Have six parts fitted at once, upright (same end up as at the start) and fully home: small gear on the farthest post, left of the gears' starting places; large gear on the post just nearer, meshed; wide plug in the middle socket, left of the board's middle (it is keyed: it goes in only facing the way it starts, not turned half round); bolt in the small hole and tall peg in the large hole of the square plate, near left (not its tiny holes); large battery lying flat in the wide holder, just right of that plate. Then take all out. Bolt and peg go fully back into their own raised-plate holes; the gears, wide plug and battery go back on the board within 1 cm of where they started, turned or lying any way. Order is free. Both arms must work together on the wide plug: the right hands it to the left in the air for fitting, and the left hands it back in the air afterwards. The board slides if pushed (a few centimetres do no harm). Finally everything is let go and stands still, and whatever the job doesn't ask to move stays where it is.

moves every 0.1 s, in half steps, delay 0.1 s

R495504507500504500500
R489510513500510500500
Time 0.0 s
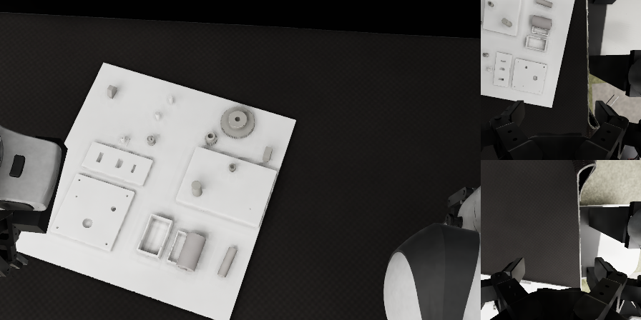C568 R562676283498600497486496401085e550590168 L439677299503600497488498401085e424589184

R475522532502524500500
R458536550502536502500
R445550563500544502500
R442560569498550504500
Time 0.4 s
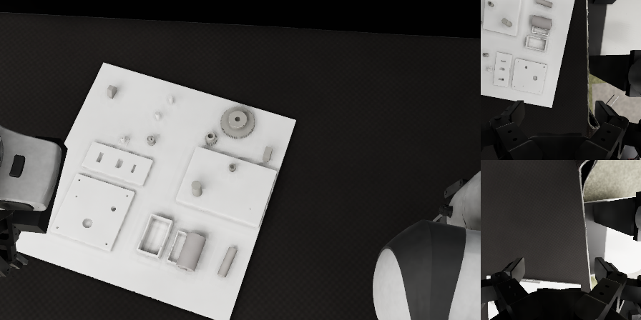C568 R557679289498600501471500404085e549588172 L439677299503600497488498401085e424589184

R457550554498538502500
R457548558498540502500
R455546562498544504500
R464536551498536504500
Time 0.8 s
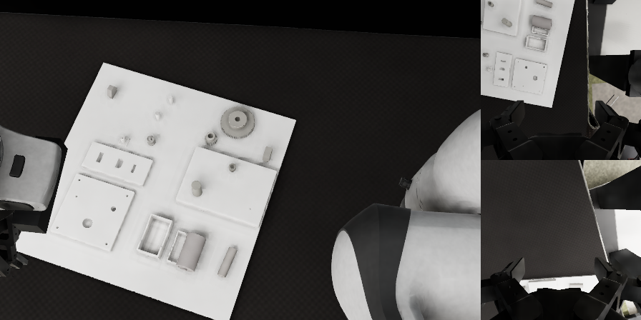C568 R552685295498600502455501411085e548585180 L439677299503600497488498401085e424589184

R459542558498540504500
R456546564498544504500
R463538554498536504500
R457544558498538504500
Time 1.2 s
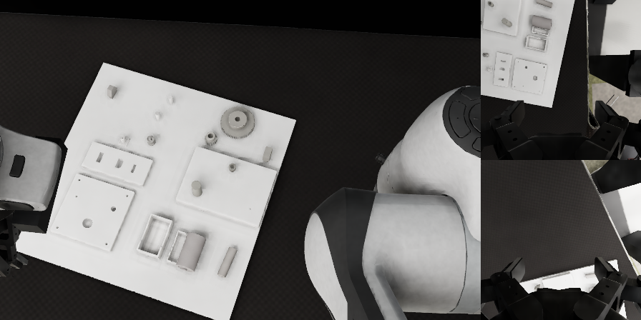C568 R546690303497600504440501420085e548583189 L439677299503600497488498401085e424589184

R454548564500544504500
R463540554500536504500
R457546558498540504500
R453550562498544504500
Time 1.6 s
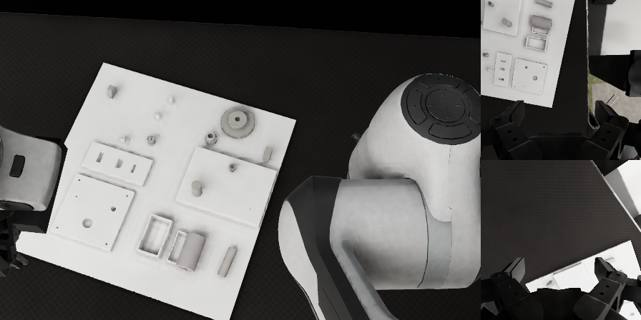C568 R541695310497600506427502432085e547582198 L439677299503600497488498401085e424589184

R463540554498536504500
R459546560498538504500
R458550566500542502500
R469542555500536500500
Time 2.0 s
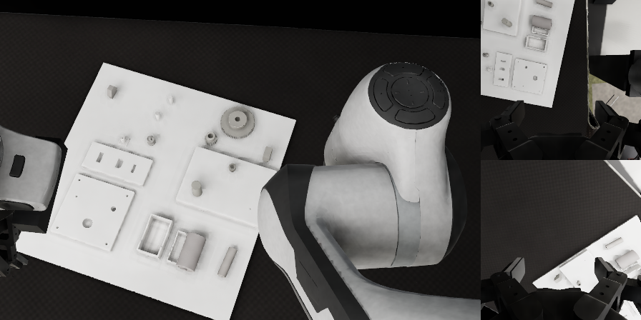C568 R534699317496600508415501448085e548582208 L439677299503600497488498401085e424589184

R461548560500538500500
R458552566500542502500
R467544555500534500500
R461548560500536502500
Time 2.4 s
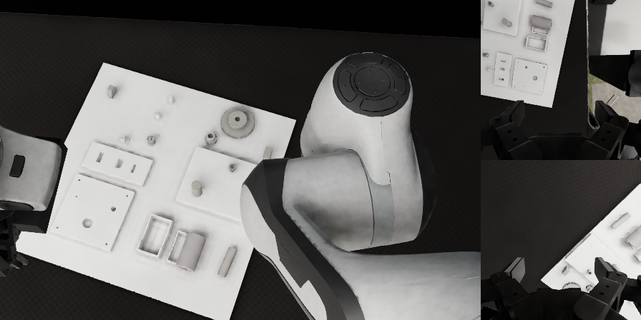C568 R529704324498599510407501464085e548583218 L439677299503600497488498401085e424589184

R458552566500542502500
R465544555500534502500
R457552560500538502500
R452558565500542502500
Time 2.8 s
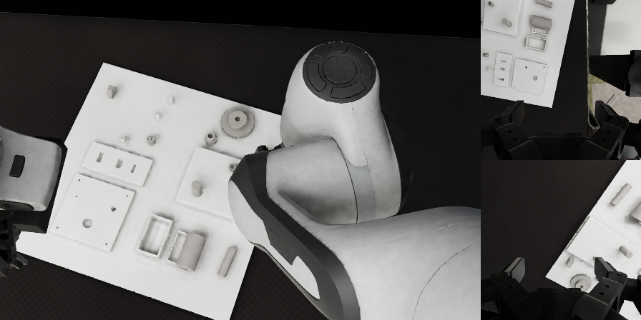C568 R524710332499599511401501484085e550586229 L439677299503600497488498401085e424589184

R460548552500534502500
R457556556500536502500
R459562560502542502500
R463570560502548502500
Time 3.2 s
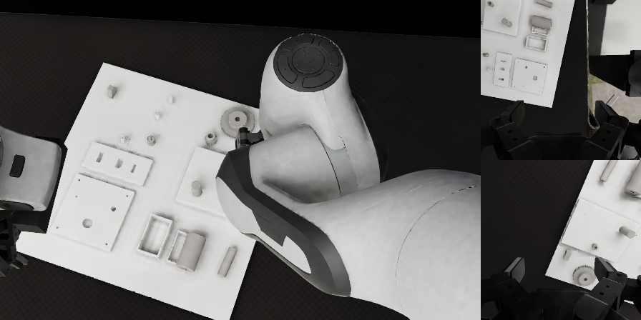C568 R519715338500599512400500501085e548589237 L439677299503600497488498401085e424589184

R463578554502548500500
R469564539500536500500e401540543
R476562528502532500500e402538531
R486560523504530500500
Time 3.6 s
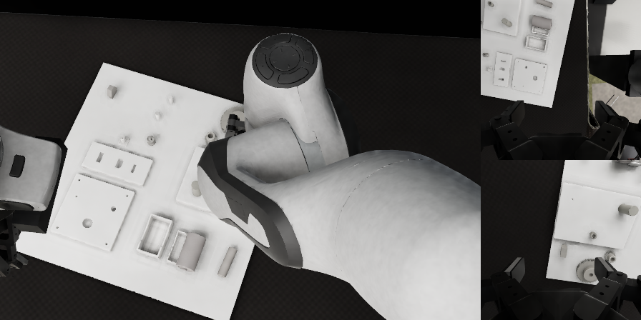C568 R514723343501599512402499519085e539594243 L439677299503600497488498401085e424589184

R495550516502522498500
R501548514502518498500
R503544514502514498500e449528519
R503540512502512500500e451528514
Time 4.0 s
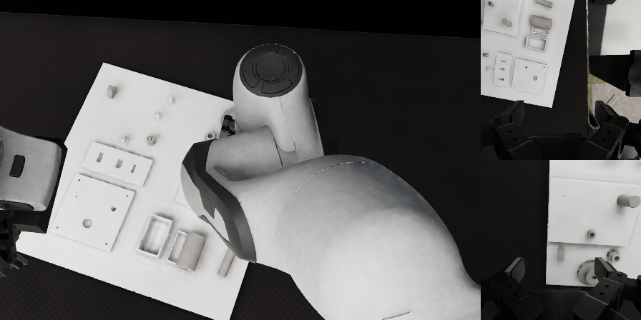C568 R514728343503599513404499528085e531597245 L439677299503600497488498401085e424589184

R501538510500508500500
R499536510
R501534510
R503532510e455526510
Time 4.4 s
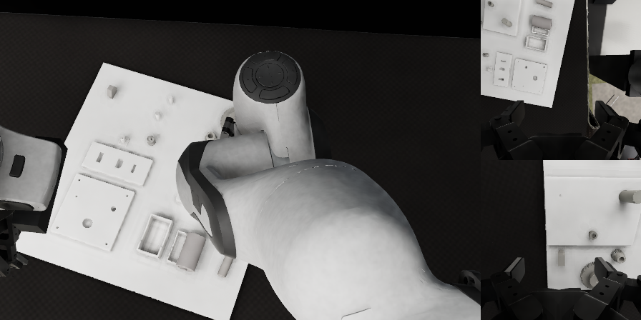C568 R514732343503599513405498532085e526599245 L439677299503600497488498401085e424589184

R503532510e451528508
R501528510
R497522510
R499518510
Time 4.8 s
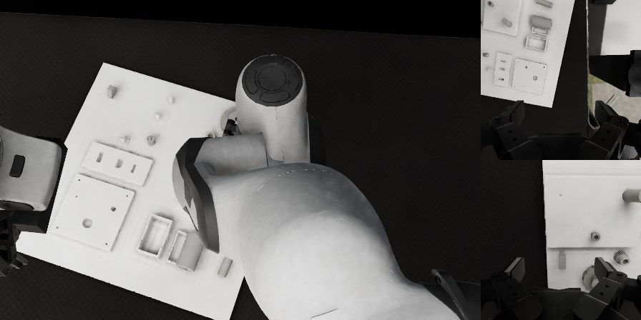C568 R514734343502599513405498532085e524601246 L439677299503600497488498401085e424589184

R503514510
R505512510
R505512508
R503512506
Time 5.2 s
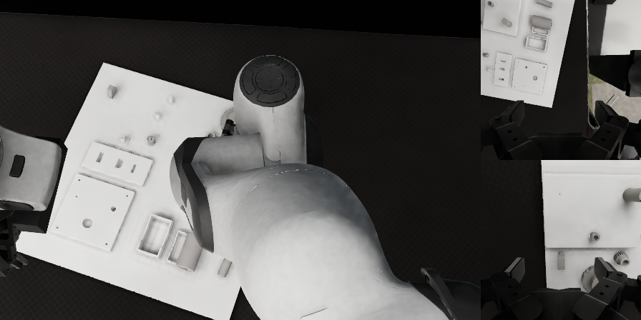C568 R514735344503599513405498532085e522601246 L439677299503600497488498401085e424589184

R500510504
R498506502
hold
hold
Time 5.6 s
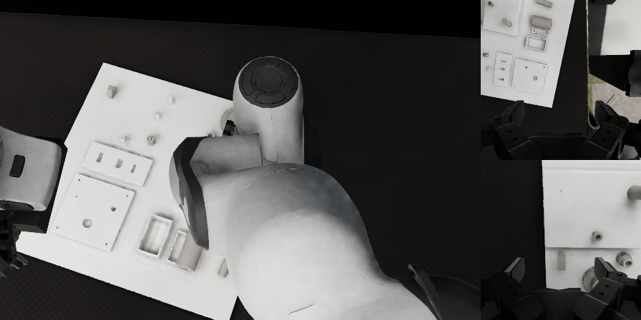C568 R514736345503599513405499531085e521603247 L439677299503600497488498401085e424589184

hold
hold
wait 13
R498506502500500500460
R497516506500498500460
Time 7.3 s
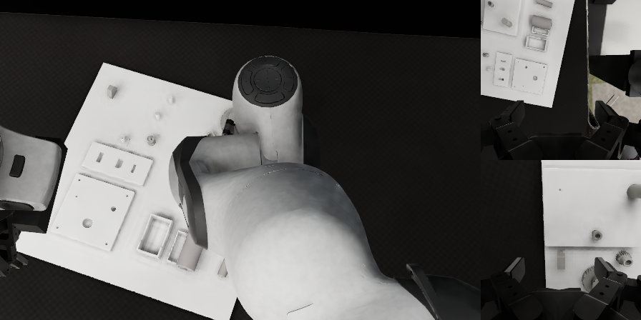C568 R514736345503599513405499531081e521603247 L439677299503600497488498401085e424589184

R497516506500498500460
R497524506500498500463e470522507
R501530508500498500472e465528509
R503534510502498498482
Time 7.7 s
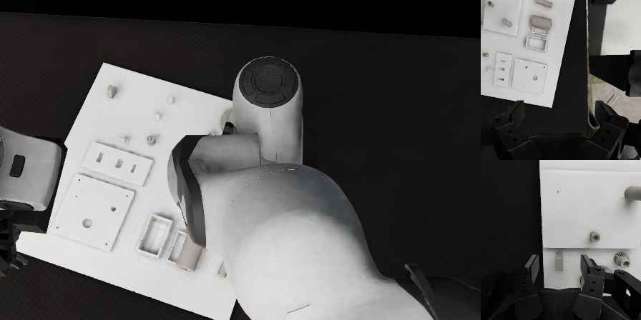C568 R513737345501599513405497531043e520603247 L439677299503600497488498401085e424589184

R505534512501498494491
R505534516501500494500
R506532520
R504528522
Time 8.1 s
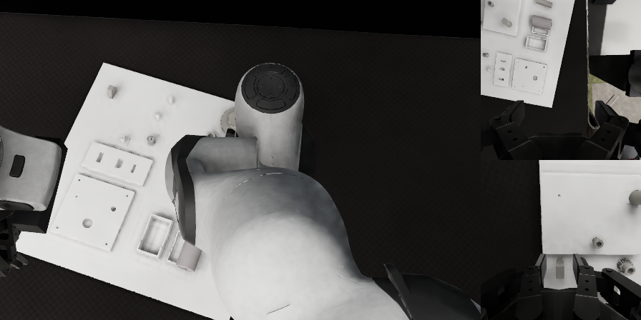C568 R513740344502599512405498531034e518605247 L439677299503600497488498401085e424589184

R504524522e467530511
R502520520e469526509
R502516518
R501514516502498496500
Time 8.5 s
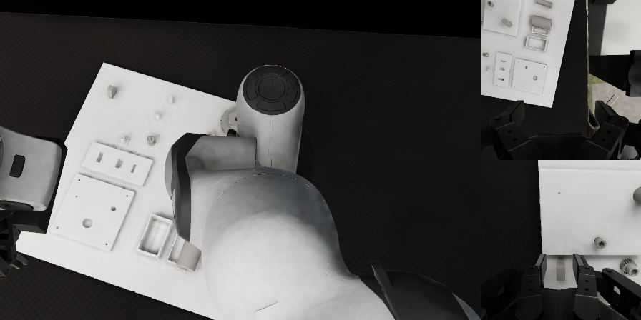C568 R513741344501599513405497531034e516606248 L439677299503600497488498401085e424589184

R503512516
R505512516
R505512514
R501510510
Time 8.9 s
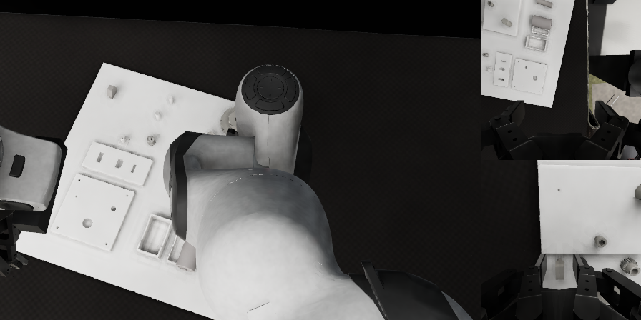C568 R514742346502599513405498530034e515608248 L439677299503600497488498401085e424589184

R499506506
hold
hold
R500496498
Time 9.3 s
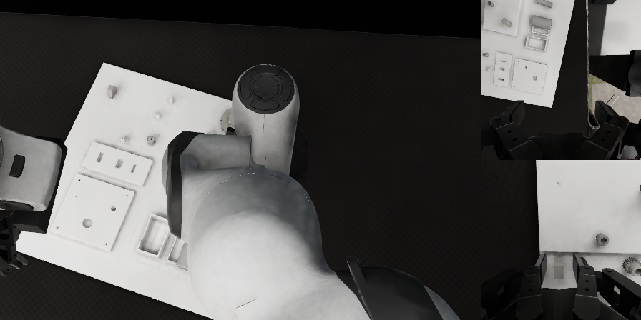C568 R513743347503599514405499530034e514609249 L439677299503600497488498401085e424589184

R502496496
R502496496
R499498494
R499498494
R499498494
R499498494
R499498494
R499498494
R499498494
R499498494
R499498494
R500498496
R498496496
R498498498500500500466
R498498498500500500466
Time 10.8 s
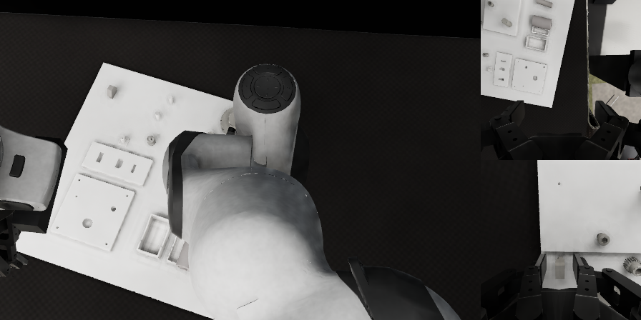C568 R514743346503599513405499530030e514609249 L439677299503600497488498401085e424589184

R498500500500500500470
R498502500500500500480
R498502500500500500488e486506495
R500502500500500498488e483508493
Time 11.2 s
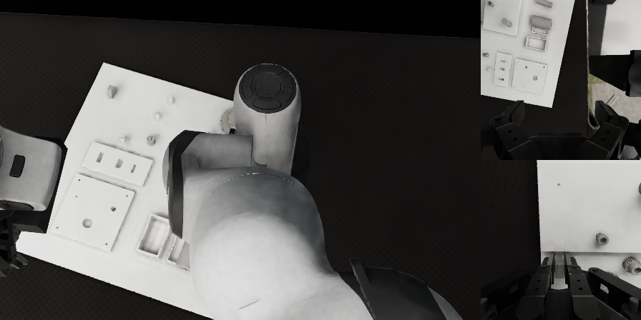C568 R514743346503599513405499531012e514609249 L439677299503600497488498401085e424589184

R500504500500498498488
R504504504
R507506505
R509506507
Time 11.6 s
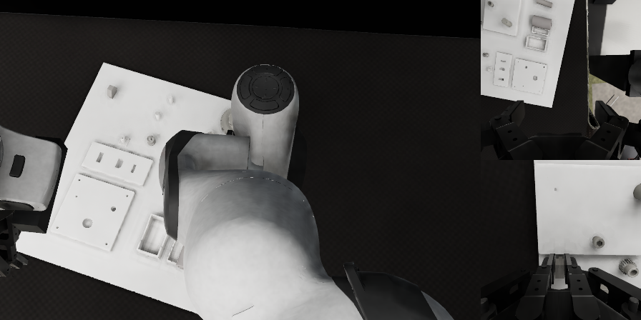C568 R513742346502599513405498530012e513609248 L439677299503600497488498401085e424589184

R507506505
R503506506
R498504504
R498504504
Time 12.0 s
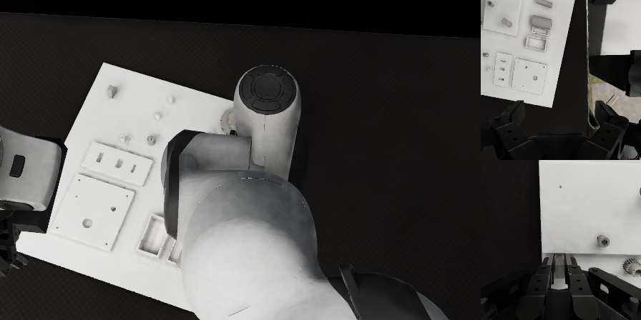C568 R514743346503599513405499530012e512609248 L439677299503600497488498401085e424589184

R498504504
R498504504
R498504504
R498504504
R498504502
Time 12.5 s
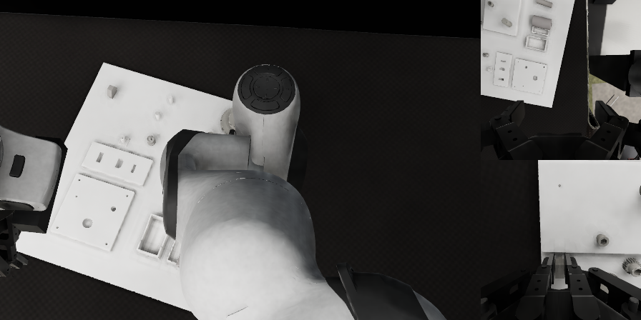C568 R514743346503599513404499530012e512609248 L439677299503600497488498401085e424589184

hold
hold
hold
hold
R500496498500498500490 L503506512500500496460
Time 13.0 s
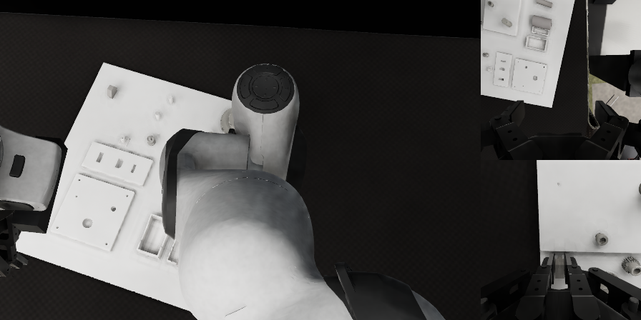C568 R514743347503599514404499530012e512609248 L439677299503600497488498401085e424589184

R500488498500494500490 L506510526499500492460
R496480498498484500490 L513522551499502486462
R490474501498476498490 L521532576496502478470
R488470501498474500490 L523538582494504476479
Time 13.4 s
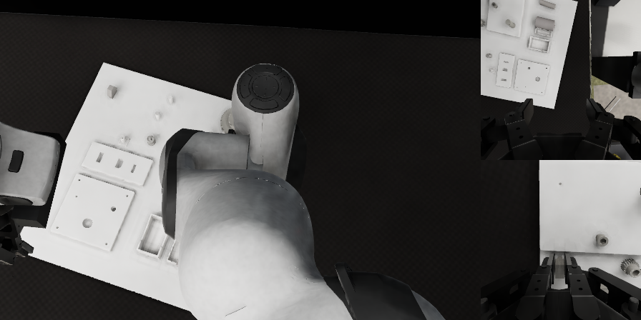C568 R513743347503599513403500524012e512609248 L440678303507600498488499401056e424588188

R484464499498470498490 L526542592494504474488
R484462497496466498490 L527546598494504474500
R480458496496464498490 L529546602494506472500
R478456496496464500490 L528546606494506472500
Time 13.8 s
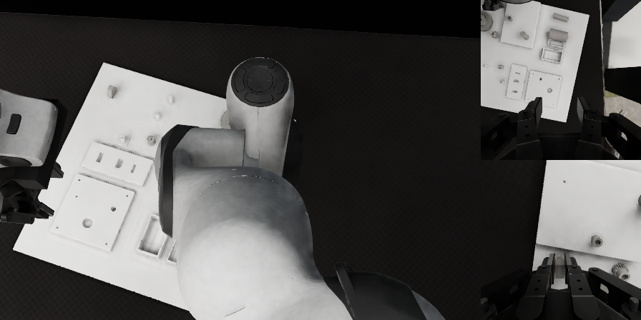C568 R511741348503599513400502509012e512609248 L443684314519598496487499401044e424584203

R473454494496464502490 L528546608494506472500
R473454494496462502490 L528546610495504472500
R473454494496462502490 L526548610496504474500
R476454496494462503490 L526548610496504474500
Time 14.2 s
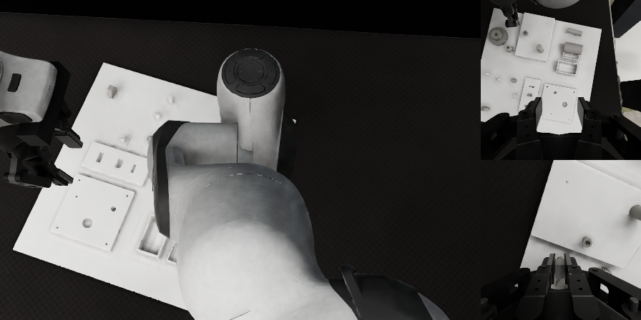C568 R507738348502599512400503492012e513608248 L447689327532594493485498401044e426582221

R476456496494462501490 L526550612496506474500
R476456498496462500490 L528552610496506474500
R476456498496464500490 L532554606495506472500
R476456498496464500490 L533554599493508470500
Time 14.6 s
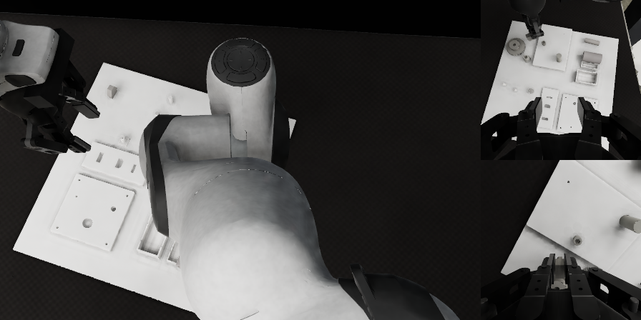C568 R503735349501599510404503474012e514607247 L451695341544590493485499401044e429585239

R476454498496462500490 L540558589493508468500
R476454500496462502490 L546562582493508466500
R478454500496462502490 L547566576495506466500
R478452500496462500490 L557570553495506466500
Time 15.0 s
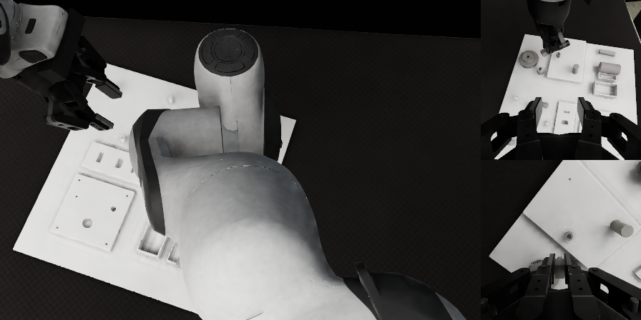C568 R498733350499600508411503455012e515607248 L458705353558581489483499402044e432592256

R476450500496460500490 L565574532495506468500
R478452500496464500490 L564566516495506472500
R474450500496458500490 L555552507498506476500
R472448503496454498490 L545538504498506478500
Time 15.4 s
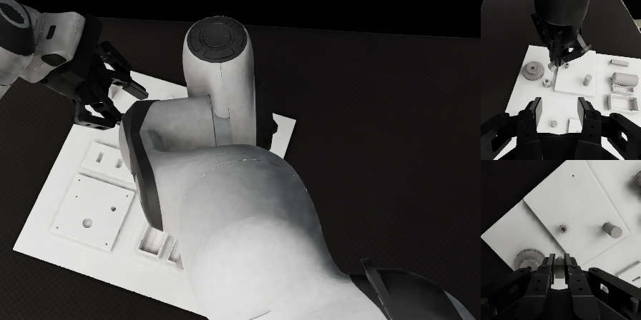C568 R495730350499600506420502441012e516607248 L465714355565575487481499402044e434597265

R470446503498448498490 L529520505499504484500
R468444505498448498490 L515508507501502488500
R470446505498446498490 L507500509501502492500
R474448504496448498490 L505496508501502492500
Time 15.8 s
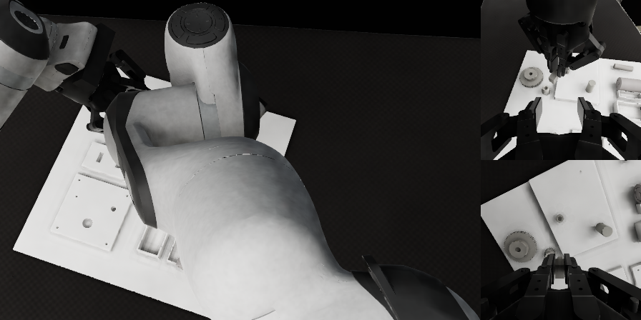C568 R489727351498600503437502422012e516607249 L468717355568572486480499402044e434599268

R484454505498462498490 L507496505501502492500
R489458507498464498490 L506498503499502492500
R493462507500466498490 L506502503
R493464507500466498490 L502504504
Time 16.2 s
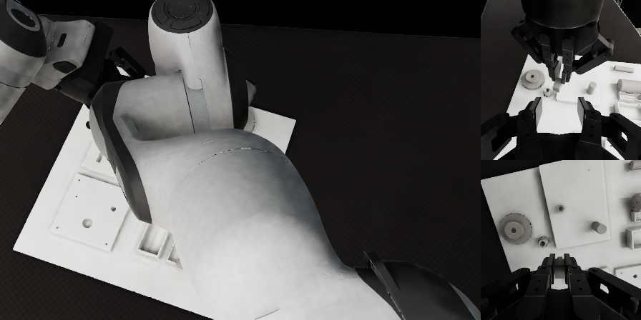C568 R485724351498600501453500411012e517607249 L469716355570570486480500402044e434599269

R497468506500474498490 L502504502
R495472507500472496490
R495476509500468496490
R497478510500470496490
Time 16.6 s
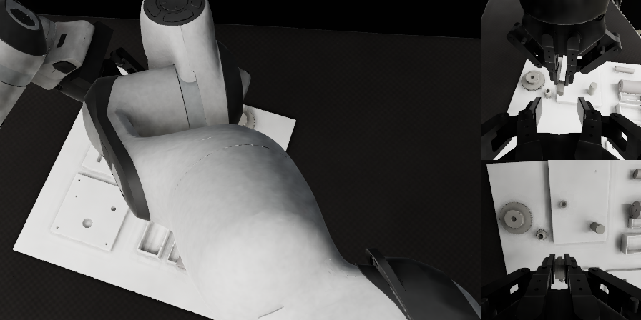C568 R483723351498600499466499406012e517607250 L469717355570569485479500402044e434600270

R501482510500476496490
R505486512502480496490
R507486511502486496490
R509484511502490498490
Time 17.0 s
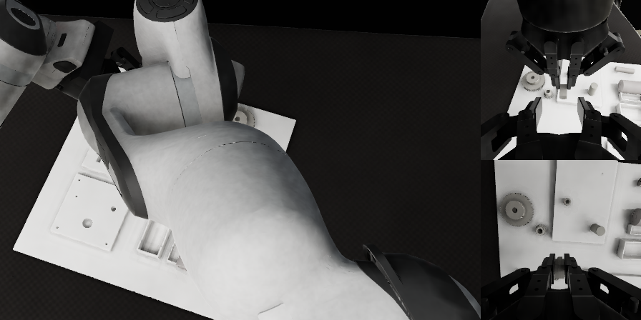C568 R482723351499600498476498403012e517608251 L469717356570569485479500402044e434600270

R509480509502494498490
R509478509
R509478509
R507478509
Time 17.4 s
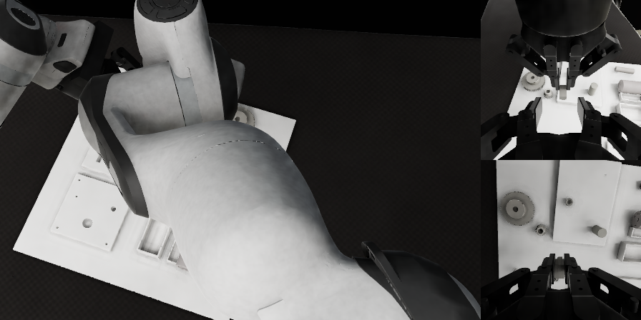C568 R482724352499600498478498402012e517608251 L469717356570569485479500402044e434600270

R507478505
R504482502
R504486496
R501490494
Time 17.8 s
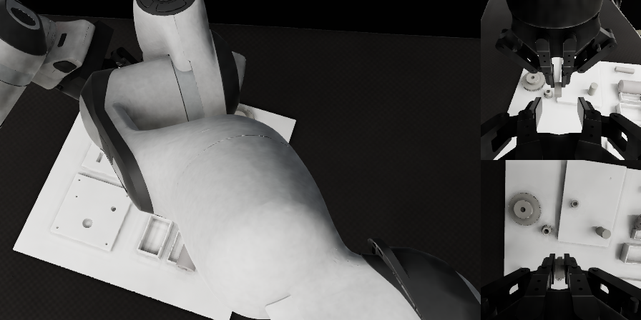C568 R483722353500600499480499402012e518608252 L469717356570569485479500402044e434600270

R499494492
R499498492
R501502492
R503504494
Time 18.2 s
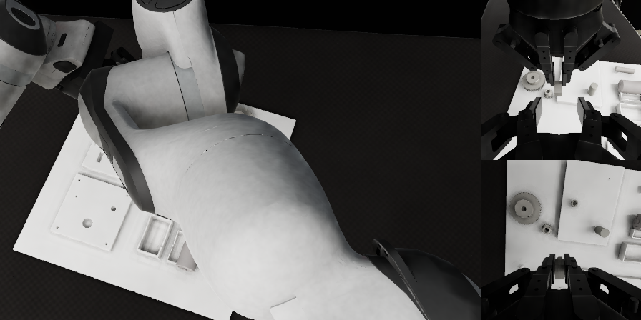C568 R482721353499600499480499402012e519608252 L469717356570569485479500402044e434600270

R503504494
R502502498
hold
hold
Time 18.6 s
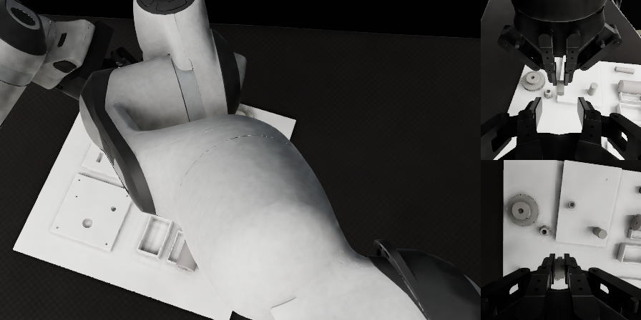C568 R483721352500600498479498402012e519607251 L469717356571569485479500402044e434600270

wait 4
L510510499
L518518500
L518518500
L524524502
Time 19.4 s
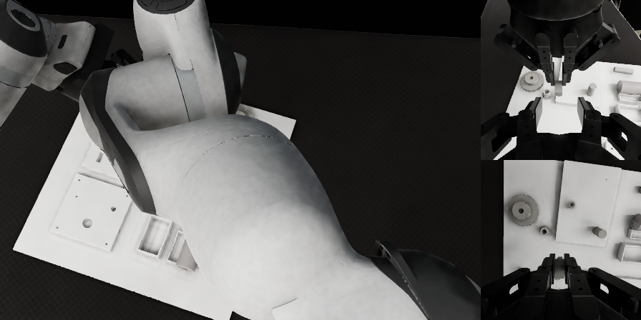C568 R483721352500600498479498402012e519607251 L470717354571569484479500402044e434600269

L526528504
L527530506
L525532508
L519532510
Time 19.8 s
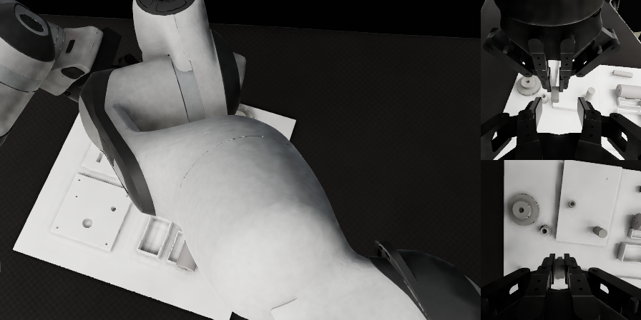C568 R482721352499600499479499402012e519607251 L473718353571569484479499402044e435600269

L517532513
L517534513
L517534513
L515532513
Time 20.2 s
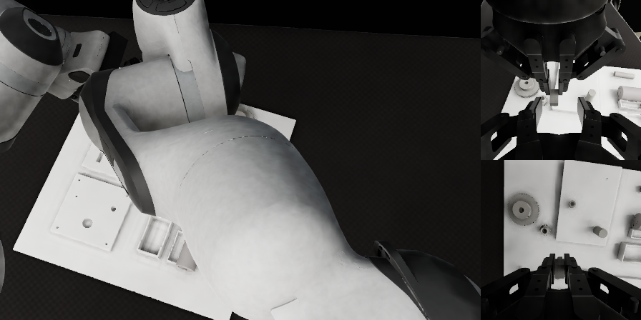C568 R482721352499600499479499402012e519607251 L474720352571569484479498402044e435600270

L513528513
L509524515
L507522515
L507522515
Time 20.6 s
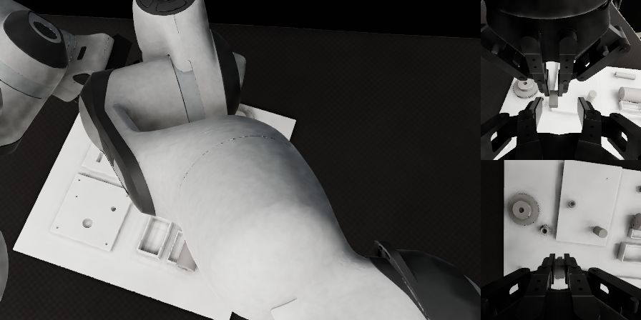C568 R482721352499600499479499402012e519607251 L475721352571569484479498402044e436601270

L507522515
L507520513
L505514510502502502460
L503508510502502500460
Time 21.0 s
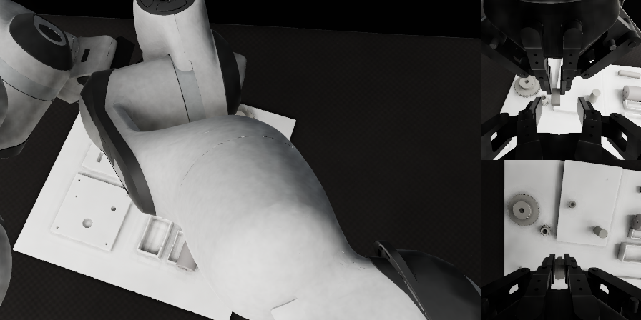C568 R483721352500600499479499402012e519607251 L476723353570570485480499402042e436602271

L501500510502502500460
L499496508500500500467
L498496504500500500476
L498496500500500500485
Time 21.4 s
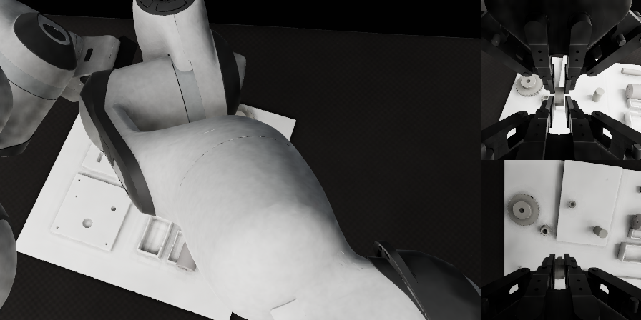C568 R483721352500600499479499402012e519607251 L476724354570570485479500402012e436602272

L498498498498500500489
L498498498498500500489
L498498498498500500489
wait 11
R502502498500500500523
R502502500500500500523
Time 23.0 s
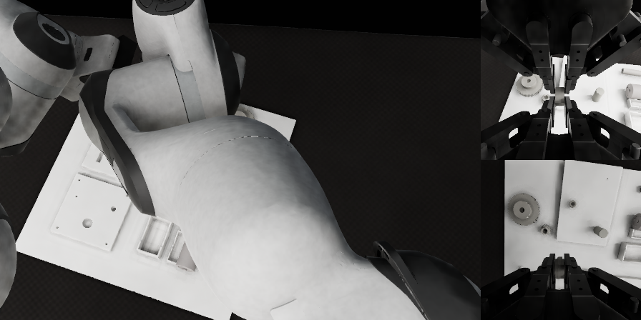C568 R482721352500600499479499402013e519607251 L476724354570570485479500402012e436602272

R502500500500500500521
R500498502500500500512
R500496502 L500504496
R498494502 L500504496
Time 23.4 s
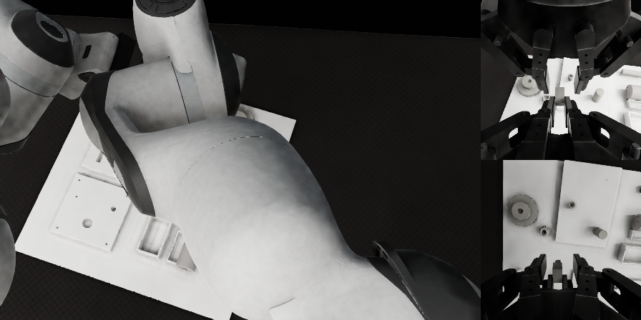C568 R483722352500600499479499402034e519607251 L476723354570569485479499402012e436602272

R498494502 L502504496
R498494502 L502504496
R498494502 L502502496
R498496502 L502502498
R498496502
R498496500
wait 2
R504486498
R506472497
R527456486500500504500
R548444472501502506500
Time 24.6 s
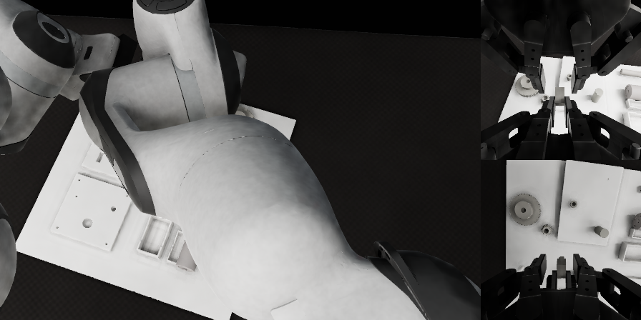C568 R483718354499600500478500402034e520605250 L476723354570569484479499402012e436602272

R551452465
R568468448499500508540 L496502500502502500490
R577488437501500512540 L494502499502506500490
R584502430501500516540 L492504499502510498490
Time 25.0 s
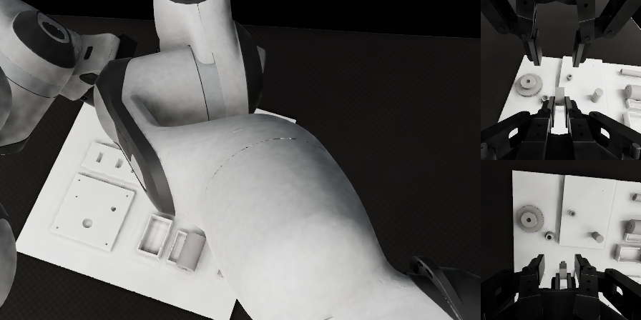C568 R491713351497600501475500403047e525601246 L476723354570570484479499402012e436603272

R590508426504500518537 L488506499504518498490
R590510424504502522529 L484506499504524496490
R586506424504502522520 L480508504503528494490
R584504424506502524511 L477508508503532494490
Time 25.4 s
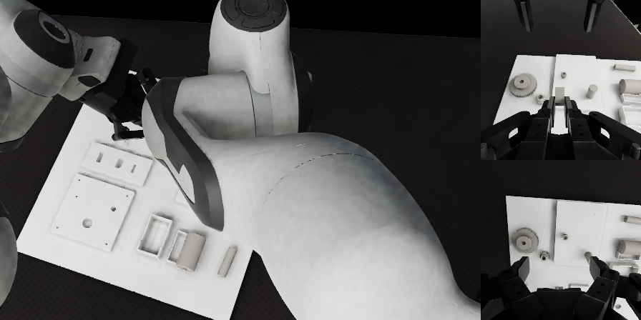C568 R504715343491600502473500404083e532595241 L475724352568570478470500405012e436604273

R582504424506502524500 L475512510503534492490
R580504427506502522500 L477512512503536492490
R582504426508502521500 L477514512503536492490
R582504428508502521500 L477514512503538492490
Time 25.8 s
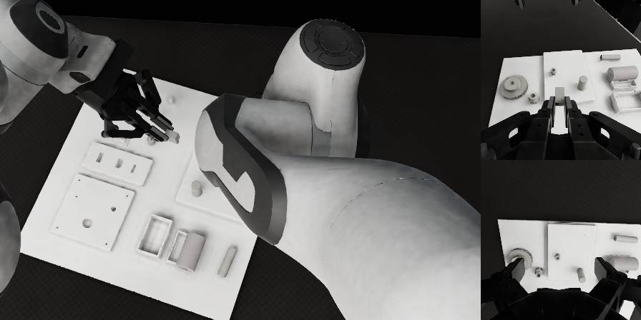C568 R518716334481598505470499405085e541589235 L471726351564569467453502412012e435608277

R580502431508502521500 L479512512503538492490
R582502430508502519500 L477512512503540492490
R582502432510502519500 L477514512503540492490
R569502440510502517500 L479512512503536492490
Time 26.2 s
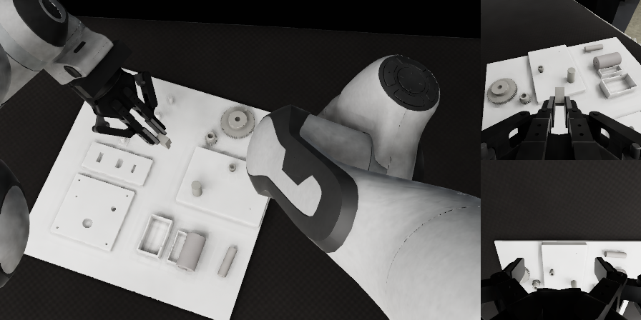C568 R529718327474596506468498405085e546587230 L468727350559569457439503421012e435612281

R555500447507502515500 L479514512503540490490
R542500456507502511500 L477514510503546490490
R523498470507500509500 L473516510503550488490
R510498479507498505500 L473518512503552488490
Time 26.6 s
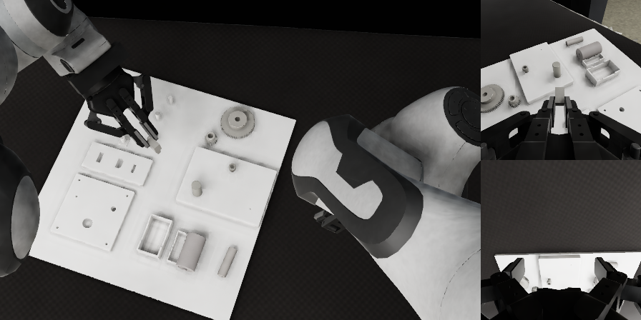C568 R537718322469595508467497406085e550585227 L464729350550568446424505436012e435617285

R503498486506498503500 L473520512503554488490
R499498490506498503500 L473520512503554488490
R499500492504498504500 L473520512503554488490
R499500492 L473518512503554488490
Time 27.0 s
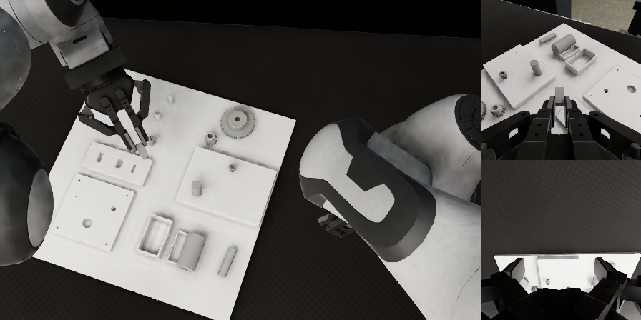C568 R537718321468594509467498406085e551585225 L460731349536567435410508458012e435624289

R501500492 L473518512503554488490
R501500494 L475518512503554488490
R502498496 L477520512503552488490
L477520510503554488490
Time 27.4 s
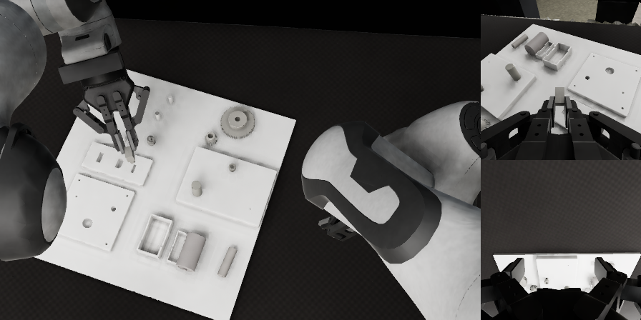C568 R538718320467594510468499405085e552585224 L455734349518568429402512486012e437630292

L481520510503554488490
L481520508501554490490
L489520509501548490490
L495520509501542490490
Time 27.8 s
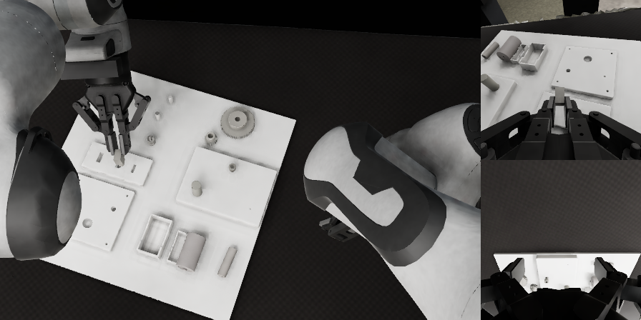C568 R537717320467594510468499405085e552584224 L452737349503568427401514509012e439633293

L499520508501536492490
L501520508499532492490
L501522510501526492490
L503524510501522492490
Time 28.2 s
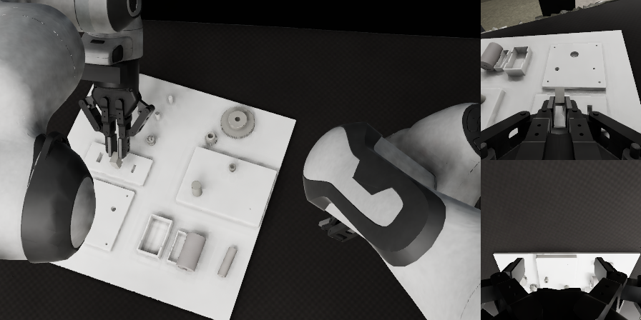C568 R537717320467594510468499405085e552584224 L451739348492568427405516526012e442635294

L503520510501514494490
L503518512501508494490
L503518514503506494490e483518510
L503518516503504494490e479516510
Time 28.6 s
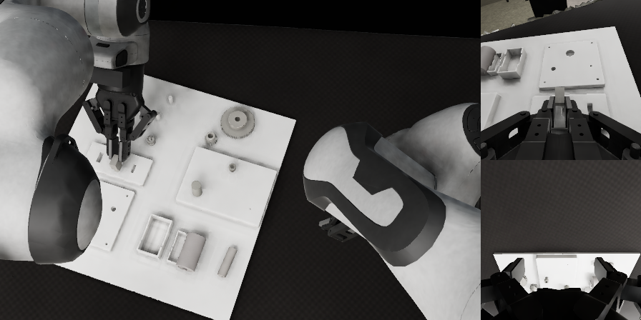C568 R537717320467594510468499405085e552584224 L451741348489568427406517529012e442636294

L505518516503502494490
L503518516503500494490
L503516514
L505514514
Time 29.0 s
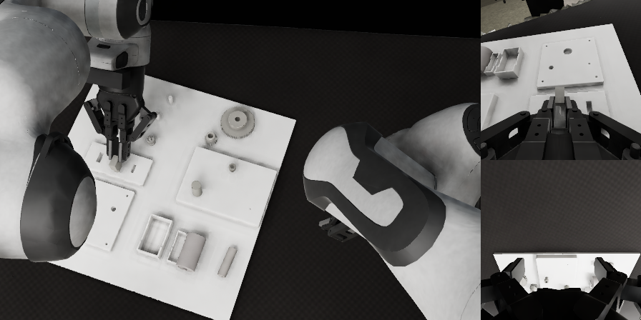C568 R537717320467594510468499405085e552584224 L451742348489568427407518531012e441637294

L507512513
L507510513
L505510514
L505510512
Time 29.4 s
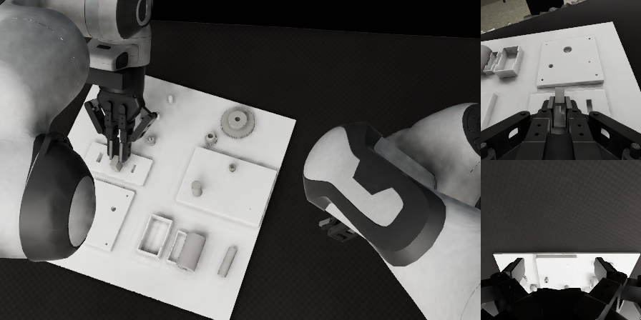C568 R537717320467594510468499405085e552584224 L451742349489568428407518531012e441637295

L503508508
L501506506
L502504504
L502504500
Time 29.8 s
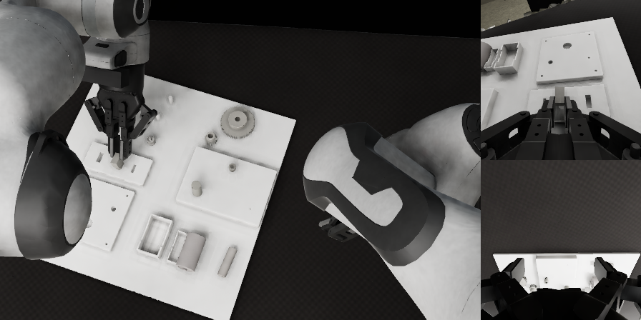C568 R537718320467594510468499405085e552585224 L451743350491569428407519531012e440638295

L502504500
L504504498
L504504498
L502504500
L500504502
L498504504
L497504506
L495504507
L495504509
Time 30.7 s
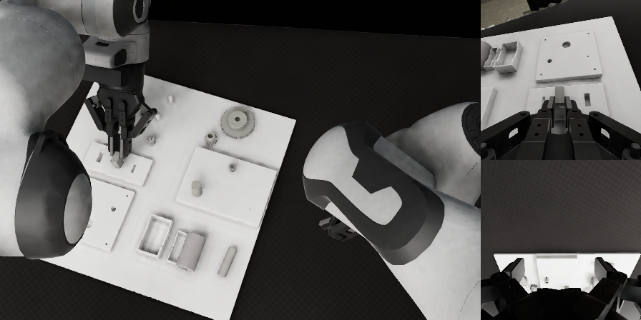C568 R538718320467594510468499405085e552585224 L451743351490569429407519531012e440639295

L493504509
L495504509e487520507
L495500510e487518507
L495498512
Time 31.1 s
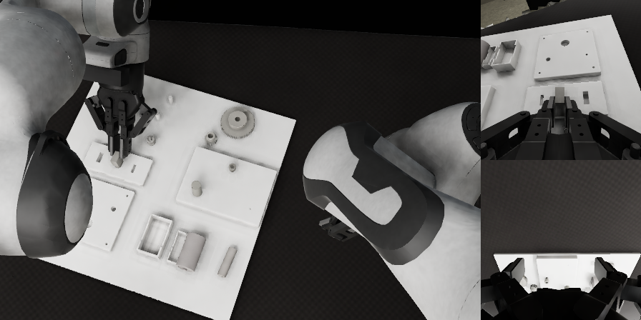C568 R538718320467594510468499405085e552585224 L451744351490569428407519532012e439640296

L495498512
L497498512
L497500512
L497500512
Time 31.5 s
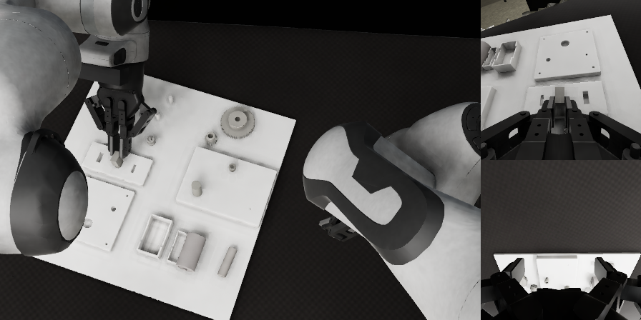C568 R538718320467594510468499405085e552585224 L451744351491568428407520531012e438641296

L497500512
L497500512
L497500512
L497500512
L497500512
L497500512
L497500512
L497500512
L499500506511498509490
L502502502519498514490
L500502502519498514490
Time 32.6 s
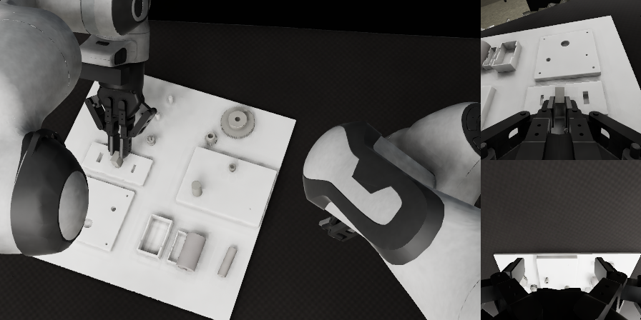C568 R538718320467594510468499405085e552585224 L451744351490569428406518530012e439640296

L502502498526500516490
L504502496528500516490
L503500494530500517490
L503500492530500515490
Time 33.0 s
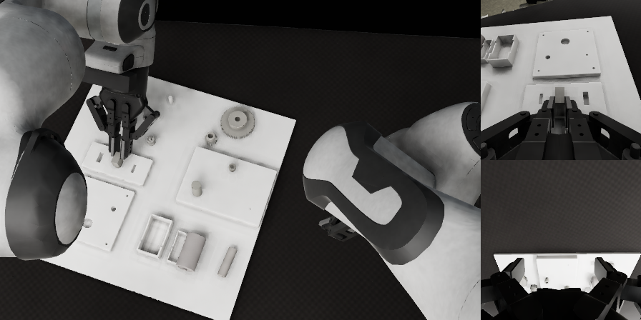C568 R537718320467594510468499405085e552585224 L451744351484573434405508532012e440635294

L503504494523500512490
L501508494519500506490
L502508496512500503490
L502508496510500501490
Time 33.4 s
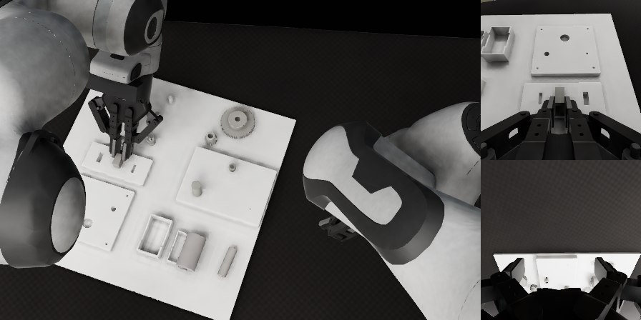C568 R537718320467594510468499405085e552585224 L451744350480577439405502533012e441630292

L502508496508500501490
L502508496508498501490
L502508496508498501490
L502508496508498501490
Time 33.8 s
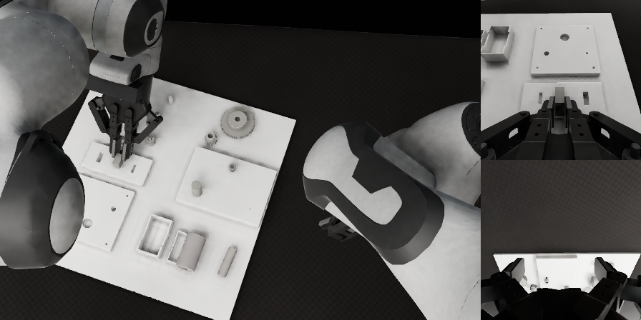C568 R537718320467594510468499405085e552585224 L451744350480577440405502533012e441629291

L502508496506500501490
L502508496506500501490
L502508496506500501490
L502508496506500501490
L500504498506500501490
L500500500506500501490
L500500500506500501490
L500500500506500501490
L500500500506500501521
L500500500506500501521
L500500500506500501521
L496498498506498501513
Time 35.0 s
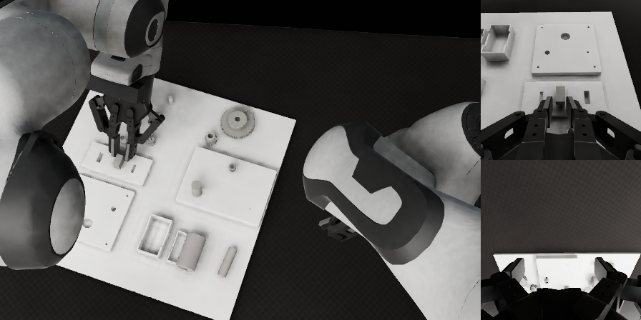C568 R537718320467594510468499405085e552585224 L452745351480578440406501533028e441629291

L492498497504498502505
L491496495
L491496495
L491496495
L491496495
L491496495
L491496495
L491496495
L491482495
L491468495
L491450495504494502540
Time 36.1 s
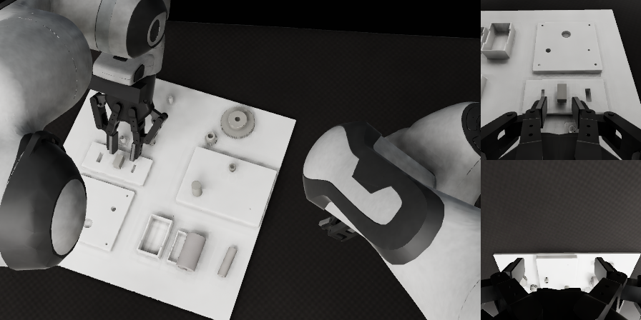C568 R537718320467594510468499405085e552585224 L452745351480578441406501533033e441628291

L491432495504492504540
L499430494509478507540
L507432491509466509536
L519442486511454511528
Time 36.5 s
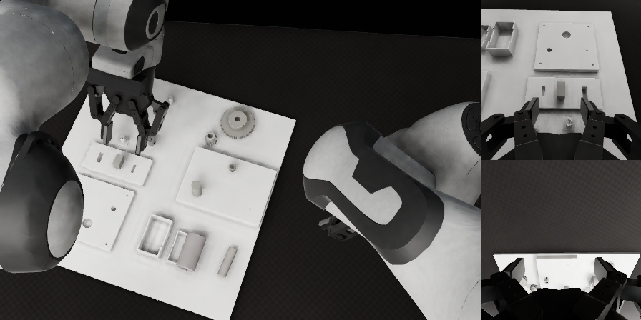C568 R537718320467594510468499405085e552585224 L453739354482581444404498528060e441626290

L525454484511448511520
L531462483511446513512
L535468485513446513500
L539472488513446513500
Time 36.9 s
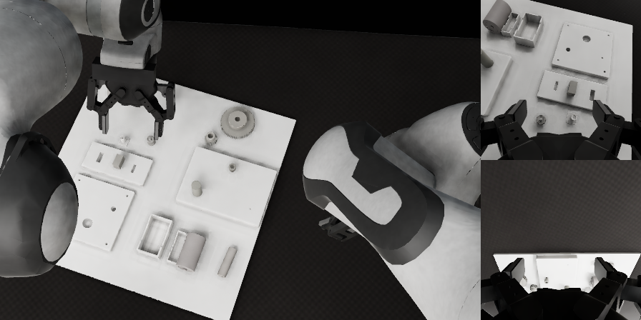C568 R537718320467594510468499405085e552585224 L458736355491583445400491503080e441624288

L541472488513446513500
L541472490513446513500
L539472490515446513500
L539472490515446513500
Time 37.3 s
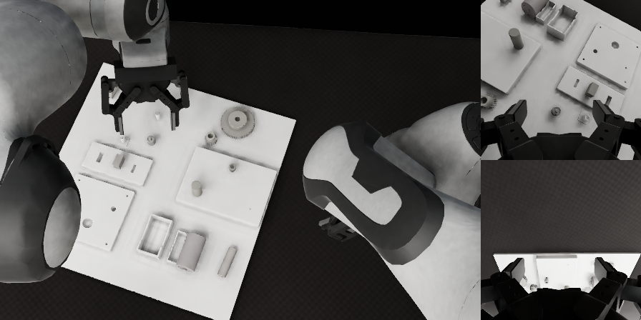C568 R537718320467594510468499405085e552585224 L466736358498587450403485478080e443622287

L539472490515446513500
L539470490513444513500
L539470490513444513500
L539472490513444513500
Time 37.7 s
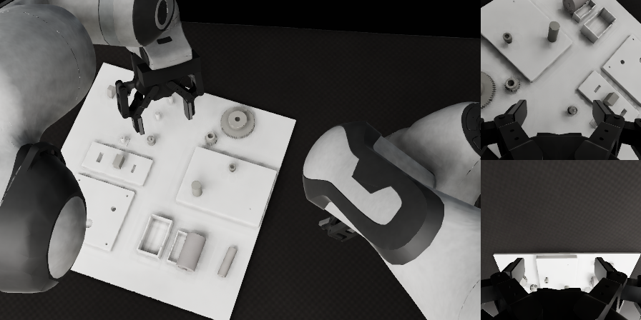C568 R537718320467594510468499405085e552585224 L473735360504590457413482454080e445619285

L537472491515446513500
L537472491515446513500
L535472491515444513500
L535472491513444513500
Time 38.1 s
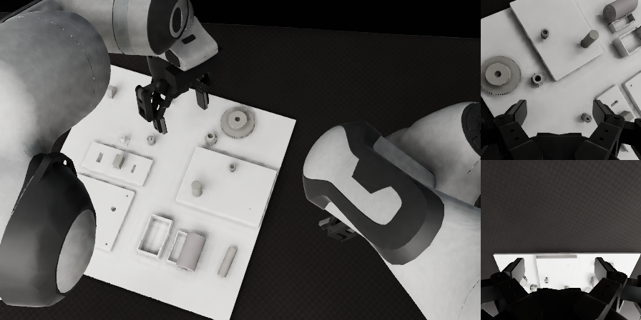C568 R537718320467594510468499405085e552585224 L481735362507594466428481433080e448617282

L533472491513444511500
L533472491515444511500
L531474491515444511500
L531474491515444511500
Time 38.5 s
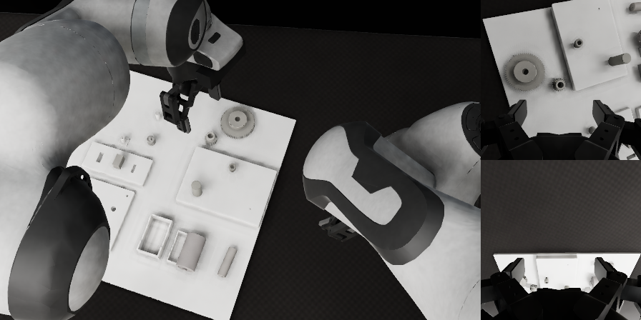C568 R537718320467594510468499405085e552585224 L488734364508597476449483416080e452615280

L531472491513444511500
L530472493513444511500
L530474493515444511500
L528476495515444511500
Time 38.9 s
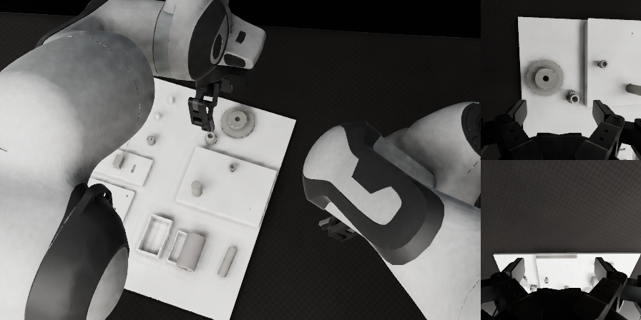C568 R537718320467594510468499405085e552585224 L495734366507599485472488405080e456614277

L526476494515444511500
L522478494515444511500
L518480496515444513500
L506488495513450511500
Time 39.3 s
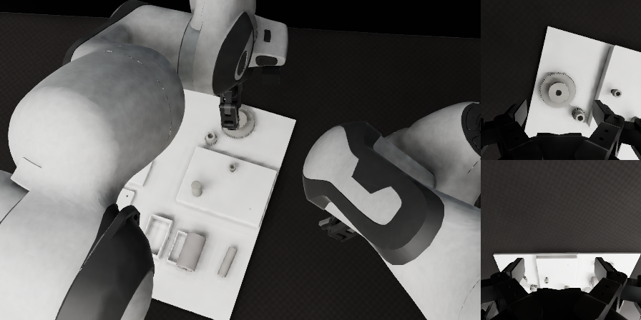C568 R537718320467594510468499405085e552585224 L502734367504600494498494400080e461613274

L495496494511456511500
L484506495509468509500
L476514496507478507500
L472516499505484506500
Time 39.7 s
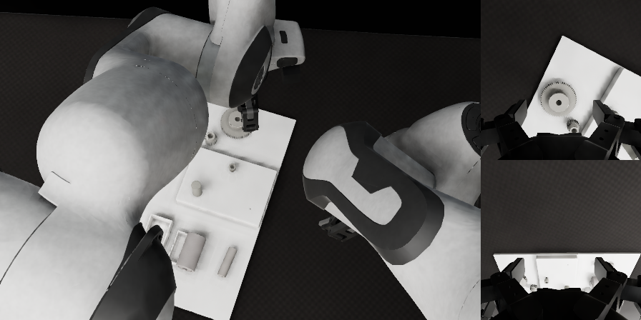C568 R537718320467594510468499405085e552585224 L505735367501600498514498401080e465614273

L472510499505488506500
L474506498504492504500
L478504498504494504500
L480504496502494504500
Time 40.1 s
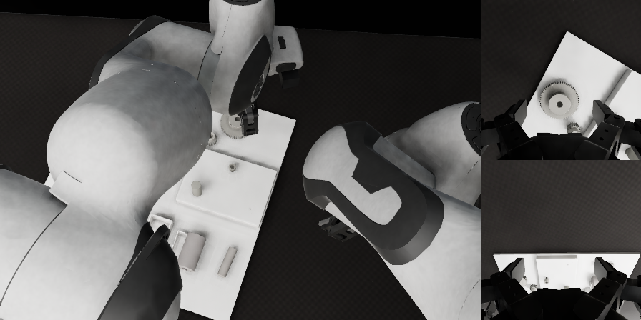C568 R537718320467594510468499405085e552585224 L504738367501600499516499401080e466615273

L480506496502494504500
L480502496502494504500
L480496498502494502500
L482492498502494502500
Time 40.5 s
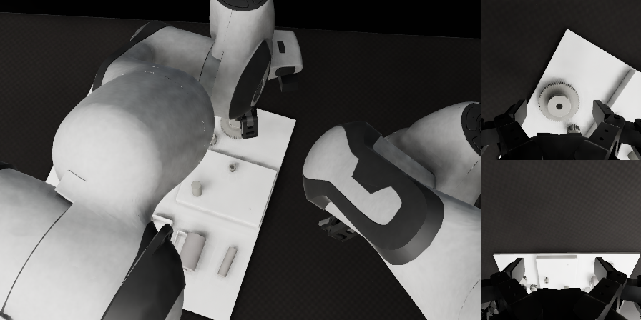C568 R537718320467594510468499405085e552585224 L504741367500600499517499401080e466616274

L482488498502494502500
L482488498502494502500
L482488498502494502500
L484488497
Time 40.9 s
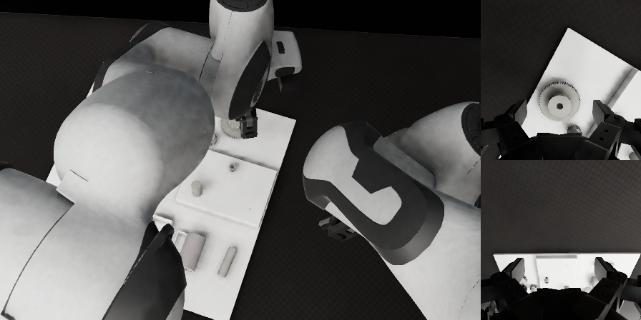C568 R537718320467594510468499405085e552585224 L503741367500600500518500402080e466616274

L489488493
L495488490
L499490490
L501492492
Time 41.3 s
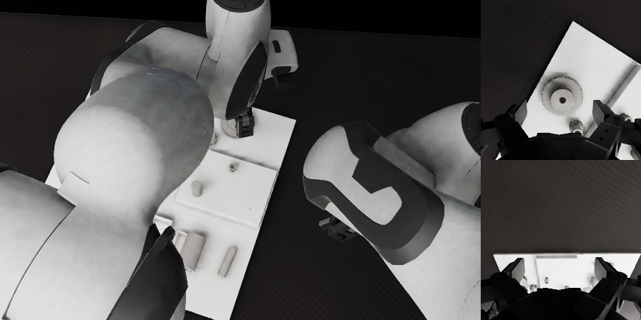C568 R537718320467594510468499405085e552585224 L502740367499600500519501402080e466615273

L502494496
hold
hold
hold
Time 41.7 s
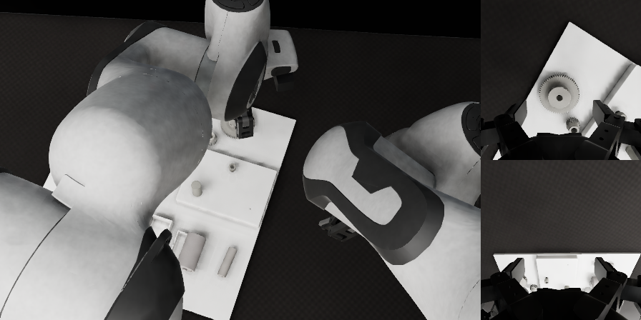C568 R537718320467594510468499405085e552585224 L502739366499600500519500402080e466614272

L500504502
L500504502
L500502502
L500502504
L500502504
L500502504
L500502504
L500502504
L500502504
L500502504
L500514504
L501526506
L501538506
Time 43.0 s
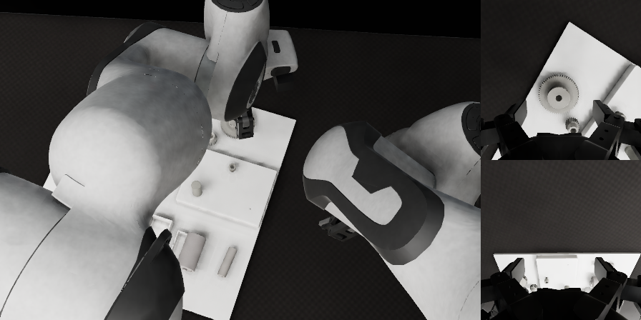C568 R537718320467594510468499405085e552585224 L502740366499600500520500402080e466615272

L501542506
L503540508
L505530508
L507524509
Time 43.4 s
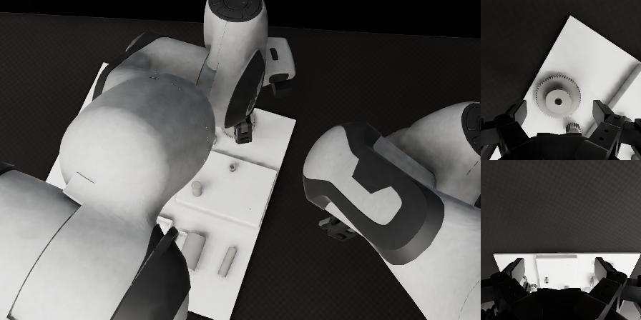C568 R537718320467594510468499405085e552585224 L501745366499600500520500402080e467617273

L507522509
L509522509
L507518507
L509512507
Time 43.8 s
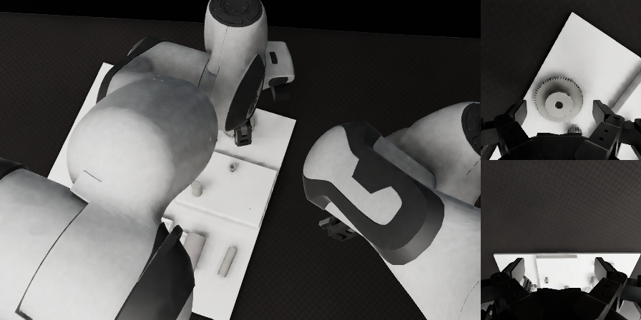C568 R537718320467594510468499405085e552585224 L501747366498600500520501402080e468618274

L509508507
L509506507
L509504507
L509506505
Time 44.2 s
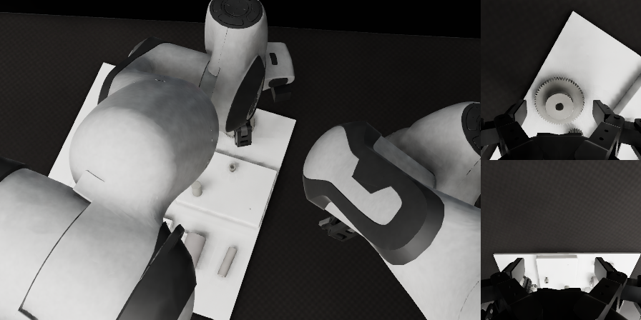C568 R537718320467594510468499405085e552585224 L501747366498600500520501402080e468619275

L506506503500502498460
L504506502500502498460
L502504500500500498460
L502502500500500500460
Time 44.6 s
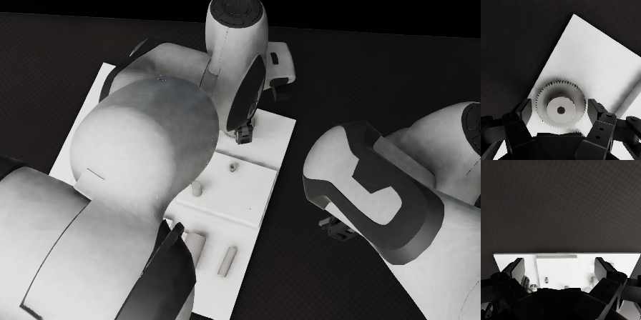C568 R537718320467594510468499405085e552585224 L502748367499600500519500402059e468620275

L500500498500500500460
L500504496500500500460
L500504496500500500460
L500504496500500500460
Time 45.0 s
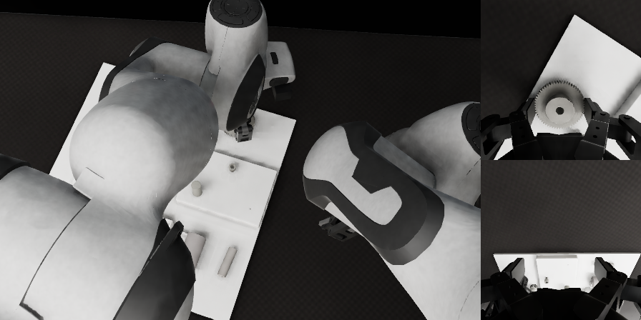C568 R537718320467594510468499405085e552585224 L502748367500600500519500402058e468619275

L500504496
L500504496
L500504496
L500504496
L500504496
L498504496
L498504496
L498504496
L498504496
L498504496
L498488496500498500490
L498474496500496500490
L476438498500486500490
L454402500500476500490
L424400501500472502490
L401410495498470502490
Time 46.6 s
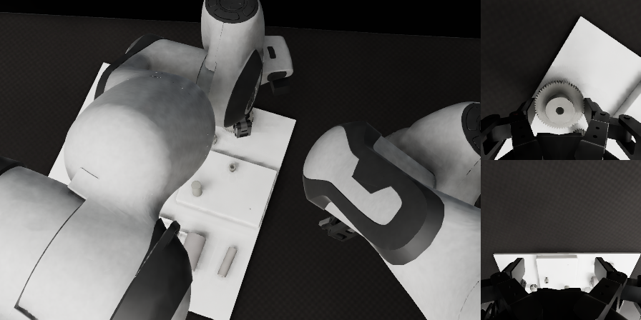C568 R537718320467594510468499405085e552585224 L499743370500600503525502403058e466617274

L390430488494470503490
L412452480494476501490
L414466478494478501490
L416474479494478501490
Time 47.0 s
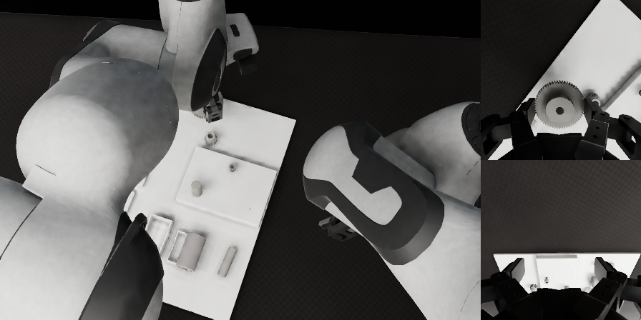C568 R537718320467594510468499405085e552585224 L485737371500600502535502406058e461612273

L410476484496478500490
L423476487496482500490
L431484488498482500490
L445490489498484500490
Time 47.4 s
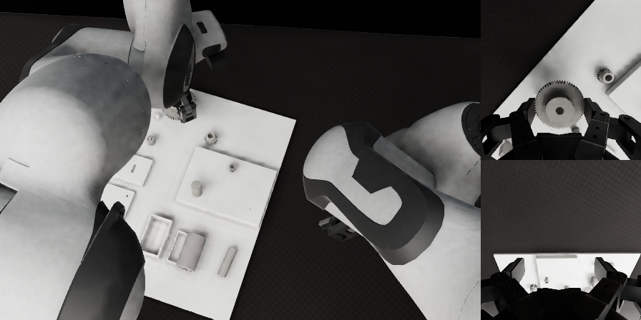C568 R537718320467594510468499405085e552585224 L473738371500600501542501409058e458611273

L453494490500484500490
L459496492500486500490
L465496493500488500490
L473492494500490502490
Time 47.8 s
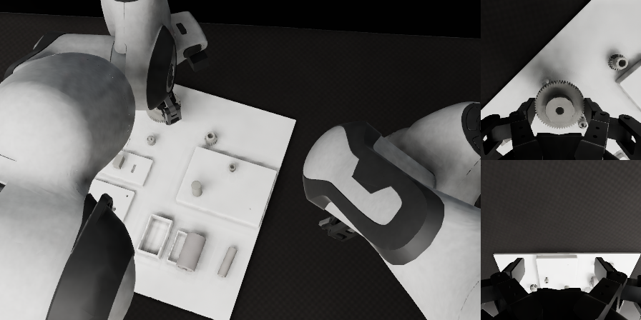C568 R537718320467594510468499405085e552585224 L468740370500600500547500412058e456610274

L484494495500492502490
L490498497500492502490
L494502499500492502490
L494506499500492502490
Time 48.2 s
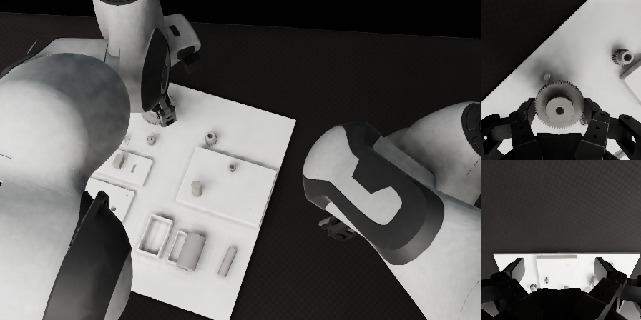C568 R537718320467594510468499405085e552585224 L466741370500600500549500413058e456611275

L494510501500492502490
L494504501502492502490
L496498500502494502490
L496492500500494502490
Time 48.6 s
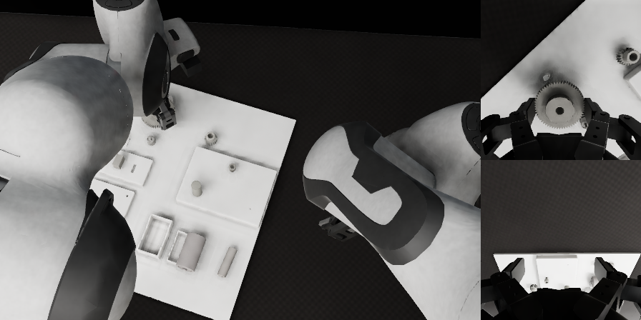C568 R537718320467594510468499405085e552585224 L466744370500600500549500413058e456612275

L498488500
L498488500
L498488500
L498488500
L498488500
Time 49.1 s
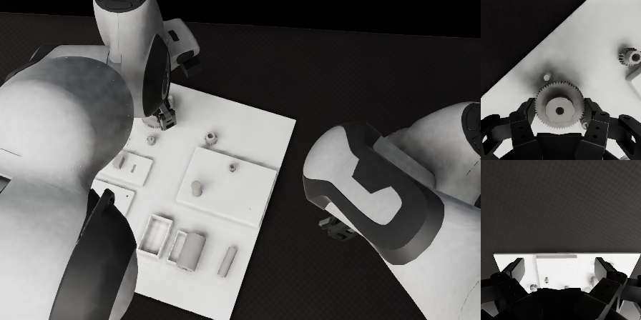C568 R537718320467594510468499405085e552585224 L465744370500600500551500414058e457612275

L498488500
L500488498
L500490498
L500494496
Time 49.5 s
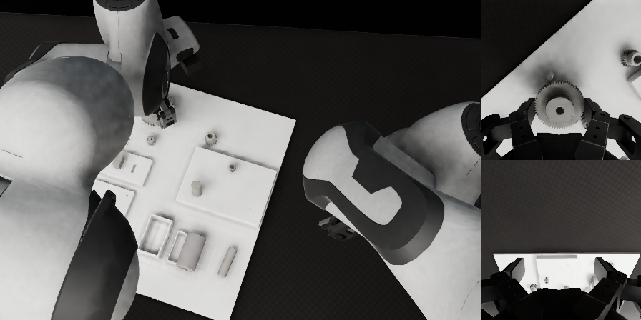C568 R537718320467594510468499405085e552585224 L466742371499600501552501414058e457612275

L499496494
L499500494
L498500496
hold
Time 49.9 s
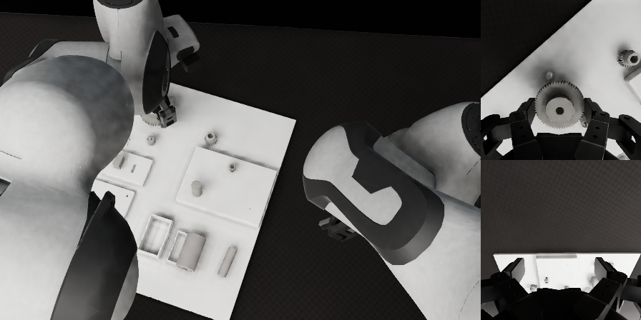C568 R537718320467594510468499405085e552585224 L466742370500600500552500415058e457611275

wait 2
L498504498
L498506498
L498506498
L498508498
L498508498
L498508498
L498510498
L498510498
L498510498
L498510500
L498510502
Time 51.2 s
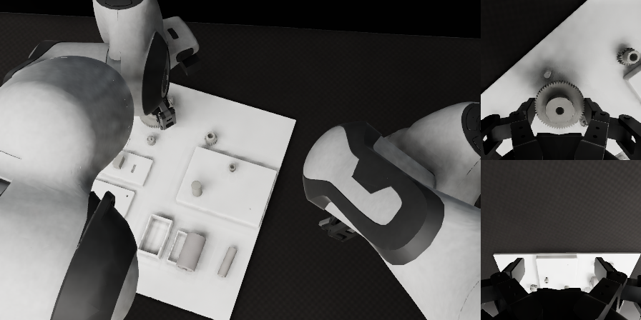C568 R537718320467594510468499405085e552585224 L465743369499600499552500415058e457611275

L500508504
L501508506
L501506508
L501506508
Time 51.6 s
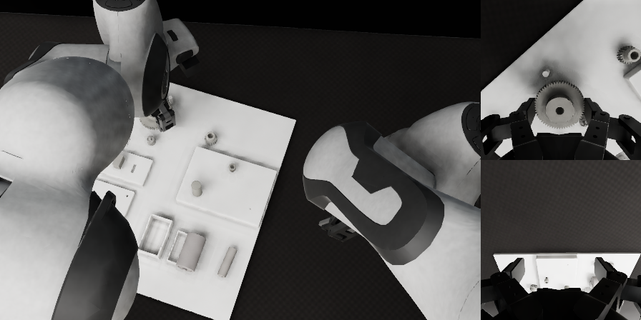C568 R537718320467594510468499405085e552585224 L465743369499600499552500415058e457612275

L503506510
L503508510
L503508510
L503514508
L503518508
L503524508
L503528508
L503534508
L501538508
L501538506
L501540506
L501540506
L501540506
L501540506
L501540506
L501540506
L501540506
L501540506
L501540506
L501512506
L500484504
L500484504
L500484504
L500486504
L500488504
L500492504
L500496502
hold
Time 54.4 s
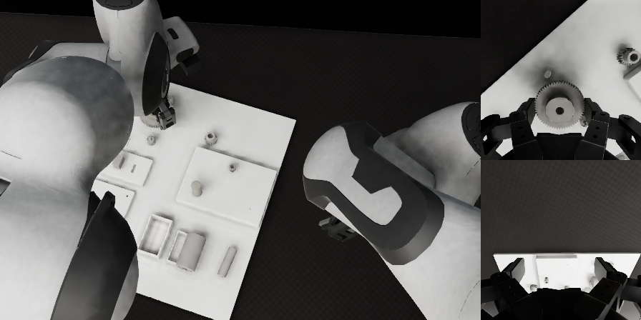C568 R537718320467594510468499405085e552585224 L465742369499600500552500415058e457611275

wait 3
L498502500
L498504500
L498504500
L498506500
L498506500
L498506500
L498508500
L498508500
L498508500
L500510500
L500510502
L500510502
L500508502
L502506504
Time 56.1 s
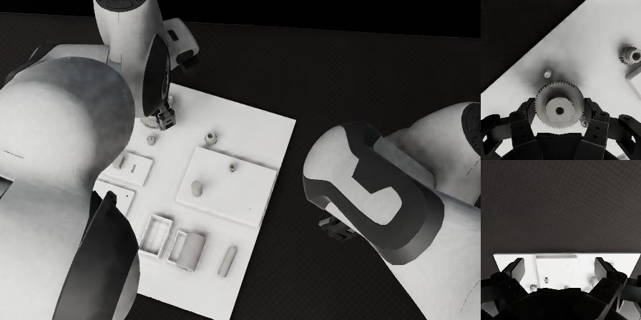C568 R537718320467594510468499405085e552585224 L465744369499600500552500414058e457612275

L502504504
L503504506
L503504506
L502506504
L502506504
L502506504
L502506504
L502506504
L502504504
L502504504
hold
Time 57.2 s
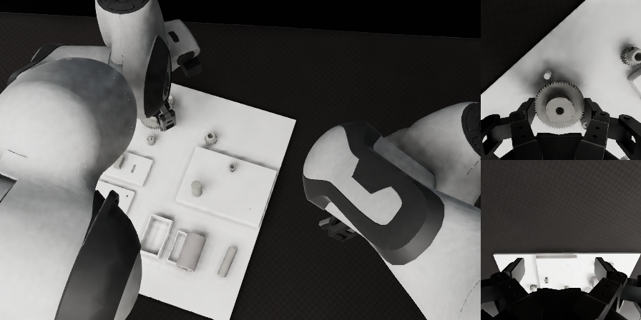C568 R537718320467594510468499405085e552585224 L465745370499600500551501414058e457613276

hold
L502496502
L500494502
L500500502
L500504500
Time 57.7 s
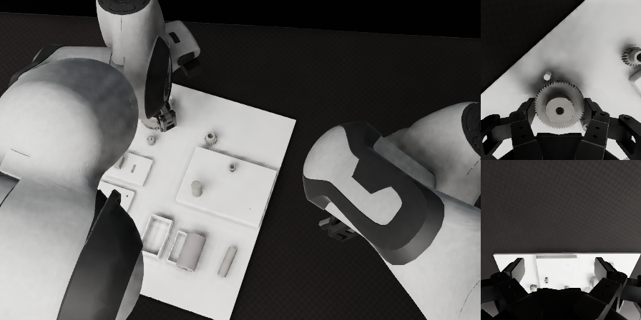C568 R537718320467594510468499405085e552585224 L465745370499600500552500414058e458613276

L500510500
L500514500
L500518500
L500520500
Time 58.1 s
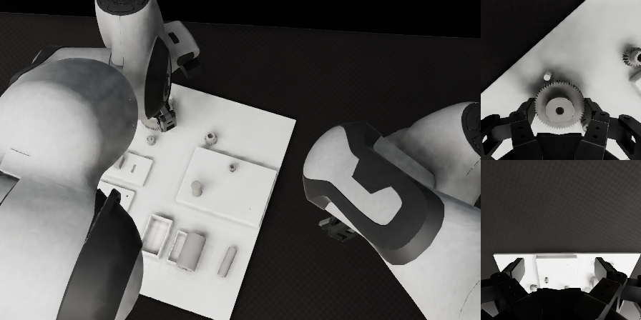C568 R537718320467594510468499405085e552585224 L465746370499600500552500414058e458613276

L500518500
L500514500
L500508500
L500504500
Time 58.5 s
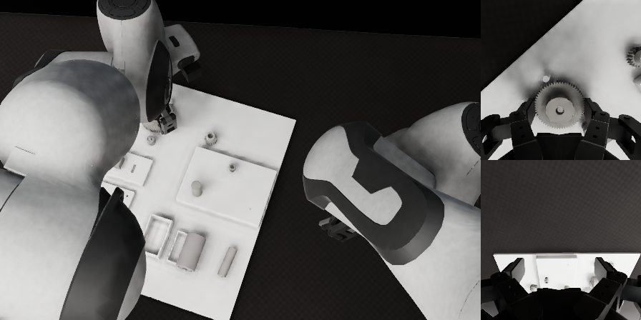C568 R537718320467594510468499405085e552585224 L465748370499600500552500414058e458614277

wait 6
L500502500
L500500500
L500500500500500502520
L500500500500500502520
L500500500500500502520
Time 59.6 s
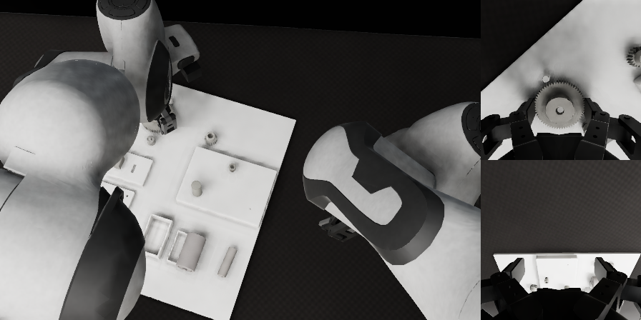C568 R537718320467594510468499405085e552585224 L465748370499600500552500414064e458615277

L500500498500500502514
L500498498500500500506
L500496498
L500496498
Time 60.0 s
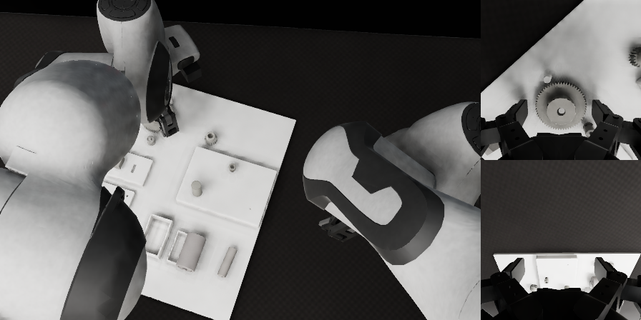C568 R537718320467594510468499405085e552585224 L465748370499600500552501414078e458614277

L500496496
L500496496
L500496496
L500496496
L500496496
L500482496
L500468496
L500446496
L499426494
L497414488
L494406482494500503500
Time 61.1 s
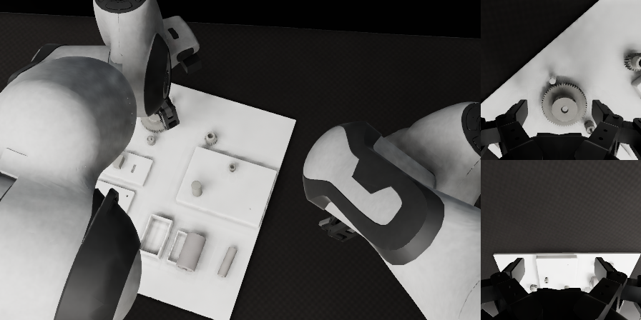C568 R537718320467594510468499405085e552585224 L466741372501600502552502414078e457612275

L509424471494488505460
L525446462494474505460
L548476450494462505460
L567498438494456505466
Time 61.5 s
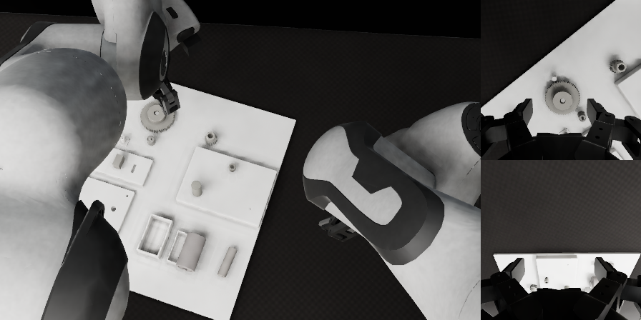C568 R537718320467594510468499405085e552585224 L469732371501600502558501419058e457607270

L551506445494464505475
L552510449496464504484
L546510456496464504493
L543510462498462502500
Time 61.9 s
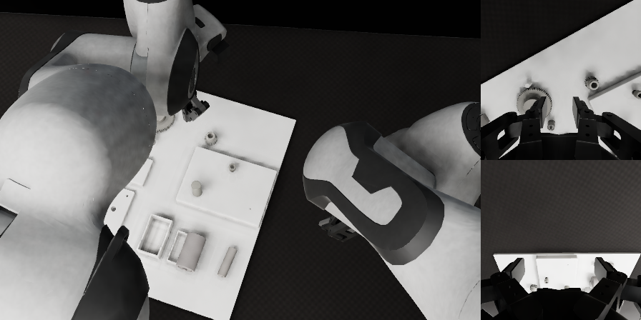C568 R537718320467594510468499405085e552585224 L480733364500600500571500430033e461606267

L530506471500472502500
L526508476500474502500
L520510480500476502500
L518512482500476500500
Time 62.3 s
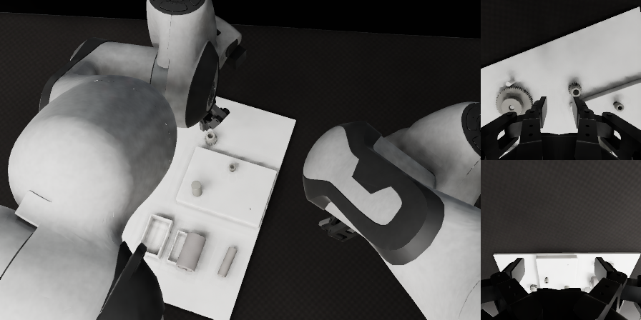C568 R537718320467594510468499405085e552585224 L485734361499600500578500438033e464606266

L519514484502478500500
L517514486502480502500
L515514489502482502500
L511518491500482502500
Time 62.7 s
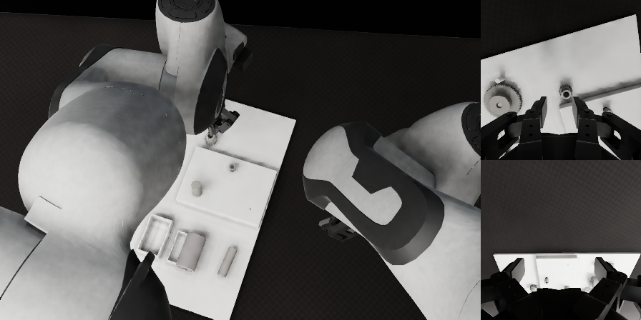C568 R537718320467594510468499405085e552585224 L489735359500600500583500445033e465607265

L507522493502482502500
L504524496502482502500
L502520498502486502500
L500516498500490502500
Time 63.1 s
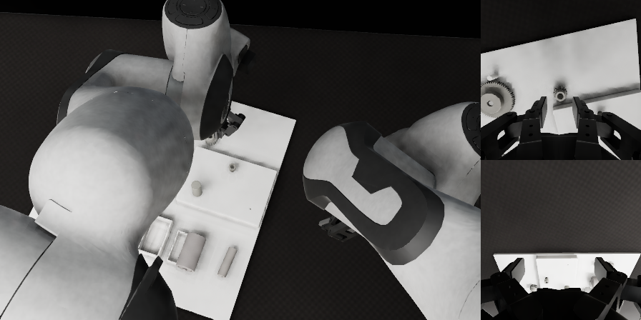C568 R537718320467594510468499405085e552585224 L490737358500600500586500449033e466607265

L500510500500492502500
L498508500502492502500
L500506500502494502500
L500506500502494502500
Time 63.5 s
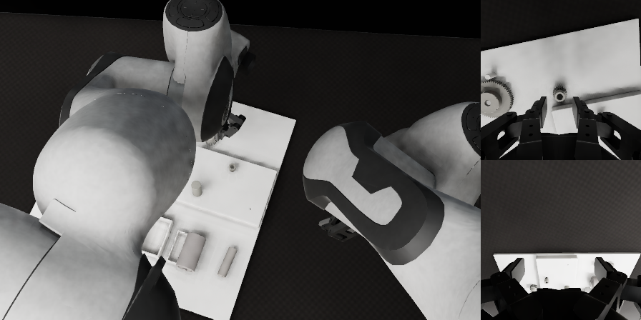C568 R537718320467594510468499405085e552585224 L490737358500600500586500450033e466608265

L500508498
L500506498
L498504498
L498502500
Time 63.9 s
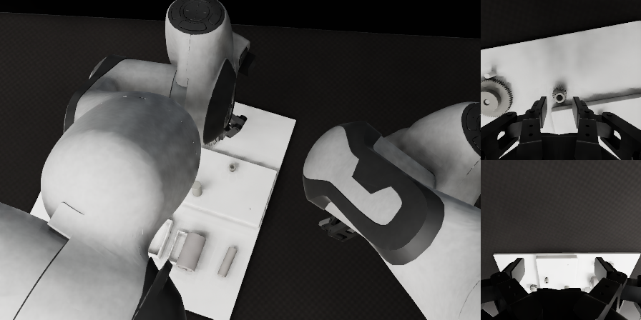C568 R537718320467594510468499405085e552585224 L490738358499600500587501451033e467608264

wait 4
L502510502
L502518502
L502522504
L502524504
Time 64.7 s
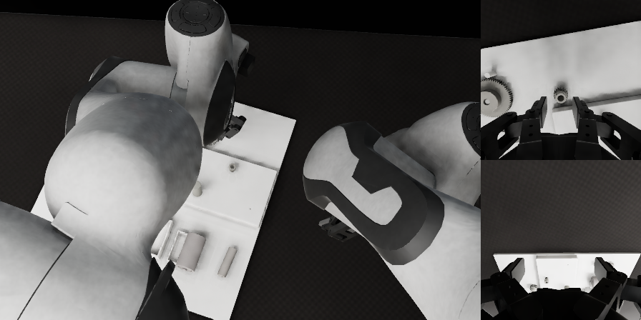C568 R537718320467594510468499405085e552585224 L489740358499600501588501452033e468609265

L504524504
L506524503
L508522503
L510516505
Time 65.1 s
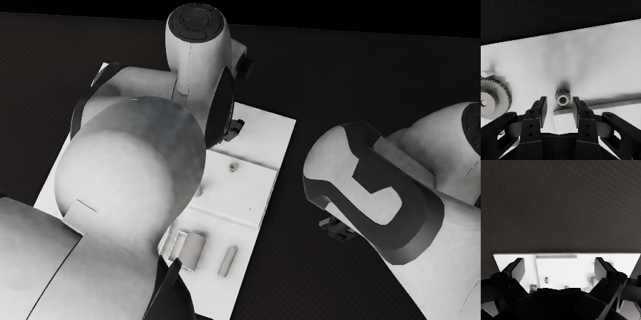C568 R537718320467594510468499405085e552585224 L489743358498600501588502453033e469610266

L510510505
L509506505
L509502507
L509502507
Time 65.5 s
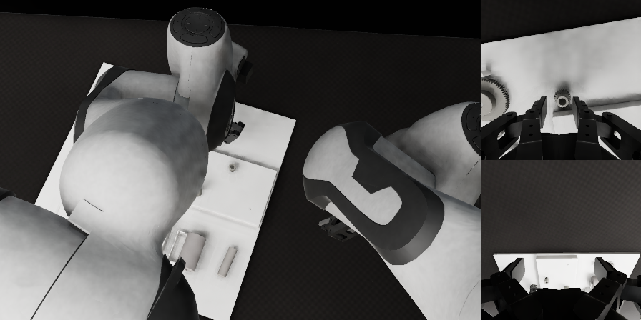C568 R537718320467594510468499405085e552585224 L489744358498600501588502453033e469611266

L509502507
L509504505498504498467
L505504506498502498467
L500504502498502498470
L498502500498502500479
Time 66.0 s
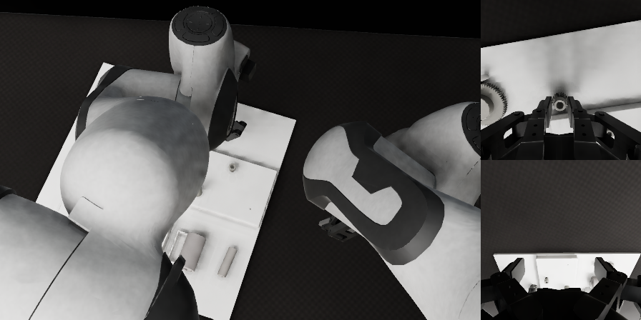C568 R537718320467594510468499405085e552585224 L490744358499600501588501452015e469611267

L498502496498502500486
L497504494498500500486
L499504494498500500486
L499506494
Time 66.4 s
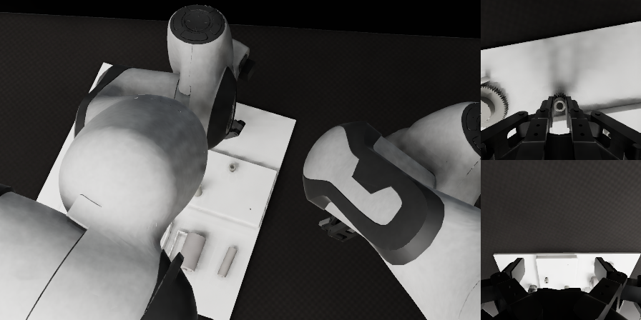C568 R537718320467594510468499405085e552585224 L490744359499600501587501451015e469611267

L499506494
L499506494
L499506494
L499506494
L499506494
L499506494
L499506494
L499506494
L499506494
L499506494
L497496494498502500490
L498488496498506500490
L487478507498520500490
L476470520498530500490
L461462536498542500490
L450458549500548500490
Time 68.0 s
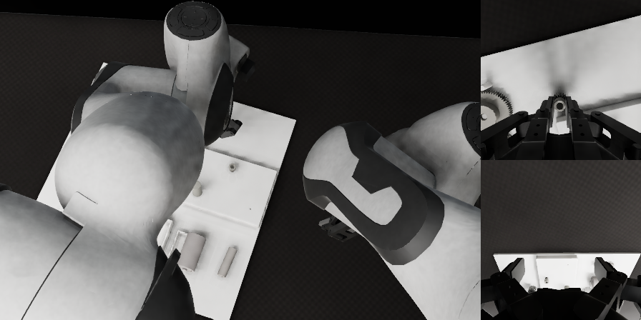C568 R537718320467594510468499405085e552585224 L488743361500600500581500441015e467611268

L443458555500552502490
L441460558500552502490
L445464553500550504490
L452470548500546504490
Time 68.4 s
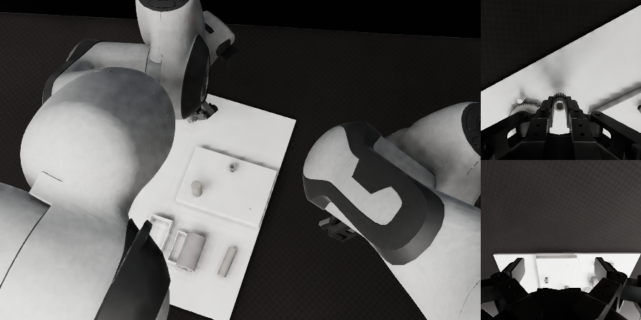C568 R537718320467594510468499405085e552585224 L479739370502600501564499423015e462612272

L461478540500540504490
L471486533500536504490
L476490528501532506490
L480492524499528506490
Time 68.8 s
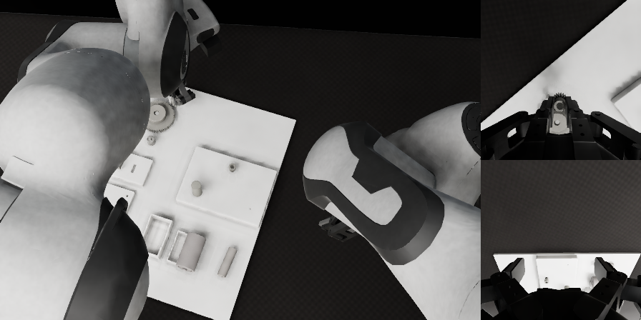C568 R537718320467594510468499405085e552585224 L474737375503600501549500413015e459612275

L482492520499524506490
L483490516499518506490
L487496511501514506490
L491502507501510506490
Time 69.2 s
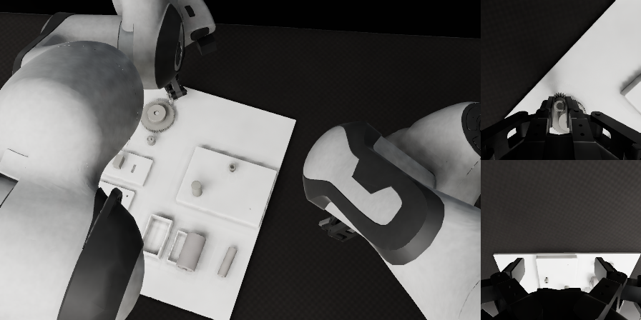C568 R537718320467594510468499405085e552585224 L472737378503600501540499408015e458614277

L492506503501510506490
L494504503501508506490
L494500505501506506490
L493494507503504506490
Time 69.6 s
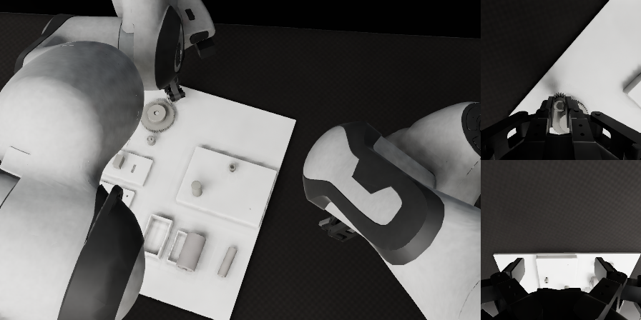C568 R537718320467594510468499405085e552585224 L473739377503600500537499407015e458615277

L493492507503504506490
L493492507503504506490
L493492507503504506490
L492492505
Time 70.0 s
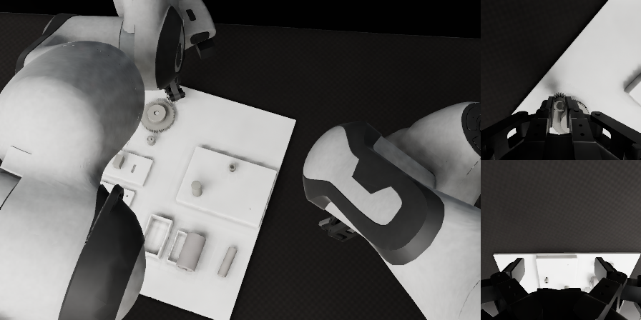C568 R537718320467594510468499405085e552585224 L472739378501600500536499407015e458615278

L496494504
L498494502
L500496500
hold
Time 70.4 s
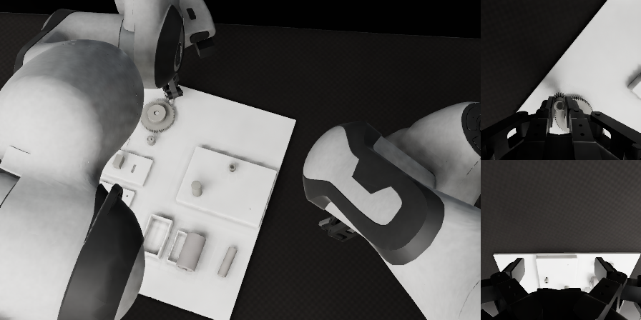C568 R537718320467594510468499405085e552585224 L471738378500600501534501406015e457615278

hold
hold
hold
hold
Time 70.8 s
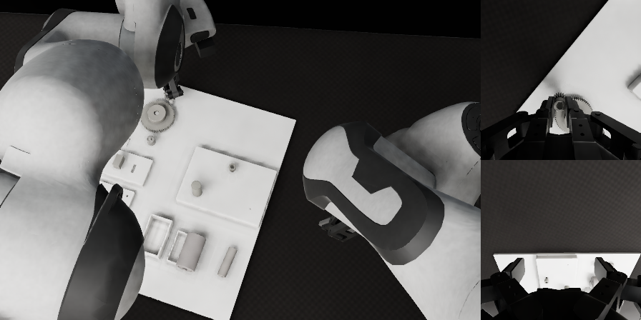C568 R537718320467594510468499405085e552585224 L472738378500600501535501406015e457615278

hold
hold
hold
hold
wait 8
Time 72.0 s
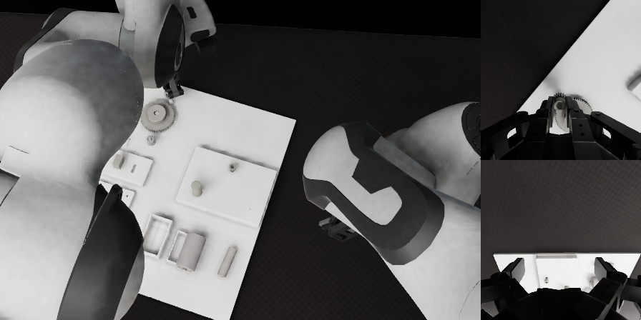C568 R537718320467594510468499405085e552585224 L472738378500600501536501407015e457615277

L498504496
L498506496
L498506496
L498504498
L500504500
hold
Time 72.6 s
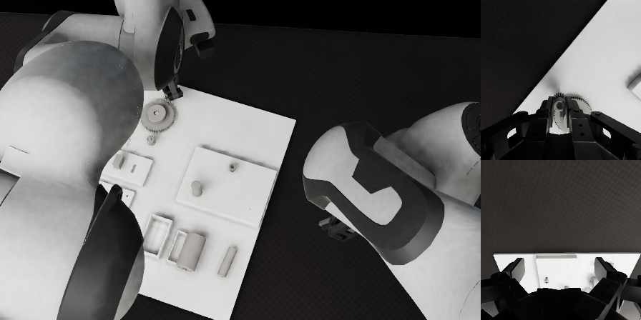C568 R537718320467594510468499405085e552585224 L471739378500600501536501407015e457615278

hold
L500504500
L500504500
L500504500
L500504502
L500504502
L500504502
L500506504
L500506504
L500508504
L500508504
L500510504
L500514502
L500520502
L500524502
L498526504
L500528502
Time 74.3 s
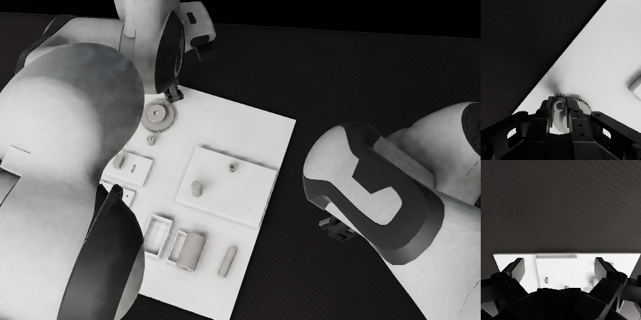C568 R537718320467594510468499405085e552585224 L471741378500600501536501407015e458615278

L500530502
L500526502
L500522502
L500516502
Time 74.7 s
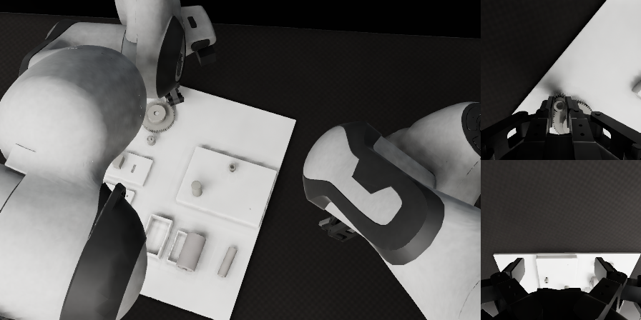C568 R537718320467594510468499405085e552585224 L471743378500600502536502407015e458616278

L500514502
L500512502
L500510502
L500506502
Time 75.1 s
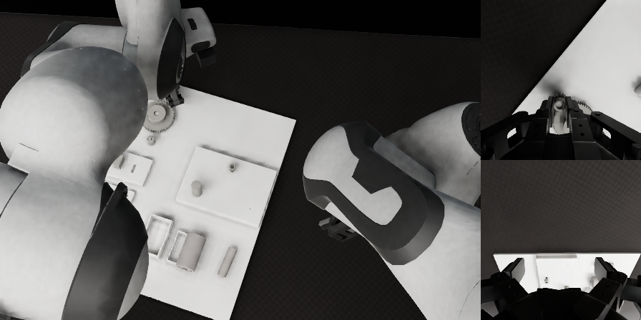C568 R537718320467594510468499405085e552585224 L471744378500600502536502407015e458617279

L500504502
L500504502
L500504502
L500502500
L500500500
L500500500498500500516
L500500500498500500516
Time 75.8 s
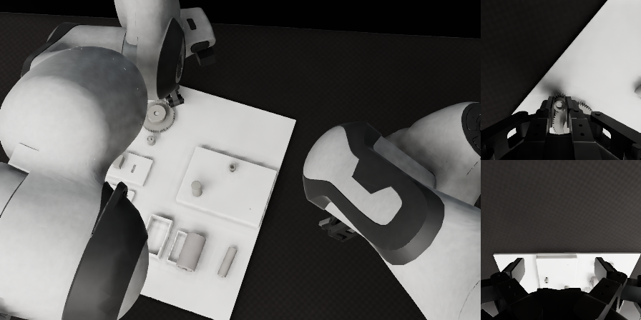C568 R537718320467594510468499405085e552585224 L471744378500600501536501407015e458617279

L500500500498500500516
L500496500498500500509
L502490504
L502488504
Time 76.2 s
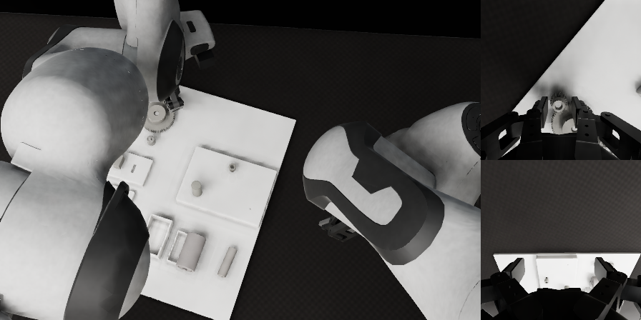C568 R537718320467594510468499405085e552585224 L471745377500600501536501407031e458618279

L502490502
L500494500
L498496498
L496498498
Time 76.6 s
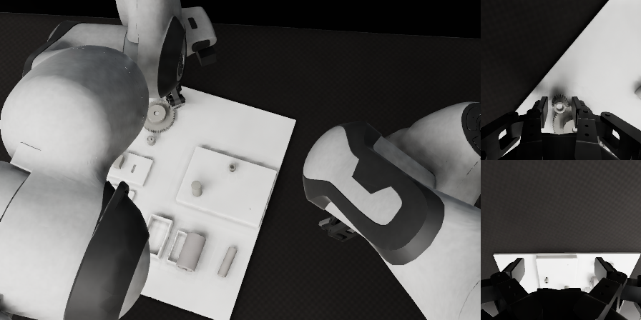C568 R537718320467594510468499405085e552585224 L472744378500600500536500407031e458618279

L496498498
L498486498
L500474498
L511456485500504500500
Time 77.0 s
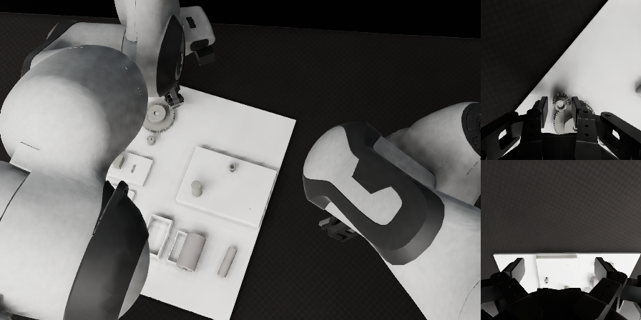C568 R537718320467594510468499405085e552585224 L471743378500600500536500407031e458617279

L522440472500508500500
L540442448500512500500
L549452425500516502500
L548468413500516504500
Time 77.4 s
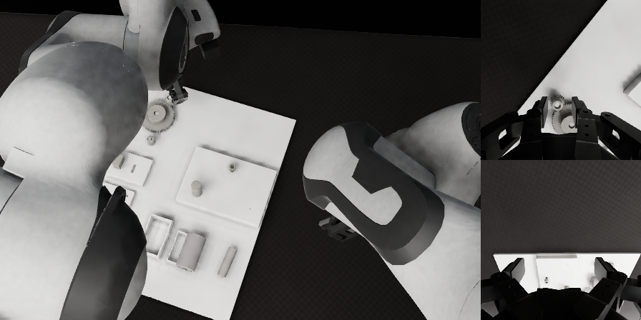C568 R537718320467594510468499405085e552585224 L476737376502600500533500405031e459614276

L548480403500516504500
L546484404503516506500
L540486410505516506500
L542486412507516505500
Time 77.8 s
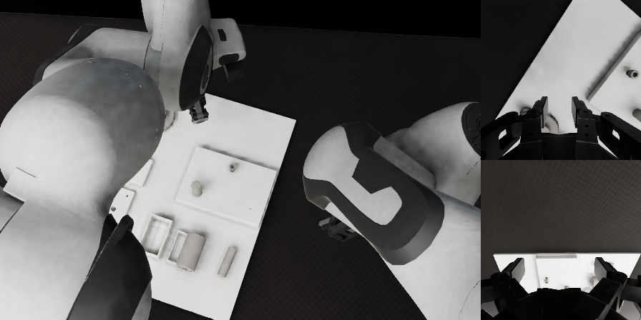C568 R537718320467594510468499405085e552585224 L487735362501600498524497403031e461608269

L542486414506514503500
L543486418506512503500
L526486437506508503500
L523490446508506503500
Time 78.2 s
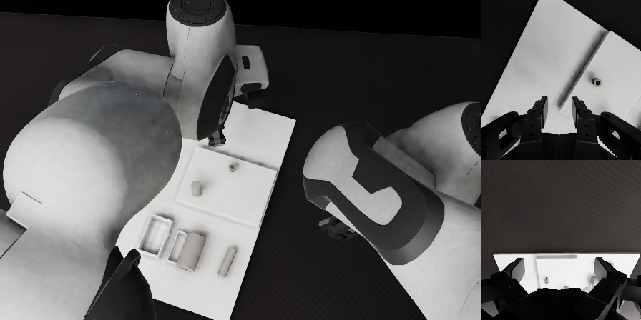C568 R537718320467594510468499405085e552585224 L493735353501600497517497402031e462605264

L520492452508506503500
L520496454508506503500
L520496458506504501500
L519496462506504501500
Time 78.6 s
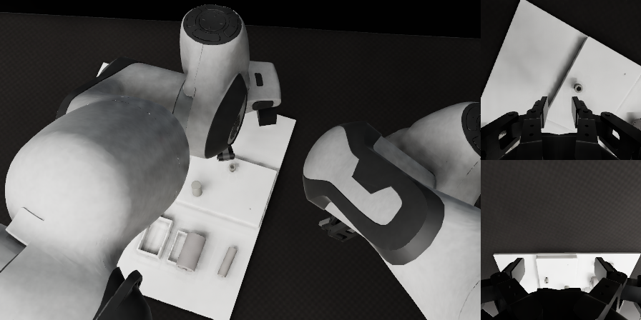C568 R537718320467594510468499405085e552585224 L496735348500600497514497401031e463603262

L513494469508502501500
L508494475508500501500
L506498477508500501500
L506502479508502503500
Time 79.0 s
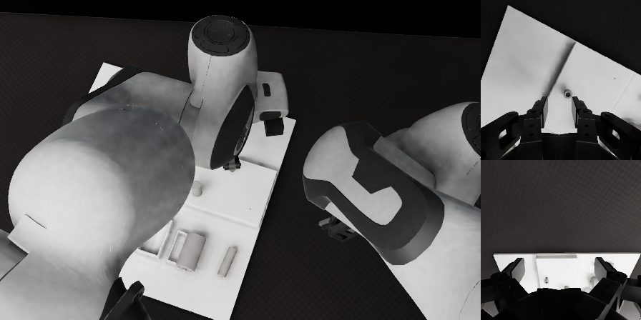C568 R537718320467594510468499405085e552585224 L498736345500600497512497401031e463602260

L506506479508502503500
L508506481506502501500
L507504483506500501500
L503500490508500501500
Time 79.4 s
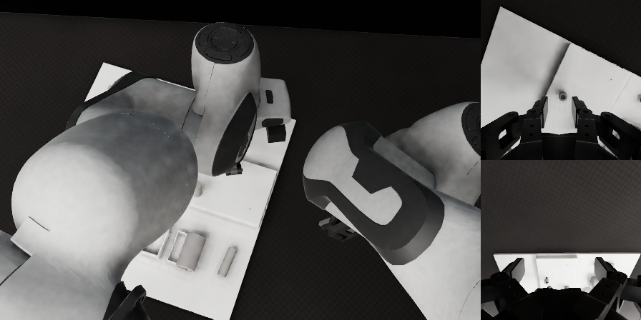C568 R537718320467594510468499405085e552585224 L499737344500600497510497401031e463602260

L501498492508500501500
L501498494508500501500
L501498492506500501500
L501496492
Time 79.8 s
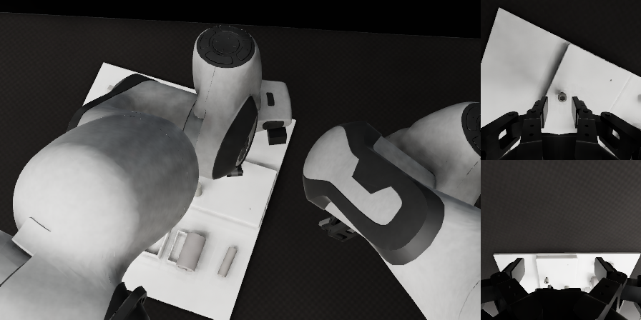C568 R537718320467594510468499405085e552585224 L499737344500600499510499400031e463602260

L499494492
L498494496
L498494498
hold
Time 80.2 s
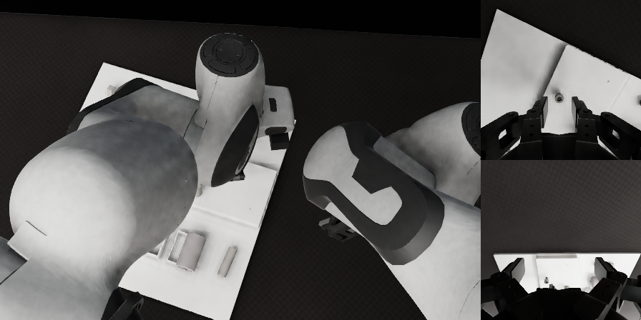C568 R537718320467594510468499405085e552585224 L499736342499600500510500401031e463601259

hold
L498502502
L500504502
L500504502
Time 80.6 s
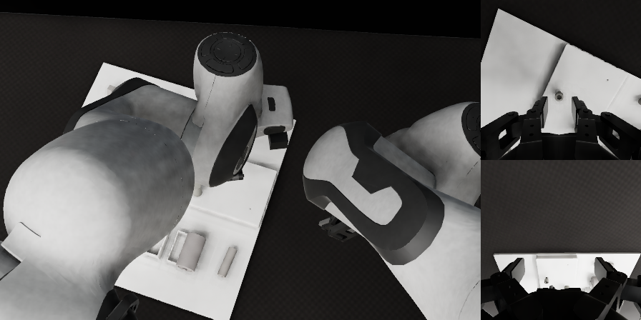C568 R537718320467594510468499405085e552585224 L499736343500600500511500401031e462601259

L500504502
hold
hold
hold
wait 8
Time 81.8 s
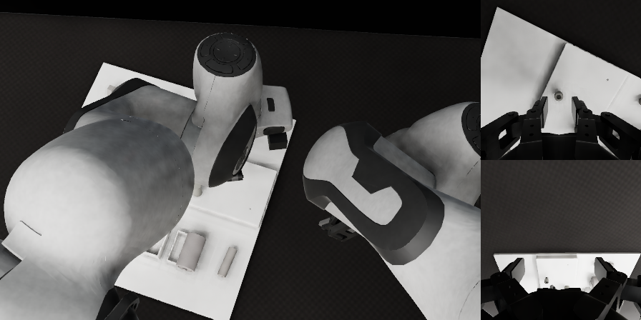C568 R537718320467594510468499405085e552585224 L499737342499600500511500401031e462601259

L502500504
L504506504
L505514506
L505522506
L505528506
L505528506
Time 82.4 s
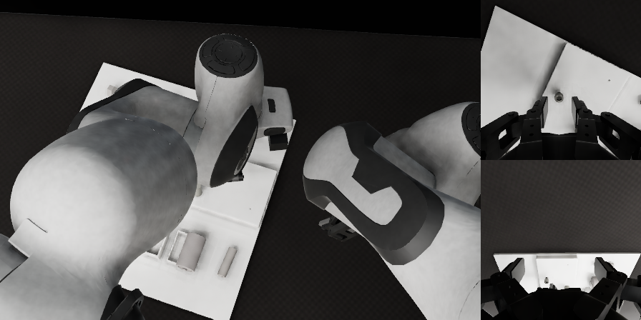C568 R537718320467594510468499405085e552585224 L499739343499600500510500401031e463602260

L505524506
L505520506
L505518506
L504512504
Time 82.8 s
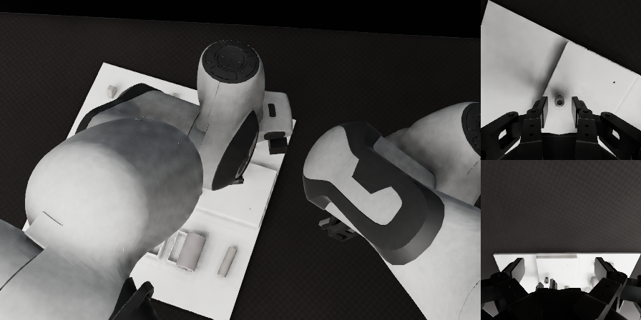C568 R537718320467594510468499405085e552585224 L499742343498600500510500401031e464604262

L506508503
L506504503
L506502503
L506500503
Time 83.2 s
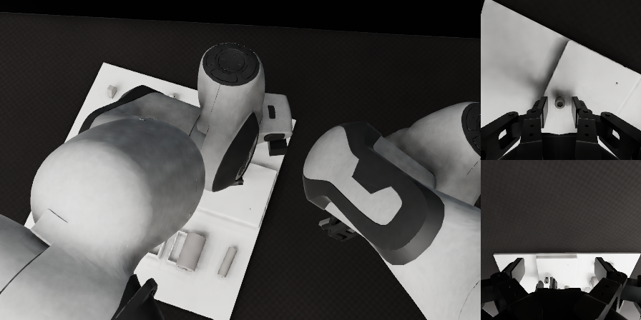C568 R537718320467594510468499405085e552585224 L499743343498600500510500401031e465604262

L506500503
L506502501502498498470
L504502500502500498470
L502502498500500498472
L500502496500500500481
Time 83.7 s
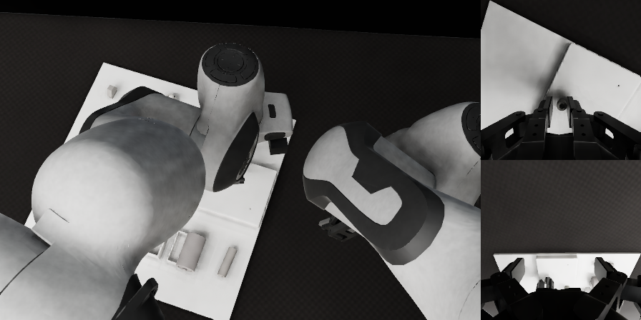C568 R537718320467594510468499405085e552585224 L500743343499600500510500401012e465604262

L498502498500500500488
L498502498500500500488
L498504498500500500488
L498504498
L498504498
L498504498
L498504498
L498504498
L498504498
L498504498
L498504498
L498504498
L498504498
L498504498
L498490498
L498476498
L498452498
L498426498
L473402490498500500490
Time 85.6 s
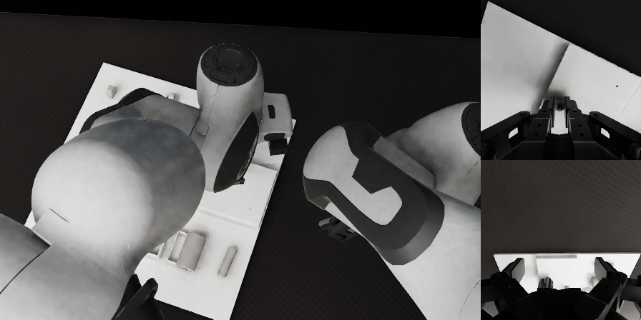C568 R537718320467594510468499405085e552585224 L500742343500600500511500401012e464603261

L448382483494500503490
L421398471492500503490
L396426455490502505490
L384456442489502507490
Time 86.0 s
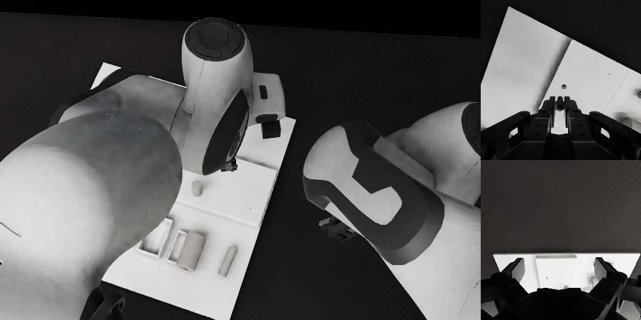C568 R537718320467594510468499405085e552585224 L494730344501600499512499401012e459598257

L407476444489502507490
L409482444489502507490
L409482446491504507490
L399482445490504505490
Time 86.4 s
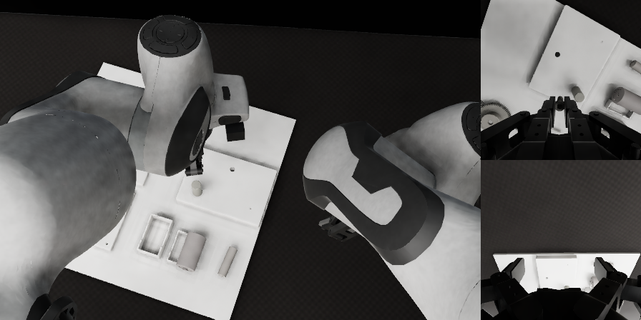C568 R537718320467594510468499405085e552585224 L482729340500600495512496401012e453594254

L417480451490504505490
L413478452490502505490
L409478450490502505490
L401480447490504505490
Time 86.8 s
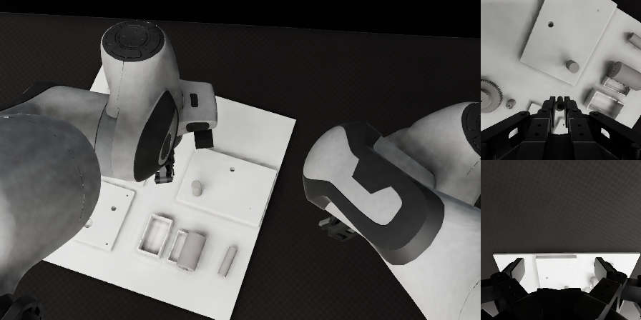C568 R537718320467594510468499405085e552585224 L469729336499600492512493401012e448592253

L419480451490504505490
L417488449490502503490
L417494447490502503490
L415500447488504505490
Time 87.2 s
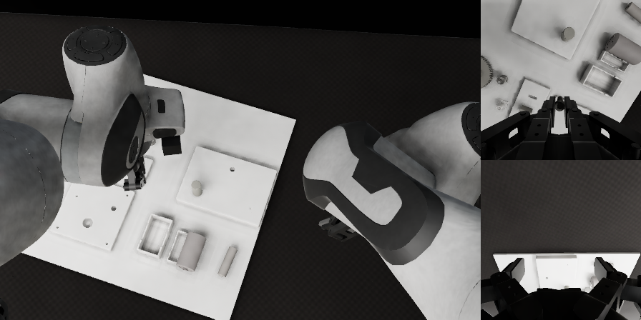C568 R537718320467594510468499405085e552585224 L459730333499600490512490401012e445591252

L427500452490504505490
L448510462490504505490
L467516469492502503490
L478522474492502503490
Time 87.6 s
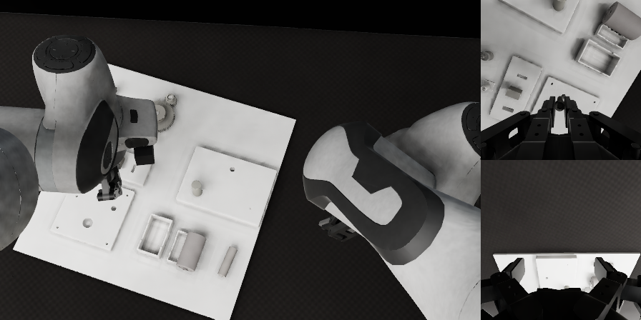C568 R537718320467594510468499405085e552585224 L451732329498599487512487402012e443590252

L482526480494502503490
L486526483494502503490
L491526489
L495524490
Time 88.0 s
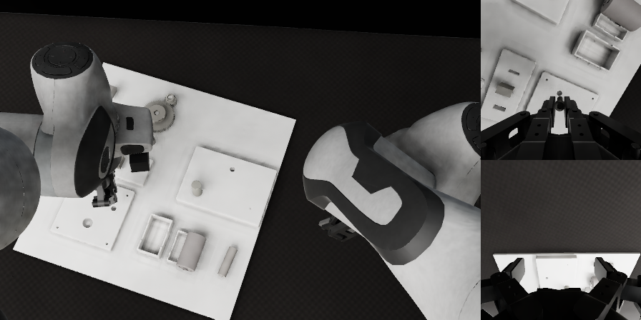C568 R537718320467594510468499405085e552585224 L449735327497599485511485402012e444591254

L497522492
L497522494
L497520494
L498514496
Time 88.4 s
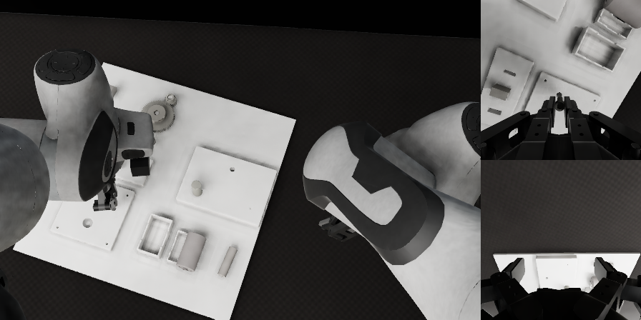C568 R537718320467594510468499405085e552585224 L449738327496599484511485402012e445592255

L500510496
L500504496
hold
hold
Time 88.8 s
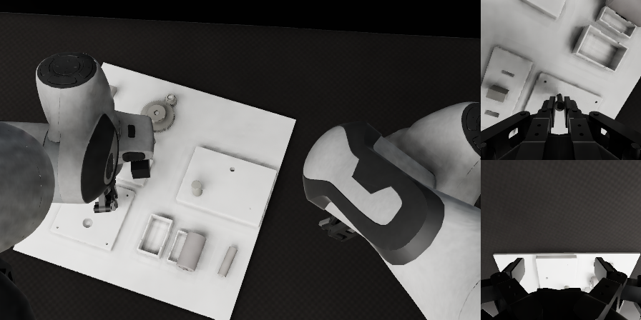C568 R537718320467594510468499405085e552585224 L449740327496599484511485402012e446593256

hold
L500502498
L500506498500498496490
L500506498
L500506498
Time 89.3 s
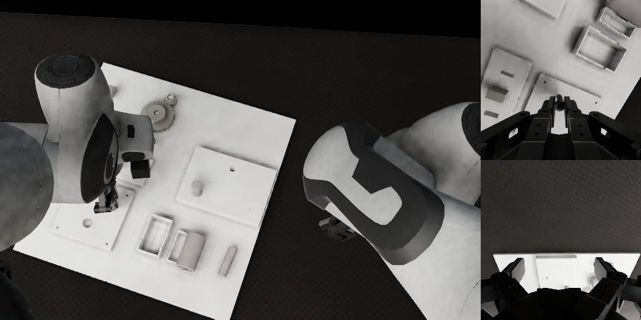C568 R537718320467594510468499405085e552585224 L449740327498599484511484402012e445593256

L500506498
L500504498
L500504498
L500504498
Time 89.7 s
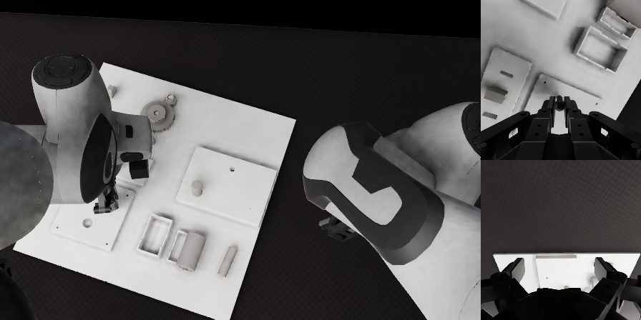C568 R537718320467594510468499405085e552585224 L449741327498599484511484402012e445593257

L500504500
L500504500
hold
L500504502
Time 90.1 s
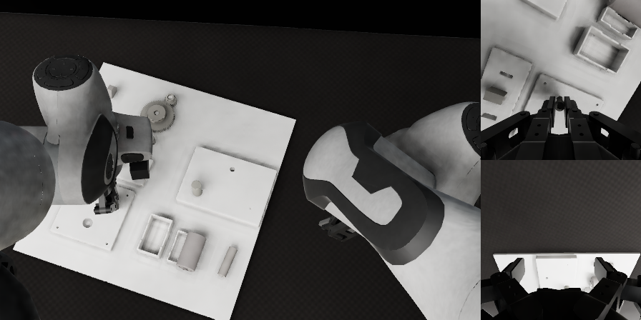C568 R537718320467594510468499405085e552585224 L449741327498599484511484402012e446594257

L500504504
L500504504
L501506506
L501506506
L503506506
L502504504
L503502506
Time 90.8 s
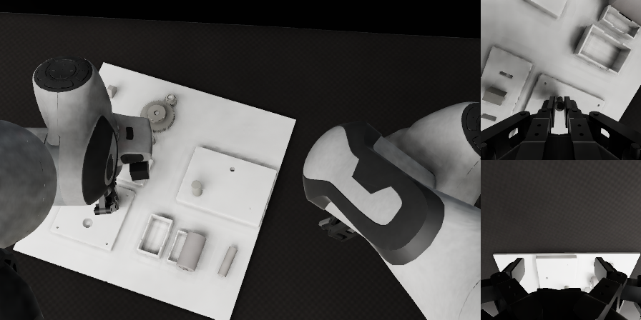C568 R537718320467594510468499405085e552585224 L449742327498599484511484402012e446594258

L503502506
L503502506
L503502506
L503502506
L503502506
L503502506
L503502506
L502502502508502499490
L500502498516502497490
L499502494522500496490
L499502492528500495490
L499502492526500496490
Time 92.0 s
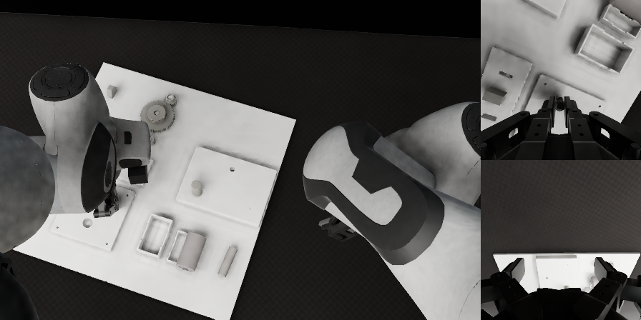C568 R537718320467594510468499405085e552585224 L449743327500600490511490401012e445593257

L499502492524500496490
L499504492518500498490
L499502494512500499490
L500502496506500499490
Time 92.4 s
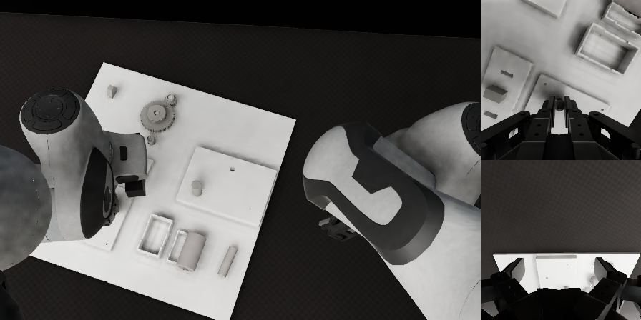C568 R537718320467594510468499405085e552585224 L449743326501600499511499401012e445592255

L500504496
L500504496
L500504496
L500504496
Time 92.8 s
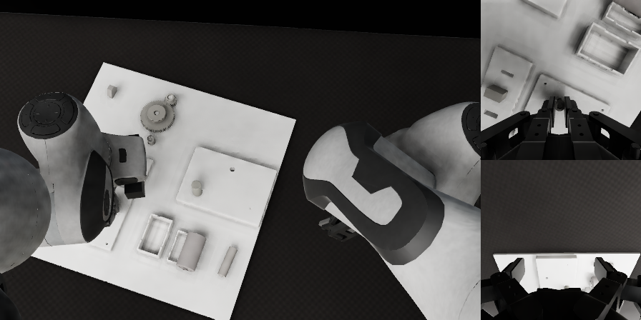C568 R537718320467594510468499405085e552585224 L449743326502600499511499401012e444592255

L500504496
L502504496
L500504496
L500504496
L500504496
L500500498
L500498498
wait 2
L500498498504502502519
L500498498504502502519
L500498498504502502519
L499498494502502500511
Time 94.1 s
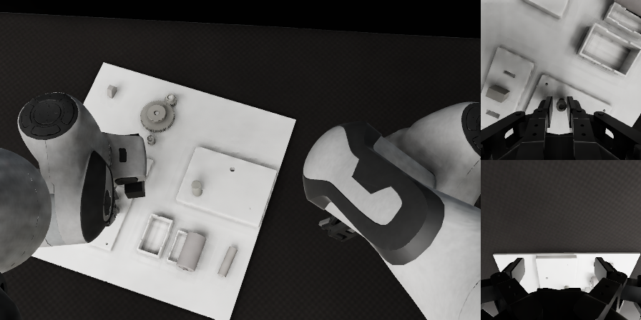C568 R537718320467594510468499405085e552585224 L449743327502600501511501401028e444592255

L499498492
L499498492
L499498494
L500496496
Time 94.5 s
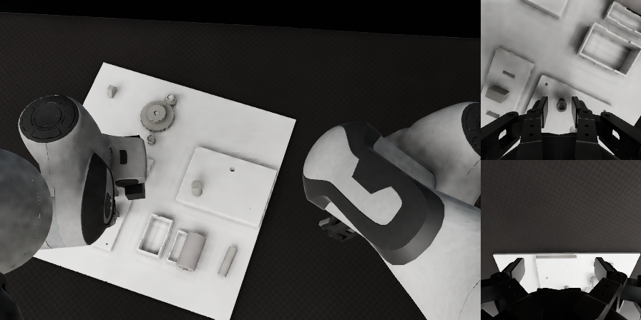C568 R537718320467594510468499405085e552585224 L448744326501600501511501401031e444592255

L502496498
L502496498
L502494498
L502494498
L502484498
L502472498
L524456504498500500506
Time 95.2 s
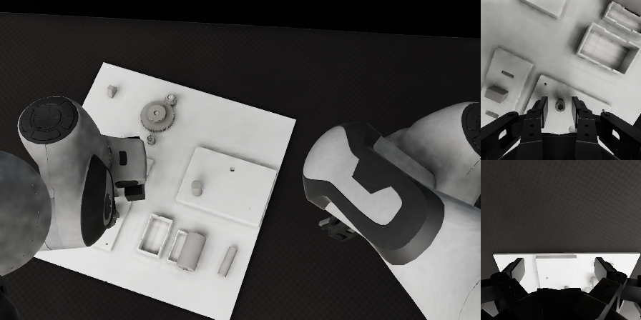C568 R537718320467594510468499405085e552585224 L449743326502600502510502401031e444591254

L549442506498500502506
L573444507
L587450510496496502500
L583462513494494505500
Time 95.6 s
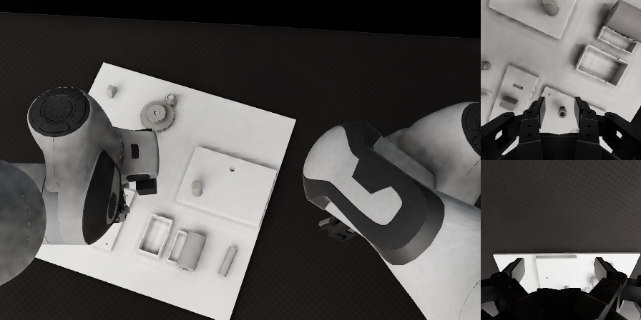C568 R537718320467594510468499405085e552585224 L460735328503600503508503400037e444589249

L582472517495494507500
L578478519495494507500
L574482519495494507500
L550490516495494507500
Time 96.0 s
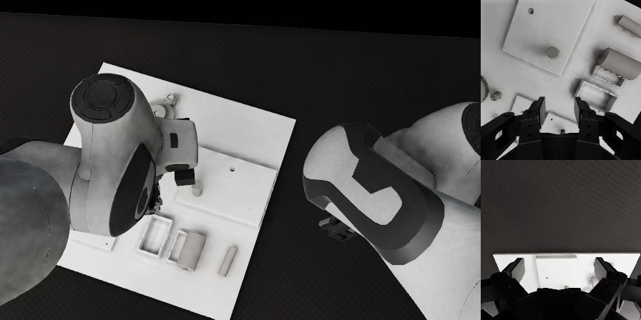C568 R537718320467594510468499405085e552585224 L471731329503600503508503400037e445589247

L542498516495494507500
L536504517495494509500
L534506517495496509500
L533508515495496509500
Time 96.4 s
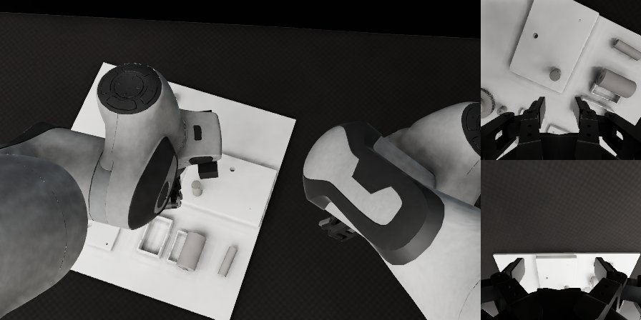C568 R537718320467594510468499405085e552585224 L479728330504600503509503400037e447589247

L530510515495496509500
L523512514495494509500
L515512513495494509500
L513516511495494509500
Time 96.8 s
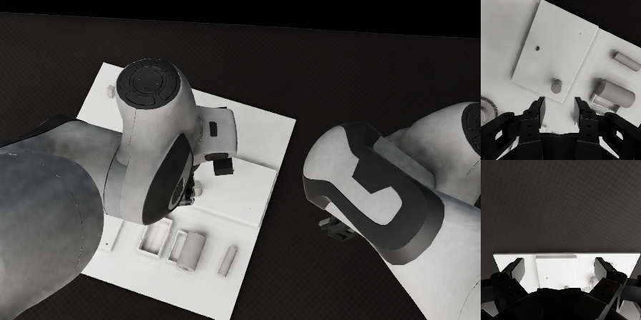C568 R537718320467594510468499405085e552585224 L482728331503600503509503400037e449590248

L511520511495496509500
L513524511495496509500
L511524511495496509500
L509520509495494509500
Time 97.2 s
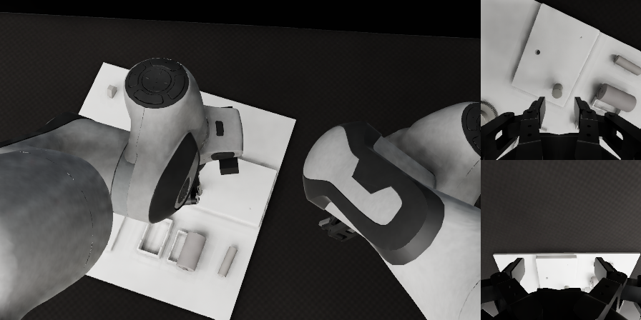C568 R537718320467594510468499405085e552585224 L484729331503600503508503400037e450590248

L505518510495494509500
L503514508495494507500
L503512508495496507500
L501512508495496507500
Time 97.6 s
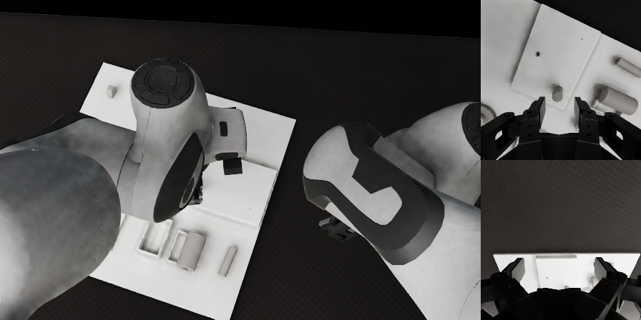C568 R537718320467594510468499405085e552585224 L484730332502600502509502400037e451591250

L501510508497496506500
L501508508499498506500
L500506504
hold
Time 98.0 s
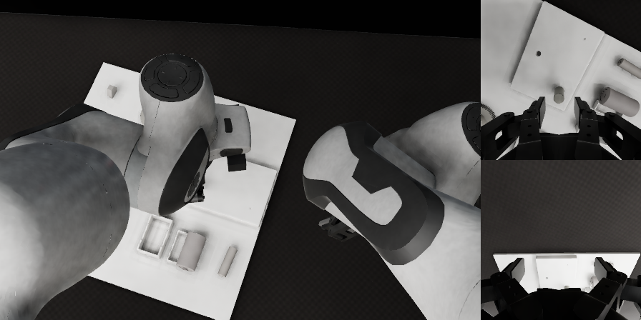C568 R537718320467594510468499405085e552585224 L485731333499600501510501401037e452592251

hold
L496496498
L496496498
L496496498
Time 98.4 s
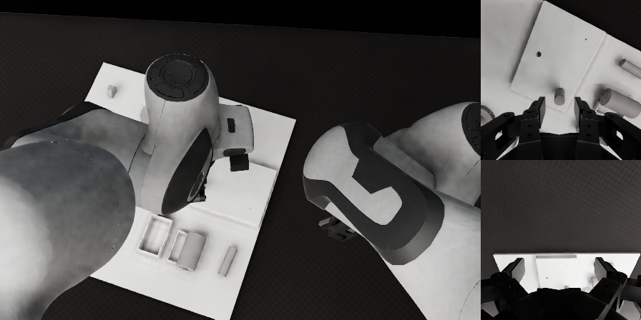C568 R537718320467594510468499405085e552585224 L485732333499600501510501401037e453593251

L498496498
L498496496
L500496496
L500496496
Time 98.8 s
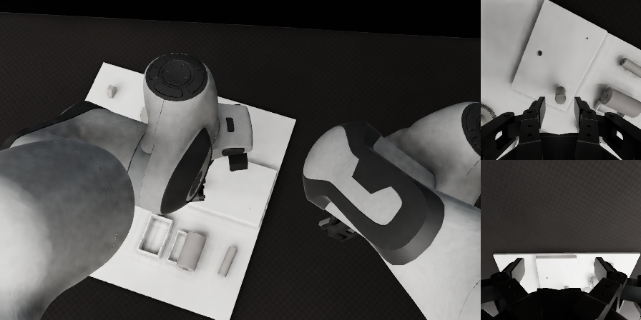C568 R537718320467594510468499405085e552585224 L485732333499600501510501401037e453593251

L500496496
L500496496
L498496496
L498496496
L498498496
L498498496
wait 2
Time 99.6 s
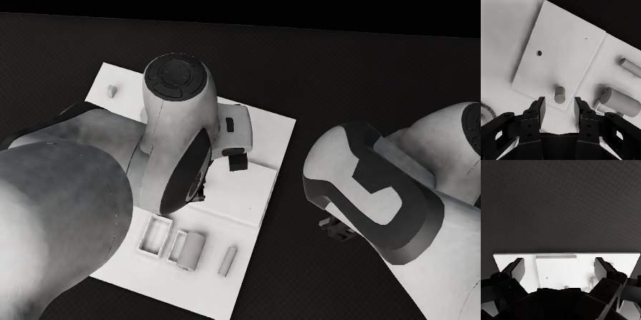C568 R537718320467594510468499405085e552585224 L484731333499600501510501401037e453592251

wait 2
L500514504
L501528506
L501528506
L503538508
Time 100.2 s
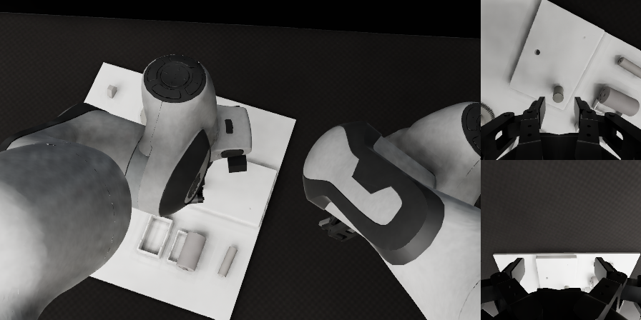C568 R537718320467594510468499405085e552585224 L484732332499600500510500401037e453592251

L505542510
L507544511
L509540515
L511538515
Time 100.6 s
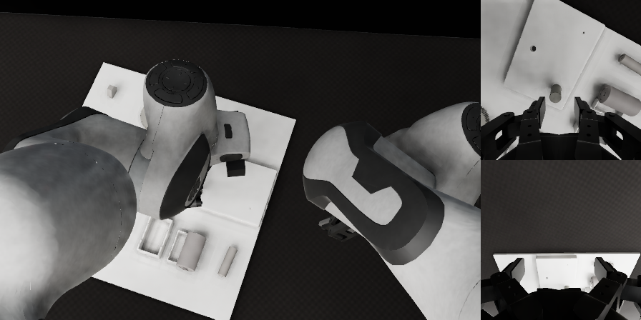C568 R537718320467594510468499405085e552585224 L483735331497600499510500401037e454593252

L514538517
L514538517503500494500
L514534517503500494500
L512530517503500494500
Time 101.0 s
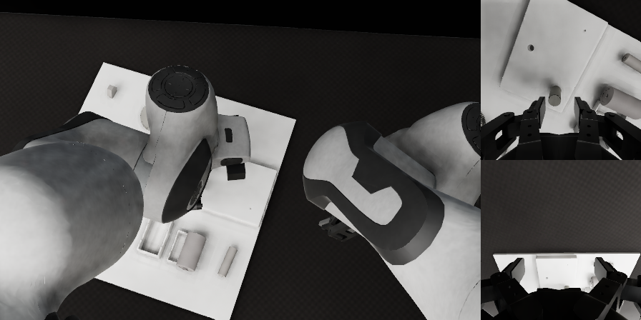C568 R537718320467594510468499405085e552585224 L483737331497600500510500401037e455594253

L512524517
L512520517501498494500
L514520517
L514520517
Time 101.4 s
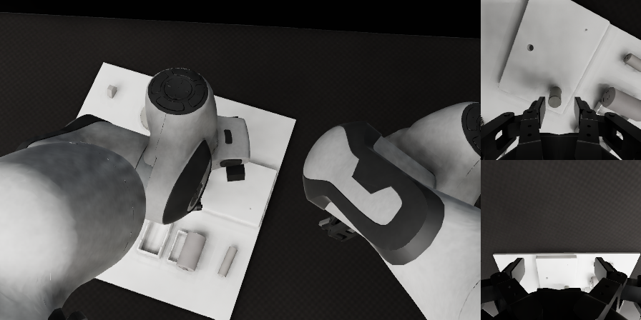C568 R537718320467594510468499405085e552585224 L483738331498600500511500401037e456595254

L511518515
L507514513502500498464
L505508508502500500464
L502502504500500500466
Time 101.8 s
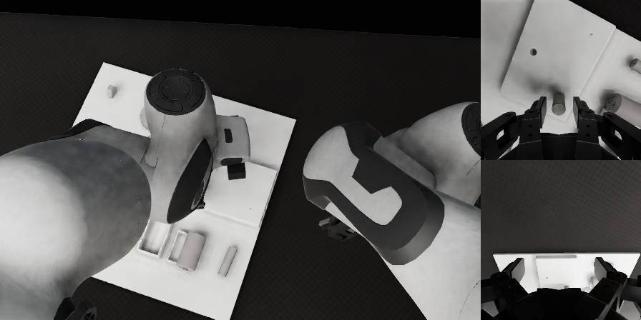C568 R537718320467594510468499405085e552585224 L484741333499600500511500401025e457596256

L502498500500500500475
L500498498500500500484
L500498498500500500485
L500500498500500500485
L500500498500500500485
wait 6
L500486498
L500472498
L498448498
L498424498
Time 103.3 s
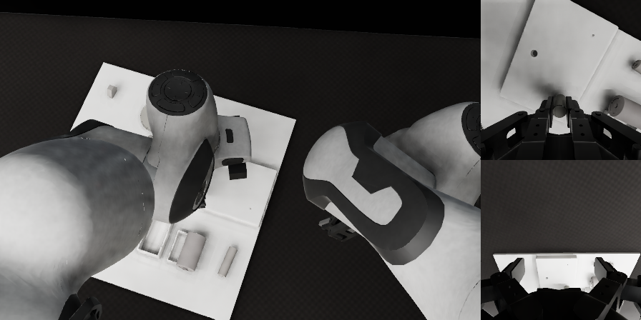C568 R537718320467594510468499405085e552585224 L484741333499600500511500401016e456596256

L471416491498500500490
L442418483496502502490
L427436474494502503490
L406458460490502505490
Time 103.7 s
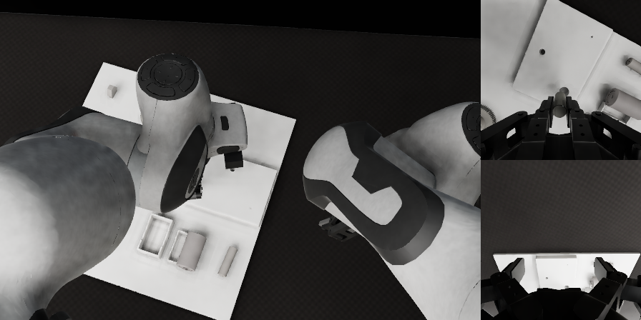C568 R537718320467594510468499405085e552585224 L480731334501600500511500401016e451592252

L395476451488502505490
L389484448488502505490
L416486455490502505490
L416484455490502503490
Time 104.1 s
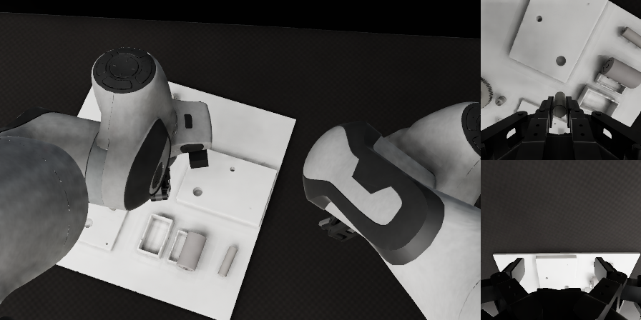C568 R537718320467594510468499405085e552585224 L468731331500600497512497401016e447590250

L416484455490504503490
L403484452488504503490
L422484459490504503490
L418486457490502503490
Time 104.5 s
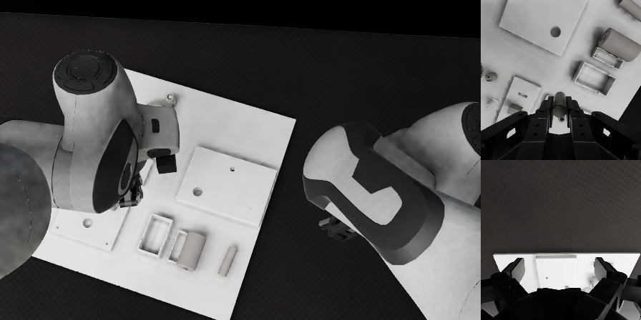C568 R537718320467594510468499405085e552585224 L457731328500600494512494401016e443589248

L416488455490502503490
L411490454490502503490
L424490457490504503490
L436500462490504503490
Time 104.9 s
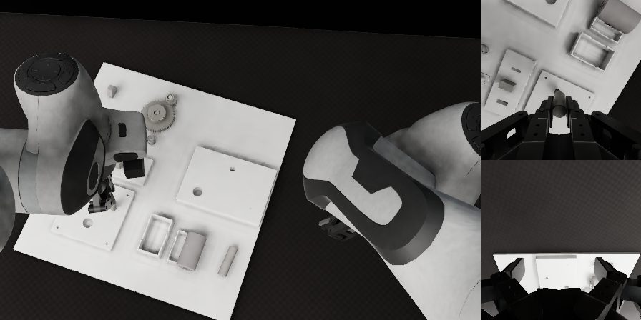C568 R537718320467594510468499405085e552585224 L446731326500600491512491401016e439588247

L453508464490504503490
L461514467490504503490
L465516471490502503490
L468518475492502503490
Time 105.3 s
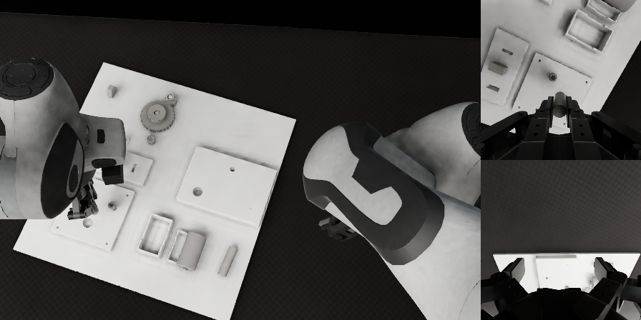C568 R537718320467594510468499405085e552585224 L441732323499599489511489401016e438588248

L474520480492502503490
L482520484494500503490
L489522485494500503490
L491524489
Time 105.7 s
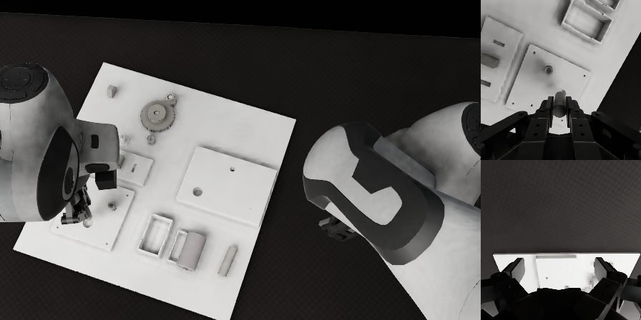C568 R537718320467594510468499405085e552585224 L439735322499599487511487401016e438588249

L493522493
L493516495
L496512496
L498506498
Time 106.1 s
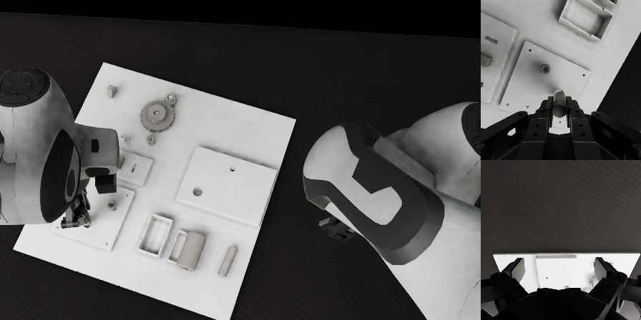C568 R537718320467594510468499405085e552585224 L438737321498599486511486402016e439589251

L498504498
hold
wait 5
L500504500500500496490
L500506500501500494490
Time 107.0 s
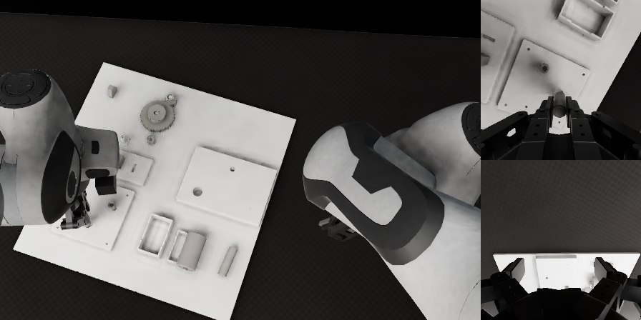C568 R537718320467594510468499405085e552585224 L438738320498599485511485402016e439589251

L500506500
L498506500
L500504498
hold
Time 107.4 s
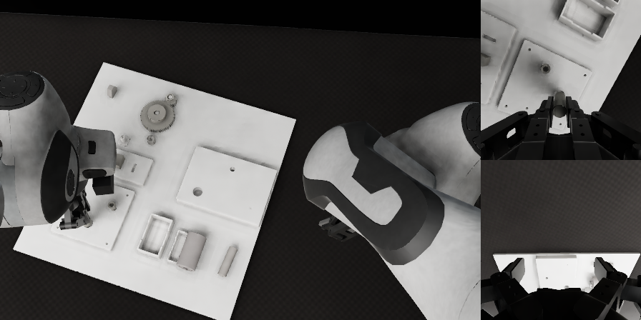C568 R537718320467594510468499405085e552585224 L438739321500599486511486402016e440590252

hold
L502502498
L500504498
L500506498
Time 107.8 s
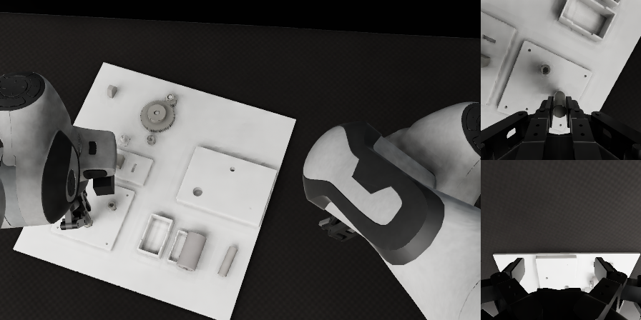C568 R537718320467594510468499405085e552585224 L438739321501599486510486402016e440590252

L500506500
L500504500
L500504502
L500502504
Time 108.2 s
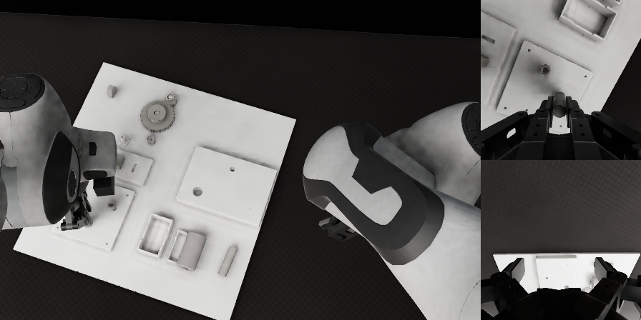C568 R537718320467594510468499405085e552585224 L438740321501599486511486402016e440590253

L500502504
L500502504
L500504504
L500504504
L500504504
L500502504
L500502504
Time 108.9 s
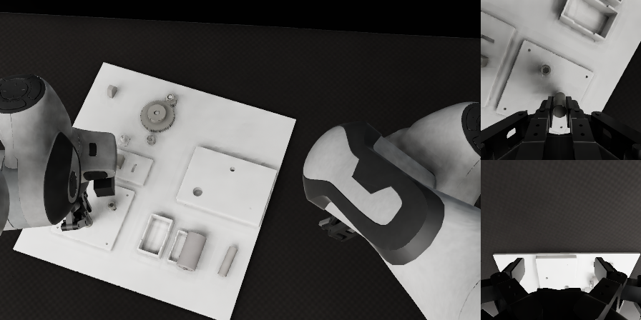C568 R537718320467594510468499405085e552585224 L438740321501599486511486402016e440590253

L500500504
L500500504
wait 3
L500500504
L500500504
L500500504
L500498504
L500498504
L500498504
L500498504
L500500500506500499490
L500500496514500499490
L499500494520500498490
L501500490526500498490
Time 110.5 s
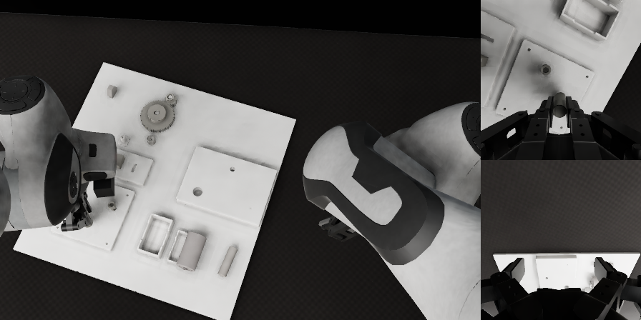C568 R537718320467594510468499405085e552585224 L438741321501599489511489401016e440590253

L501500490526500498490
L501500490526500498490
L501504490518500500490
L501506492514500501490
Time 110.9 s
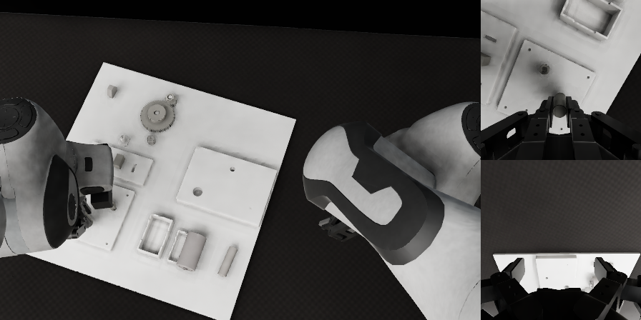C568 R537718320467594510468499405085e552585224 L438741320502600497511497401016e439589251

L501506494508500501490
L501506494506500501490
L502506496
L502506496
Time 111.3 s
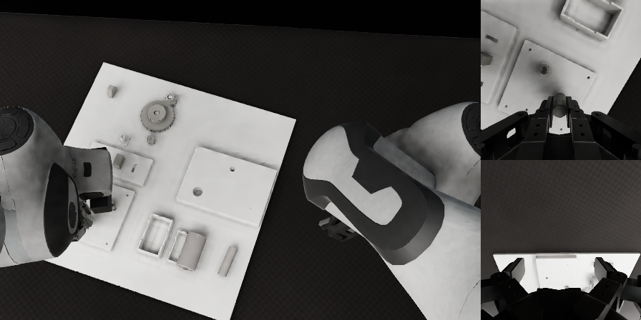C568 R537718320467594510468499405085e552585224 L438741320503600499511499401016e439589251

L502506496
L502506496
L502506496
L502506496
L502506496
L502506496
L502502498
L500498500
L500498500
L500498500
L500498500504502502519
L500498500504502502519
L500498500504502502519
L501500494504500502511
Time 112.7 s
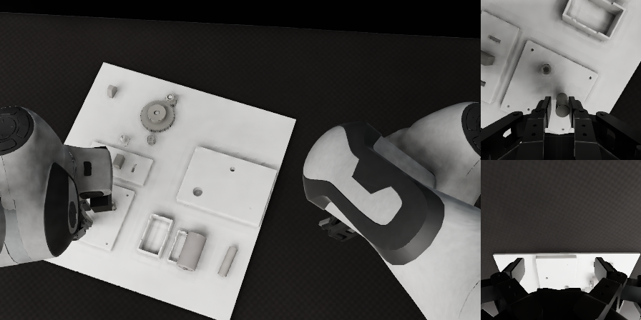C568 R537718320467594510468499405085e552585224 L438741321502600501511501401033e439589251

L501502488
L501504486
L501504484
L501502488
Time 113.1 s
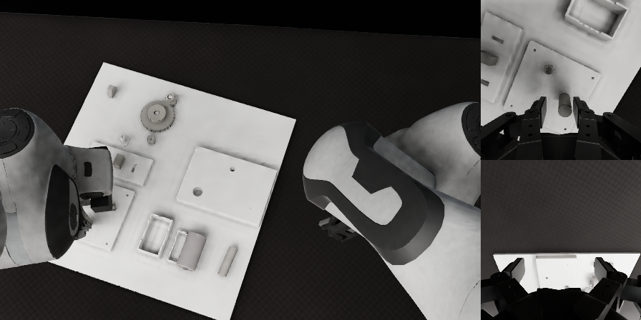C568 R537718320467594510468499405085e552585224 L438741321502600502511501401034e439589251

L501498494
L502496498
L502496500
L500496500
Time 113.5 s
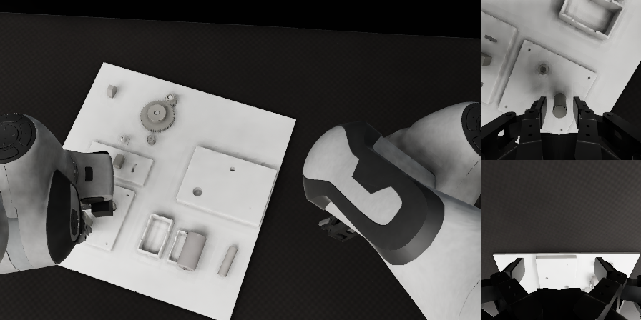C568 R537718320467594510468499405085e552585224 L438742320502600502510501401034e439589250

L500482500
L500468500
L510448497500504498540
L521432490498508498540
L548442476496516498540
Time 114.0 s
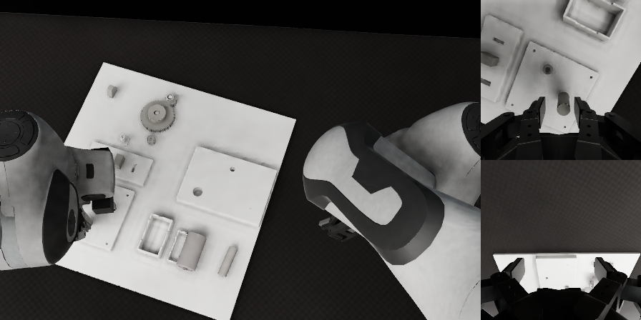C568 R537718320467594510468499405085e552585224 L439738321500600503508503400045e438588247

L571456465496520498535
L583472458496522498527
L588486456494522499519
L591494458494522501511
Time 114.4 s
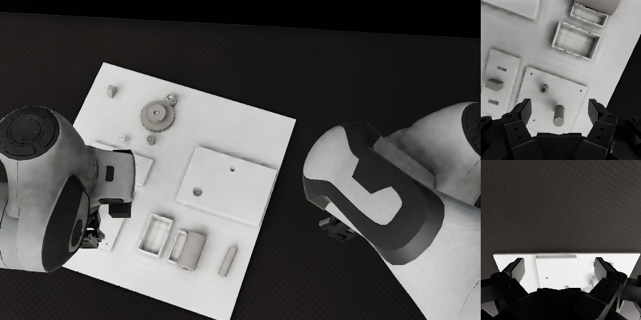C568 R537718320467594510468499405085e552585224 L450732318501600503497504400078e436585241

L589498460494522501500
L589500462494522503500
L589500464494522503500
L583500466494520503500
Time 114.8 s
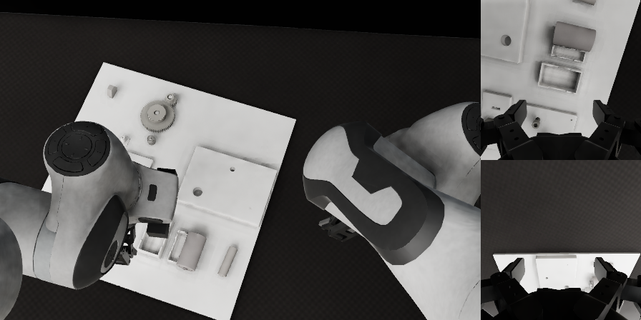C568 R537718320467594510468499405085e552585224 L465733313501600503485503401080e438585239

L556500477494514503500
L547504482496512502500
L539506488496512504500
L539508490496512504500
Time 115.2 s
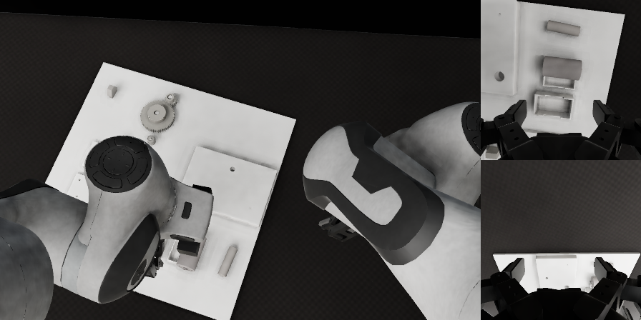C568 R537718320467594510468499405085e552585224 L474733309502600503477503403080e440585238

L539510492496510504500
L536512495496508504500
L528512499496508504500
L518512504496506504500
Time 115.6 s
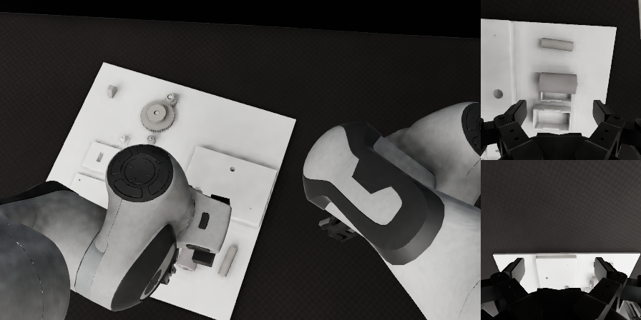C568 R537718320467594510468499405085e552585224 L479733306502600503472503404080e442585238

L514514505496504504500
L513518507496504504500
L512522505496506504500
L514524505496508504500
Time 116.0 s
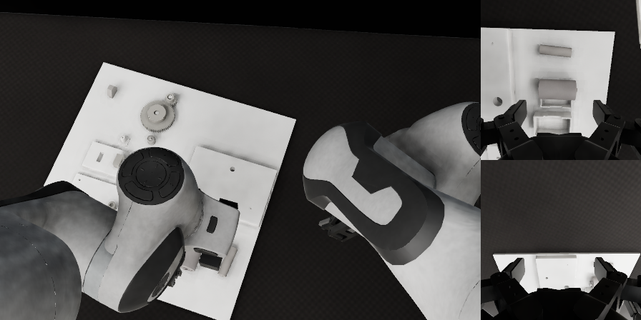C568 R537718320467594510468499405085e552585224 L481734306501600502470502405080e443586239

L513520507496506502500
L511516509
L507512511
L505510512
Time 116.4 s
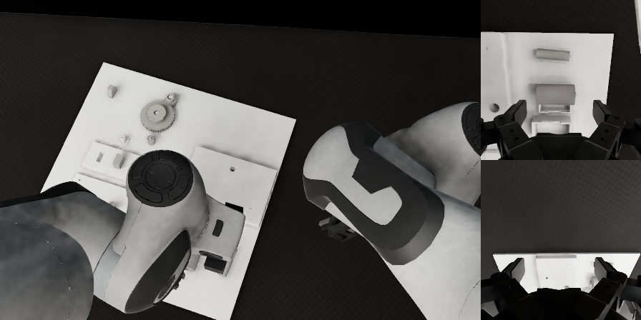C568 R537718320467594510468499405085e552585224 L482736305500600501468501405080e445586240

L505510512
L505508512
L503508510
L503508508
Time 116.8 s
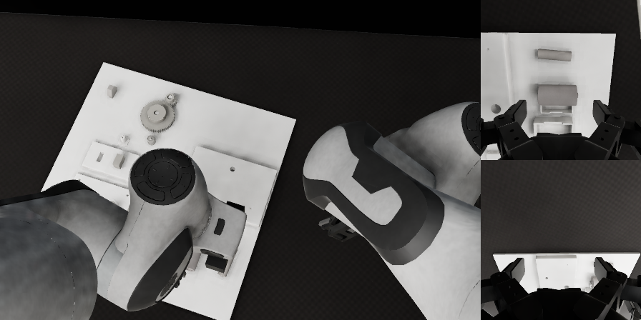C568 R537718320467594510468499405085e552585224 L483736306500600501468501405080e446587241

L500504504
hold
hold
L498496498
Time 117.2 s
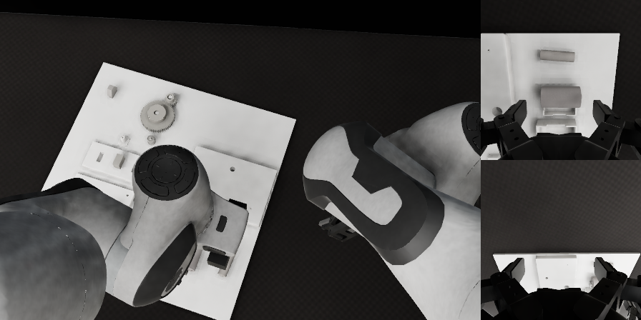C568 R537718320467594510468499405085e552585224 L483737307500600501467501406080e447587242

L498496496
L498496496
L500496496
L500496496
L500496496
L498496496
L498496496
L498496496
L498496496
L500496496
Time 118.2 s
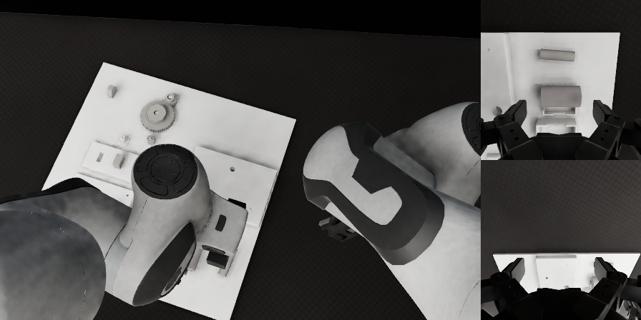C568 R537718320467594510468499405085e552585224 L483737307500600500467500405080e447587242

L500496498
L498498498
hold
hold
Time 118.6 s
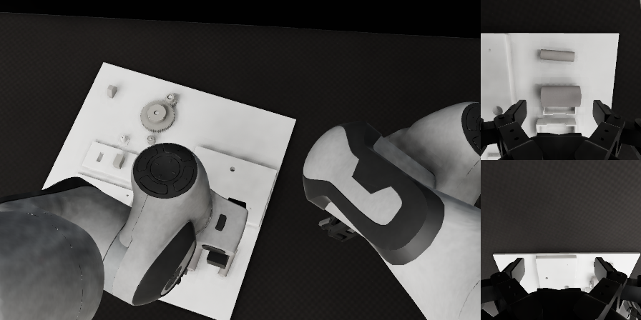C568 R537718320467594510468499405085e552585224 L483737307500600500467500405080e446587242

hold
hold
hold
hold
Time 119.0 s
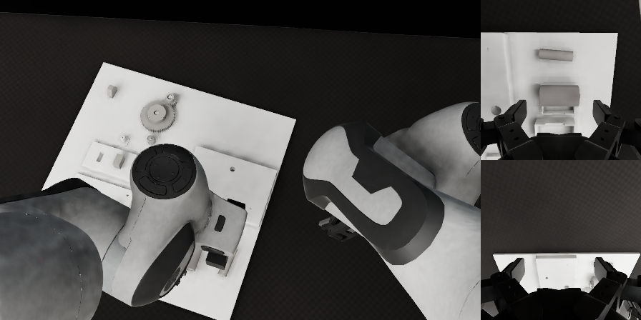C568 R537718320467594510468499405085e552585224 L482737306500600500468500405080e446587242

hold
L502510502
L502518502
L502524504
L502530504
L503534506
L503538510
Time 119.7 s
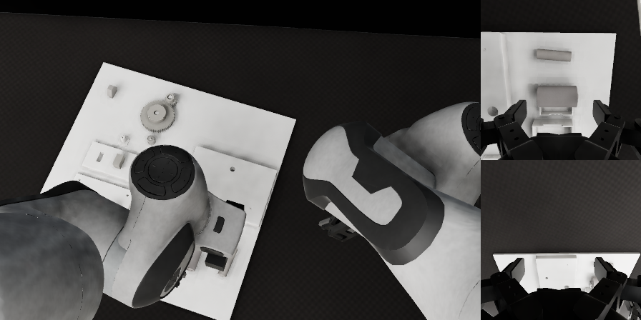C568 R537718320467594510468499405085e552585224 L482738306500600499468499405080e447588243

L505536510
L505530512
L505524512
L505520514
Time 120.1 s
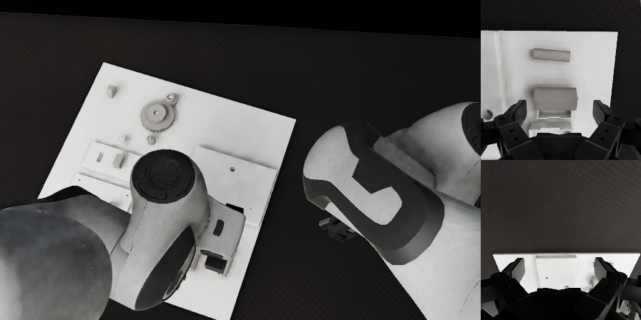C568 R537718320467594510468499405085e552585224 L482740305500600499468499405080e448588244

L505518514
L505516514
L505516512
L505512510502502502460
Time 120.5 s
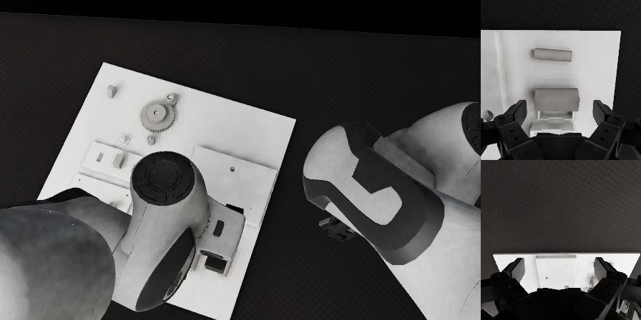C568 R537718320467594510468499405085e552585224 L482741306500600500468500405080e449589245

L505508508502502502460
L502504504500502500460
L502500500500500500460
L500498498500500500460
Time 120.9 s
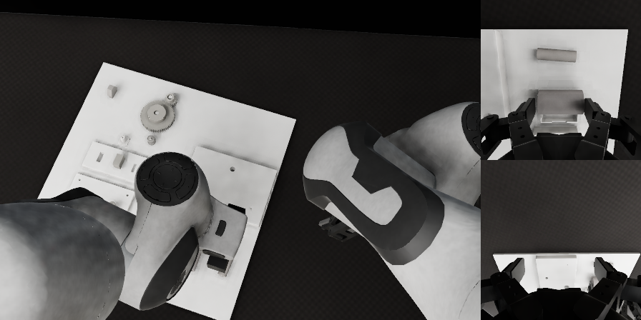C568 R537718320467594510468499405085e552585224 L483743307500600501467500406055e451590247

L498500496500500500460
L498500496500500500460
L498502496500500500460
L498502496
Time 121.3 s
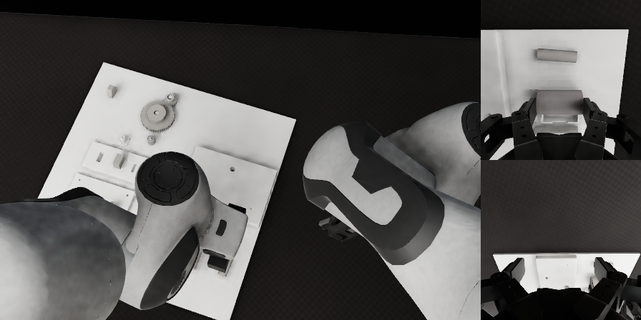C568 R537718320467594510468499405085e552585224 L483742307500600501467501406055e450589246

L498502496
L498502496
L498502496
L498502496
L498502496
L498502496
L498502496
L498502496
L498502496
L498490496
L498478496
L498458496
L496436496
L469432509
L443434515
L431446518
L427464515
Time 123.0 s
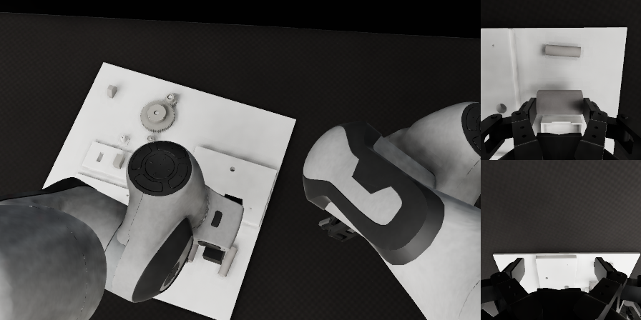C568 R537718320467594510468499405085e552585224 L479736311501600502467502406055e446588244

L435476510
L444482505
L454484502
L462484501
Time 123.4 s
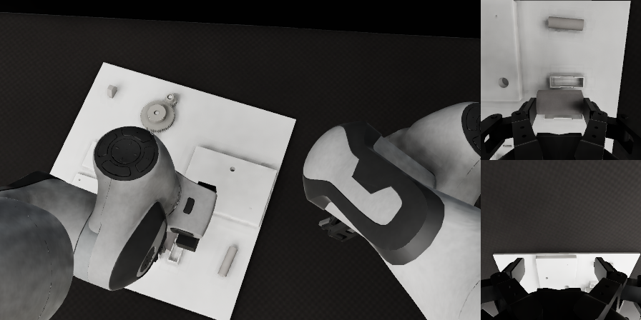C568 R537718320467594510468499405085e552585224 L472736313501600502468502405055e443587243

L468484501
L476484498
L482490496
L485496493
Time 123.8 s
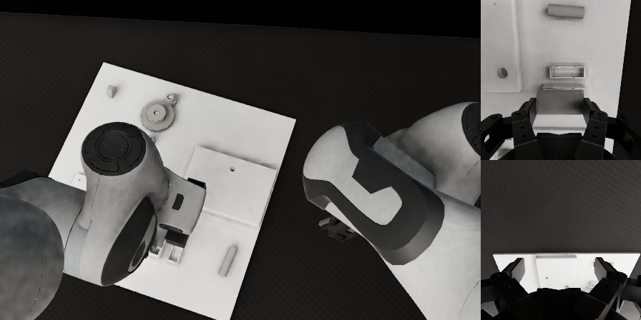C568 R537718320467594510468499405085e552585224 L469736315501600502467502405055e443587244

L487502493
L488504495
L488502497
L490500499
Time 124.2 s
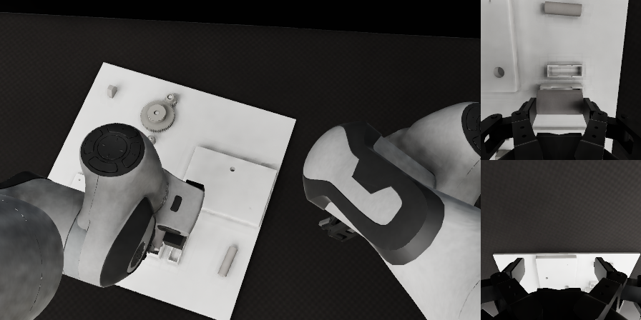C568 R537718320467594510468499405085e552585224 L468737314500600501467501406055e443587244

L492498501
L494496501
L494494501
L494494501
L496494500
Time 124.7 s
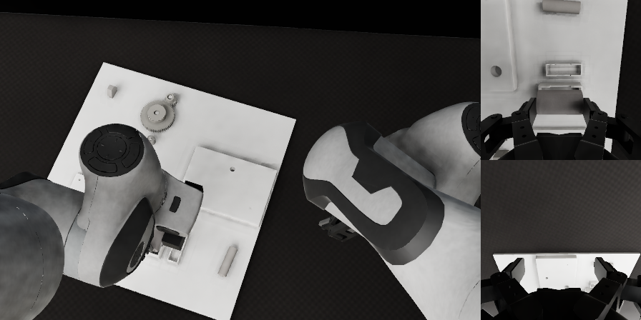C568 R537718320467594510468499405085e552585224 L468737314500600501467501406055e443587244

L498494500
L500496498
L502496498
L502496498
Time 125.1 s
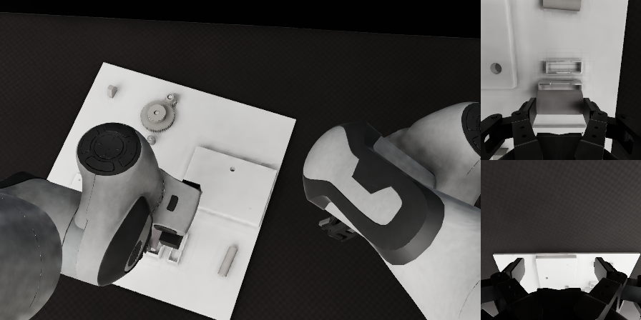C568 R537718320467594510468499405085e552585224 L467737314500600501467501406055e443587244

L502496498
L502496498
L502496498
L502496498
L502498498
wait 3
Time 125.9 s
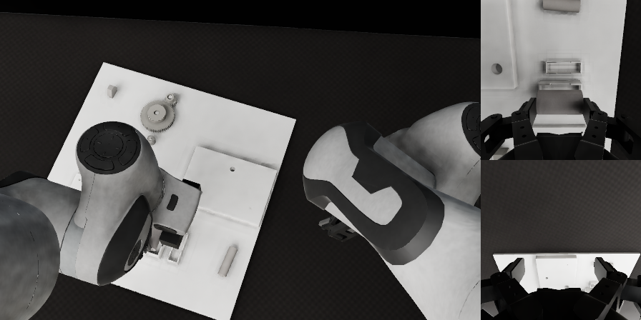C568 R537718320467594510468499405085e552585224 L467736314500600501467500406055e442587244

hold
L500502500
L500506500
L500506500
L500508500
L500508500
L500508500
L500510500
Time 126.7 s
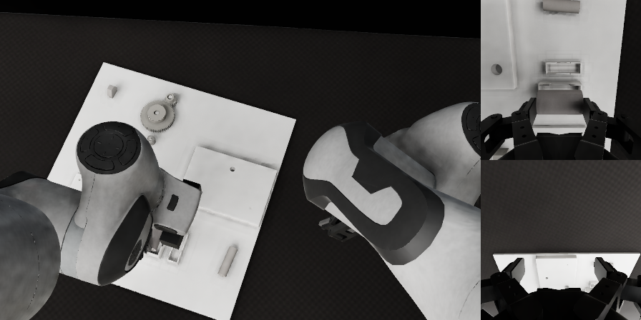C568 R537718320467594510468499405085e552585224 L467736314500600500467500406055e443587244

L500510500
L500510500
L500512500
L500510502
L502508504
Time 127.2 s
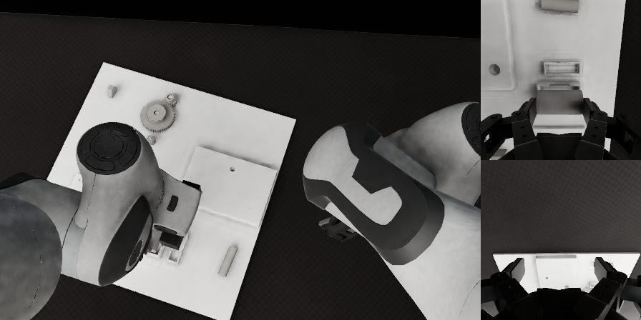C568 R537718320467594510468499405085e552585224 L467737313500600500467500406055e443587244

L503506506
L505504508
L505504508
L505504506
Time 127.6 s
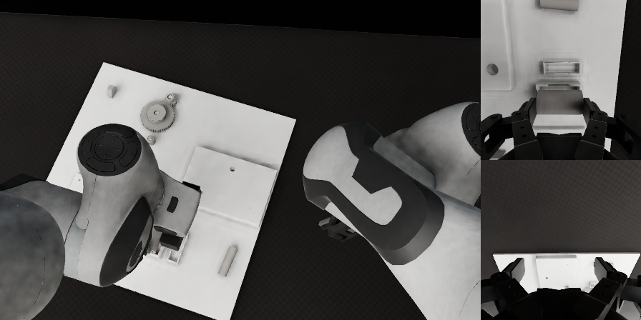C568 R537718320467594510468499405085e552585224 L467738314500600500467500406055e444588245

L502504504
L502504504
L503506506
L503510506
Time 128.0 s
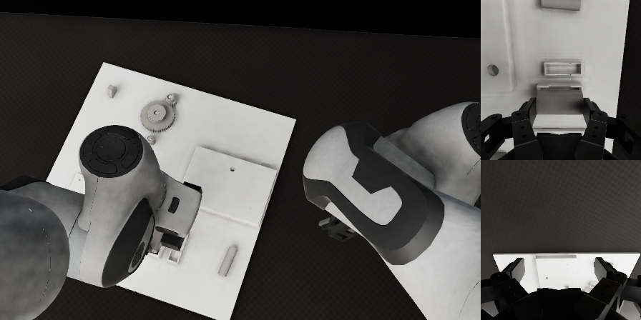C568 R537718320467594510468499405085e552585224 L467739314500600501467500406055e444588246

L503512506
L500514504
L500514504
L498514502
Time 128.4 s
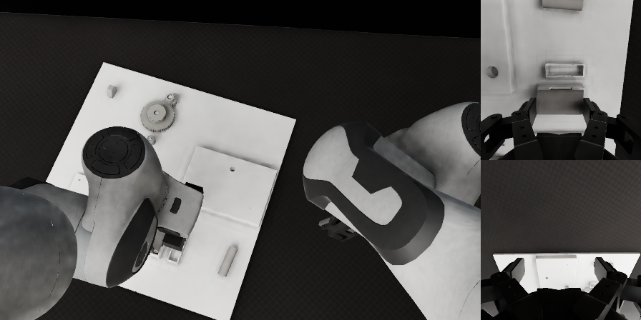C568 R537718320467594510468499405085e552585224 L468741314500600501467501406055e446589247

L500514502
L500514502
L500512500
L500508498
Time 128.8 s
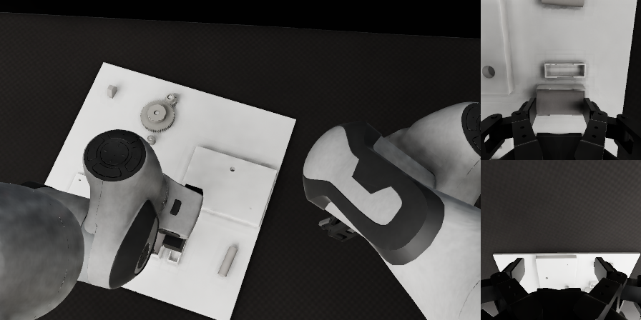C568 R537718320467594510468499405085e552585224 L467743314500600501467501406055e447590249

L500504498
hold
hold
hold
hold
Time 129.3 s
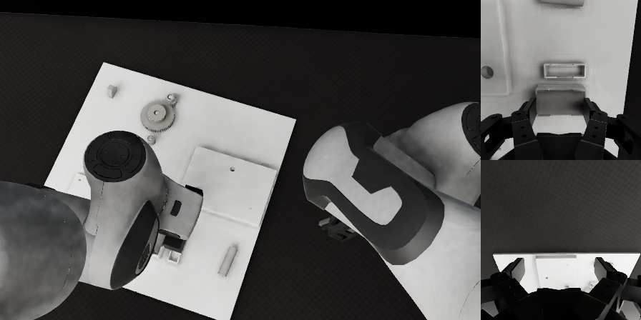C568 R537718320467594510468499405085e552585224 L467743314500600501467501406055e447590249

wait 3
L500500498
L500498500
L500498500500498500523
L500498500500498500523
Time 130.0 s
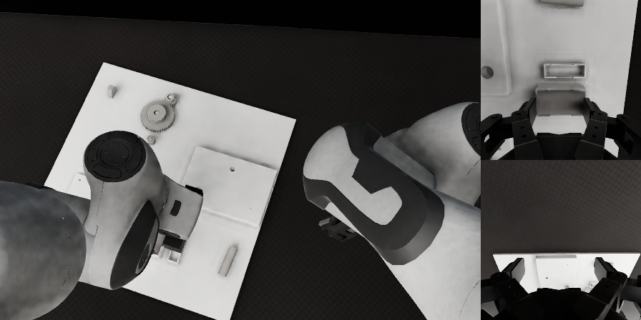C568 R537718320467594510468499405085e552585224 L467743314500600501467501406055e447590249

L500498500500498500523
L500498500500498500518
L500498500500498500510
hold
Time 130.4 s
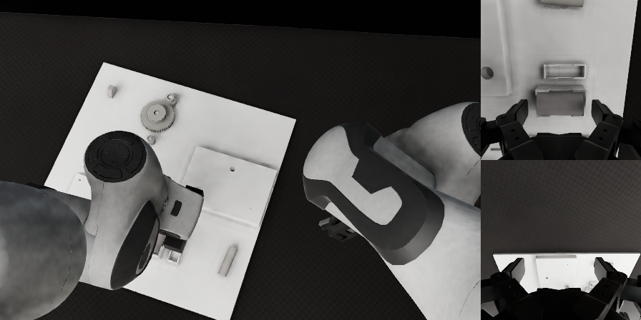C568 R537718320467594510468499405085e552585224 L468743314500600501467501406078e447590249

hold
hold
hold
hold
hold
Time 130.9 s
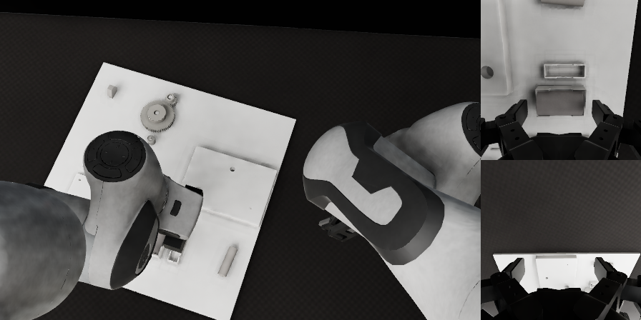C568 R537718320467594510468499405085e552585224 L467743314500600501467501405078e447590249

hold
hold
L500484498
L500470498
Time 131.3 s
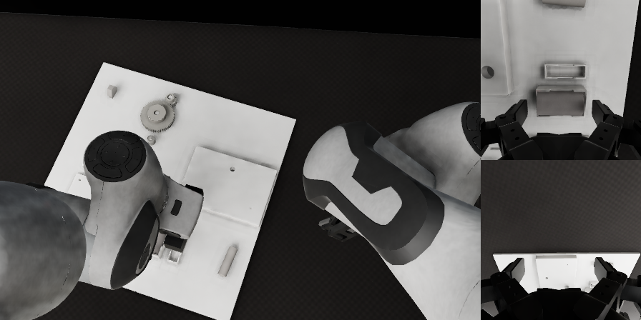C568 R537718320467594510468499405085e552585224 L468743314500600501468501405078e446589248

L498444498
L498422496
L493406493
L493398491
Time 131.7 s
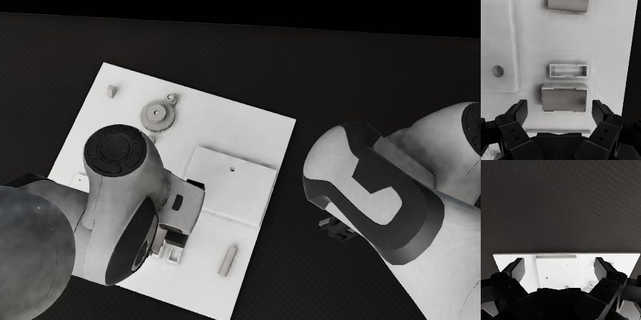C568 R537718320467594510468499405085e552585224 L468736316500600502468502405078e443587244

L467412491498490500460
L443432493498478500460
L415462496496470500460
L397486497496468502469
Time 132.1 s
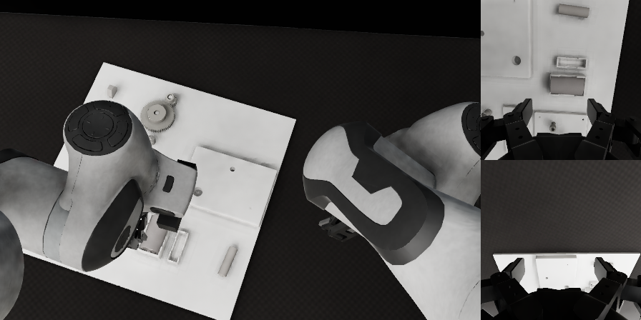C568 R537718320467594510468499405085e552585224 L464725318501600503477503403058e436584237

L389502496496468502478
L419504491496478502487
L423508493496478500500
L425512497498474500500
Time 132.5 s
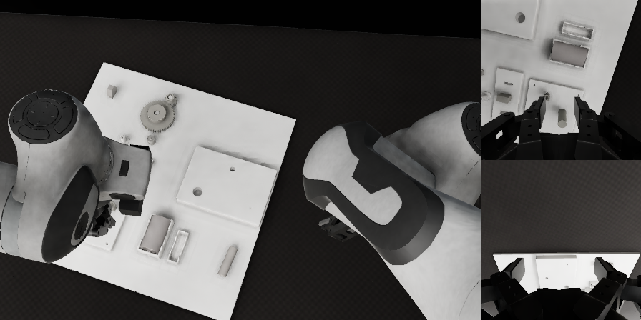C568 R537718320467594510468499405085e552585224 L449726319500600501493501400037e432584236

L420518499498472500500
L438516498498478500500
L456534498498480500500
L476546496500482500500
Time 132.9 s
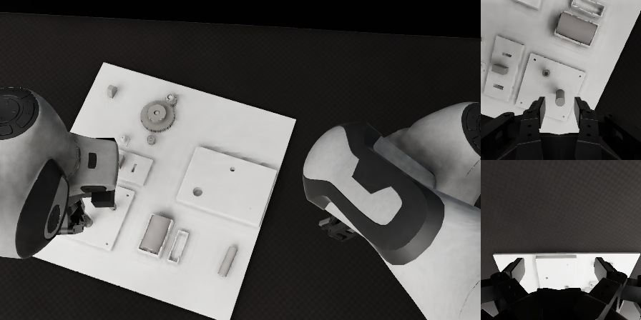C568 R537718320467594510468499405085e552585224 L440727320500600501504501400037e431584238

L486550497500484500500
L491554495498490500500
L493548495498494500500
L498542496
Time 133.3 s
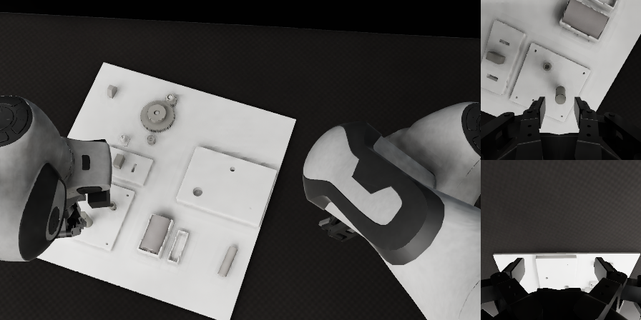C568 R537718320467594510468499405085e552585224 L438733320500600501511501401037e433586242

L502534498
L502530500
L500528502
L500528502
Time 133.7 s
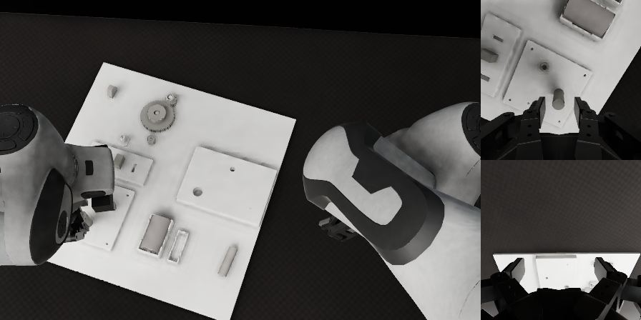C568 R537718320467594510468499405085e552585224 L438737319499600500513500401037e436587246

L498528502
L496522504
L496516504
L496510504
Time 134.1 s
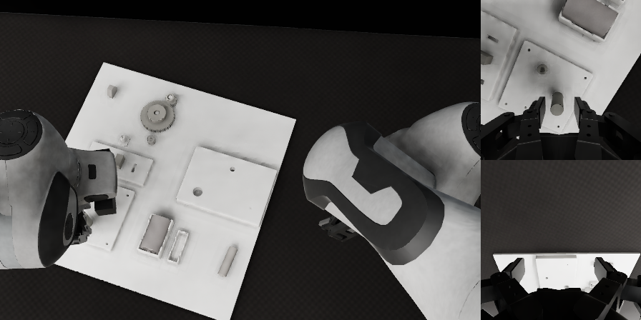C568 R537718320467594510468499405085e552585224 L438740319499600500513500401037e437588248

L496506504
L496506504
L496506502
L496506502
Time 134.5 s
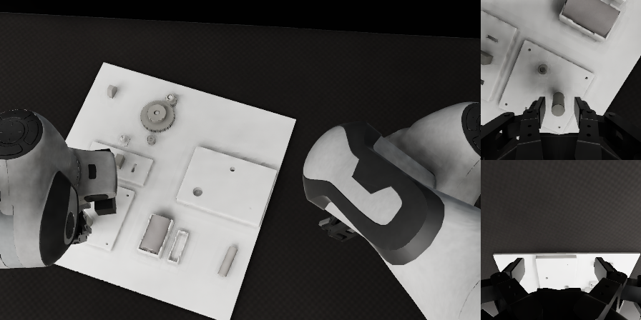C568 R537718320467594510468499405085e552585224 L438740319500600500512500401037e437588249

L498504502
hold
hold
hold
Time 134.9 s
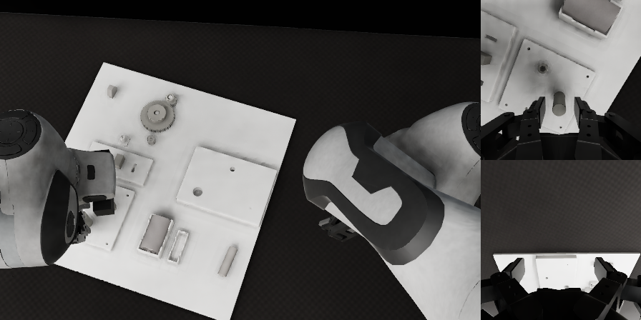C568 R537718320467594510468499405085e552585224 L438741320500600500510500401037e438589250

hold
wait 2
L502500498500500500464
L502500498500500500464
L502500498500500500466
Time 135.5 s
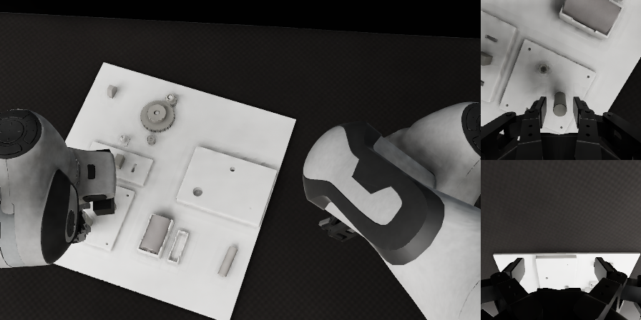C568 R537718320467594510468499405085e552585224 L438741320500600500510500401021e438589250

L500500498500500500475
L500500498500500500484
L500500498500500500485
L500500498500500500485
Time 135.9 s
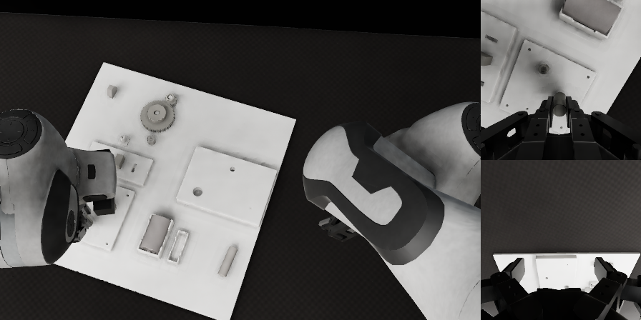C568 R537718320467594510468499405085e552585224 L438741320500600500511500401016e437588249

L500500498500498500485
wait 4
L500488498
L500474498
L504452500
L508428499
L537426509496500502490
L564430514494500503490
L574446515492500503490
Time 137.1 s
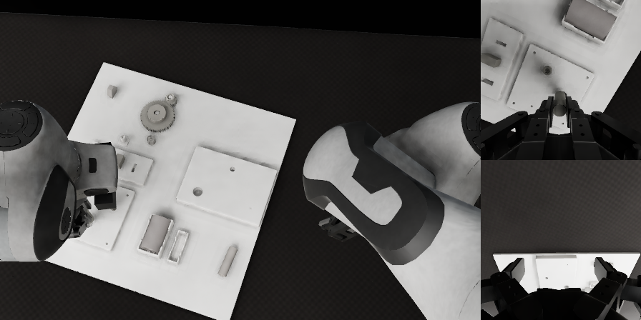C568 R537718320467594510468499405085e552585224 L442734321500600500511500401016e436587245

L582464519490500505490
L582480523489500507490
L581488525489500509490
L581496529489498509490
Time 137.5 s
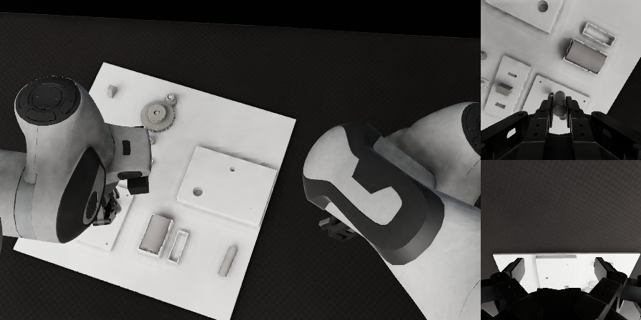C568 R537718320467594510468499405085e552585224 L455729324500600498510498401016e438586244

L583502533489498509490
L581504533489498509490
L583504535489498509490
L585504534489496509490
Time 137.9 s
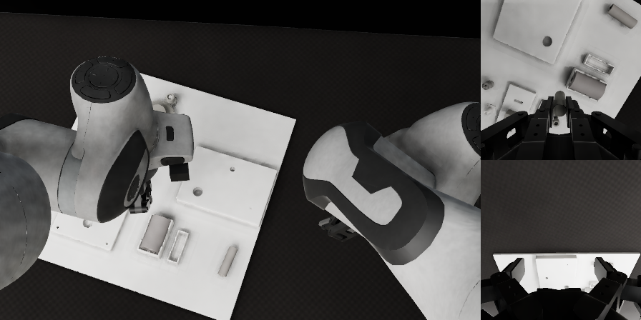C568 R537718320467594510468499405085e552585224 L468729327497600495509495401016e444589247

L581504535489496507490
L561504529491496507490
L548510524491496507490
L536516521491496507490
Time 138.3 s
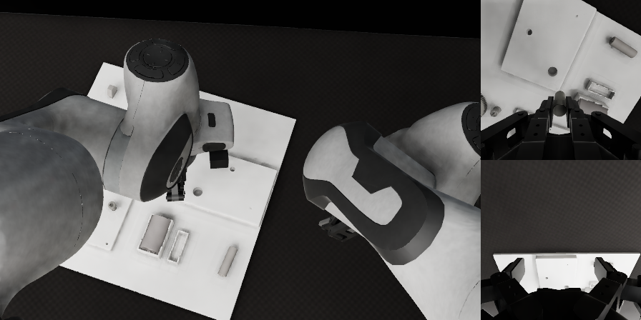C568 R537718320467594510468499405085e552585224 L479730331496600492509492401016e449592252

L532516517491496507490
L530514515491496507490
L525512514492496505490
L519506512492496505490
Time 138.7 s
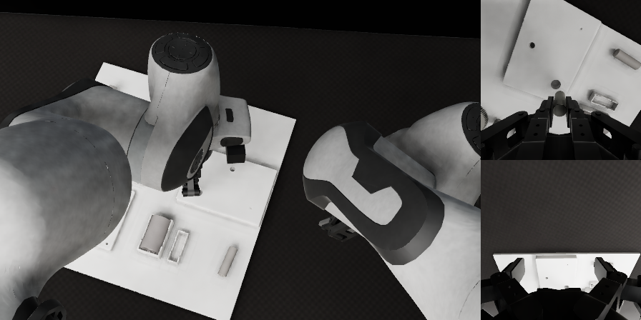C568 R537718320467594510468499405085e552585224 L483733333494599490509490401016e453594255

L511508509494496505490
L505510506494496505490
L502512504494496505490
L502514502494496505490
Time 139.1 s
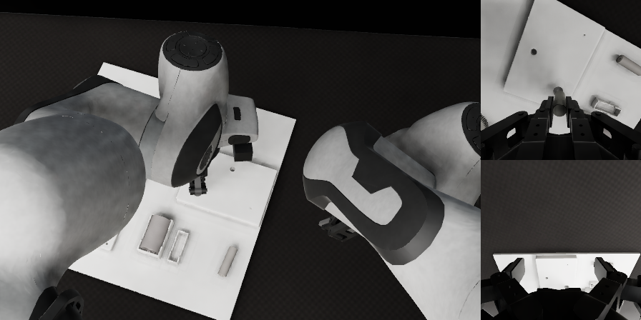C568 R537718320467594510468499405085e552585224 L485735333494599488509489401016e455596257

L502510504496496504490
L502504504496496502490
L503498506
L503496506
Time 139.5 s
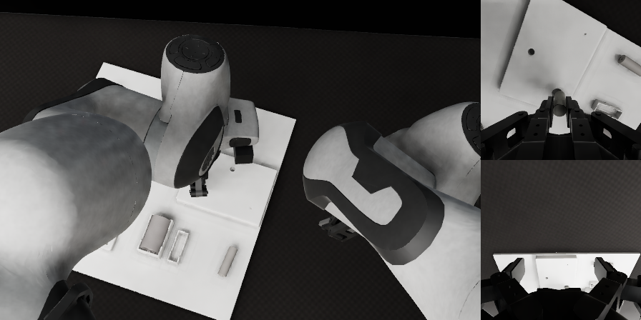C568 R537718320467594510468499405085e552585224 L485737333494599487510488401016e456597258

L501494506
L501494506
L500496504
L498498502
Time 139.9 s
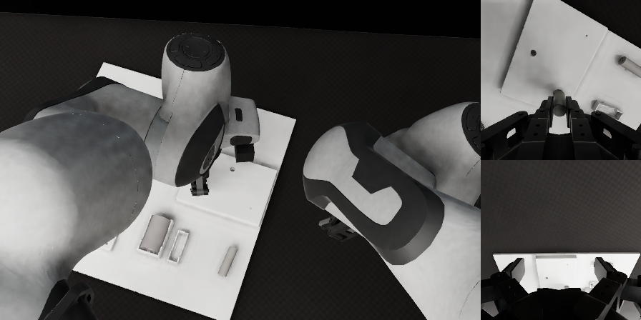C568 R537718320467594510468499405085e552585224 L485736334494599487510488401016e456597258

hold
hold
L496500500
L496500500
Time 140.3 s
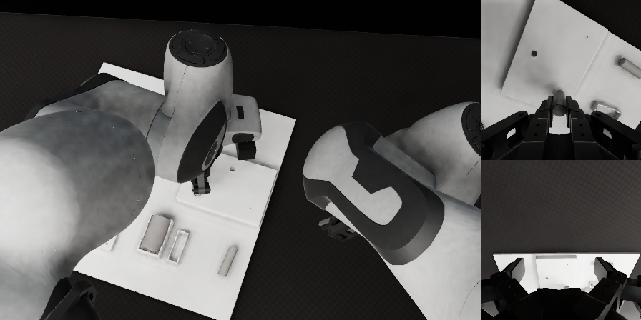C568 R537718320467594510468499405085e552585224 L485736334493599486511487401016e456598259

L496498500
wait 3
L500500500
L500504500502500498490
L500504500
L500506500
L500506500
L502506500
L502508500
L502508500
L502510500
L502510502
L504508502
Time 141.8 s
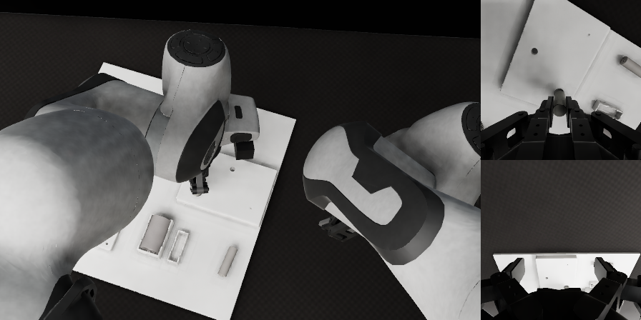C568 R537718320467594510468499405085e552585224 L484737334493599486512487402016e456598259

L504506502
L504504504
L506506503
L507506505
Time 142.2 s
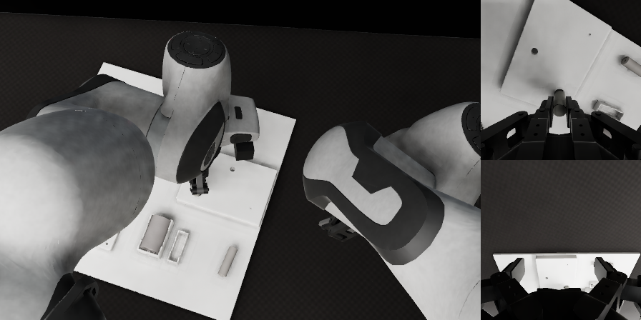C568 R537718320467594510468499405085e552585224 L485737334493599486512487402016e456598259

L505508506
L504506504
L504506504
L504504504
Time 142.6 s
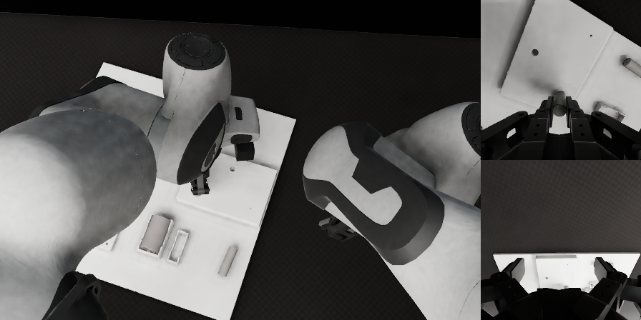C568 R537718320467594510468499405085e552585224 L485738334493599487512487402016e456599260

L504502504
L502502504
L502500504
L502500504
L502500504
L502500504
L502500504
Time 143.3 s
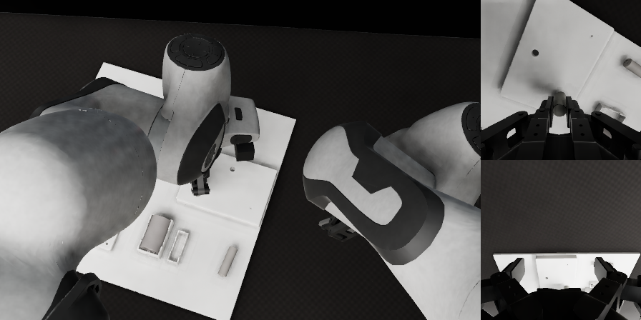C568 R537718320467594510468499405085e552585224 L485739334494599487512487402016e456599260

L502500504
L502500504
L502500504
L502500504
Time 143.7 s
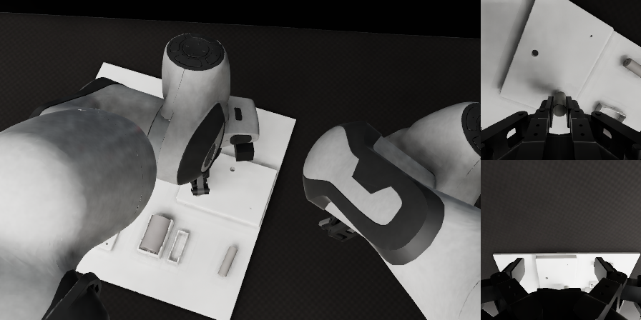C568 R537718320467594510468499405085e552585224 L485739334494599487511487401016e456599260

L502500504
L502500504
L502500504
L502500504
L502500504
L502500504
L500500500506500497490
L500502496513500493490
L497502494519500490490
L495500492523500490490
L495492492521500490490
L495488492519500490490
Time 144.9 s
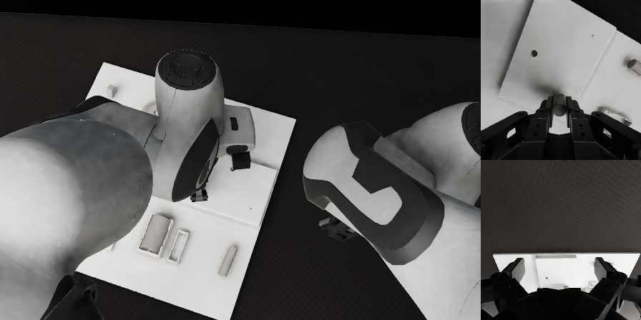C568 R537718320467594510468499405085e552585224 L485741333498600495511495401016e456598259

L495492492513500493490
L495498494510502495490
L497502494
L497506494
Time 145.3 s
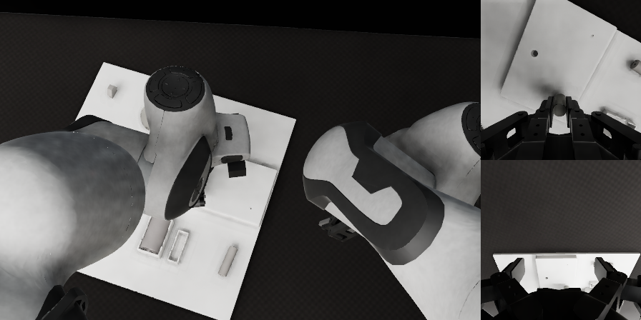C568 R537718320467594510468499405085e552585224 L485741333501600500511500401016e455596257

L498506496
L498506496
L498506496
L498506496
L498506496
L498506496
L498506496
L498506496
L498506496
L498506496
L498502498
L500498498
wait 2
L500498498500500500519
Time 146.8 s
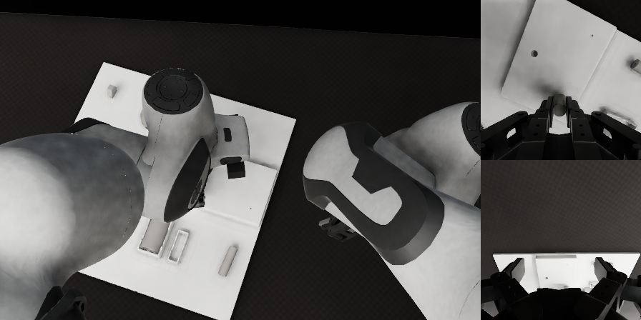C568 R537718320467594510468499405085e552585224 L484741333501600500511500401016e455596257

L500498498500500500519
L500498498500500500519
L497498494498500500512
L495502488
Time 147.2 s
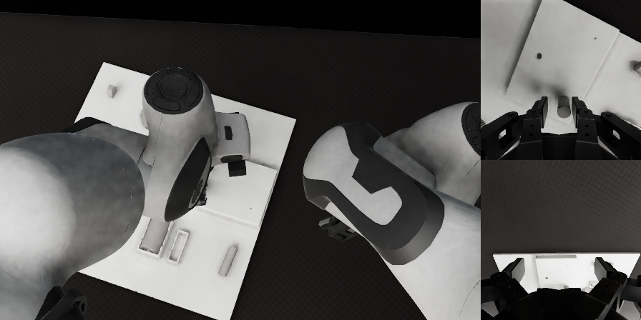C568 R537718320467594510468499405085e552585224 L485740334501600502511502401035e455596257

L495502488
L495502488
L495502488
L495500490
L497498492
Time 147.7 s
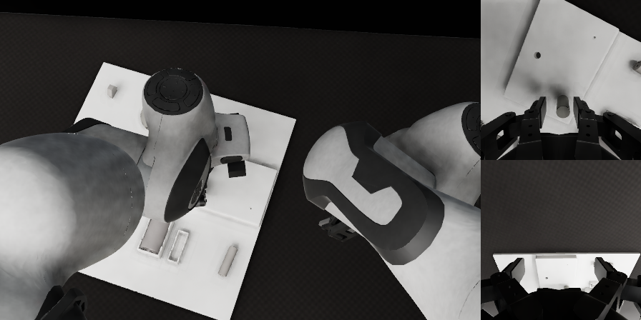C568 R537718320467594510468499405085e552585224 L485741334501600501511501401035e455596257

L497498494
L500496496
L500482498
L500468498
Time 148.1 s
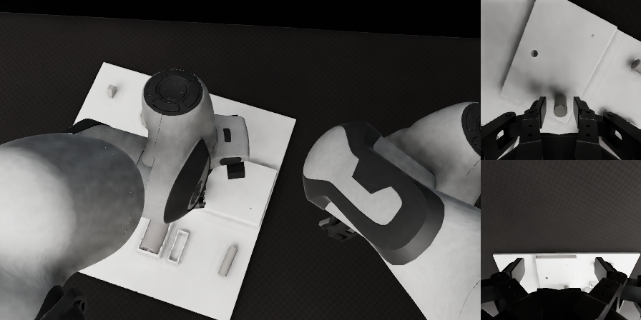C568 R537718320467594510468499405085e552585224 L484741333501600500511500401035e454596257

L484448495
L465434495
L435442490
L408458482
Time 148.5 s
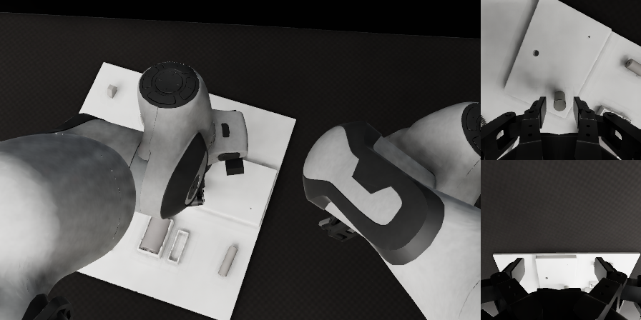C568 R537718320467594510468499405085e552585224 L481735333502600500511499401035e451593254

L391476476502502504500
L387488470503502506500
L391494472503502506500
L395496475504502504500
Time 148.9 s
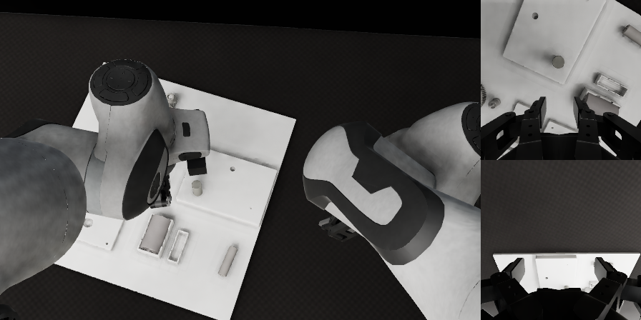C568 R537718320467594510468499405085e552585224 L467734330501600498512498401035e446591251

L426494485506504503500
L429498488508504503500
L433502490508504503500
L431504490508504503500
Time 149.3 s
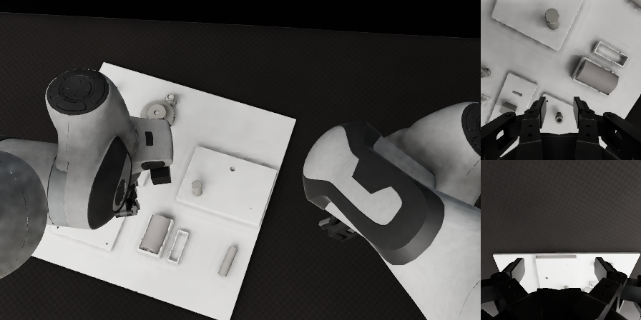C568 R537718320467594510468499405085e552585224 L457735327501600498512497401035e442589250

L437504492506504503500
L455512496506504503500
L474516500506504501500
L488520505508502501500
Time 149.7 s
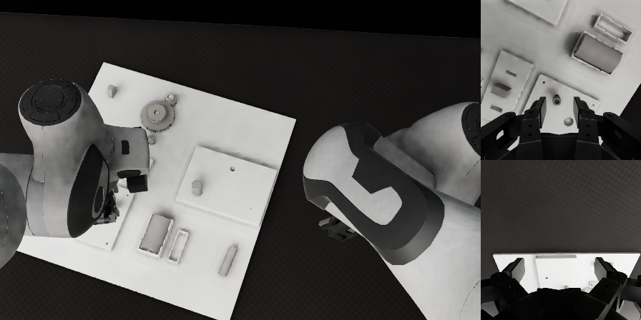C568 R537718320467594510468499405085e552585224 L449737325500600498511498401035e440589251

L495524507506502501500
L497524508506502501500
L499526510506502501500
L499526512506500501500
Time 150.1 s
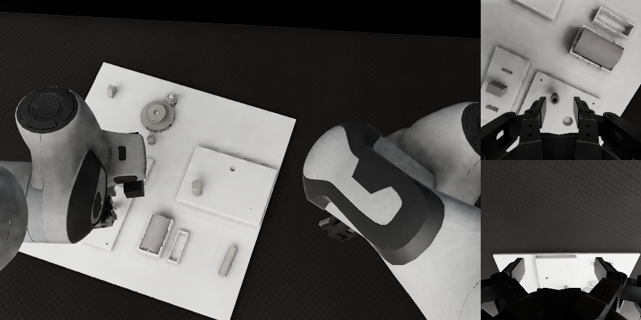C568 R537718320467594510468499405085e552585224 L449739324500600498511498401035e441590252

L497526512
L497526512
L497520512
L497514514
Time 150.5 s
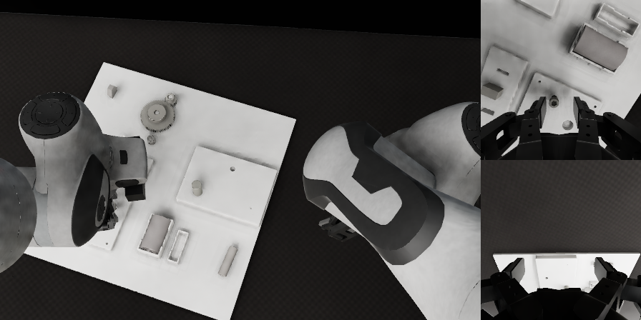C568 R537718320467594510468499405085e552585224 L448742324500600498511498401035e442591253

L499510514
L499506516
L499506516
L499506516
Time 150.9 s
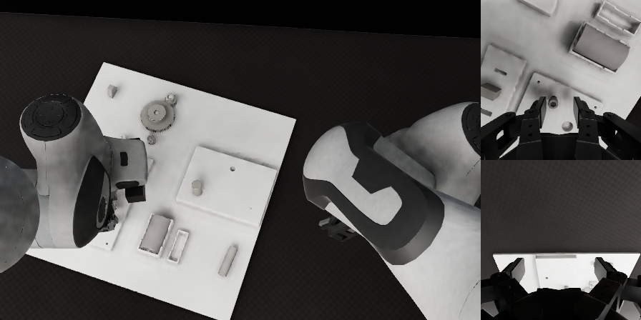C568 R537718320467594510468499405085e552585224 L448743324500600499511499401035e442591254

L499506512
L501506508
L501504506
L500502504
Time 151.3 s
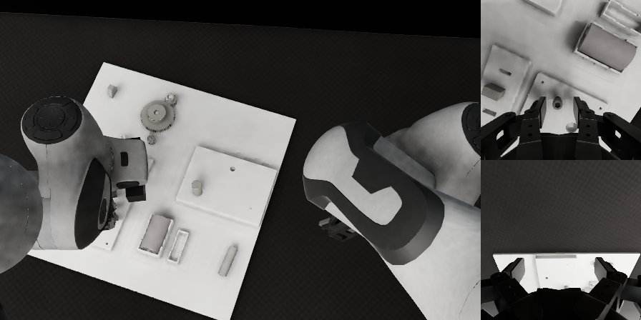C568 R537718320467594510468499405085e552585224 L448744326500600501511501401035e443592255

hold
hold
hold
hold
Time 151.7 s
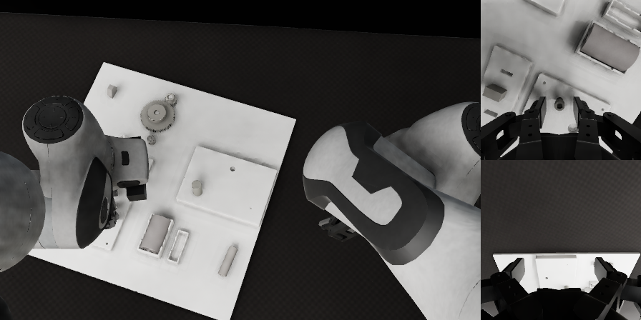C568 R537718320467594510468499405085e552585224 L448744326500600501511501401035e443592255

hold
L500498498500500500466
L500498498500500500466
L500498498500500500468
L500498498500500500477
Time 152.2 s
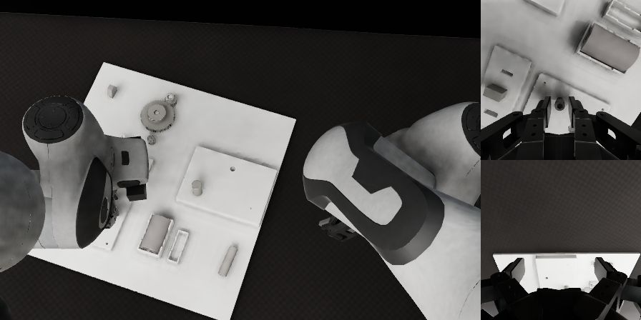C568 R537718320467594510468499405085e552585224 L448744326500600501511501401015e443592255

L500498498500500500486
L500498498500500500489
L500498498500500500489
L500498498500500500489
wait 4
L500484498
L500470498
L500446498
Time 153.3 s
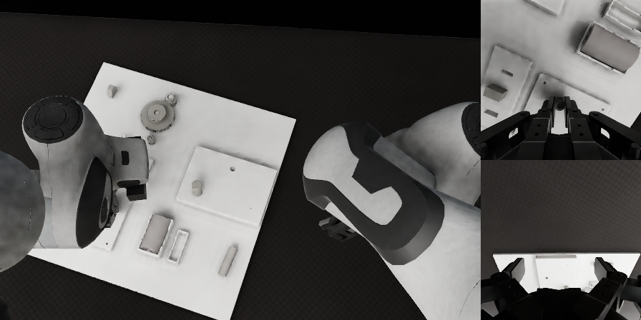C568 R537718320467594510468499405085e552585224 L448743326500600501511501401012e442591254

L500424498
L529410507496500502490
L555404513492498505490
L580428519490498505490
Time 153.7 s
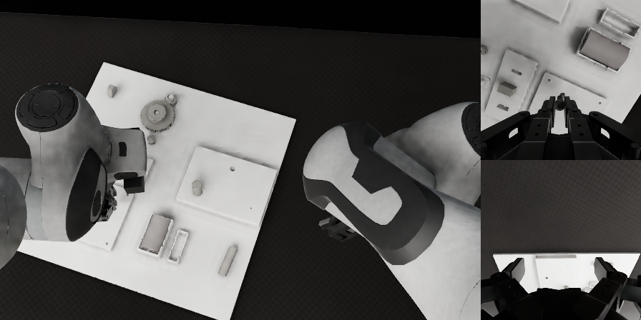C568 R537718320467594510468499405085e552585224 L453732328500600500509500400012e441589249

L591454526491496507490
L591478530491496509490
L589496530489496511490
L588508536489496513490
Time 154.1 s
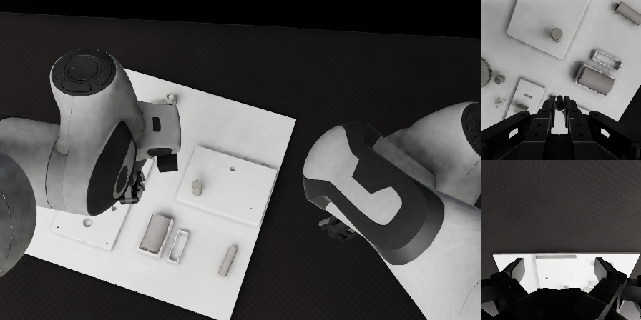C568 R537718320467594510468499405085e552585224 L467726331500600497509497400012e443589248

L588514540489496513490
L588516542491496513490
L590514544491496511490
L590512544491496511490
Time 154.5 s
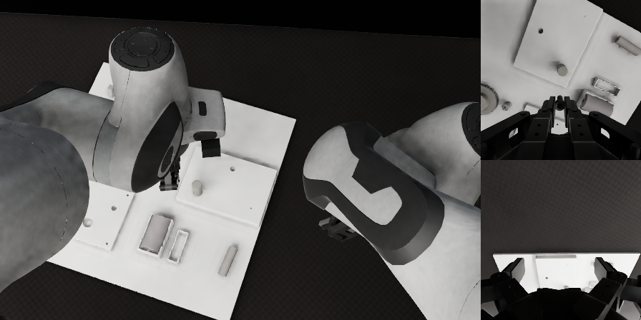C568 R537718320467594510468499405085e552585224 L479726335498600494509494401012e448591252

L592516544489496511490
L590520544489496511490
L586522540491494509490
L567522534493494509490
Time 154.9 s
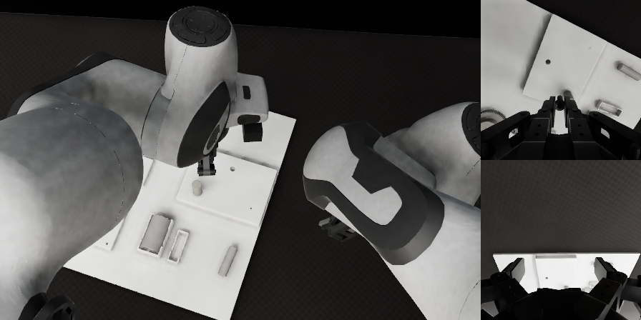C568 R537718320467594510468499405085e552585224 L492727340495599491508491401012e455596257

L550534526493494509490
L534540519491494507490
L523544514493492507490
L519542510493492507490
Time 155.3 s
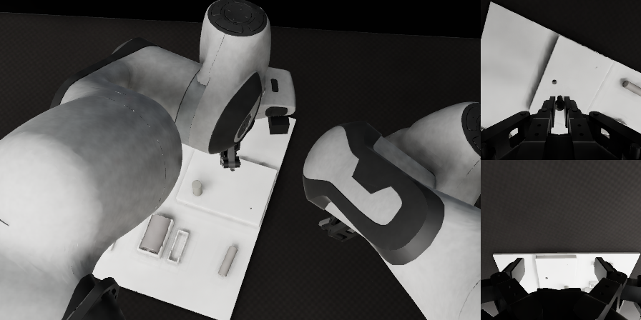C568 R537718320467594510468499405085e552585224 L498731343493599489508489401012e460601261

L517534509494494505490
L515528507494494505490
L512524505494494505490
L508524503494494505490
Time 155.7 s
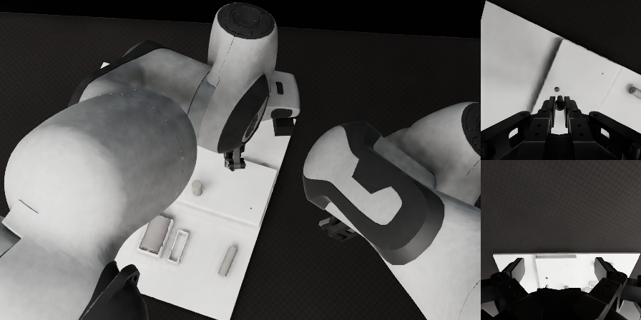C568 R537718320467594510468499405085e552585224 L499735343492599488508488401012e462604264

L506524503494494505490
L506524501496494504490
L506518501496494502490
L506512501496494502490
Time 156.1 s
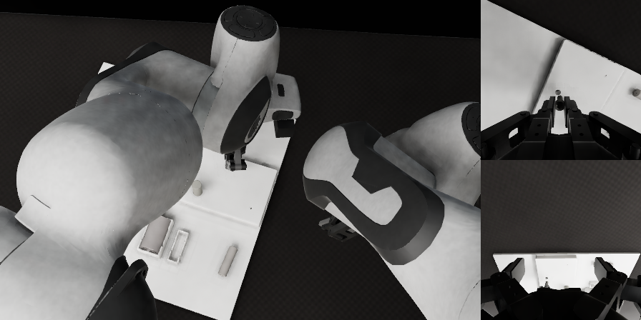C568 R537718320467594510468499405085e552585224 L499738343492599487509487401012e463606265

L508508503498494502490
L506506503498494502490
L506506503498494502490
L506506503498494502490
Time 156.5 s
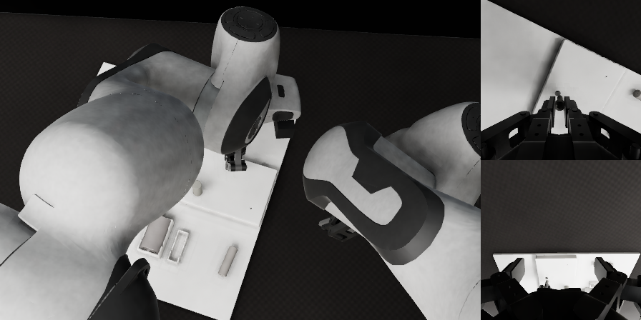C568 R537718320467594510468499405085e552585224 L499738344492599487509487401012e463606265

L506506501498494502490
L504504500
hold
hold
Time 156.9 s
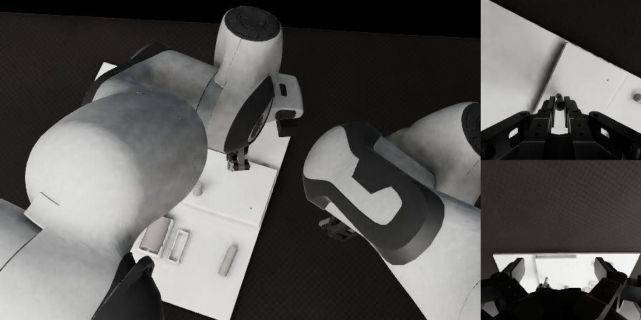C568 R537718320467594510468499405085e552585224 L500739344491599486511487402012e464607266

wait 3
L498502500
L498504500500500498490
L498506500
L498506500
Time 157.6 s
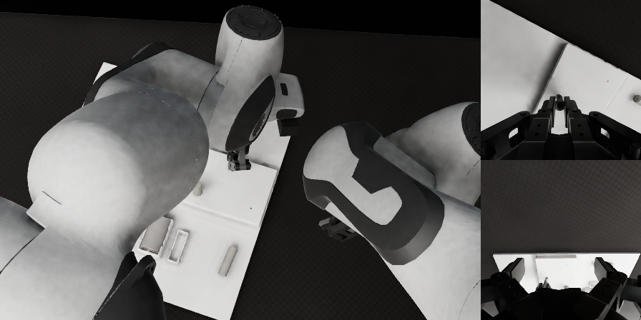C568 R537718320467594510468499405085e552585224 L500739344491599485512486402012e464607266

L496506500
L496506500
L496504502
L498504502
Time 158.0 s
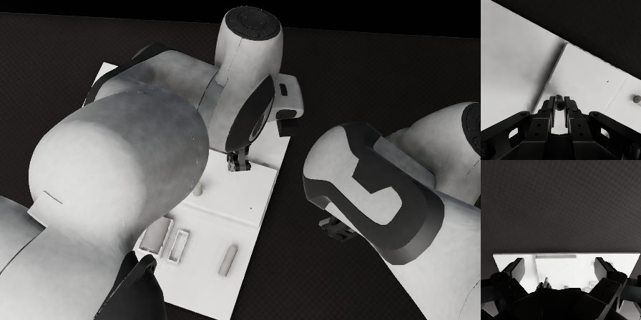C568 R537718320467594510468499405085e552585224 L500740344491598485513486402012e464607266

L500506502
L502506502
L502506502
L504506504
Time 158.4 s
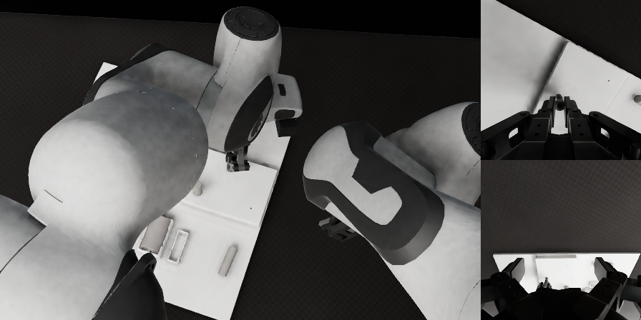C568 R537718320467594510468499405085e552585224 L499740343491598485513486402012e464608267

L505506506
L505506508
L505506508
L505508510
L505510508
L505510508
L505510506
L505510506
L505510506
L505510506
L502508504
L502504504
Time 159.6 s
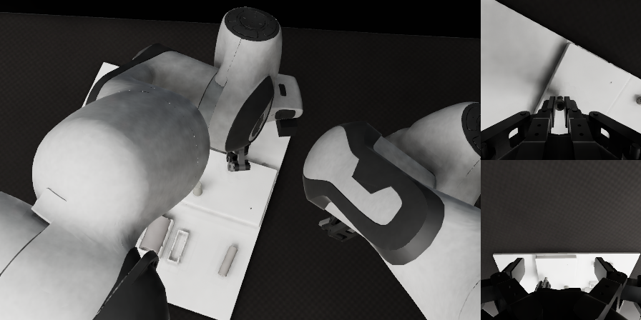C568 R537718320467594510468499405085e552585224 L500741344491598485512486402012e464608267

L502500504
L502500504
L502500504
L502500504
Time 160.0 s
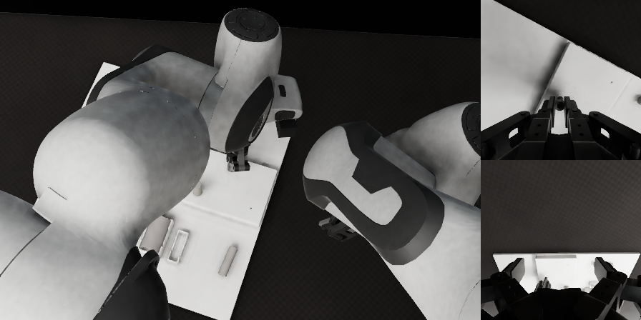C568 R537718320467594510468499405085e552585224 L500741344492598485512486402012e464608267

L502500504
L502500504
L502500504
L502500500508500495490
L500502498515500491490
L497502494521500488490
L497502492525500486490
L497502492525500488490
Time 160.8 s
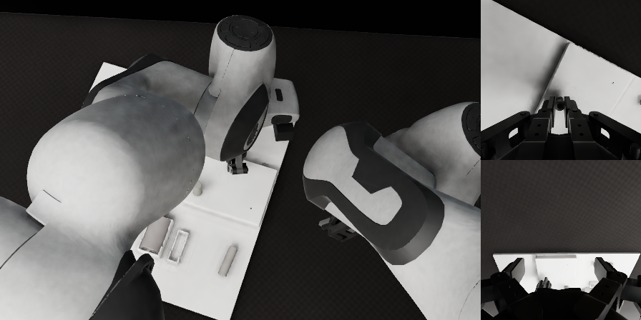C568 R537718320467594510468499405085e552585224 L499742344496600493511493401012e463606266

L497500492523500488490
L497498494515500493490
L497496494510502495490
L497498494
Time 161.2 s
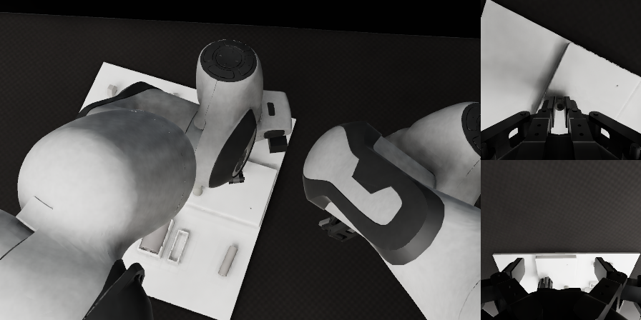C568 R537718320467594510468499405085e552585224 L499743343500600499511499401012e462605264

L497502494
L498504496
L498504496
L498504496
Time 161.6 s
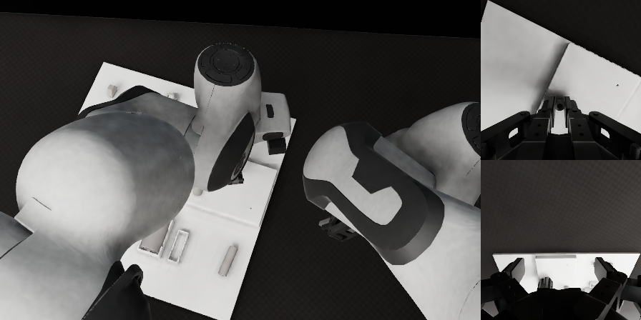C568 R537718320467594510468499405085e552585224 L499743343500600500511500401012e462604264

L498504496
L498504496
L498504496
L498504496
L498504496
L498504496
L498504496
L500500498
L500498500
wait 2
L500498500502500500519
L500498500502500500519
L500498500502500500519
L497498494498500500511
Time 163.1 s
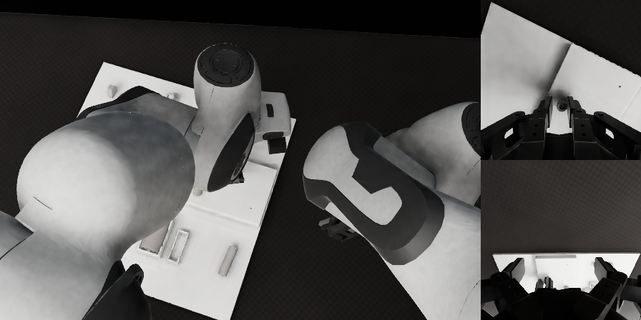C568 R537718320467594510468499405085e552585224 L500743344501600502511502401028e462604264

L497498490
L497498490
L497498490
L497498490
L497498490
L497498490
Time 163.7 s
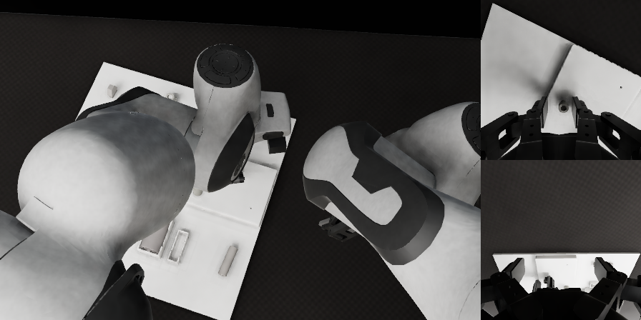C568 R537718320467594510468499405085e552585224 L500744344501600501511501401031e462605264

L497496492
L498496496
L500480498
L500466498
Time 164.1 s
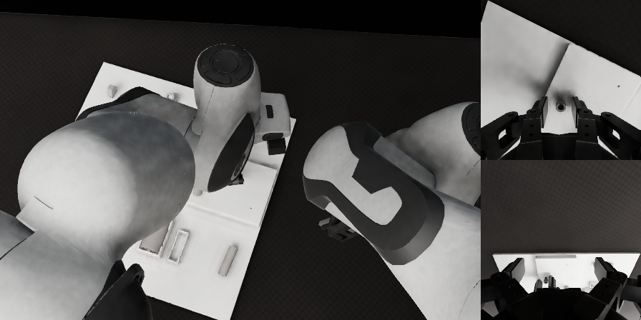C568 R537718320467594510468499405085e552585224 L499744343501600500511500401031e462604264

L496450504500490500500
L491438511502482500500
L474442528502466502500
L462450542502454502500
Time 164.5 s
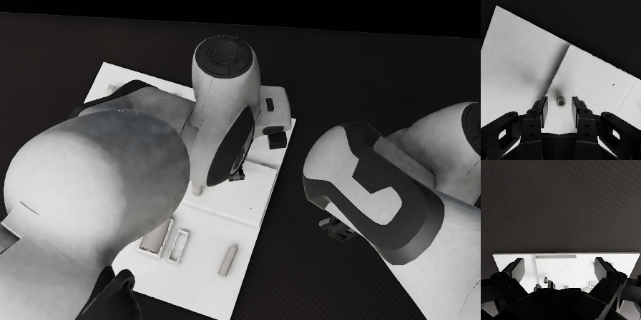C568 R537718320467594510468499405085e552585224 L499738344501600500516500401031e460602262

L449466557500446502500
L444478567500442502500
L441488578500440504500
L441498584500440504500
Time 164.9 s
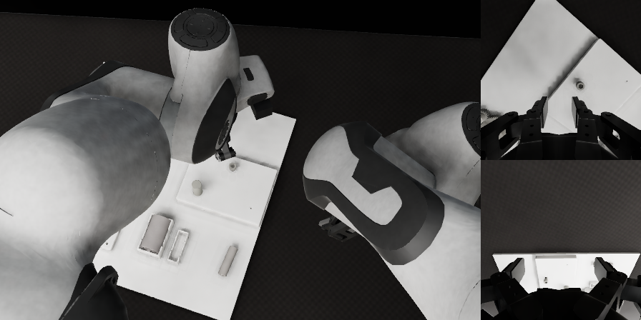C568 R537718320467594510468499405085e552585224 L491733351502600500540499408031e459601263

L442506590500440504500
L440510594500440504500
L440514596500440504500
L440514596500440504500
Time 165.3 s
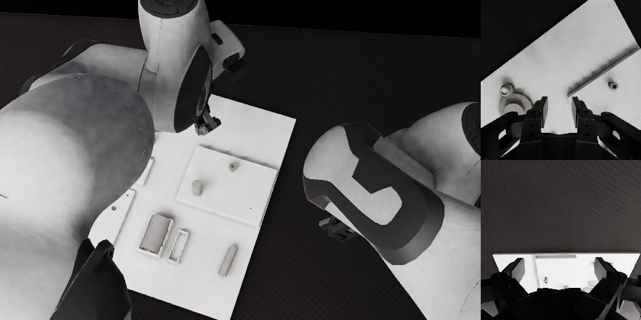C568 R537718320467594510468499405085e552585224 L482732362502600500564499423031e458604266

L444516593500442504500
L448518589500444504500
L464518570501456506500
L473526557501460506500
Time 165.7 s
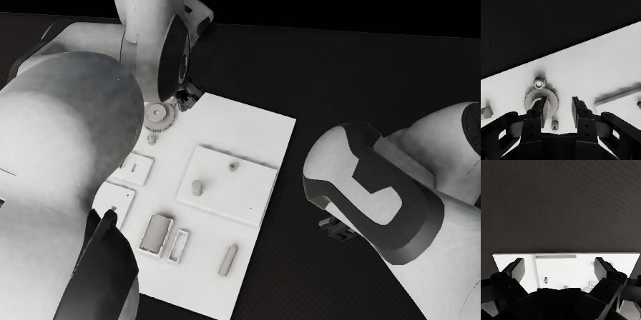C568 R537718320467594510468499405085e552585224 L474733372502600500581499441031e458609271

L480534548501462506500
L487530537500470504500
L489534531500476504500
L490534525500480504500
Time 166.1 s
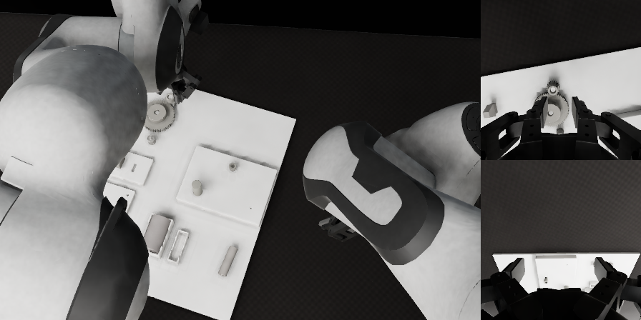C568 R537718320467594510468499405085e552585224 L472737375501600499588499453031e459613275

L492534523500482504500
L492530521502486504500
L492526521502488504500
L492524523505490506500
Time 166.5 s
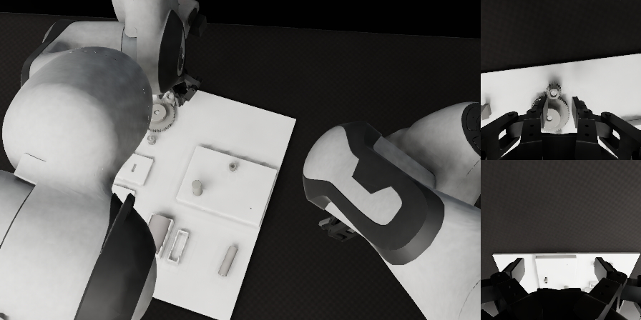C568 R537718320467594510468499405085e552585224 L472741375501600498590498457031e460615276

L492524525505492506500
L494526525504494504500
L494522525504494504500
L494518525506494503500
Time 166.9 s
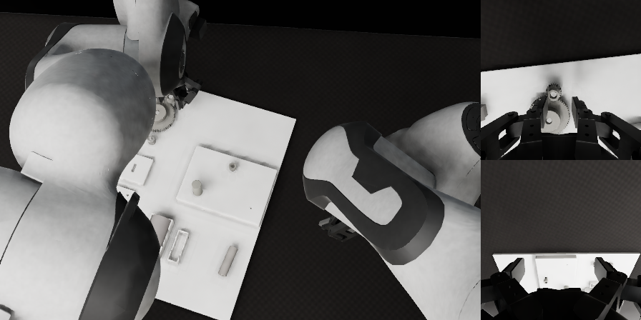C568 R537718320467594510468499405085e552585224 L472742374501600497590498457031e461616277

L494514525506494503500
L494514525506494503500
L494514525506494503500
L494514525506494503500
L494514521504494504500
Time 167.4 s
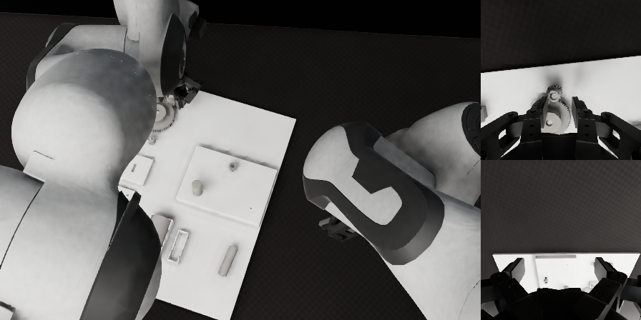C568 R537718320467594510468499405085e552585224 L472743376501600499591499458031e461618278

L495512516504496504500
L497506510
L498496504
L500490500
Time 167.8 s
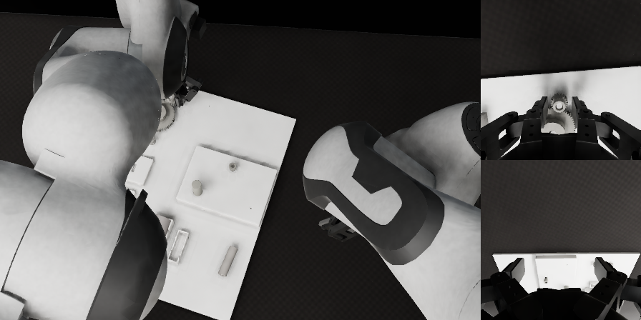C568 R537718320467594510468499405085e552585224 L472745378500600500592501460031e462619279

L498492498
L498494496
L497494494
L499494494
L499494494
L499496494
L499496494
L499496494
L499496494
L499496494
L497496492
L497496492
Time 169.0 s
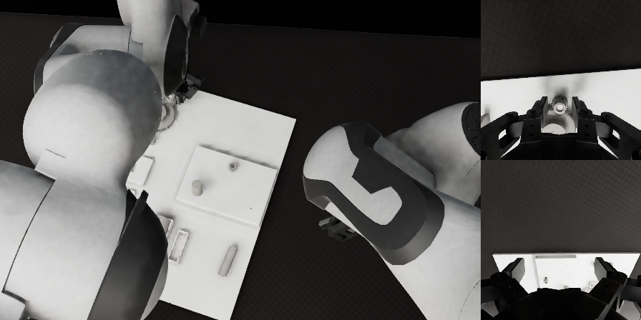C568 R537718320467594510468499405085e552585224 L472744378499600501591501460031e462619279

L497498492
L497498494
L500500496
hold
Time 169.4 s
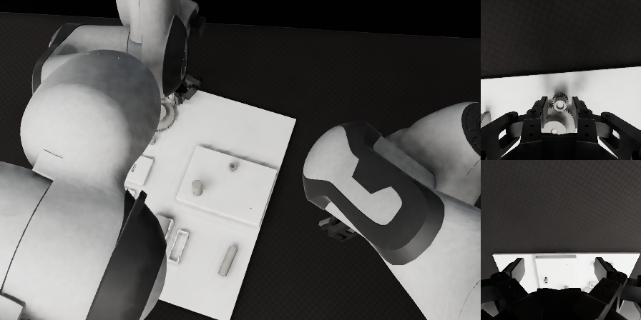C568 R537718320467594510468499405085e552585224 L471744378499600501591501460031e462619278

hold
L502500500498500500469
L500500500500500500469
L500500502500500500472
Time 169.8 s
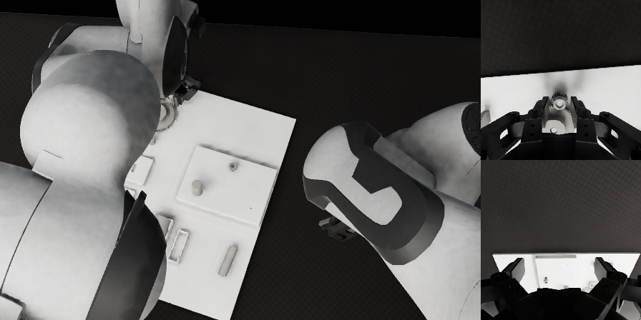C568 R537718320467594510468499405085e552585224 L471744377499600500591501460020e461618278

L500500502500500500481
L500500502500500500486
L500500502500500500486
L500500502500500500486
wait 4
L500486502
L500470502
L500444502
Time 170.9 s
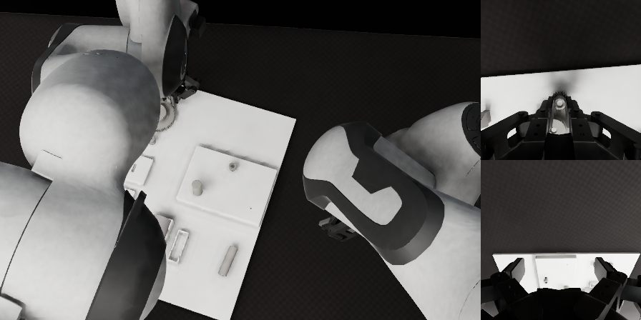C568 R537718320467594510468499405085e552585224 L471743377499600500591501459015e461617277

L502424502
L520432482500502500490
L539448460500506498490
L557484439500508498490
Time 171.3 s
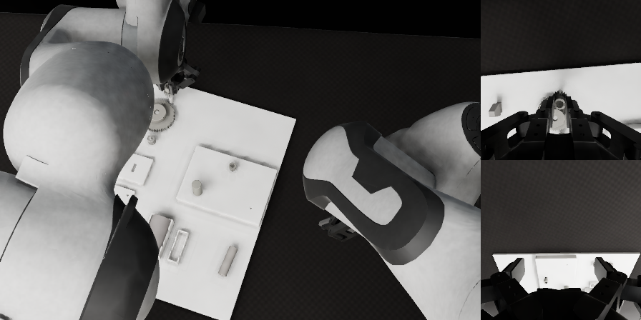C568 R537718320467594510468499405085e552585224 L473733377499600500591501459015e461613274

L563514422500508500490
L563532418500508500490
L547530440504506500490
L540530450506504499490
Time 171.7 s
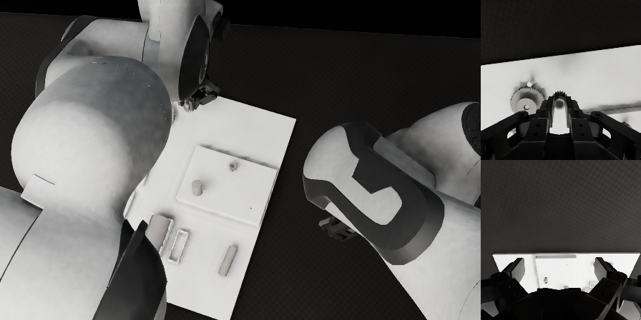C568 R537718320467594510468499405085e552585224 L483735367499600498589500455015e464610270

L533524461506504497490
L531522465506504497490
L529518469506504495490
L528516473506502495490
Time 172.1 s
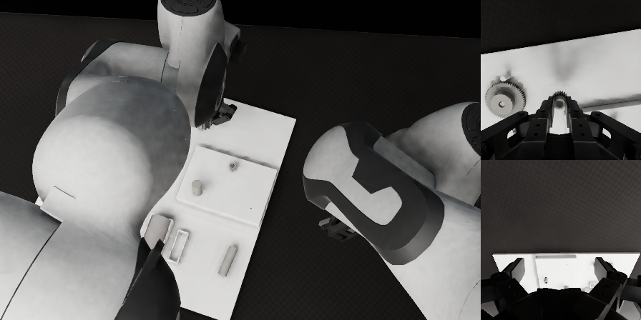C568 R537718320467594510468499405085e552585224 L487739361498600498588501452015e466610267

L524514478506502495490
L517508486506500495490
L511510493506500495490
L508514497506500495490
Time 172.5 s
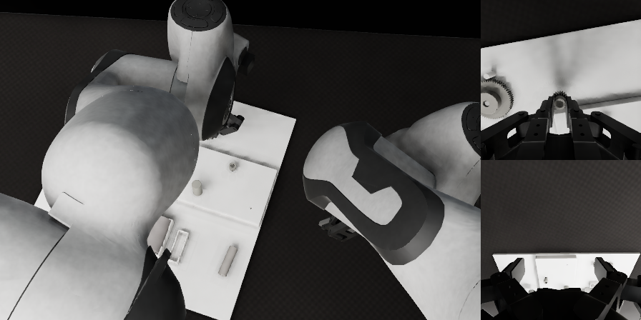C568 R537718320467594510468499405085e552585224 L489740358498600498588501452015e467610267

L506518499506500495490
L506522499506500495490
L508524501506500495490
L508522503504500496490
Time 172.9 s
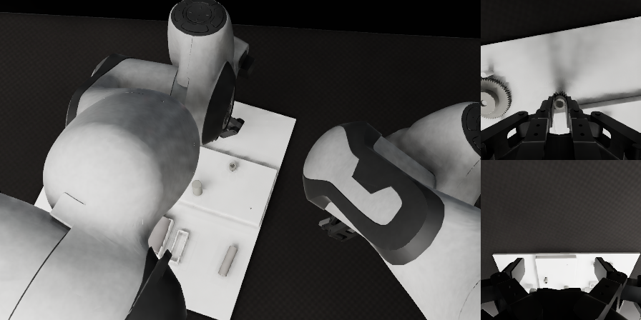C568 R537718320467594510468499405085e552585224 L489742358498600499588501452015e467610267

L509520505504500496490
L507518507506500495490
L507516509506500495490
L507516509506500495490
L507516507504500496490
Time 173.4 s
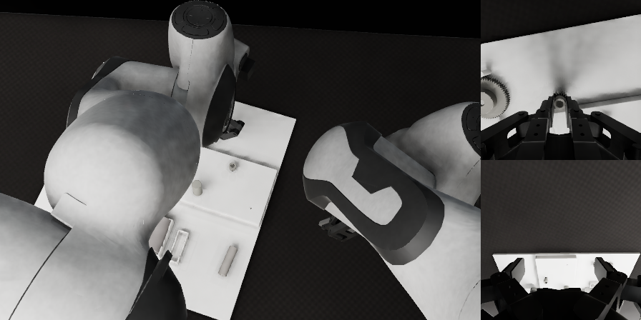C568 R537718320467594510468499405085e552585224 L489742358498600499587502452015e467610267

L507516505
L505514506
L502508504
L502502504
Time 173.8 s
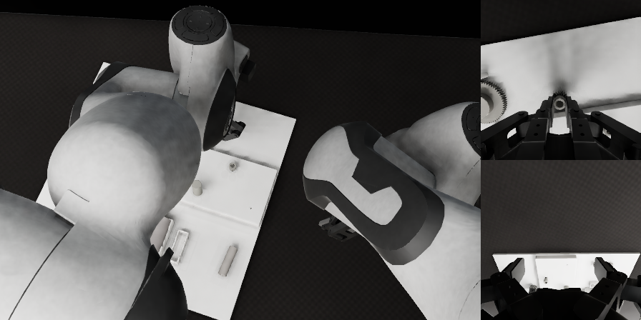C568 R537718320467594510468499405085e552585224 L490744358499600500588501452015e467610268

L502498504
hold
hold
hold
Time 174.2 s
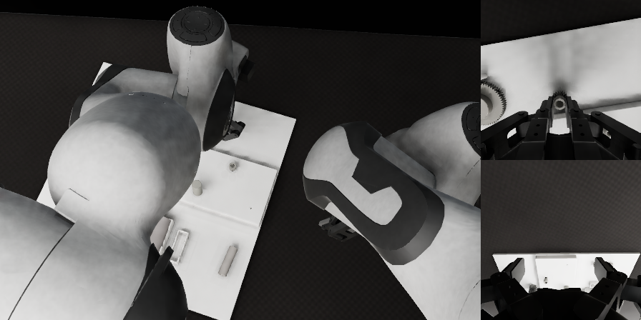C568 R537718320467594510468499405085e552585224 L490744358499600500588501452015e467611268

hold
L500498500
L500500498
L500500498500500500516
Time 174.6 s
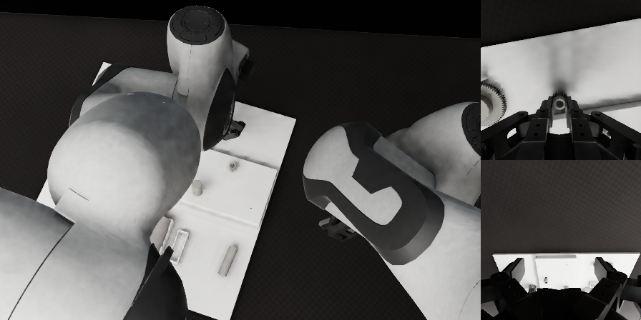C568 R537718320467594510468499405085e552585224 L490744358500600501587501452015e467611268

L500500498500500500516
L500500498500500500516
L498500498500500500509
hold
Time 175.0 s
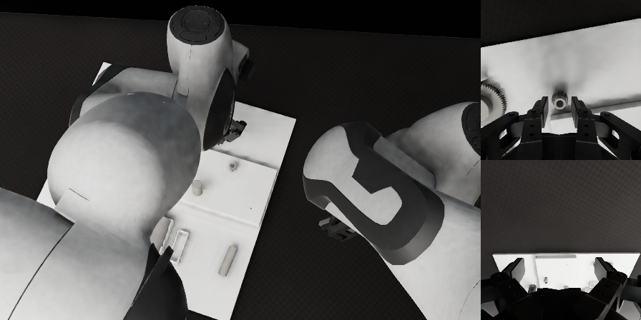C568 R537718320467594510468499405085e552585224 L490744358500600501587501451031e467611268

hold
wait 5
L500490498500500500540
L498478498500502500540
L480466506500514500540
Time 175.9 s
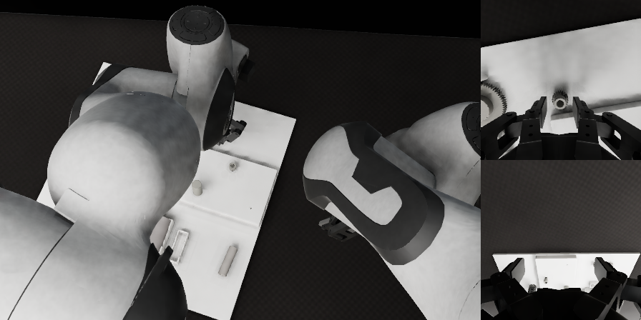C568 R537718320467594510468499405085e552585224 L490744358500600501587501451041e467610268

L463454515500526500538
L438450526500536502530
L418450529498542502522
L430460520496534504514
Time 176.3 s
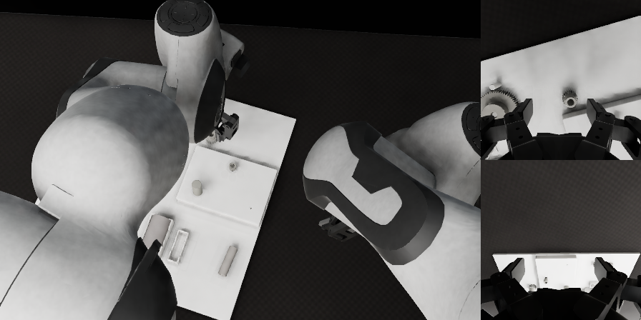C568 R537718320467594510468499405085e552585224 L484740363501600503579501439074e464609268

L427464519494536505506
L429466518494540505500
L447472513494534505500
L445474517494534505500
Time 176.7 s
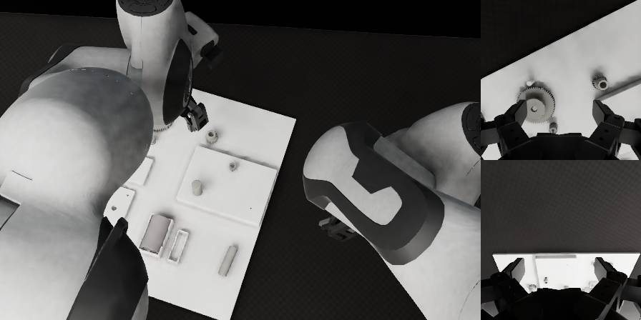C568 R537718320467594510468499405085e552585224 L473737367501600503568501426080e459608270

L441476519494538505500
L457494514494534505500
L470510507494528503500
L488528499494518505500
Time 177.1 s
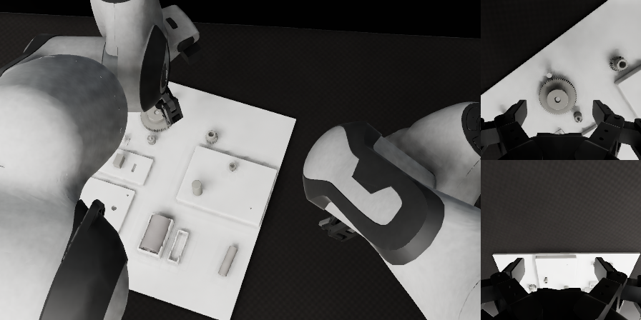C568 R537718320467594510468499405085e552585224 L466736370501600502556501417080e456608272

L498540496496510504500
L502534500496506504500
L500534504498504504500
L499530510
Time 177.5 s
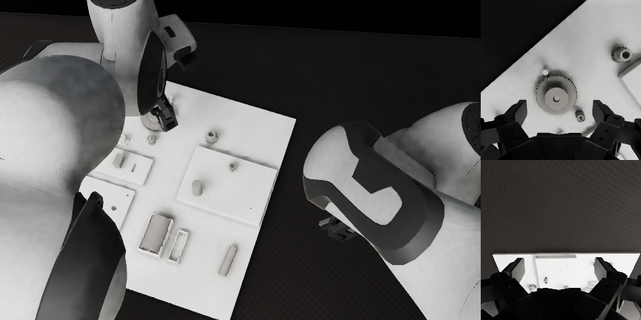C568 R537718320467594510468499405085e552585224 L466741368501600500553499415080e455610274

L499526512
L499524512
L501522512
L501520512
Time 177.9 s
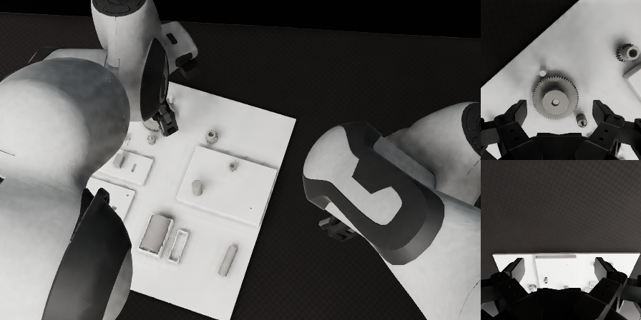C568 R537718320467594510468499405085e552585224 L465745368500600500552500415080e456612276

L501520512
L501520512
L503514512
L503508512
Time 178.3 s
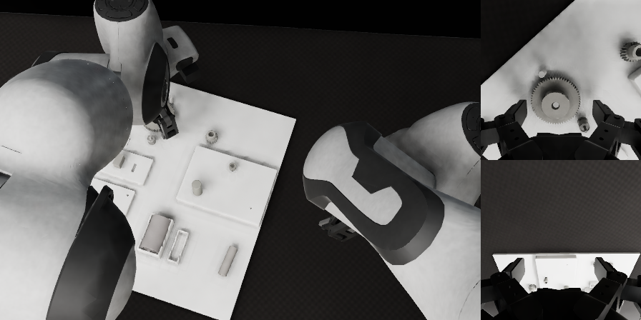C568 R537718320467594510468499405085e552585224 L465748368500600500552500415080e456613276

L503504512
L503502512
L503502512
L503502510
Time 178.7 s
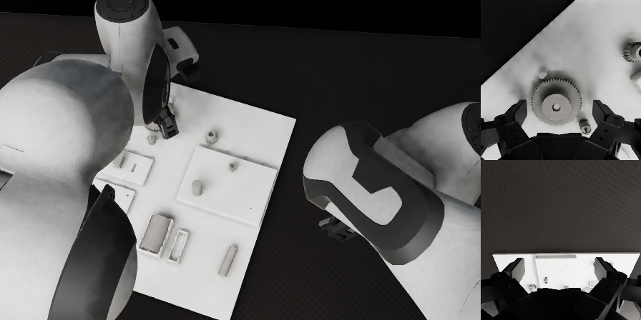C568 R537718320467594510468499405085e552585224 L465748369500600500552500414080e456614277

L503502506
hold
hold
hold
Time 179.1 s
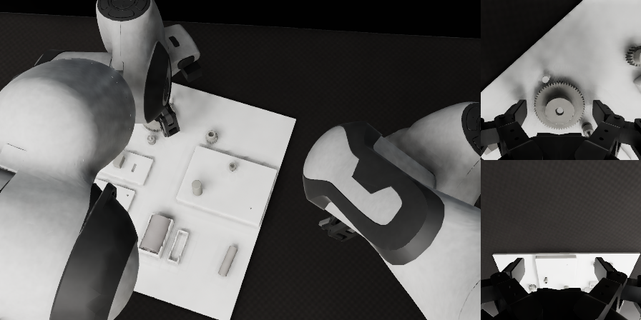C568 R537718320467594510468499405085e552585224 L465748370500600500552501414080e456614277

hold
hold
L500498498500500500460
L500498498500500500460
L500498498500500500460
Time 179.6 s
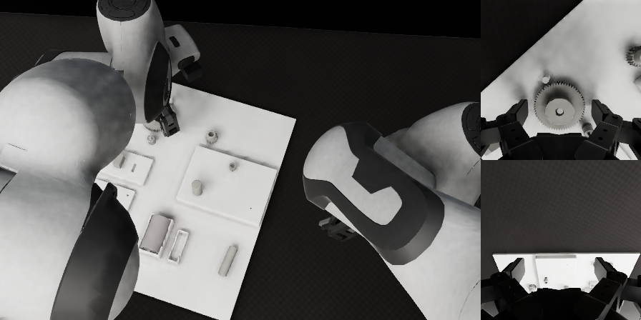C568 R537718320467594510468499405085e552585224 L465748370500600500552501414068e456614278

L500498498500500500460
L500498498500500500460
L500500498500500500460
L500500498500500500460
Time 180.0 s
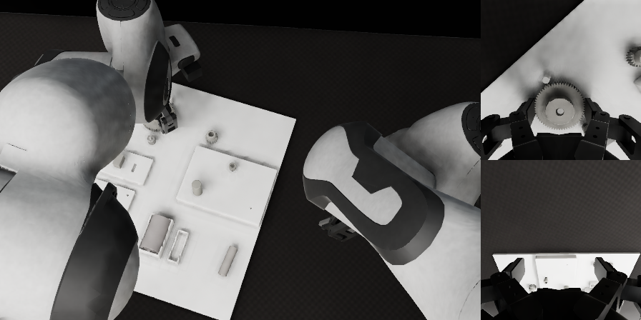C568 R537718320467594510468499405085e552585224 L465748370500600501552501414058e456614277

L500500498500500500460
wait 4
L498484498
L498470498
L498444498
L498420496
L520406494500510502490
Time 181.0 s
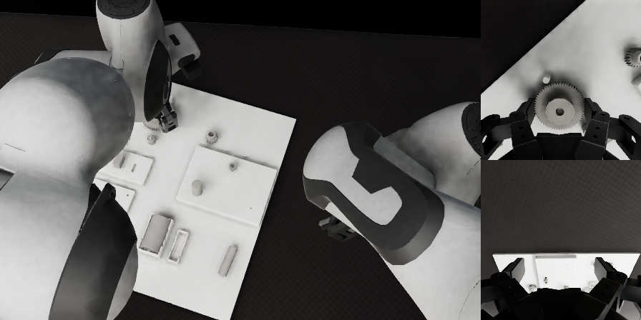C568 R537718320467594510468499405085e552585224 L466746370500600500552500414058e456613276

L539400492500520502490
L567420486500528504490
L585448480498530504490
L590472478496532504490
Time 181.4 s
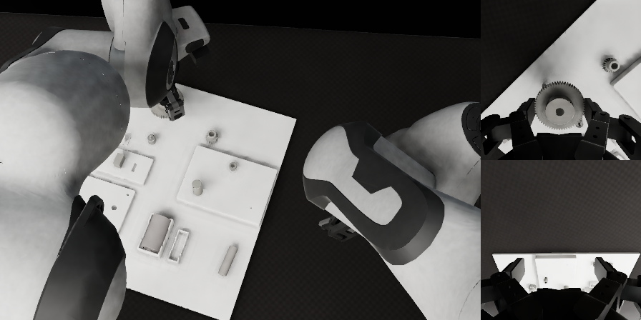C568 R537718320467594510468499405085e552585224 L476734370502600502541501409058e456608272

L567488484497524506490
L563494488497524506490
L566498494499526506490
L576500495499530506490
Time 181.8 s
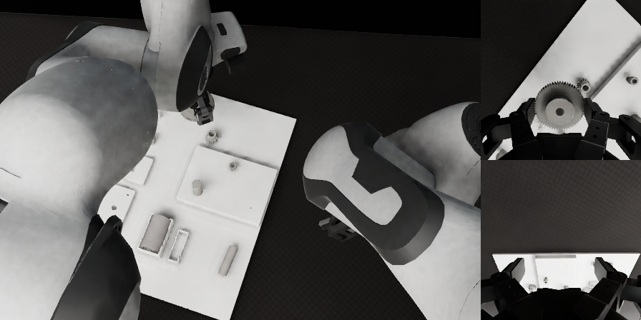C568 R537718320467594510468499405085e552585224 L486733368502600501532501405058e459608270

L560502499499524506490
L560522501499526506490
L556536503499530506490
L553544503499530508490
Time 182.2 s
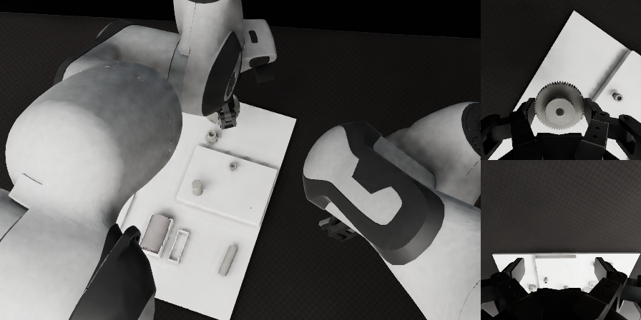C568 R537718320467594510468499405085e552585224 L497734366503600501520501402058e462610270

L535536507499522508490
L519538510501518508490
L505538514501516506490
L497538514501516506490
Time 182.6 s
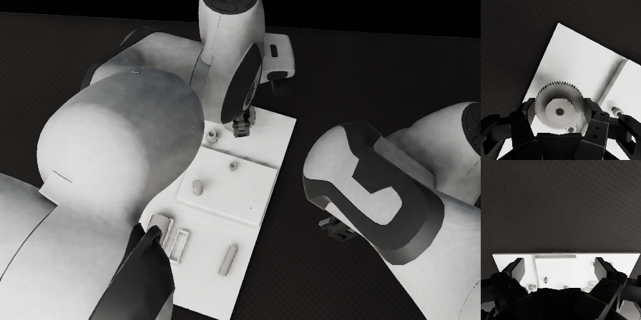C568 R537718320467594510468499405085e552585224 L502740365502600500510499401058e465614273

L497536514502514504490
L499530516502512504490
L499526516504508504490
L499522516504508504490
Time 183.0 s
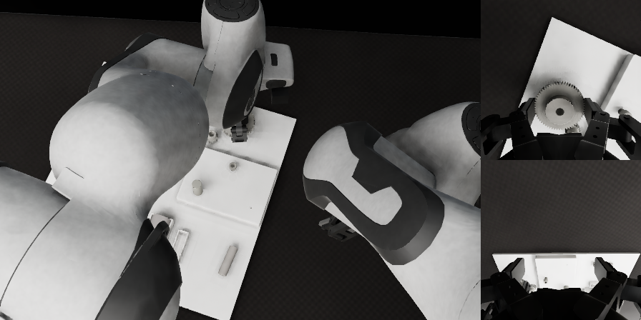C568 R537718320467594510468499405085e552585224 L502745365501600499505499400058e466616274

L501522516504506502490
L501522516504506502490
L499520516504506502490
L499514516502504504490
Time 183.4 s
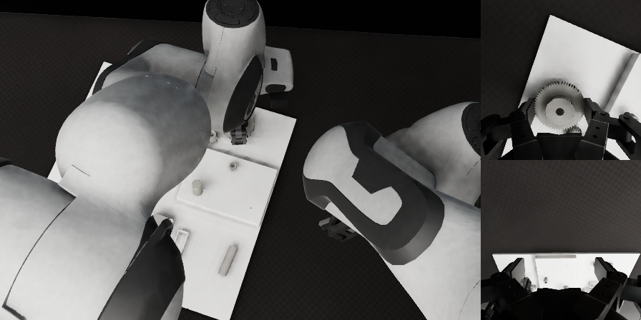C568 R537718320467594510468499405085e552585224 L502747365501600499504499400058e466618275

L499510514
L501504514
L501502514
L501502512
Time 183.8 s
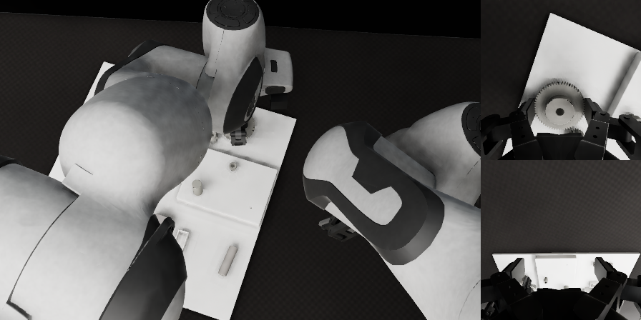C568 R537718320467594510468499405085e552585224 L502748365501600499503499400058e466619276

L499502512
L499504510
L499504506
L498502504
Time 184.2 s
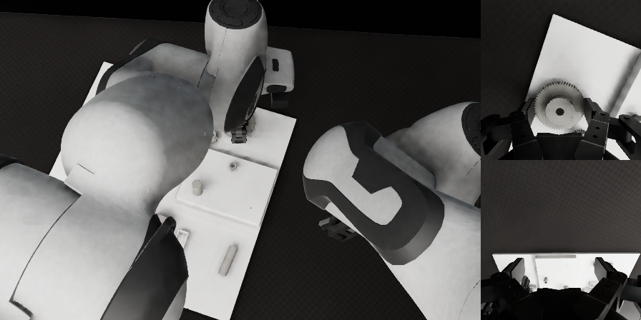C568 R537718320467594510468499405085e552585224 L502748367500600500501500400058e466619276

hold
hold
hold
L498500496
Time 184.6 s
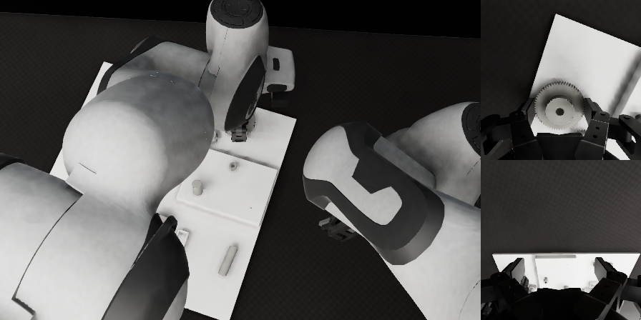C568 R537718320467594510468499405085e552585224 L502748367500600501501501400058e466620276

L498500496
L500500498
L500500500
L500500500500500500519
L500500500500500500519
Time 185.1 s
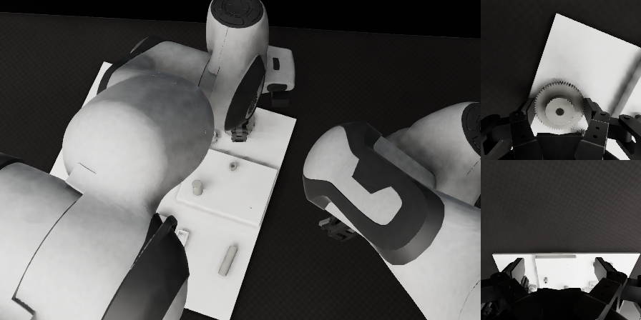C568 R537718320467594510468499405085e552585224 L502748367499600500502500400058e466620276

L500500500500500500519
L500500500500500500514
L502498502500500500506
L502496502
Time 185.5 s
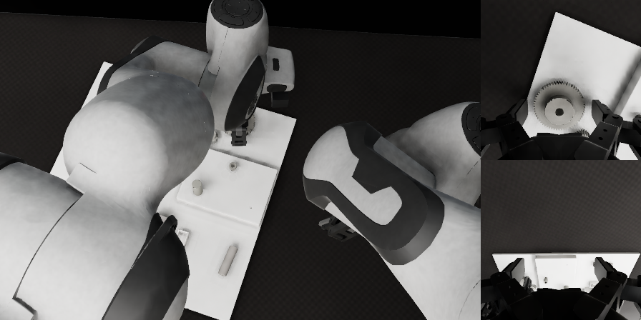C568 R537718320467594510468499405085e552585224 L502749367499600500502500400078e467620276

L502496502
hold
hold
hold
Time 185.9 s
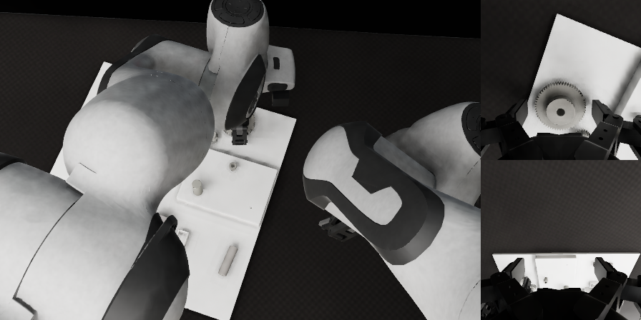C568 R537718320467594510468499405085e552585224 L502748367499600500502500400078e466620276

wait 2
L500486498
L500472500
L498442496500504500500
L495414492500508500500
L479386468500514500500
L463370445500520498500
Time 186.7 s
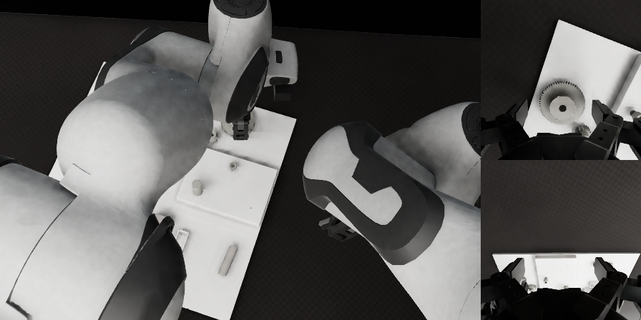C568 R537718320467594510468499405085e552585224 L503741368499600500500500400078e465616274

L446394416500522498500
L434424395500522498500
L429452384498520498500
L431474382500520498500
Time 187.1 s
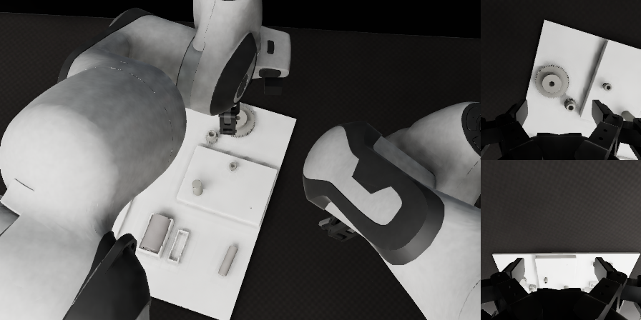C568 R537718320467594510468499405085e552585224 L495728358499600499492499400078e459604265

L433482386502518498500
L436484389504518498500
L436484391506518497500
L436482393506520495500
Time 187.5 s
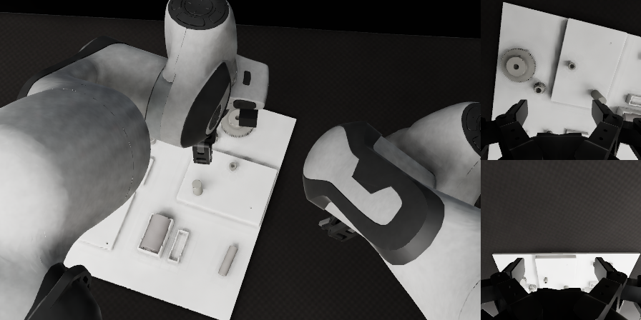C568 R537718320467594510468499405085e552585224 L488727347498600498487498401078e453597259

L438480393506520495500
L438480393506520495500
L438478393506518495500
L440480395505518493500
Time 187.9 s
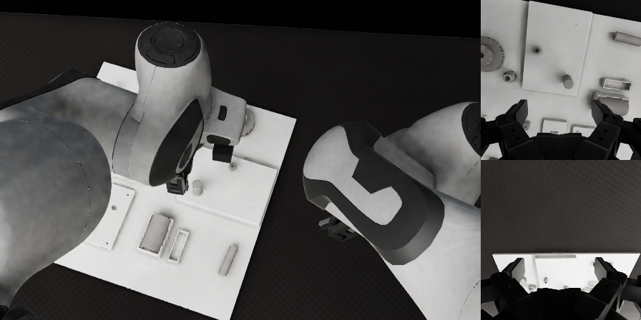C568 R537718320467594510468499405085e552585224 L478726333497600498480497402078e447590249

L440482395505518493500
L440484395507520493500
L443486399507518493500
L454504418505518493500
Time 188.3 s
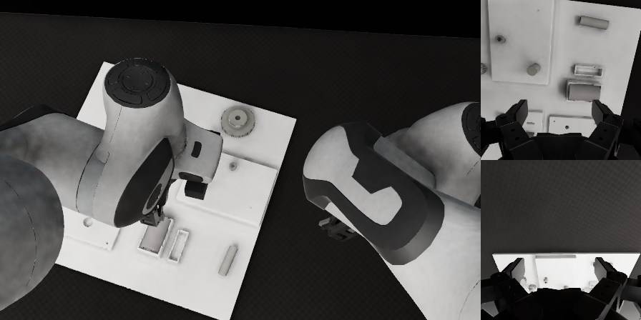C568 R537718320467594510468499405085e552585224 L471725322497600498474497403078e441586242

L466522437505516493500
L478536460505512493500
L486548475505510493500
L491552487506508495500
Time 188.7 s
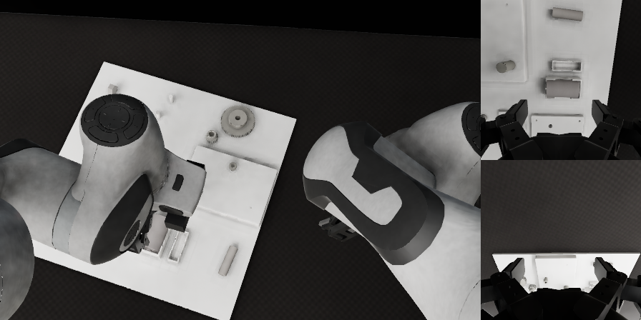C568 R537718320467594510468499405085e552585224 L468728315498600499470498405078e439585239

L493556493504506496500
L496546496504504496500
L498544496503502494500
L500540496503502494500
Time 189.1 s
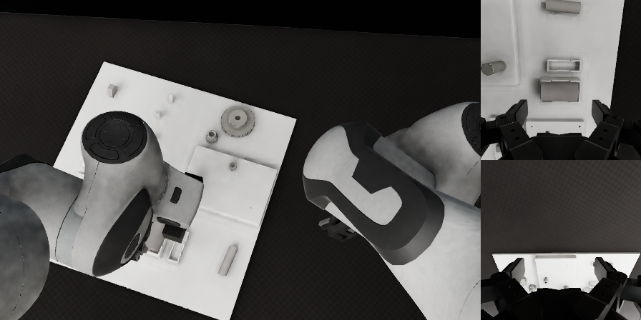C568 R537718320467594510468499405085e552585224 L467734315497600499469499405078e441586243

L502536496503502494500
L502532496502504496500
L502530496502504496500
L502528498504504496500
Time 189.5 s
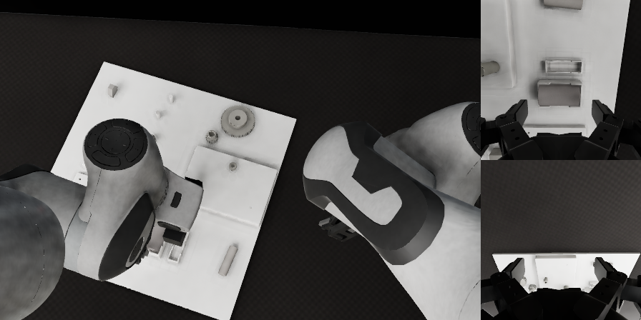C568 R537718320467594510468499405085e552585224 L467738314497600499469498405078e444588246

L502526502503502494500
L502526502504502496500
L502520502504502496500
L502514502504502496500
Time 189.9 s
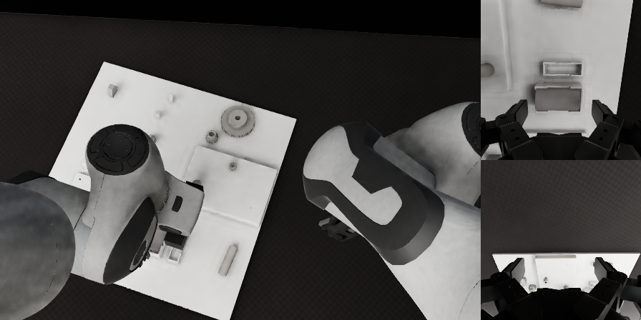C568 R537718320467594510468499405085e552585224 L467741314498600499469498405078e445589248

L502510504504502496500
L502506504504502496500
L500506504504502496500
L500506502504502496500
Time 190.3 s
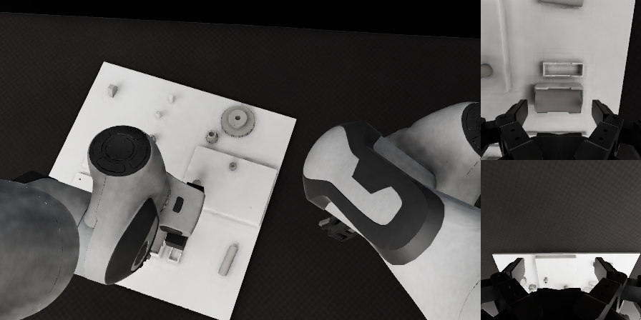C568 R537718320467594510468499405085e552585224 L467742314498600499469499405078e446589249

L500506500
L498504496
L497502494
L497500494
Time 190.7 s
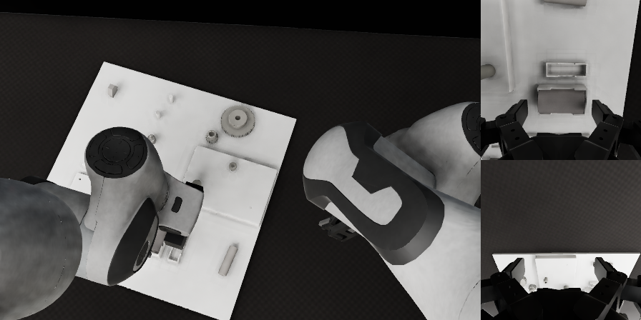C568 R537718320467594510468499405085e552585224 L467743315499600501468500405078e446590249

L500498496
hold
hold
hold
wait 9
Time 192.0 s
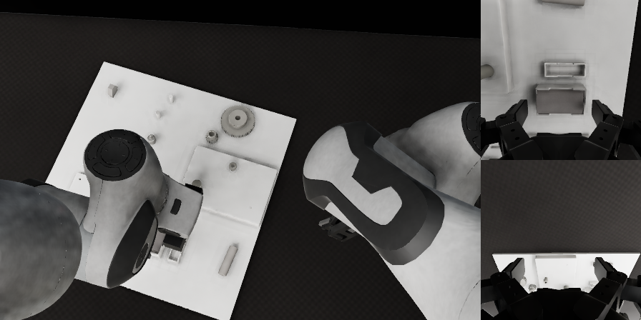C568 R537718320467594510468499405085e552585224 L467742314500600501468501405078e446590249

hold
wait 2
L500500498500500500460
L500500500500500500460
L500500500500500500460
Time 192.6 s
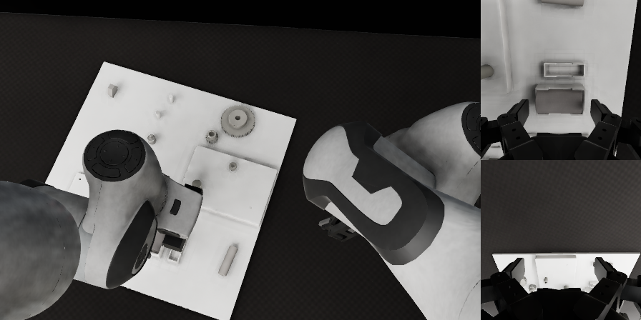C568 R537718320467594510468499405085e552585224 L467742314500600501468501405067e446590249

L500500500500500500460
L500500500500500500460
L500502500500500500460
L500502500500500500460
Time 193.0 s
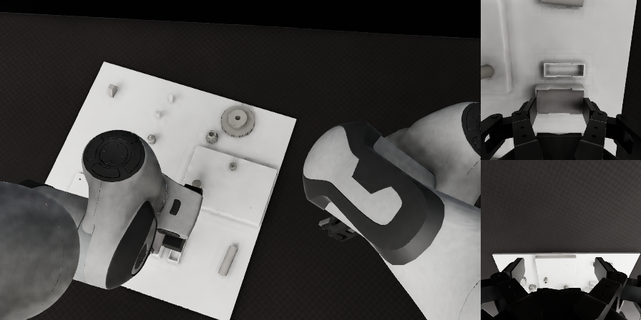C568 R537718320467594510468499405085e552585224 L467742314500600501468501405055e445589248

L500502500500500500460
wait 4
L500488500
L500474500
L500448500
L500426498
L513412491
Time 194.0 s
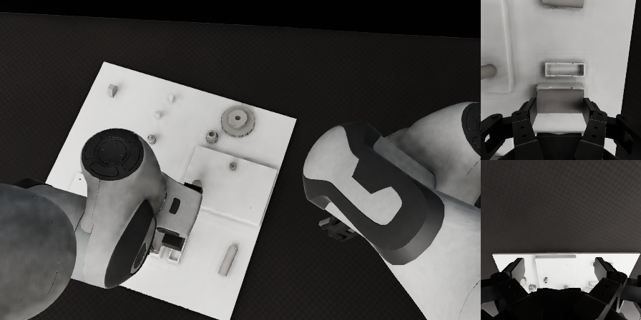C568 R537718320467594510468499405085e552585224 L468739314500600501467501405055e444588246

L529406483
L550422471
L566440458
L574458451
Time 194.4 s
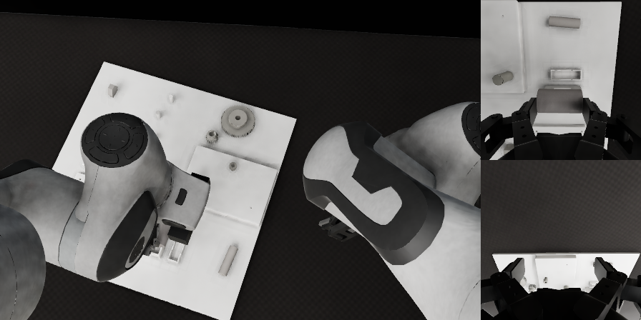C568 R537718320467594510468499405085e552585224 L474728313502600501467502406055e439585238

L560486456
L543508468499500506490
L518530482499500506490
L503544494499500506490
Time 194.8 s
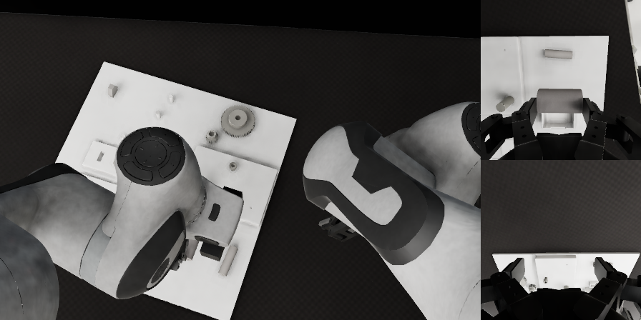C568 R537718320467594510468499405085e552585224 L483726306502600501466501406055e439584235

L498556502
L501562508
L503550508
L505546508
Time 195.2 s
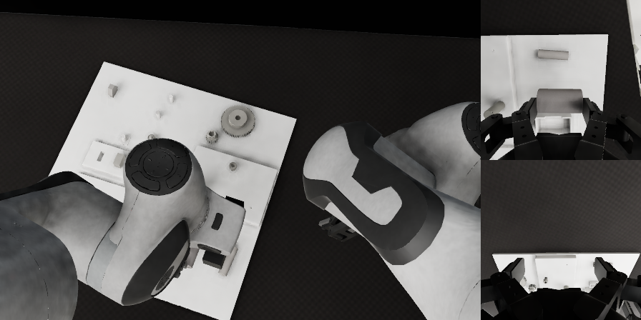C568 R537718320467594510468499405085e552585224 L482733306500600500466500406055e443585239

L507540509
L509536511
L509534511
L507532511
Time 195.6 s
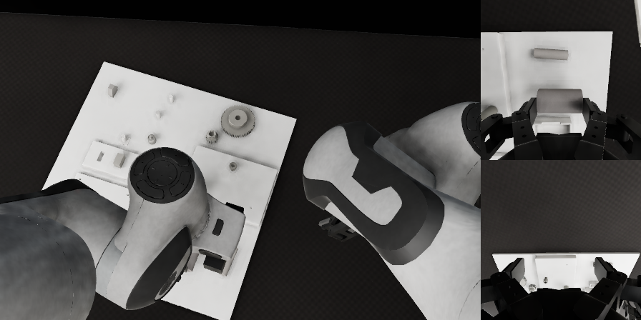C568 R537718320467594510468499405085e552585224 L482737305500600500467500406055e446587242

L507530513
L507530513
L507530515
L507524515
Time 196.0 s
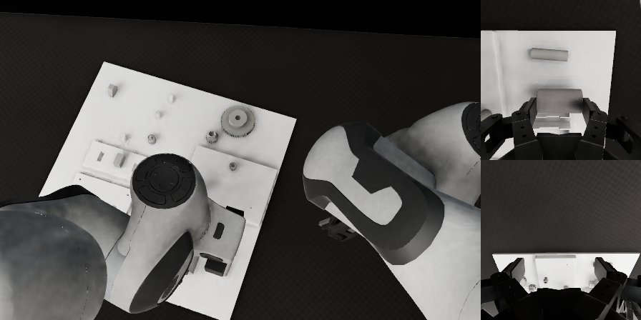C568 R537718320467594510468499405085e552585224 L482740305499600500467500406055e447588244

L507518515
L508512517
L508510517
L505508516
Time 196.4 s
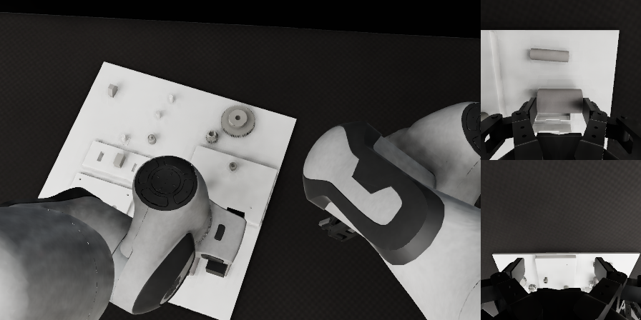C568 R537718320467594510468499405085e552585224 L482742306500600501467500406055e449589246

L503508510
L500504504
hold
hold
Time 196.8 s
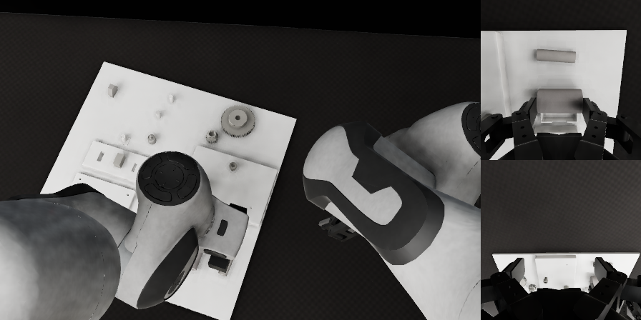C568 R537718320467594510468499405085e552585224 L483742307500600501467501406055e450590247

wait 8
L500502498
L502500500
L502500500500498500524
L502500500500498500524
L502500500500498500524
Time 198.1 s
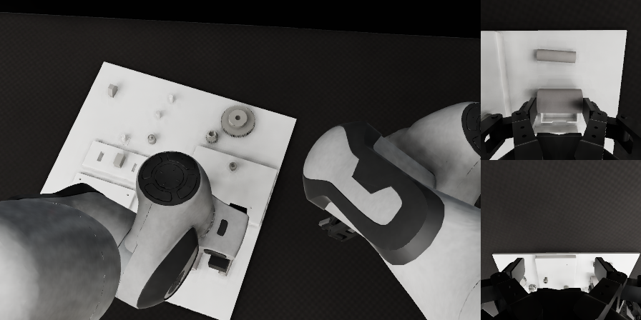C568 R537718320467594510468499405085e552585224 L483742307499600501467500406060e450590247

L502498500500498500518
L504492504502500500510
L507490505
L506490503
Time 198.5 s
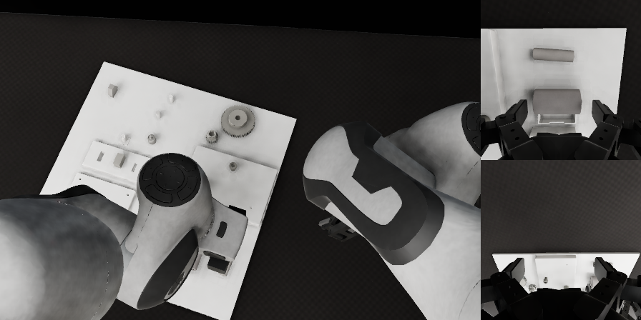C568 R537718320467594510468499405085e552585224 L483743307499600500467500406078e450590248

L504490502
L502492500
L502492498
L502494496
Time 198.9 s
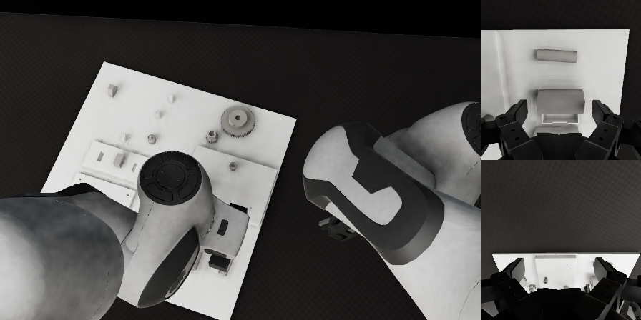C568 R537718320467594510468499405085e552585224 L483743307499600501467501406078e450590247

L500494496
L500496496
L496482496
L494470497
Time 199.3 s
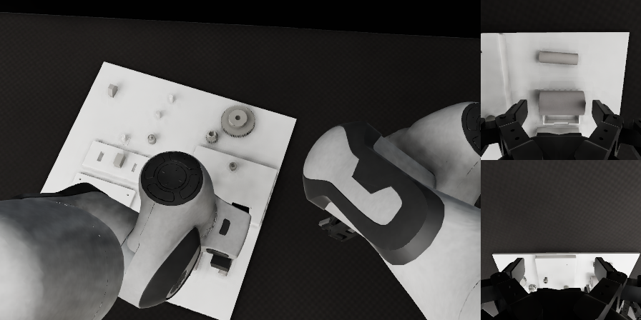C568 R537718320467594510468499405085e552585224 L484742308500600501467501406078e449589246

L493446495
L491428493
L486430497492510499460
L480440502488522497460
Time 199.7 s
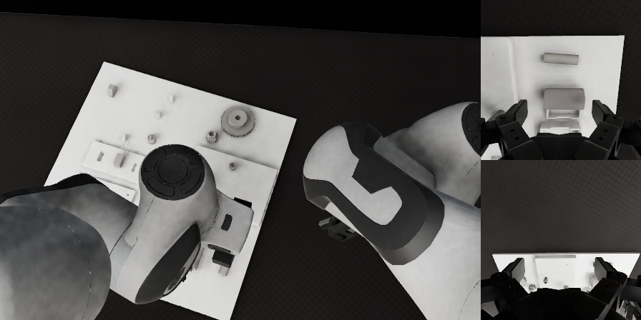C568 R537718320467594510468499405085e552585224 L484733308500600501465501406072e445587242

L469458515483536493460
L464474529477542490468
L460486542475546488476
L458494552475550488485
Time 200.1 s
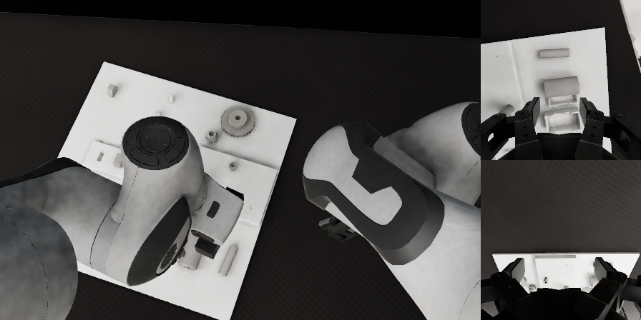C568 R537718320467594510468499405085e552585224 L480728310502600494450496413041e442586239

L461502558475552488494
L465510559473552488500
L468516563473552488500
L468520565473552488500
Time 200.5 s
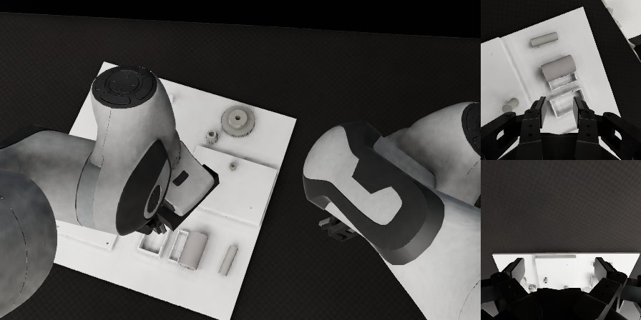C568 R537718320467594510468499405085e552585224 L473726318503598482428490431035e442587245

L468520567473552486500
L468520567471550487500
L468520567470550485500
L468520567470550485500
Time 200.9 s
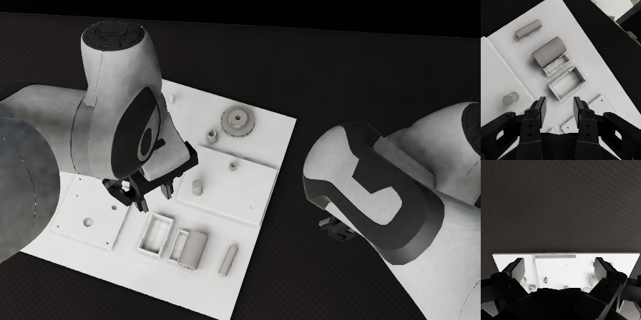C568 R537718320467594510468499405085e552585224 L468726325502596471415486449035e443591253

L468520567470552485500
L466520567472552484500
L464520570473554486500
L462520570473554486500
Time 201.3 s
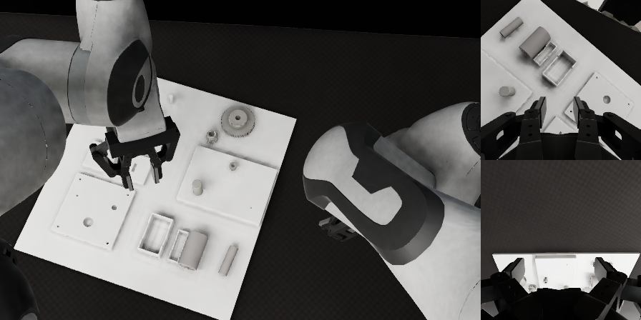C568 R537718320467594510468499405085e552585224 L463726333499592461405487472035e445597263

L462520568471556487500
L462522568471556487500
L464524568471554487500
L466526567473554486500
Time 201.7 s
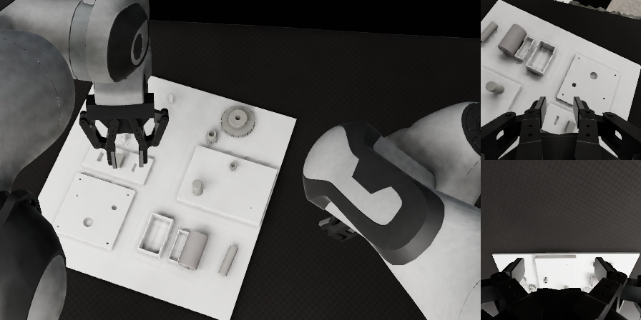C568 R537718320467594510468499405085e552585224 L457726341492587452401489498035e446605272

L467528561473552486500
L471530557473552486500
L480540542475544486500
L491548529477536488500
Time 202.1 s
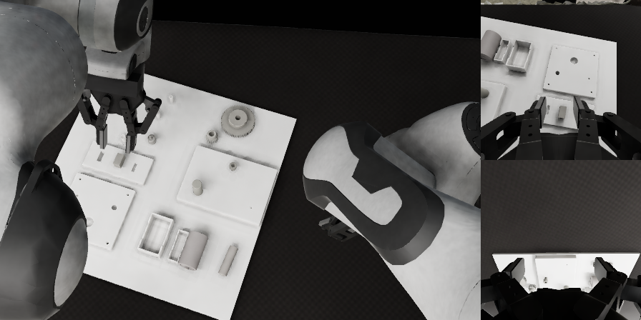C568 R537718320467594510468499405085e552585224 L452728349482582446403495523035e447614281

L496560518483524489500
L499564510487516491500
L499554506489510493500
L497550506491508493500
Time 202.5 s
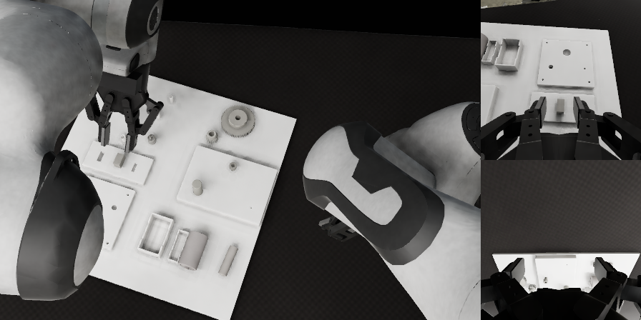C568 R537718320467594510468499405085e552585224 L452734349480580443404497529035e448619284

L497546508493508493500
L497544508495506492500
L499542508495506492500
L499542510497506492500
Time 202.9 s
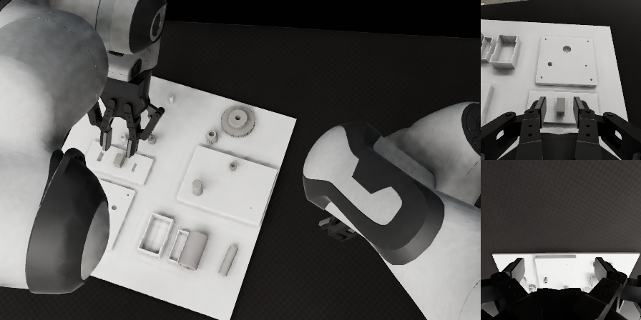C568 R537718320467594510468499405085e552585224 L452738349480579442404497529035e448622286

L501542510497506492500
L501544510497506492500
L501544510497506492500
L499540510497506492500
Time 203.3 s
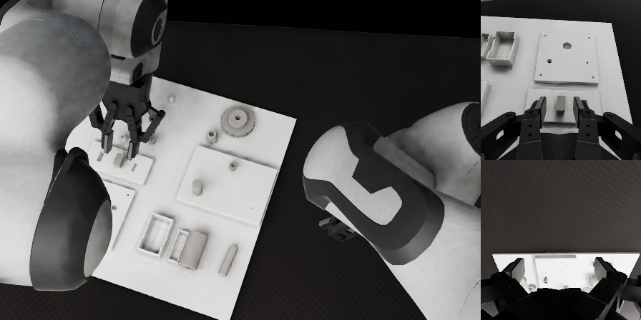C568 R537718320467594510468499405085e552585224 L452740349479579442405497530035e449624287

L499534510497506492500
L499528510497506492500
L499524510497506492500
L499522508497506492500
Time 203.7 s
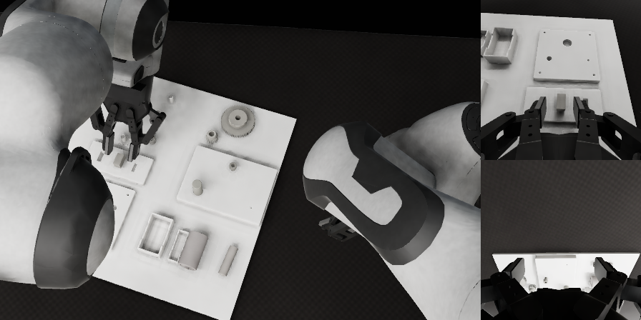C568 R537718320467594510468499405085e552585224 L452742350479579442405497530035e448625288

L499520508497504494500
L498516504
L500510504
hold
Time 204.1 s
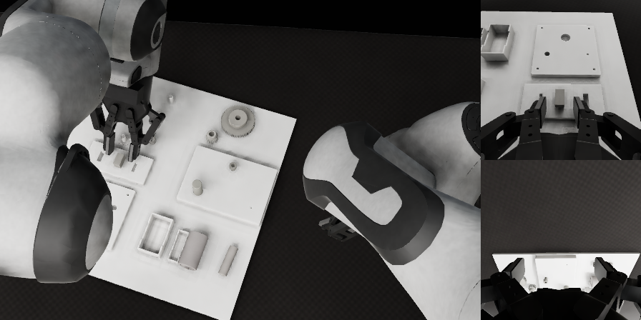C568 R537718320467594510468499405085e552585224 L451745350481579442405500532035e448627289

hold
L502496500
L500496498
L500496496
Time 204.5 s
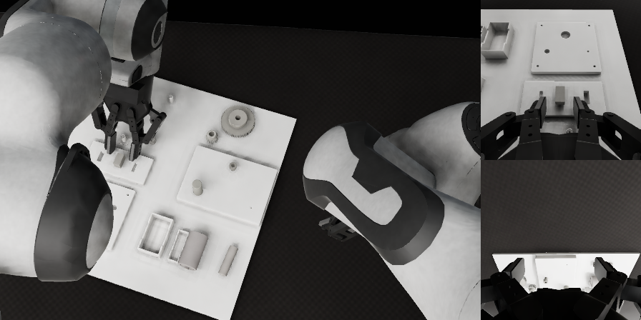C568 R537718320467594510468499405085e552585224 L452745351481579442405500532035e448628289

L500498496
L500498496
L500498496
L500498496
L500498496
L500498496
L500498496
L500498496
L500498496
L498498496
L498498496
L498498496
L498496496
L498496498
L498496498
L498496498
R489496507500500498460 L500496498500500500466
R477490512500500496460 L500496498500500500466
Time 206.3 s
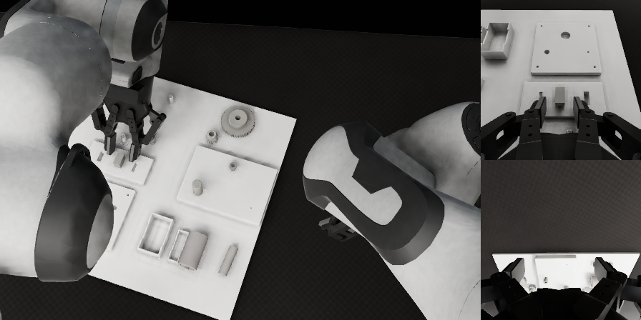C568 R537718320467594510467499405080e552585224 L452745351480579442405500532032e448627289

R454478526499498494464 L500484498500500500469
R435470538499496490473 L500476498500500500477
R433470540499496490482 L500472498500500500486
R430468542497496488492 L502468498500494500489
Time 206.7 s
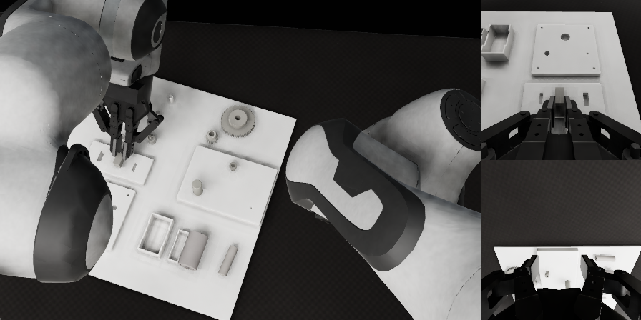C568 R530714324470595510468500405044e550585225 L452743351480579442405500532012e448626289

R430470544495496488500 L502466498500490500489
R428470547495496488500 L504468498500486498489
R426468549495494488500 L510472497498478496490
R424468551495494486500 L518478496497470494490
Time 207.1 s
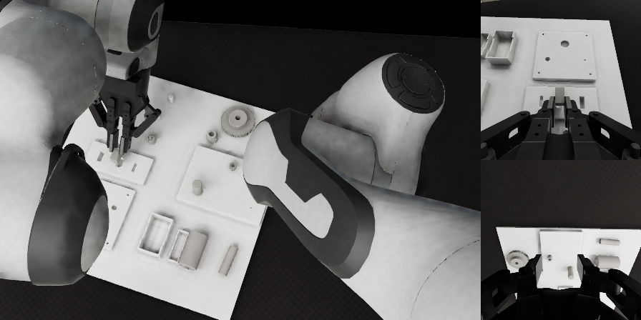C568 R518708331474596508470500405044e546586227 L451738351482579441404498527012e447624288

R426468551495496486500 L522482498495464492490
R424468553495496486500 L524486502497460492490
R425468555495496486500 L527486506497458492490
R427468555495496486500 L529484507497458492490
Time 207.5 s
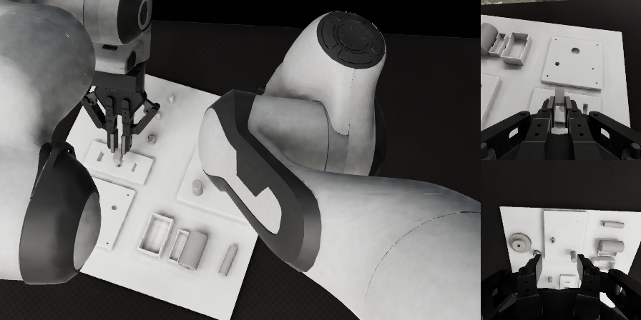C568 R507703336479597507472500404044e542587230 L453736350491578438401499513012e445623287

R425468557495496484500 L531482509495460492490
R425470559495496484500 L531482511495460492490
R423472559495494484500 L531482513497460492490
R421488561494494482500 L533482513497458492490
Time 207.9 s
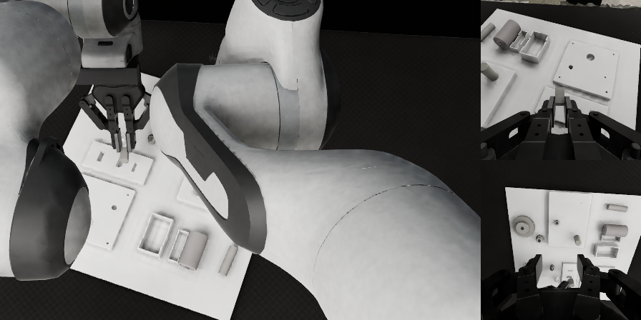C568 R496698343484599504474500403044e536590235 L455734350503578437400500495012e443623288

R421502563494494480500 L533482511497458490490
R425514561494494478500 L531482511497460490490
R446546549496494480500 L531482509497458490490
R465572539496494480500e453556560 L533480507495456492490
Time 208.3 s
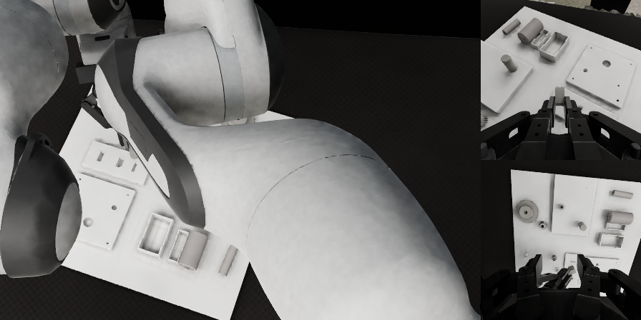C568 R485698349491600501477499403044e529596242 L459732351515577438403501477012e441622288

R484576528497496484500e466548551 L531482505497460492490
R496566520497498488500 L533482505497456492490
R502550518499498492500 L535480509499452492490
R504524520501498494500 L537480511499446492490
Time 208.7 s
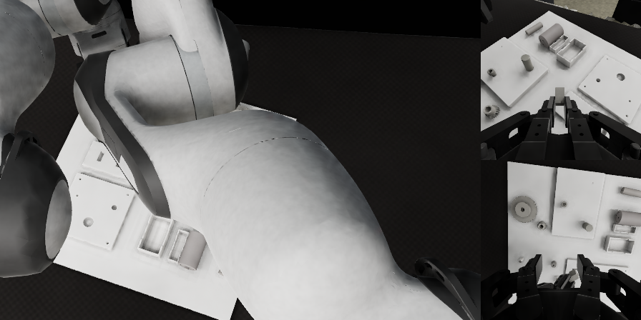C568 R483711350498600498478497402044e524602248 L462730351528575440409501459012e439620287

R502506518 L537480513499442492490
R498494518 L537480513499442492490
R497492516 L537478513501440492490
R497492514 L537478513501440494490
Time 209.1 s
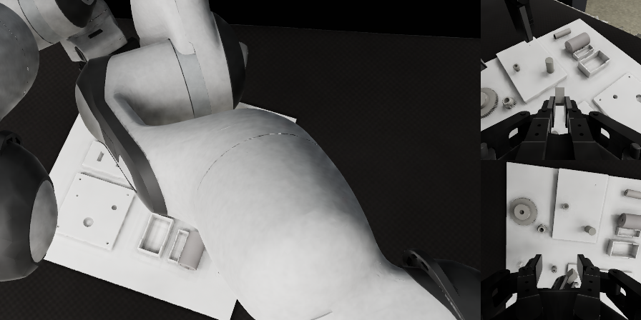C568 R483712351499600498479498402044e523603249 L467727352543573448422501437012e438616284

R499494512 L535478511499440494490
R499496510 L533478509499440494490
R499498508 L531480511499444494490
R498500504 L523484510501456494490
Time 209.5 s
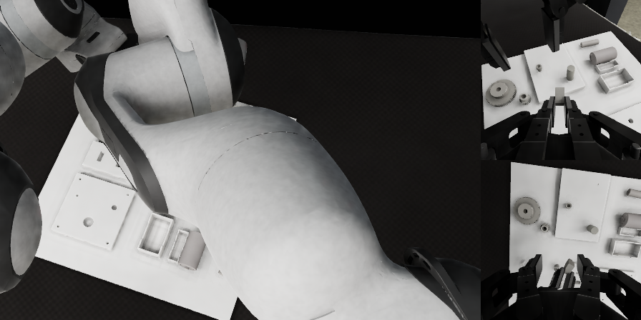C568 R483711352500600499479499402044e523603249 L472725352558572461444500417012e437610279

L519484510502458496490
L519486512502458496490
L519486514502460496490
L521490514502458496490
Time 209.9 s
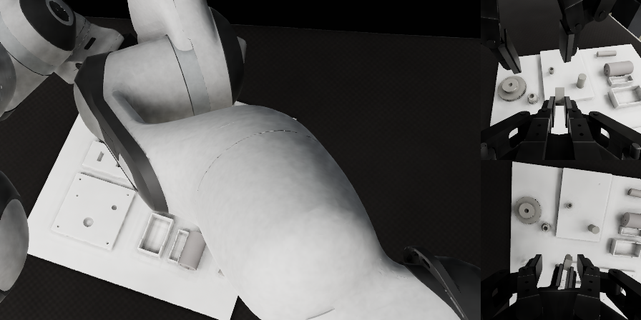C568 R483711352500600499479499402044e523604249 L473724353563571470457500410012e436606276

L523492514502454496490
L521496514502460496490
L517498511502466496490
L511496511502476498490
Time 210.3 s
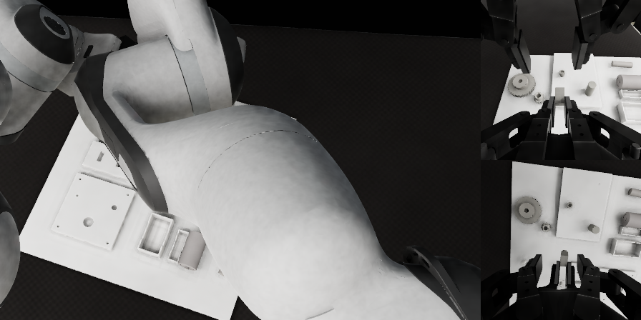C568 R483711353500600499479499402044e523604250 L475724353568570480473499404012e436604273

L509494513502484498490
L508492517504488498490
L510492519504490498490
L510494519504492498490
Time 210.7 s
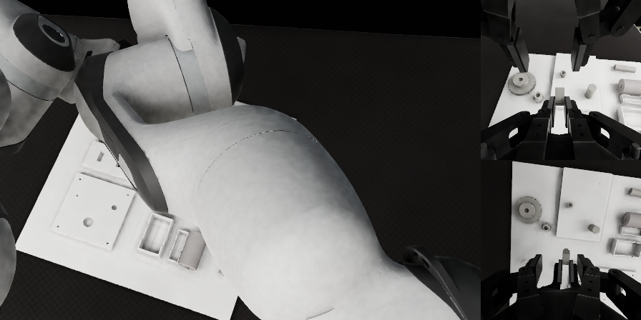C568 R483711353500600499479499402044e523604250 L475724353569570483477499403012e436602272

L507494515504494498490
L505496510
L501498506
hold
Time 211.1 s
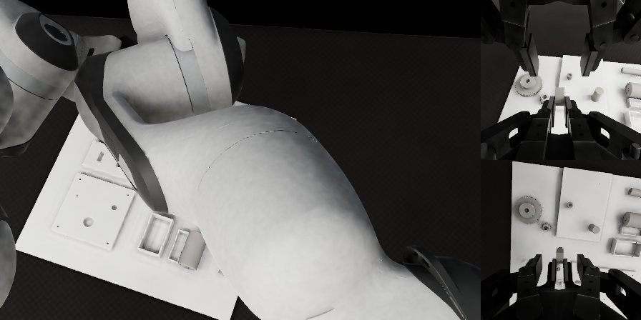C568 R483711353500600499479499402044e523604250 L477724354570570486479501402012e436602272

hold
hold
hold
hold
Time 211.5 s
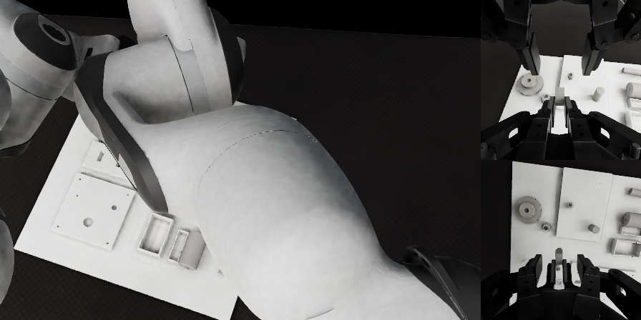C568 R483711353500600499479499402044e523604250 L476724355570570486480501402012e436602272

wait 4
R500514502
R500528502
R500528502
R500534502
R500534500
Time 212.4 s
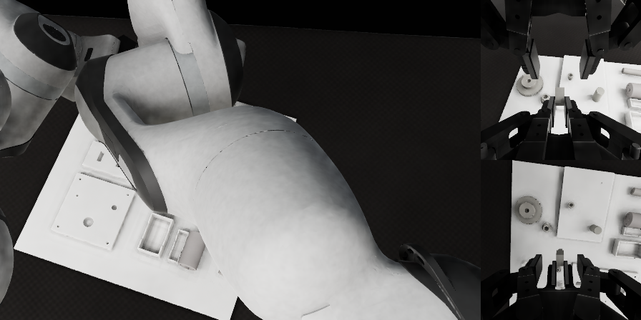C568 R483714353500600499479500402044e522605250 L476724354570570486480501402012e436602272

R500532500
R500530498
R498522496
R498520496
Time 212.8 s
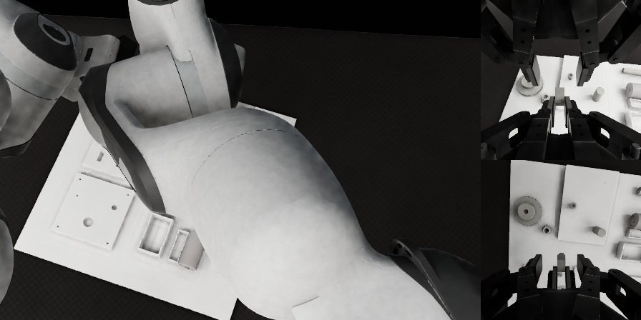C568 R483718353501600500479500402044e521606251 L476724354570570486480501402012e436602272

R498520496
R497522494
R497522494
R497516494
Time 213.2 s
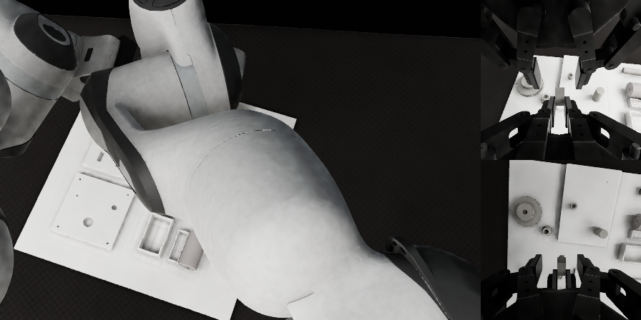C568 R483720353502600500479500402044e521607252 L476724354570570486480501402012e436602272

R496512496
R496508496
R496506496
R496506496
R496506496
R496506496498500504460
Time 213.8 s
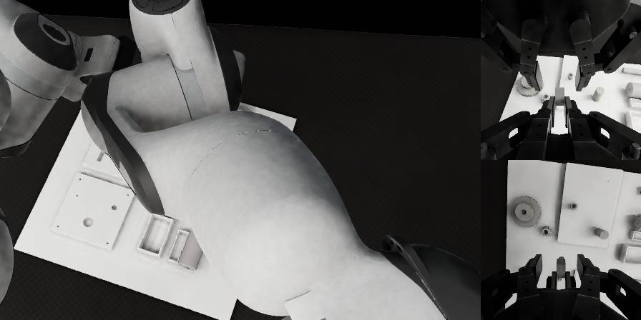C568 R483721353502600500479500402044e521607252 L476724354570570486480501402012e436602272

R498504496498500504460
R498502498500500504460
R500500500500500502470
R500498500500498502479
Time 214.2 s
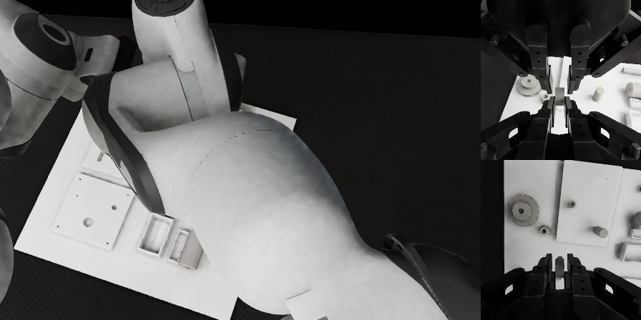C568 R483722353500600500478500403012e521607252 L476724354570570486480501402012e436602272

R500498500500498500488
R500498500500498500489
R500498500500498500489
hold
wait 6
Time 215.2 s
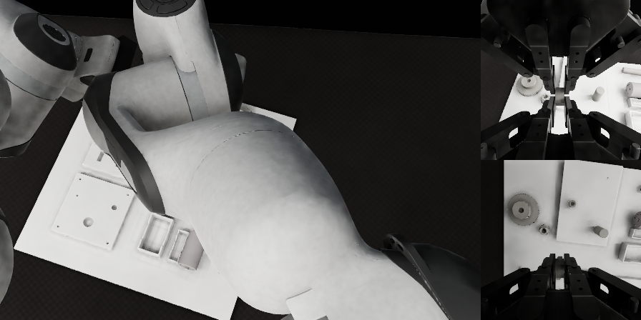C568 R483722353500600500479500402011e521607252 L476724354570570486480501402012e436602272

hold
L500500500500500500523
L500500500500500500523
L500500500500500500523
L502500500500500500515
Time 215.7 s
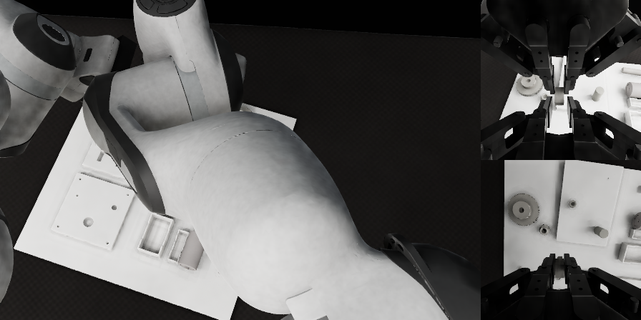C568 R483722353500600500479500402011e521607252 L476724354570570486479501402031e436602272

L500500500500500500506
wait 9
L488494503
L476486506
R508502497500498500490 L453472512
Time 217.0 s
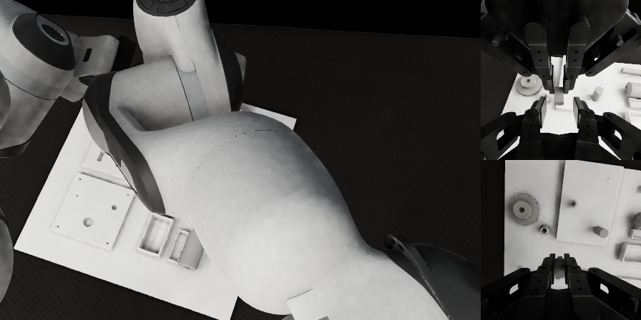C568 R483721353500600500479500402011e521607252 L475724354570570486480501402034e435602272

R516504499500494500490 L431458518
R520506498500492502490 L426454521
R536512497498484502490 L418452523
R548518496498476504490 L418454523
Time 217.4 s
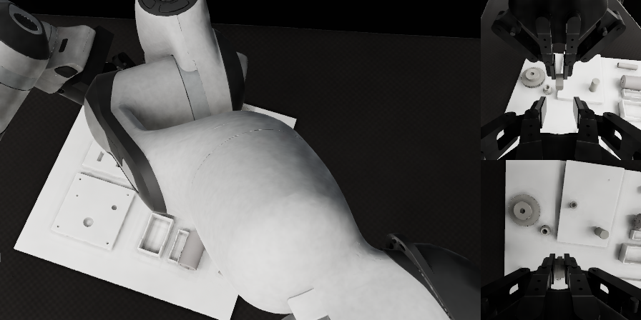C568 R485722353500600499482499402011e522607253 L464717357571569487480501402034e432601271

R558520495499470506490 L416456526
R544516494501476506490 L440468520
R547518492501472508490 L440468521
R549518488499466510490 L436468522
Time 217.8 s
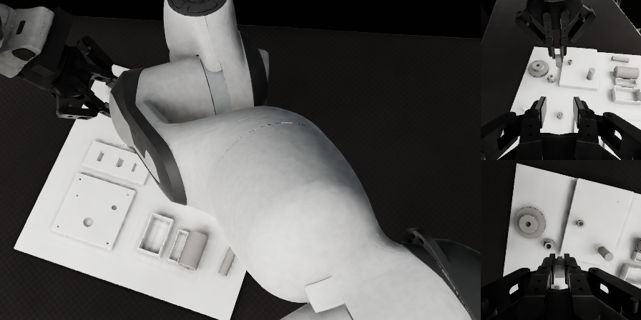C568 R492724354499600499491499400011e525607254 L454712360571569487480502402034e429601271

R551520487499464510490 L436470522
R565524488499460512490 L438474522
R577528489499454512490 L446480521
R557522489499464510490 L465492517
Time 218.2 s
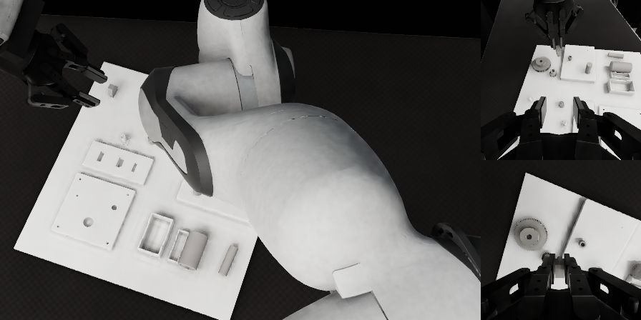C568 R502728354496600497509497400011e529606255 L446707362571569488480503402034e426601271

R561526488501460510490 L481502512
R559528489501456512490 L493508509
R541522488501464510490 L497512508494502503500
R543526488501464510490 L497512508
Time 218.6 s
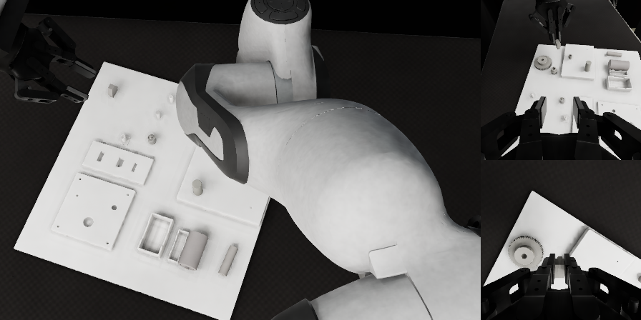C568 R512732353493600495526497404011e534606257 L444706363571569488480503402034e425601271

R537528491501464510490 L497512508
R534530493501466510490 L497510508
R524536494501470508490 L499506506
R512540497501474508490 L498502504
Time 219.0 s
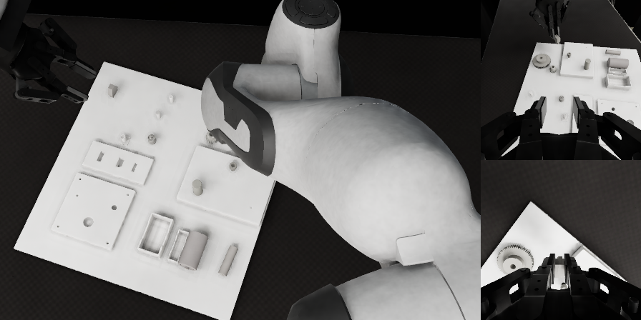C568 R518734352491599493540497408011e537606259 L443707363570570486479501402034e425602272

R502542500501476506490
R496542502503480506490 L500496500
R494534505503484506490 L500496498
R495532507502488504490 L502496498
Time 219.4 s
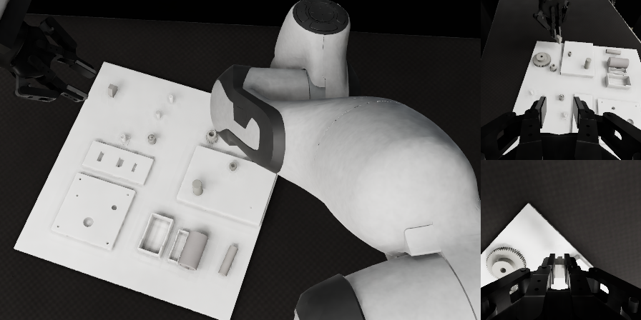C568 R519739351490599492548498412011e538607260 L443707364570570485479500402034e425603273

R497530506502490504490 L502498498
R497532506502492504490 L502498498
R497532508502492504490
R497528508500494504490
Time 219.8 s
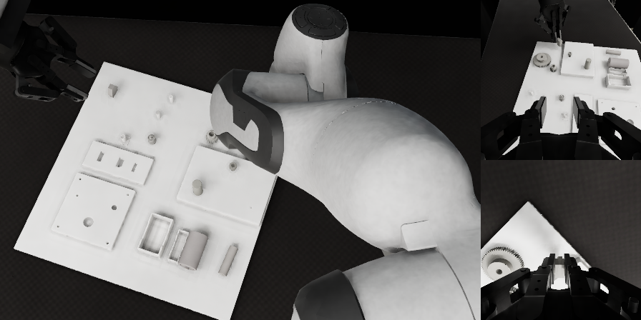C568 R519741351490599492549498413011e538608261 L443707364570569485479500402034e425603273

R497522508500494504490
R497518508502494504490
R495514510502494504490
R495514510502494504490
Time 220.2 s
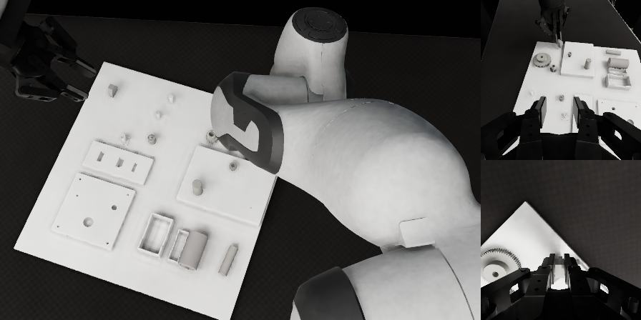C568 R519742351490599492550498413011e538609262 L443707364570569485479500402034e425603273

R495514510502496504490
R497514508
R499512508
R499506506
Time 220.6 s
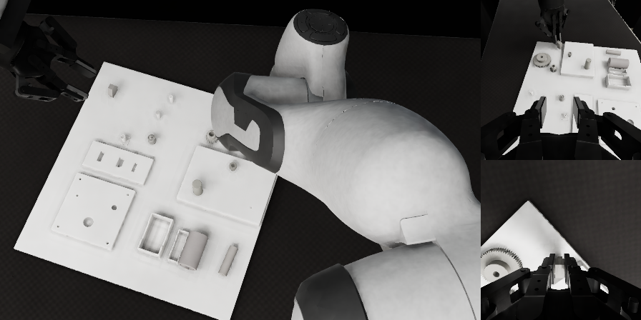C568 R519743351488599492551499414011e538609262 L443707364570569485479500402034e425603273

R498504504
R500504502
R500504500
R500504498
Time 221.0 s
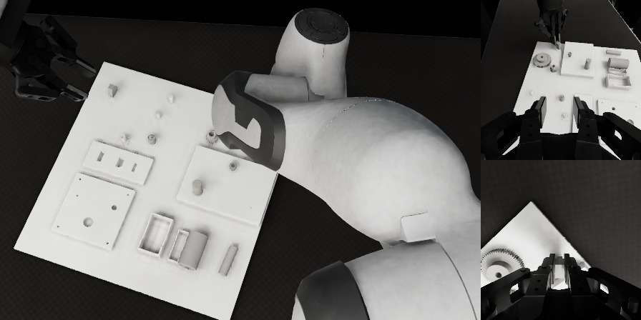C568 R518743352488599493551500414011e539610263 L443707364570569485479500402034e425603273

R500504498
R500504498
R500504498
R500504498
R500504498
R500502500
R500500500
R500500500500500500521
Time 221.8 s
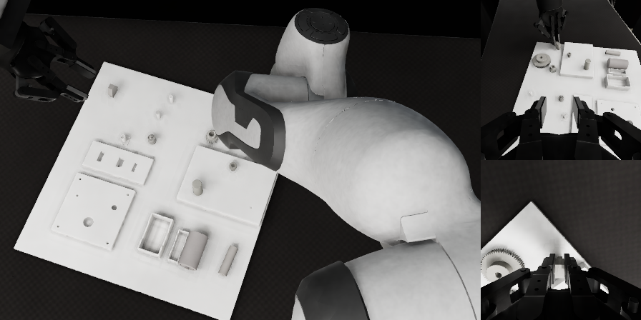C568 R518743352488599493551500414011e539610263 L443707364571569485479500402034e425603273

R500500500500500500521
R500500500500500500519
R500494500500500500510
R498490502
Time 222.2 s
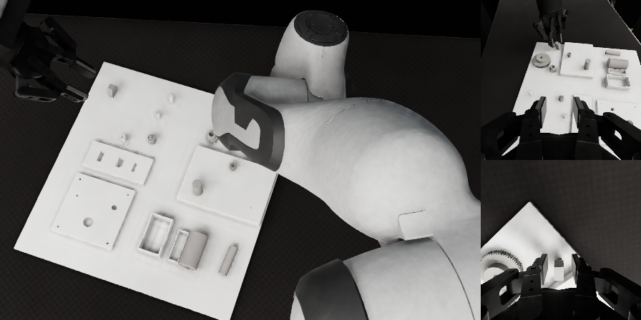C568 R518744352488599492551499414032e538611263 L443707364571569485479500402034e425603273

R498486502
R500488500
R500490496
R501492492
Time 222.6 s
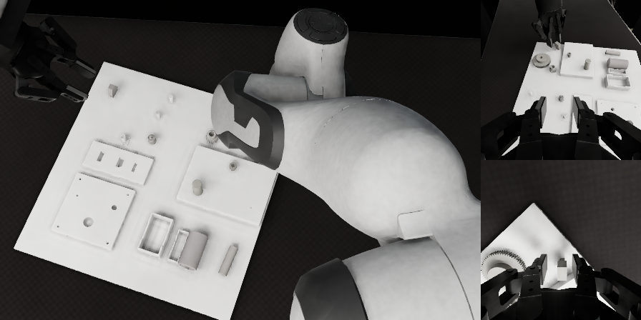C568 R518744353488599493551500414032e538611263 L443707364571569485479500402034e425603273

R501494492
R501494492
R501494492
R501482492
R501470490
R499438488
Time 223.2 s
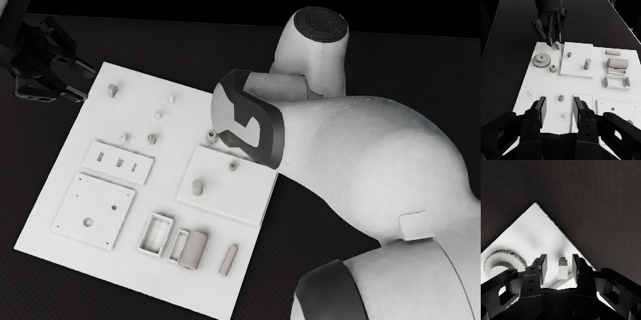C568 R518742353488599493551500414032e539609262 L443707364570569485479500402034e425603273

R499408486
R490384475
R480368462
R473372450497502494540
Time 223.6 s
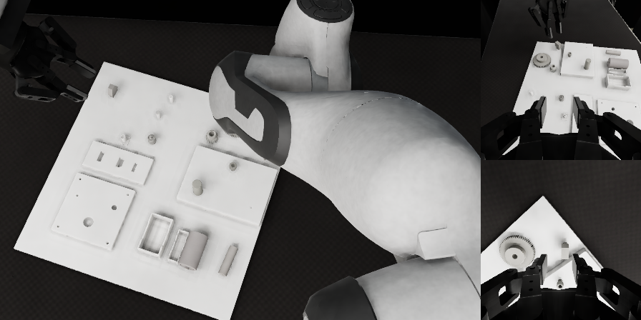C568 R515728353485599493552502415032e540604256 L443707364570569485480500402034e425603273

R471382442497502492540
R479414448499502492540
R490442457499504490540
R505476469499504490531
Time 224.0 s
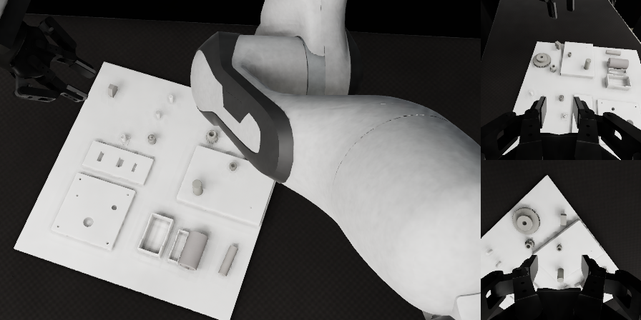C568 R509711347484598493553502415063e541596247 L443707364570569485480500402034e425603273

R514496481499504490522
R517508488499504490513
R517510492499506490500
R516508497499504490500
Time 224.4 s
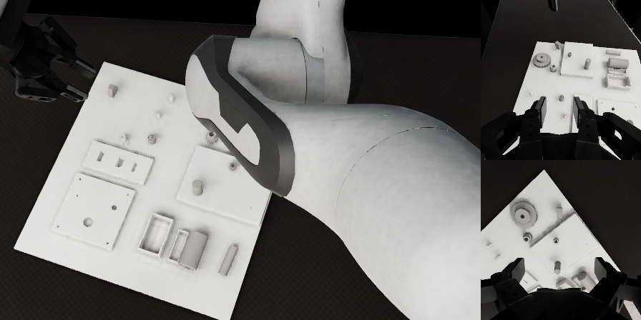C568 R509710344485599492553501415085e541594245 L443707364570569485479500402034e425603273

R514506499499504492500
R510504499499504494500
R506504499
hold
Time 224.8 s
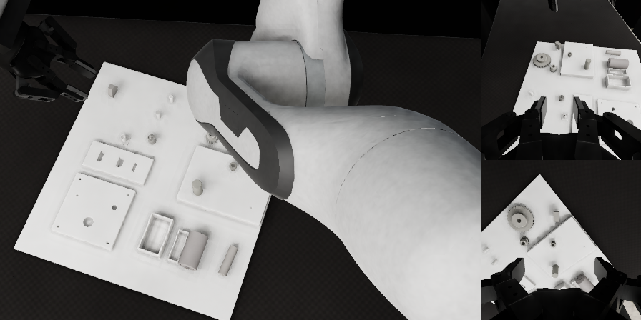C568 R510710344488599492551500414085e541594244 L443707364570569485479500402034e425603273

hold
hold
hold
hold
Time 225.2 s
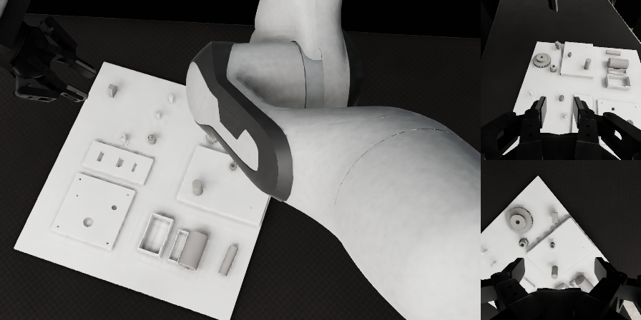C568 R510710344488599492551499414085e541594244 L443707364570569485479500402034e425603273

hold
hold
hold
hold
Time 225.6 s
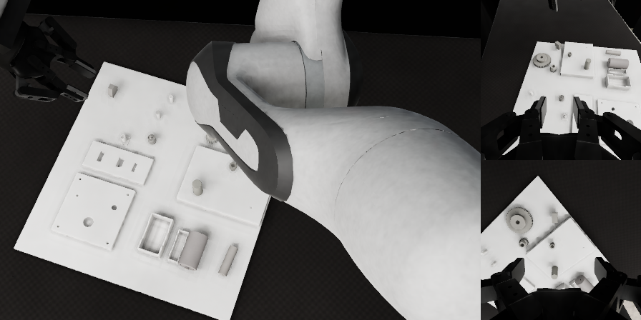C568 R510710344488599492551499414085e541594244 L443707364570569485479500402034e425603273

hold
hold
hold
hold
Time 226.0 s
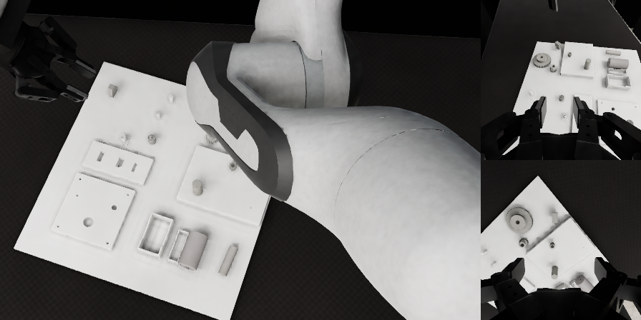C568 R510710344488599492551499414085e541594244 L443707364570569485479500402034e425603273

hold
hold
hold
hold
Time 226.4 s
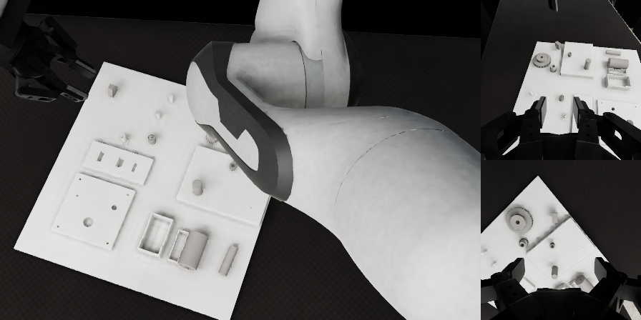C568 R510710344488599492551499414085e541594244 L443707364570569485479500402034e425603273

done
